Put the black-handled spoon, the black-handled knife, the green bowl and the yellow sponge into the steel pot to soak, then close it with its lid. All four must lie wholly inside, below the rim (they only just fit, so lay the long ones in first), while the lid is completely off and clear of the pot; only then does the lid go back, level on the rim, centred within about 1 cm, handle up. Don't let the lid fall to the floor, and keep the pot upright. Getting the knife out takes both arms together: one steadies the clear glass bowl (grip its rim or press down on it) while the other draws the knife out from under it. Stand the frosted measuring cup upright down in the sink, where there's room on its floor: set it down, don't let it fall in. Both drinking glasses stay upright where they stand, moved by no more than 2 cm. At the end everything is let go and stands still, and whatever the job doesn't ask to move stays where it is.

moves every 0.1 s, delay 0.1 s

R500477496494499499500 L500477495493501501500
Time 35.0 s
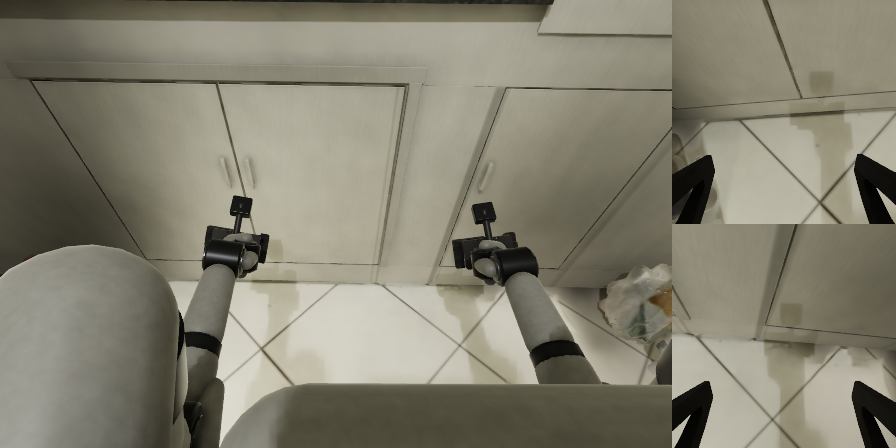C546 R592654381516566574597478499089e579600265 L446651383484566573597523500089e458599267

R502454493487498498500 L501454491486503502500
R502439496487496497500 L501434496486504503500
R501437498487496497500 L503432497486505503500
R501442495485497497500 L503438494485505503500
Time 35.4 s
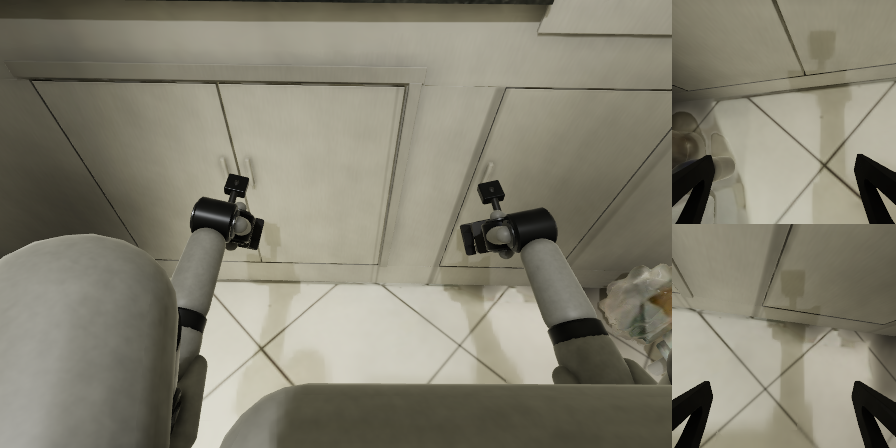C546 R593637377516577561597475506089e585596268 L445635379483579559596526493089e452594270

R500441494485497497500 L501439492485504503500
R501438496487496497500 L501436494486504503500
R502438496487496497500 L500436496487508502500
R509460496490499496500e523441518 L492457494489504503500e473431517
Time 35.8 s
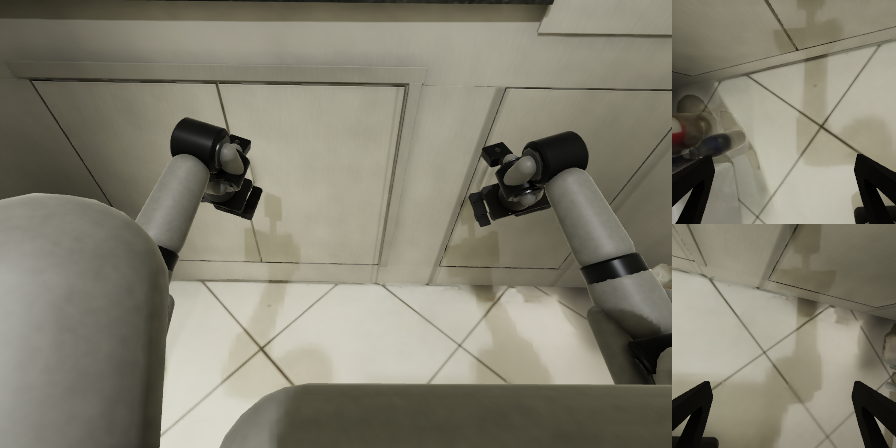C546 R590617374514588545596476517089e594582279 L449614375486589543595524480089e443579281

R513474499496502496500e507459505 L486467497495497505500e493456507
R505466497494500497500 L492461499495501502500
R500476494493499499500 L503476495494502500500
R506477500 L496477500499497503500
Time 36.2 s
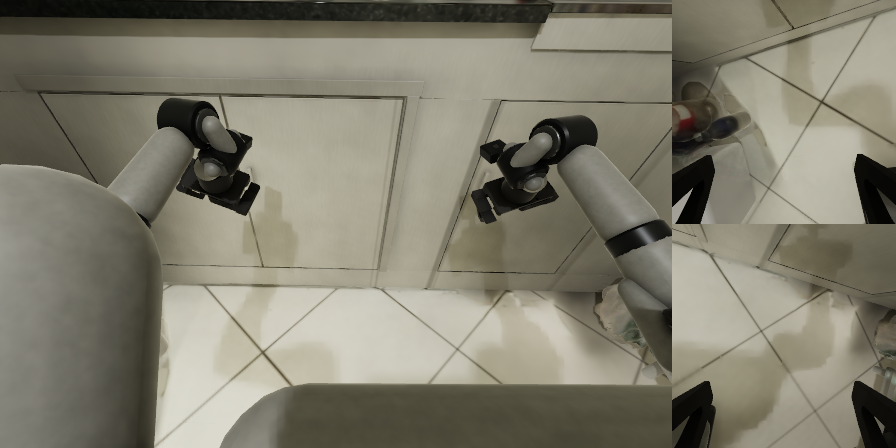C546 R585618373516592536594475522089e594575284 L442613373485593534594524475089e431570286

R505464499496501497500 L496466499495501502500
R502471497495500499500 L503476494493502500500
R504477501 L496475500499497502500
R505466500497501498500 L496464501498500501500
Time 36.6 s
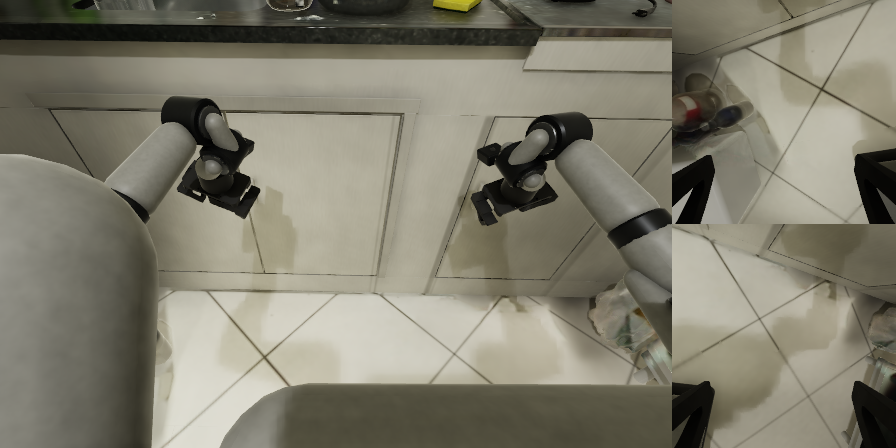C546 R590616374518593532594474524089e598568287 L444612376483594530593525473089e434563290

R502473497496500499500 L505476495496501500500
R502479501 L499479500500497502500
R503467500498500498500 L497466500497500501500
R501472497496500499500e498466504 L505476493495500500500
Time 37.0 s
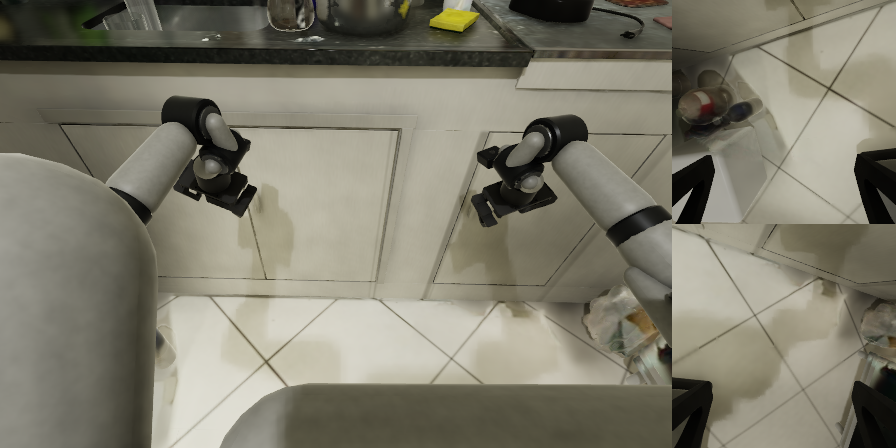C546 R588623373519594529593474525089e596571288 L442618374482595527593526474089e433567289

R500456501498500500500 L497454502499501500500
R500468501 L497465502500500501500
R501480501 L501480499500498502500
R504469499498501498500 L499471498499500501500
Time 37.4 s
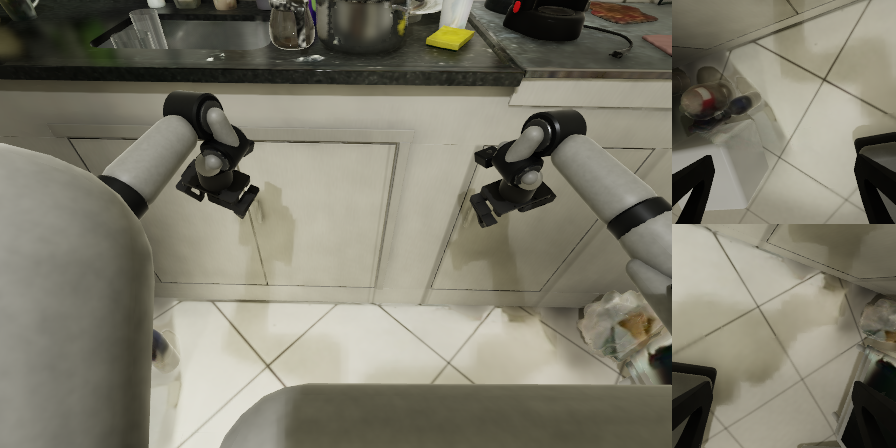C547 R587622371518595526593475526089e595569287 L441616372482595525593525472089e431564289

R502474497 L502476495498499501500
R501458501 L497456502500500500500
R501469501 L497468501
R501481501 L500480500501497502500
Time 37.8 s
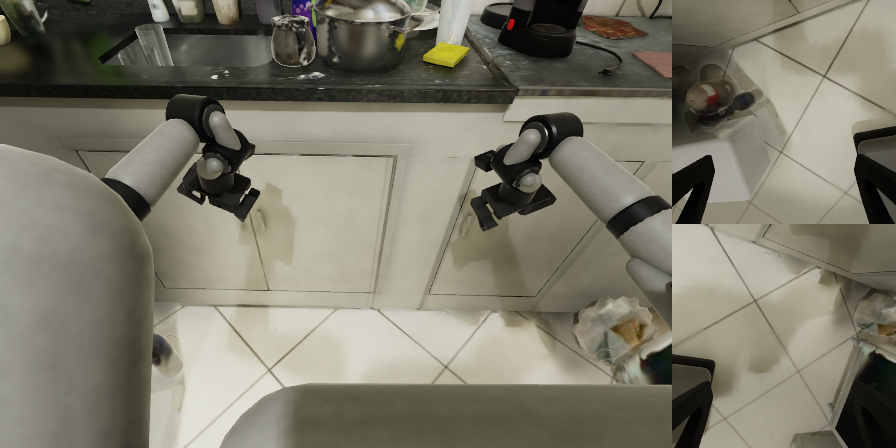C546 R591621372519595523593475526089e598566290 L446615375483596524592524470089e435562293

R502469501 L498471499500499501500
R501474498 L504476495498499500500
R499460500 L499456502500501500500
R500469501 L498466500501498502500
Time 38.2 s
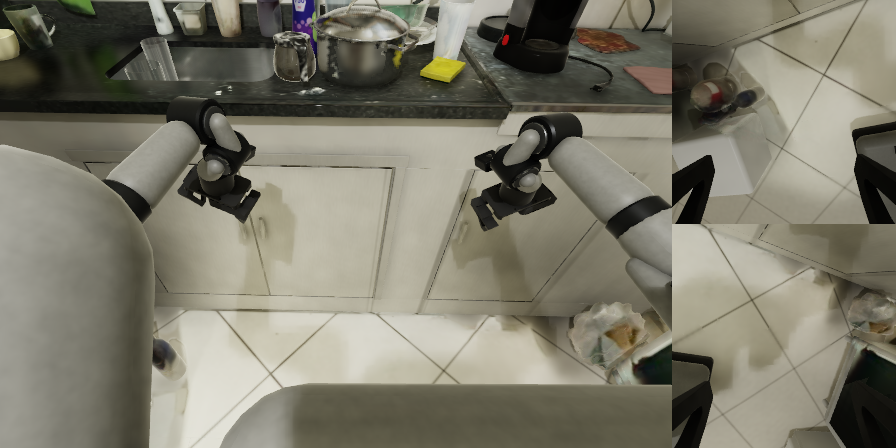C546 R588621375520595524593474527089e596566293 L442616376483596523593524471089e432562293

R500459500 L498455502500500500500
R502467501 L500470499
R503480501 L501480499501497502500
R503468501 L499468498500499503500
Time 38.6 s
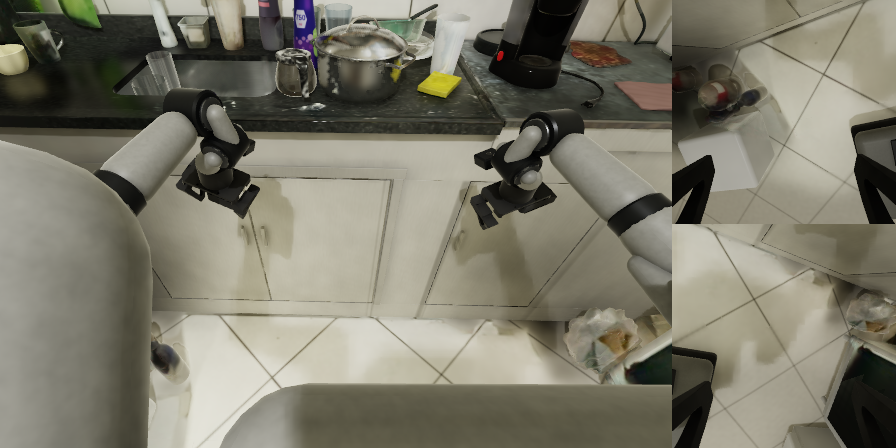C546 R587623375519595525593474528089e596568292 L441617375482595524593525472089e431562293

R500450499499499500500 L504453495496504501500
R498460500 L501454501499501502500
R504451503500498497500 L493446504500501505500
R502446499496496497500 L499447495494506505500
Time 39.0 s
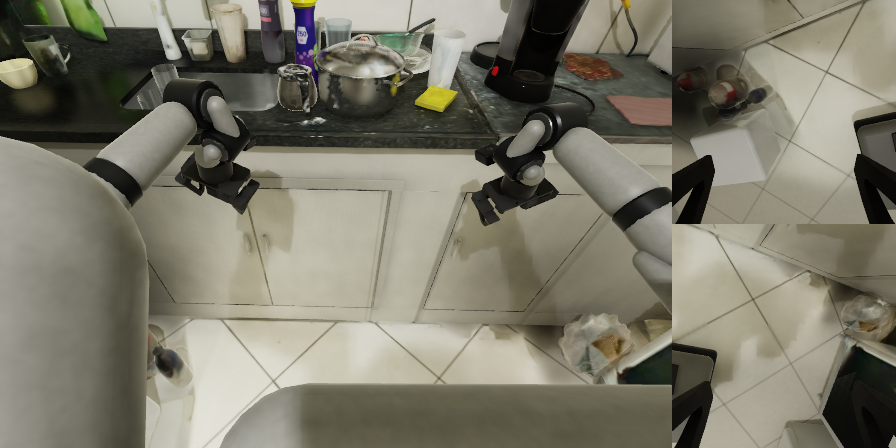C546 R589619373519595524592475530089e599563291 L444612373481596522591526467089e433555292

R503434500495493496500 L501434497492510505500
R507425504496491494500 L497423504493512505500
R505430502494488494500 L494423503495514506500
R506434502493487493500 L497427501496515504500
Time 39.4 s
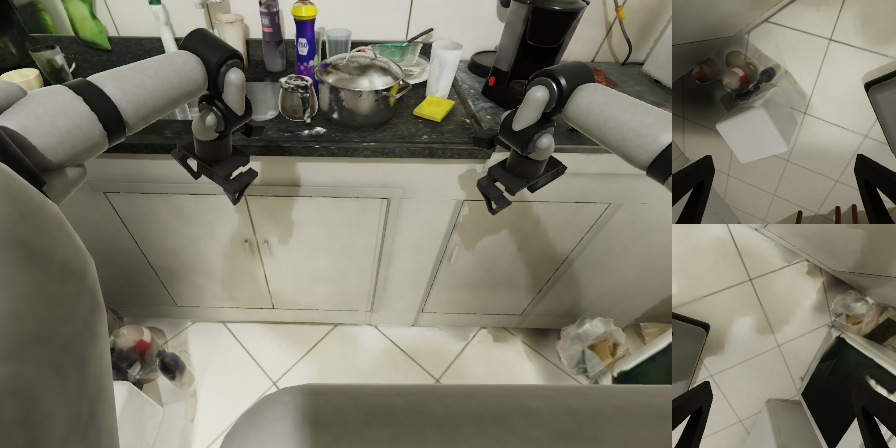C547 R585608370521596516586474545089e597545293 L443600369477597512582526449089e432534294

R504430501495487496500e482410492 L496428496500513499500
R500425501499487499500e483420482 L496428493504511495500
R496426497504488504500 L496437486507509490500e485453454
R497432491506490508500 L496446482509507486500e479465450
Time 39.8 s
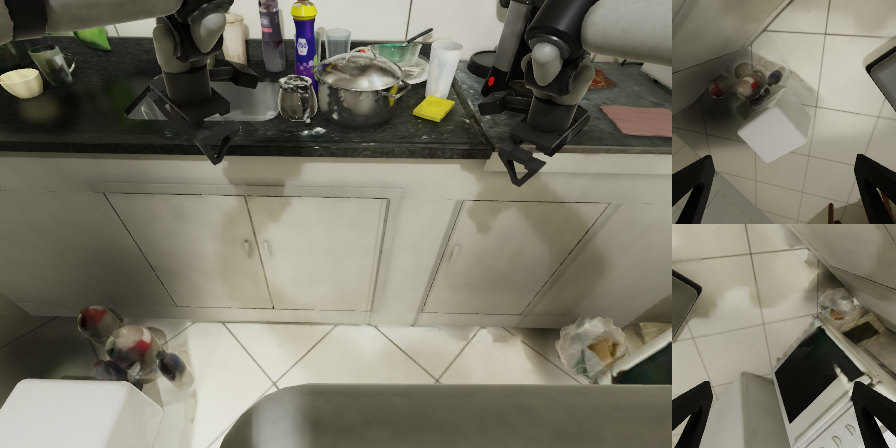C547 R584585367521597512574476563089e593515289 L443575367484598516572522434089e433509283

R500444485507493512500 L495455481510504484500
R500453483509495514500 L493462481510502483500
R498461482510498517500 L496467481510502483500
R498463484510499517500 L495468482510502483500
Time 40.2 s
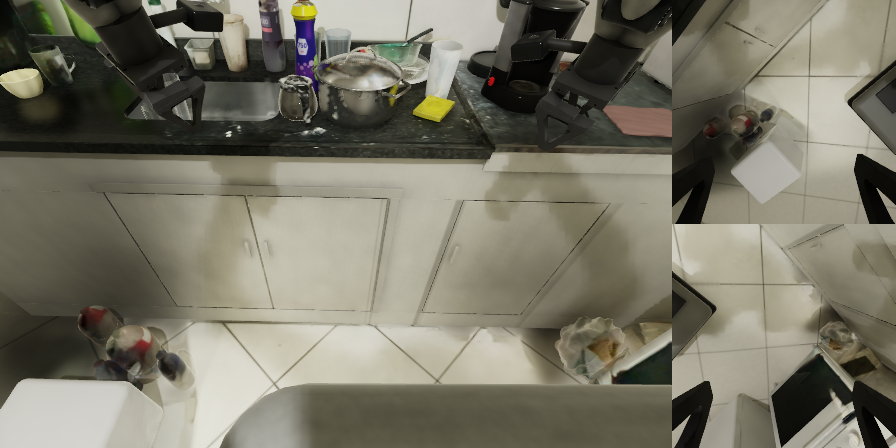C547 R582566361502598522570483569089e599502273 L442559360508595529571515431089e425501264

R500464487511499516500 L496467483510502483500
R499466486511499516500 L496468482510501483500
R499466485511500516500 L498468481510502483500
R500465486512500516500 L498467481510502483500
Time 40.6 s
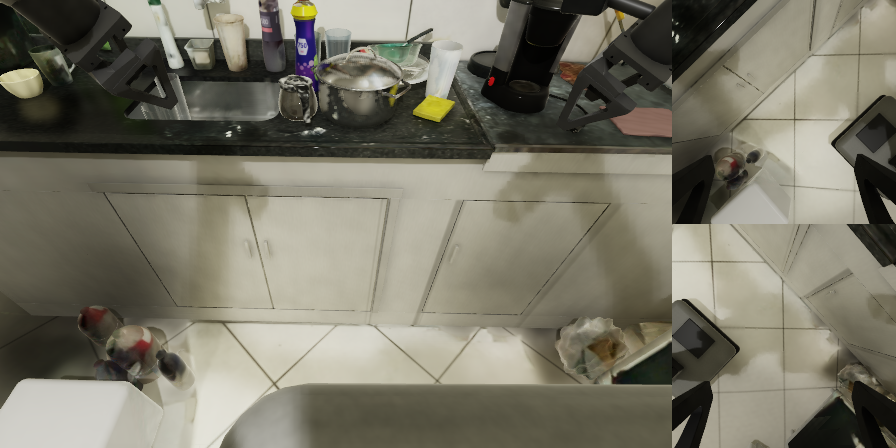C547 R580554354477591534571492570089e606500256 L441547353531585542572508431089e421499247

R499464486512499516500 L497466480510502483500
R499464485511499515500 L498466480510502483500
R499471488508500512500 L499479487506502490500
R499480492505500508500 L500494494501501497500
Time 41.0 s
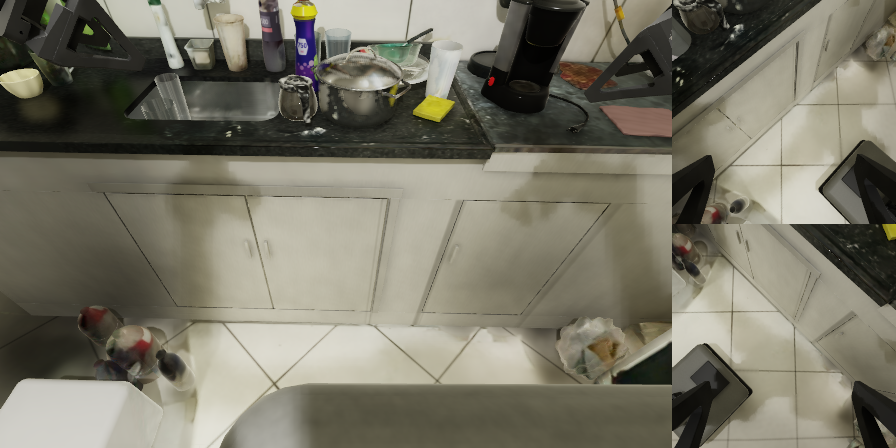C547 R579542349458578546572497570089e608499242 L440534347549569553572502430089e420500234

R498486495504499505500 L504501498
R497488495503499504500 L504501499
R498488495503499504500 L503500498
R498489495503499505500 L503501498
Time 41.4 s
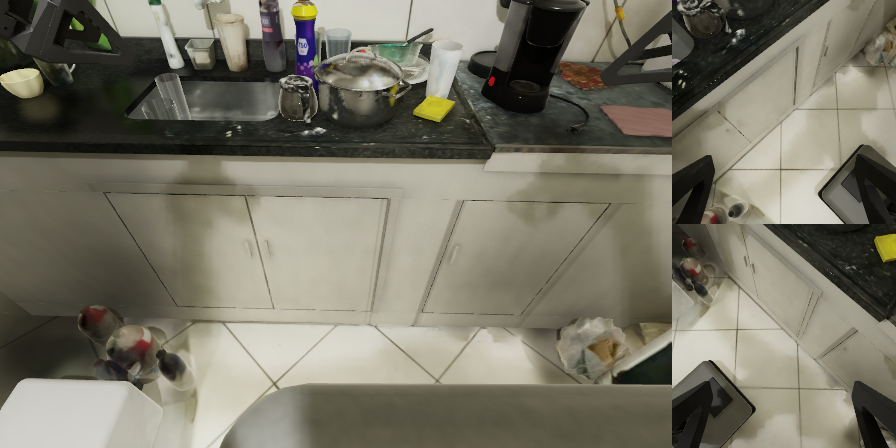C547 R578537347453573550571498570089e608499236 L439533346550568553572502430089e420500232

R498490495502499505500 L503500499
R499492496502500504500 L502499499
R498493498 L501498500
R499496498
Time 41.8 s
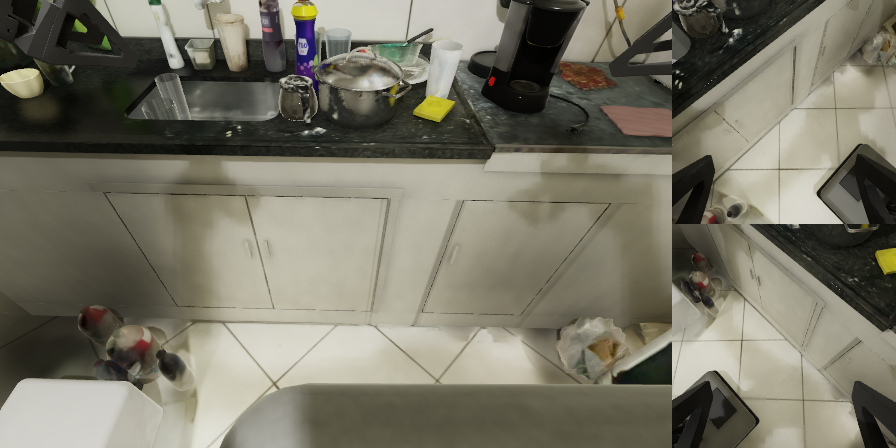C547 R578535346449569552571500571089e608500234 L440533346551568553571501430089e420500232

R500496499
R500497500
R500497500
R500497500
R500497500
R500498500
hold
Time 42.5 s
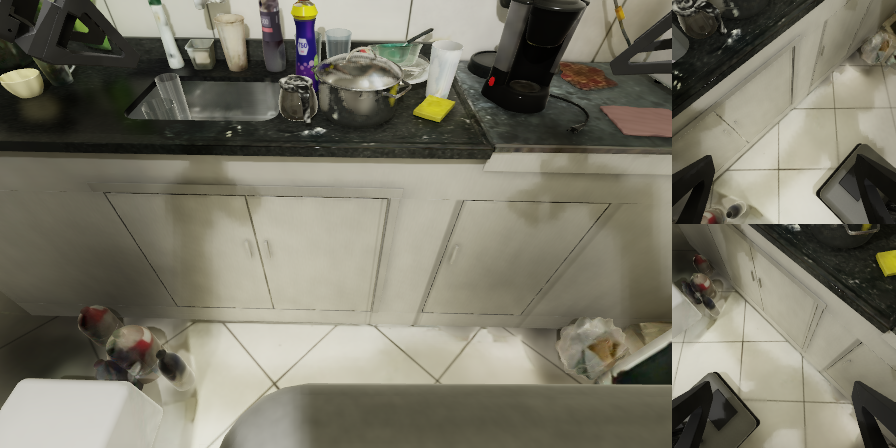C547 R578534345448568552571500571089e608500234 L440533346551568552571501429089e420500233

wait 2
B505500499
B510499499
B515499500
B518498500
B518497499
B518497499
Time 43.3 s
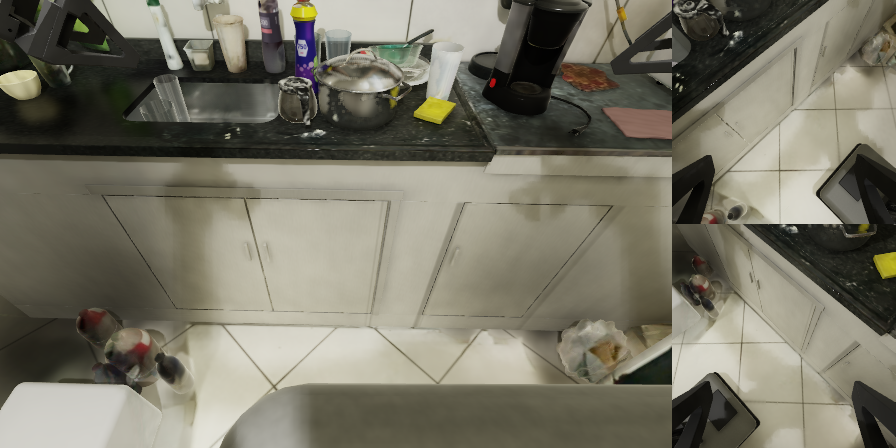C546 R582533343448568552571500571089e613498231 L445532344551568552571501429089e425499230

B518497500
B519497500
B519497500
B519497499
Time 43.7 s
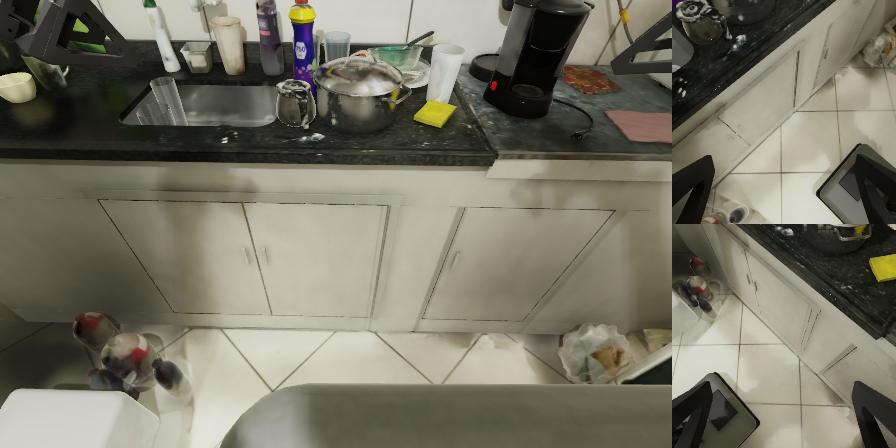C545 R584534347448568552571500570089e614499234 L446533348551568552570501429089e425499235

B519497499
B519497499
B518497499
B518497499
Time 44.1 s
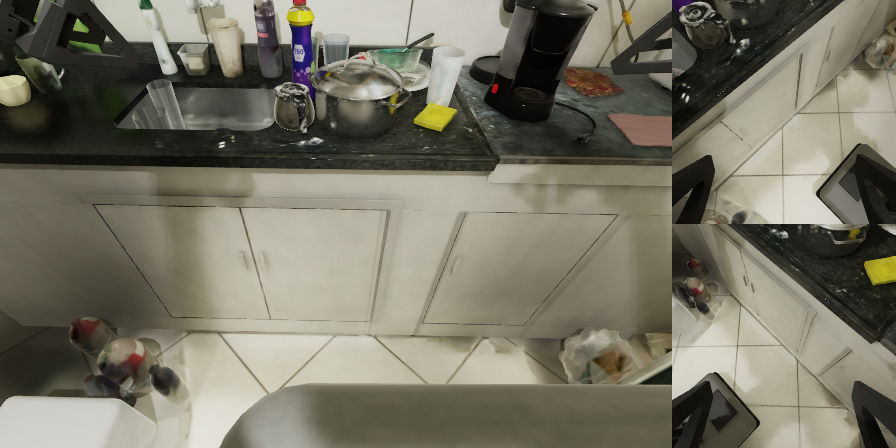C545 R578530349449568553572500570089e607496237 L440530352552568552570501428089e419496238

B518497500
B519497500
B519497499
B519497499
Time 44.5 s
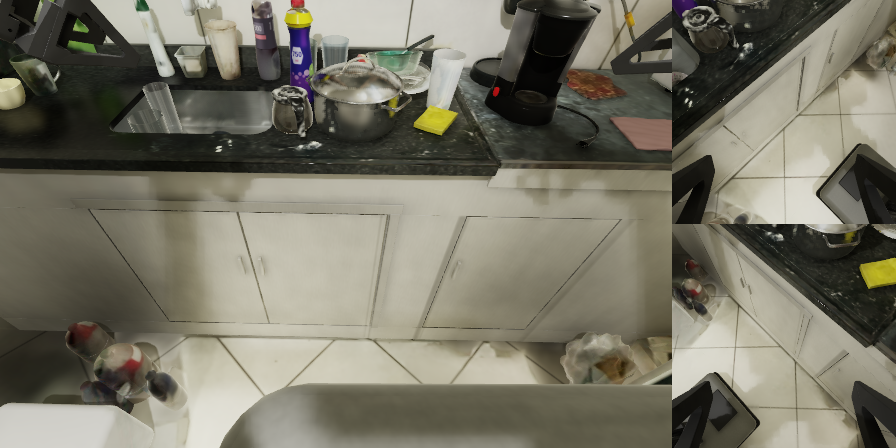C546 R578533346449568552571500570089e607498233 L440532347552568552570501429089e419498234

B519497500
B519497500
B519497499
B518497500
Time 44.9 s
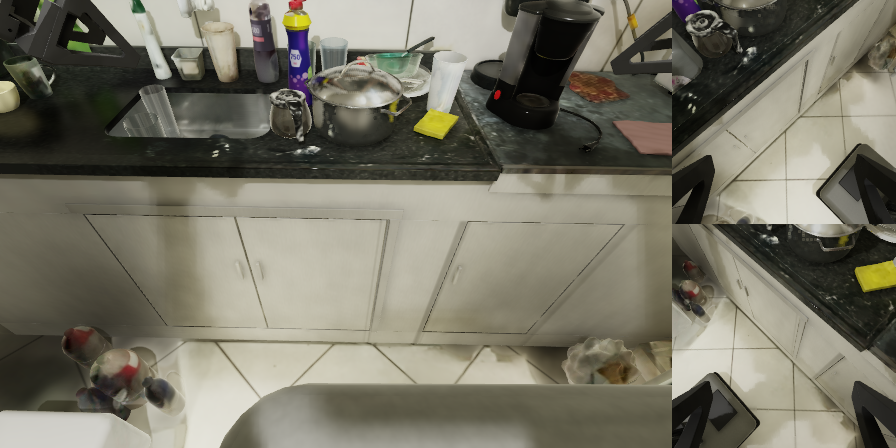C546 R581534346448568552571500571089e611500233 L443533347551568552571501429089e423500233

B518497500
B518497499
B518497499
B519497499
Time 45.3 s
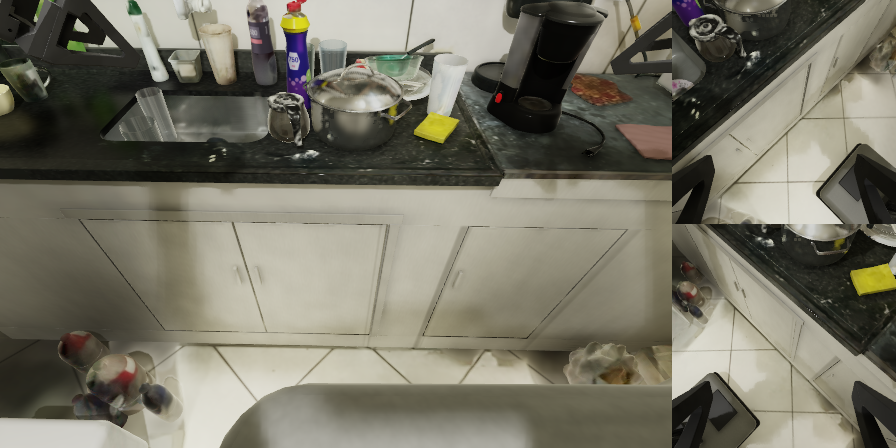C546 R578534346448568552571500571089e609499234 L441533346551568552571501429089e421499233

B519497500
B519496500
B519496499
B519497499
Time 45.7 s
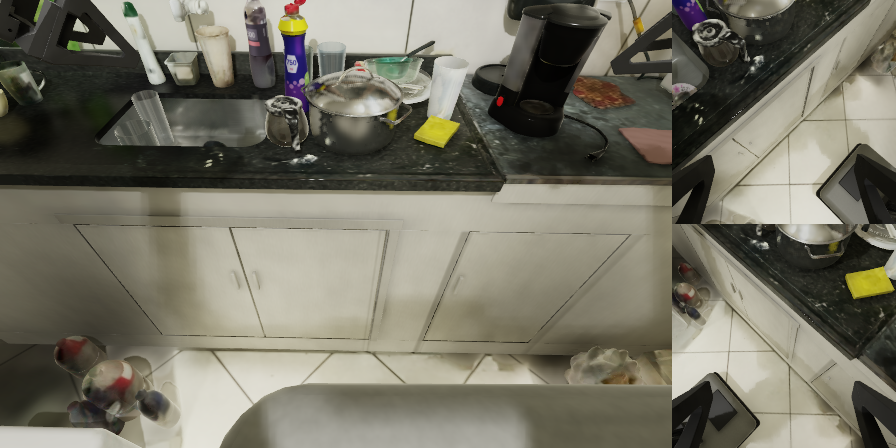C546 R578531346448568552570500571089e610497234 L441530346551568553571501430089e421497232

B519497500
B518497500
B518497499
B518497499
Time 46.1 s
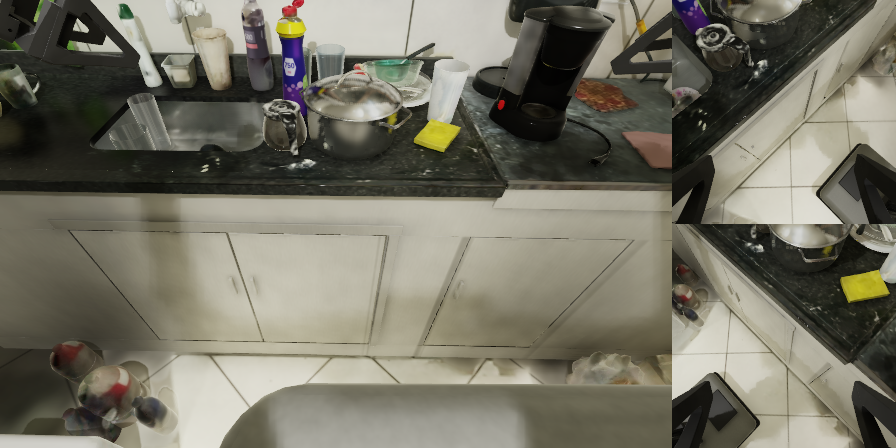C547 R578534345448568552571500571089e609499233 L441533345551568552571501429089e420499232

B519497499
B519497500
B519497500
B519497499
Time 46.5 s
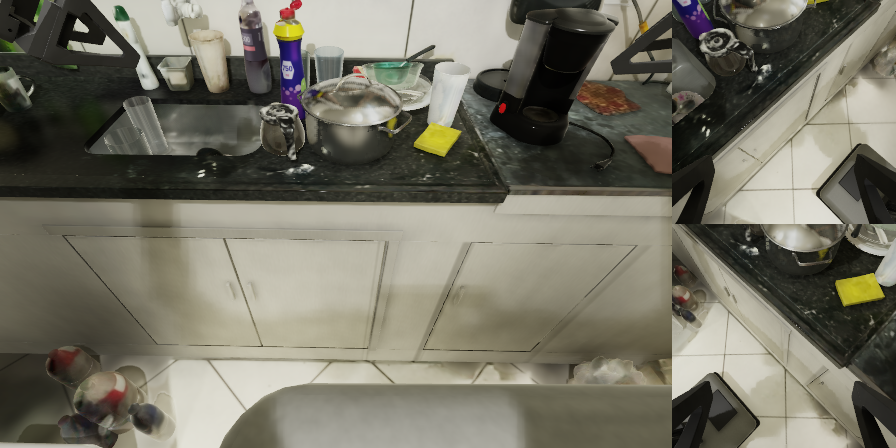C546 R578536346448568552571500570089e608501234 L440535347551568552570501429089e420501234

B519497499
B519497499
B519497500
B518497500
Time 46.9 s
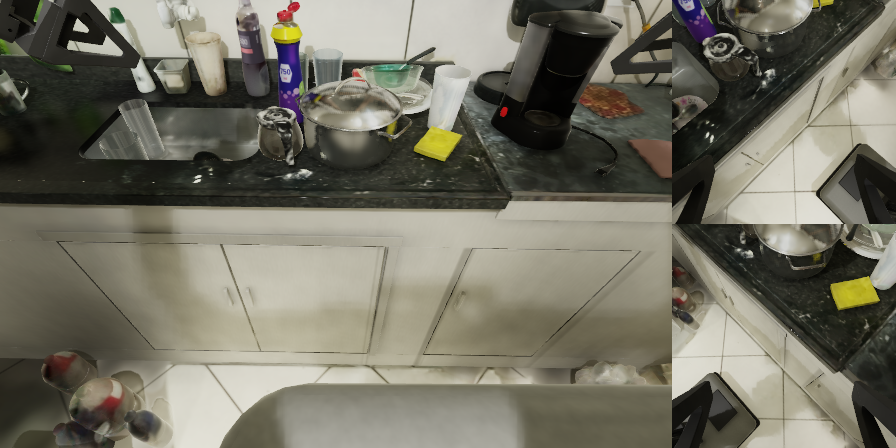C546 R580534341448568552571500571089e610499229 L442533342551568552571501429089e422500228

B518497499
B518497499
B519497499
B519497500
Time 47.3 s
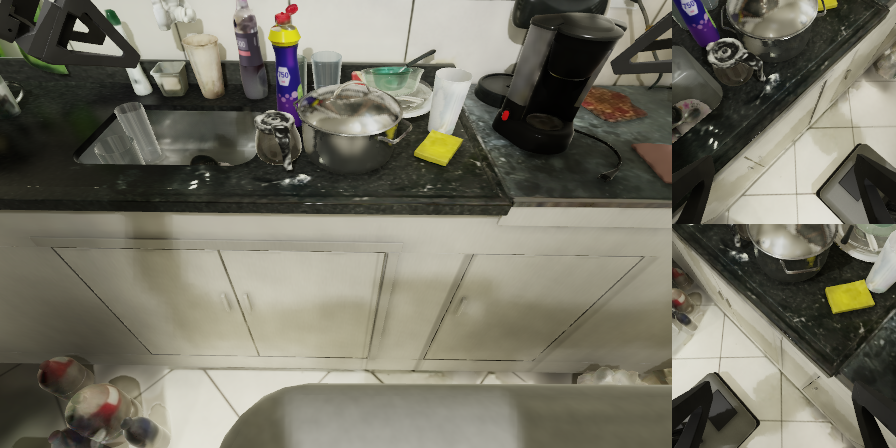C546 R581534347448568552571500571089e611499235 L443533347551568552571501429089e423499234

B519496500
B519496500
B519496499
B519497499
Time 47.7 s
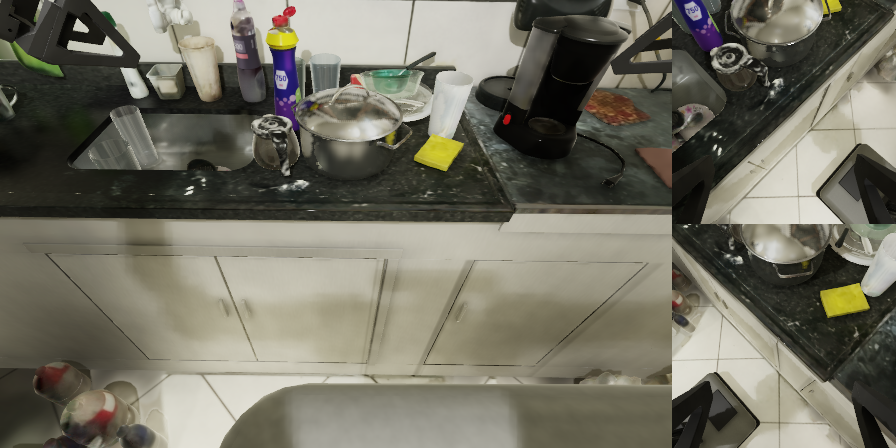C546 R580532347449568553571500570089e610498234 L443532349552568552570501429089e421498235

B518497499
B518497500
B518497500
B518497499
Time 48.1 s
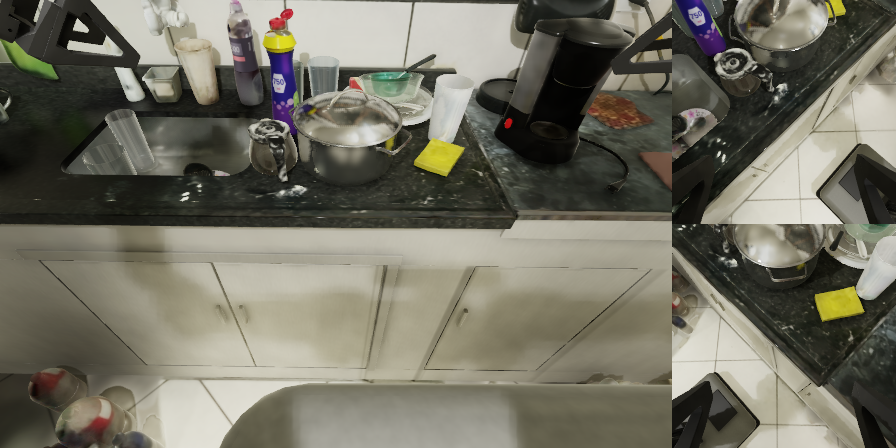C546 R579534347448568552571500571089e610499235 L442533348551568552571501429089e421499234

B519497499
B519497500
B519497500
B519497499
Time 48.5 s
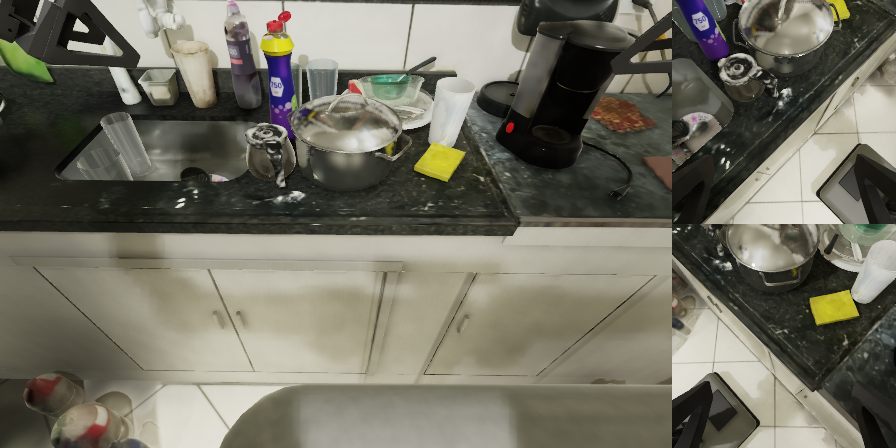C546 R579533348448568552571500571089e610498235 L442532348551568552571501429089e421499235

B519497499
B519497499
B519497499
B518497500
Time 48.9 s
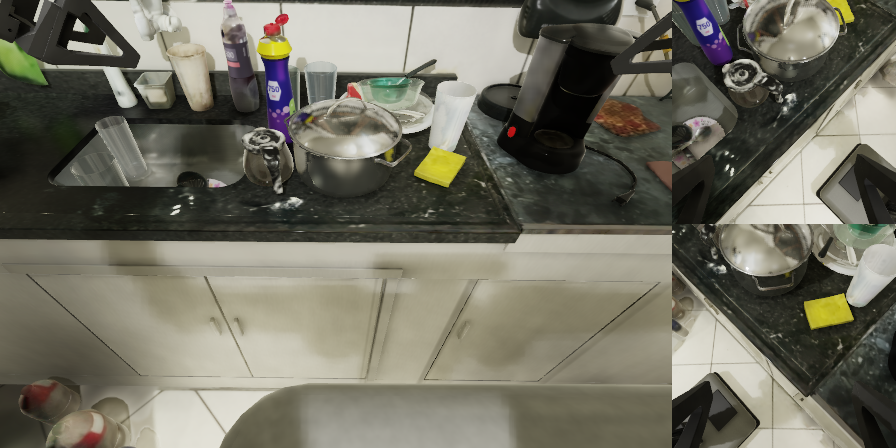C546 R575532344448568552571500570089e606497231 L438531345551568552571501429089e417497231

B518497500
B518497500
B518497499
B519497499
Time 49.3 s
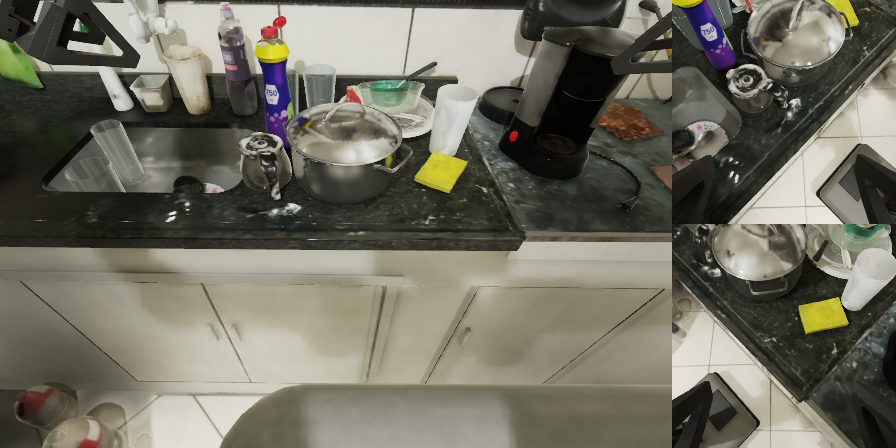C546 R582533347448568552571500571089e612498235 L444532348551568552571501429089e424499235

B519497499
B519497500
B519497500
B519497500
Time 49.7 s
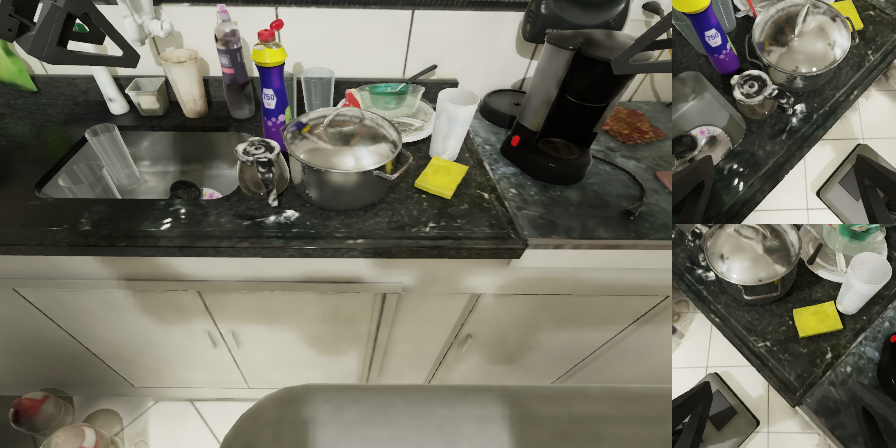C546 R578533348448568552570500571089e609498236 L441532348551568552571501430089e421499235

B519497499
B518497499
B518497500
B518497500
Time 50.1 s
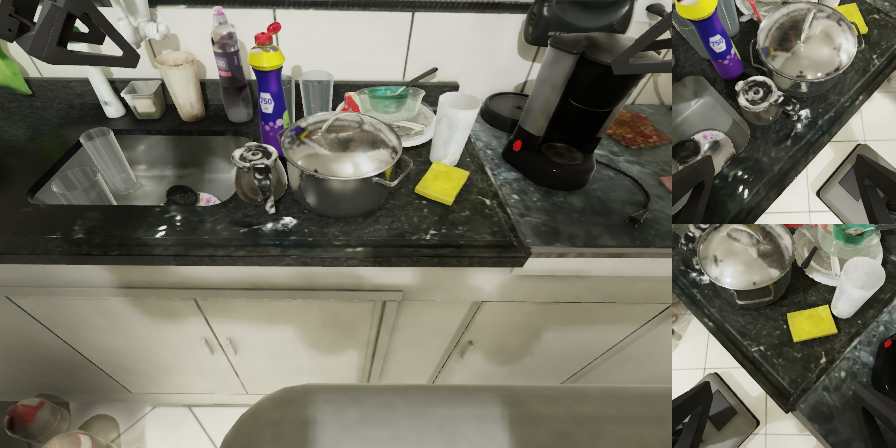C546 R583531348448568552571500571089e613497236 L445530349551568552571501429089e425497236

B519497499
B519497499
B519496500
B519496500
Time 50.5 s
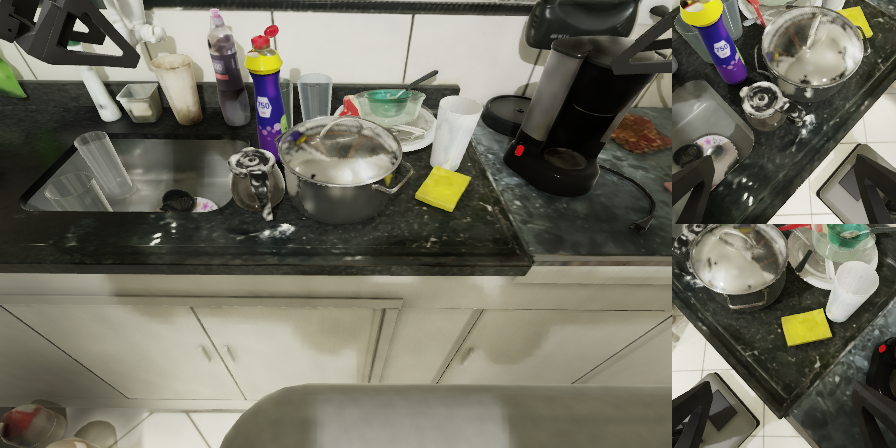C546 R579535342449568553571500570089e608500230 L441534344552568552570501429089e420501231

B519497499
B519497499
B518497499
B518497499
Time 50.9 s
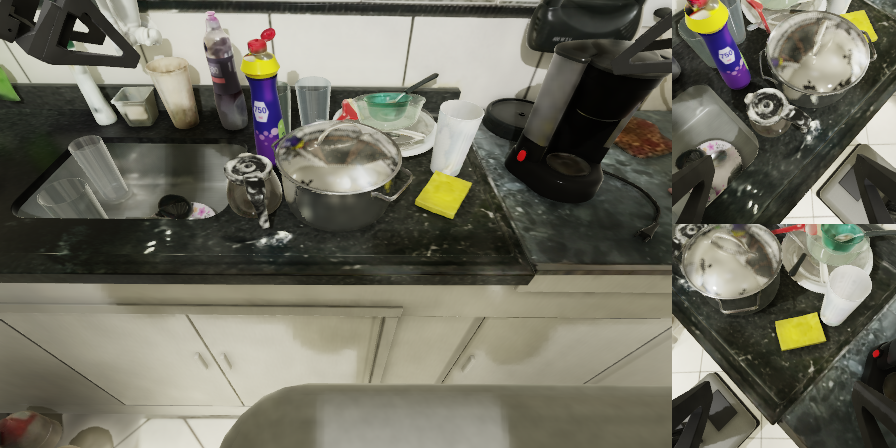C546 R581534344449568553572500570089e610499231 L444533347552568552570501428089e422499233

B518497500
B519497500
B519497500
B519497499
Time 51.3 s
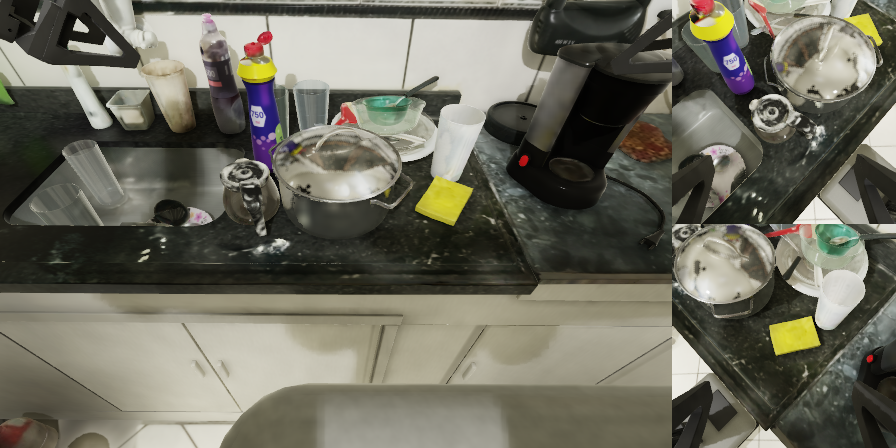C546 R580530348449568553572500570089e609496235 L442529350552568552570501429089e421496237

B519497499
B519497499
B519497500
B518497500
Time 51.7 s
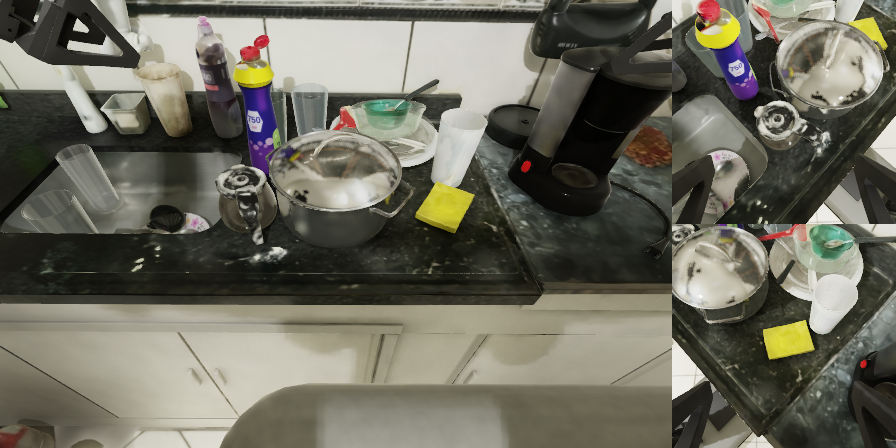C546 R575534346448568552571500571089e606500234 L438533347551568552571501429089e418500233

B518497499
B518497499
B519497499
B519497500
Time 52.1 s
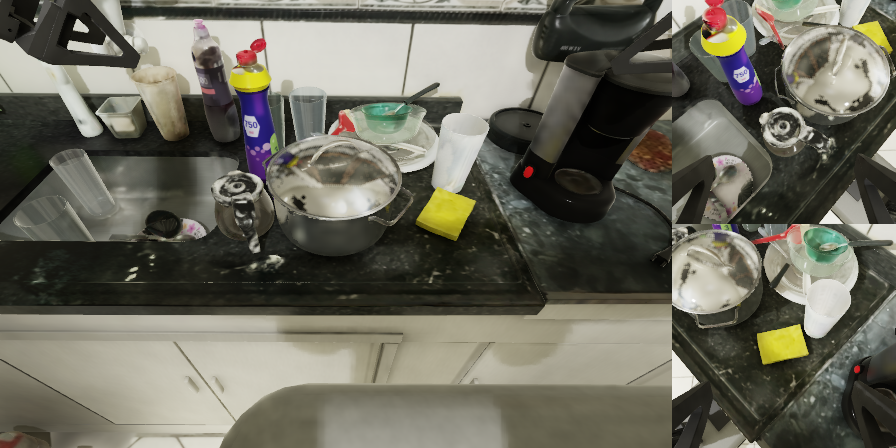C546 R581532348448568552571500570089e611497235 L443531349551568552570501429089e422497235

B519497500
B519497499
B519496500
B519496500
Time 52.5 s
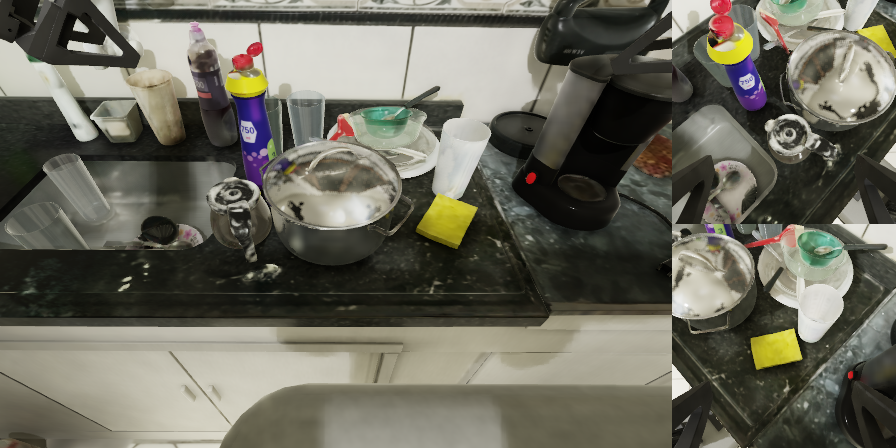C545 R580533347449568553572500570089e609498235 L443532349552568552570501429089e421499236

B519496499
B519497499
B518497500
B518497500
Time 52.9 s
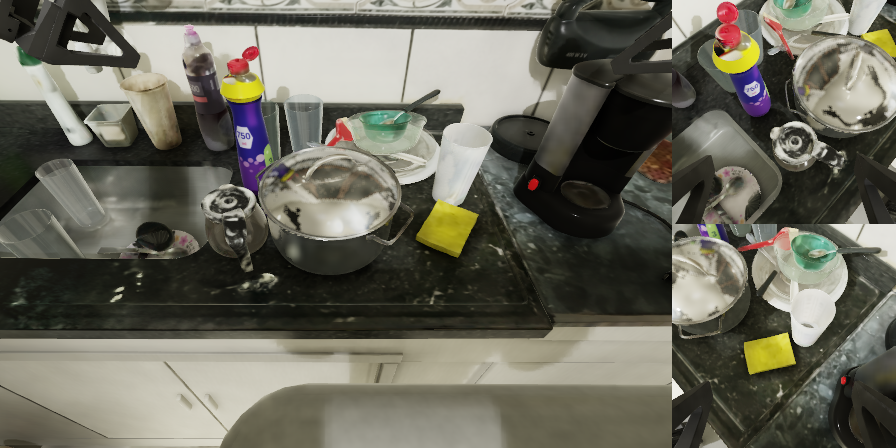C545 R580531347449568553571500570089e610497235 L443530349552568552570501429089e421497236

B518497499
B519497499
B519497500
B519497500
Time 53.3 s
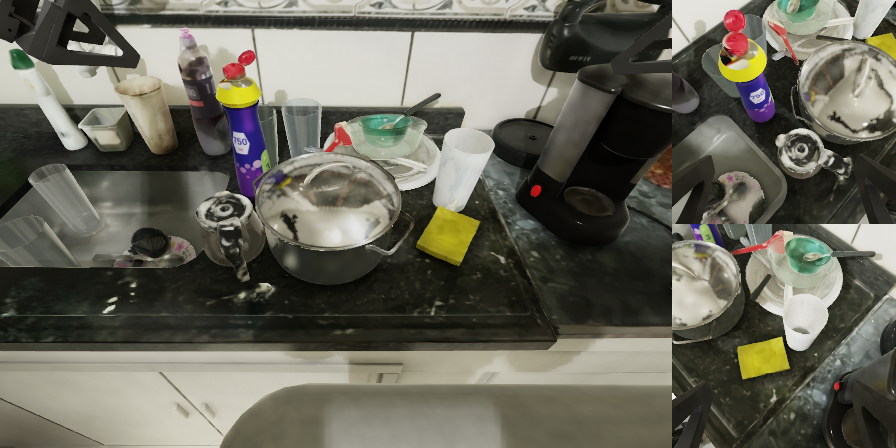C546 R581534345449568553572500569089e610499232 L444533348552568551570501428089e422499235

B514498499
B509498500
hold
hold
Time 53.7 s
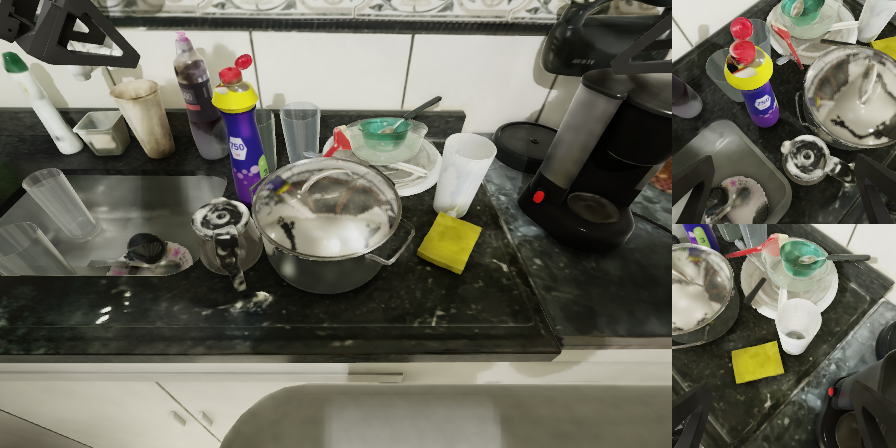C546 R578533345449568553572500570089e607498233 L441532348552568552570501428089e419498235

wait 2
B505499500
B510499500
B514499499
B512499500
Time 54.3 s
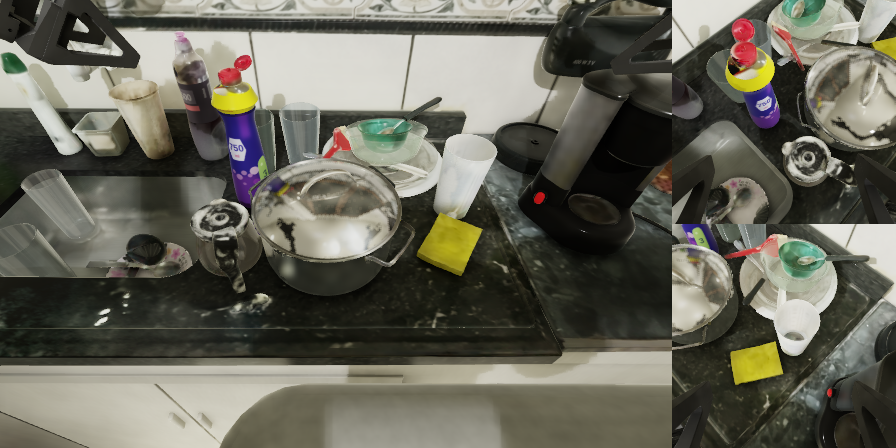C546 R578533346449568553572500570089e607498233 L441532348552568552570501428089e419498235

B508499500
hold
hold
hold
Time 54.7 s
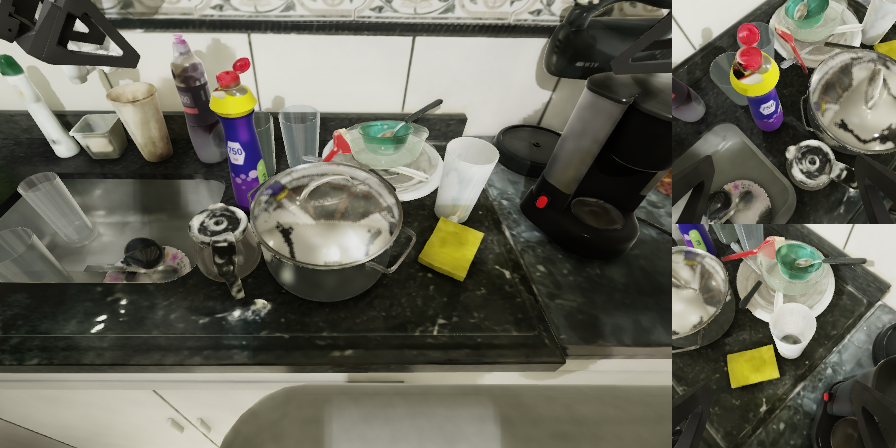C546 R579534346448568552571500570089e609499233 L442533347551568552570501429089e421499234

hold
L514503503499501500460
L529506507499502500460
L539507509499503501471
L528505504499502501491
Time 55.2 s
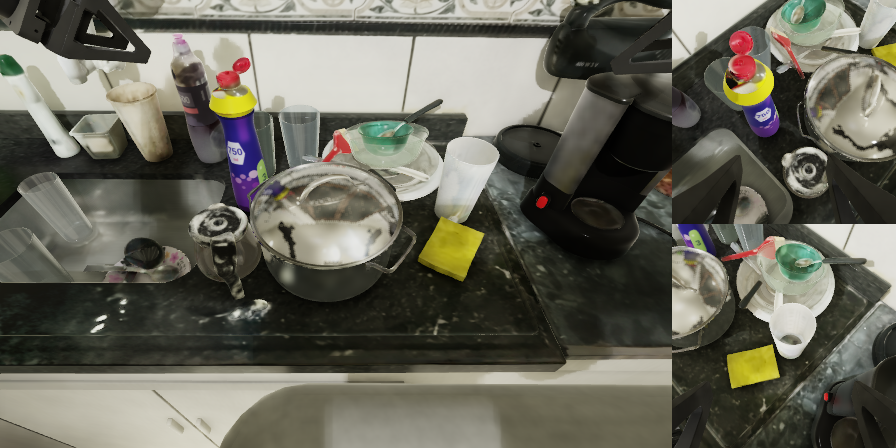C546 R579534346448568552571500570089e609499233 L448534349552568551570501428049e421499236

L525505504499502500500
L529506507499501500500
L539509508498503501500
L528507504498503501500
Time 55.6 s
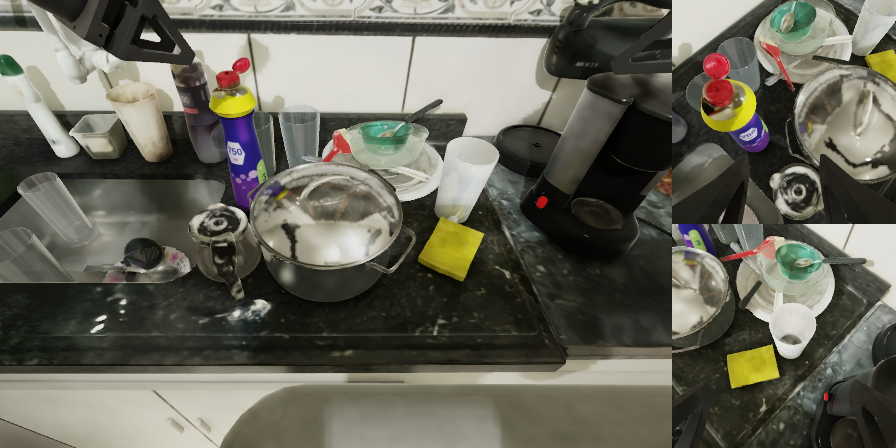C546 R579534346448568552571500570089e609499233 L459536352553569550568500427044e421498241

L525505504
L529507506498501500500
L539510507497503500500
L527507504498503501500
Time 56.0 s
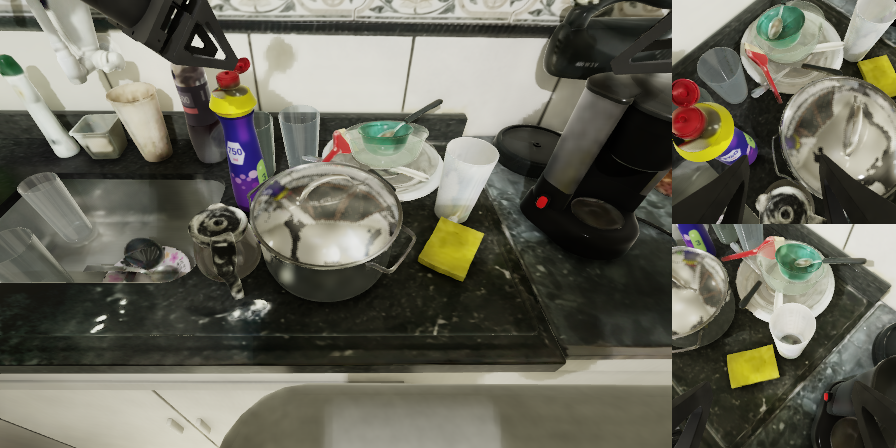C546 R579534346448568552571500570089e609499233 L470538354553570547567499426044e422498248

L525507504
L529507507499501501500
L539509507498503500500
L525506504498502500500e501505521
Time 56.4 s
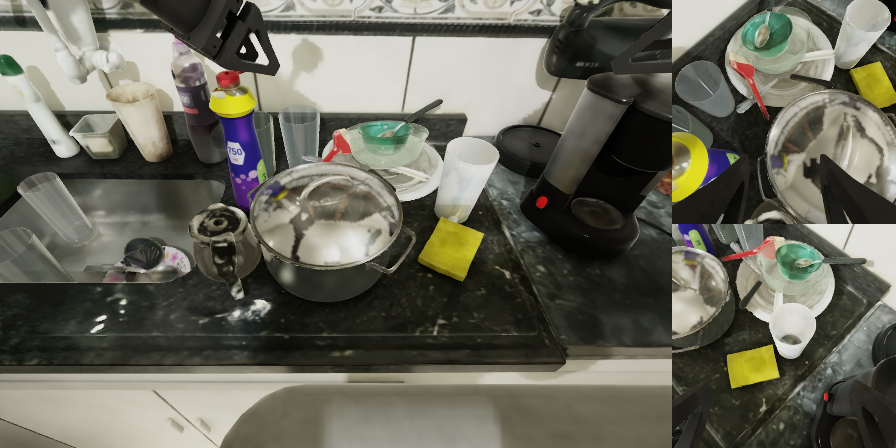C546 R579534346448568552571500570089e609499233 L481541357554571545565499424044e424498256

L522506505498501500500e501506521
L527510507498501501500
L538513506497503501500
L523507505
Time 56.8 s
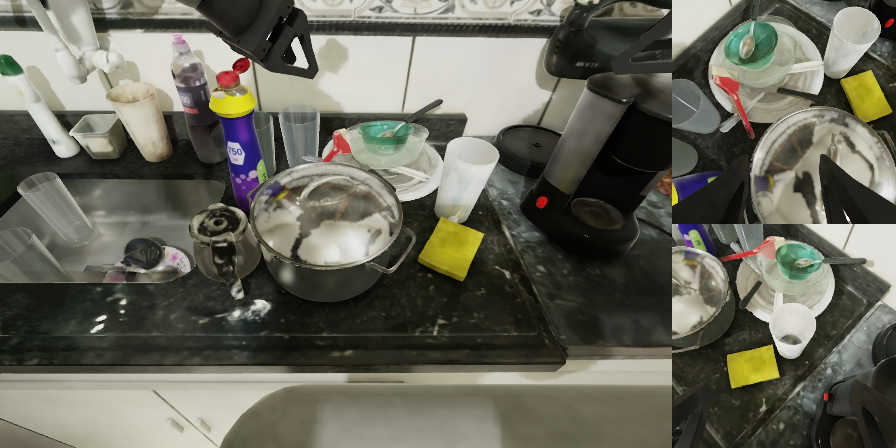C546 R579534346448568552571500570089e610499233 L493543359554573542563499422044e426500265

L522506505498501500500
L526507509498500500500
L537509508498502500500
L525506504
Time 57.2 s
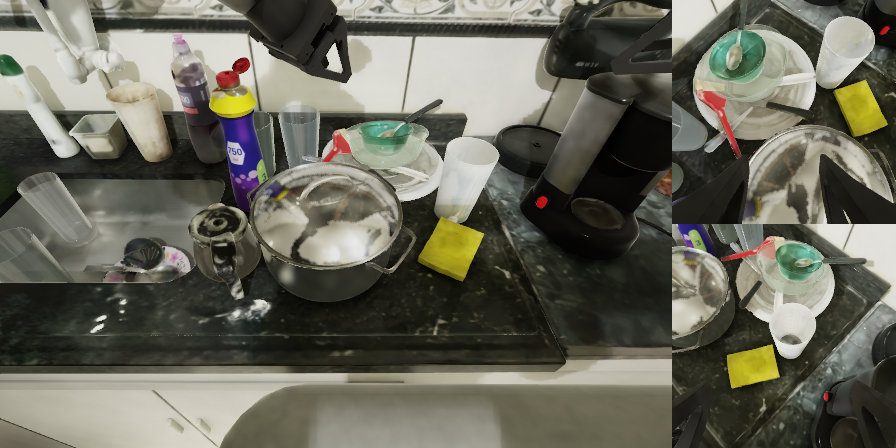C546 R579534346448568552571500570089e610499233 L503545363554574540562497421044e430501274

L523506505498502500500
L526507509
L536509508498502501500
L525507502498502501500
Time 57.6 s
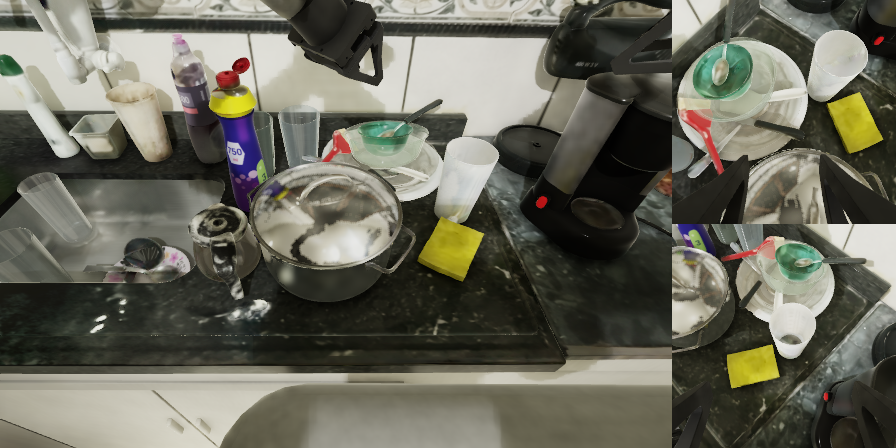C546 R579534346448568552571500570089e610499233 L514548365555574538560497420044e435503282

L523506505499501500500e511511519
L526510509499501500500e515514523
L534516509
L522512504
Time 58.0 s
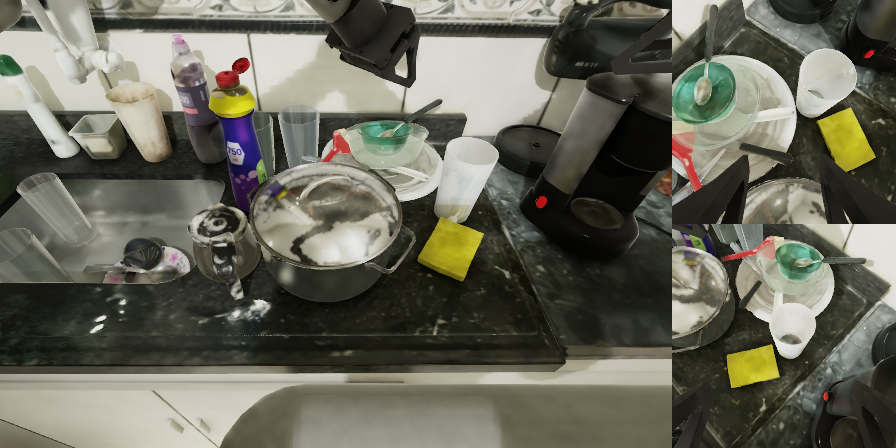C546 R579534346448568552571500570089e610499233 L525550368556574536558495419044e442506291

L519512506499501501500
L522517510
L529522511
L521515504
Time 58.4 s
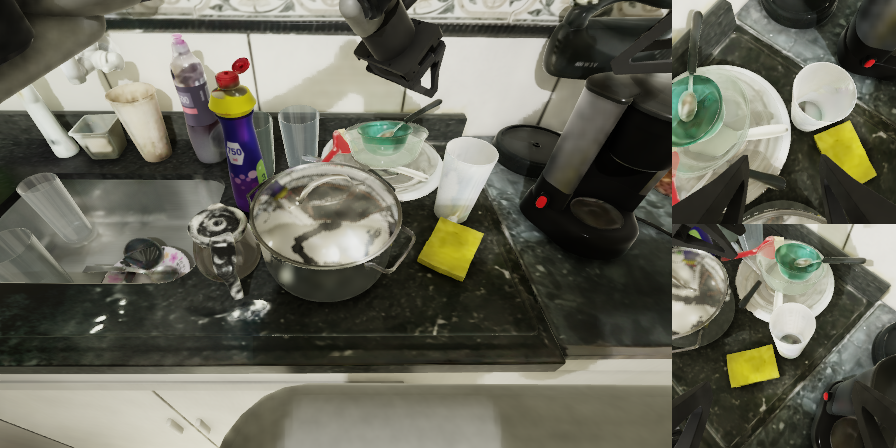C546 R579534346448568552571500570089e610499233 L534555371556575535558495418044e449510297

L518515506
L520520512
L524525512
L519518505
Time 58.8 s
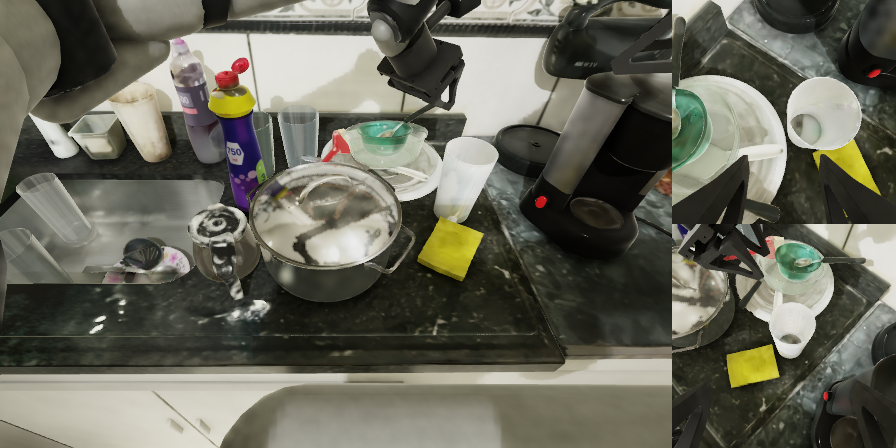C546 R579534346448568552571500570089e610499233 L542562375556576534558495418044e456514302

L514513505
L511512507
L510514507
L510511504
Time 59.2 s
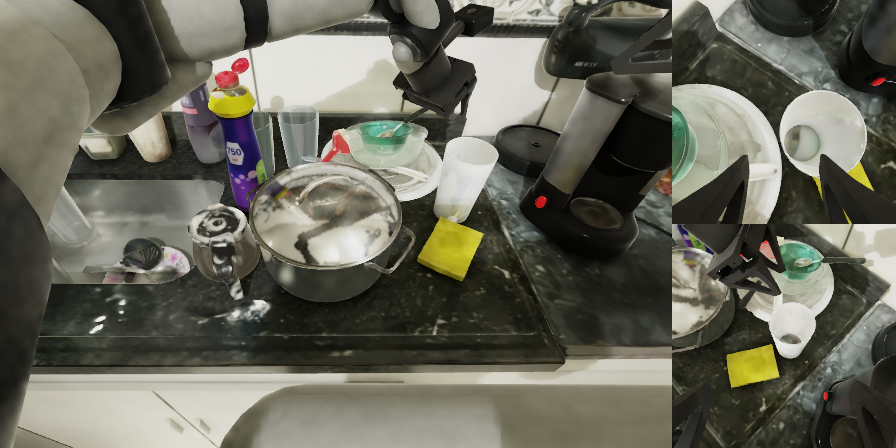C546 R579534346448568552571500570089e610499233 L548567377556576534557494418044e462518305

L509508504
L506508504
L505507503
L505507502
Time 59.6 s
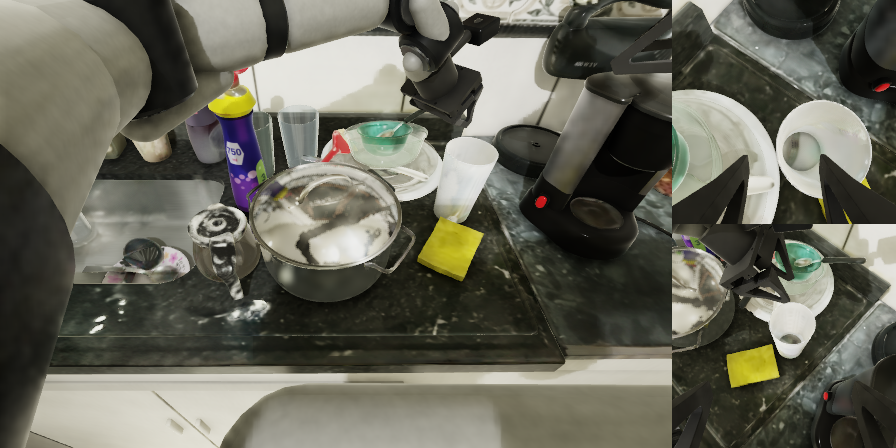C546 R579534346448568552571500570089e610499233 L552570378556576534557495418044e465520306

L505507503
L505507503
L503505502
L501503501
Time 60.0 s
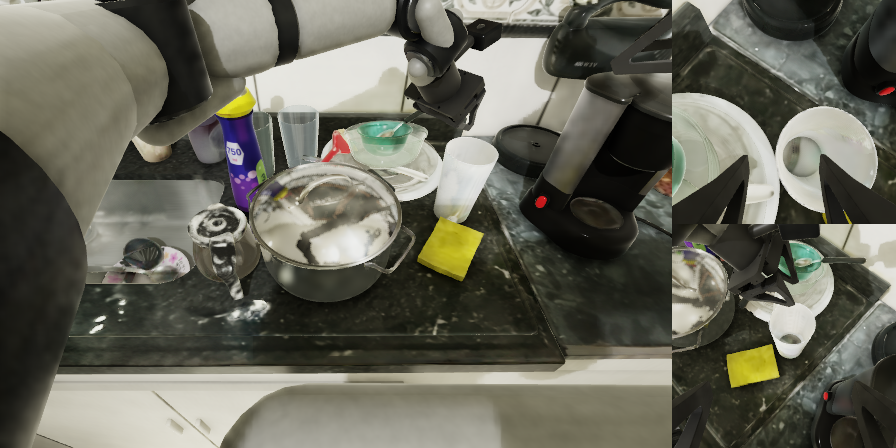C546 R579534346448568552571500570089e610499233 L553572379556576534558495418044e467521307

hold
L499502501
hold
hold
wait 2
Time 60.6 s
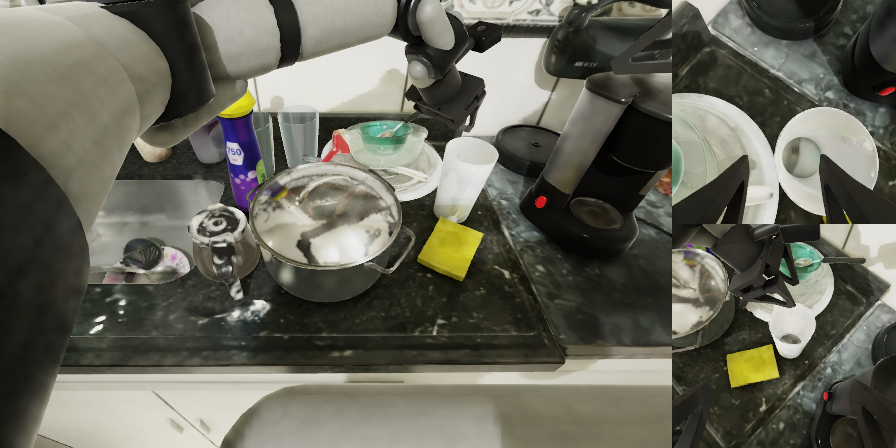C546 R579534346448568552571500570089e610499233 L553572379556576534558495418044e468521307

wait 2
L503512503499501501500
L505524507
L508532506
L509531504
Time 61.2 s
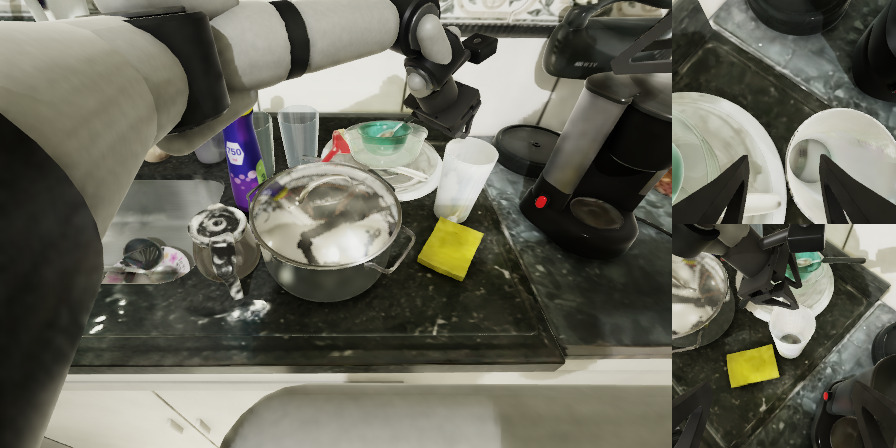C546 R579534346448568552571500570089e610499233 L554579382554576535558496418044e470524308

L507517502
L505506500
L503499500500500500495
L502497500500500500495
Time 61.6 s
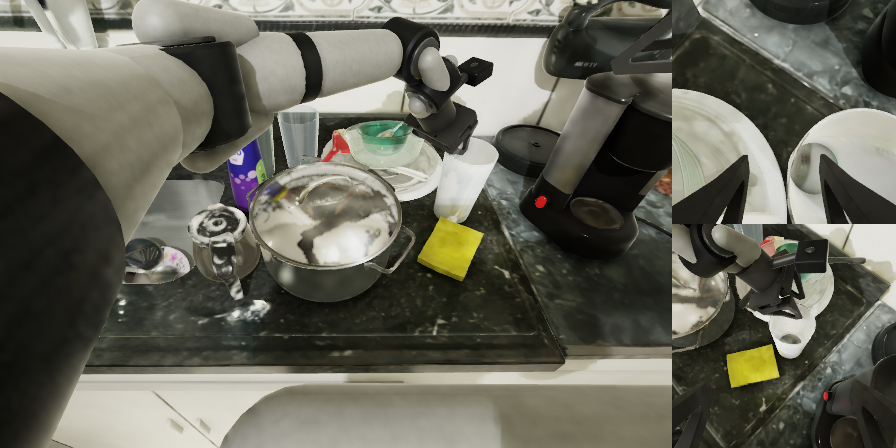C546 R579534346448568552571500570089e610499233 L556586383554577534557495418043e473528309

L501497500500500500490
L500497500500500500490
L500498500500500500490
L500498500500500500490
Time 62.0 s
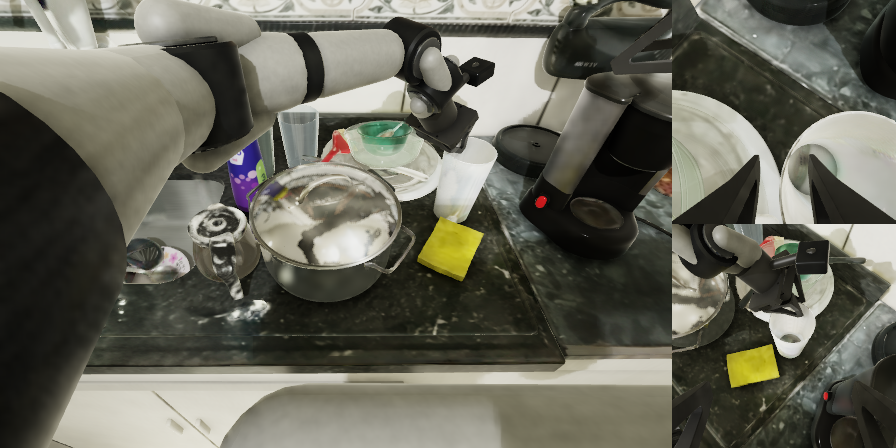C546 R579534346448568552571500570089e610499233 L556586383554577534557495418029e473528309

L500498500500500500490
L500499500500500500490
L500499500500500500490
L500498500500500500492
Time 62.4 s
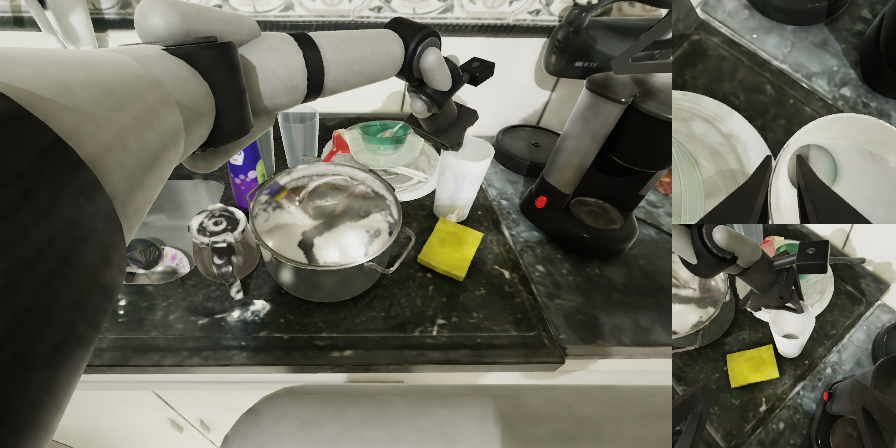C546 R579534346448568552571500570089e610499233 L556586383554577534557495418012e473528309

L500498500500500500495
L500499500500500500495
L500499500500500500495
L499476494500500500505
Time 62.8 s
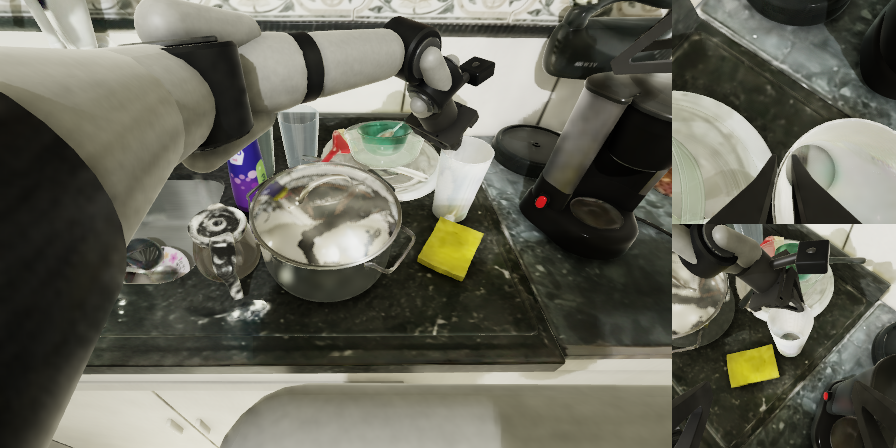C546 R579534346448568552571500570089e610499233 L556586383554577534557495418009e473527309

L498453488
L499436486
L498437486e490476494
L498465491e494489497
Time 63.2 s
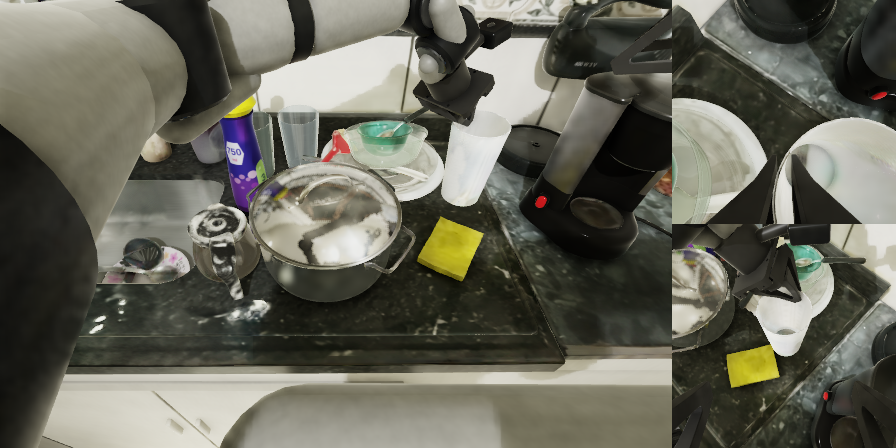C546 R579534346448568552571500570089e610499233 L556568378555577533557494418009e470520307

L499490496
L499504497
L500503498
L500502498
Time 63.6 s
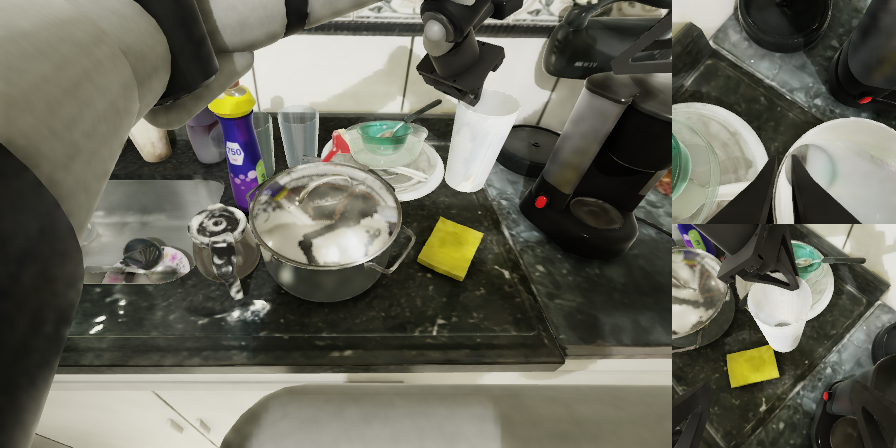C546 R579534346448568552571500570089e610499233 L556562377555576534557495418009e469517307

L501502498
L501501498
hold
hold
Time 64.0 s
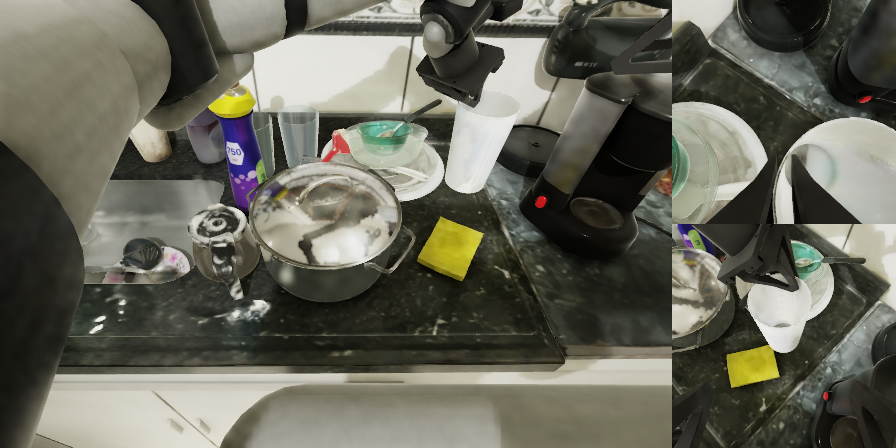C546 R579534346448568552571500570089e610499233 L556562377555576534557495418009e468517306

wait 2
L485482495
L469464490
L458451492
L457448494502498499500
L455458490501498499500
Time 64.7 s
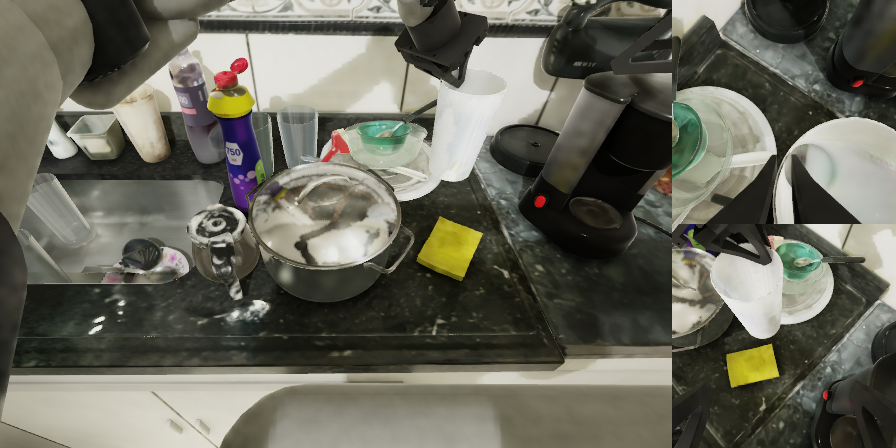C546 R579534346448568552571500570089e610499233 L544550373554577533557495418009e459511302

L452463488501497500500
L455474490501496500500
L461482492501496499500
L464488491500496499500
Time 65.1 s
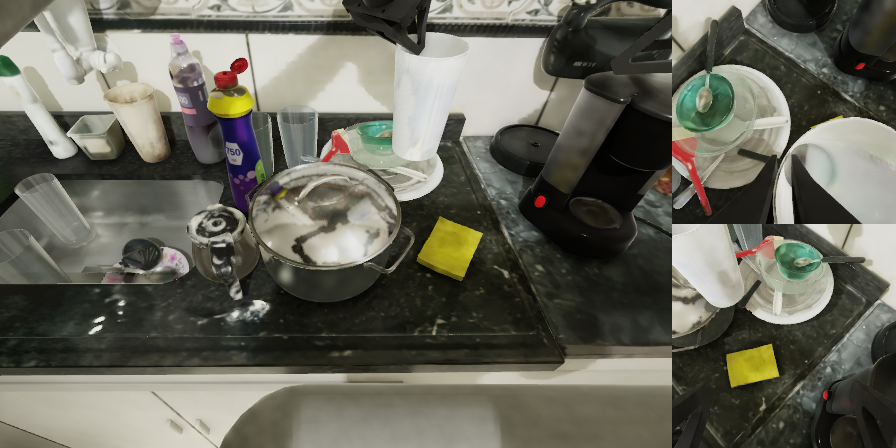C546 R579534346448568552571500570089e610499233 L526539368553577536561495421009e446505293

L476491494
L475492495501497500500e483499487
L472494491501497500500e480499483
L464495491500495499500
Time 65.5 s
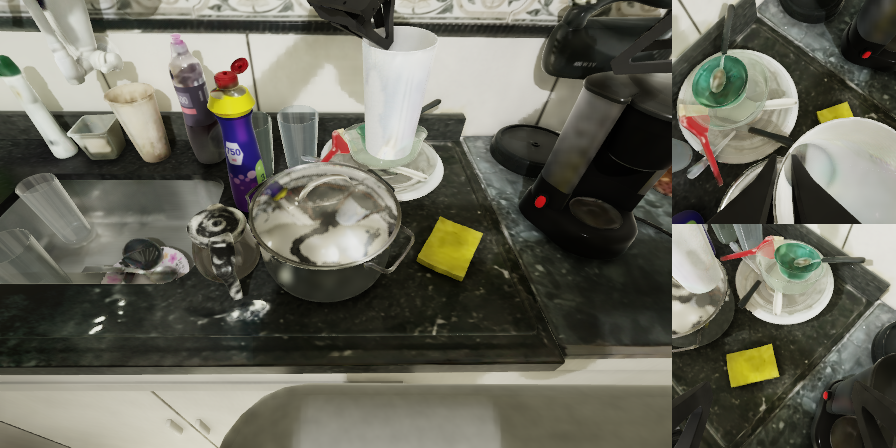C546 R579534346448568552571500570089e610499233 L516537364552577538563495423009e438503287

L471496497500495500500
L473496496500496500500
L471496492500497499500
L463495492500495499500
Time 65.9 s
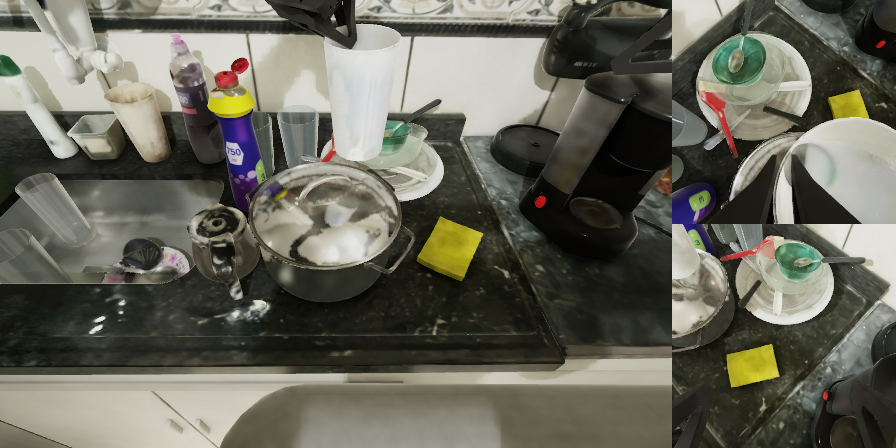C546 R579534346448568552571500570089e610499233 L503536362549577541568496427009e432503279

L473497496501496500500
L475497496501497500500
L471498494500497499500
L461498496501494499500
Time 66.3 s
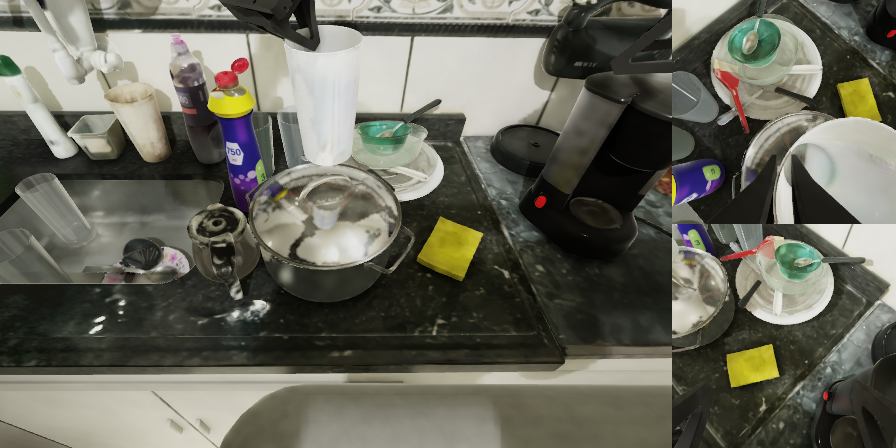C546 R579534346448568552571500570089e610499233 L492535359547577543571495430009e426502271

L472497499501495500500
L474498499501496500500
L470499498501496500500
L459500499501494500500
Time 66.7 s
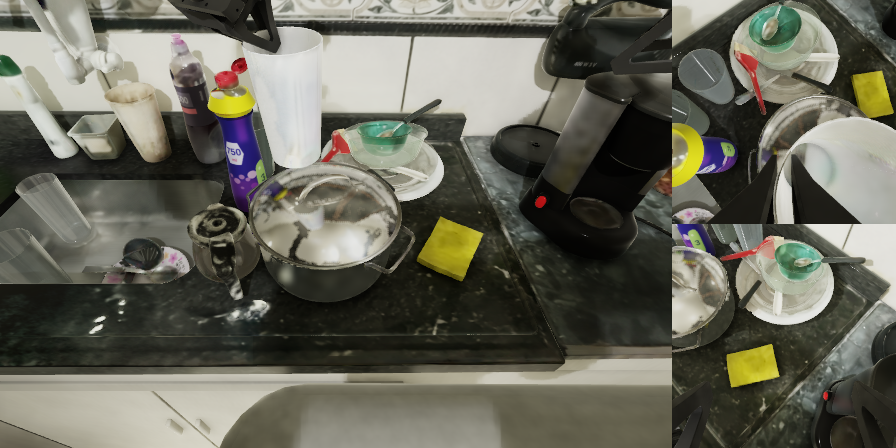C546 R579534346448568552571500570089e609499233 L480535357544577546576495435009e423501264

L472499500501496500500e492503488
L474500501501496500500e493503490
L469503501500495500500
L460505501500493500500
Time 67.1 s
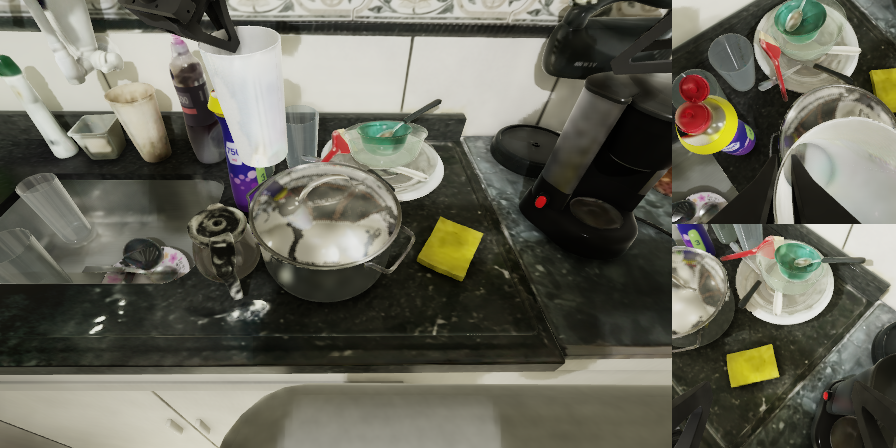C546 R579534346448568552571500570089e609499233 L468536357541577549580495440009e420502258

L471501502501495500500
L471501504501495500500
L466502505501494499500
L458504505500492500500
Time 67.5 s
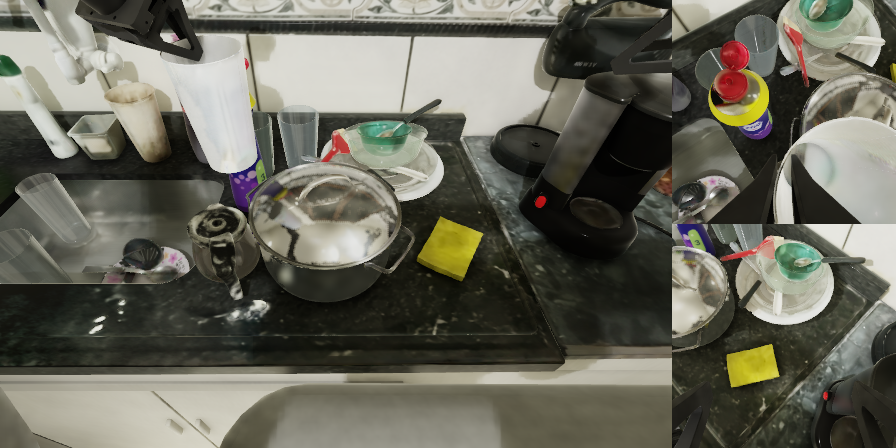C546 R579534346448568552571500570089e609499233 L457538357538577551584495445009e419502253

L469502504500494500500
L473503504501495500500
L467503505501494500500
L457506506501492500500
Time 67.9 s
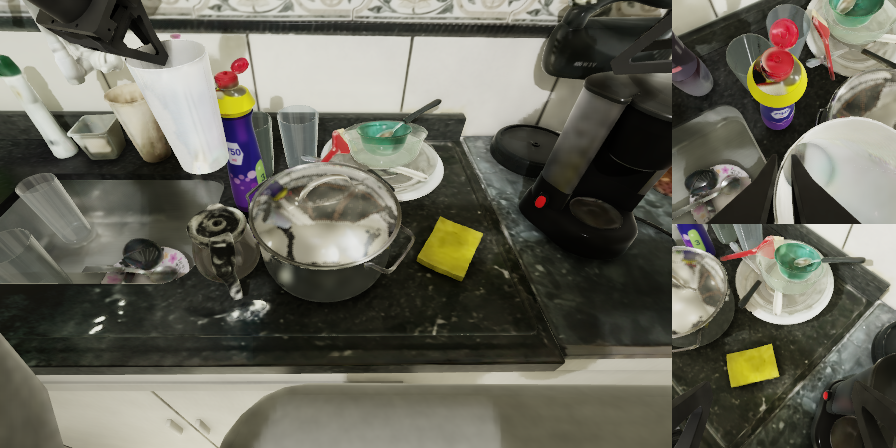C546 R579534346448568552571500570089e609499233 L445540358534577554588495452008e418502251

L469503504501495500500
L474506506500496500500
L470509510501495500500
L463513513501493500500
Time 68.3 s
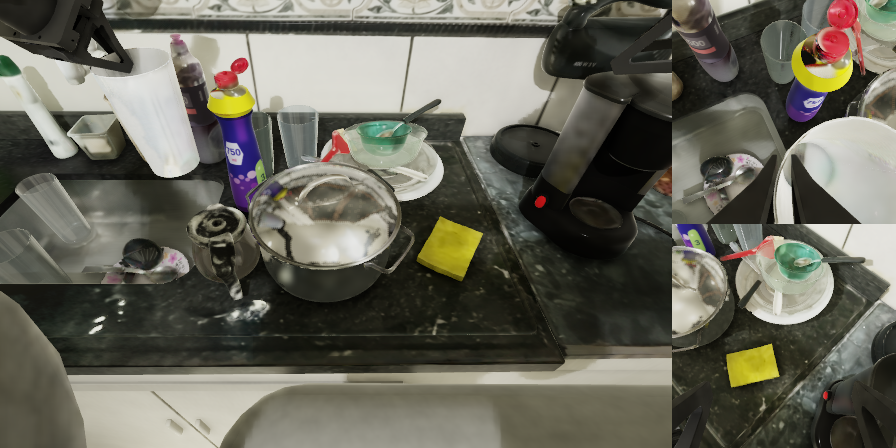C546 R579534346448568552571500570089e609499233 L433543360529577557591495459008e417503250

L476508509500496500500
L480511512500497500500
L482515518501497500500
L476522520501495500500
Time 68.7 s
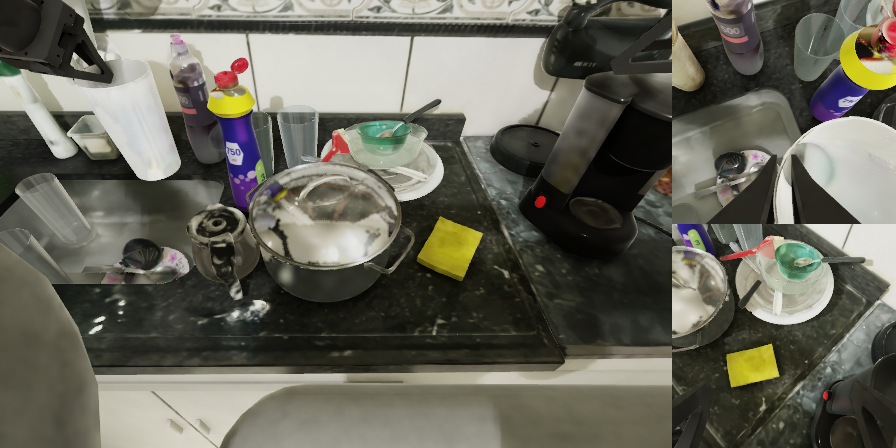C546 R579534346448568552571500570089e609499233 L423548364525577558594495466008e417505253

L483515514501497500500
L488514517501498500500
L489517523501498500500
L489526525501498500500
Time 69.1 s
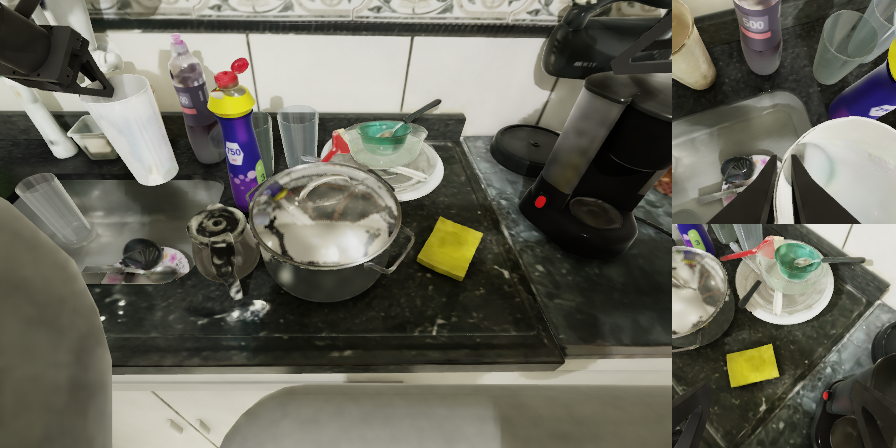C546 R579534346448568552571500570089e609499233 L417556371524577559595494469008e416509259

L493520517
L493517518501498501500
L492517524
L492525526501498501500
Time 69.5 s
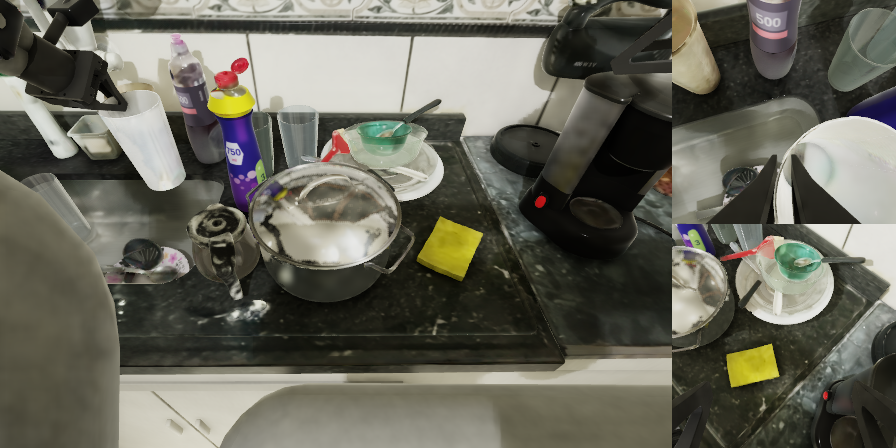C546 R579534346448568552571500570089e609499233 L414565378522577560596494472008e416515267

L497521517
L498521515e500518514
L495522517502499500500e501521515
L493534515
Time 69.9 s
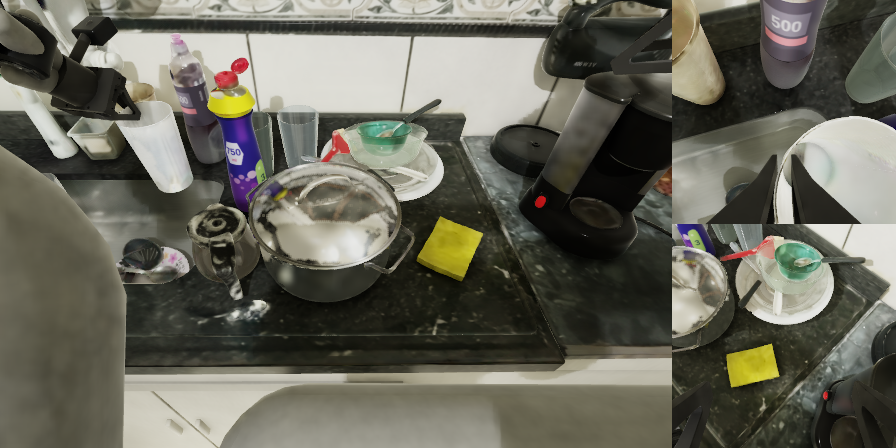C546 R579534346448568552571500570089e609499233 L413573386521576561596495473008e417522274

L497530509
L499525506
L497524506
L495535502
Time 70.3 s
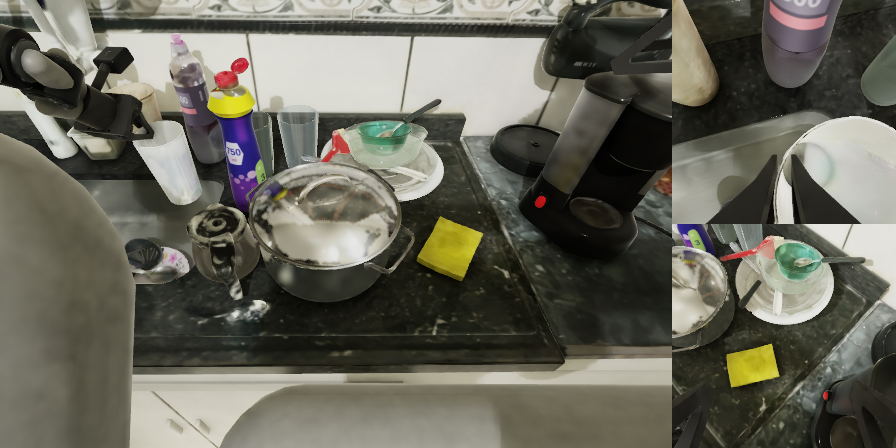C546 R579534346448568552571500570089e609499233 L413585389522576561596494473008e418529278

L496528500
L497526501
L495528502
L495536501
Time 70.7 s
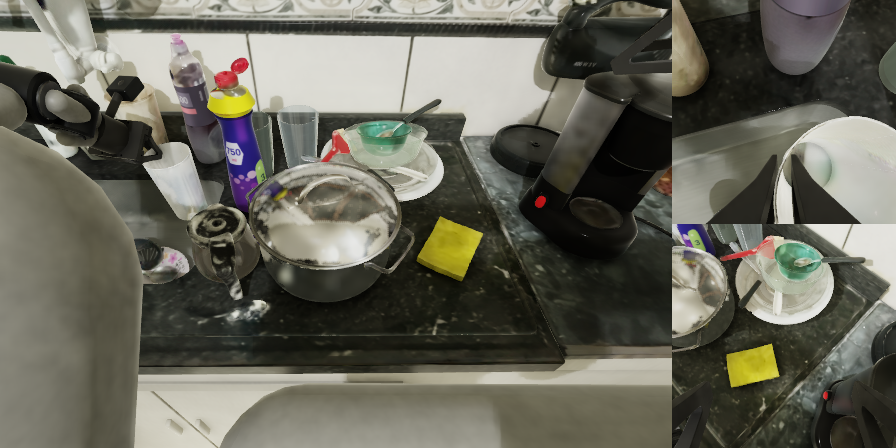C546 R579534346448568552571500570089e609499233 L413597390522576561596494473008e418534280

L496527500
L498522500
L497518503
L496521501
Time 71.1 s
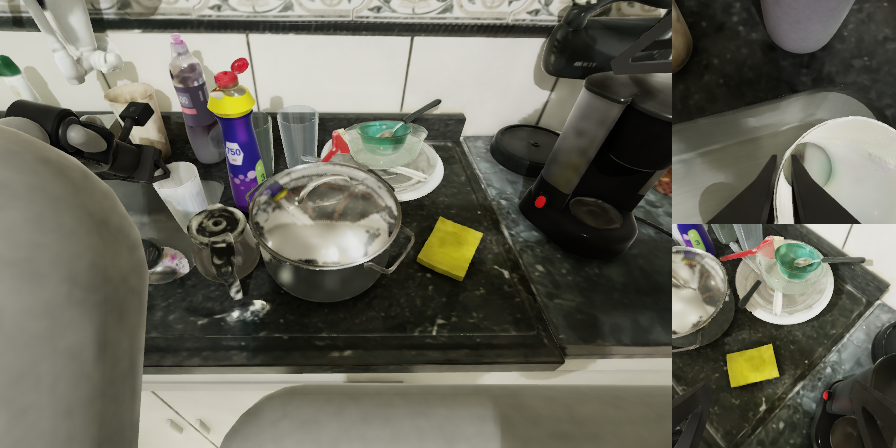C546 R579534346448568552571500570089e609499233 L413608390522577561596494473008e419539281

L496520500
L496513501
L497508502
L497507502
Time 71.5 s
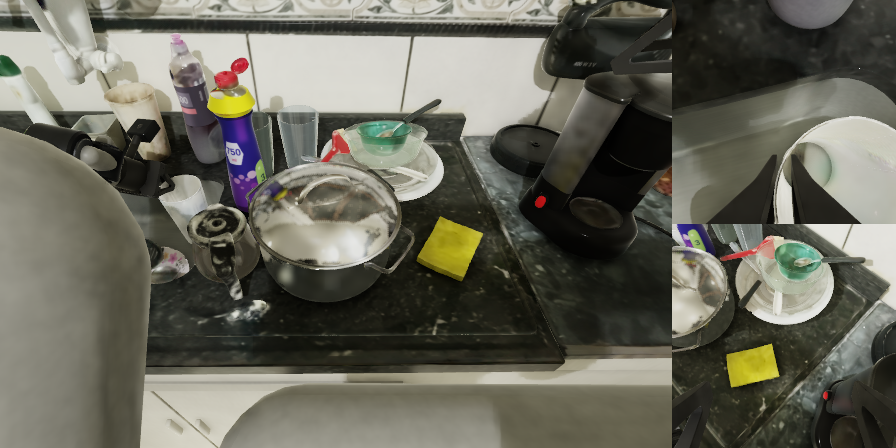C546 R579534346448568552571500570089e609499233 L413616389521577560596494474008e420543282

L497504502
L496504501
L496504502
L496506501
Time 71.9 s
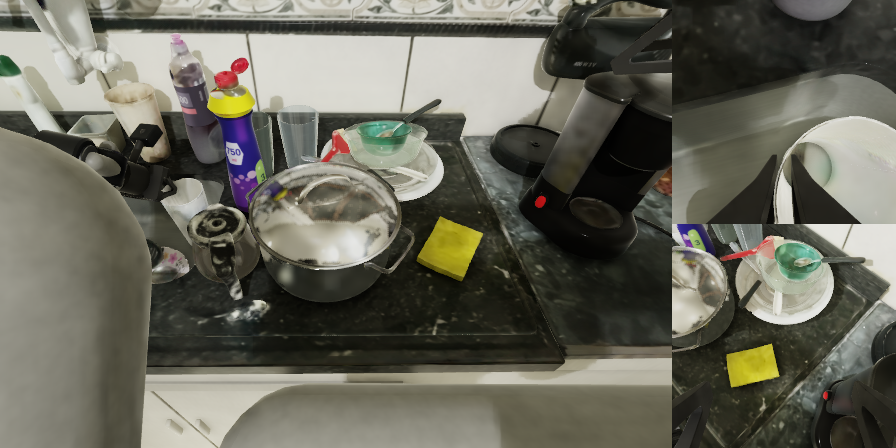C546 R579534346448568552571500570089e609499233 L412619389521577560596494474008e420545283

L497506501
L497502501500499501527
L497499502501499501527
L498498502501500501516e499504499
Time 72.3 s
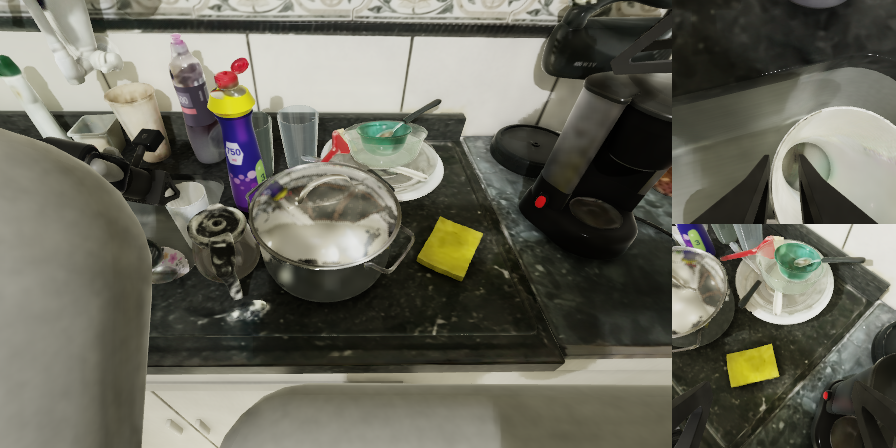C546 R579534346448568552571500570089e609499233 L412621389521577560596494474025e421546283

L498498501
hold
L497501499
L497498500
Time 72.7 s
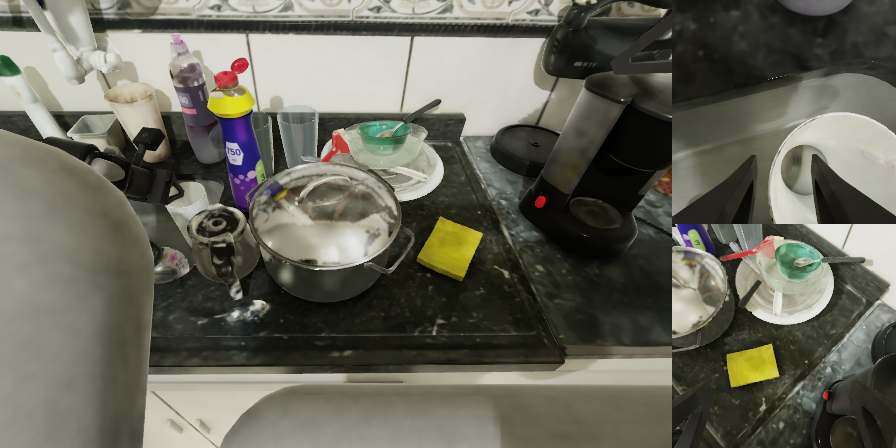C546 R579534346448568552571500570089e609499233 L413621390521576561596494474034e420547283

L497498500
L498498501
L499499500
hold
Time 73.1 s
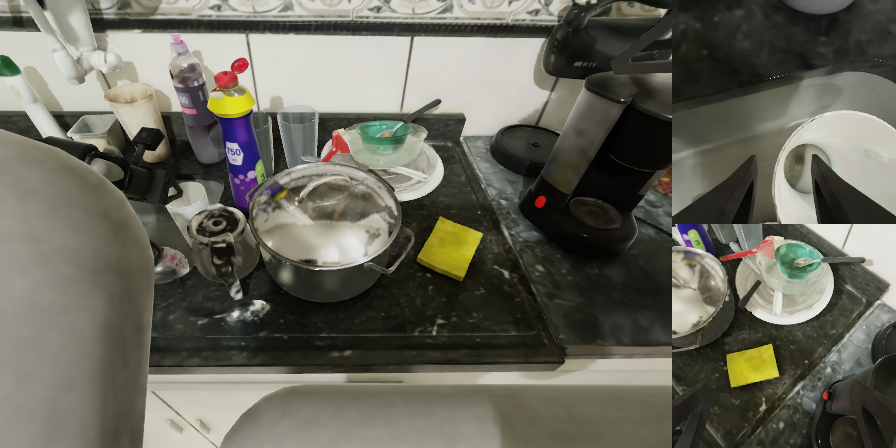C546 R579534346448568552571500570089e609499233 L412620390520576561596495474034e420547283

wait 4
L500487500
L500476500
L501463500
L501456501
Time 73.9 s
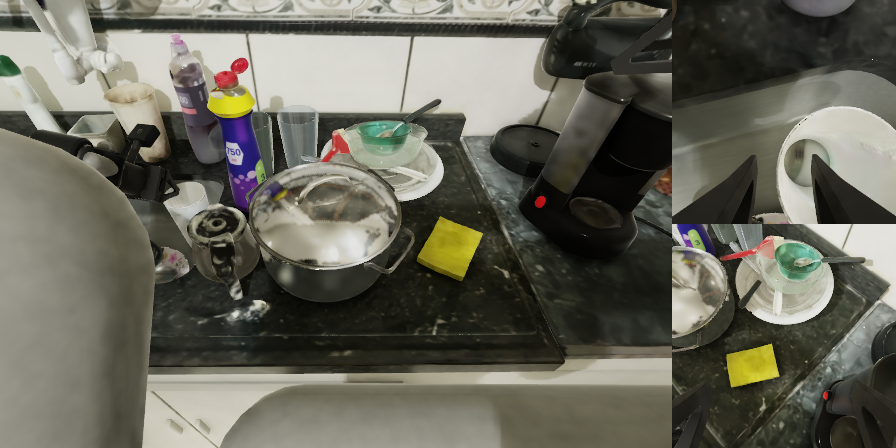C546 R579534346448568552571500570089e609499233 L412616389520577560596495474034e419545281

L500457498
L499472498
L504474494500502500495
L509471489499503500495
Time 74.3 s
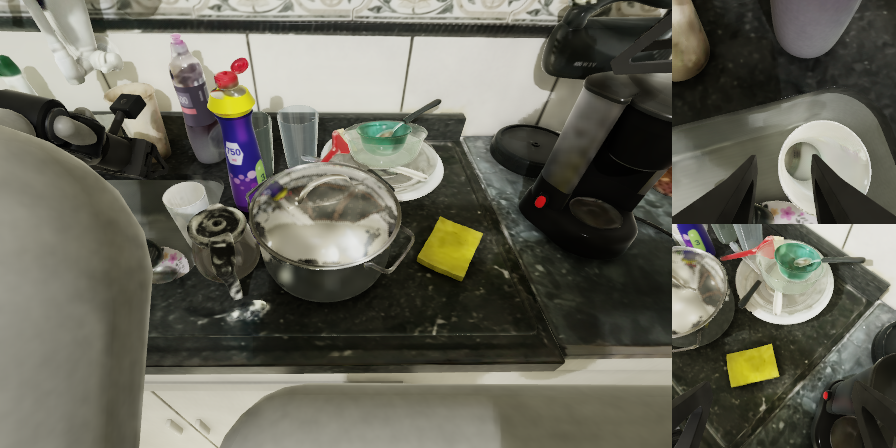C546 R579534346448568552571500570089e609499233 L411603388520577561596495474033e417537278

L511463488500505501500
L505470494501503501500
L508476489500504501500
L517480480498507501500
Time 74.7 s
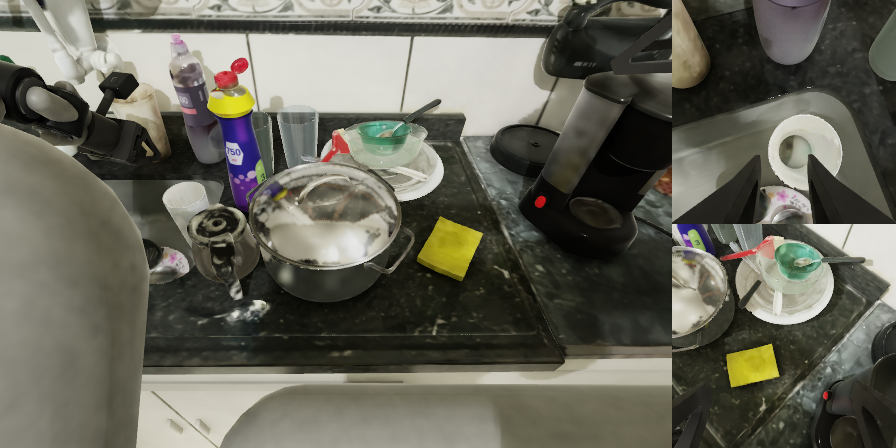C546 R579534346448568552571500570089e609499233 L413592384521577560595497470029e415529273

L523474477498510501500
L511477487500506501500
L511478486500506502500
L518480479498508501500
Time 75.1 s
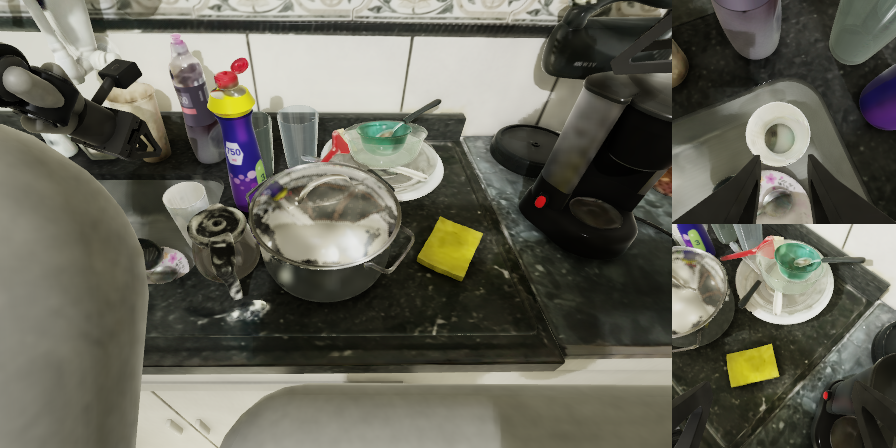C546 R579534346448568552571500570089e609499233 L419585376525579556592499461029e414522267

L523475476498510501500
L511478486500506501500
L512480486499506502500
L518482480498508502500
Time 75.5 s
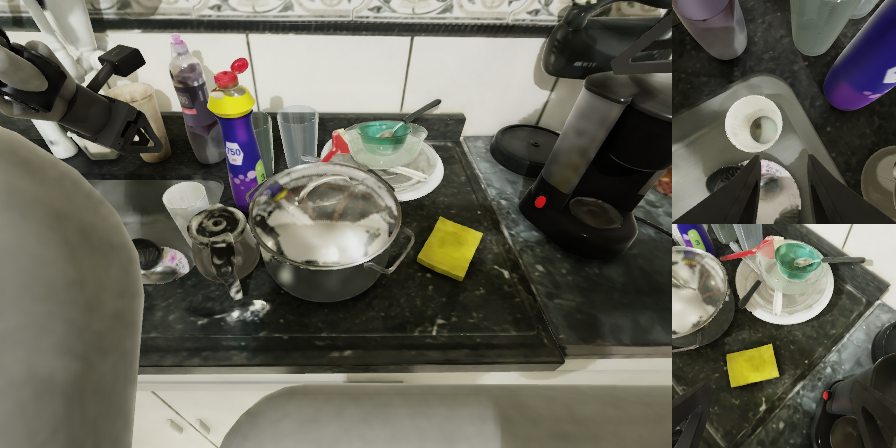C546 R579534346448568552571500570089e609499233 L426578369529581551587499452029e414516261

L524475478499511502500
L512480486500506502500
L514484487499507503500
L524485484498510503500
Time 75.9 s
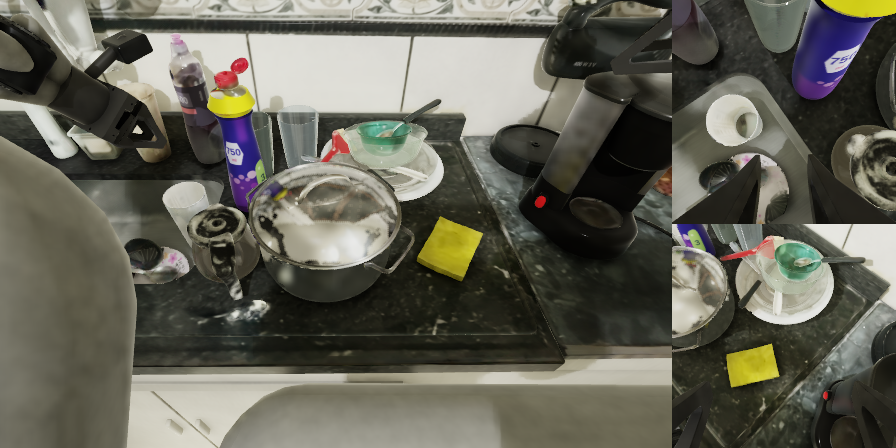C546 R579534346448568552571500570089e609499233 L432571362532583546582500442029e414511256

L532479483499512503500
L519484490500508503500
R491508503496502503460 L521488492500508503500
R483517506493504506460 L528488492500511504500
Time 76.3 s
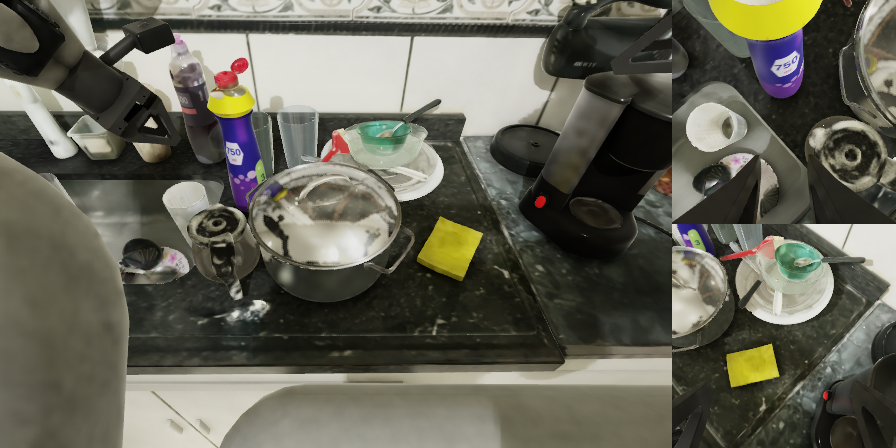C546 R579534346448568552572501570082e610499234 L441566356534585540574502433029e415509253

R477524507492505507460 L539484491500514504500
R487519504494504504477 L524489495500508503500
R487517504494503505493 L525491498501508503500
R483519506493505507500 L531493499501511504500
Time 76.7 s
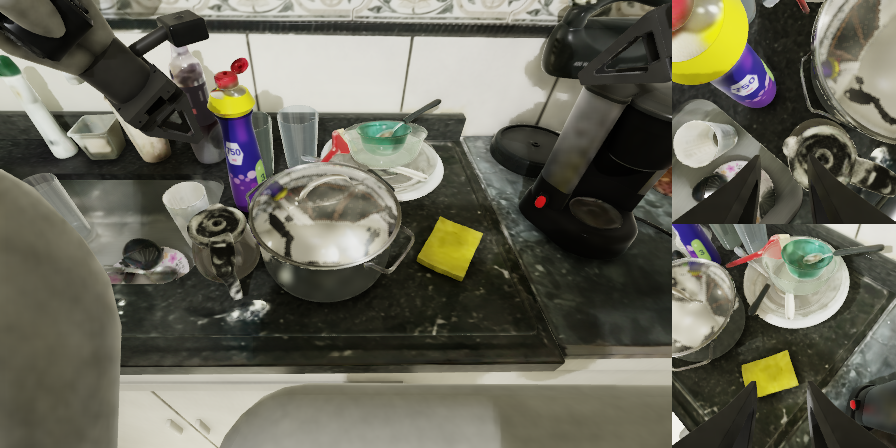C546 R572540348446568550575512565031e610499240 L451563354535587535564505424029e415508255

R478526507491506508500 L543490499501515504500
R479527506490506508500 L542491499501514504500e500510522
R479524507491506507500 L540491500501513505500e501511523
R480525507491505507500 L540498498499513504500
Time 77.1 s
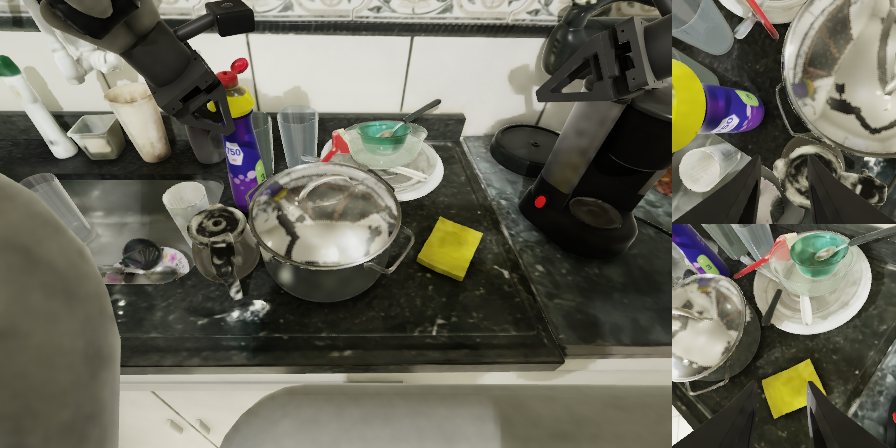C546 R564548351442566547578527557031e610501247 L465559354534589531550511414029e416510261

R478526507491505508500 L541500498499514504500
R478527508491507509500 L542493502502516504500
R479525507491506508500 L538493503502514503500
R479525507491505507500 L535498506502514502500
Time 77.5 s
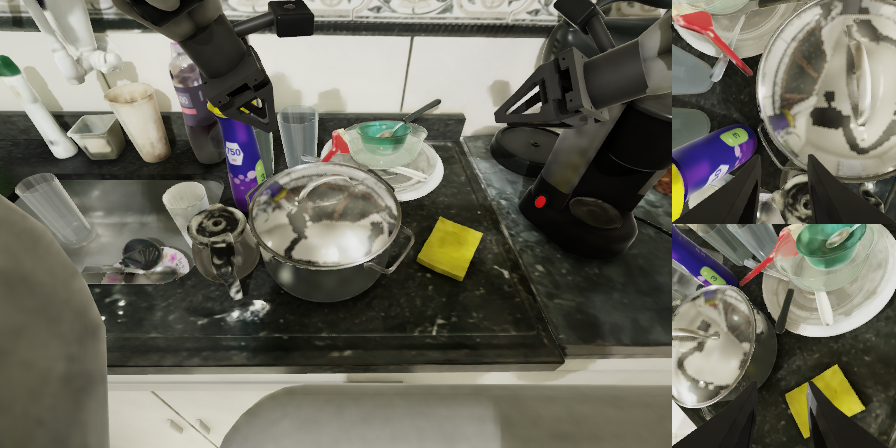C546 R555558354438565544578542546031e610504255 L480559354534591525533513406029e418514271

R478526508491506508500 L533499511503515502500
R479525506491506507500 L528499511503513501500
R479526506491506507500 L526501513503513500500
R478525508491506509500e501520523 L525503518504514499500
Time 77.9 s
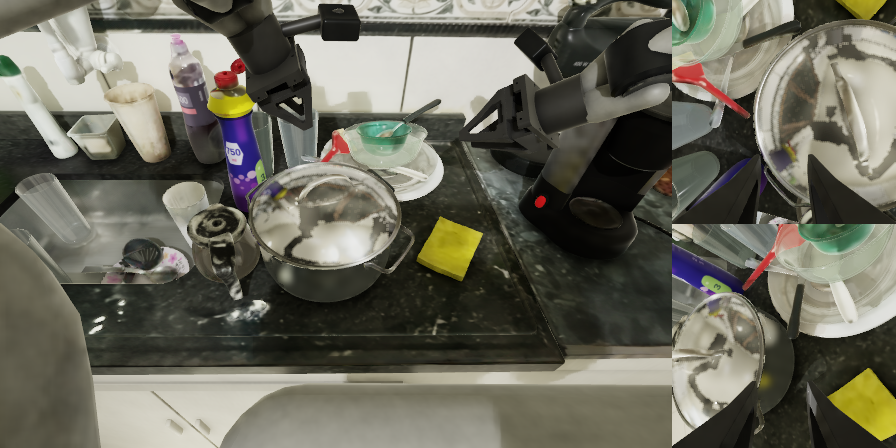C546 R547567357435563542576555534031e610508264 L492559358537591521515517403029e422517279

R480525505492505508500e502520520 L521505517503512499500
R482526506491505509500 L520509519503514498500
R479526507490505511500 L519512524504516498500
R486520506493504508500 L513510518503511498500
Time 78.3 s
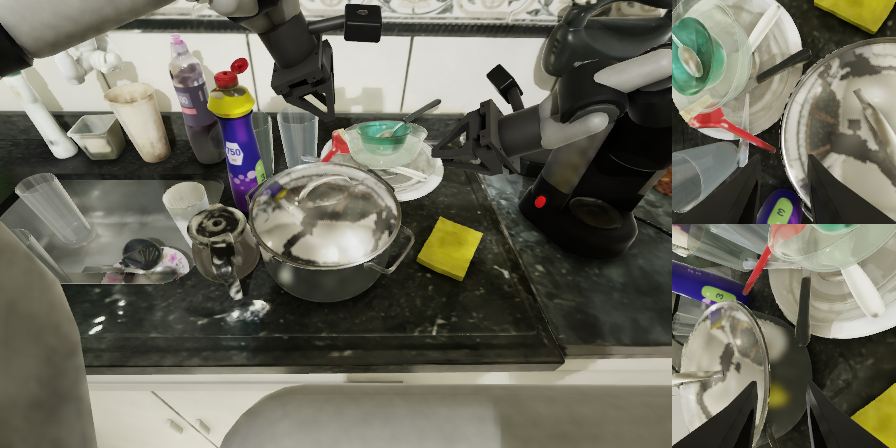C546 R539577359430560540570568521031e610515272 L500561367542589520496524403029e426521286

R489520505493503509500 L515510518503511497500
R488520507492504512500 L517510525505515497500
R490517506494503510500e502524510 L512510520503511498500
R490515503495502510500e503525508 L515515515502510498500
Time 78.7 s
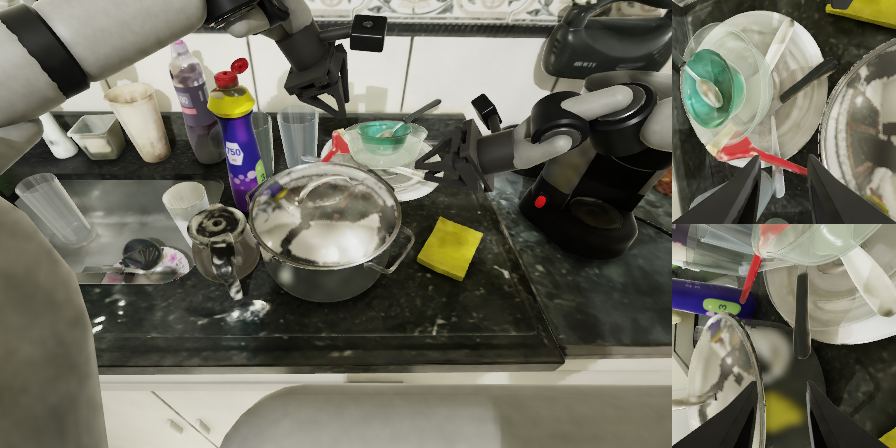C546 R535585362425554538561579510031e609522277 L504565376548586517481530406029e430528292

R492516504494502511500 L519516520504511497500
R492519502493502511500 L518519522503510497500
R495511502496502506500 L512514509500506499500
R495504502497501506500 L511511504500503500500
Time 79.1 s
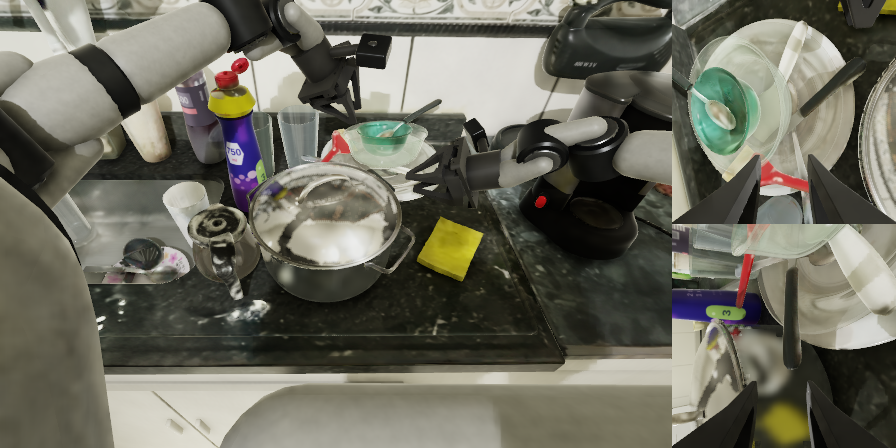C546 R532592363420547537551586502031e609531280 L510572383553583515471534411029e435535298

R495503504497501506500e502518503 L510511505
R496507503497501506500e502519502 L510513505
R496512498496501504500 L509513503
R496507499497500504500 L507511503
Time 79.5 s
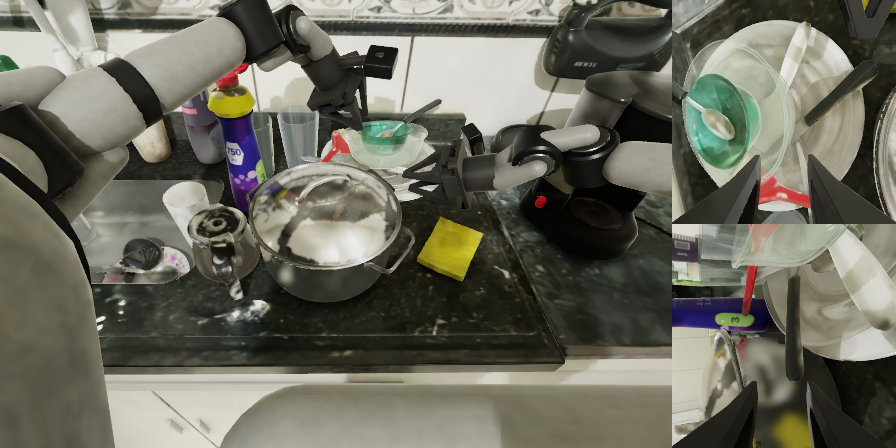C546 R531593365417542537545589498031e610536281 L513576385553584514469534411029e438538300

R497503501498500503500 L506509503
R497501502499501503500 L505508503
R498503501499501503500 L505507502500501499500
R498504500 L506507502
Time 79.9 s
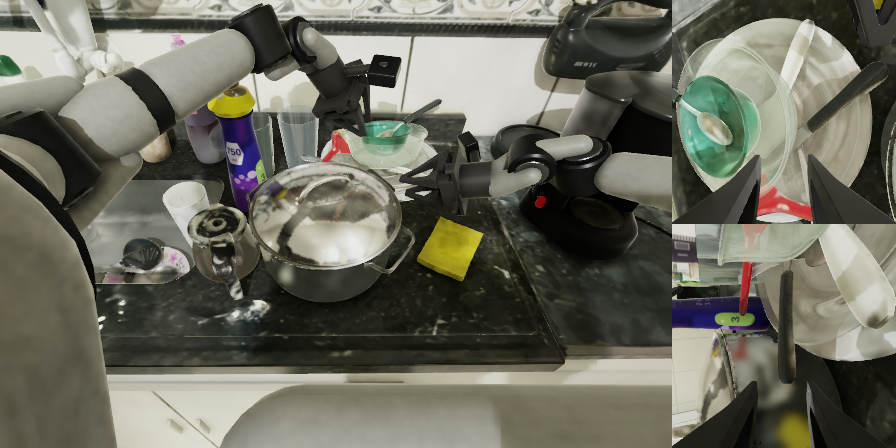C546 R530595365416540537541591496031e610540282 L515579386553584513469534411029e440540301

R497502501498500502500 L505507503
R498500502 L504504502
R499503499 L503501501
R498501497
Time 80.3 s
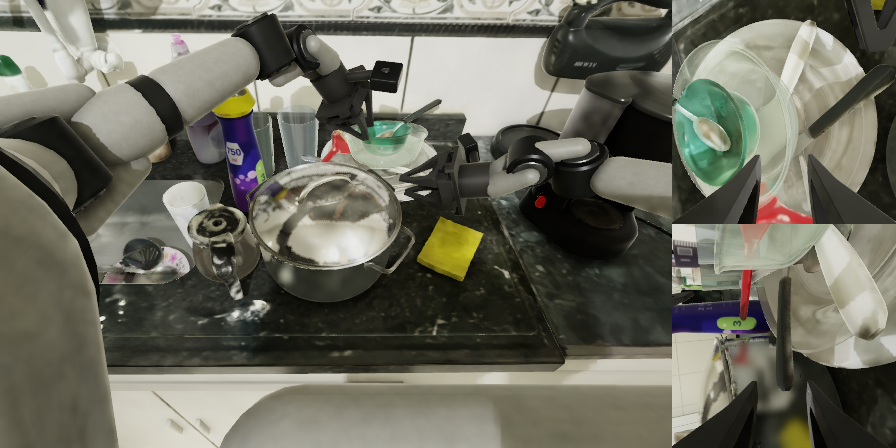C546 R530595366415538537539592495031e610543282 L516581387554583513469534411029e441541302

R498500498
R498500498
R498500499
hold
hold
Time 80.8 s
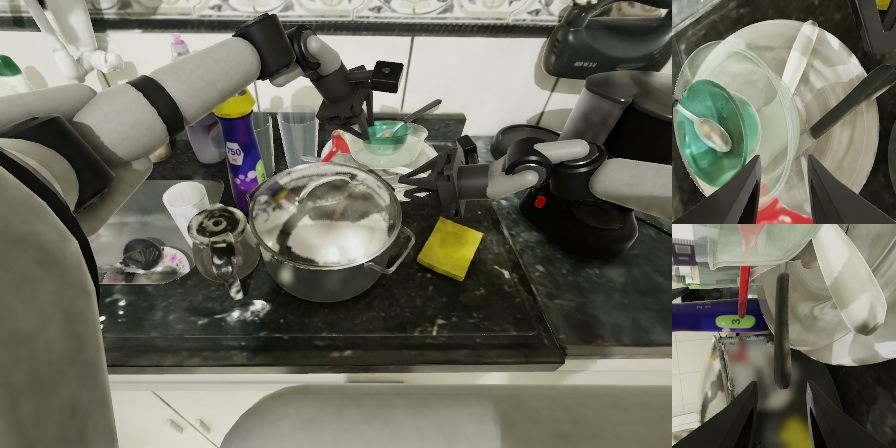C546 R530596366415538536539592495031e610544282 L516581387554583513469534411029e442541302

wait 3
R495502503 L503506501501501501500
R490503505500500501500 L505512502
R489504506 L507513500
R493505506 L505511500
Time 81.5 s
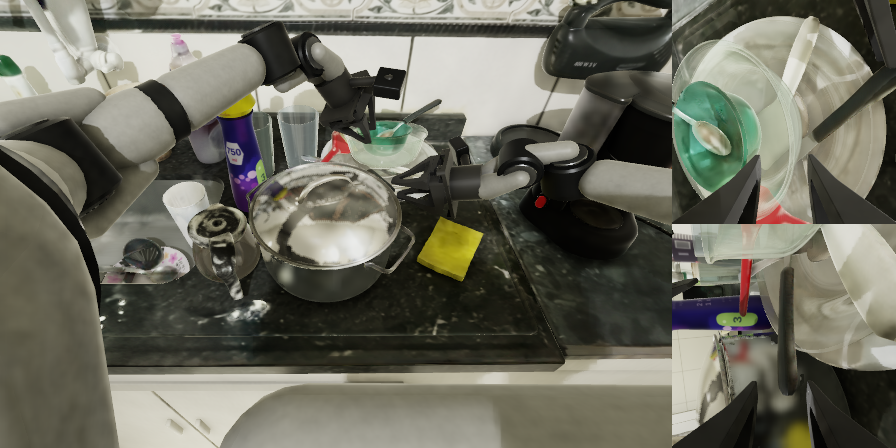C546 R526597366414537535538592495031e609545283 L518584387553584514468535412029e443542303

R495504506e498512501 L504508501
R496503505e499513500 L503508501
R496503503 L503508500
R494503502 L503507500500501501500
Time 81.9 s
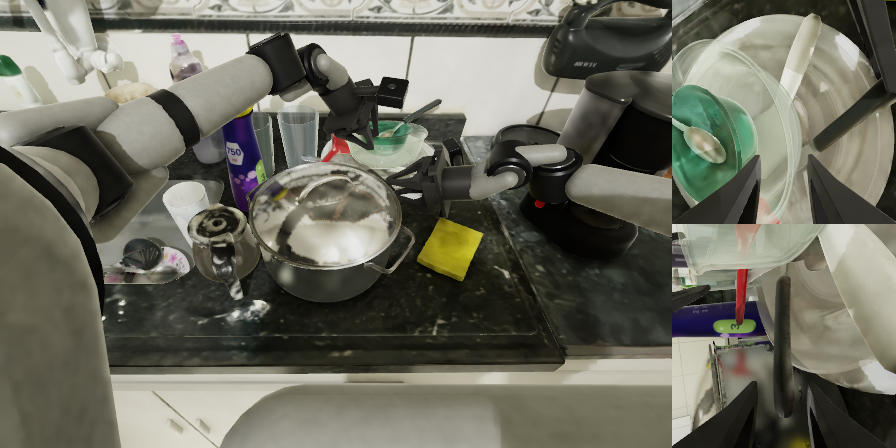C546 R524598367415537536538592493031e607550285 L519588388553584514468535412029e444544303

R496501504502501500500 L503506500
R498501505 L503504500
R500501504 L502502500
R500498503501500499494 L500502500500500500494
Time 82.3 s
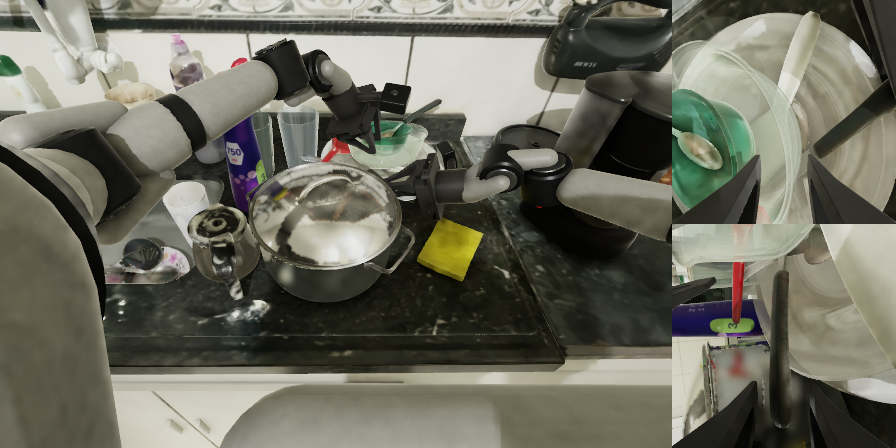C546 R522599367414537536537593494031e606551285 L520590388553584513467535412029e445545304

R502498504501501499494 L500501499500500499494
R502499504501501499488e500504499 L500501499500500499488
R502499503501501500488e500504499 L500500499499500500488
R501499502501500500488 L501499499499500500489
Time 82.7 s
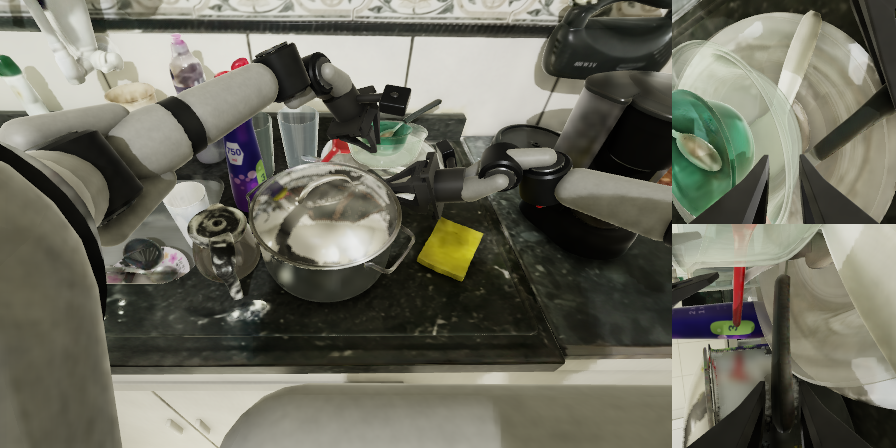C546 R522599368415537537538592494017e606552285 L520590388553584514467535412015e445545304

R500500500501500500492 L500499500500500500492
R501498501501500500493 L500498500500500500494
R501498501500500500493 L499499499500500500495
R500500500500500500495 L500499499500500500495
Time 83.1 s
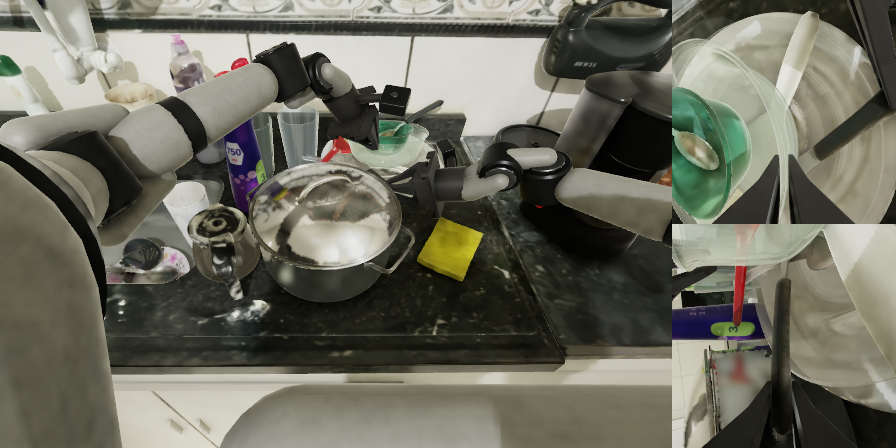C546 R522599369415537537538592495012e606552285 L520590388553584514467535412005e445545304

R500500500500500500504 L500499500500500500495
L501499500500500500504
hold
hold
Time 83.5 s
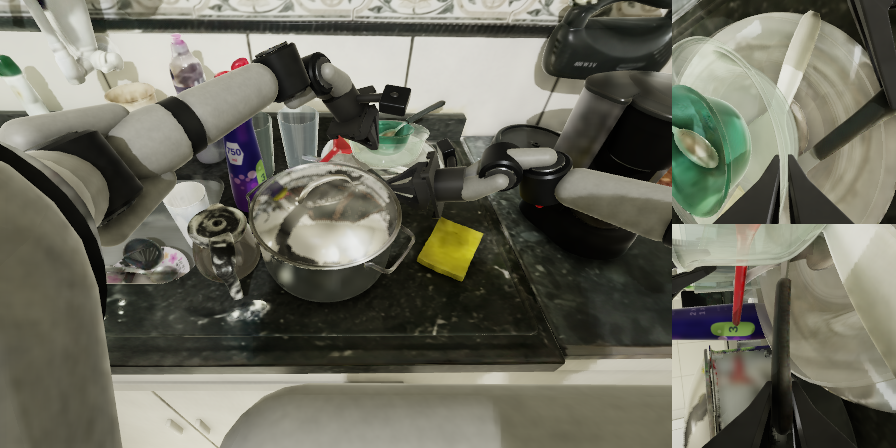C546 R522599369415537537538592495012e606552285 L520590388553584514467535412005e445545304

hold
R504498494499499499500
R509496489499497499500
R512494486499497498500
R514494487499498498500
R514492484500497496500
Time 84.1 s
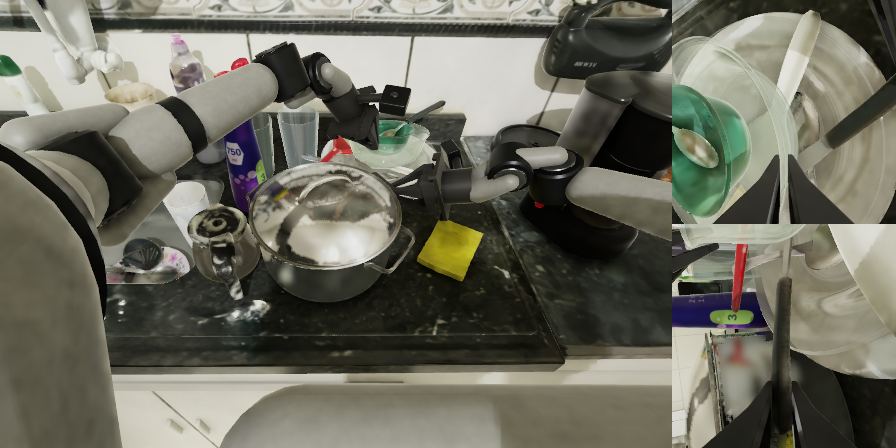C546 R525598365414539534539592496012e609550283 L520590388553584514467535412005e445545304

R515493480501496494500
R515492477502495492500
R517492476503495490500
R517491475504495487500
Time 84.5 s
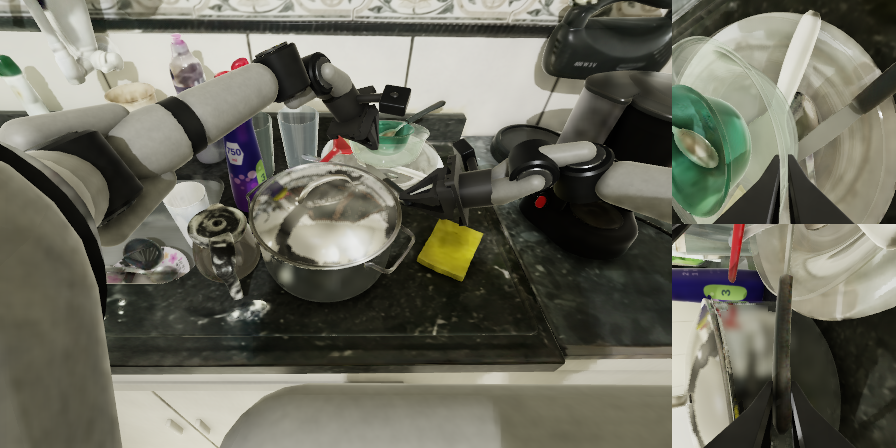C546 R529596356415545529547589500011e613543278 L520590388553584514467535412005e445545304

R516491477505496486500
R512491485504497490500
R512488491504496490500
R512484491505494486500
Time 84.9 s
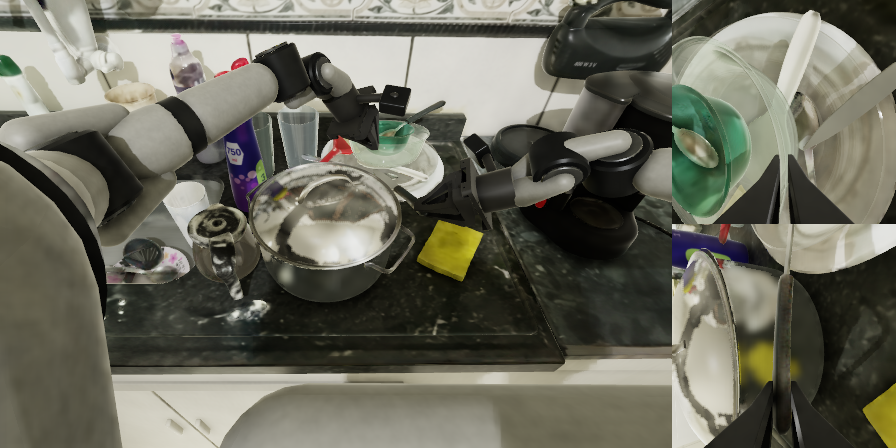C546 R534593348421556526559580508011e615534272 L520590388553584514467535412005e445545304

R510478492507492485500e497470494
R510476496507492486500e495470496
R508483500504496491500
R505491504502500496500
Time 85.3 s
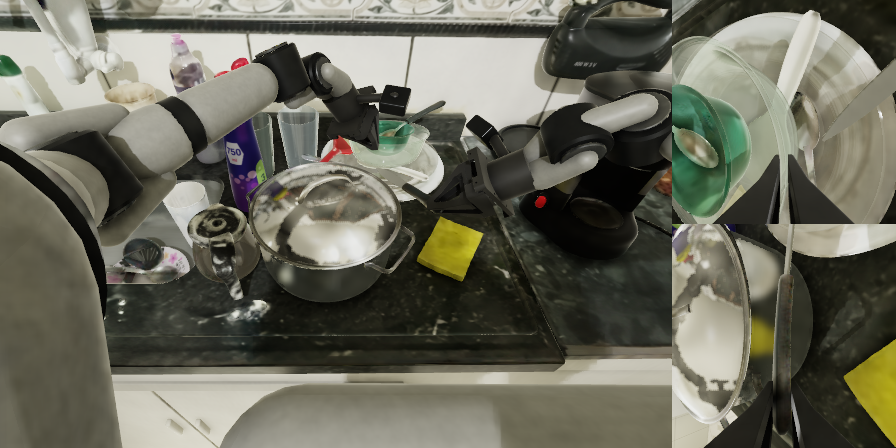C546 R537587344430568522571567520011e615526271 L520590388553584514467535412005e445545304

R503497503
R502499501
R502498501
R501498501
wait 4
R509490492502495497500 L499499500500500500524
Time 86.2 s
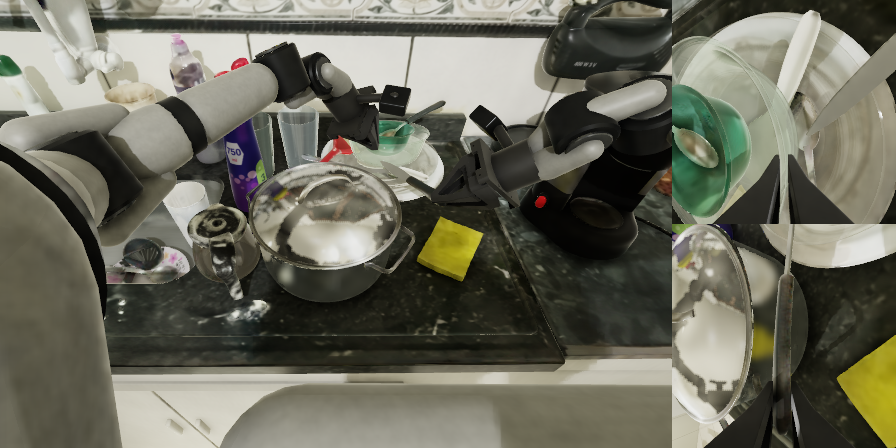C546 R538586345432569523573565521011e615524270 L520590388553584514467535412005e445545304

R518480484504490493500 L500499500500500500524
R514483489504493495500 L500499500500500500515
R512479492505493495500
R515478484506490493500
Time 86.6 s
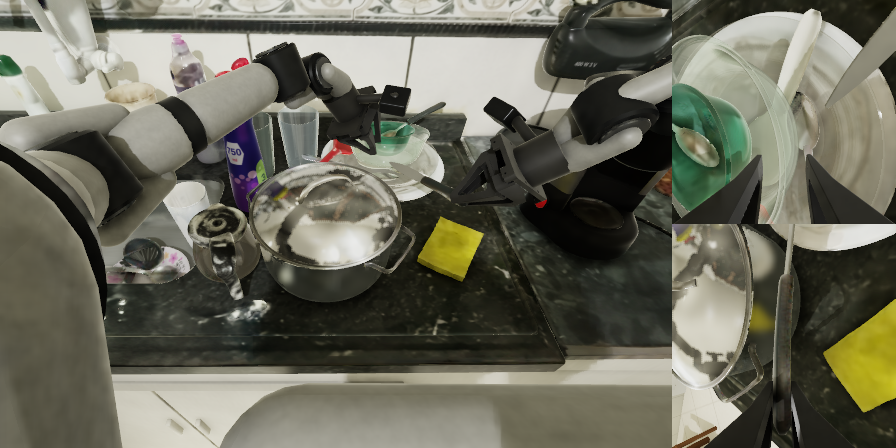C546 R544582340435574519575559529011e615519266 L520590388553584514467535412027e445545304

R512482489505493495500e498480485
R511484493504495496500e498483487 L493486497
R512485489503493495500 L486473494500499500500
R513483487504492494500 L481466494
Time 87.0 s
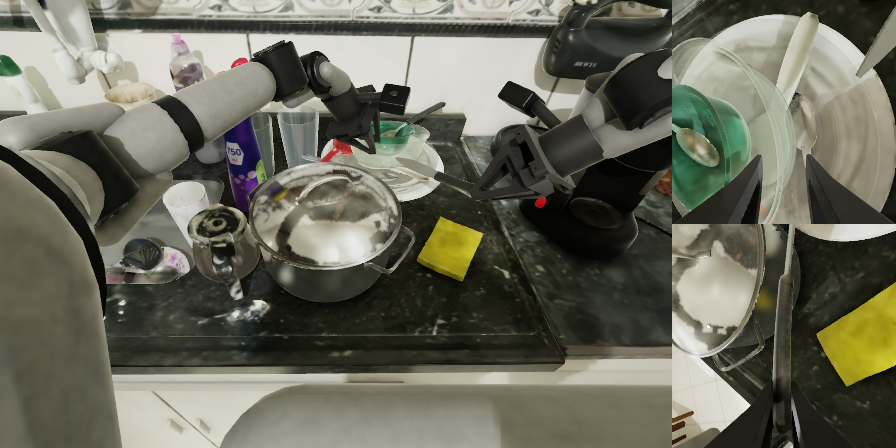C546 R549576335439577516576552539011e615513260 L519588387553584513467535412027e444544303

R514478489505492494500 L483465491500494500500
R514480487504491494500 L486467485499490500500
R514482488504492494500 L490469483500491501500
R507488493503495496500 L489475483498488501512
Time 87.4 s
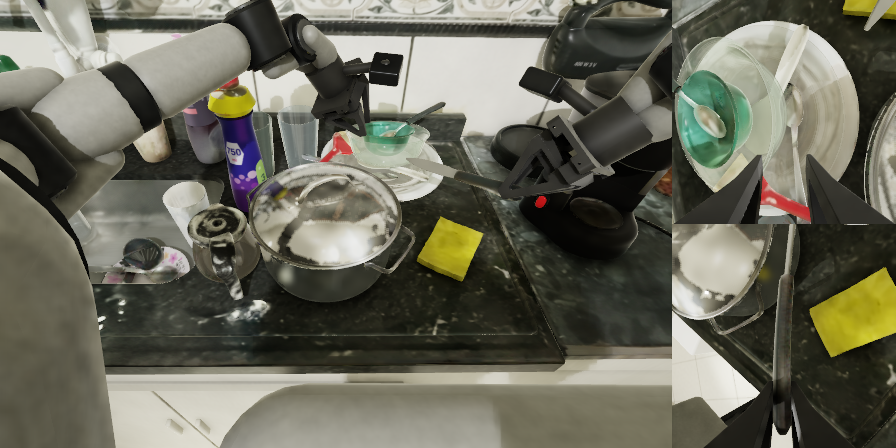C546 R555570330444582513575544550011e615509255 L514576382552584516475533409027e436537298

R502494497 L488479481495484501512
R499498499 L489485480494484502507
R499498499 L491488481494485502500
R499498499 L492491482493484502500
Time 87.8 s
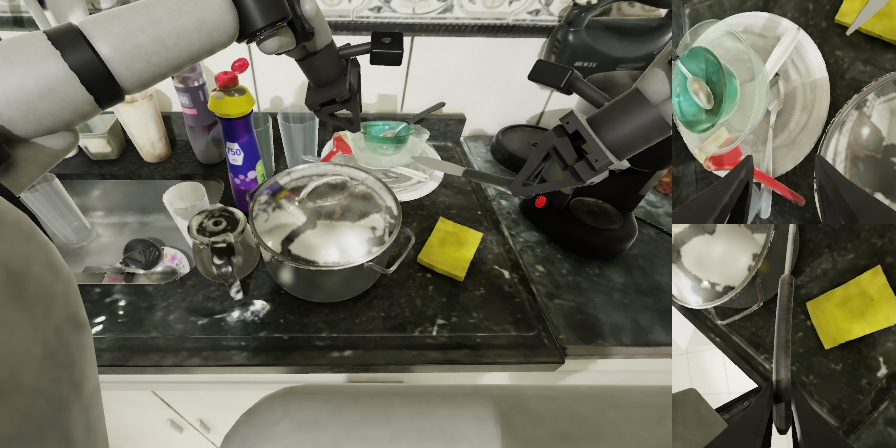C546 R556568329445583513575541552011e615507253 L509569374546587520494526403039e432529294

R499498499 L492492482493484502500
R500498500 L493492482493485501500
L493493482493485501500
L493493482493485502500
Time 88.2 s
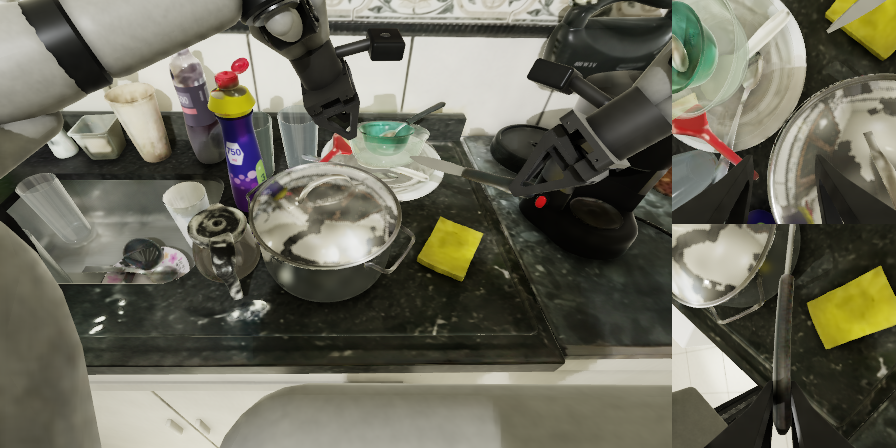C546 R556568329445583513574541553010e615507252 L506568366539590519516514402039e431526293

L493491481493485502500
L493492477493485501500
L493494474493486501500
L496500482495492500500
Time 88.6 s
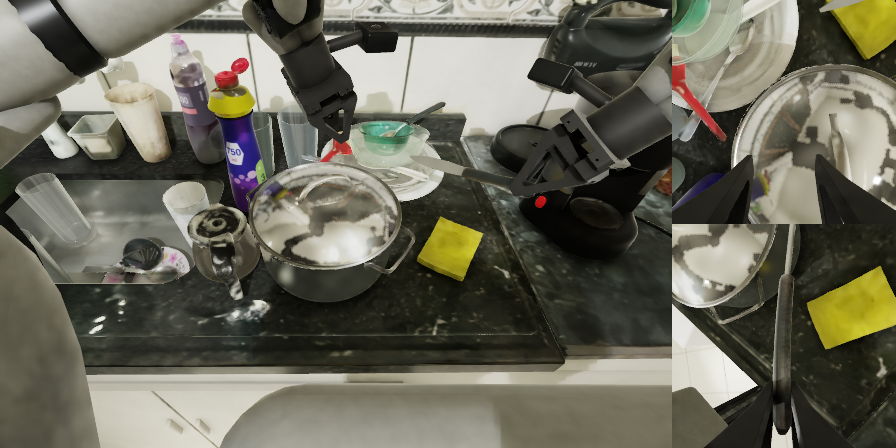C546 R556568329445583513574541553010e615507252 L502565358532593518538505408039e431526293

L497505485497497500500
L497504484e493504495
L497504484499499500500e492500493
L493502490
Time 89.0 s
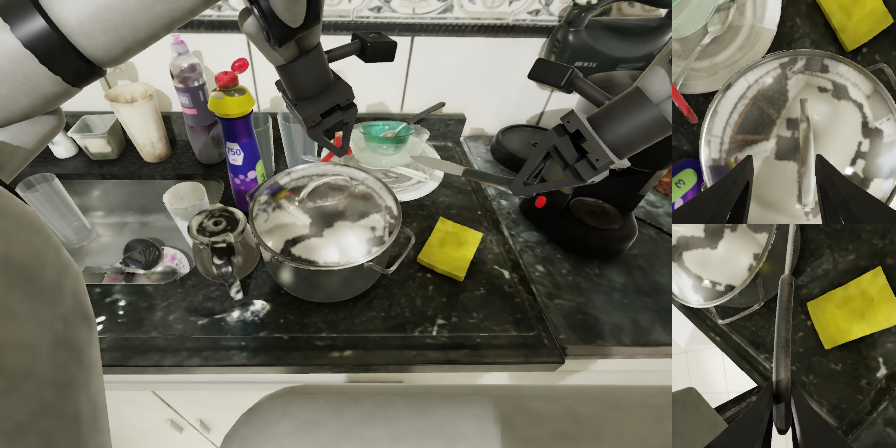C546 R556568329445583513574541553010e615507252 L501566351531594516543501410039e430529293

L495501491
L496502491499499500500
L497502492
L496501493
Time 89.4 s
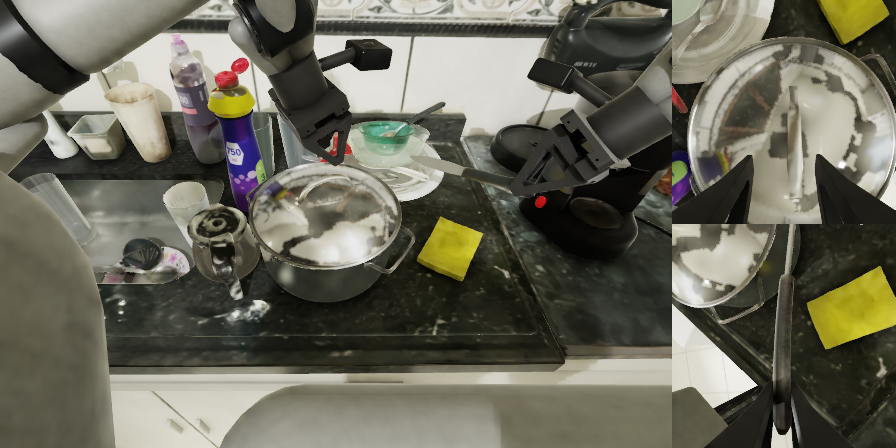C546 R556568329445583513574541553010e615507252 L499567347531594516544500410039e427529291

L497501493e496492493
L497501493499499500500e496488493
L498498498
L497496504
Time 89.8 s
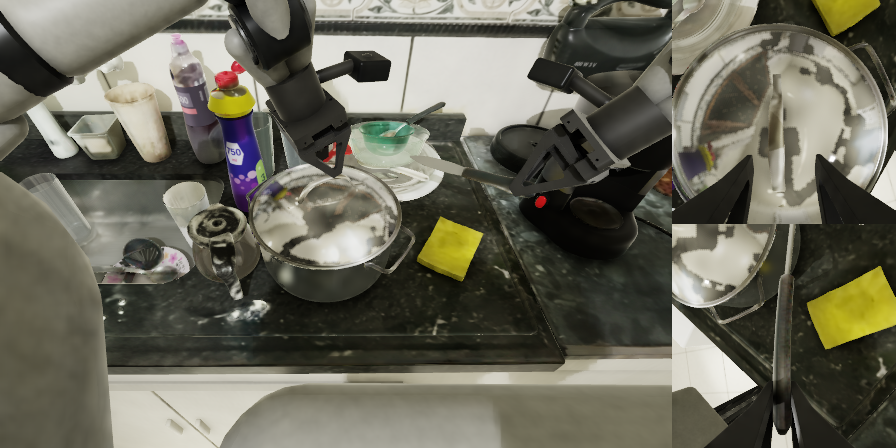C546 R556568329445583513574541553010e615507252 L499568344531594514544499410039e426528289

L498497503
L499497502
L499497502
L499498502
L499498502
L499498501
hold
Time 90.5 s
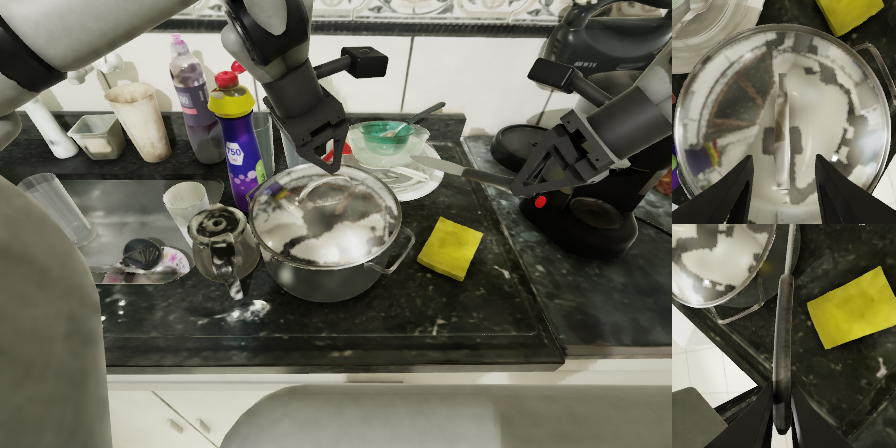C546 R556568329445583513574541553010e615507252 L498568344531594515545499411039e426527288

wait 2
L499508500
L499517500
L498523499500499501500
L498525497e497496494
L501516496e498486492
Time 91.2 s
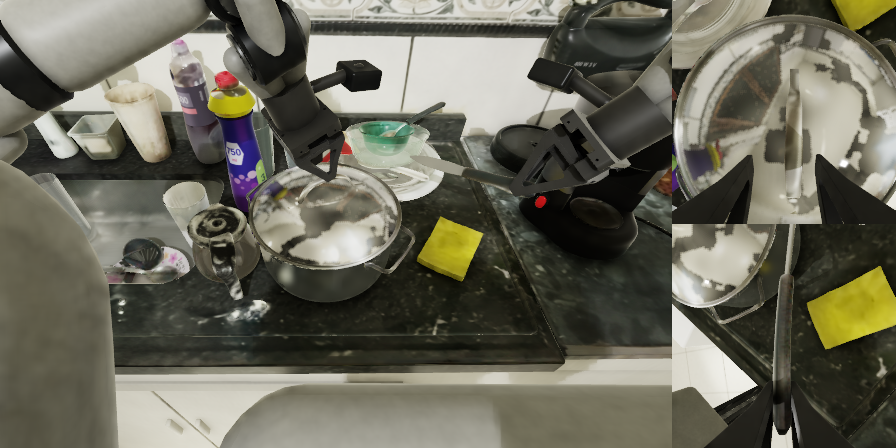C546 R556567329445583513574541553010e615507252 L497574345530594516546501411039e425529288

L497503500
L498495504502499500460
L501499500500500500460e500495498
L501500499500500500476e501495499
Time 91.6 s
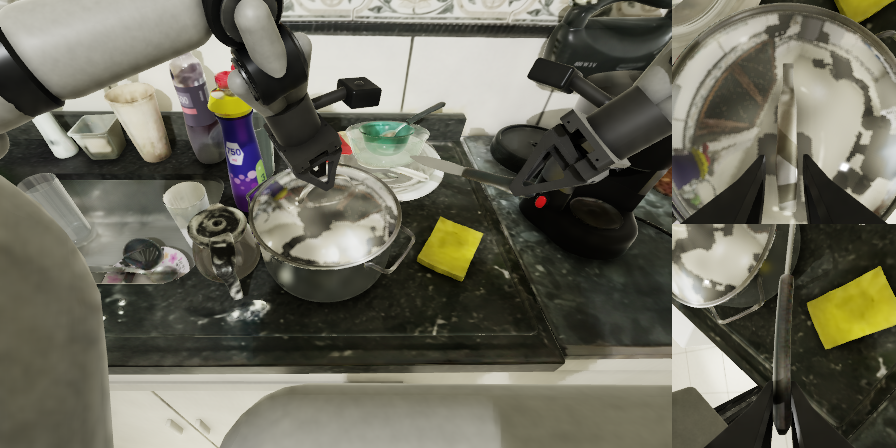C546 R556567329445583513574541553010e615507252 L497577344530594516546500411018e424526286

L500499500500500500488
L500499500500500500488
L500500499500500500488
L500476499
L500452499
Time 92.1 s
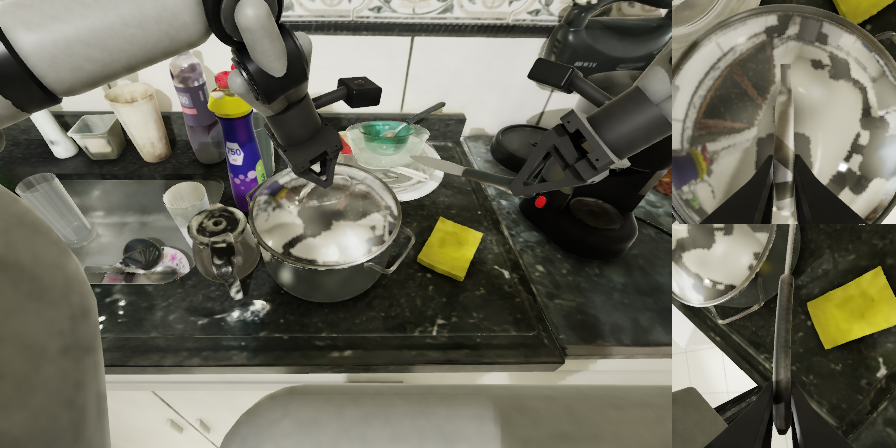C546 R556567329445583513574541553010e615507252 L497576344530594515546500411012e425524286

L501458503
L502482502e503483496
L502501498e502492497
L502497499
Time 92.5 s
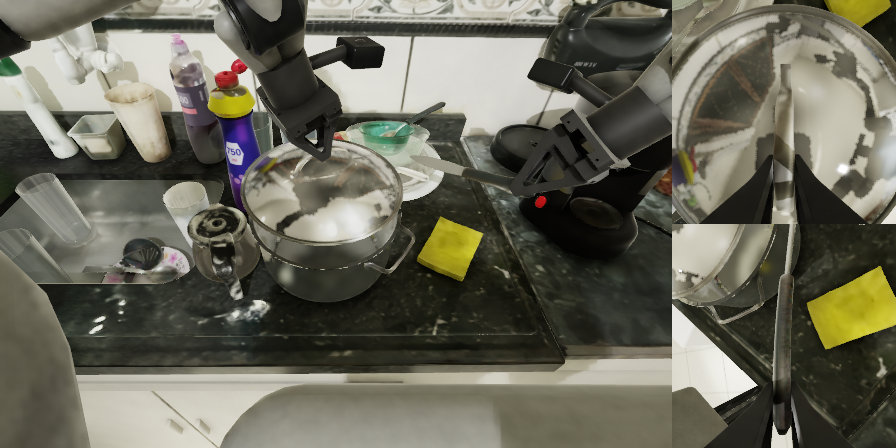C546 R556567329445583513574541553010e615507252 L497566344529594516546501411012e426518284

L502492503
L502495501
L501497500
L501498500
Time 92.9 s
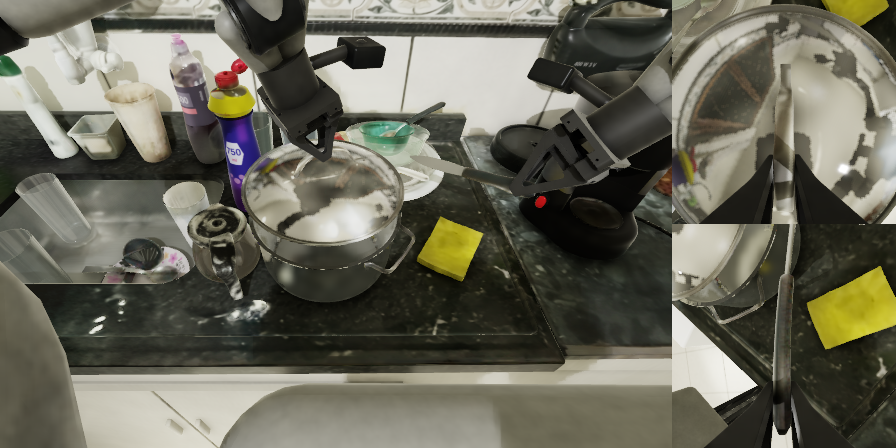C546 R556567329445583513574541553010e615507252 L497565345530594517546501411012e426517284

hold
hold
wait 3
L486498494
L472497488
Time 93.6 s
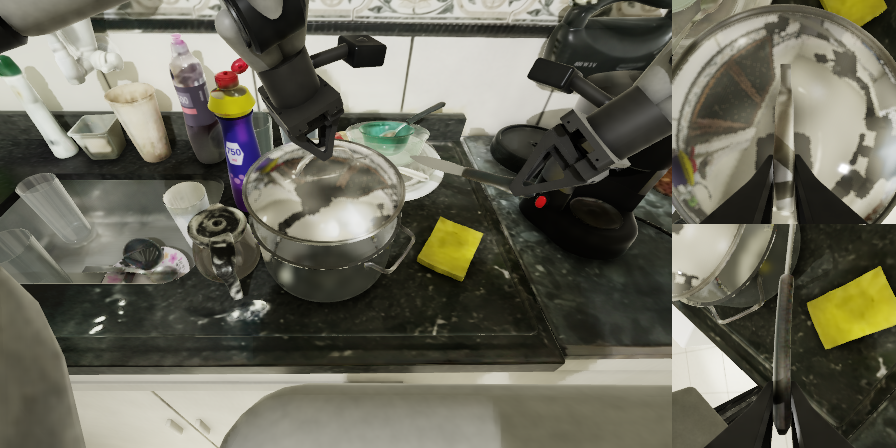C546 R556567329445583513574541553010e615507252 L497565344531594516546500411012e425516283

L465496486
L465496487e487478458
L465496486e490477456
L464493486
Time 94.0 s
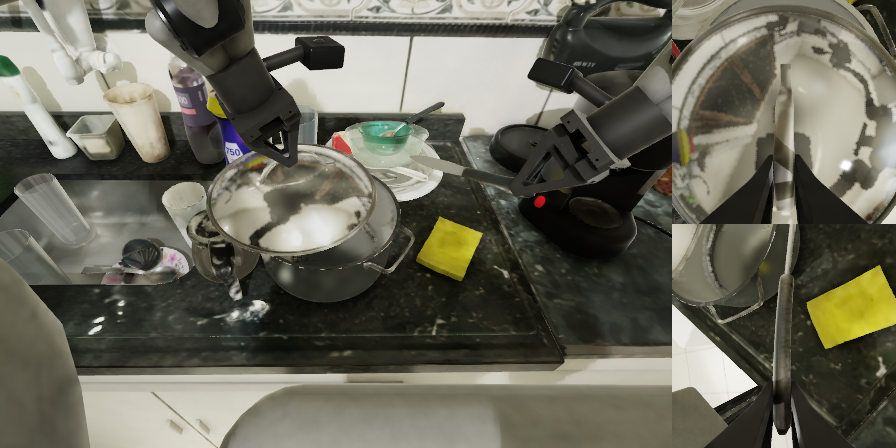C546 R556567329445583513574541553010e615507252 L484564339531594515546499411012e420511269

L465492489
L464497488
L465498488500498501490
R496498504502495499500 L464500490500497501490
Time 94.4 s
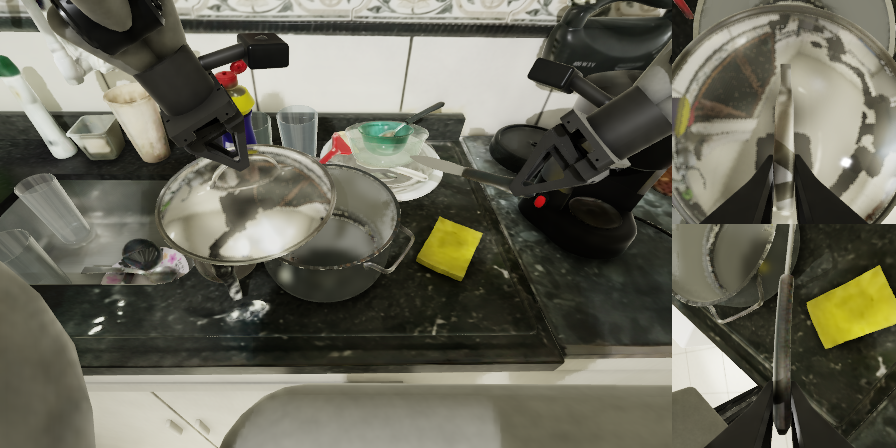C546 R556567329445583513574541553010e615507253 L470562334531594517546500411012e417505253

R492497509503490498500 L464501491500497501490
R489496511503488498500 L464502492499496501490
R489499510503488498500 L463503494499495501490
R491499510503488498500 L461503497499494501490
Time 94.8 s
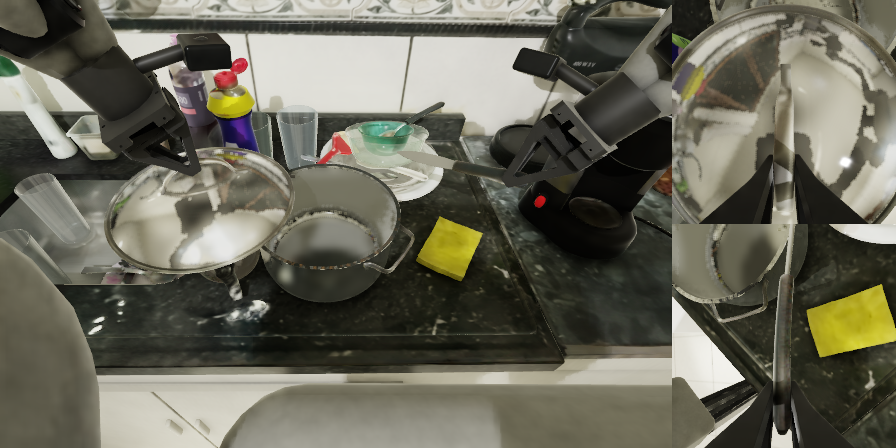C546 R554566332447584510568535565010e615509257 L457561331530594518550501413012e418502242

R490498510503488498500 L460503498499493501490
R490498510503488498500 L462503499500493501490
R490498510503488498500 L462504500500493501490
R490498510503489498500 L462505501499493500490
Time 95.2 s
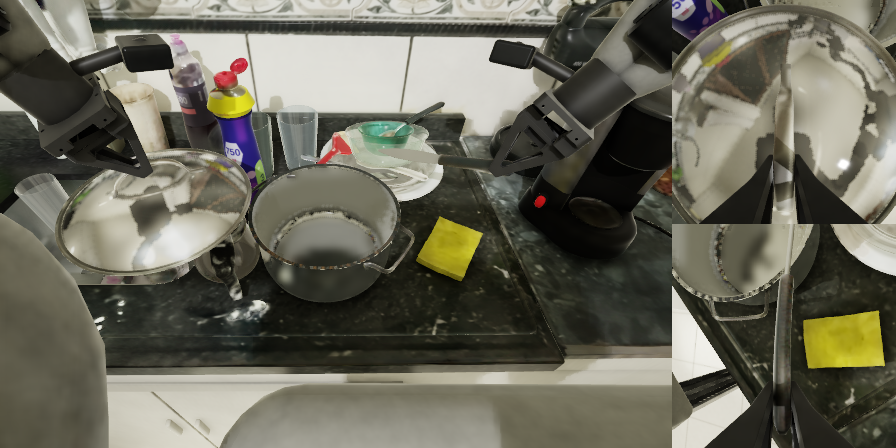C546 R550565336449586506557528577010e614512264 L442561331528594521557501418012e419500236

R490498510503488498500 L462505501499493500490
R490498510503488498500 L462505501499492501490
R491498511503489498500 L463505502499492501490
R489497511504488498500 L463505502499493500490
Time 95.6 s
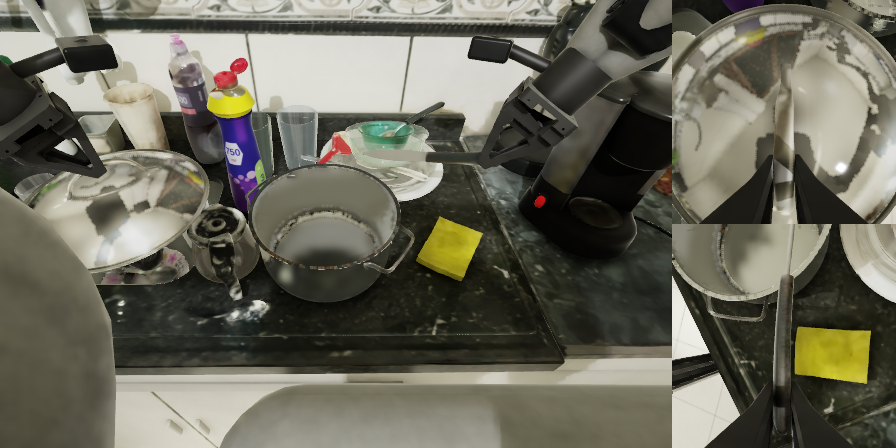C546 R548565340452588501544523587010e613514270 L427563332526594524566501424012e419500234

R490497511504487498500 L463505502499493500490
R489496509504487498500 L462504502499493501490
R488497511504486497500 L478502501499496501490
R486496513505483496500 L493501500
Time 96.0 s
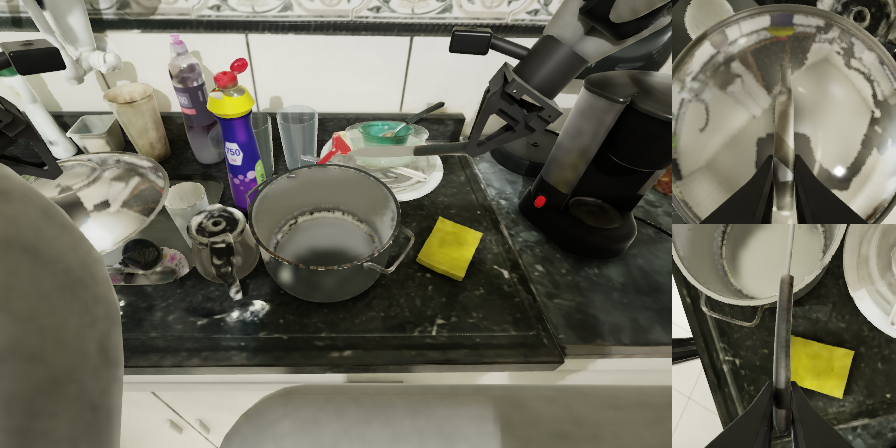C546 R544563344456590498528516595010e611515274 L413564333524594525573500431012e419500236

R484497514505482496500 L501501500
R484498513505482496500
R482501512505482495500
R481503512505481495500
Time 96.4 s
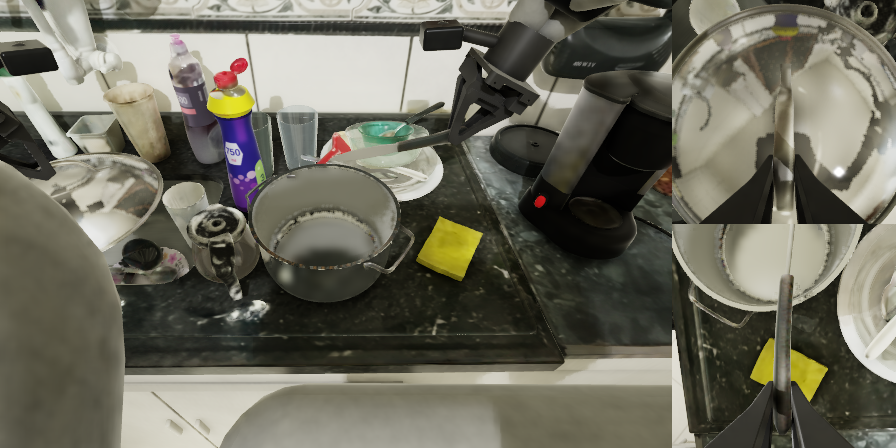C546 R539562350462593495505507600010e606516280 L412564333523594525573500432012e419500236

R476508510505481495500
R474513508505482495500
R472521500503486495500
R473525495502491495500
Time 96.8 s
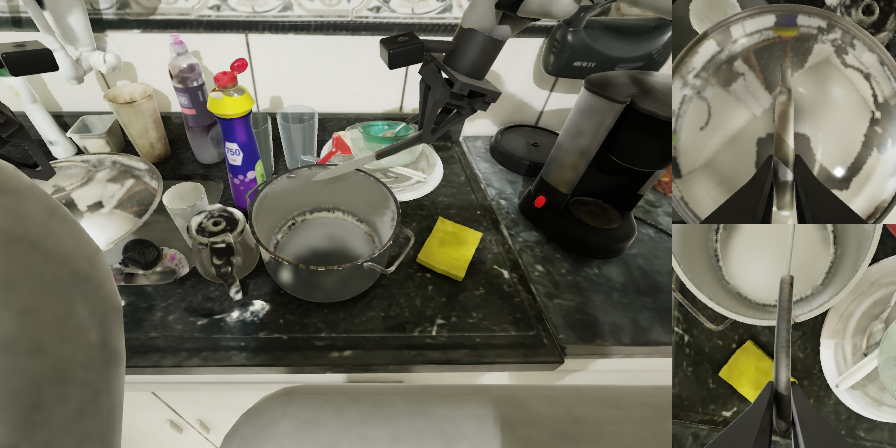C546 R531566354471595494480500598010e601518287 L412564333523594525573500432012e419500236

R474527494502492495500
R474526495502493496500
R473527493501495497500
R474528492501496497500
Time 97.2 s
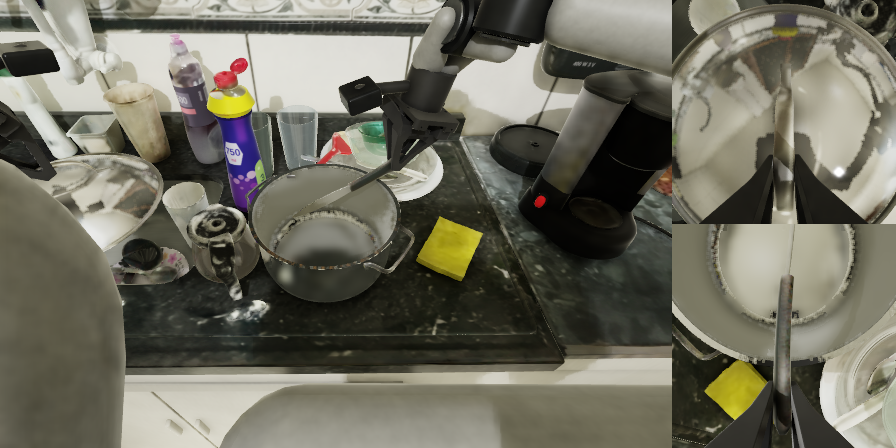C546 R521577351478597493470500595010e596521293 L412564333523594525573500431012e419500236

R483519495501497498500
R485521495501498498500
R484527496502498498500
R484526494500497498500
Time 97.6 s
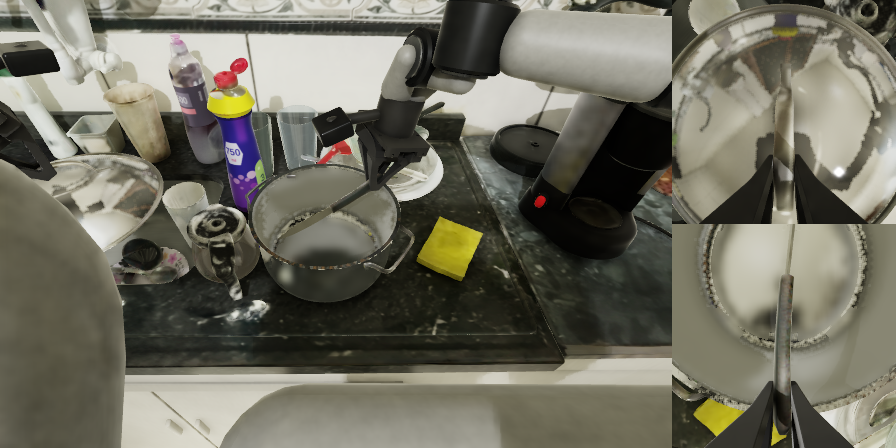C546 R514585349482598494466499594010e591523296 L412564333523594525573500431012e419500236

R492520497502499494500
R501516503505501488500
R503514503506499484500
R502508504507499483500
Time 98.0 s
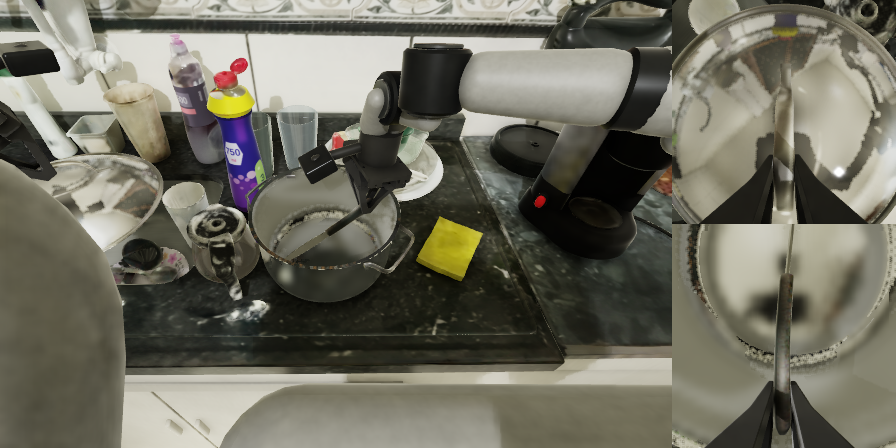C546 R513594348494600497466501594010e585525300 L412564333523594525573500431012e419500236

R505509503507499482504
R506513503507499482500
R505514502507499483500
R504512502506499485500
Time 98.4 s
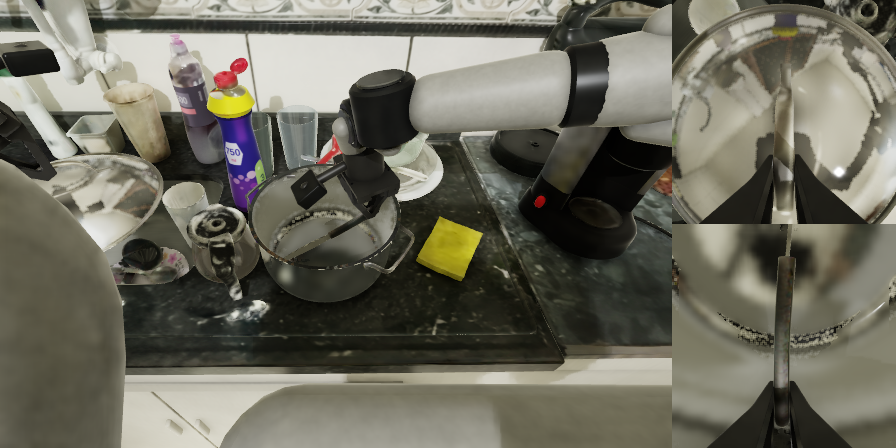C546 R515599350518598507465500594009e575520302 L412564333523594525573500431012e419500236

R502510501504499488500
R502508501503500491500
R502507500502500492500
R503506501502500492500
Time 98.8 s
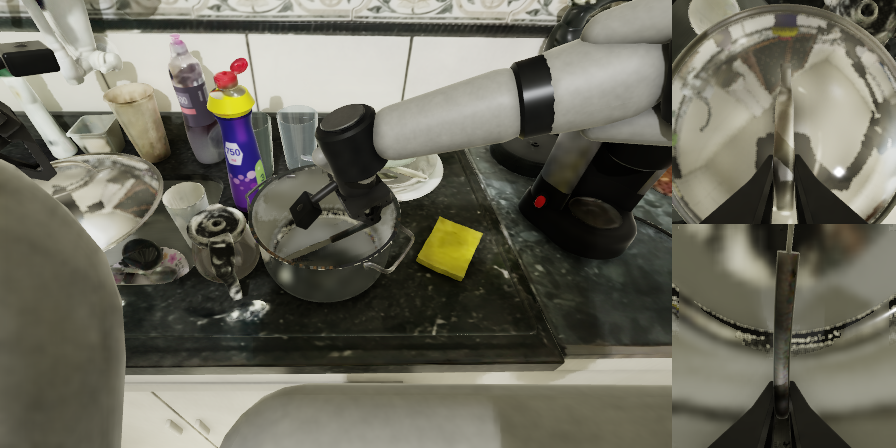C546 R517603350533594512465500594008e566519304 L412564333523594525573500431012e419500236

R503507501503499493500
R503507501503499493500
R502506501502500494500
R501503501501500496518
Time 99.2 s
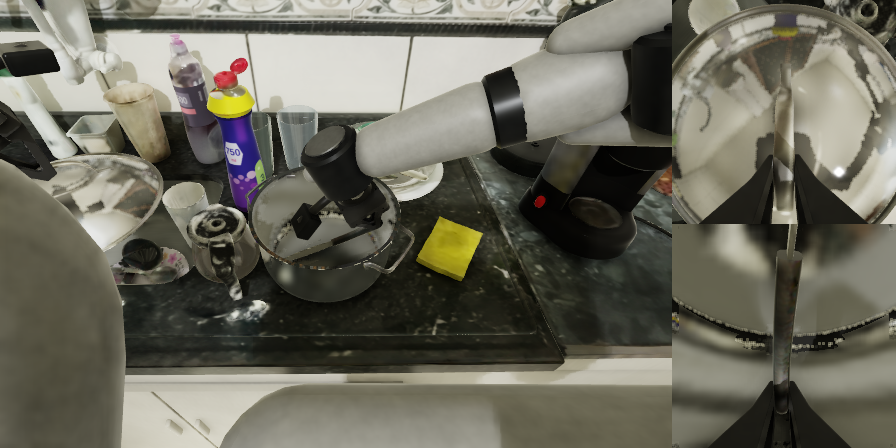C546 R518606350541590515465500594008e561519305 L412564333523594525573500431012e419500236

R500500501501499498518e494495499
R501499501501500499513
hold
hold
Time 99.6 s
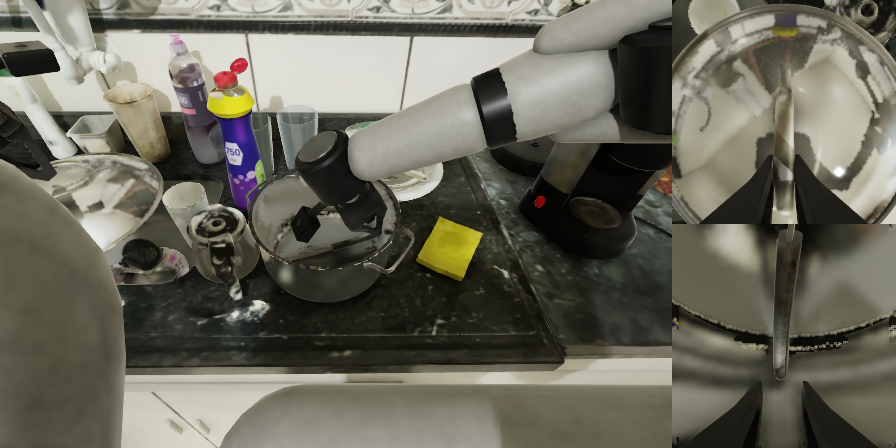C546 R518606350543589516465501594025e558519305 L412564333523594525573500431012e419500236

hold
hold
hold
hold
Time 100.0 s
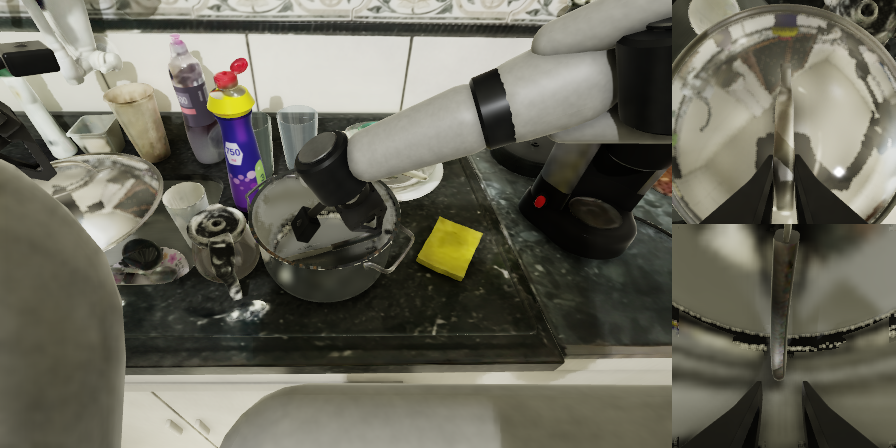C546 R518606351543589516465500594025e558519305 L412564333523594525573500431012e419500236

hold
hold
R494480497497502508500
R488461495495504516500
R489452500498504520500
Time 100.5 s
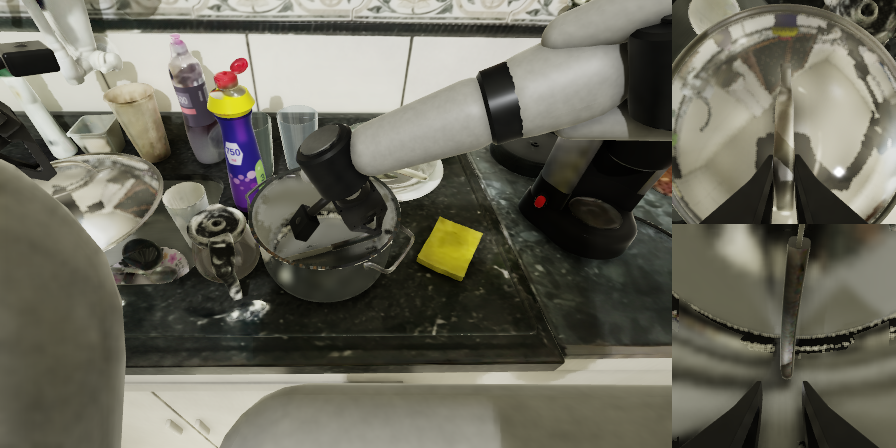C546 R516602349538592513466501594025e561518304 L412564333523594525573500431012e419500236

R497459501500505519500
R501467500502504519500
R503470502504504519500
R513474514508502516511
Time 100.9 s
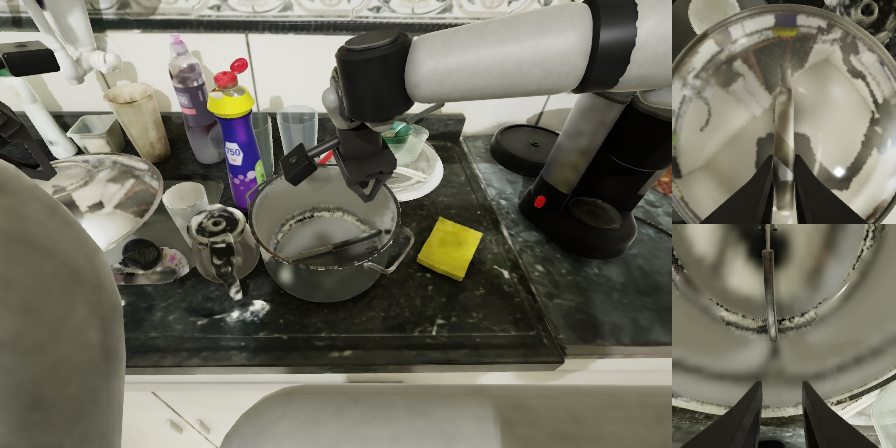C546 R512585349511598514472490595025e576513300 L412564333523594525573500431012e419500236

R523476527512501513511
R527485531512501506507
R526492530511500500500
R522495530511498498500
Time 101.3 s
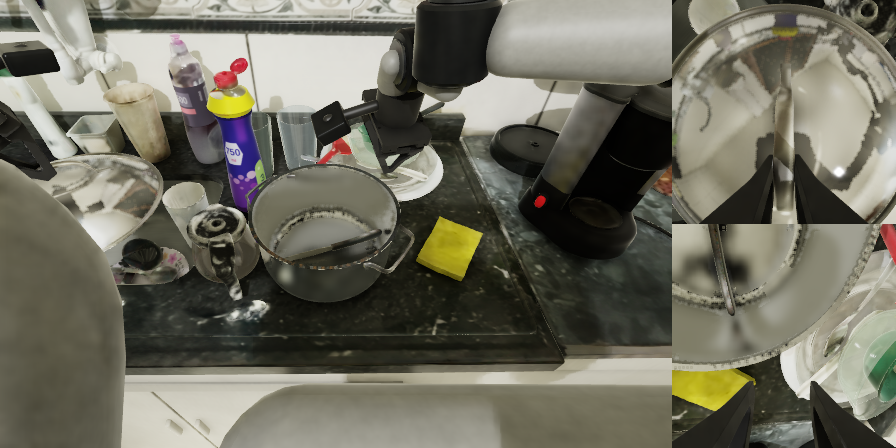C546 R520577359498596529476472593035e588515294 L412564333523594525573500431012e419500236

R516496522508499499500
R520499522507500499500
R520498526509498498500
R527497531511499498500
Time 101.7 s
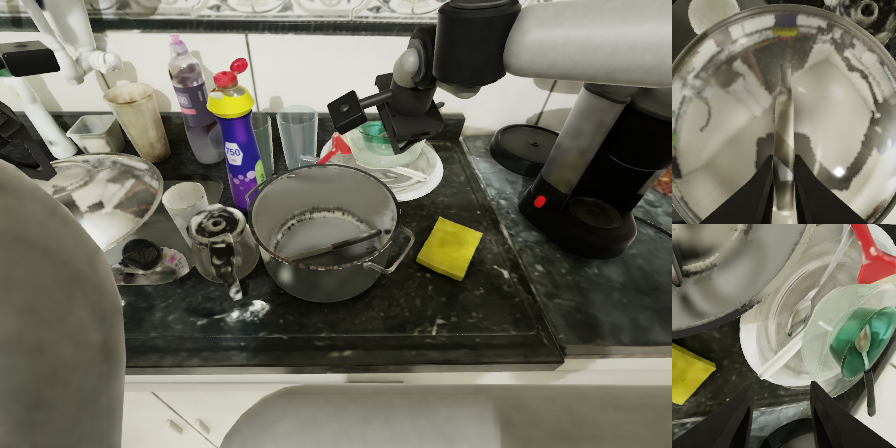C546 R526575369498591541473460588035e591515293 L412564333523594525573500431012e419500236

R520498521507500498500
R519498520507500498500
R520496526510499498500
R525497530511499498500
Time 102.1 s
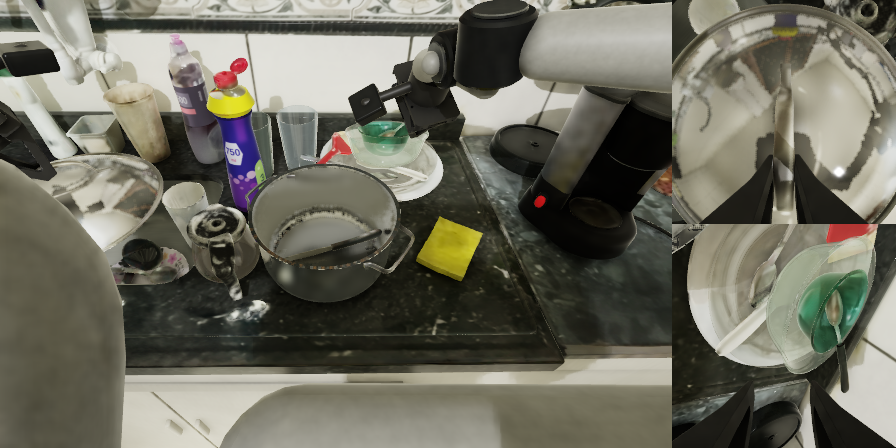C546 R533573379500585553471450581035e593516292 L412564333523594525573500431012e419500236

R520499521507500498500
R518497520507499499500
R519494526510498498500
R527495531511500498500
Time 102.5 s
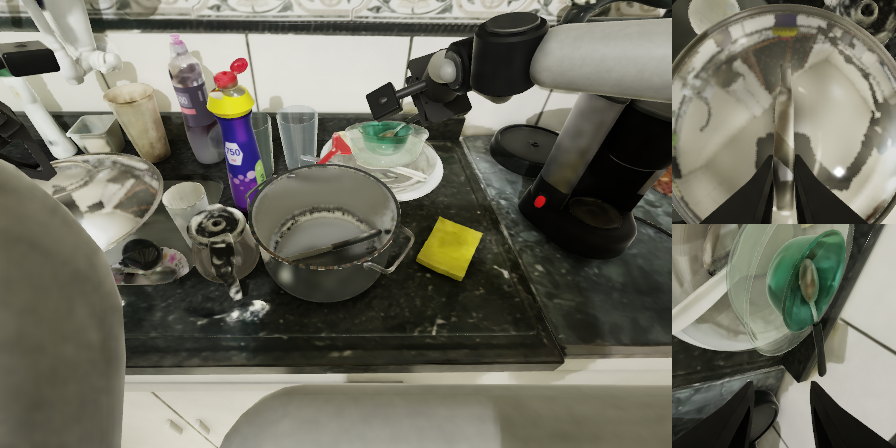C546 R540573389501578562468441574035e595518291 L412564333523594525573500431012e419500236

R520496522507500499500
R516498521507499499500
R517498528509498498500
R522500532510499498500
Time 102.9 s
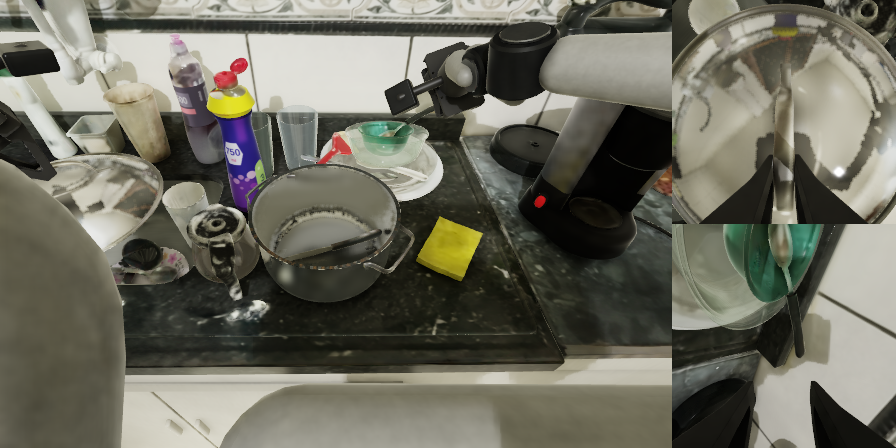C546 R549571399502570572466433566035e596521292 L412564333523594525573500431012e419500236

R512501521506499499500
R505509520504499500500
R504513526504498500500
R507520528503499499500
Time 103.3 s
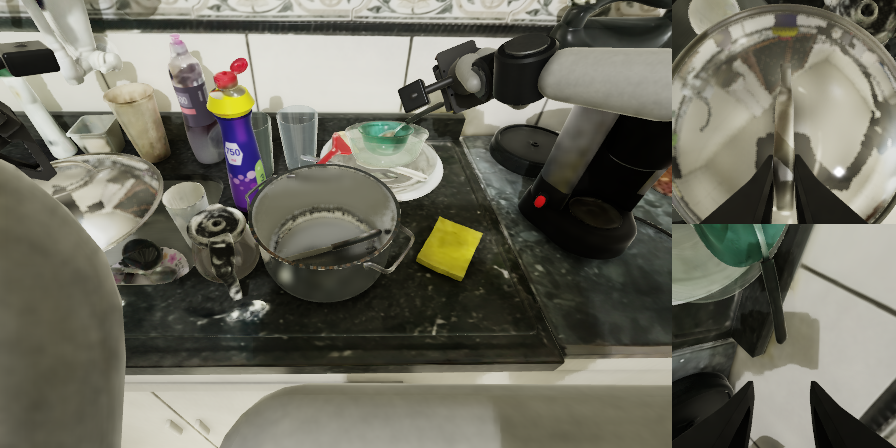C546 R555573409503563578464428559035e595525294 L412564333523594525573500431012e419500236

R504516518502499500500
R498513514
R497512514
R499513513
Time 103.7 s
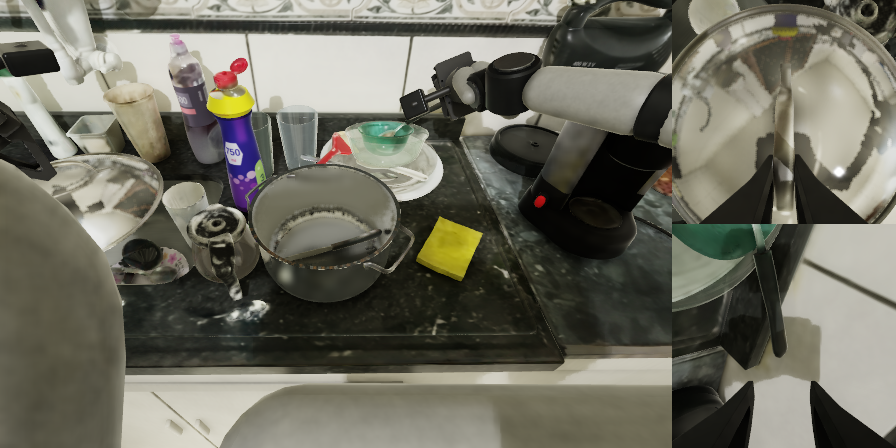C546 R557579417503561580464427557035e591531298 L412564333523594525573500431012e419500236

R498513509
R497509507
R498506506
R498505506
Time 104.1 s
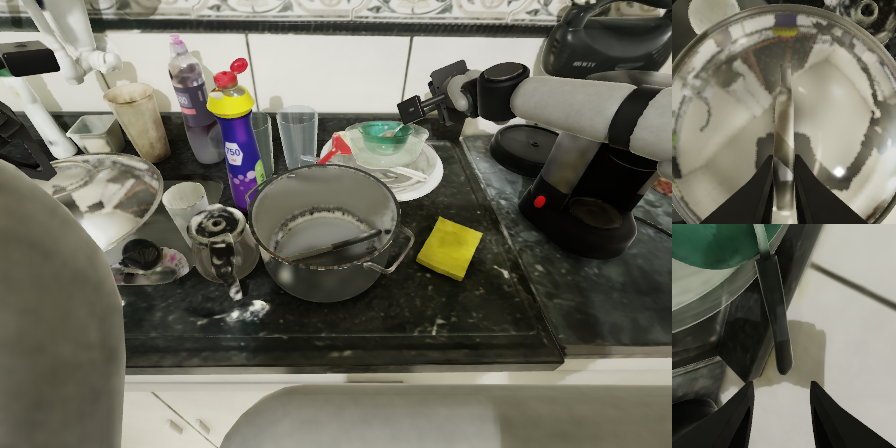C546 R557584421503561579464427557035e587535301 L412564333523594525573500431012e419500236

R499505506
R499505506
R499505505
R499504503
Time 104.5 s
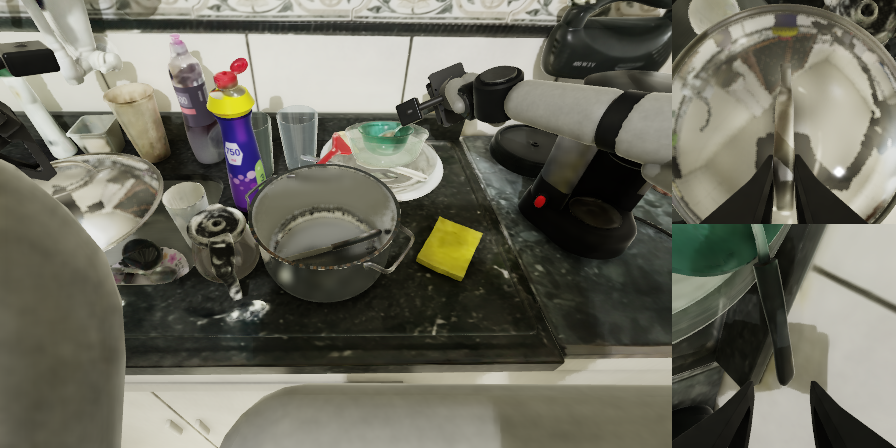C546 R557586423503561579464427557035e585536302 L412564333523594525573500431012e419500236

R499502502
hold
hold
hold
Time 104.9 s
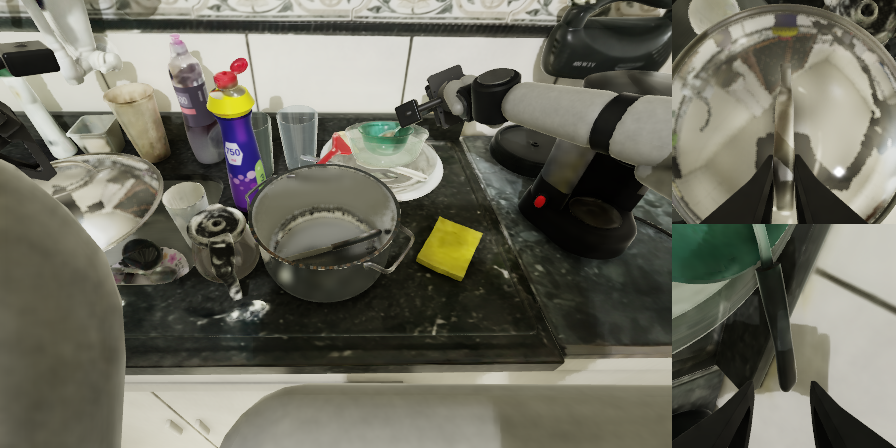C546 R557587424503561579464427557035e584537303 L412564333523594525573500431012e419500236

hold
hold
hold
hold
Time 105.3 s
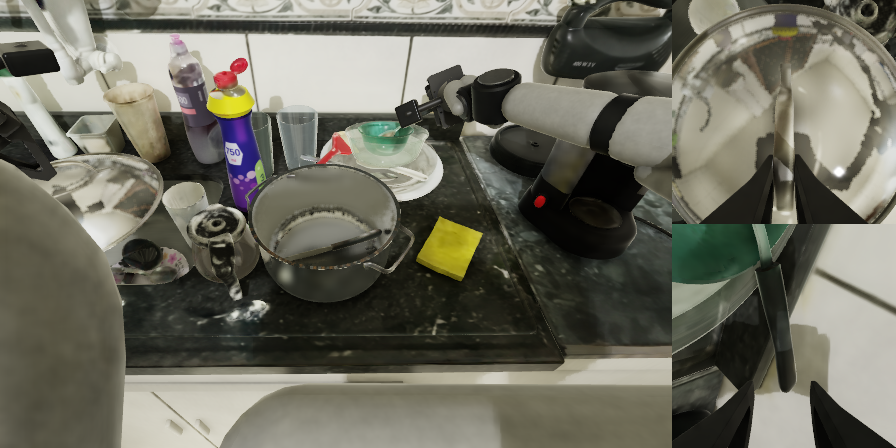C546 R557587424502561580463426557035e584538303 L412564333523594525573500431012e419500236

hold
R499504508
R499509516
R496515518500500499500
R493516517
R492510510
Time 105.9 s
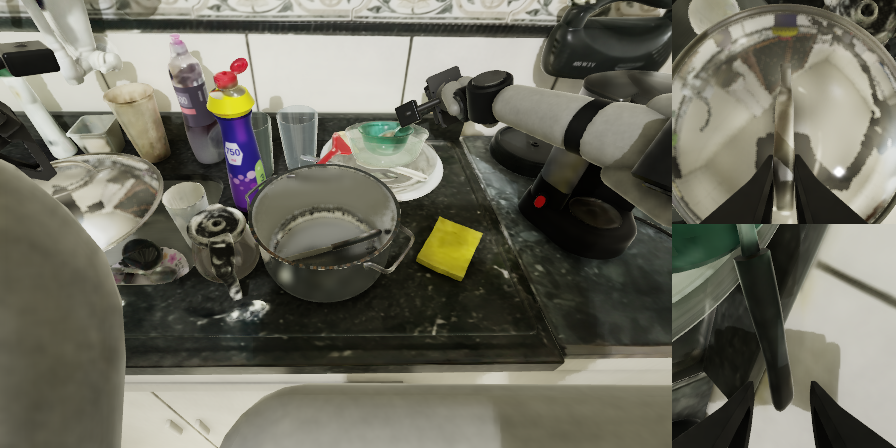C546 R558590430504560580463426557035e577540306 L412564333523594525573500431012e419500236

R493504504
R497500501500500501492
R500499500500501500492
R501500500500500500485
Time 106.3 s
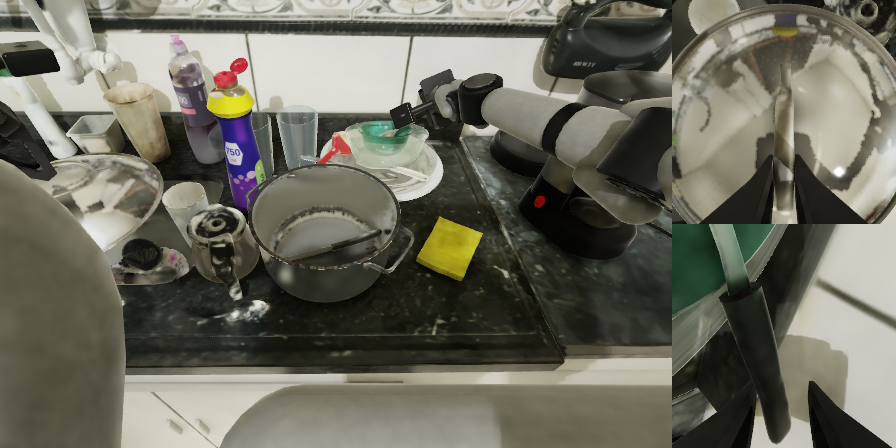C546 R556592432503560580463426557030e572542308 L412564333523594525573500431012e419500236

R501500500500500500485
R500500500500500500486
R500499500500500500490
R500499500500500500491
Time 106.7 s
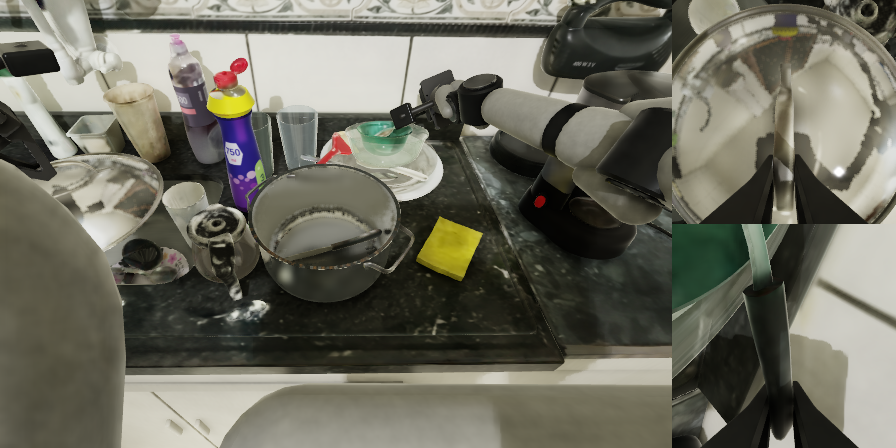C546 R556592432503560580463426557013e572542308 L412564333523594525573500431012e419500236

R500499500500500500492
R501499500500500500495
R500499500500500500495
R502477498498501504495
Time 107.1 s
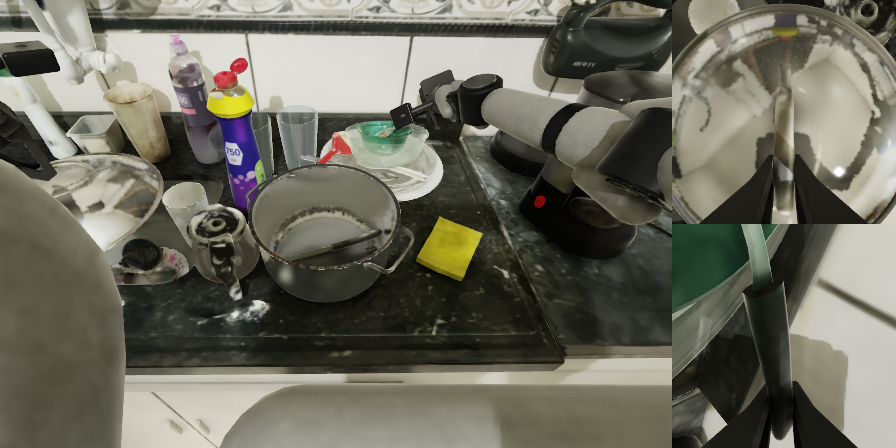C546 R556592432503560580463426557012e573541308 L412564333523594525573500431012e419500236

R502454496497500507490
R506436496497500507490
R509435496497501507490
R506462497498500504490
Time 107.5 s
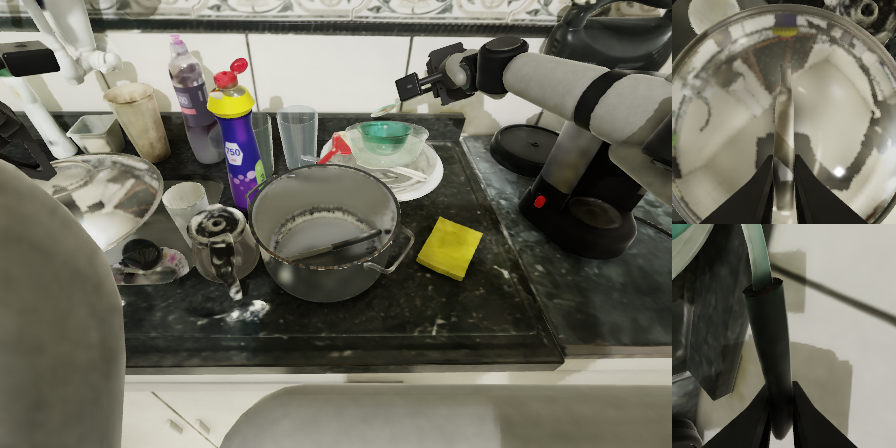C546 R556577430497564577470426560012e578535306 L412564333523594525573500431012e419500236

R503486500
R500502499
R500503498
R501502498
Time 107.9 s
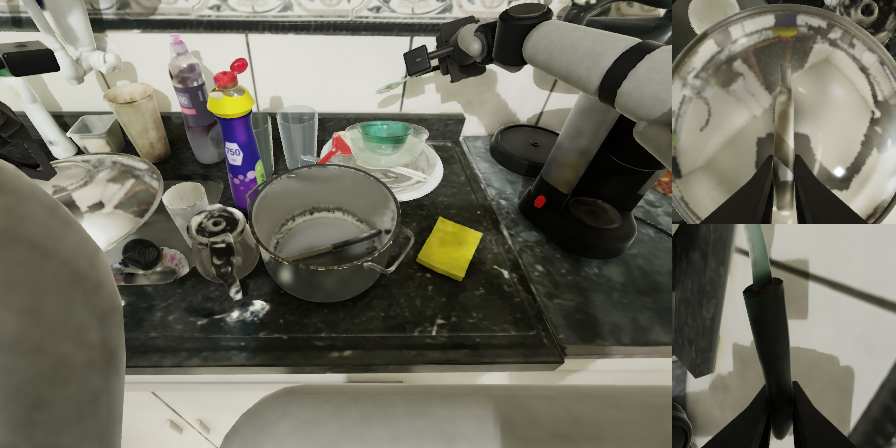C546 R557569431495563577472425560012e580531305 L412564333523594525573500431012e419500236

hold
hold
hold
hold
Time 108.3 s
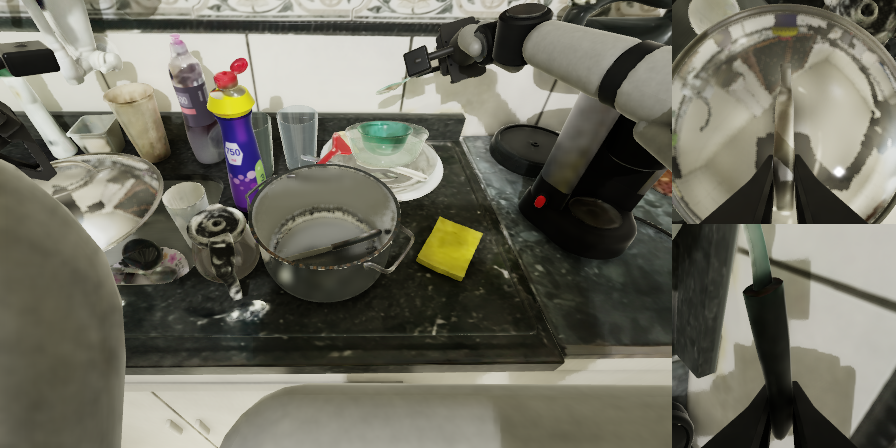C546 R557569430495564577472425560012e580530305 L412564333523594525573500431012e419500236

R493501486496501500490
R487502473492502499490
R485500468491502498490
R494491483497502499490
R495493482496502499490
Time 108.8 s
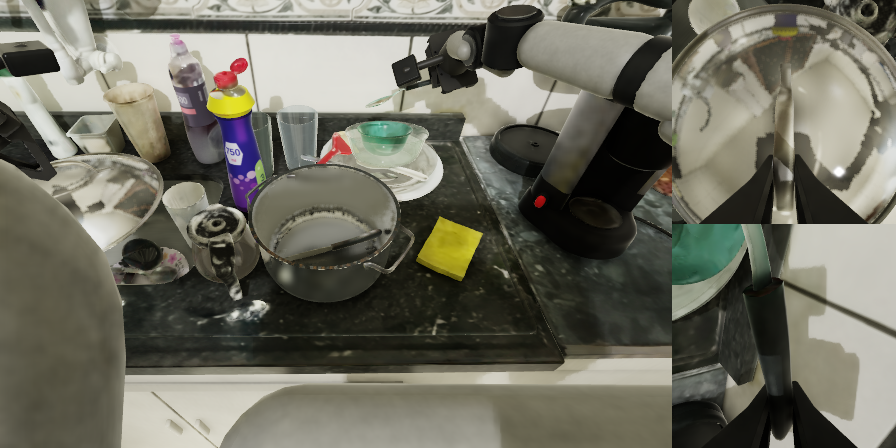C546 R551572420497572569472433568012e584528302 L412564333523594525573500431012e419500236

R492500473493502499490
R485500467491501498490
R491495482496501499490
R493495482496502499490
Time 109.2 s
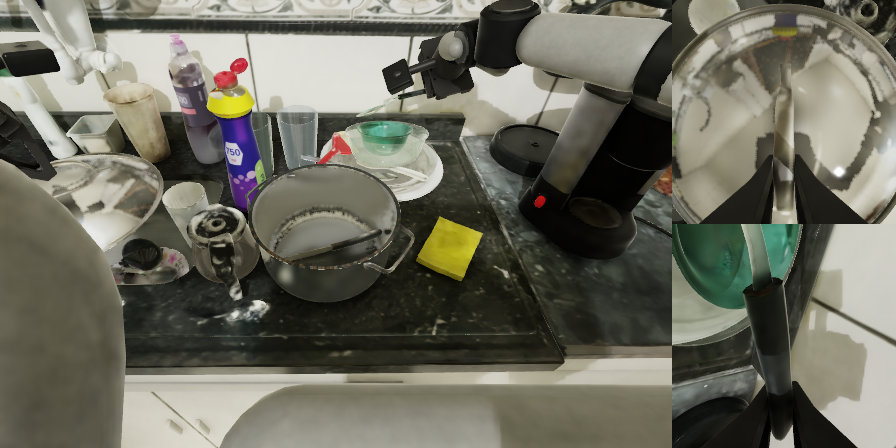C546 R546573410499579562473440575012e587524299 L412564333523594525573500431012e419500236

R492499474493503498490
R484499467491501498490
R489495482496501499490
R492496482496501499490
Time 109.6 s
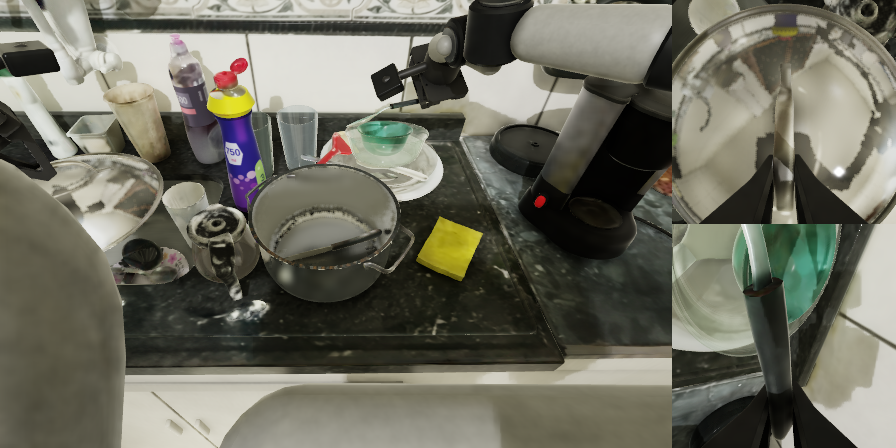C546 R541574399501584554473449581012e588520297 L412564333523594525573500431012e419500236

R491501474493503498490
R483500466491502498490
R488496481495500499490
R488496482495500499490e500496499
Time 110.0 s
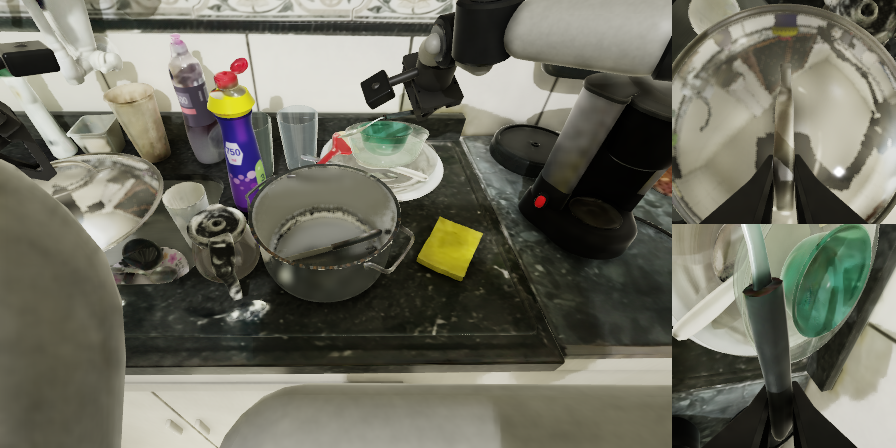C546 R538574389505589545475457587012e587517296 L412564333523594525573500431012e419500236

R487500473493502499490
R482500467492501499490
R490498481495501499490
R490499481495501499490
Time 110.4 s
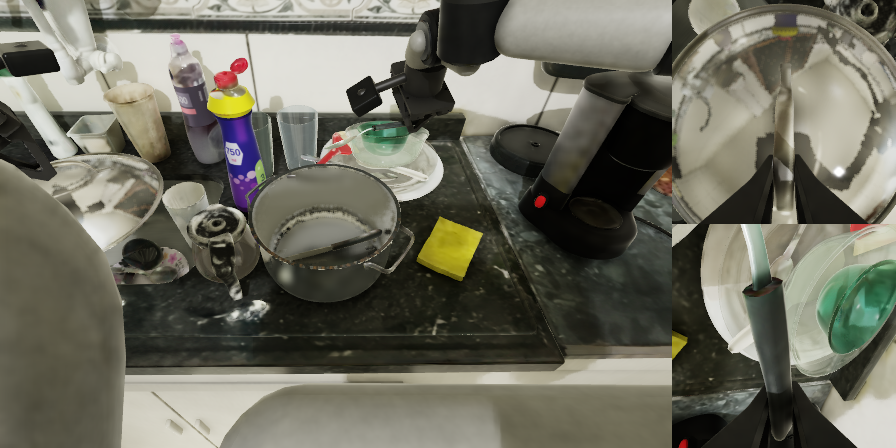C546 R533575379506593536476467591012e587515296 L412564333523594525573500431012e419500236

R486501473493502498490
R480501466491501498490
R485497480495500499490
R488498481495500499490
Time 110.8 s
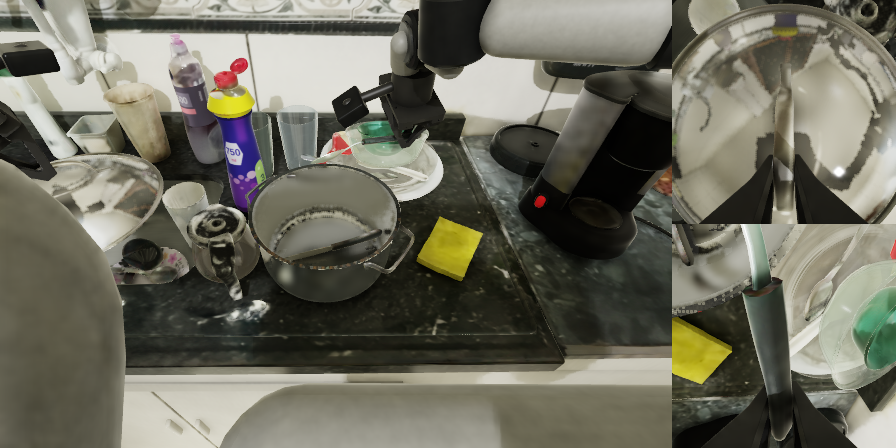C546 R528576369509596526478477595012e585512296 L412564333523594525573500431012e419500236

R487501473493502499490
R482501466491501498490
R485499479495500499490
R488500480495500498490
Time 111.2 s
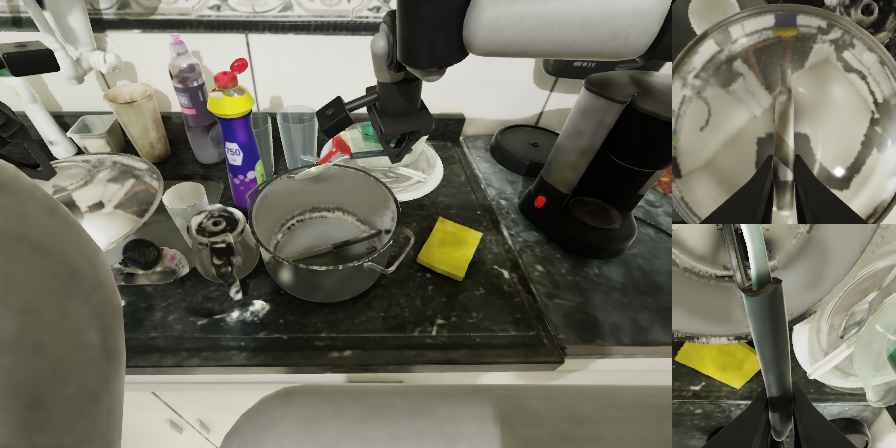C546 R523577358511598515479487597012e582510296 L412564333523594525573500431012e419500236

R487504473493502497490
R482505466491501496490
R483514473492499490490
R489523480493499485490
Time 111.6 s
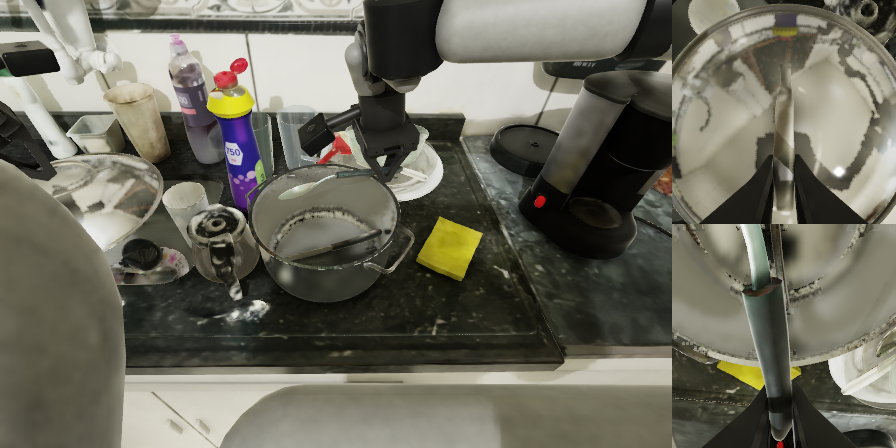C546 R518579347516599504481499598012e576509297 L412564333523594525573500431012e419500236

R493528491495499482490e450493507
R496527499498498482490e447495505
R495526503500498488490
R493526502501498494490
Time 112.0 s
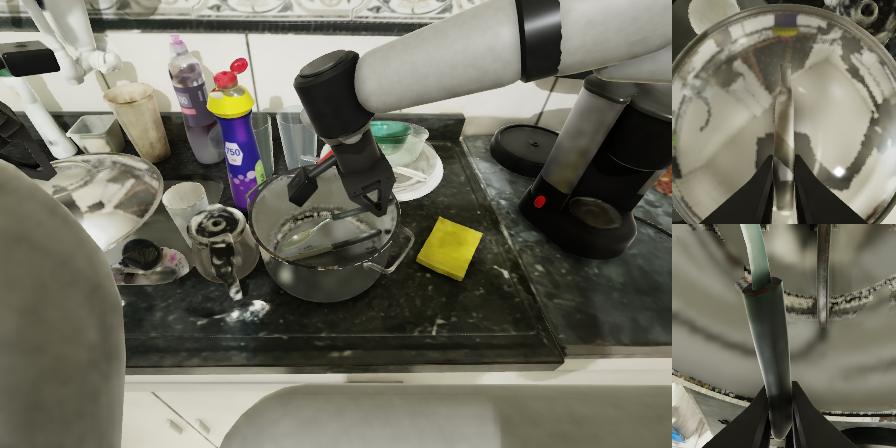C546 R518591343539592496482512598012e560508300 L412564333523594525573500431012e419500236

R496525502501499496490
R500522502501499496490e484509503
R498511503e488501500
R497508501
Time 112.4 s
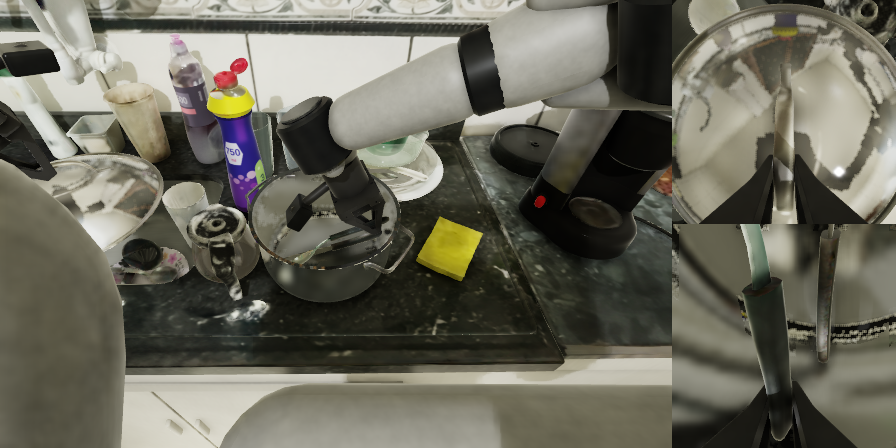C546 R517601343545589495482514597012e553513303 L412564333523594525573500431012e419500236

R497507504
R499510503
R500510502
R500508502
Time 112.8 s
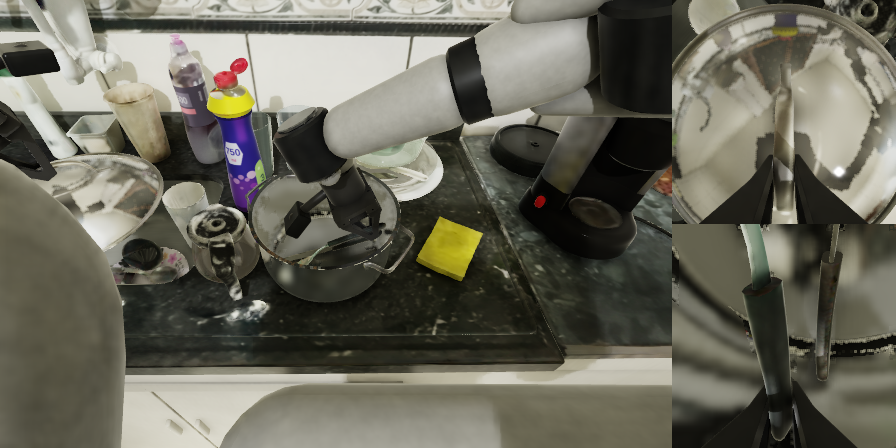C546 R516604343545589496482514597012e551514303 L412564333523594525573500431012e419500236

R500507503
R500508503
R500508503e494502500
R499505503501499500514e495500500
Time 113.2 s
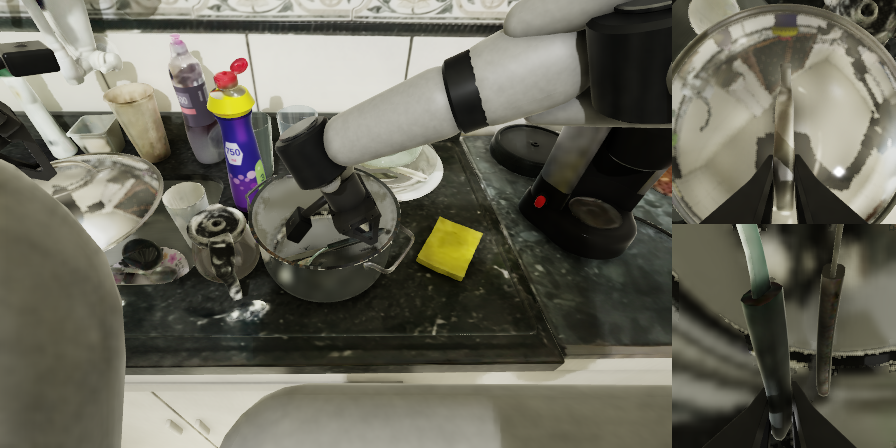C546 R517607343545589496482514597011e551516304 L412564333523594525573500431012e419500236

R499501502501499500513
R498499502501499500511
R499499502
R499499502
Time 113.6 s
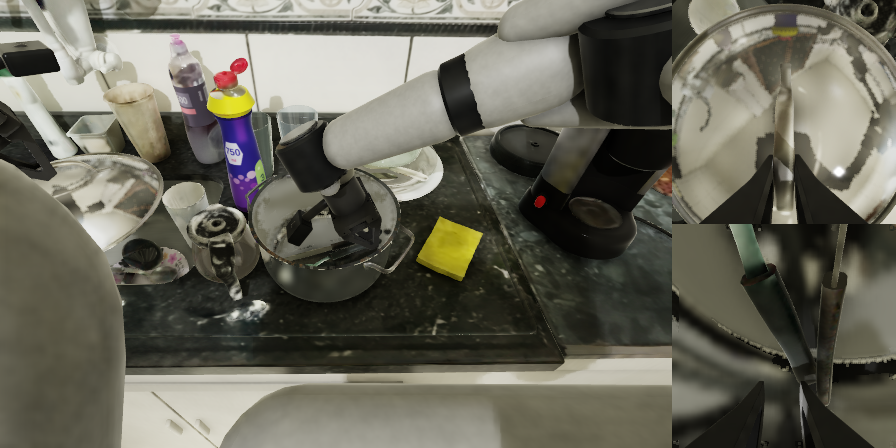C546 R517608343545589495482514597022e550517304 L412564333523594525573500431012e419500236

R499499502
R499499502
hold
hold
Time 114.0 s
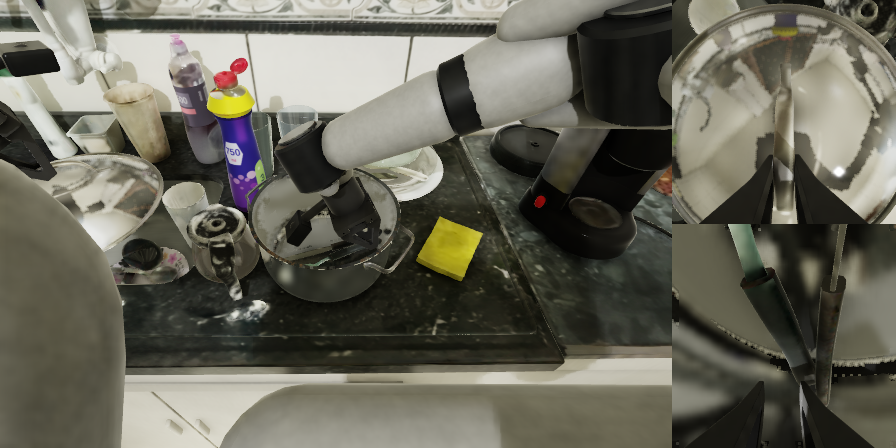C546 R516609343544589496482514597022e551516304 L412564333523594525573500431012e419500236

hold
R494480501501501508500
R488460500502501515500
R490451503505502519500
R498457505507502518500
R503465502508502517500
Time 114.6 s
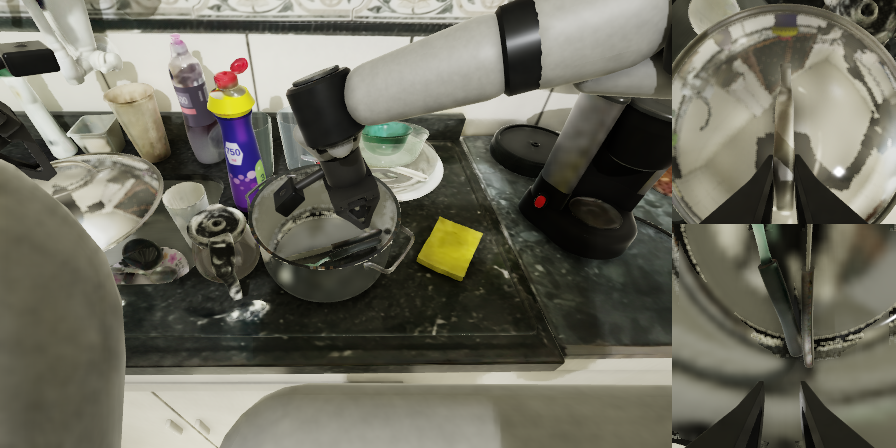C546 R512595343526597501479504598022e561510301 L412564333523594525573500431012e419500236

R503467502509501516500
R506470509509501516500
R510472516509502516500
R516482525507502511500
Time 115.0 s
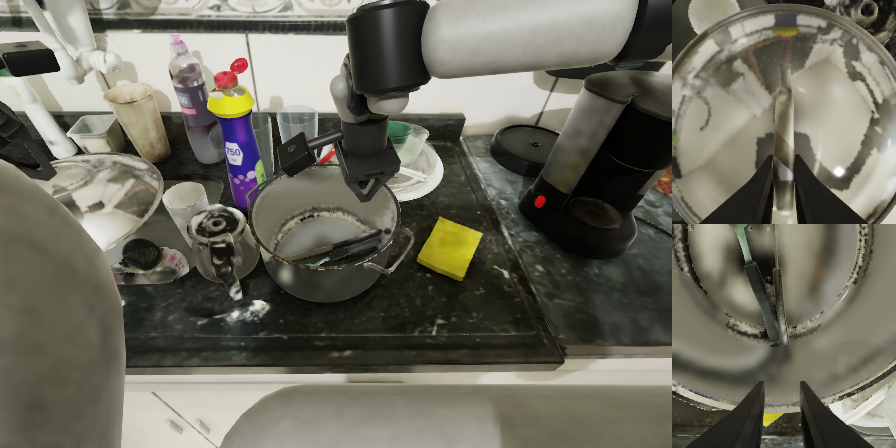C546 R512582346503599515479486597022e577507296 L412564333523594525573500431012e419500236

R518490529505501506500
R517493534505501505500
R511493522503501503500
R512495523503501502500
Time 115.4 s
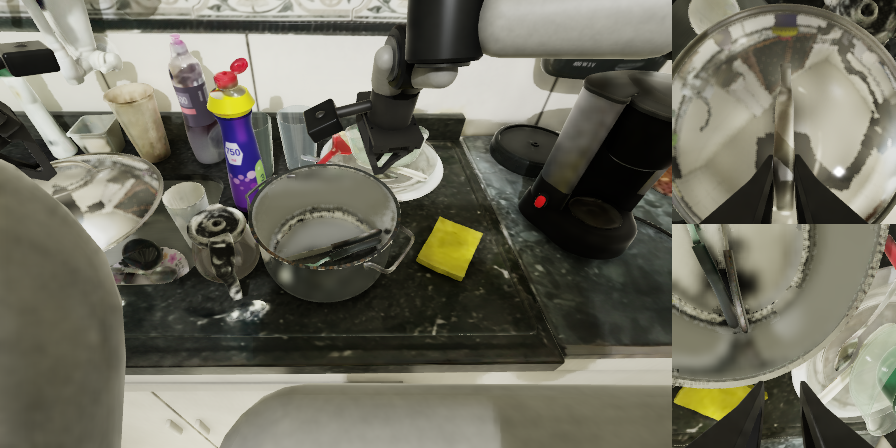C546 R517578357494597522482477596022e585509294 L412564333523594525573500431012e419500236

R513495528503500503500
R517494534504502503500
R513496521502502502500
R511497520502500502500
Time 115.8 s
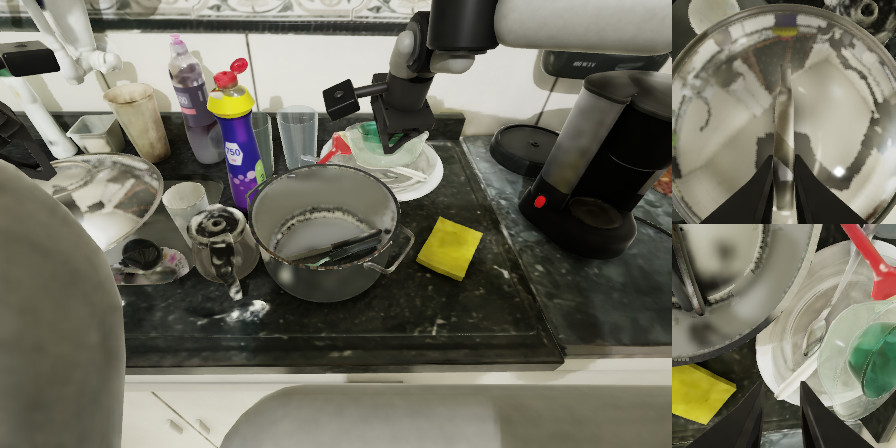C546 R522576368491596527483472594022e586510294 L412564333523594525573500431012e419500236

R513495527503500503500
R519494535503502503500
R513497521
R510500520501501502500
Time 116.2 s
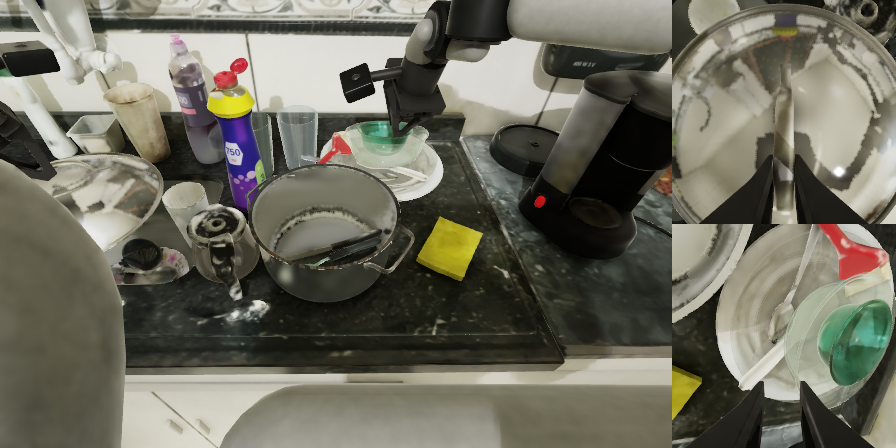C546 R527575378488594531484467593022e587513295 L412564333523594525573500431012e419500236

R509501526502499502500
R514501531503501502500
R509503518e501513506
R500509510e500514507
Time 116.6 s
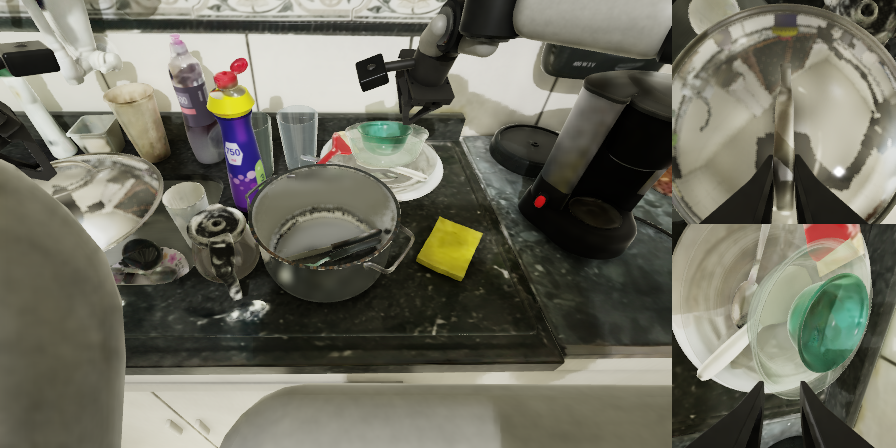C546 R532575389486593535486463592022e586516297 L412564333523594525573500431012e419500236

R496515507
R497517506499499501500
R498511507
R499506507
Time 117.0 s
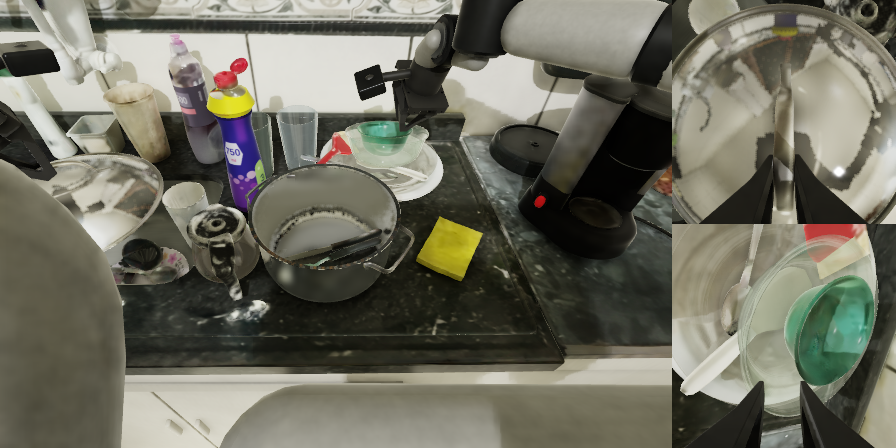C546 R532581392486593534485464592022e585521299 L412564333523594525573500431012e419500236

R498504506
R498505505
R499505505
R500505505
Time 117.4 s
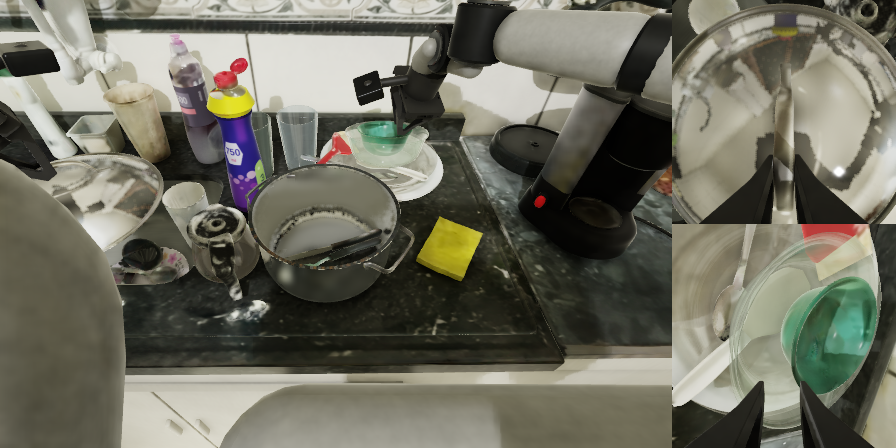C546 R531584393485593534485464592022e584523301 L412564333523594525573500431012e419500236

R500503505
R499501504
R499499503
R499497502
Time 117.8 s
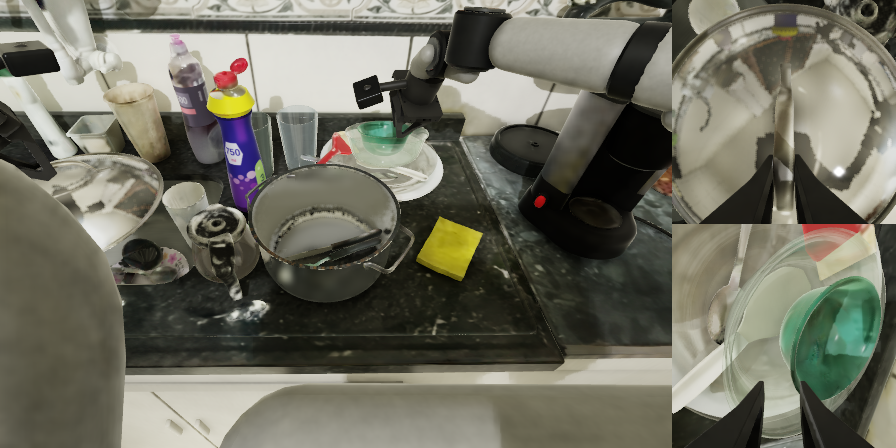C546 R531585394485593534485464592022e583524301 L412564333523594525573500431012e419500236

R500497502
R500497502
R500497501
R501499500
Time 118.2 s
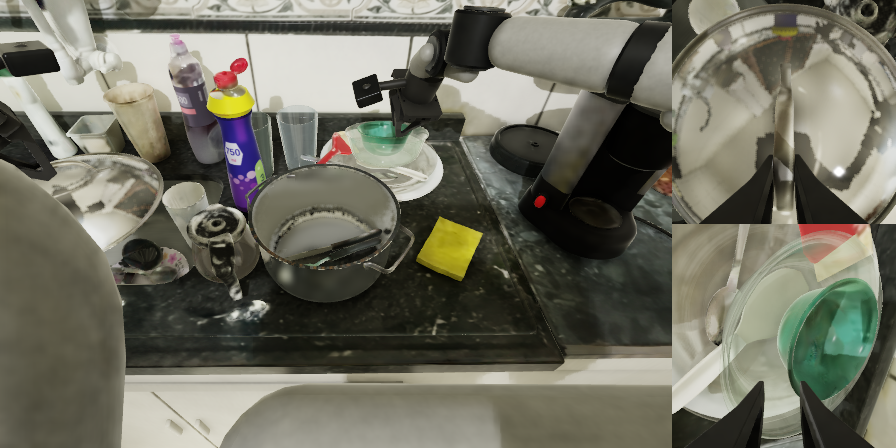C546 R531585395485593534485464592022e583524301 L412564333523594525573500431012e419500236

hold
hold
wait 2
R498507505499500501500
R495514509498500501500
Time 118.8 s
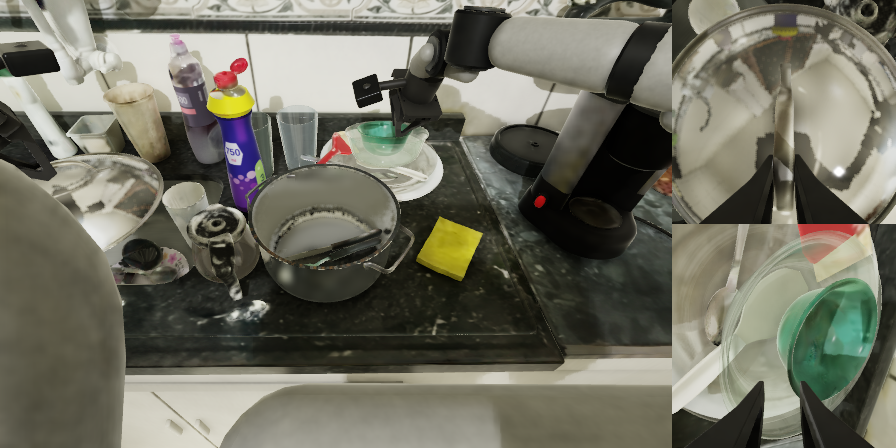C546 R531585395485593535485463592022e583525302 L412564333523594525573500431012e419500236

R494521509496500501500
R491522507496499502500
R494514504497500501500
R497508500
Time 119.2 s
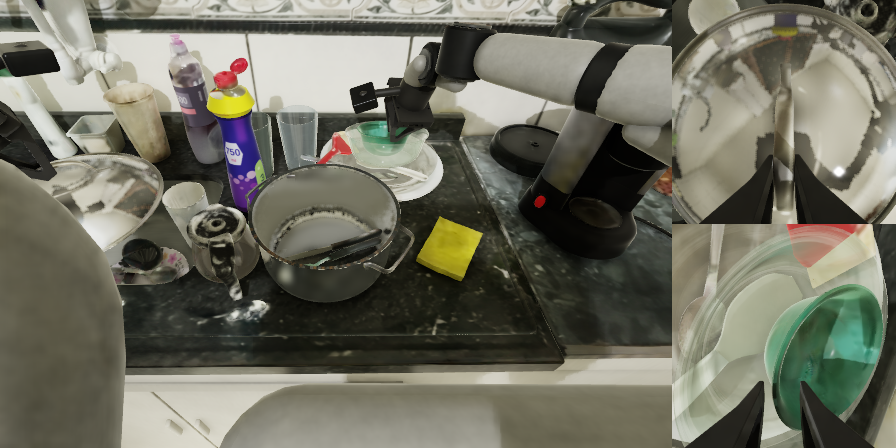C546 R529592400483593533486465593022e579529305 L412564333523594525573500431012e419500236

R498502498499500500494
R500500499499500500494
R501501499499500500489
R500500499499500500491
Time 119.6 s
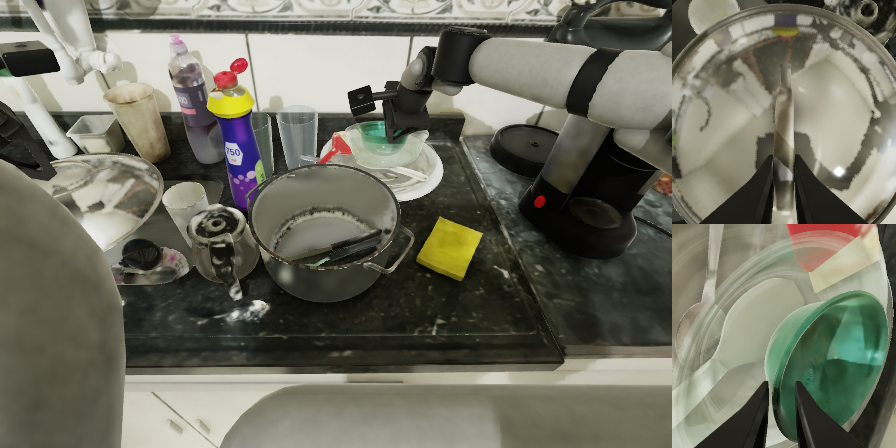C546 R529593400483593532486465593015e578530305 L412564333523594525573500431012e419500236

R501501499499500500493
R501500499499500500495
R501500499499500500495
hold
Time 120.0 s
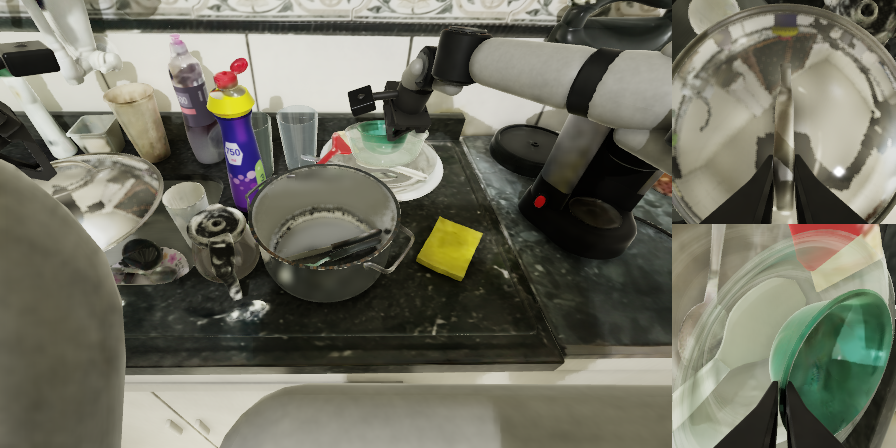C546 R529593400483593532486466593005e578529305 L412564333523594525573500431012e419500236

hold
R500478497499500500504
R500455494
R499438495
R500432497503500500500
R500459498
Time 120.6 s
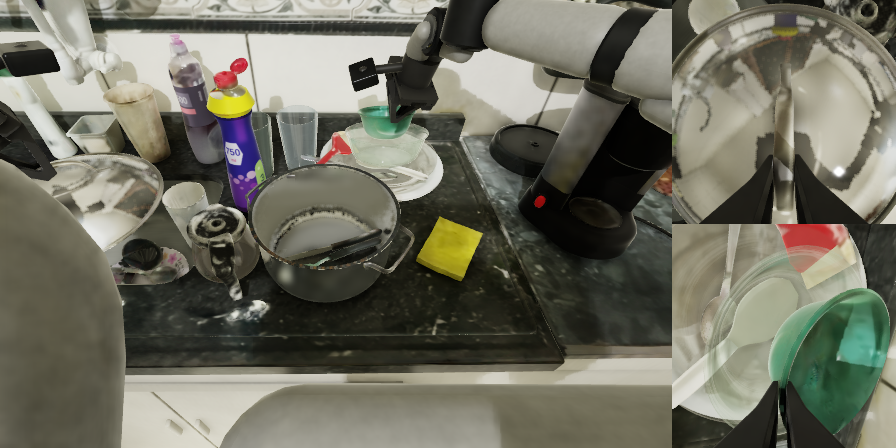C546 R529578397483594529486468594005e579523303 L412564333523594525573500431012e419500236

R500484500
hold
hold
hold
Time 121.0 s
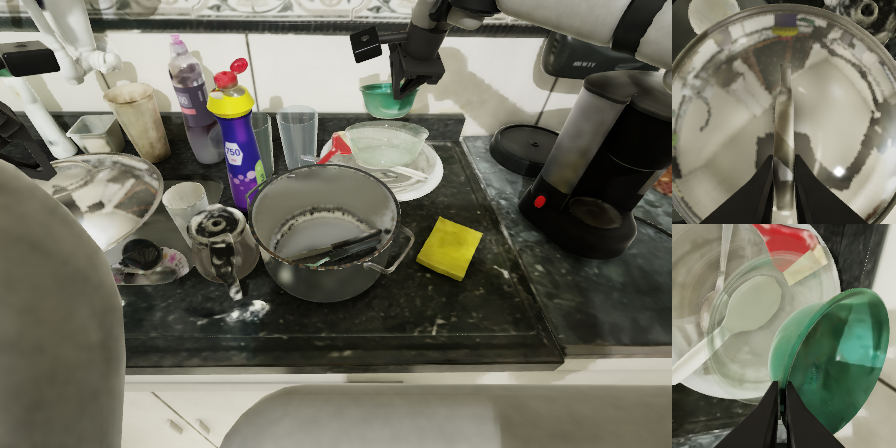C546 R529570398483593532486466593005e580519302 L412564333523594525573500431012e419500236

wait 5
R492499487
R485499474501498500500
R481497470502497500500
R483492473503498501500
R485493474503499501500
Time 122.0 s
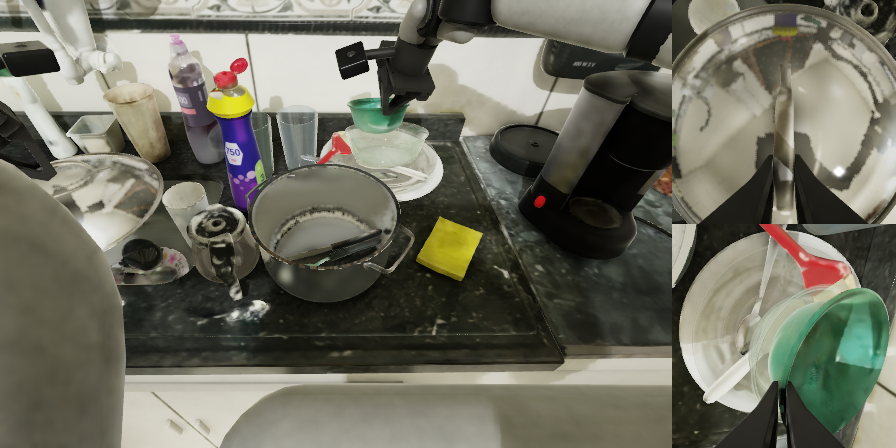C546 R522572386482594530484467593005e583517299 L412564333523594525573500431012e419500236

R484496472502498500500
R483495472
R482494472502498500500
R482494473503498501500
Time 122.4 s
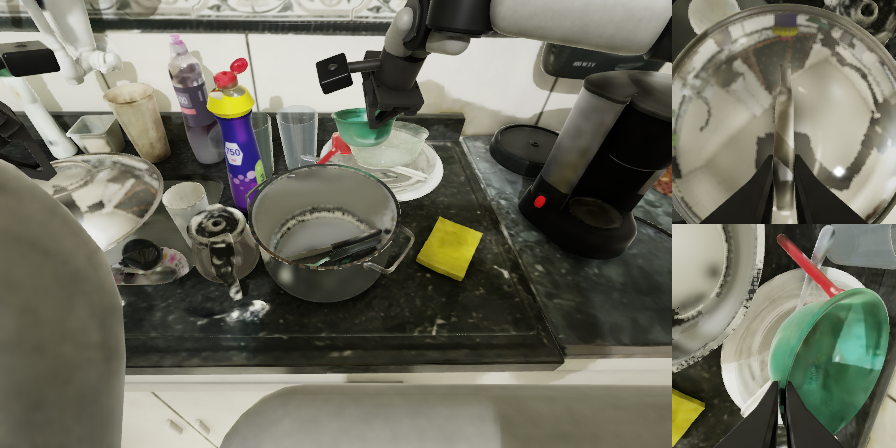C546 R515571374480593530482466592005e586515297 L412564333523594525573500431012e419500236

R483496472502498501500
R483496472
R482496472502498500500
R480496472503497500500
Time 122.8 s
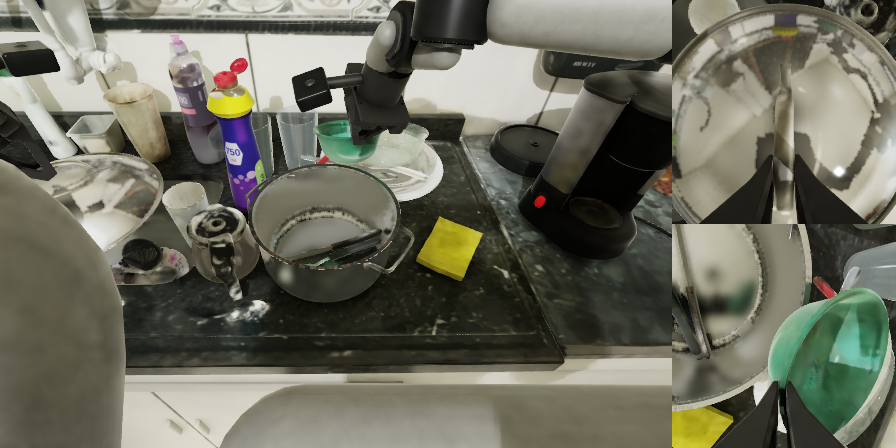C546 R508571361479593530480466592005e587513295 L412564333523594525573500431012e419500236

R480497471502497500500
R480497472
R480506473502498501500e495510508
R480515475502497501500e494517510
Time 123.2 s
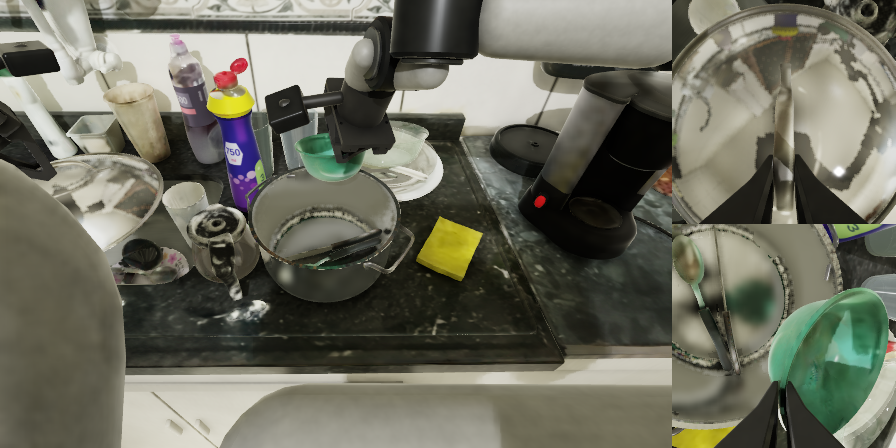C546 R501571349479593531478464591005e585514296 L412564333523594525573500431012e419500236

R483520478501497501500
R489525488
R493530496
R496534499
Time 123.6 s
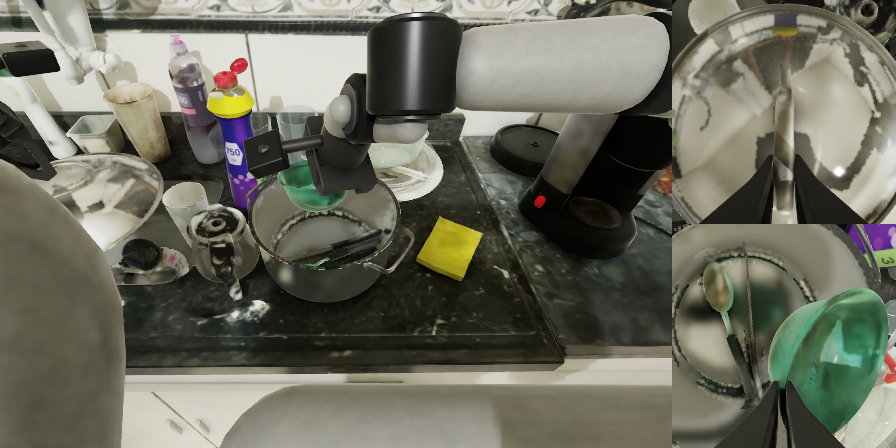C546 R496581341477592531476464590005e584520299 L412564333523594525573500431012e419500236

R497531502
R497525504
R497520504
R496515503
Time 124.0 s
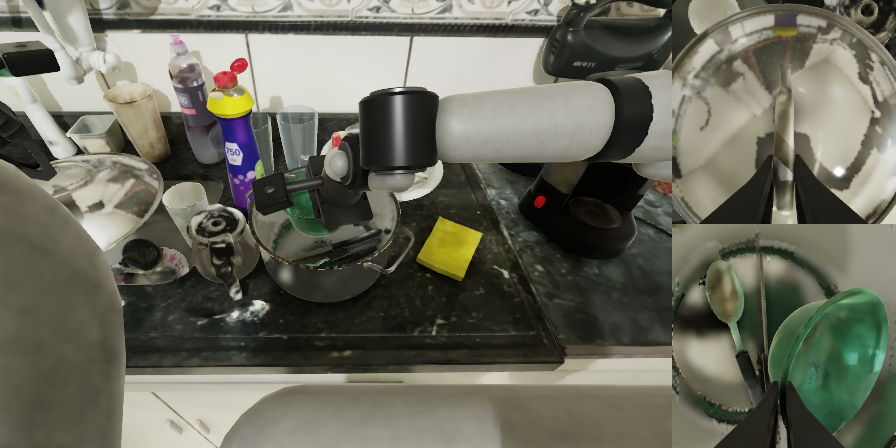C546 R496593340478593531476464590005e583528301 L412564333523594525573500431012e419500236

R496511503
R497509503
R497504503
R496503503
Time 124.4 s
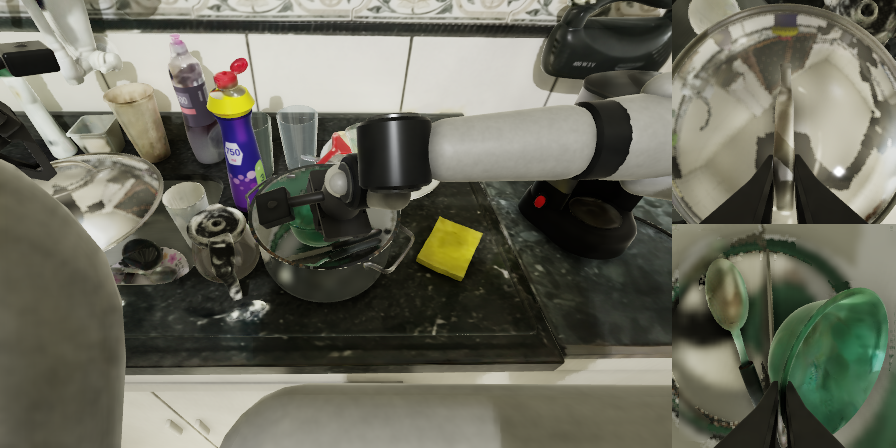C546 R496599340478593531476464590005e583532302 L412564333523594525573500431012e419500236

R496504504
R497506504
R498507502
R498508501
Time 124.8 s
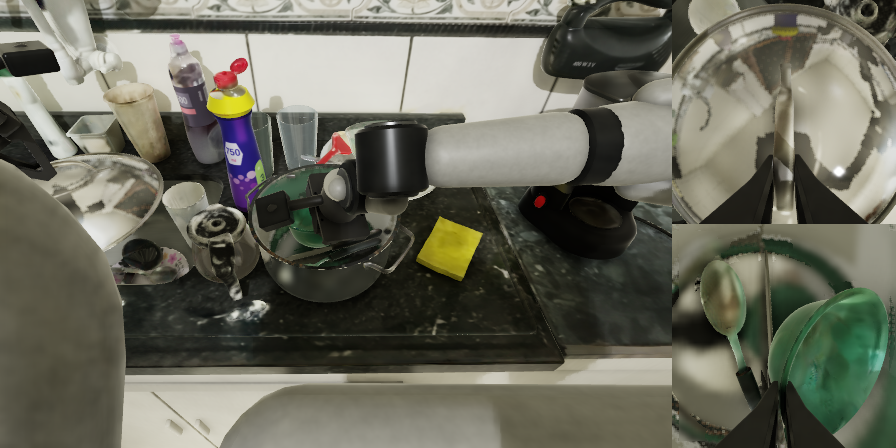C546 R496600341477592532476463590005e582533302 L412564333523594525573500431012e419500236

R499506500501500500522
R500504500500500500522
R499502501500500500515
R498499503
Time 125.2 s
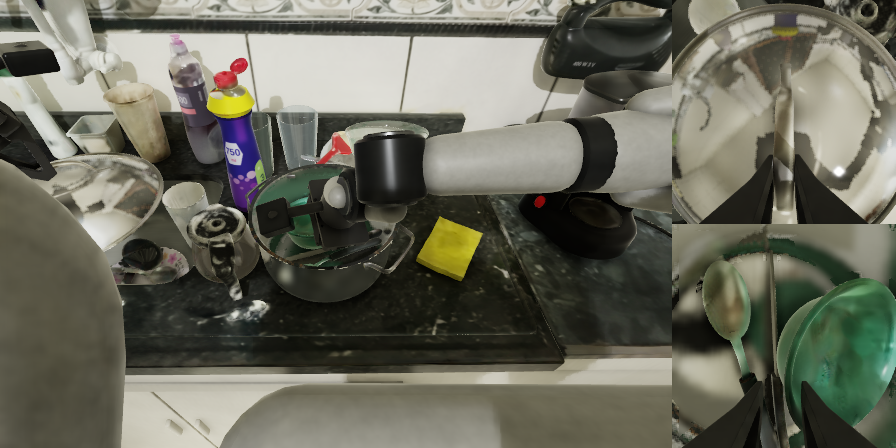C546 R496602341477592532476463590024e582534302 L412564333523594525573500431012e419500236

R498498503
R498498502
R498498502
R499499502
hold
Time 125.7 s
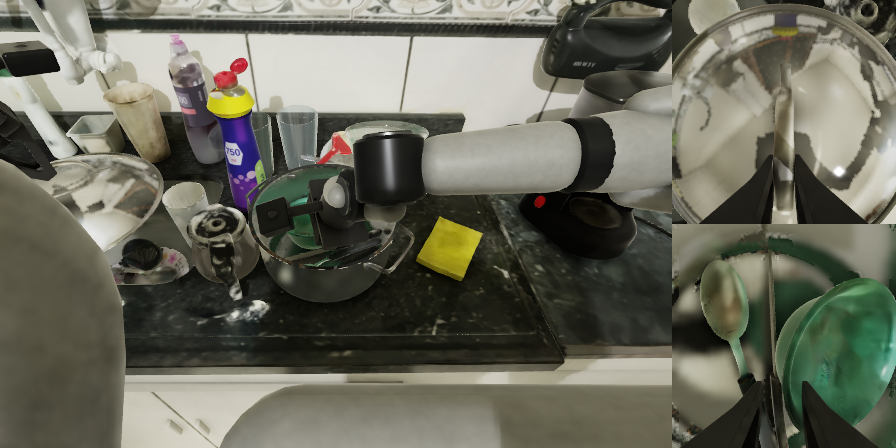C546 R496603341477592532476463590025e582534302 L412564333523594525573500431012e419500236

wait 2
R503478495500499500500
R507457490499498500500
R507444496495494498500
R506445508492491496500
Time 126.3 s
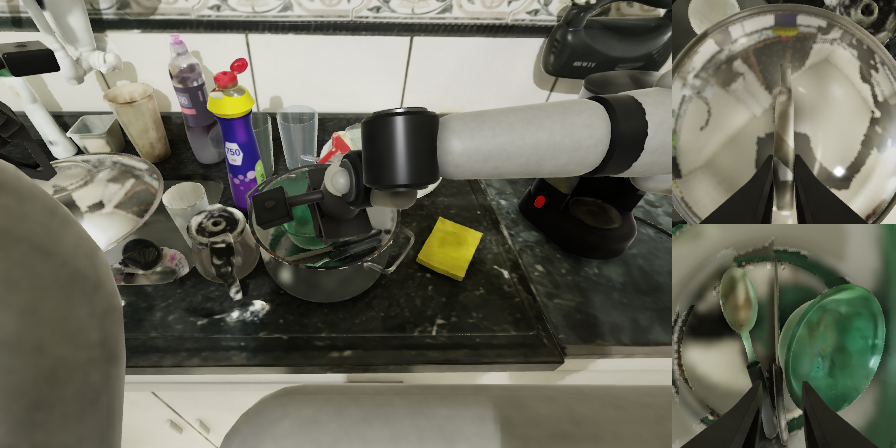C546 R496593338476593528473465590025e584528300 L412564333523594525573500431012e419500236

R519462510493490495540
R532476509495490494540
R535489506495493494540
R537495506496494495532
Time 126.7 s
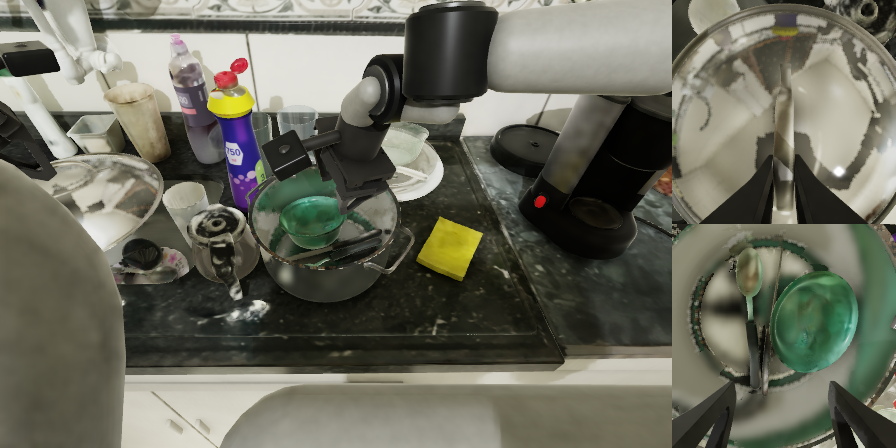C546 R502579341478596516457476587064e589514293 L412564333523594525573500431012e419500236

R537497503497492495520
R542500504497492495508
R542500504497493495500
R543499504497493495500
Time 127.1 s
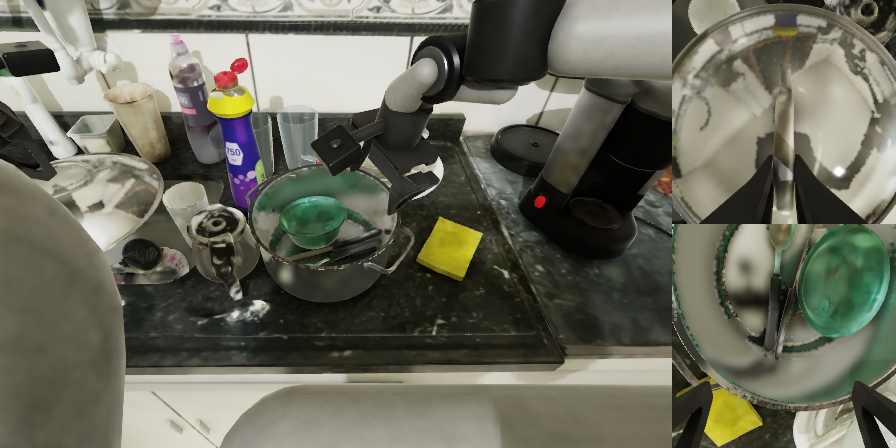C546 R516578342481598509445482581089e596510286 L412564333523594525573500431012e419500236

R542500503497492495500
R541500503497492495500
R541500503497493495500
R541501503496493495500
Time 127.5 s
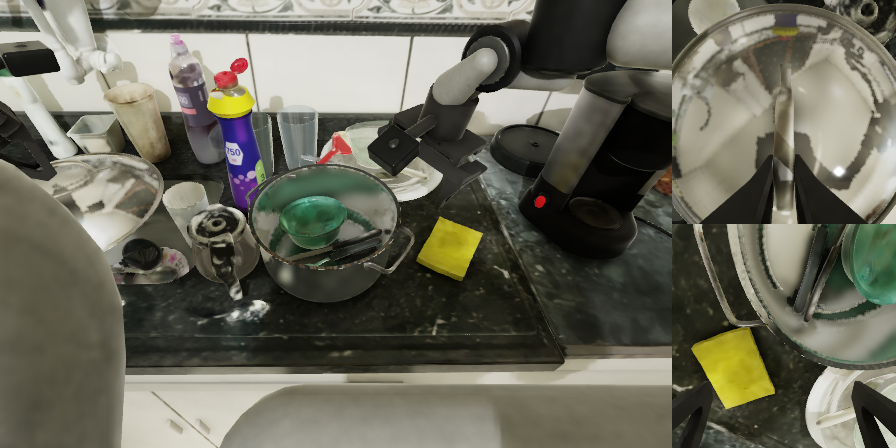C546 R531579343487599504433489574089e602509279 L412564333523594525573500431012e419500236

R539504504497492495500
R538508504498491495500
R536511501497491496500
R527520502497493497500
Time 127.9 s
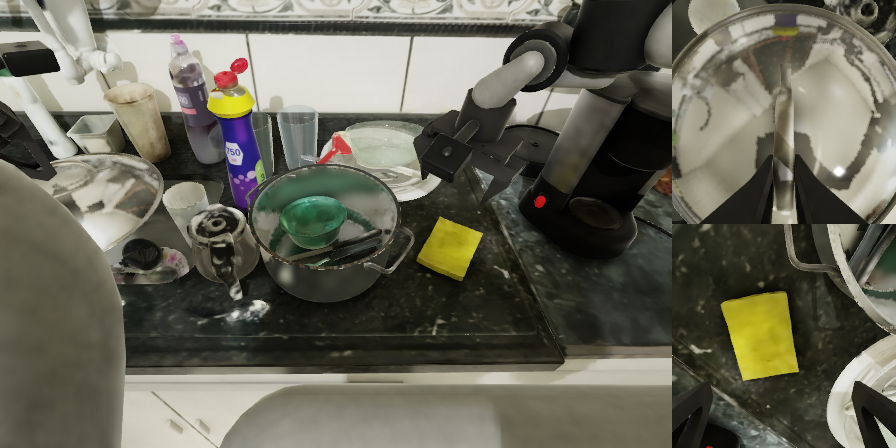C546 R545582344493600498423496564089e605511277 L412564333523594525573500431012e419500236

R518528502499494498500
R511531499499494498500
R504519499499496499500
R500517498
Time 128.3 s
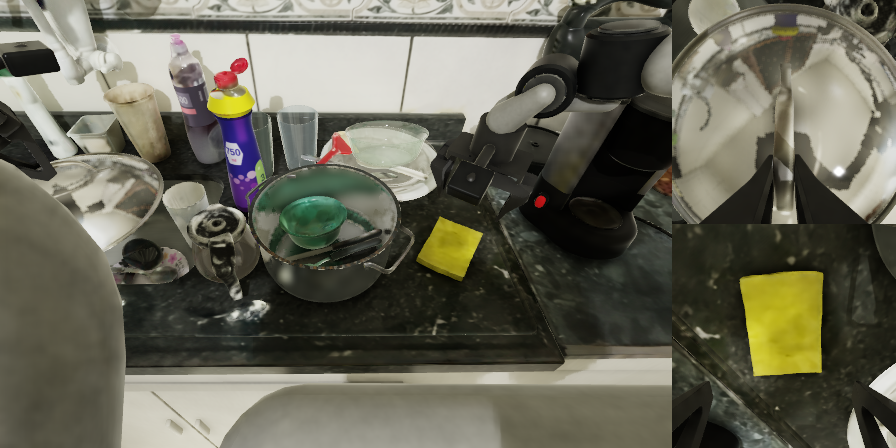C546 R553591346497600497418499558089e606515277 L412564333523594525573500431012e419500236

R499516499500498501500
R500518498499497500500
R501515498e502511504
R499511499e502509503
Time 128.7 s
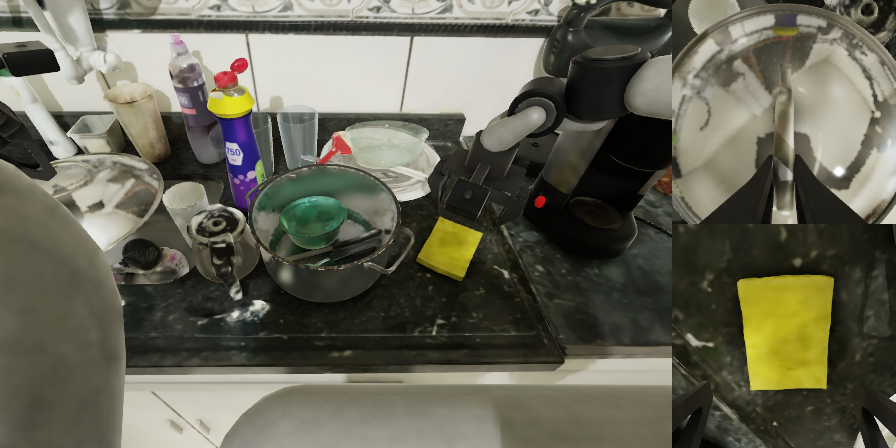C546 R553598346497600496417500555089e606518279 L412564333523594525573500431012e419500236

R498509499500499501500
R500506500
R499506500500499500500
R499506499
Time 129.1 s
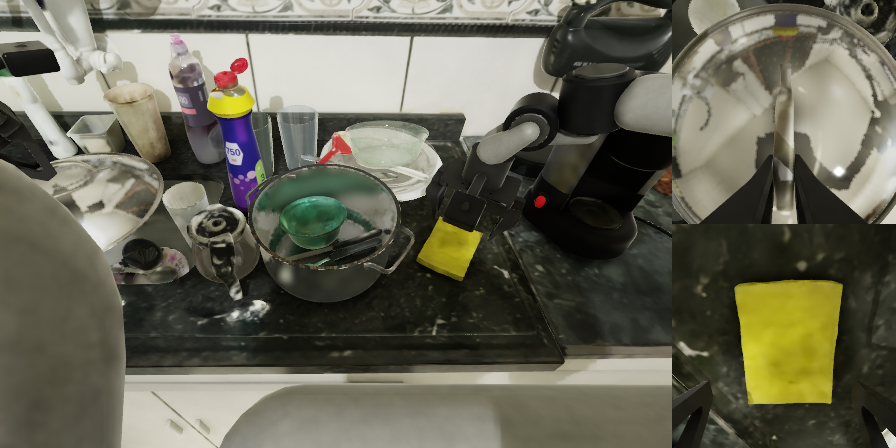C546 R553602345497600496416500554089e607521280 L412564333523594525573500431012e419500236

R499506500500498500500
R499503500
hold
hold
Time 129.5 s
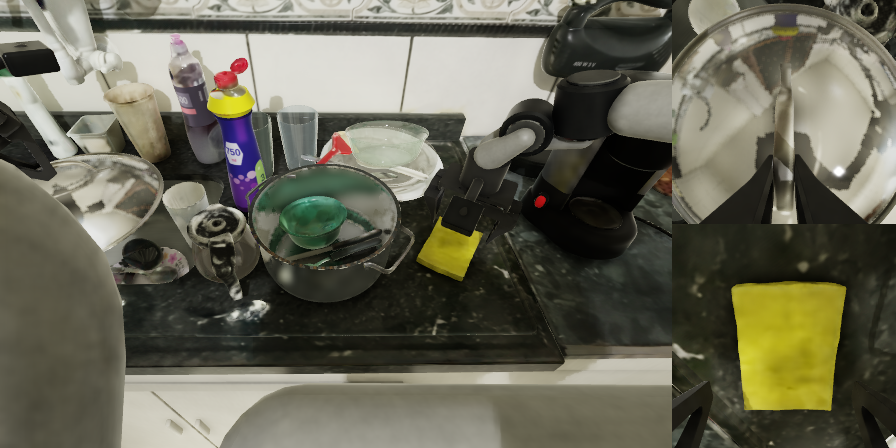C546 R553603345497600496415500553089e606522281 L412564333523594525573500431012e419500236

hold
R497512501500501501500
R495526501
R497533499
R499532497
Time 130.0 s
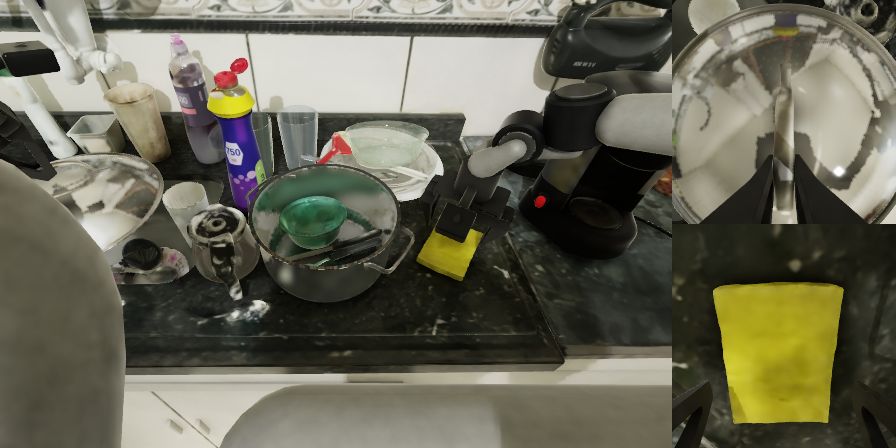C546 R552609346496600497415499553089e606524282 L412564333523594525573500431012e419500236

R500518499
R500508499
R500501500499500500495
R501500500499501500495
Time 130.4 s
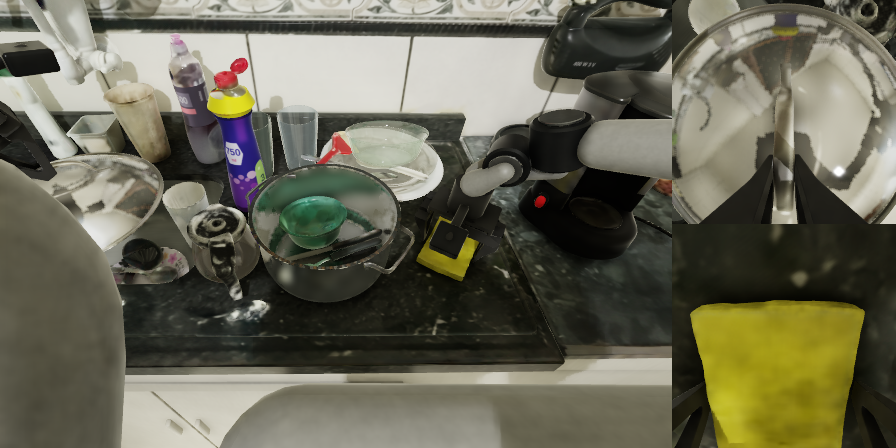C546 R551616346496600496415499553088e605528284 L412564333523594525573500431012e419500236

R501500499499501500490
R500500499500500500490
R500500499499500500490
R500499499499500500490
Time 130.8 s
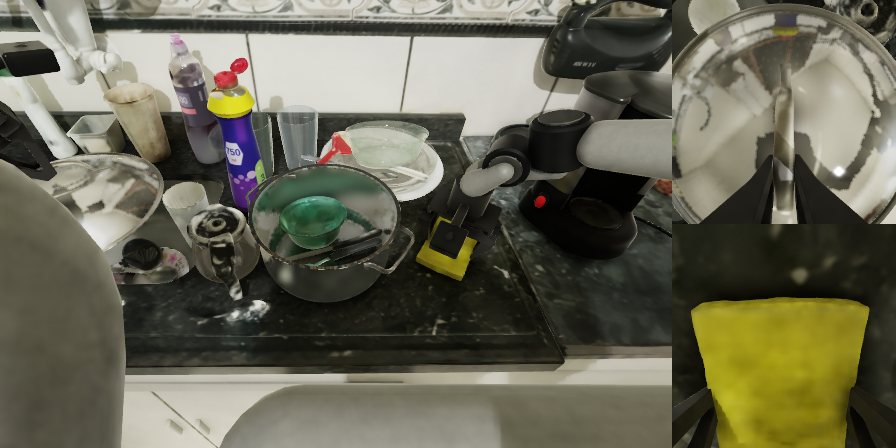C546 R552616346496600496415499553074e605528284 L412564333523594525573500431012e419500236

R500500499500500500493
R500500499500500500494
R500499500500500500495
R501499500500500499495
R501475500500500500505
R501451500
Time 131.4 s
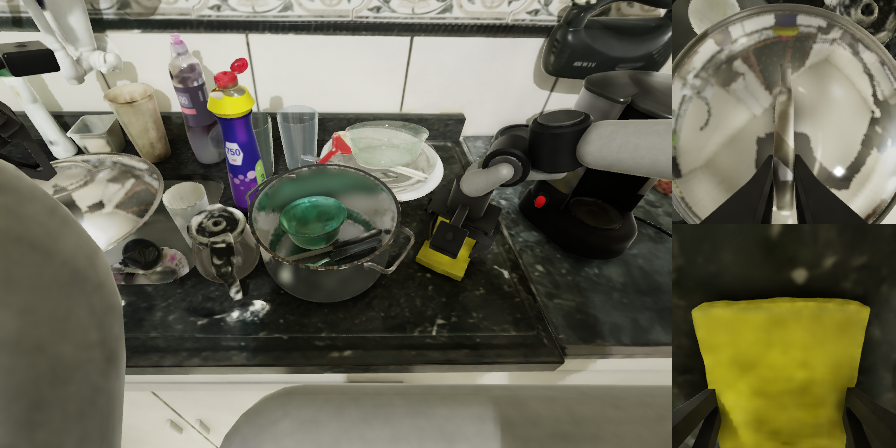C546 R551616345496600495415500553071e605527284 L412564333523594525573500431012e419500236

R501436503
R503433507
R502460502
R502485501
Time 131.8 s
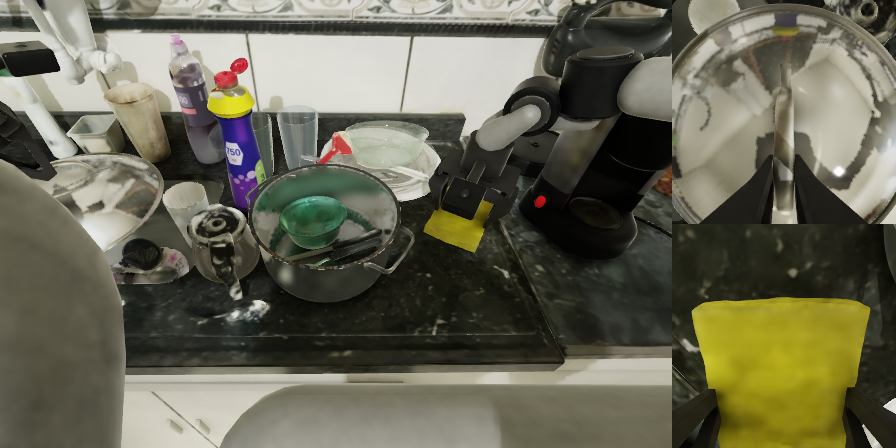C546 R551595346496600495415499553071e606519280 L412564333523594525573500431012e419500236

R501499499
R501500498
hold
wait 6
R489479501500504499500
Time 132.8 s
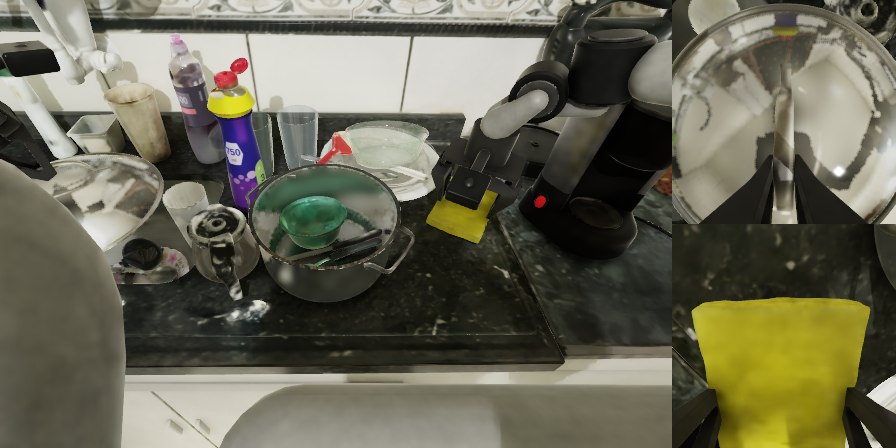C546 R551592346496600496415499553071e606517279 L412564333523594525573500431012e419500236

R478459501500507499500
R463454505502508499500
R454459508503508500500
R453478504501506500500
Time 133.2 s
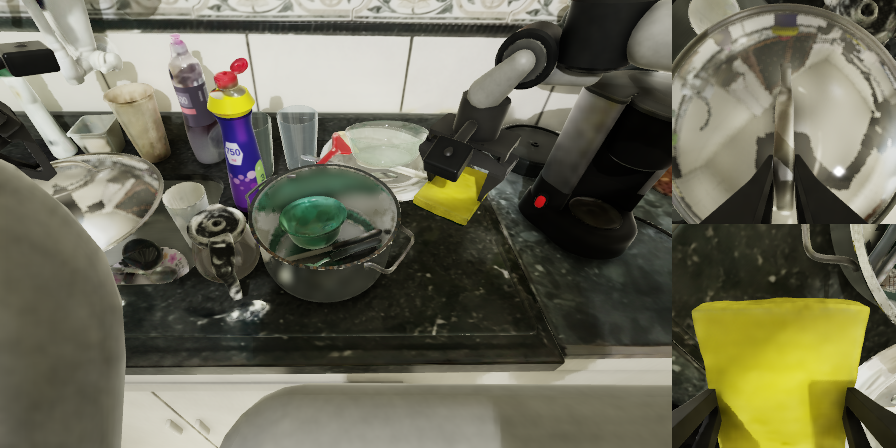C546 R543581346497600494422502563071e603513281 L412564333523594525573500431012e419500236

R457490503501505500500
R459495503501505500500
R474495502e483491510
R474495502501502500500e481490509
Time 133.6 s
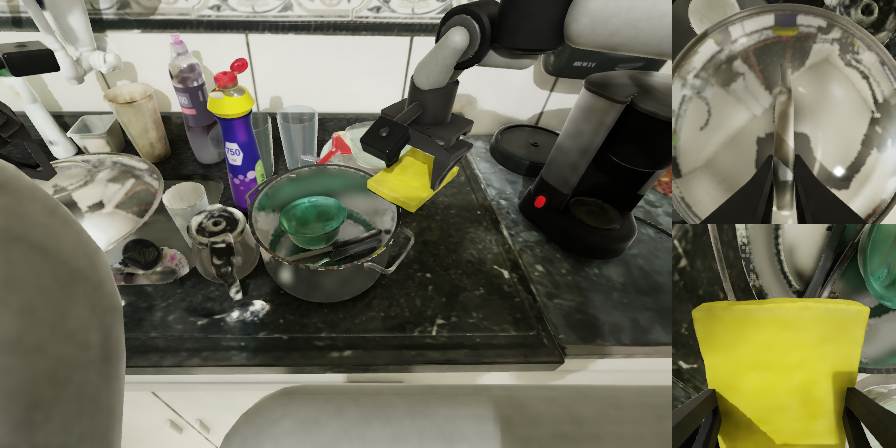C546 R527577346497600494427502568071e596512288 L412564333523594525573500431012e419500236

R470496507502506500500
R459496506502506501500
R472497502
R474497504502503501500
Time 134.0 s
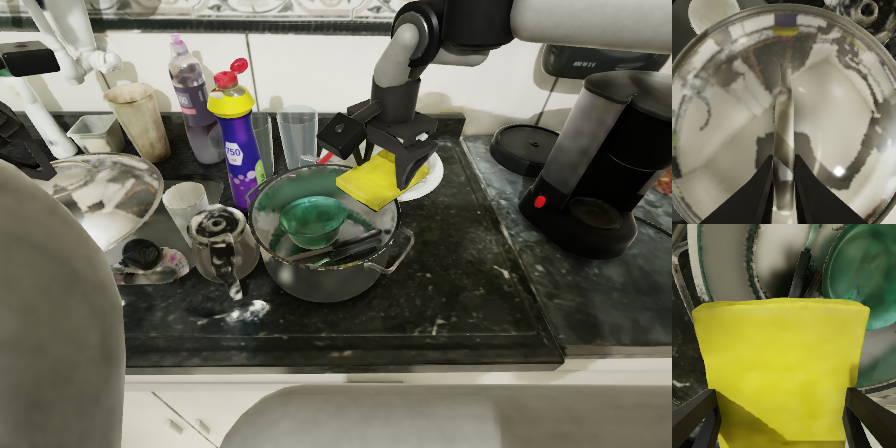C546 R516577346498600494431503573071e588511293 L412564333523594525573500431012e419500236

R468497507502506501500
R457497505502505501500e467496515
R459506502501504501500e467499514
R465514504502504501500
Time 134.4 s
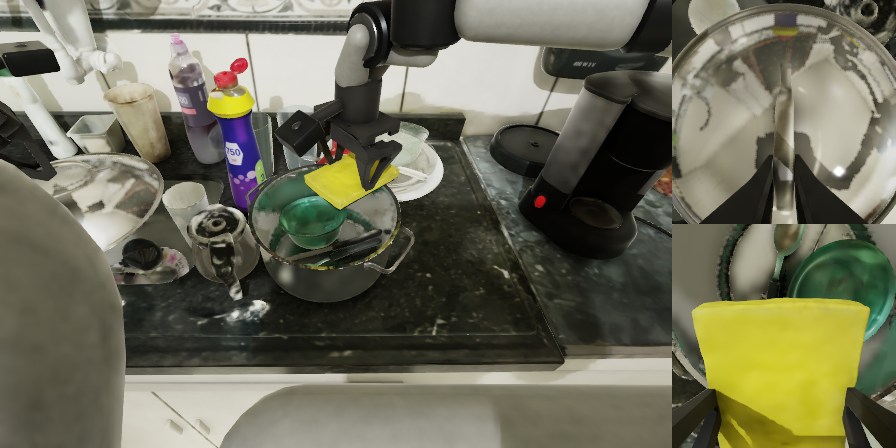C546 R504578348497600495437502578071e579512298 L412564333523594525573500431012e419500236

R473517503501504501500
R483525502
R491528503
R496529503
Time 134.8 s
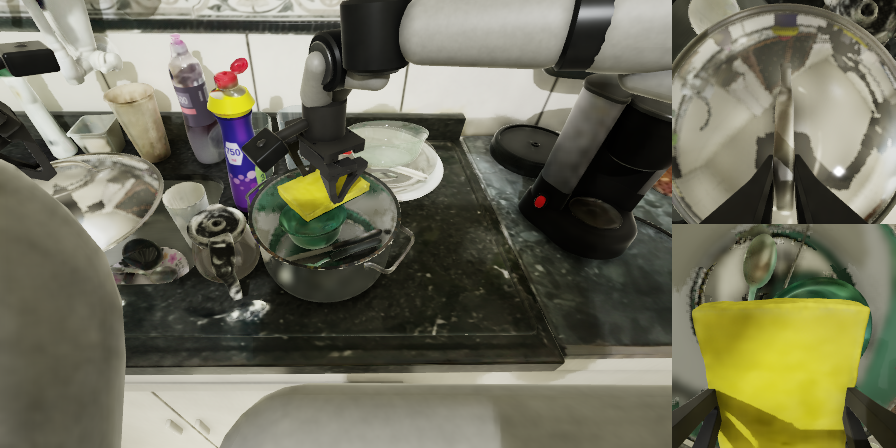C546 R495586348496600495440502580071e571515302 L412564333523594525573500431012e419500236

R497515504
R497510504
R498512505
R499514504
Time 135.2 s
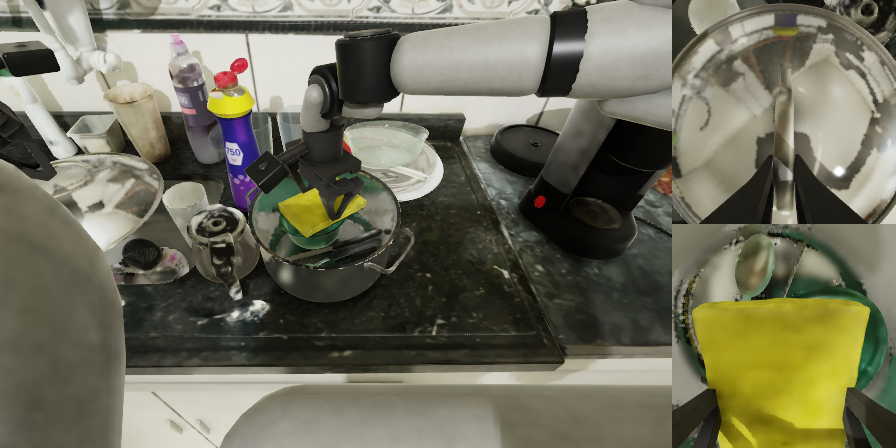C546 R495593348496600495440502580071e570519304 L412564333523594525573500431012e419500236

R499512504
R498508505
R498507505
R498507504
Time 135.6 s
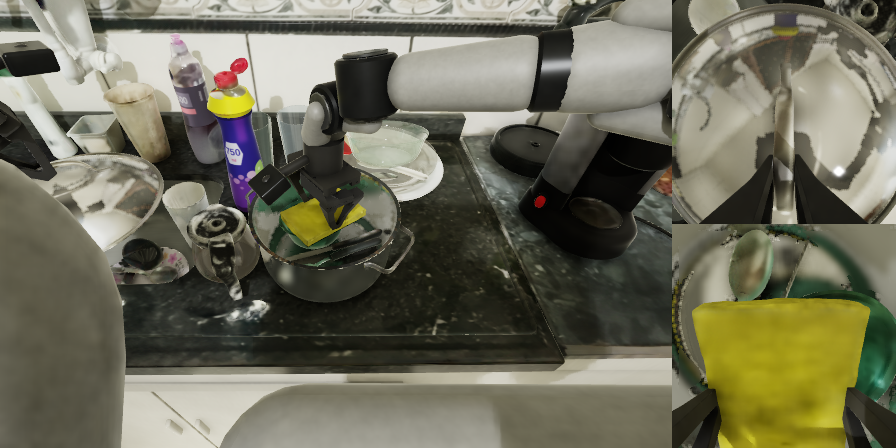C546 R495598347496600494440502580071e570521304 L412564333523594525573500431012e419500236

R498507504
R498507504
R499505504
R499502504502501500519
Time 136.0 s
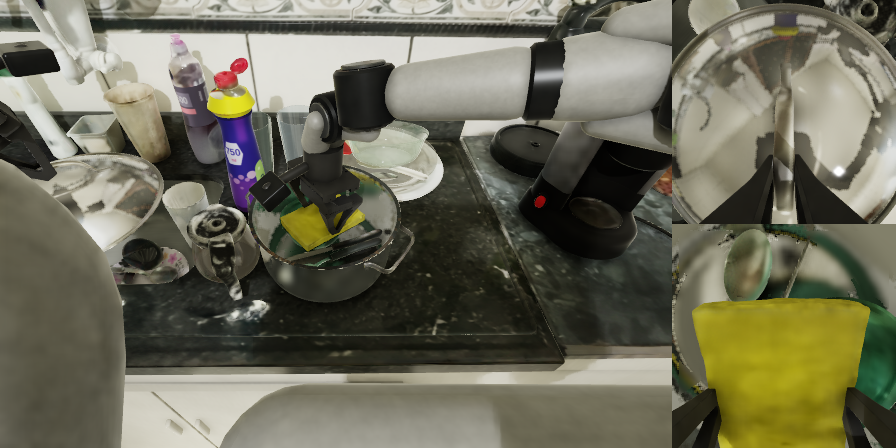C546 R495600347496600494440502580071e570522305 L412564333523594525573500431012e419500236

R499500504502501500519
R498499504502501500513
R498499504
R498499504
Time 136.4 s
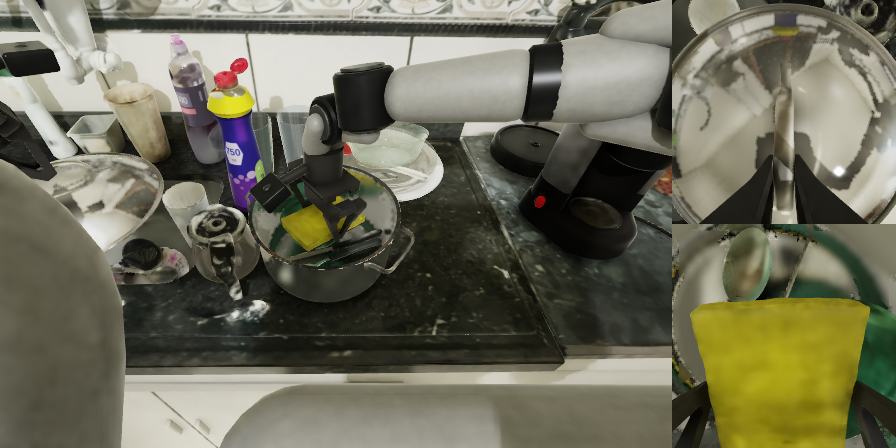C546 R495601347496600495441502580089e570523305 L412564333523594525573500431012e419500236

R500499504
R500500502
hold
hold
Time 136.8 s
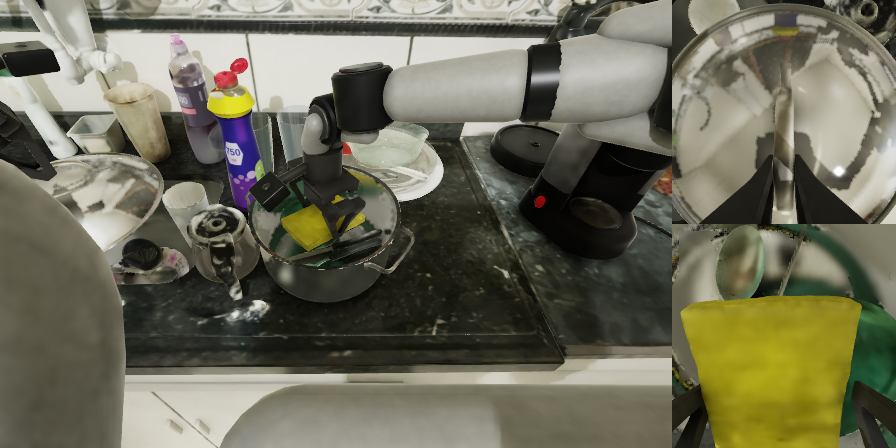C546 R495601348496600496441501581089e569522305 L412564333523594525573500431012e419500236

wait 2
R500484500
R500469500
R500459499
R499469501
R507474498499502502500
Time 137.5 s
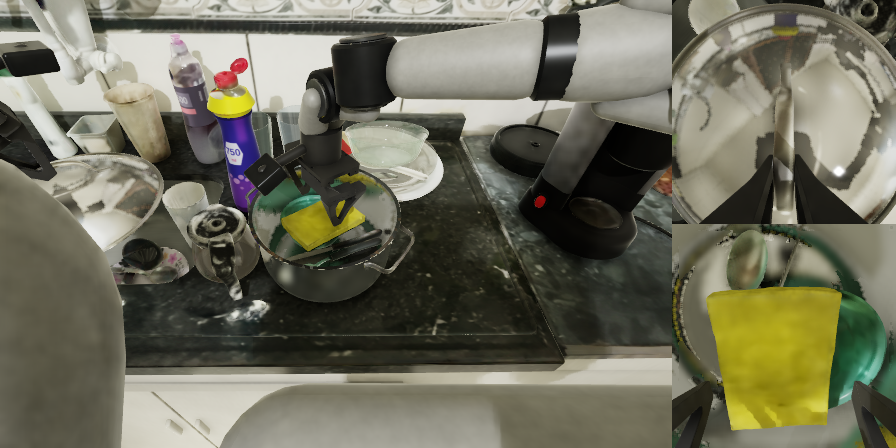C546 R494592349496600497441500581089e570518304 L412564333523594525573500431012e419500236

R513470495498504503500
R518462498498505504500
R524465498499507506500
R531476494498509507500
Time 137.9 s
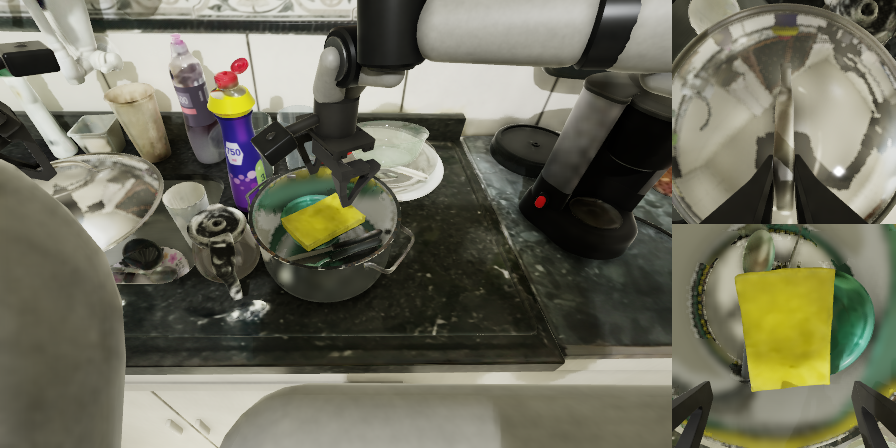C546 R499581348491600496445499584089e576513300 L412564333523594525573500431012e419500236

R533481495498511507500
R531481498498510508500 L515498499500503500490
R529483496498509508500 L530496498501506500490
R530486496498510508500 L540495497501508500490
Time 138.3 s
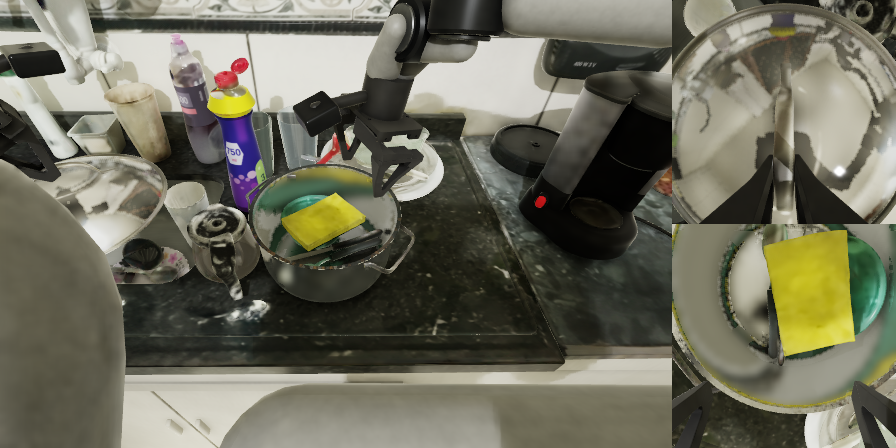C546 R511574346482598494457497590089e589510292 L416565333524594524571500429012e419500236

R520490497498507506500 L525493499501505500490
R520489497499506506500 L523494499501504501490
R522487495499507508500 L530494498500506500490
R529485495498509508500 L540493497501509500490
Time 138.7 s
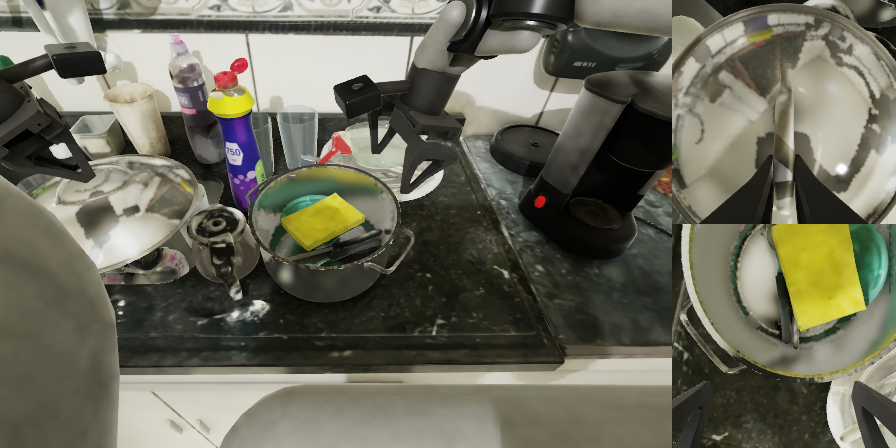C546 R521571344472596494467496594089e597509285 L427564331525594522565500424012e419500235

R521489498499507505500 L527495498501505500490
R519489496499506506500e516501482 L526495500501505500490
R520486494498507508500e518501477 L530495500501505500490
R530486495498510508500 L540494500501507500490
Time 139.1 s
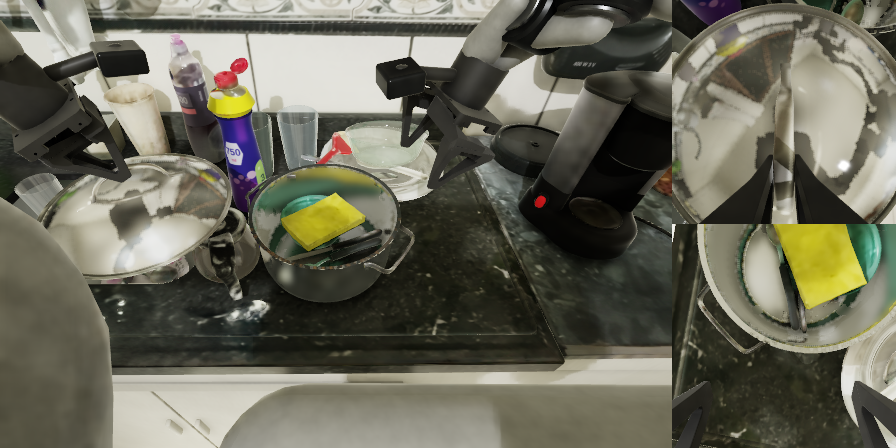C546 R529567342464593495477496597089e604509277 L439563330527594519559500419012e419500235

R522491497499507505500 L528494501501505500490
R519489496499505506500 L526495503501505500490
R521486495499506508500 L531496503501504500490
R530484496499510508500 L541495504501506500490
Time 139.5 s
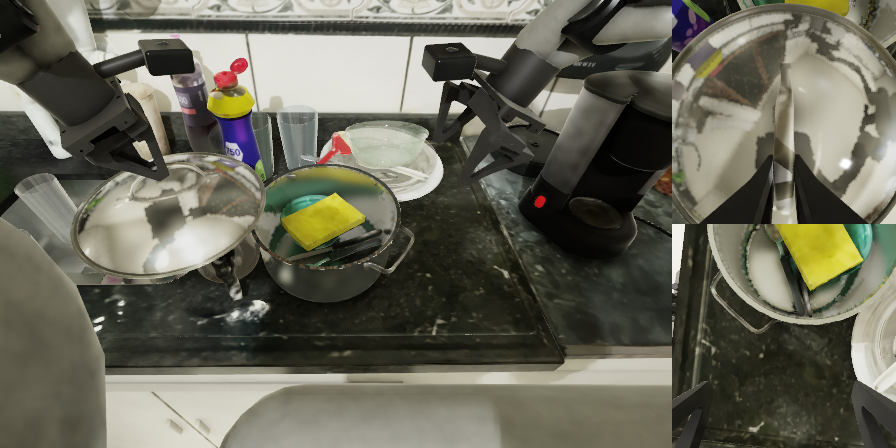C546 R539564341455589497488497599089e609508268 L451562330529594517553500415012e418501239

R520488497499507505500 L529496503501505500490
R519488496499506506500 L526497506501504500490
R522486495499507508500 L530498508
R531484496499509508500 L539498509501504499490
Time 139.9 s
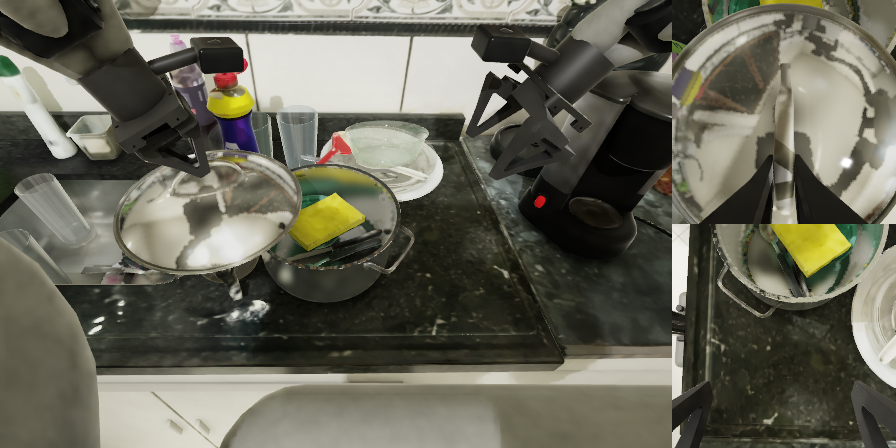C546 R548561339448585500499499600089e612506259 L462562332529594516549500413012e417503247

R521487498500506505500 L528498506501504500490
R509492499500503502500 L526499509e506500522
R499495498 L529500513e509501529
R498495498 L536498516
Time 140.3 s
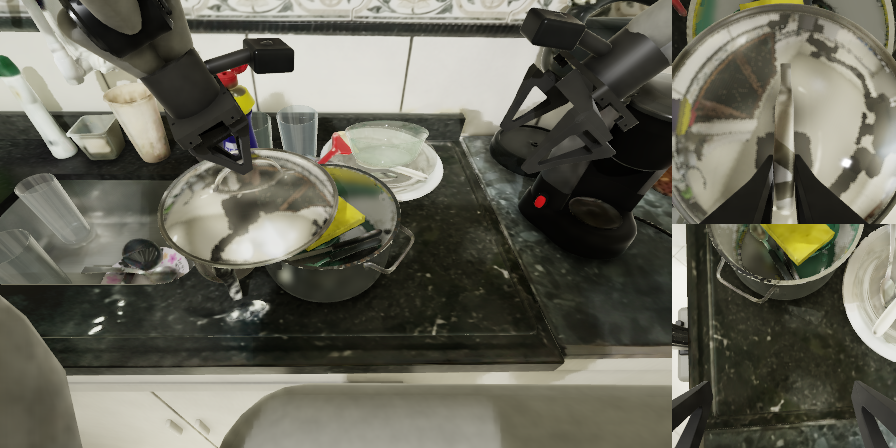C546 R556558339444582504507500600089e613505252 L474563335530594515546499411012e418505257

R498495499 L526496511
R498495499 L524500511
R498495499 L527502514
R498496499 L534503516
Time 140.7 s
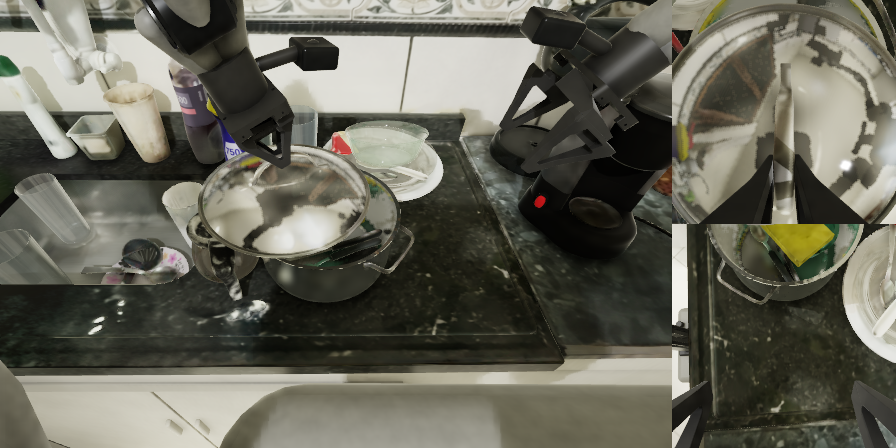C546 R555558339443582504507500600089e613505252 L485564340529594516546500411012e421508269

R499498499 L526503509
R499498499 L514511506
L507517505e504503507
L506520504e504503506
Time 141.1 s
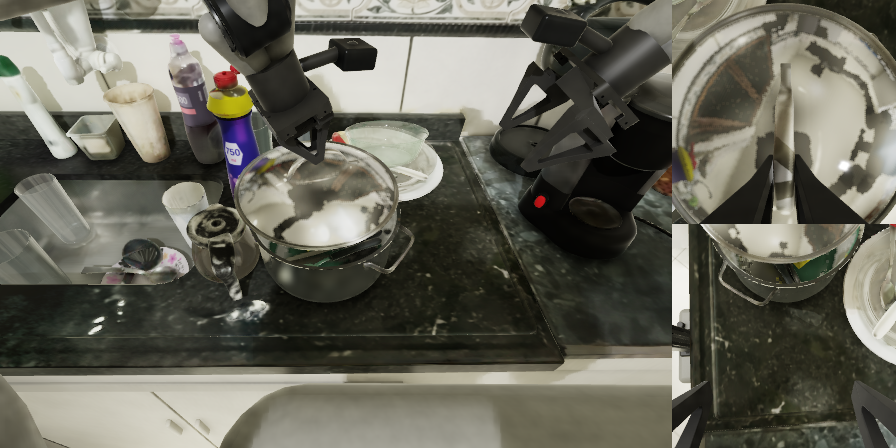C546 R555558339443582504507500600089e613505252 L494567343530594516545501411012e425511279

L507514503
L507505506
L504508503
L503508502
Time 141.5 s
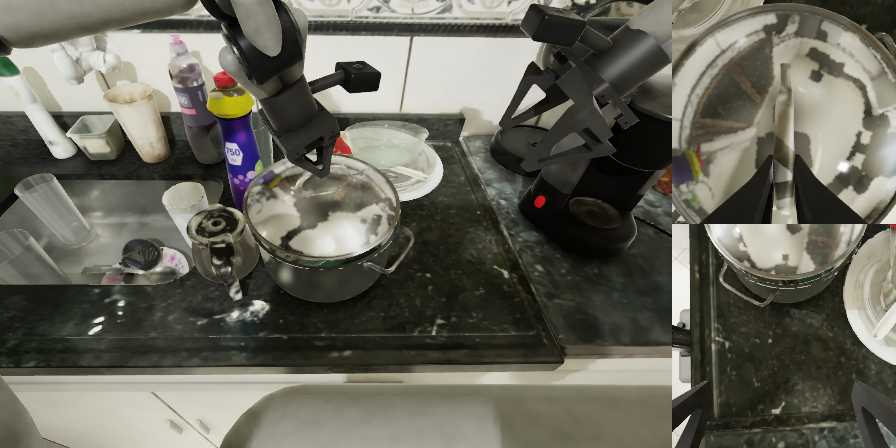C546 R555557339443582504507500600089e613505252 L496572344529594516545501411012e427513281

L503508501
L501507502
L501508501
L500507501
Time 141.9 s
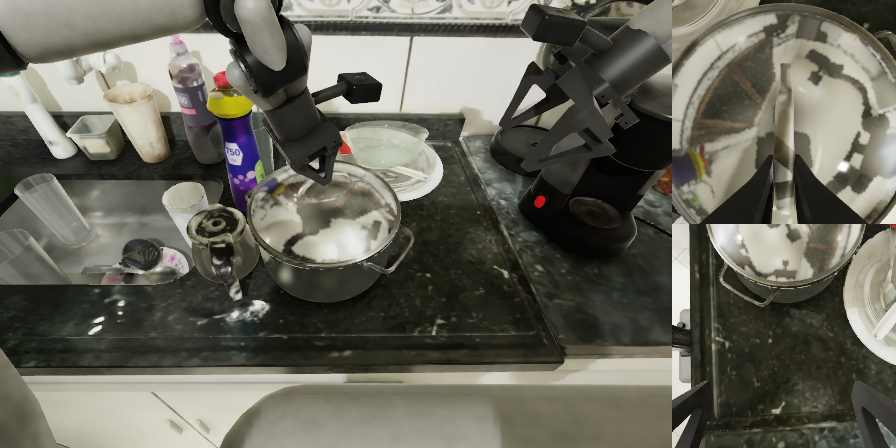C546 R555557339443582504507500600089e613505252 L497576344530594515545500411012e427514282

L500504502
L501501502
L500501501
Le501496498
hold
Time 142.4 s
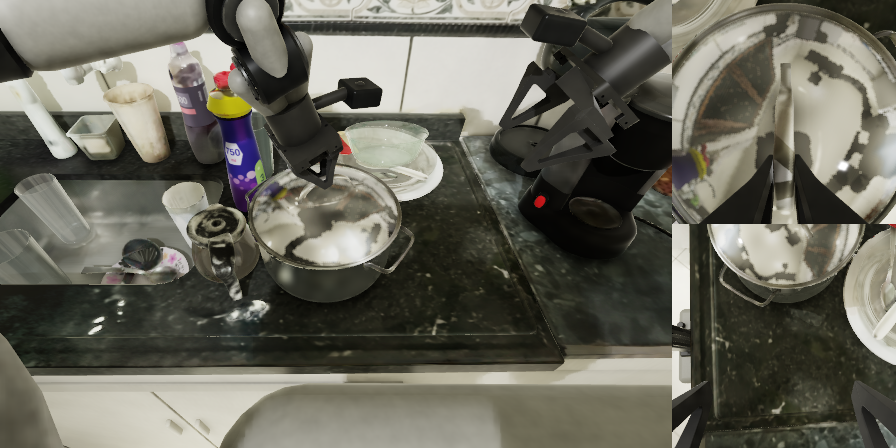C546 R555557339443582504507500600089e613505252 L497577344530594515545500411012e427515282

hold
hold
hold
L499500501500500500528
L500500500500500500528
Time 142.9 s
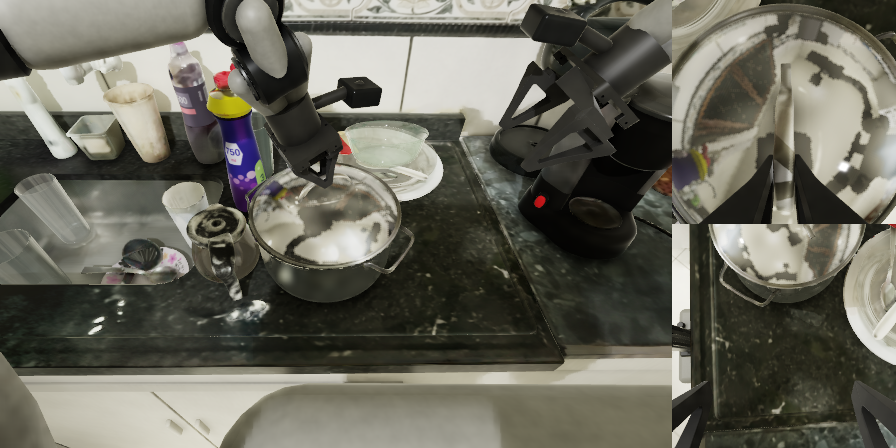C546 R555557339443582504507500600089e613505252 L497577345530594516545500411015e427514282

L500500499500500500523
hold
hold
hold
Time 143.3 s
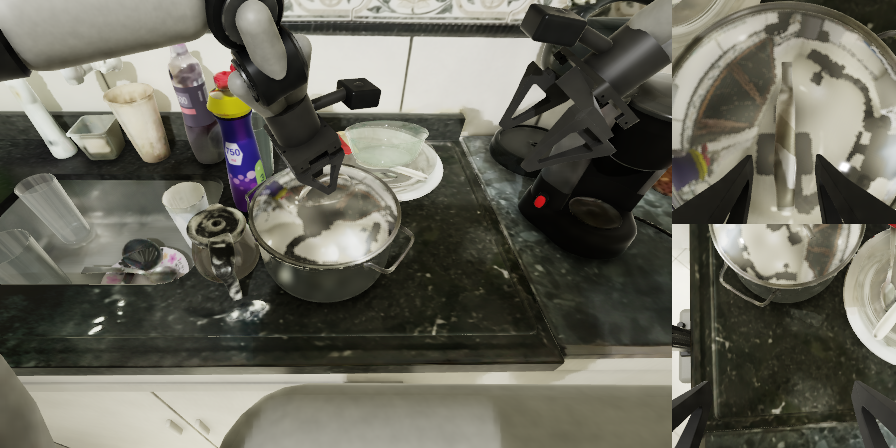C546 R555557339443582504507500600089e613505252 L497577345530594516546500411039e427513281

hold
L499476499
L497452499500500499500
L481447492503498496500
L464459486505495493500
L459478480502495493500
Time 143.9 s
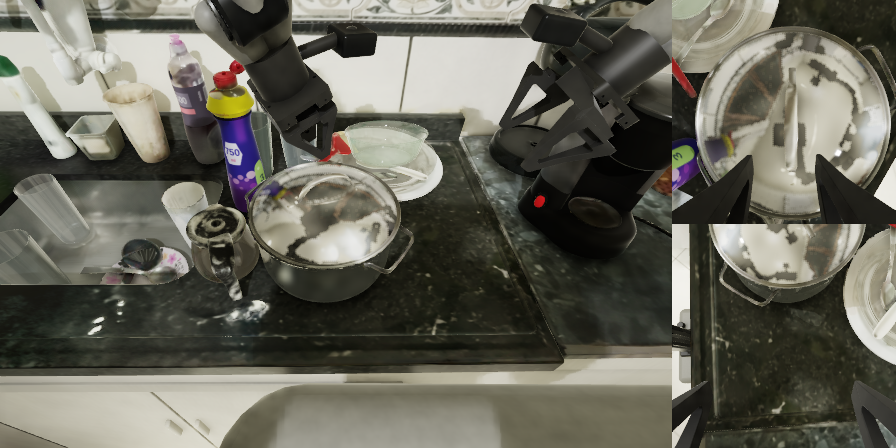C546 R555557339443582504507500600089e613505252 L493561343533592520547503412039e425507274

L463484484503495494500
L467486485504496494500
L478491490502497496500
L475491491502497497500
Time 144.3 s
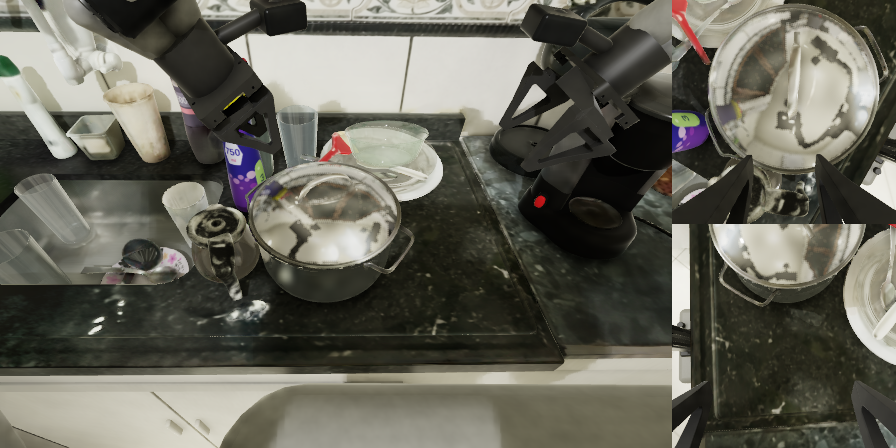C546 R555557339443582504507500600089e613505252 L479555337540588526552502415039e419502253

L475490487503498495500
L467489485503496495500
L476492489502497497500
L482493491502498497500
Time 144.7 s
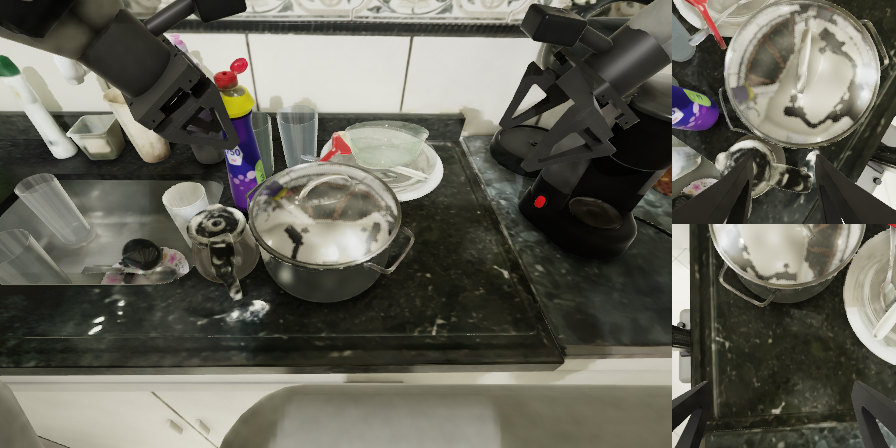C546 R555557339443582504507500600089e613505252 L469551333545584532556502417039e419500238

L486494491501499497500
L484494491501498498500
L487494493501499498500
L489496494501499498500
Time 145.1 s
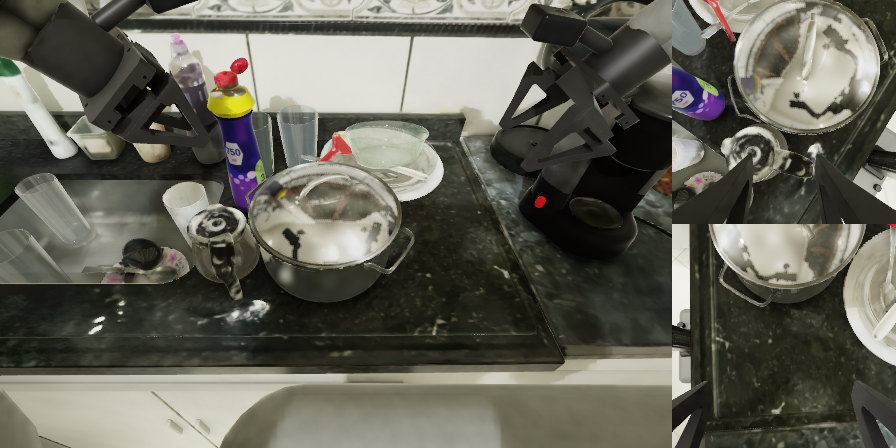C546 R555557339443582504507500600089e613505252 L463549331547581535558501418039e421499230

L491497496
L492497496
L493497496500500499500
L492496497501499499500
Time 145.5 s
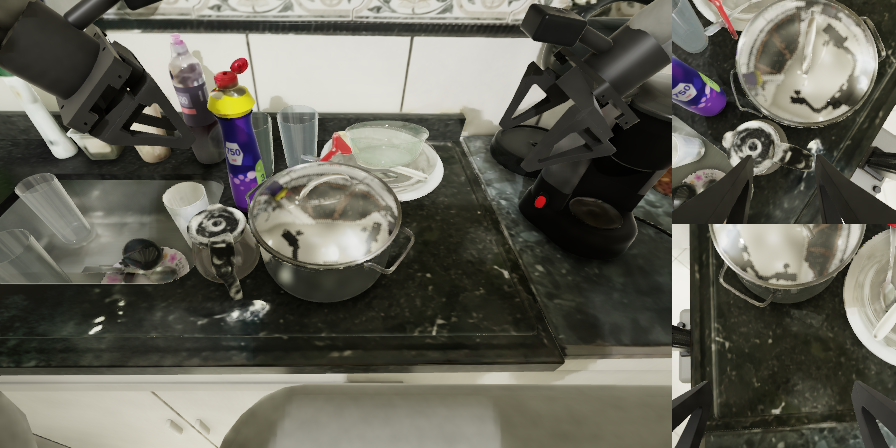C546 R555557339443582504507500600089e613505252 L460548329549580536558501418039e422499226

L491497497501499499500
L494497498
L496499499
L498499499
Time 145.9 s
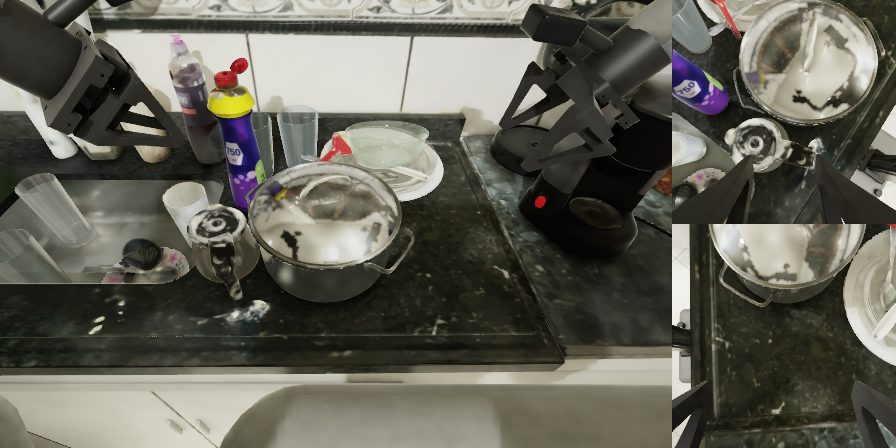C546 R555557339443582504507500600089e613505252 L458547328550579537559501419039e423499223

L498499499
L498499499
L498500499
hold
hold
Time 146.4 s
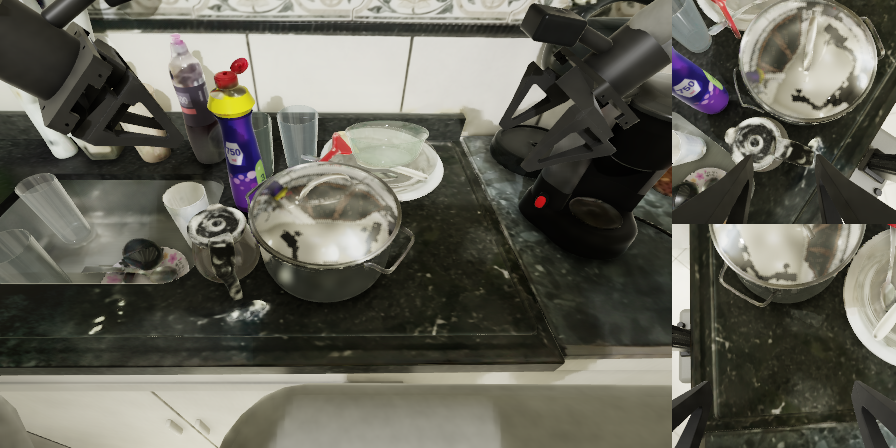C546 R555557339443582504507500600089e613505252 L458547328549579537559501419039e423499223

hold
hold
hold
hold
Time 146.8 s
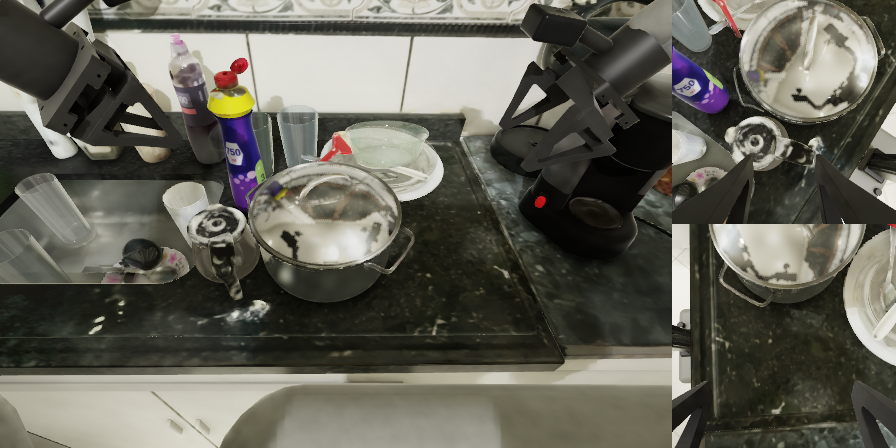C546 R555557339443582504507500600089e613505252 L458547328549579537559501419039e423499223

hold
hold
hold
hold
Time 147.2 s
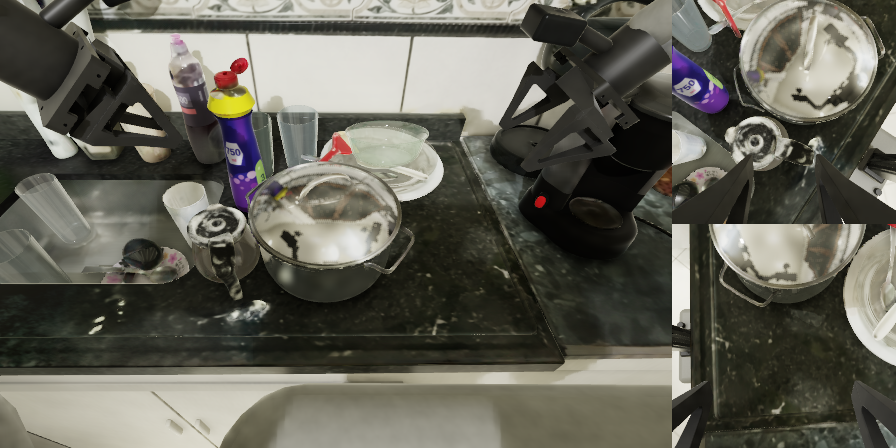C546 R555557339443582504507500600089e613505252 L458547328549579537559501419039e423499223

hold
hold
hold
hold
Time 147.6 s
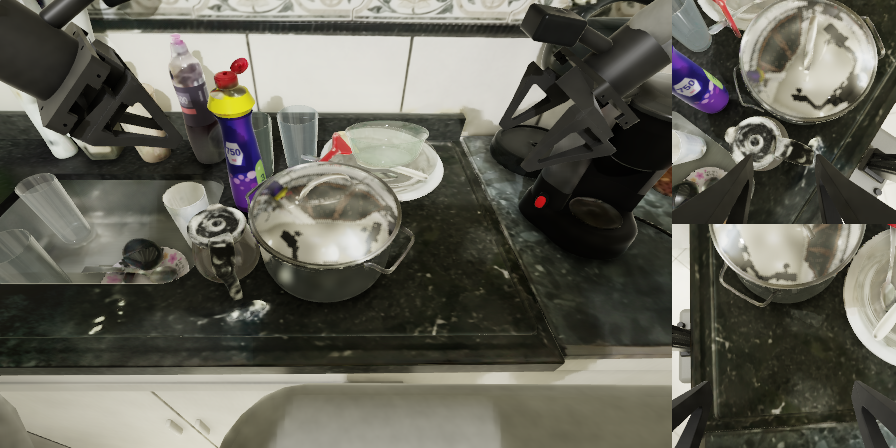C546 R555557339443582504507500600089e613505252 L458547328549579537559501419039e423499223

done
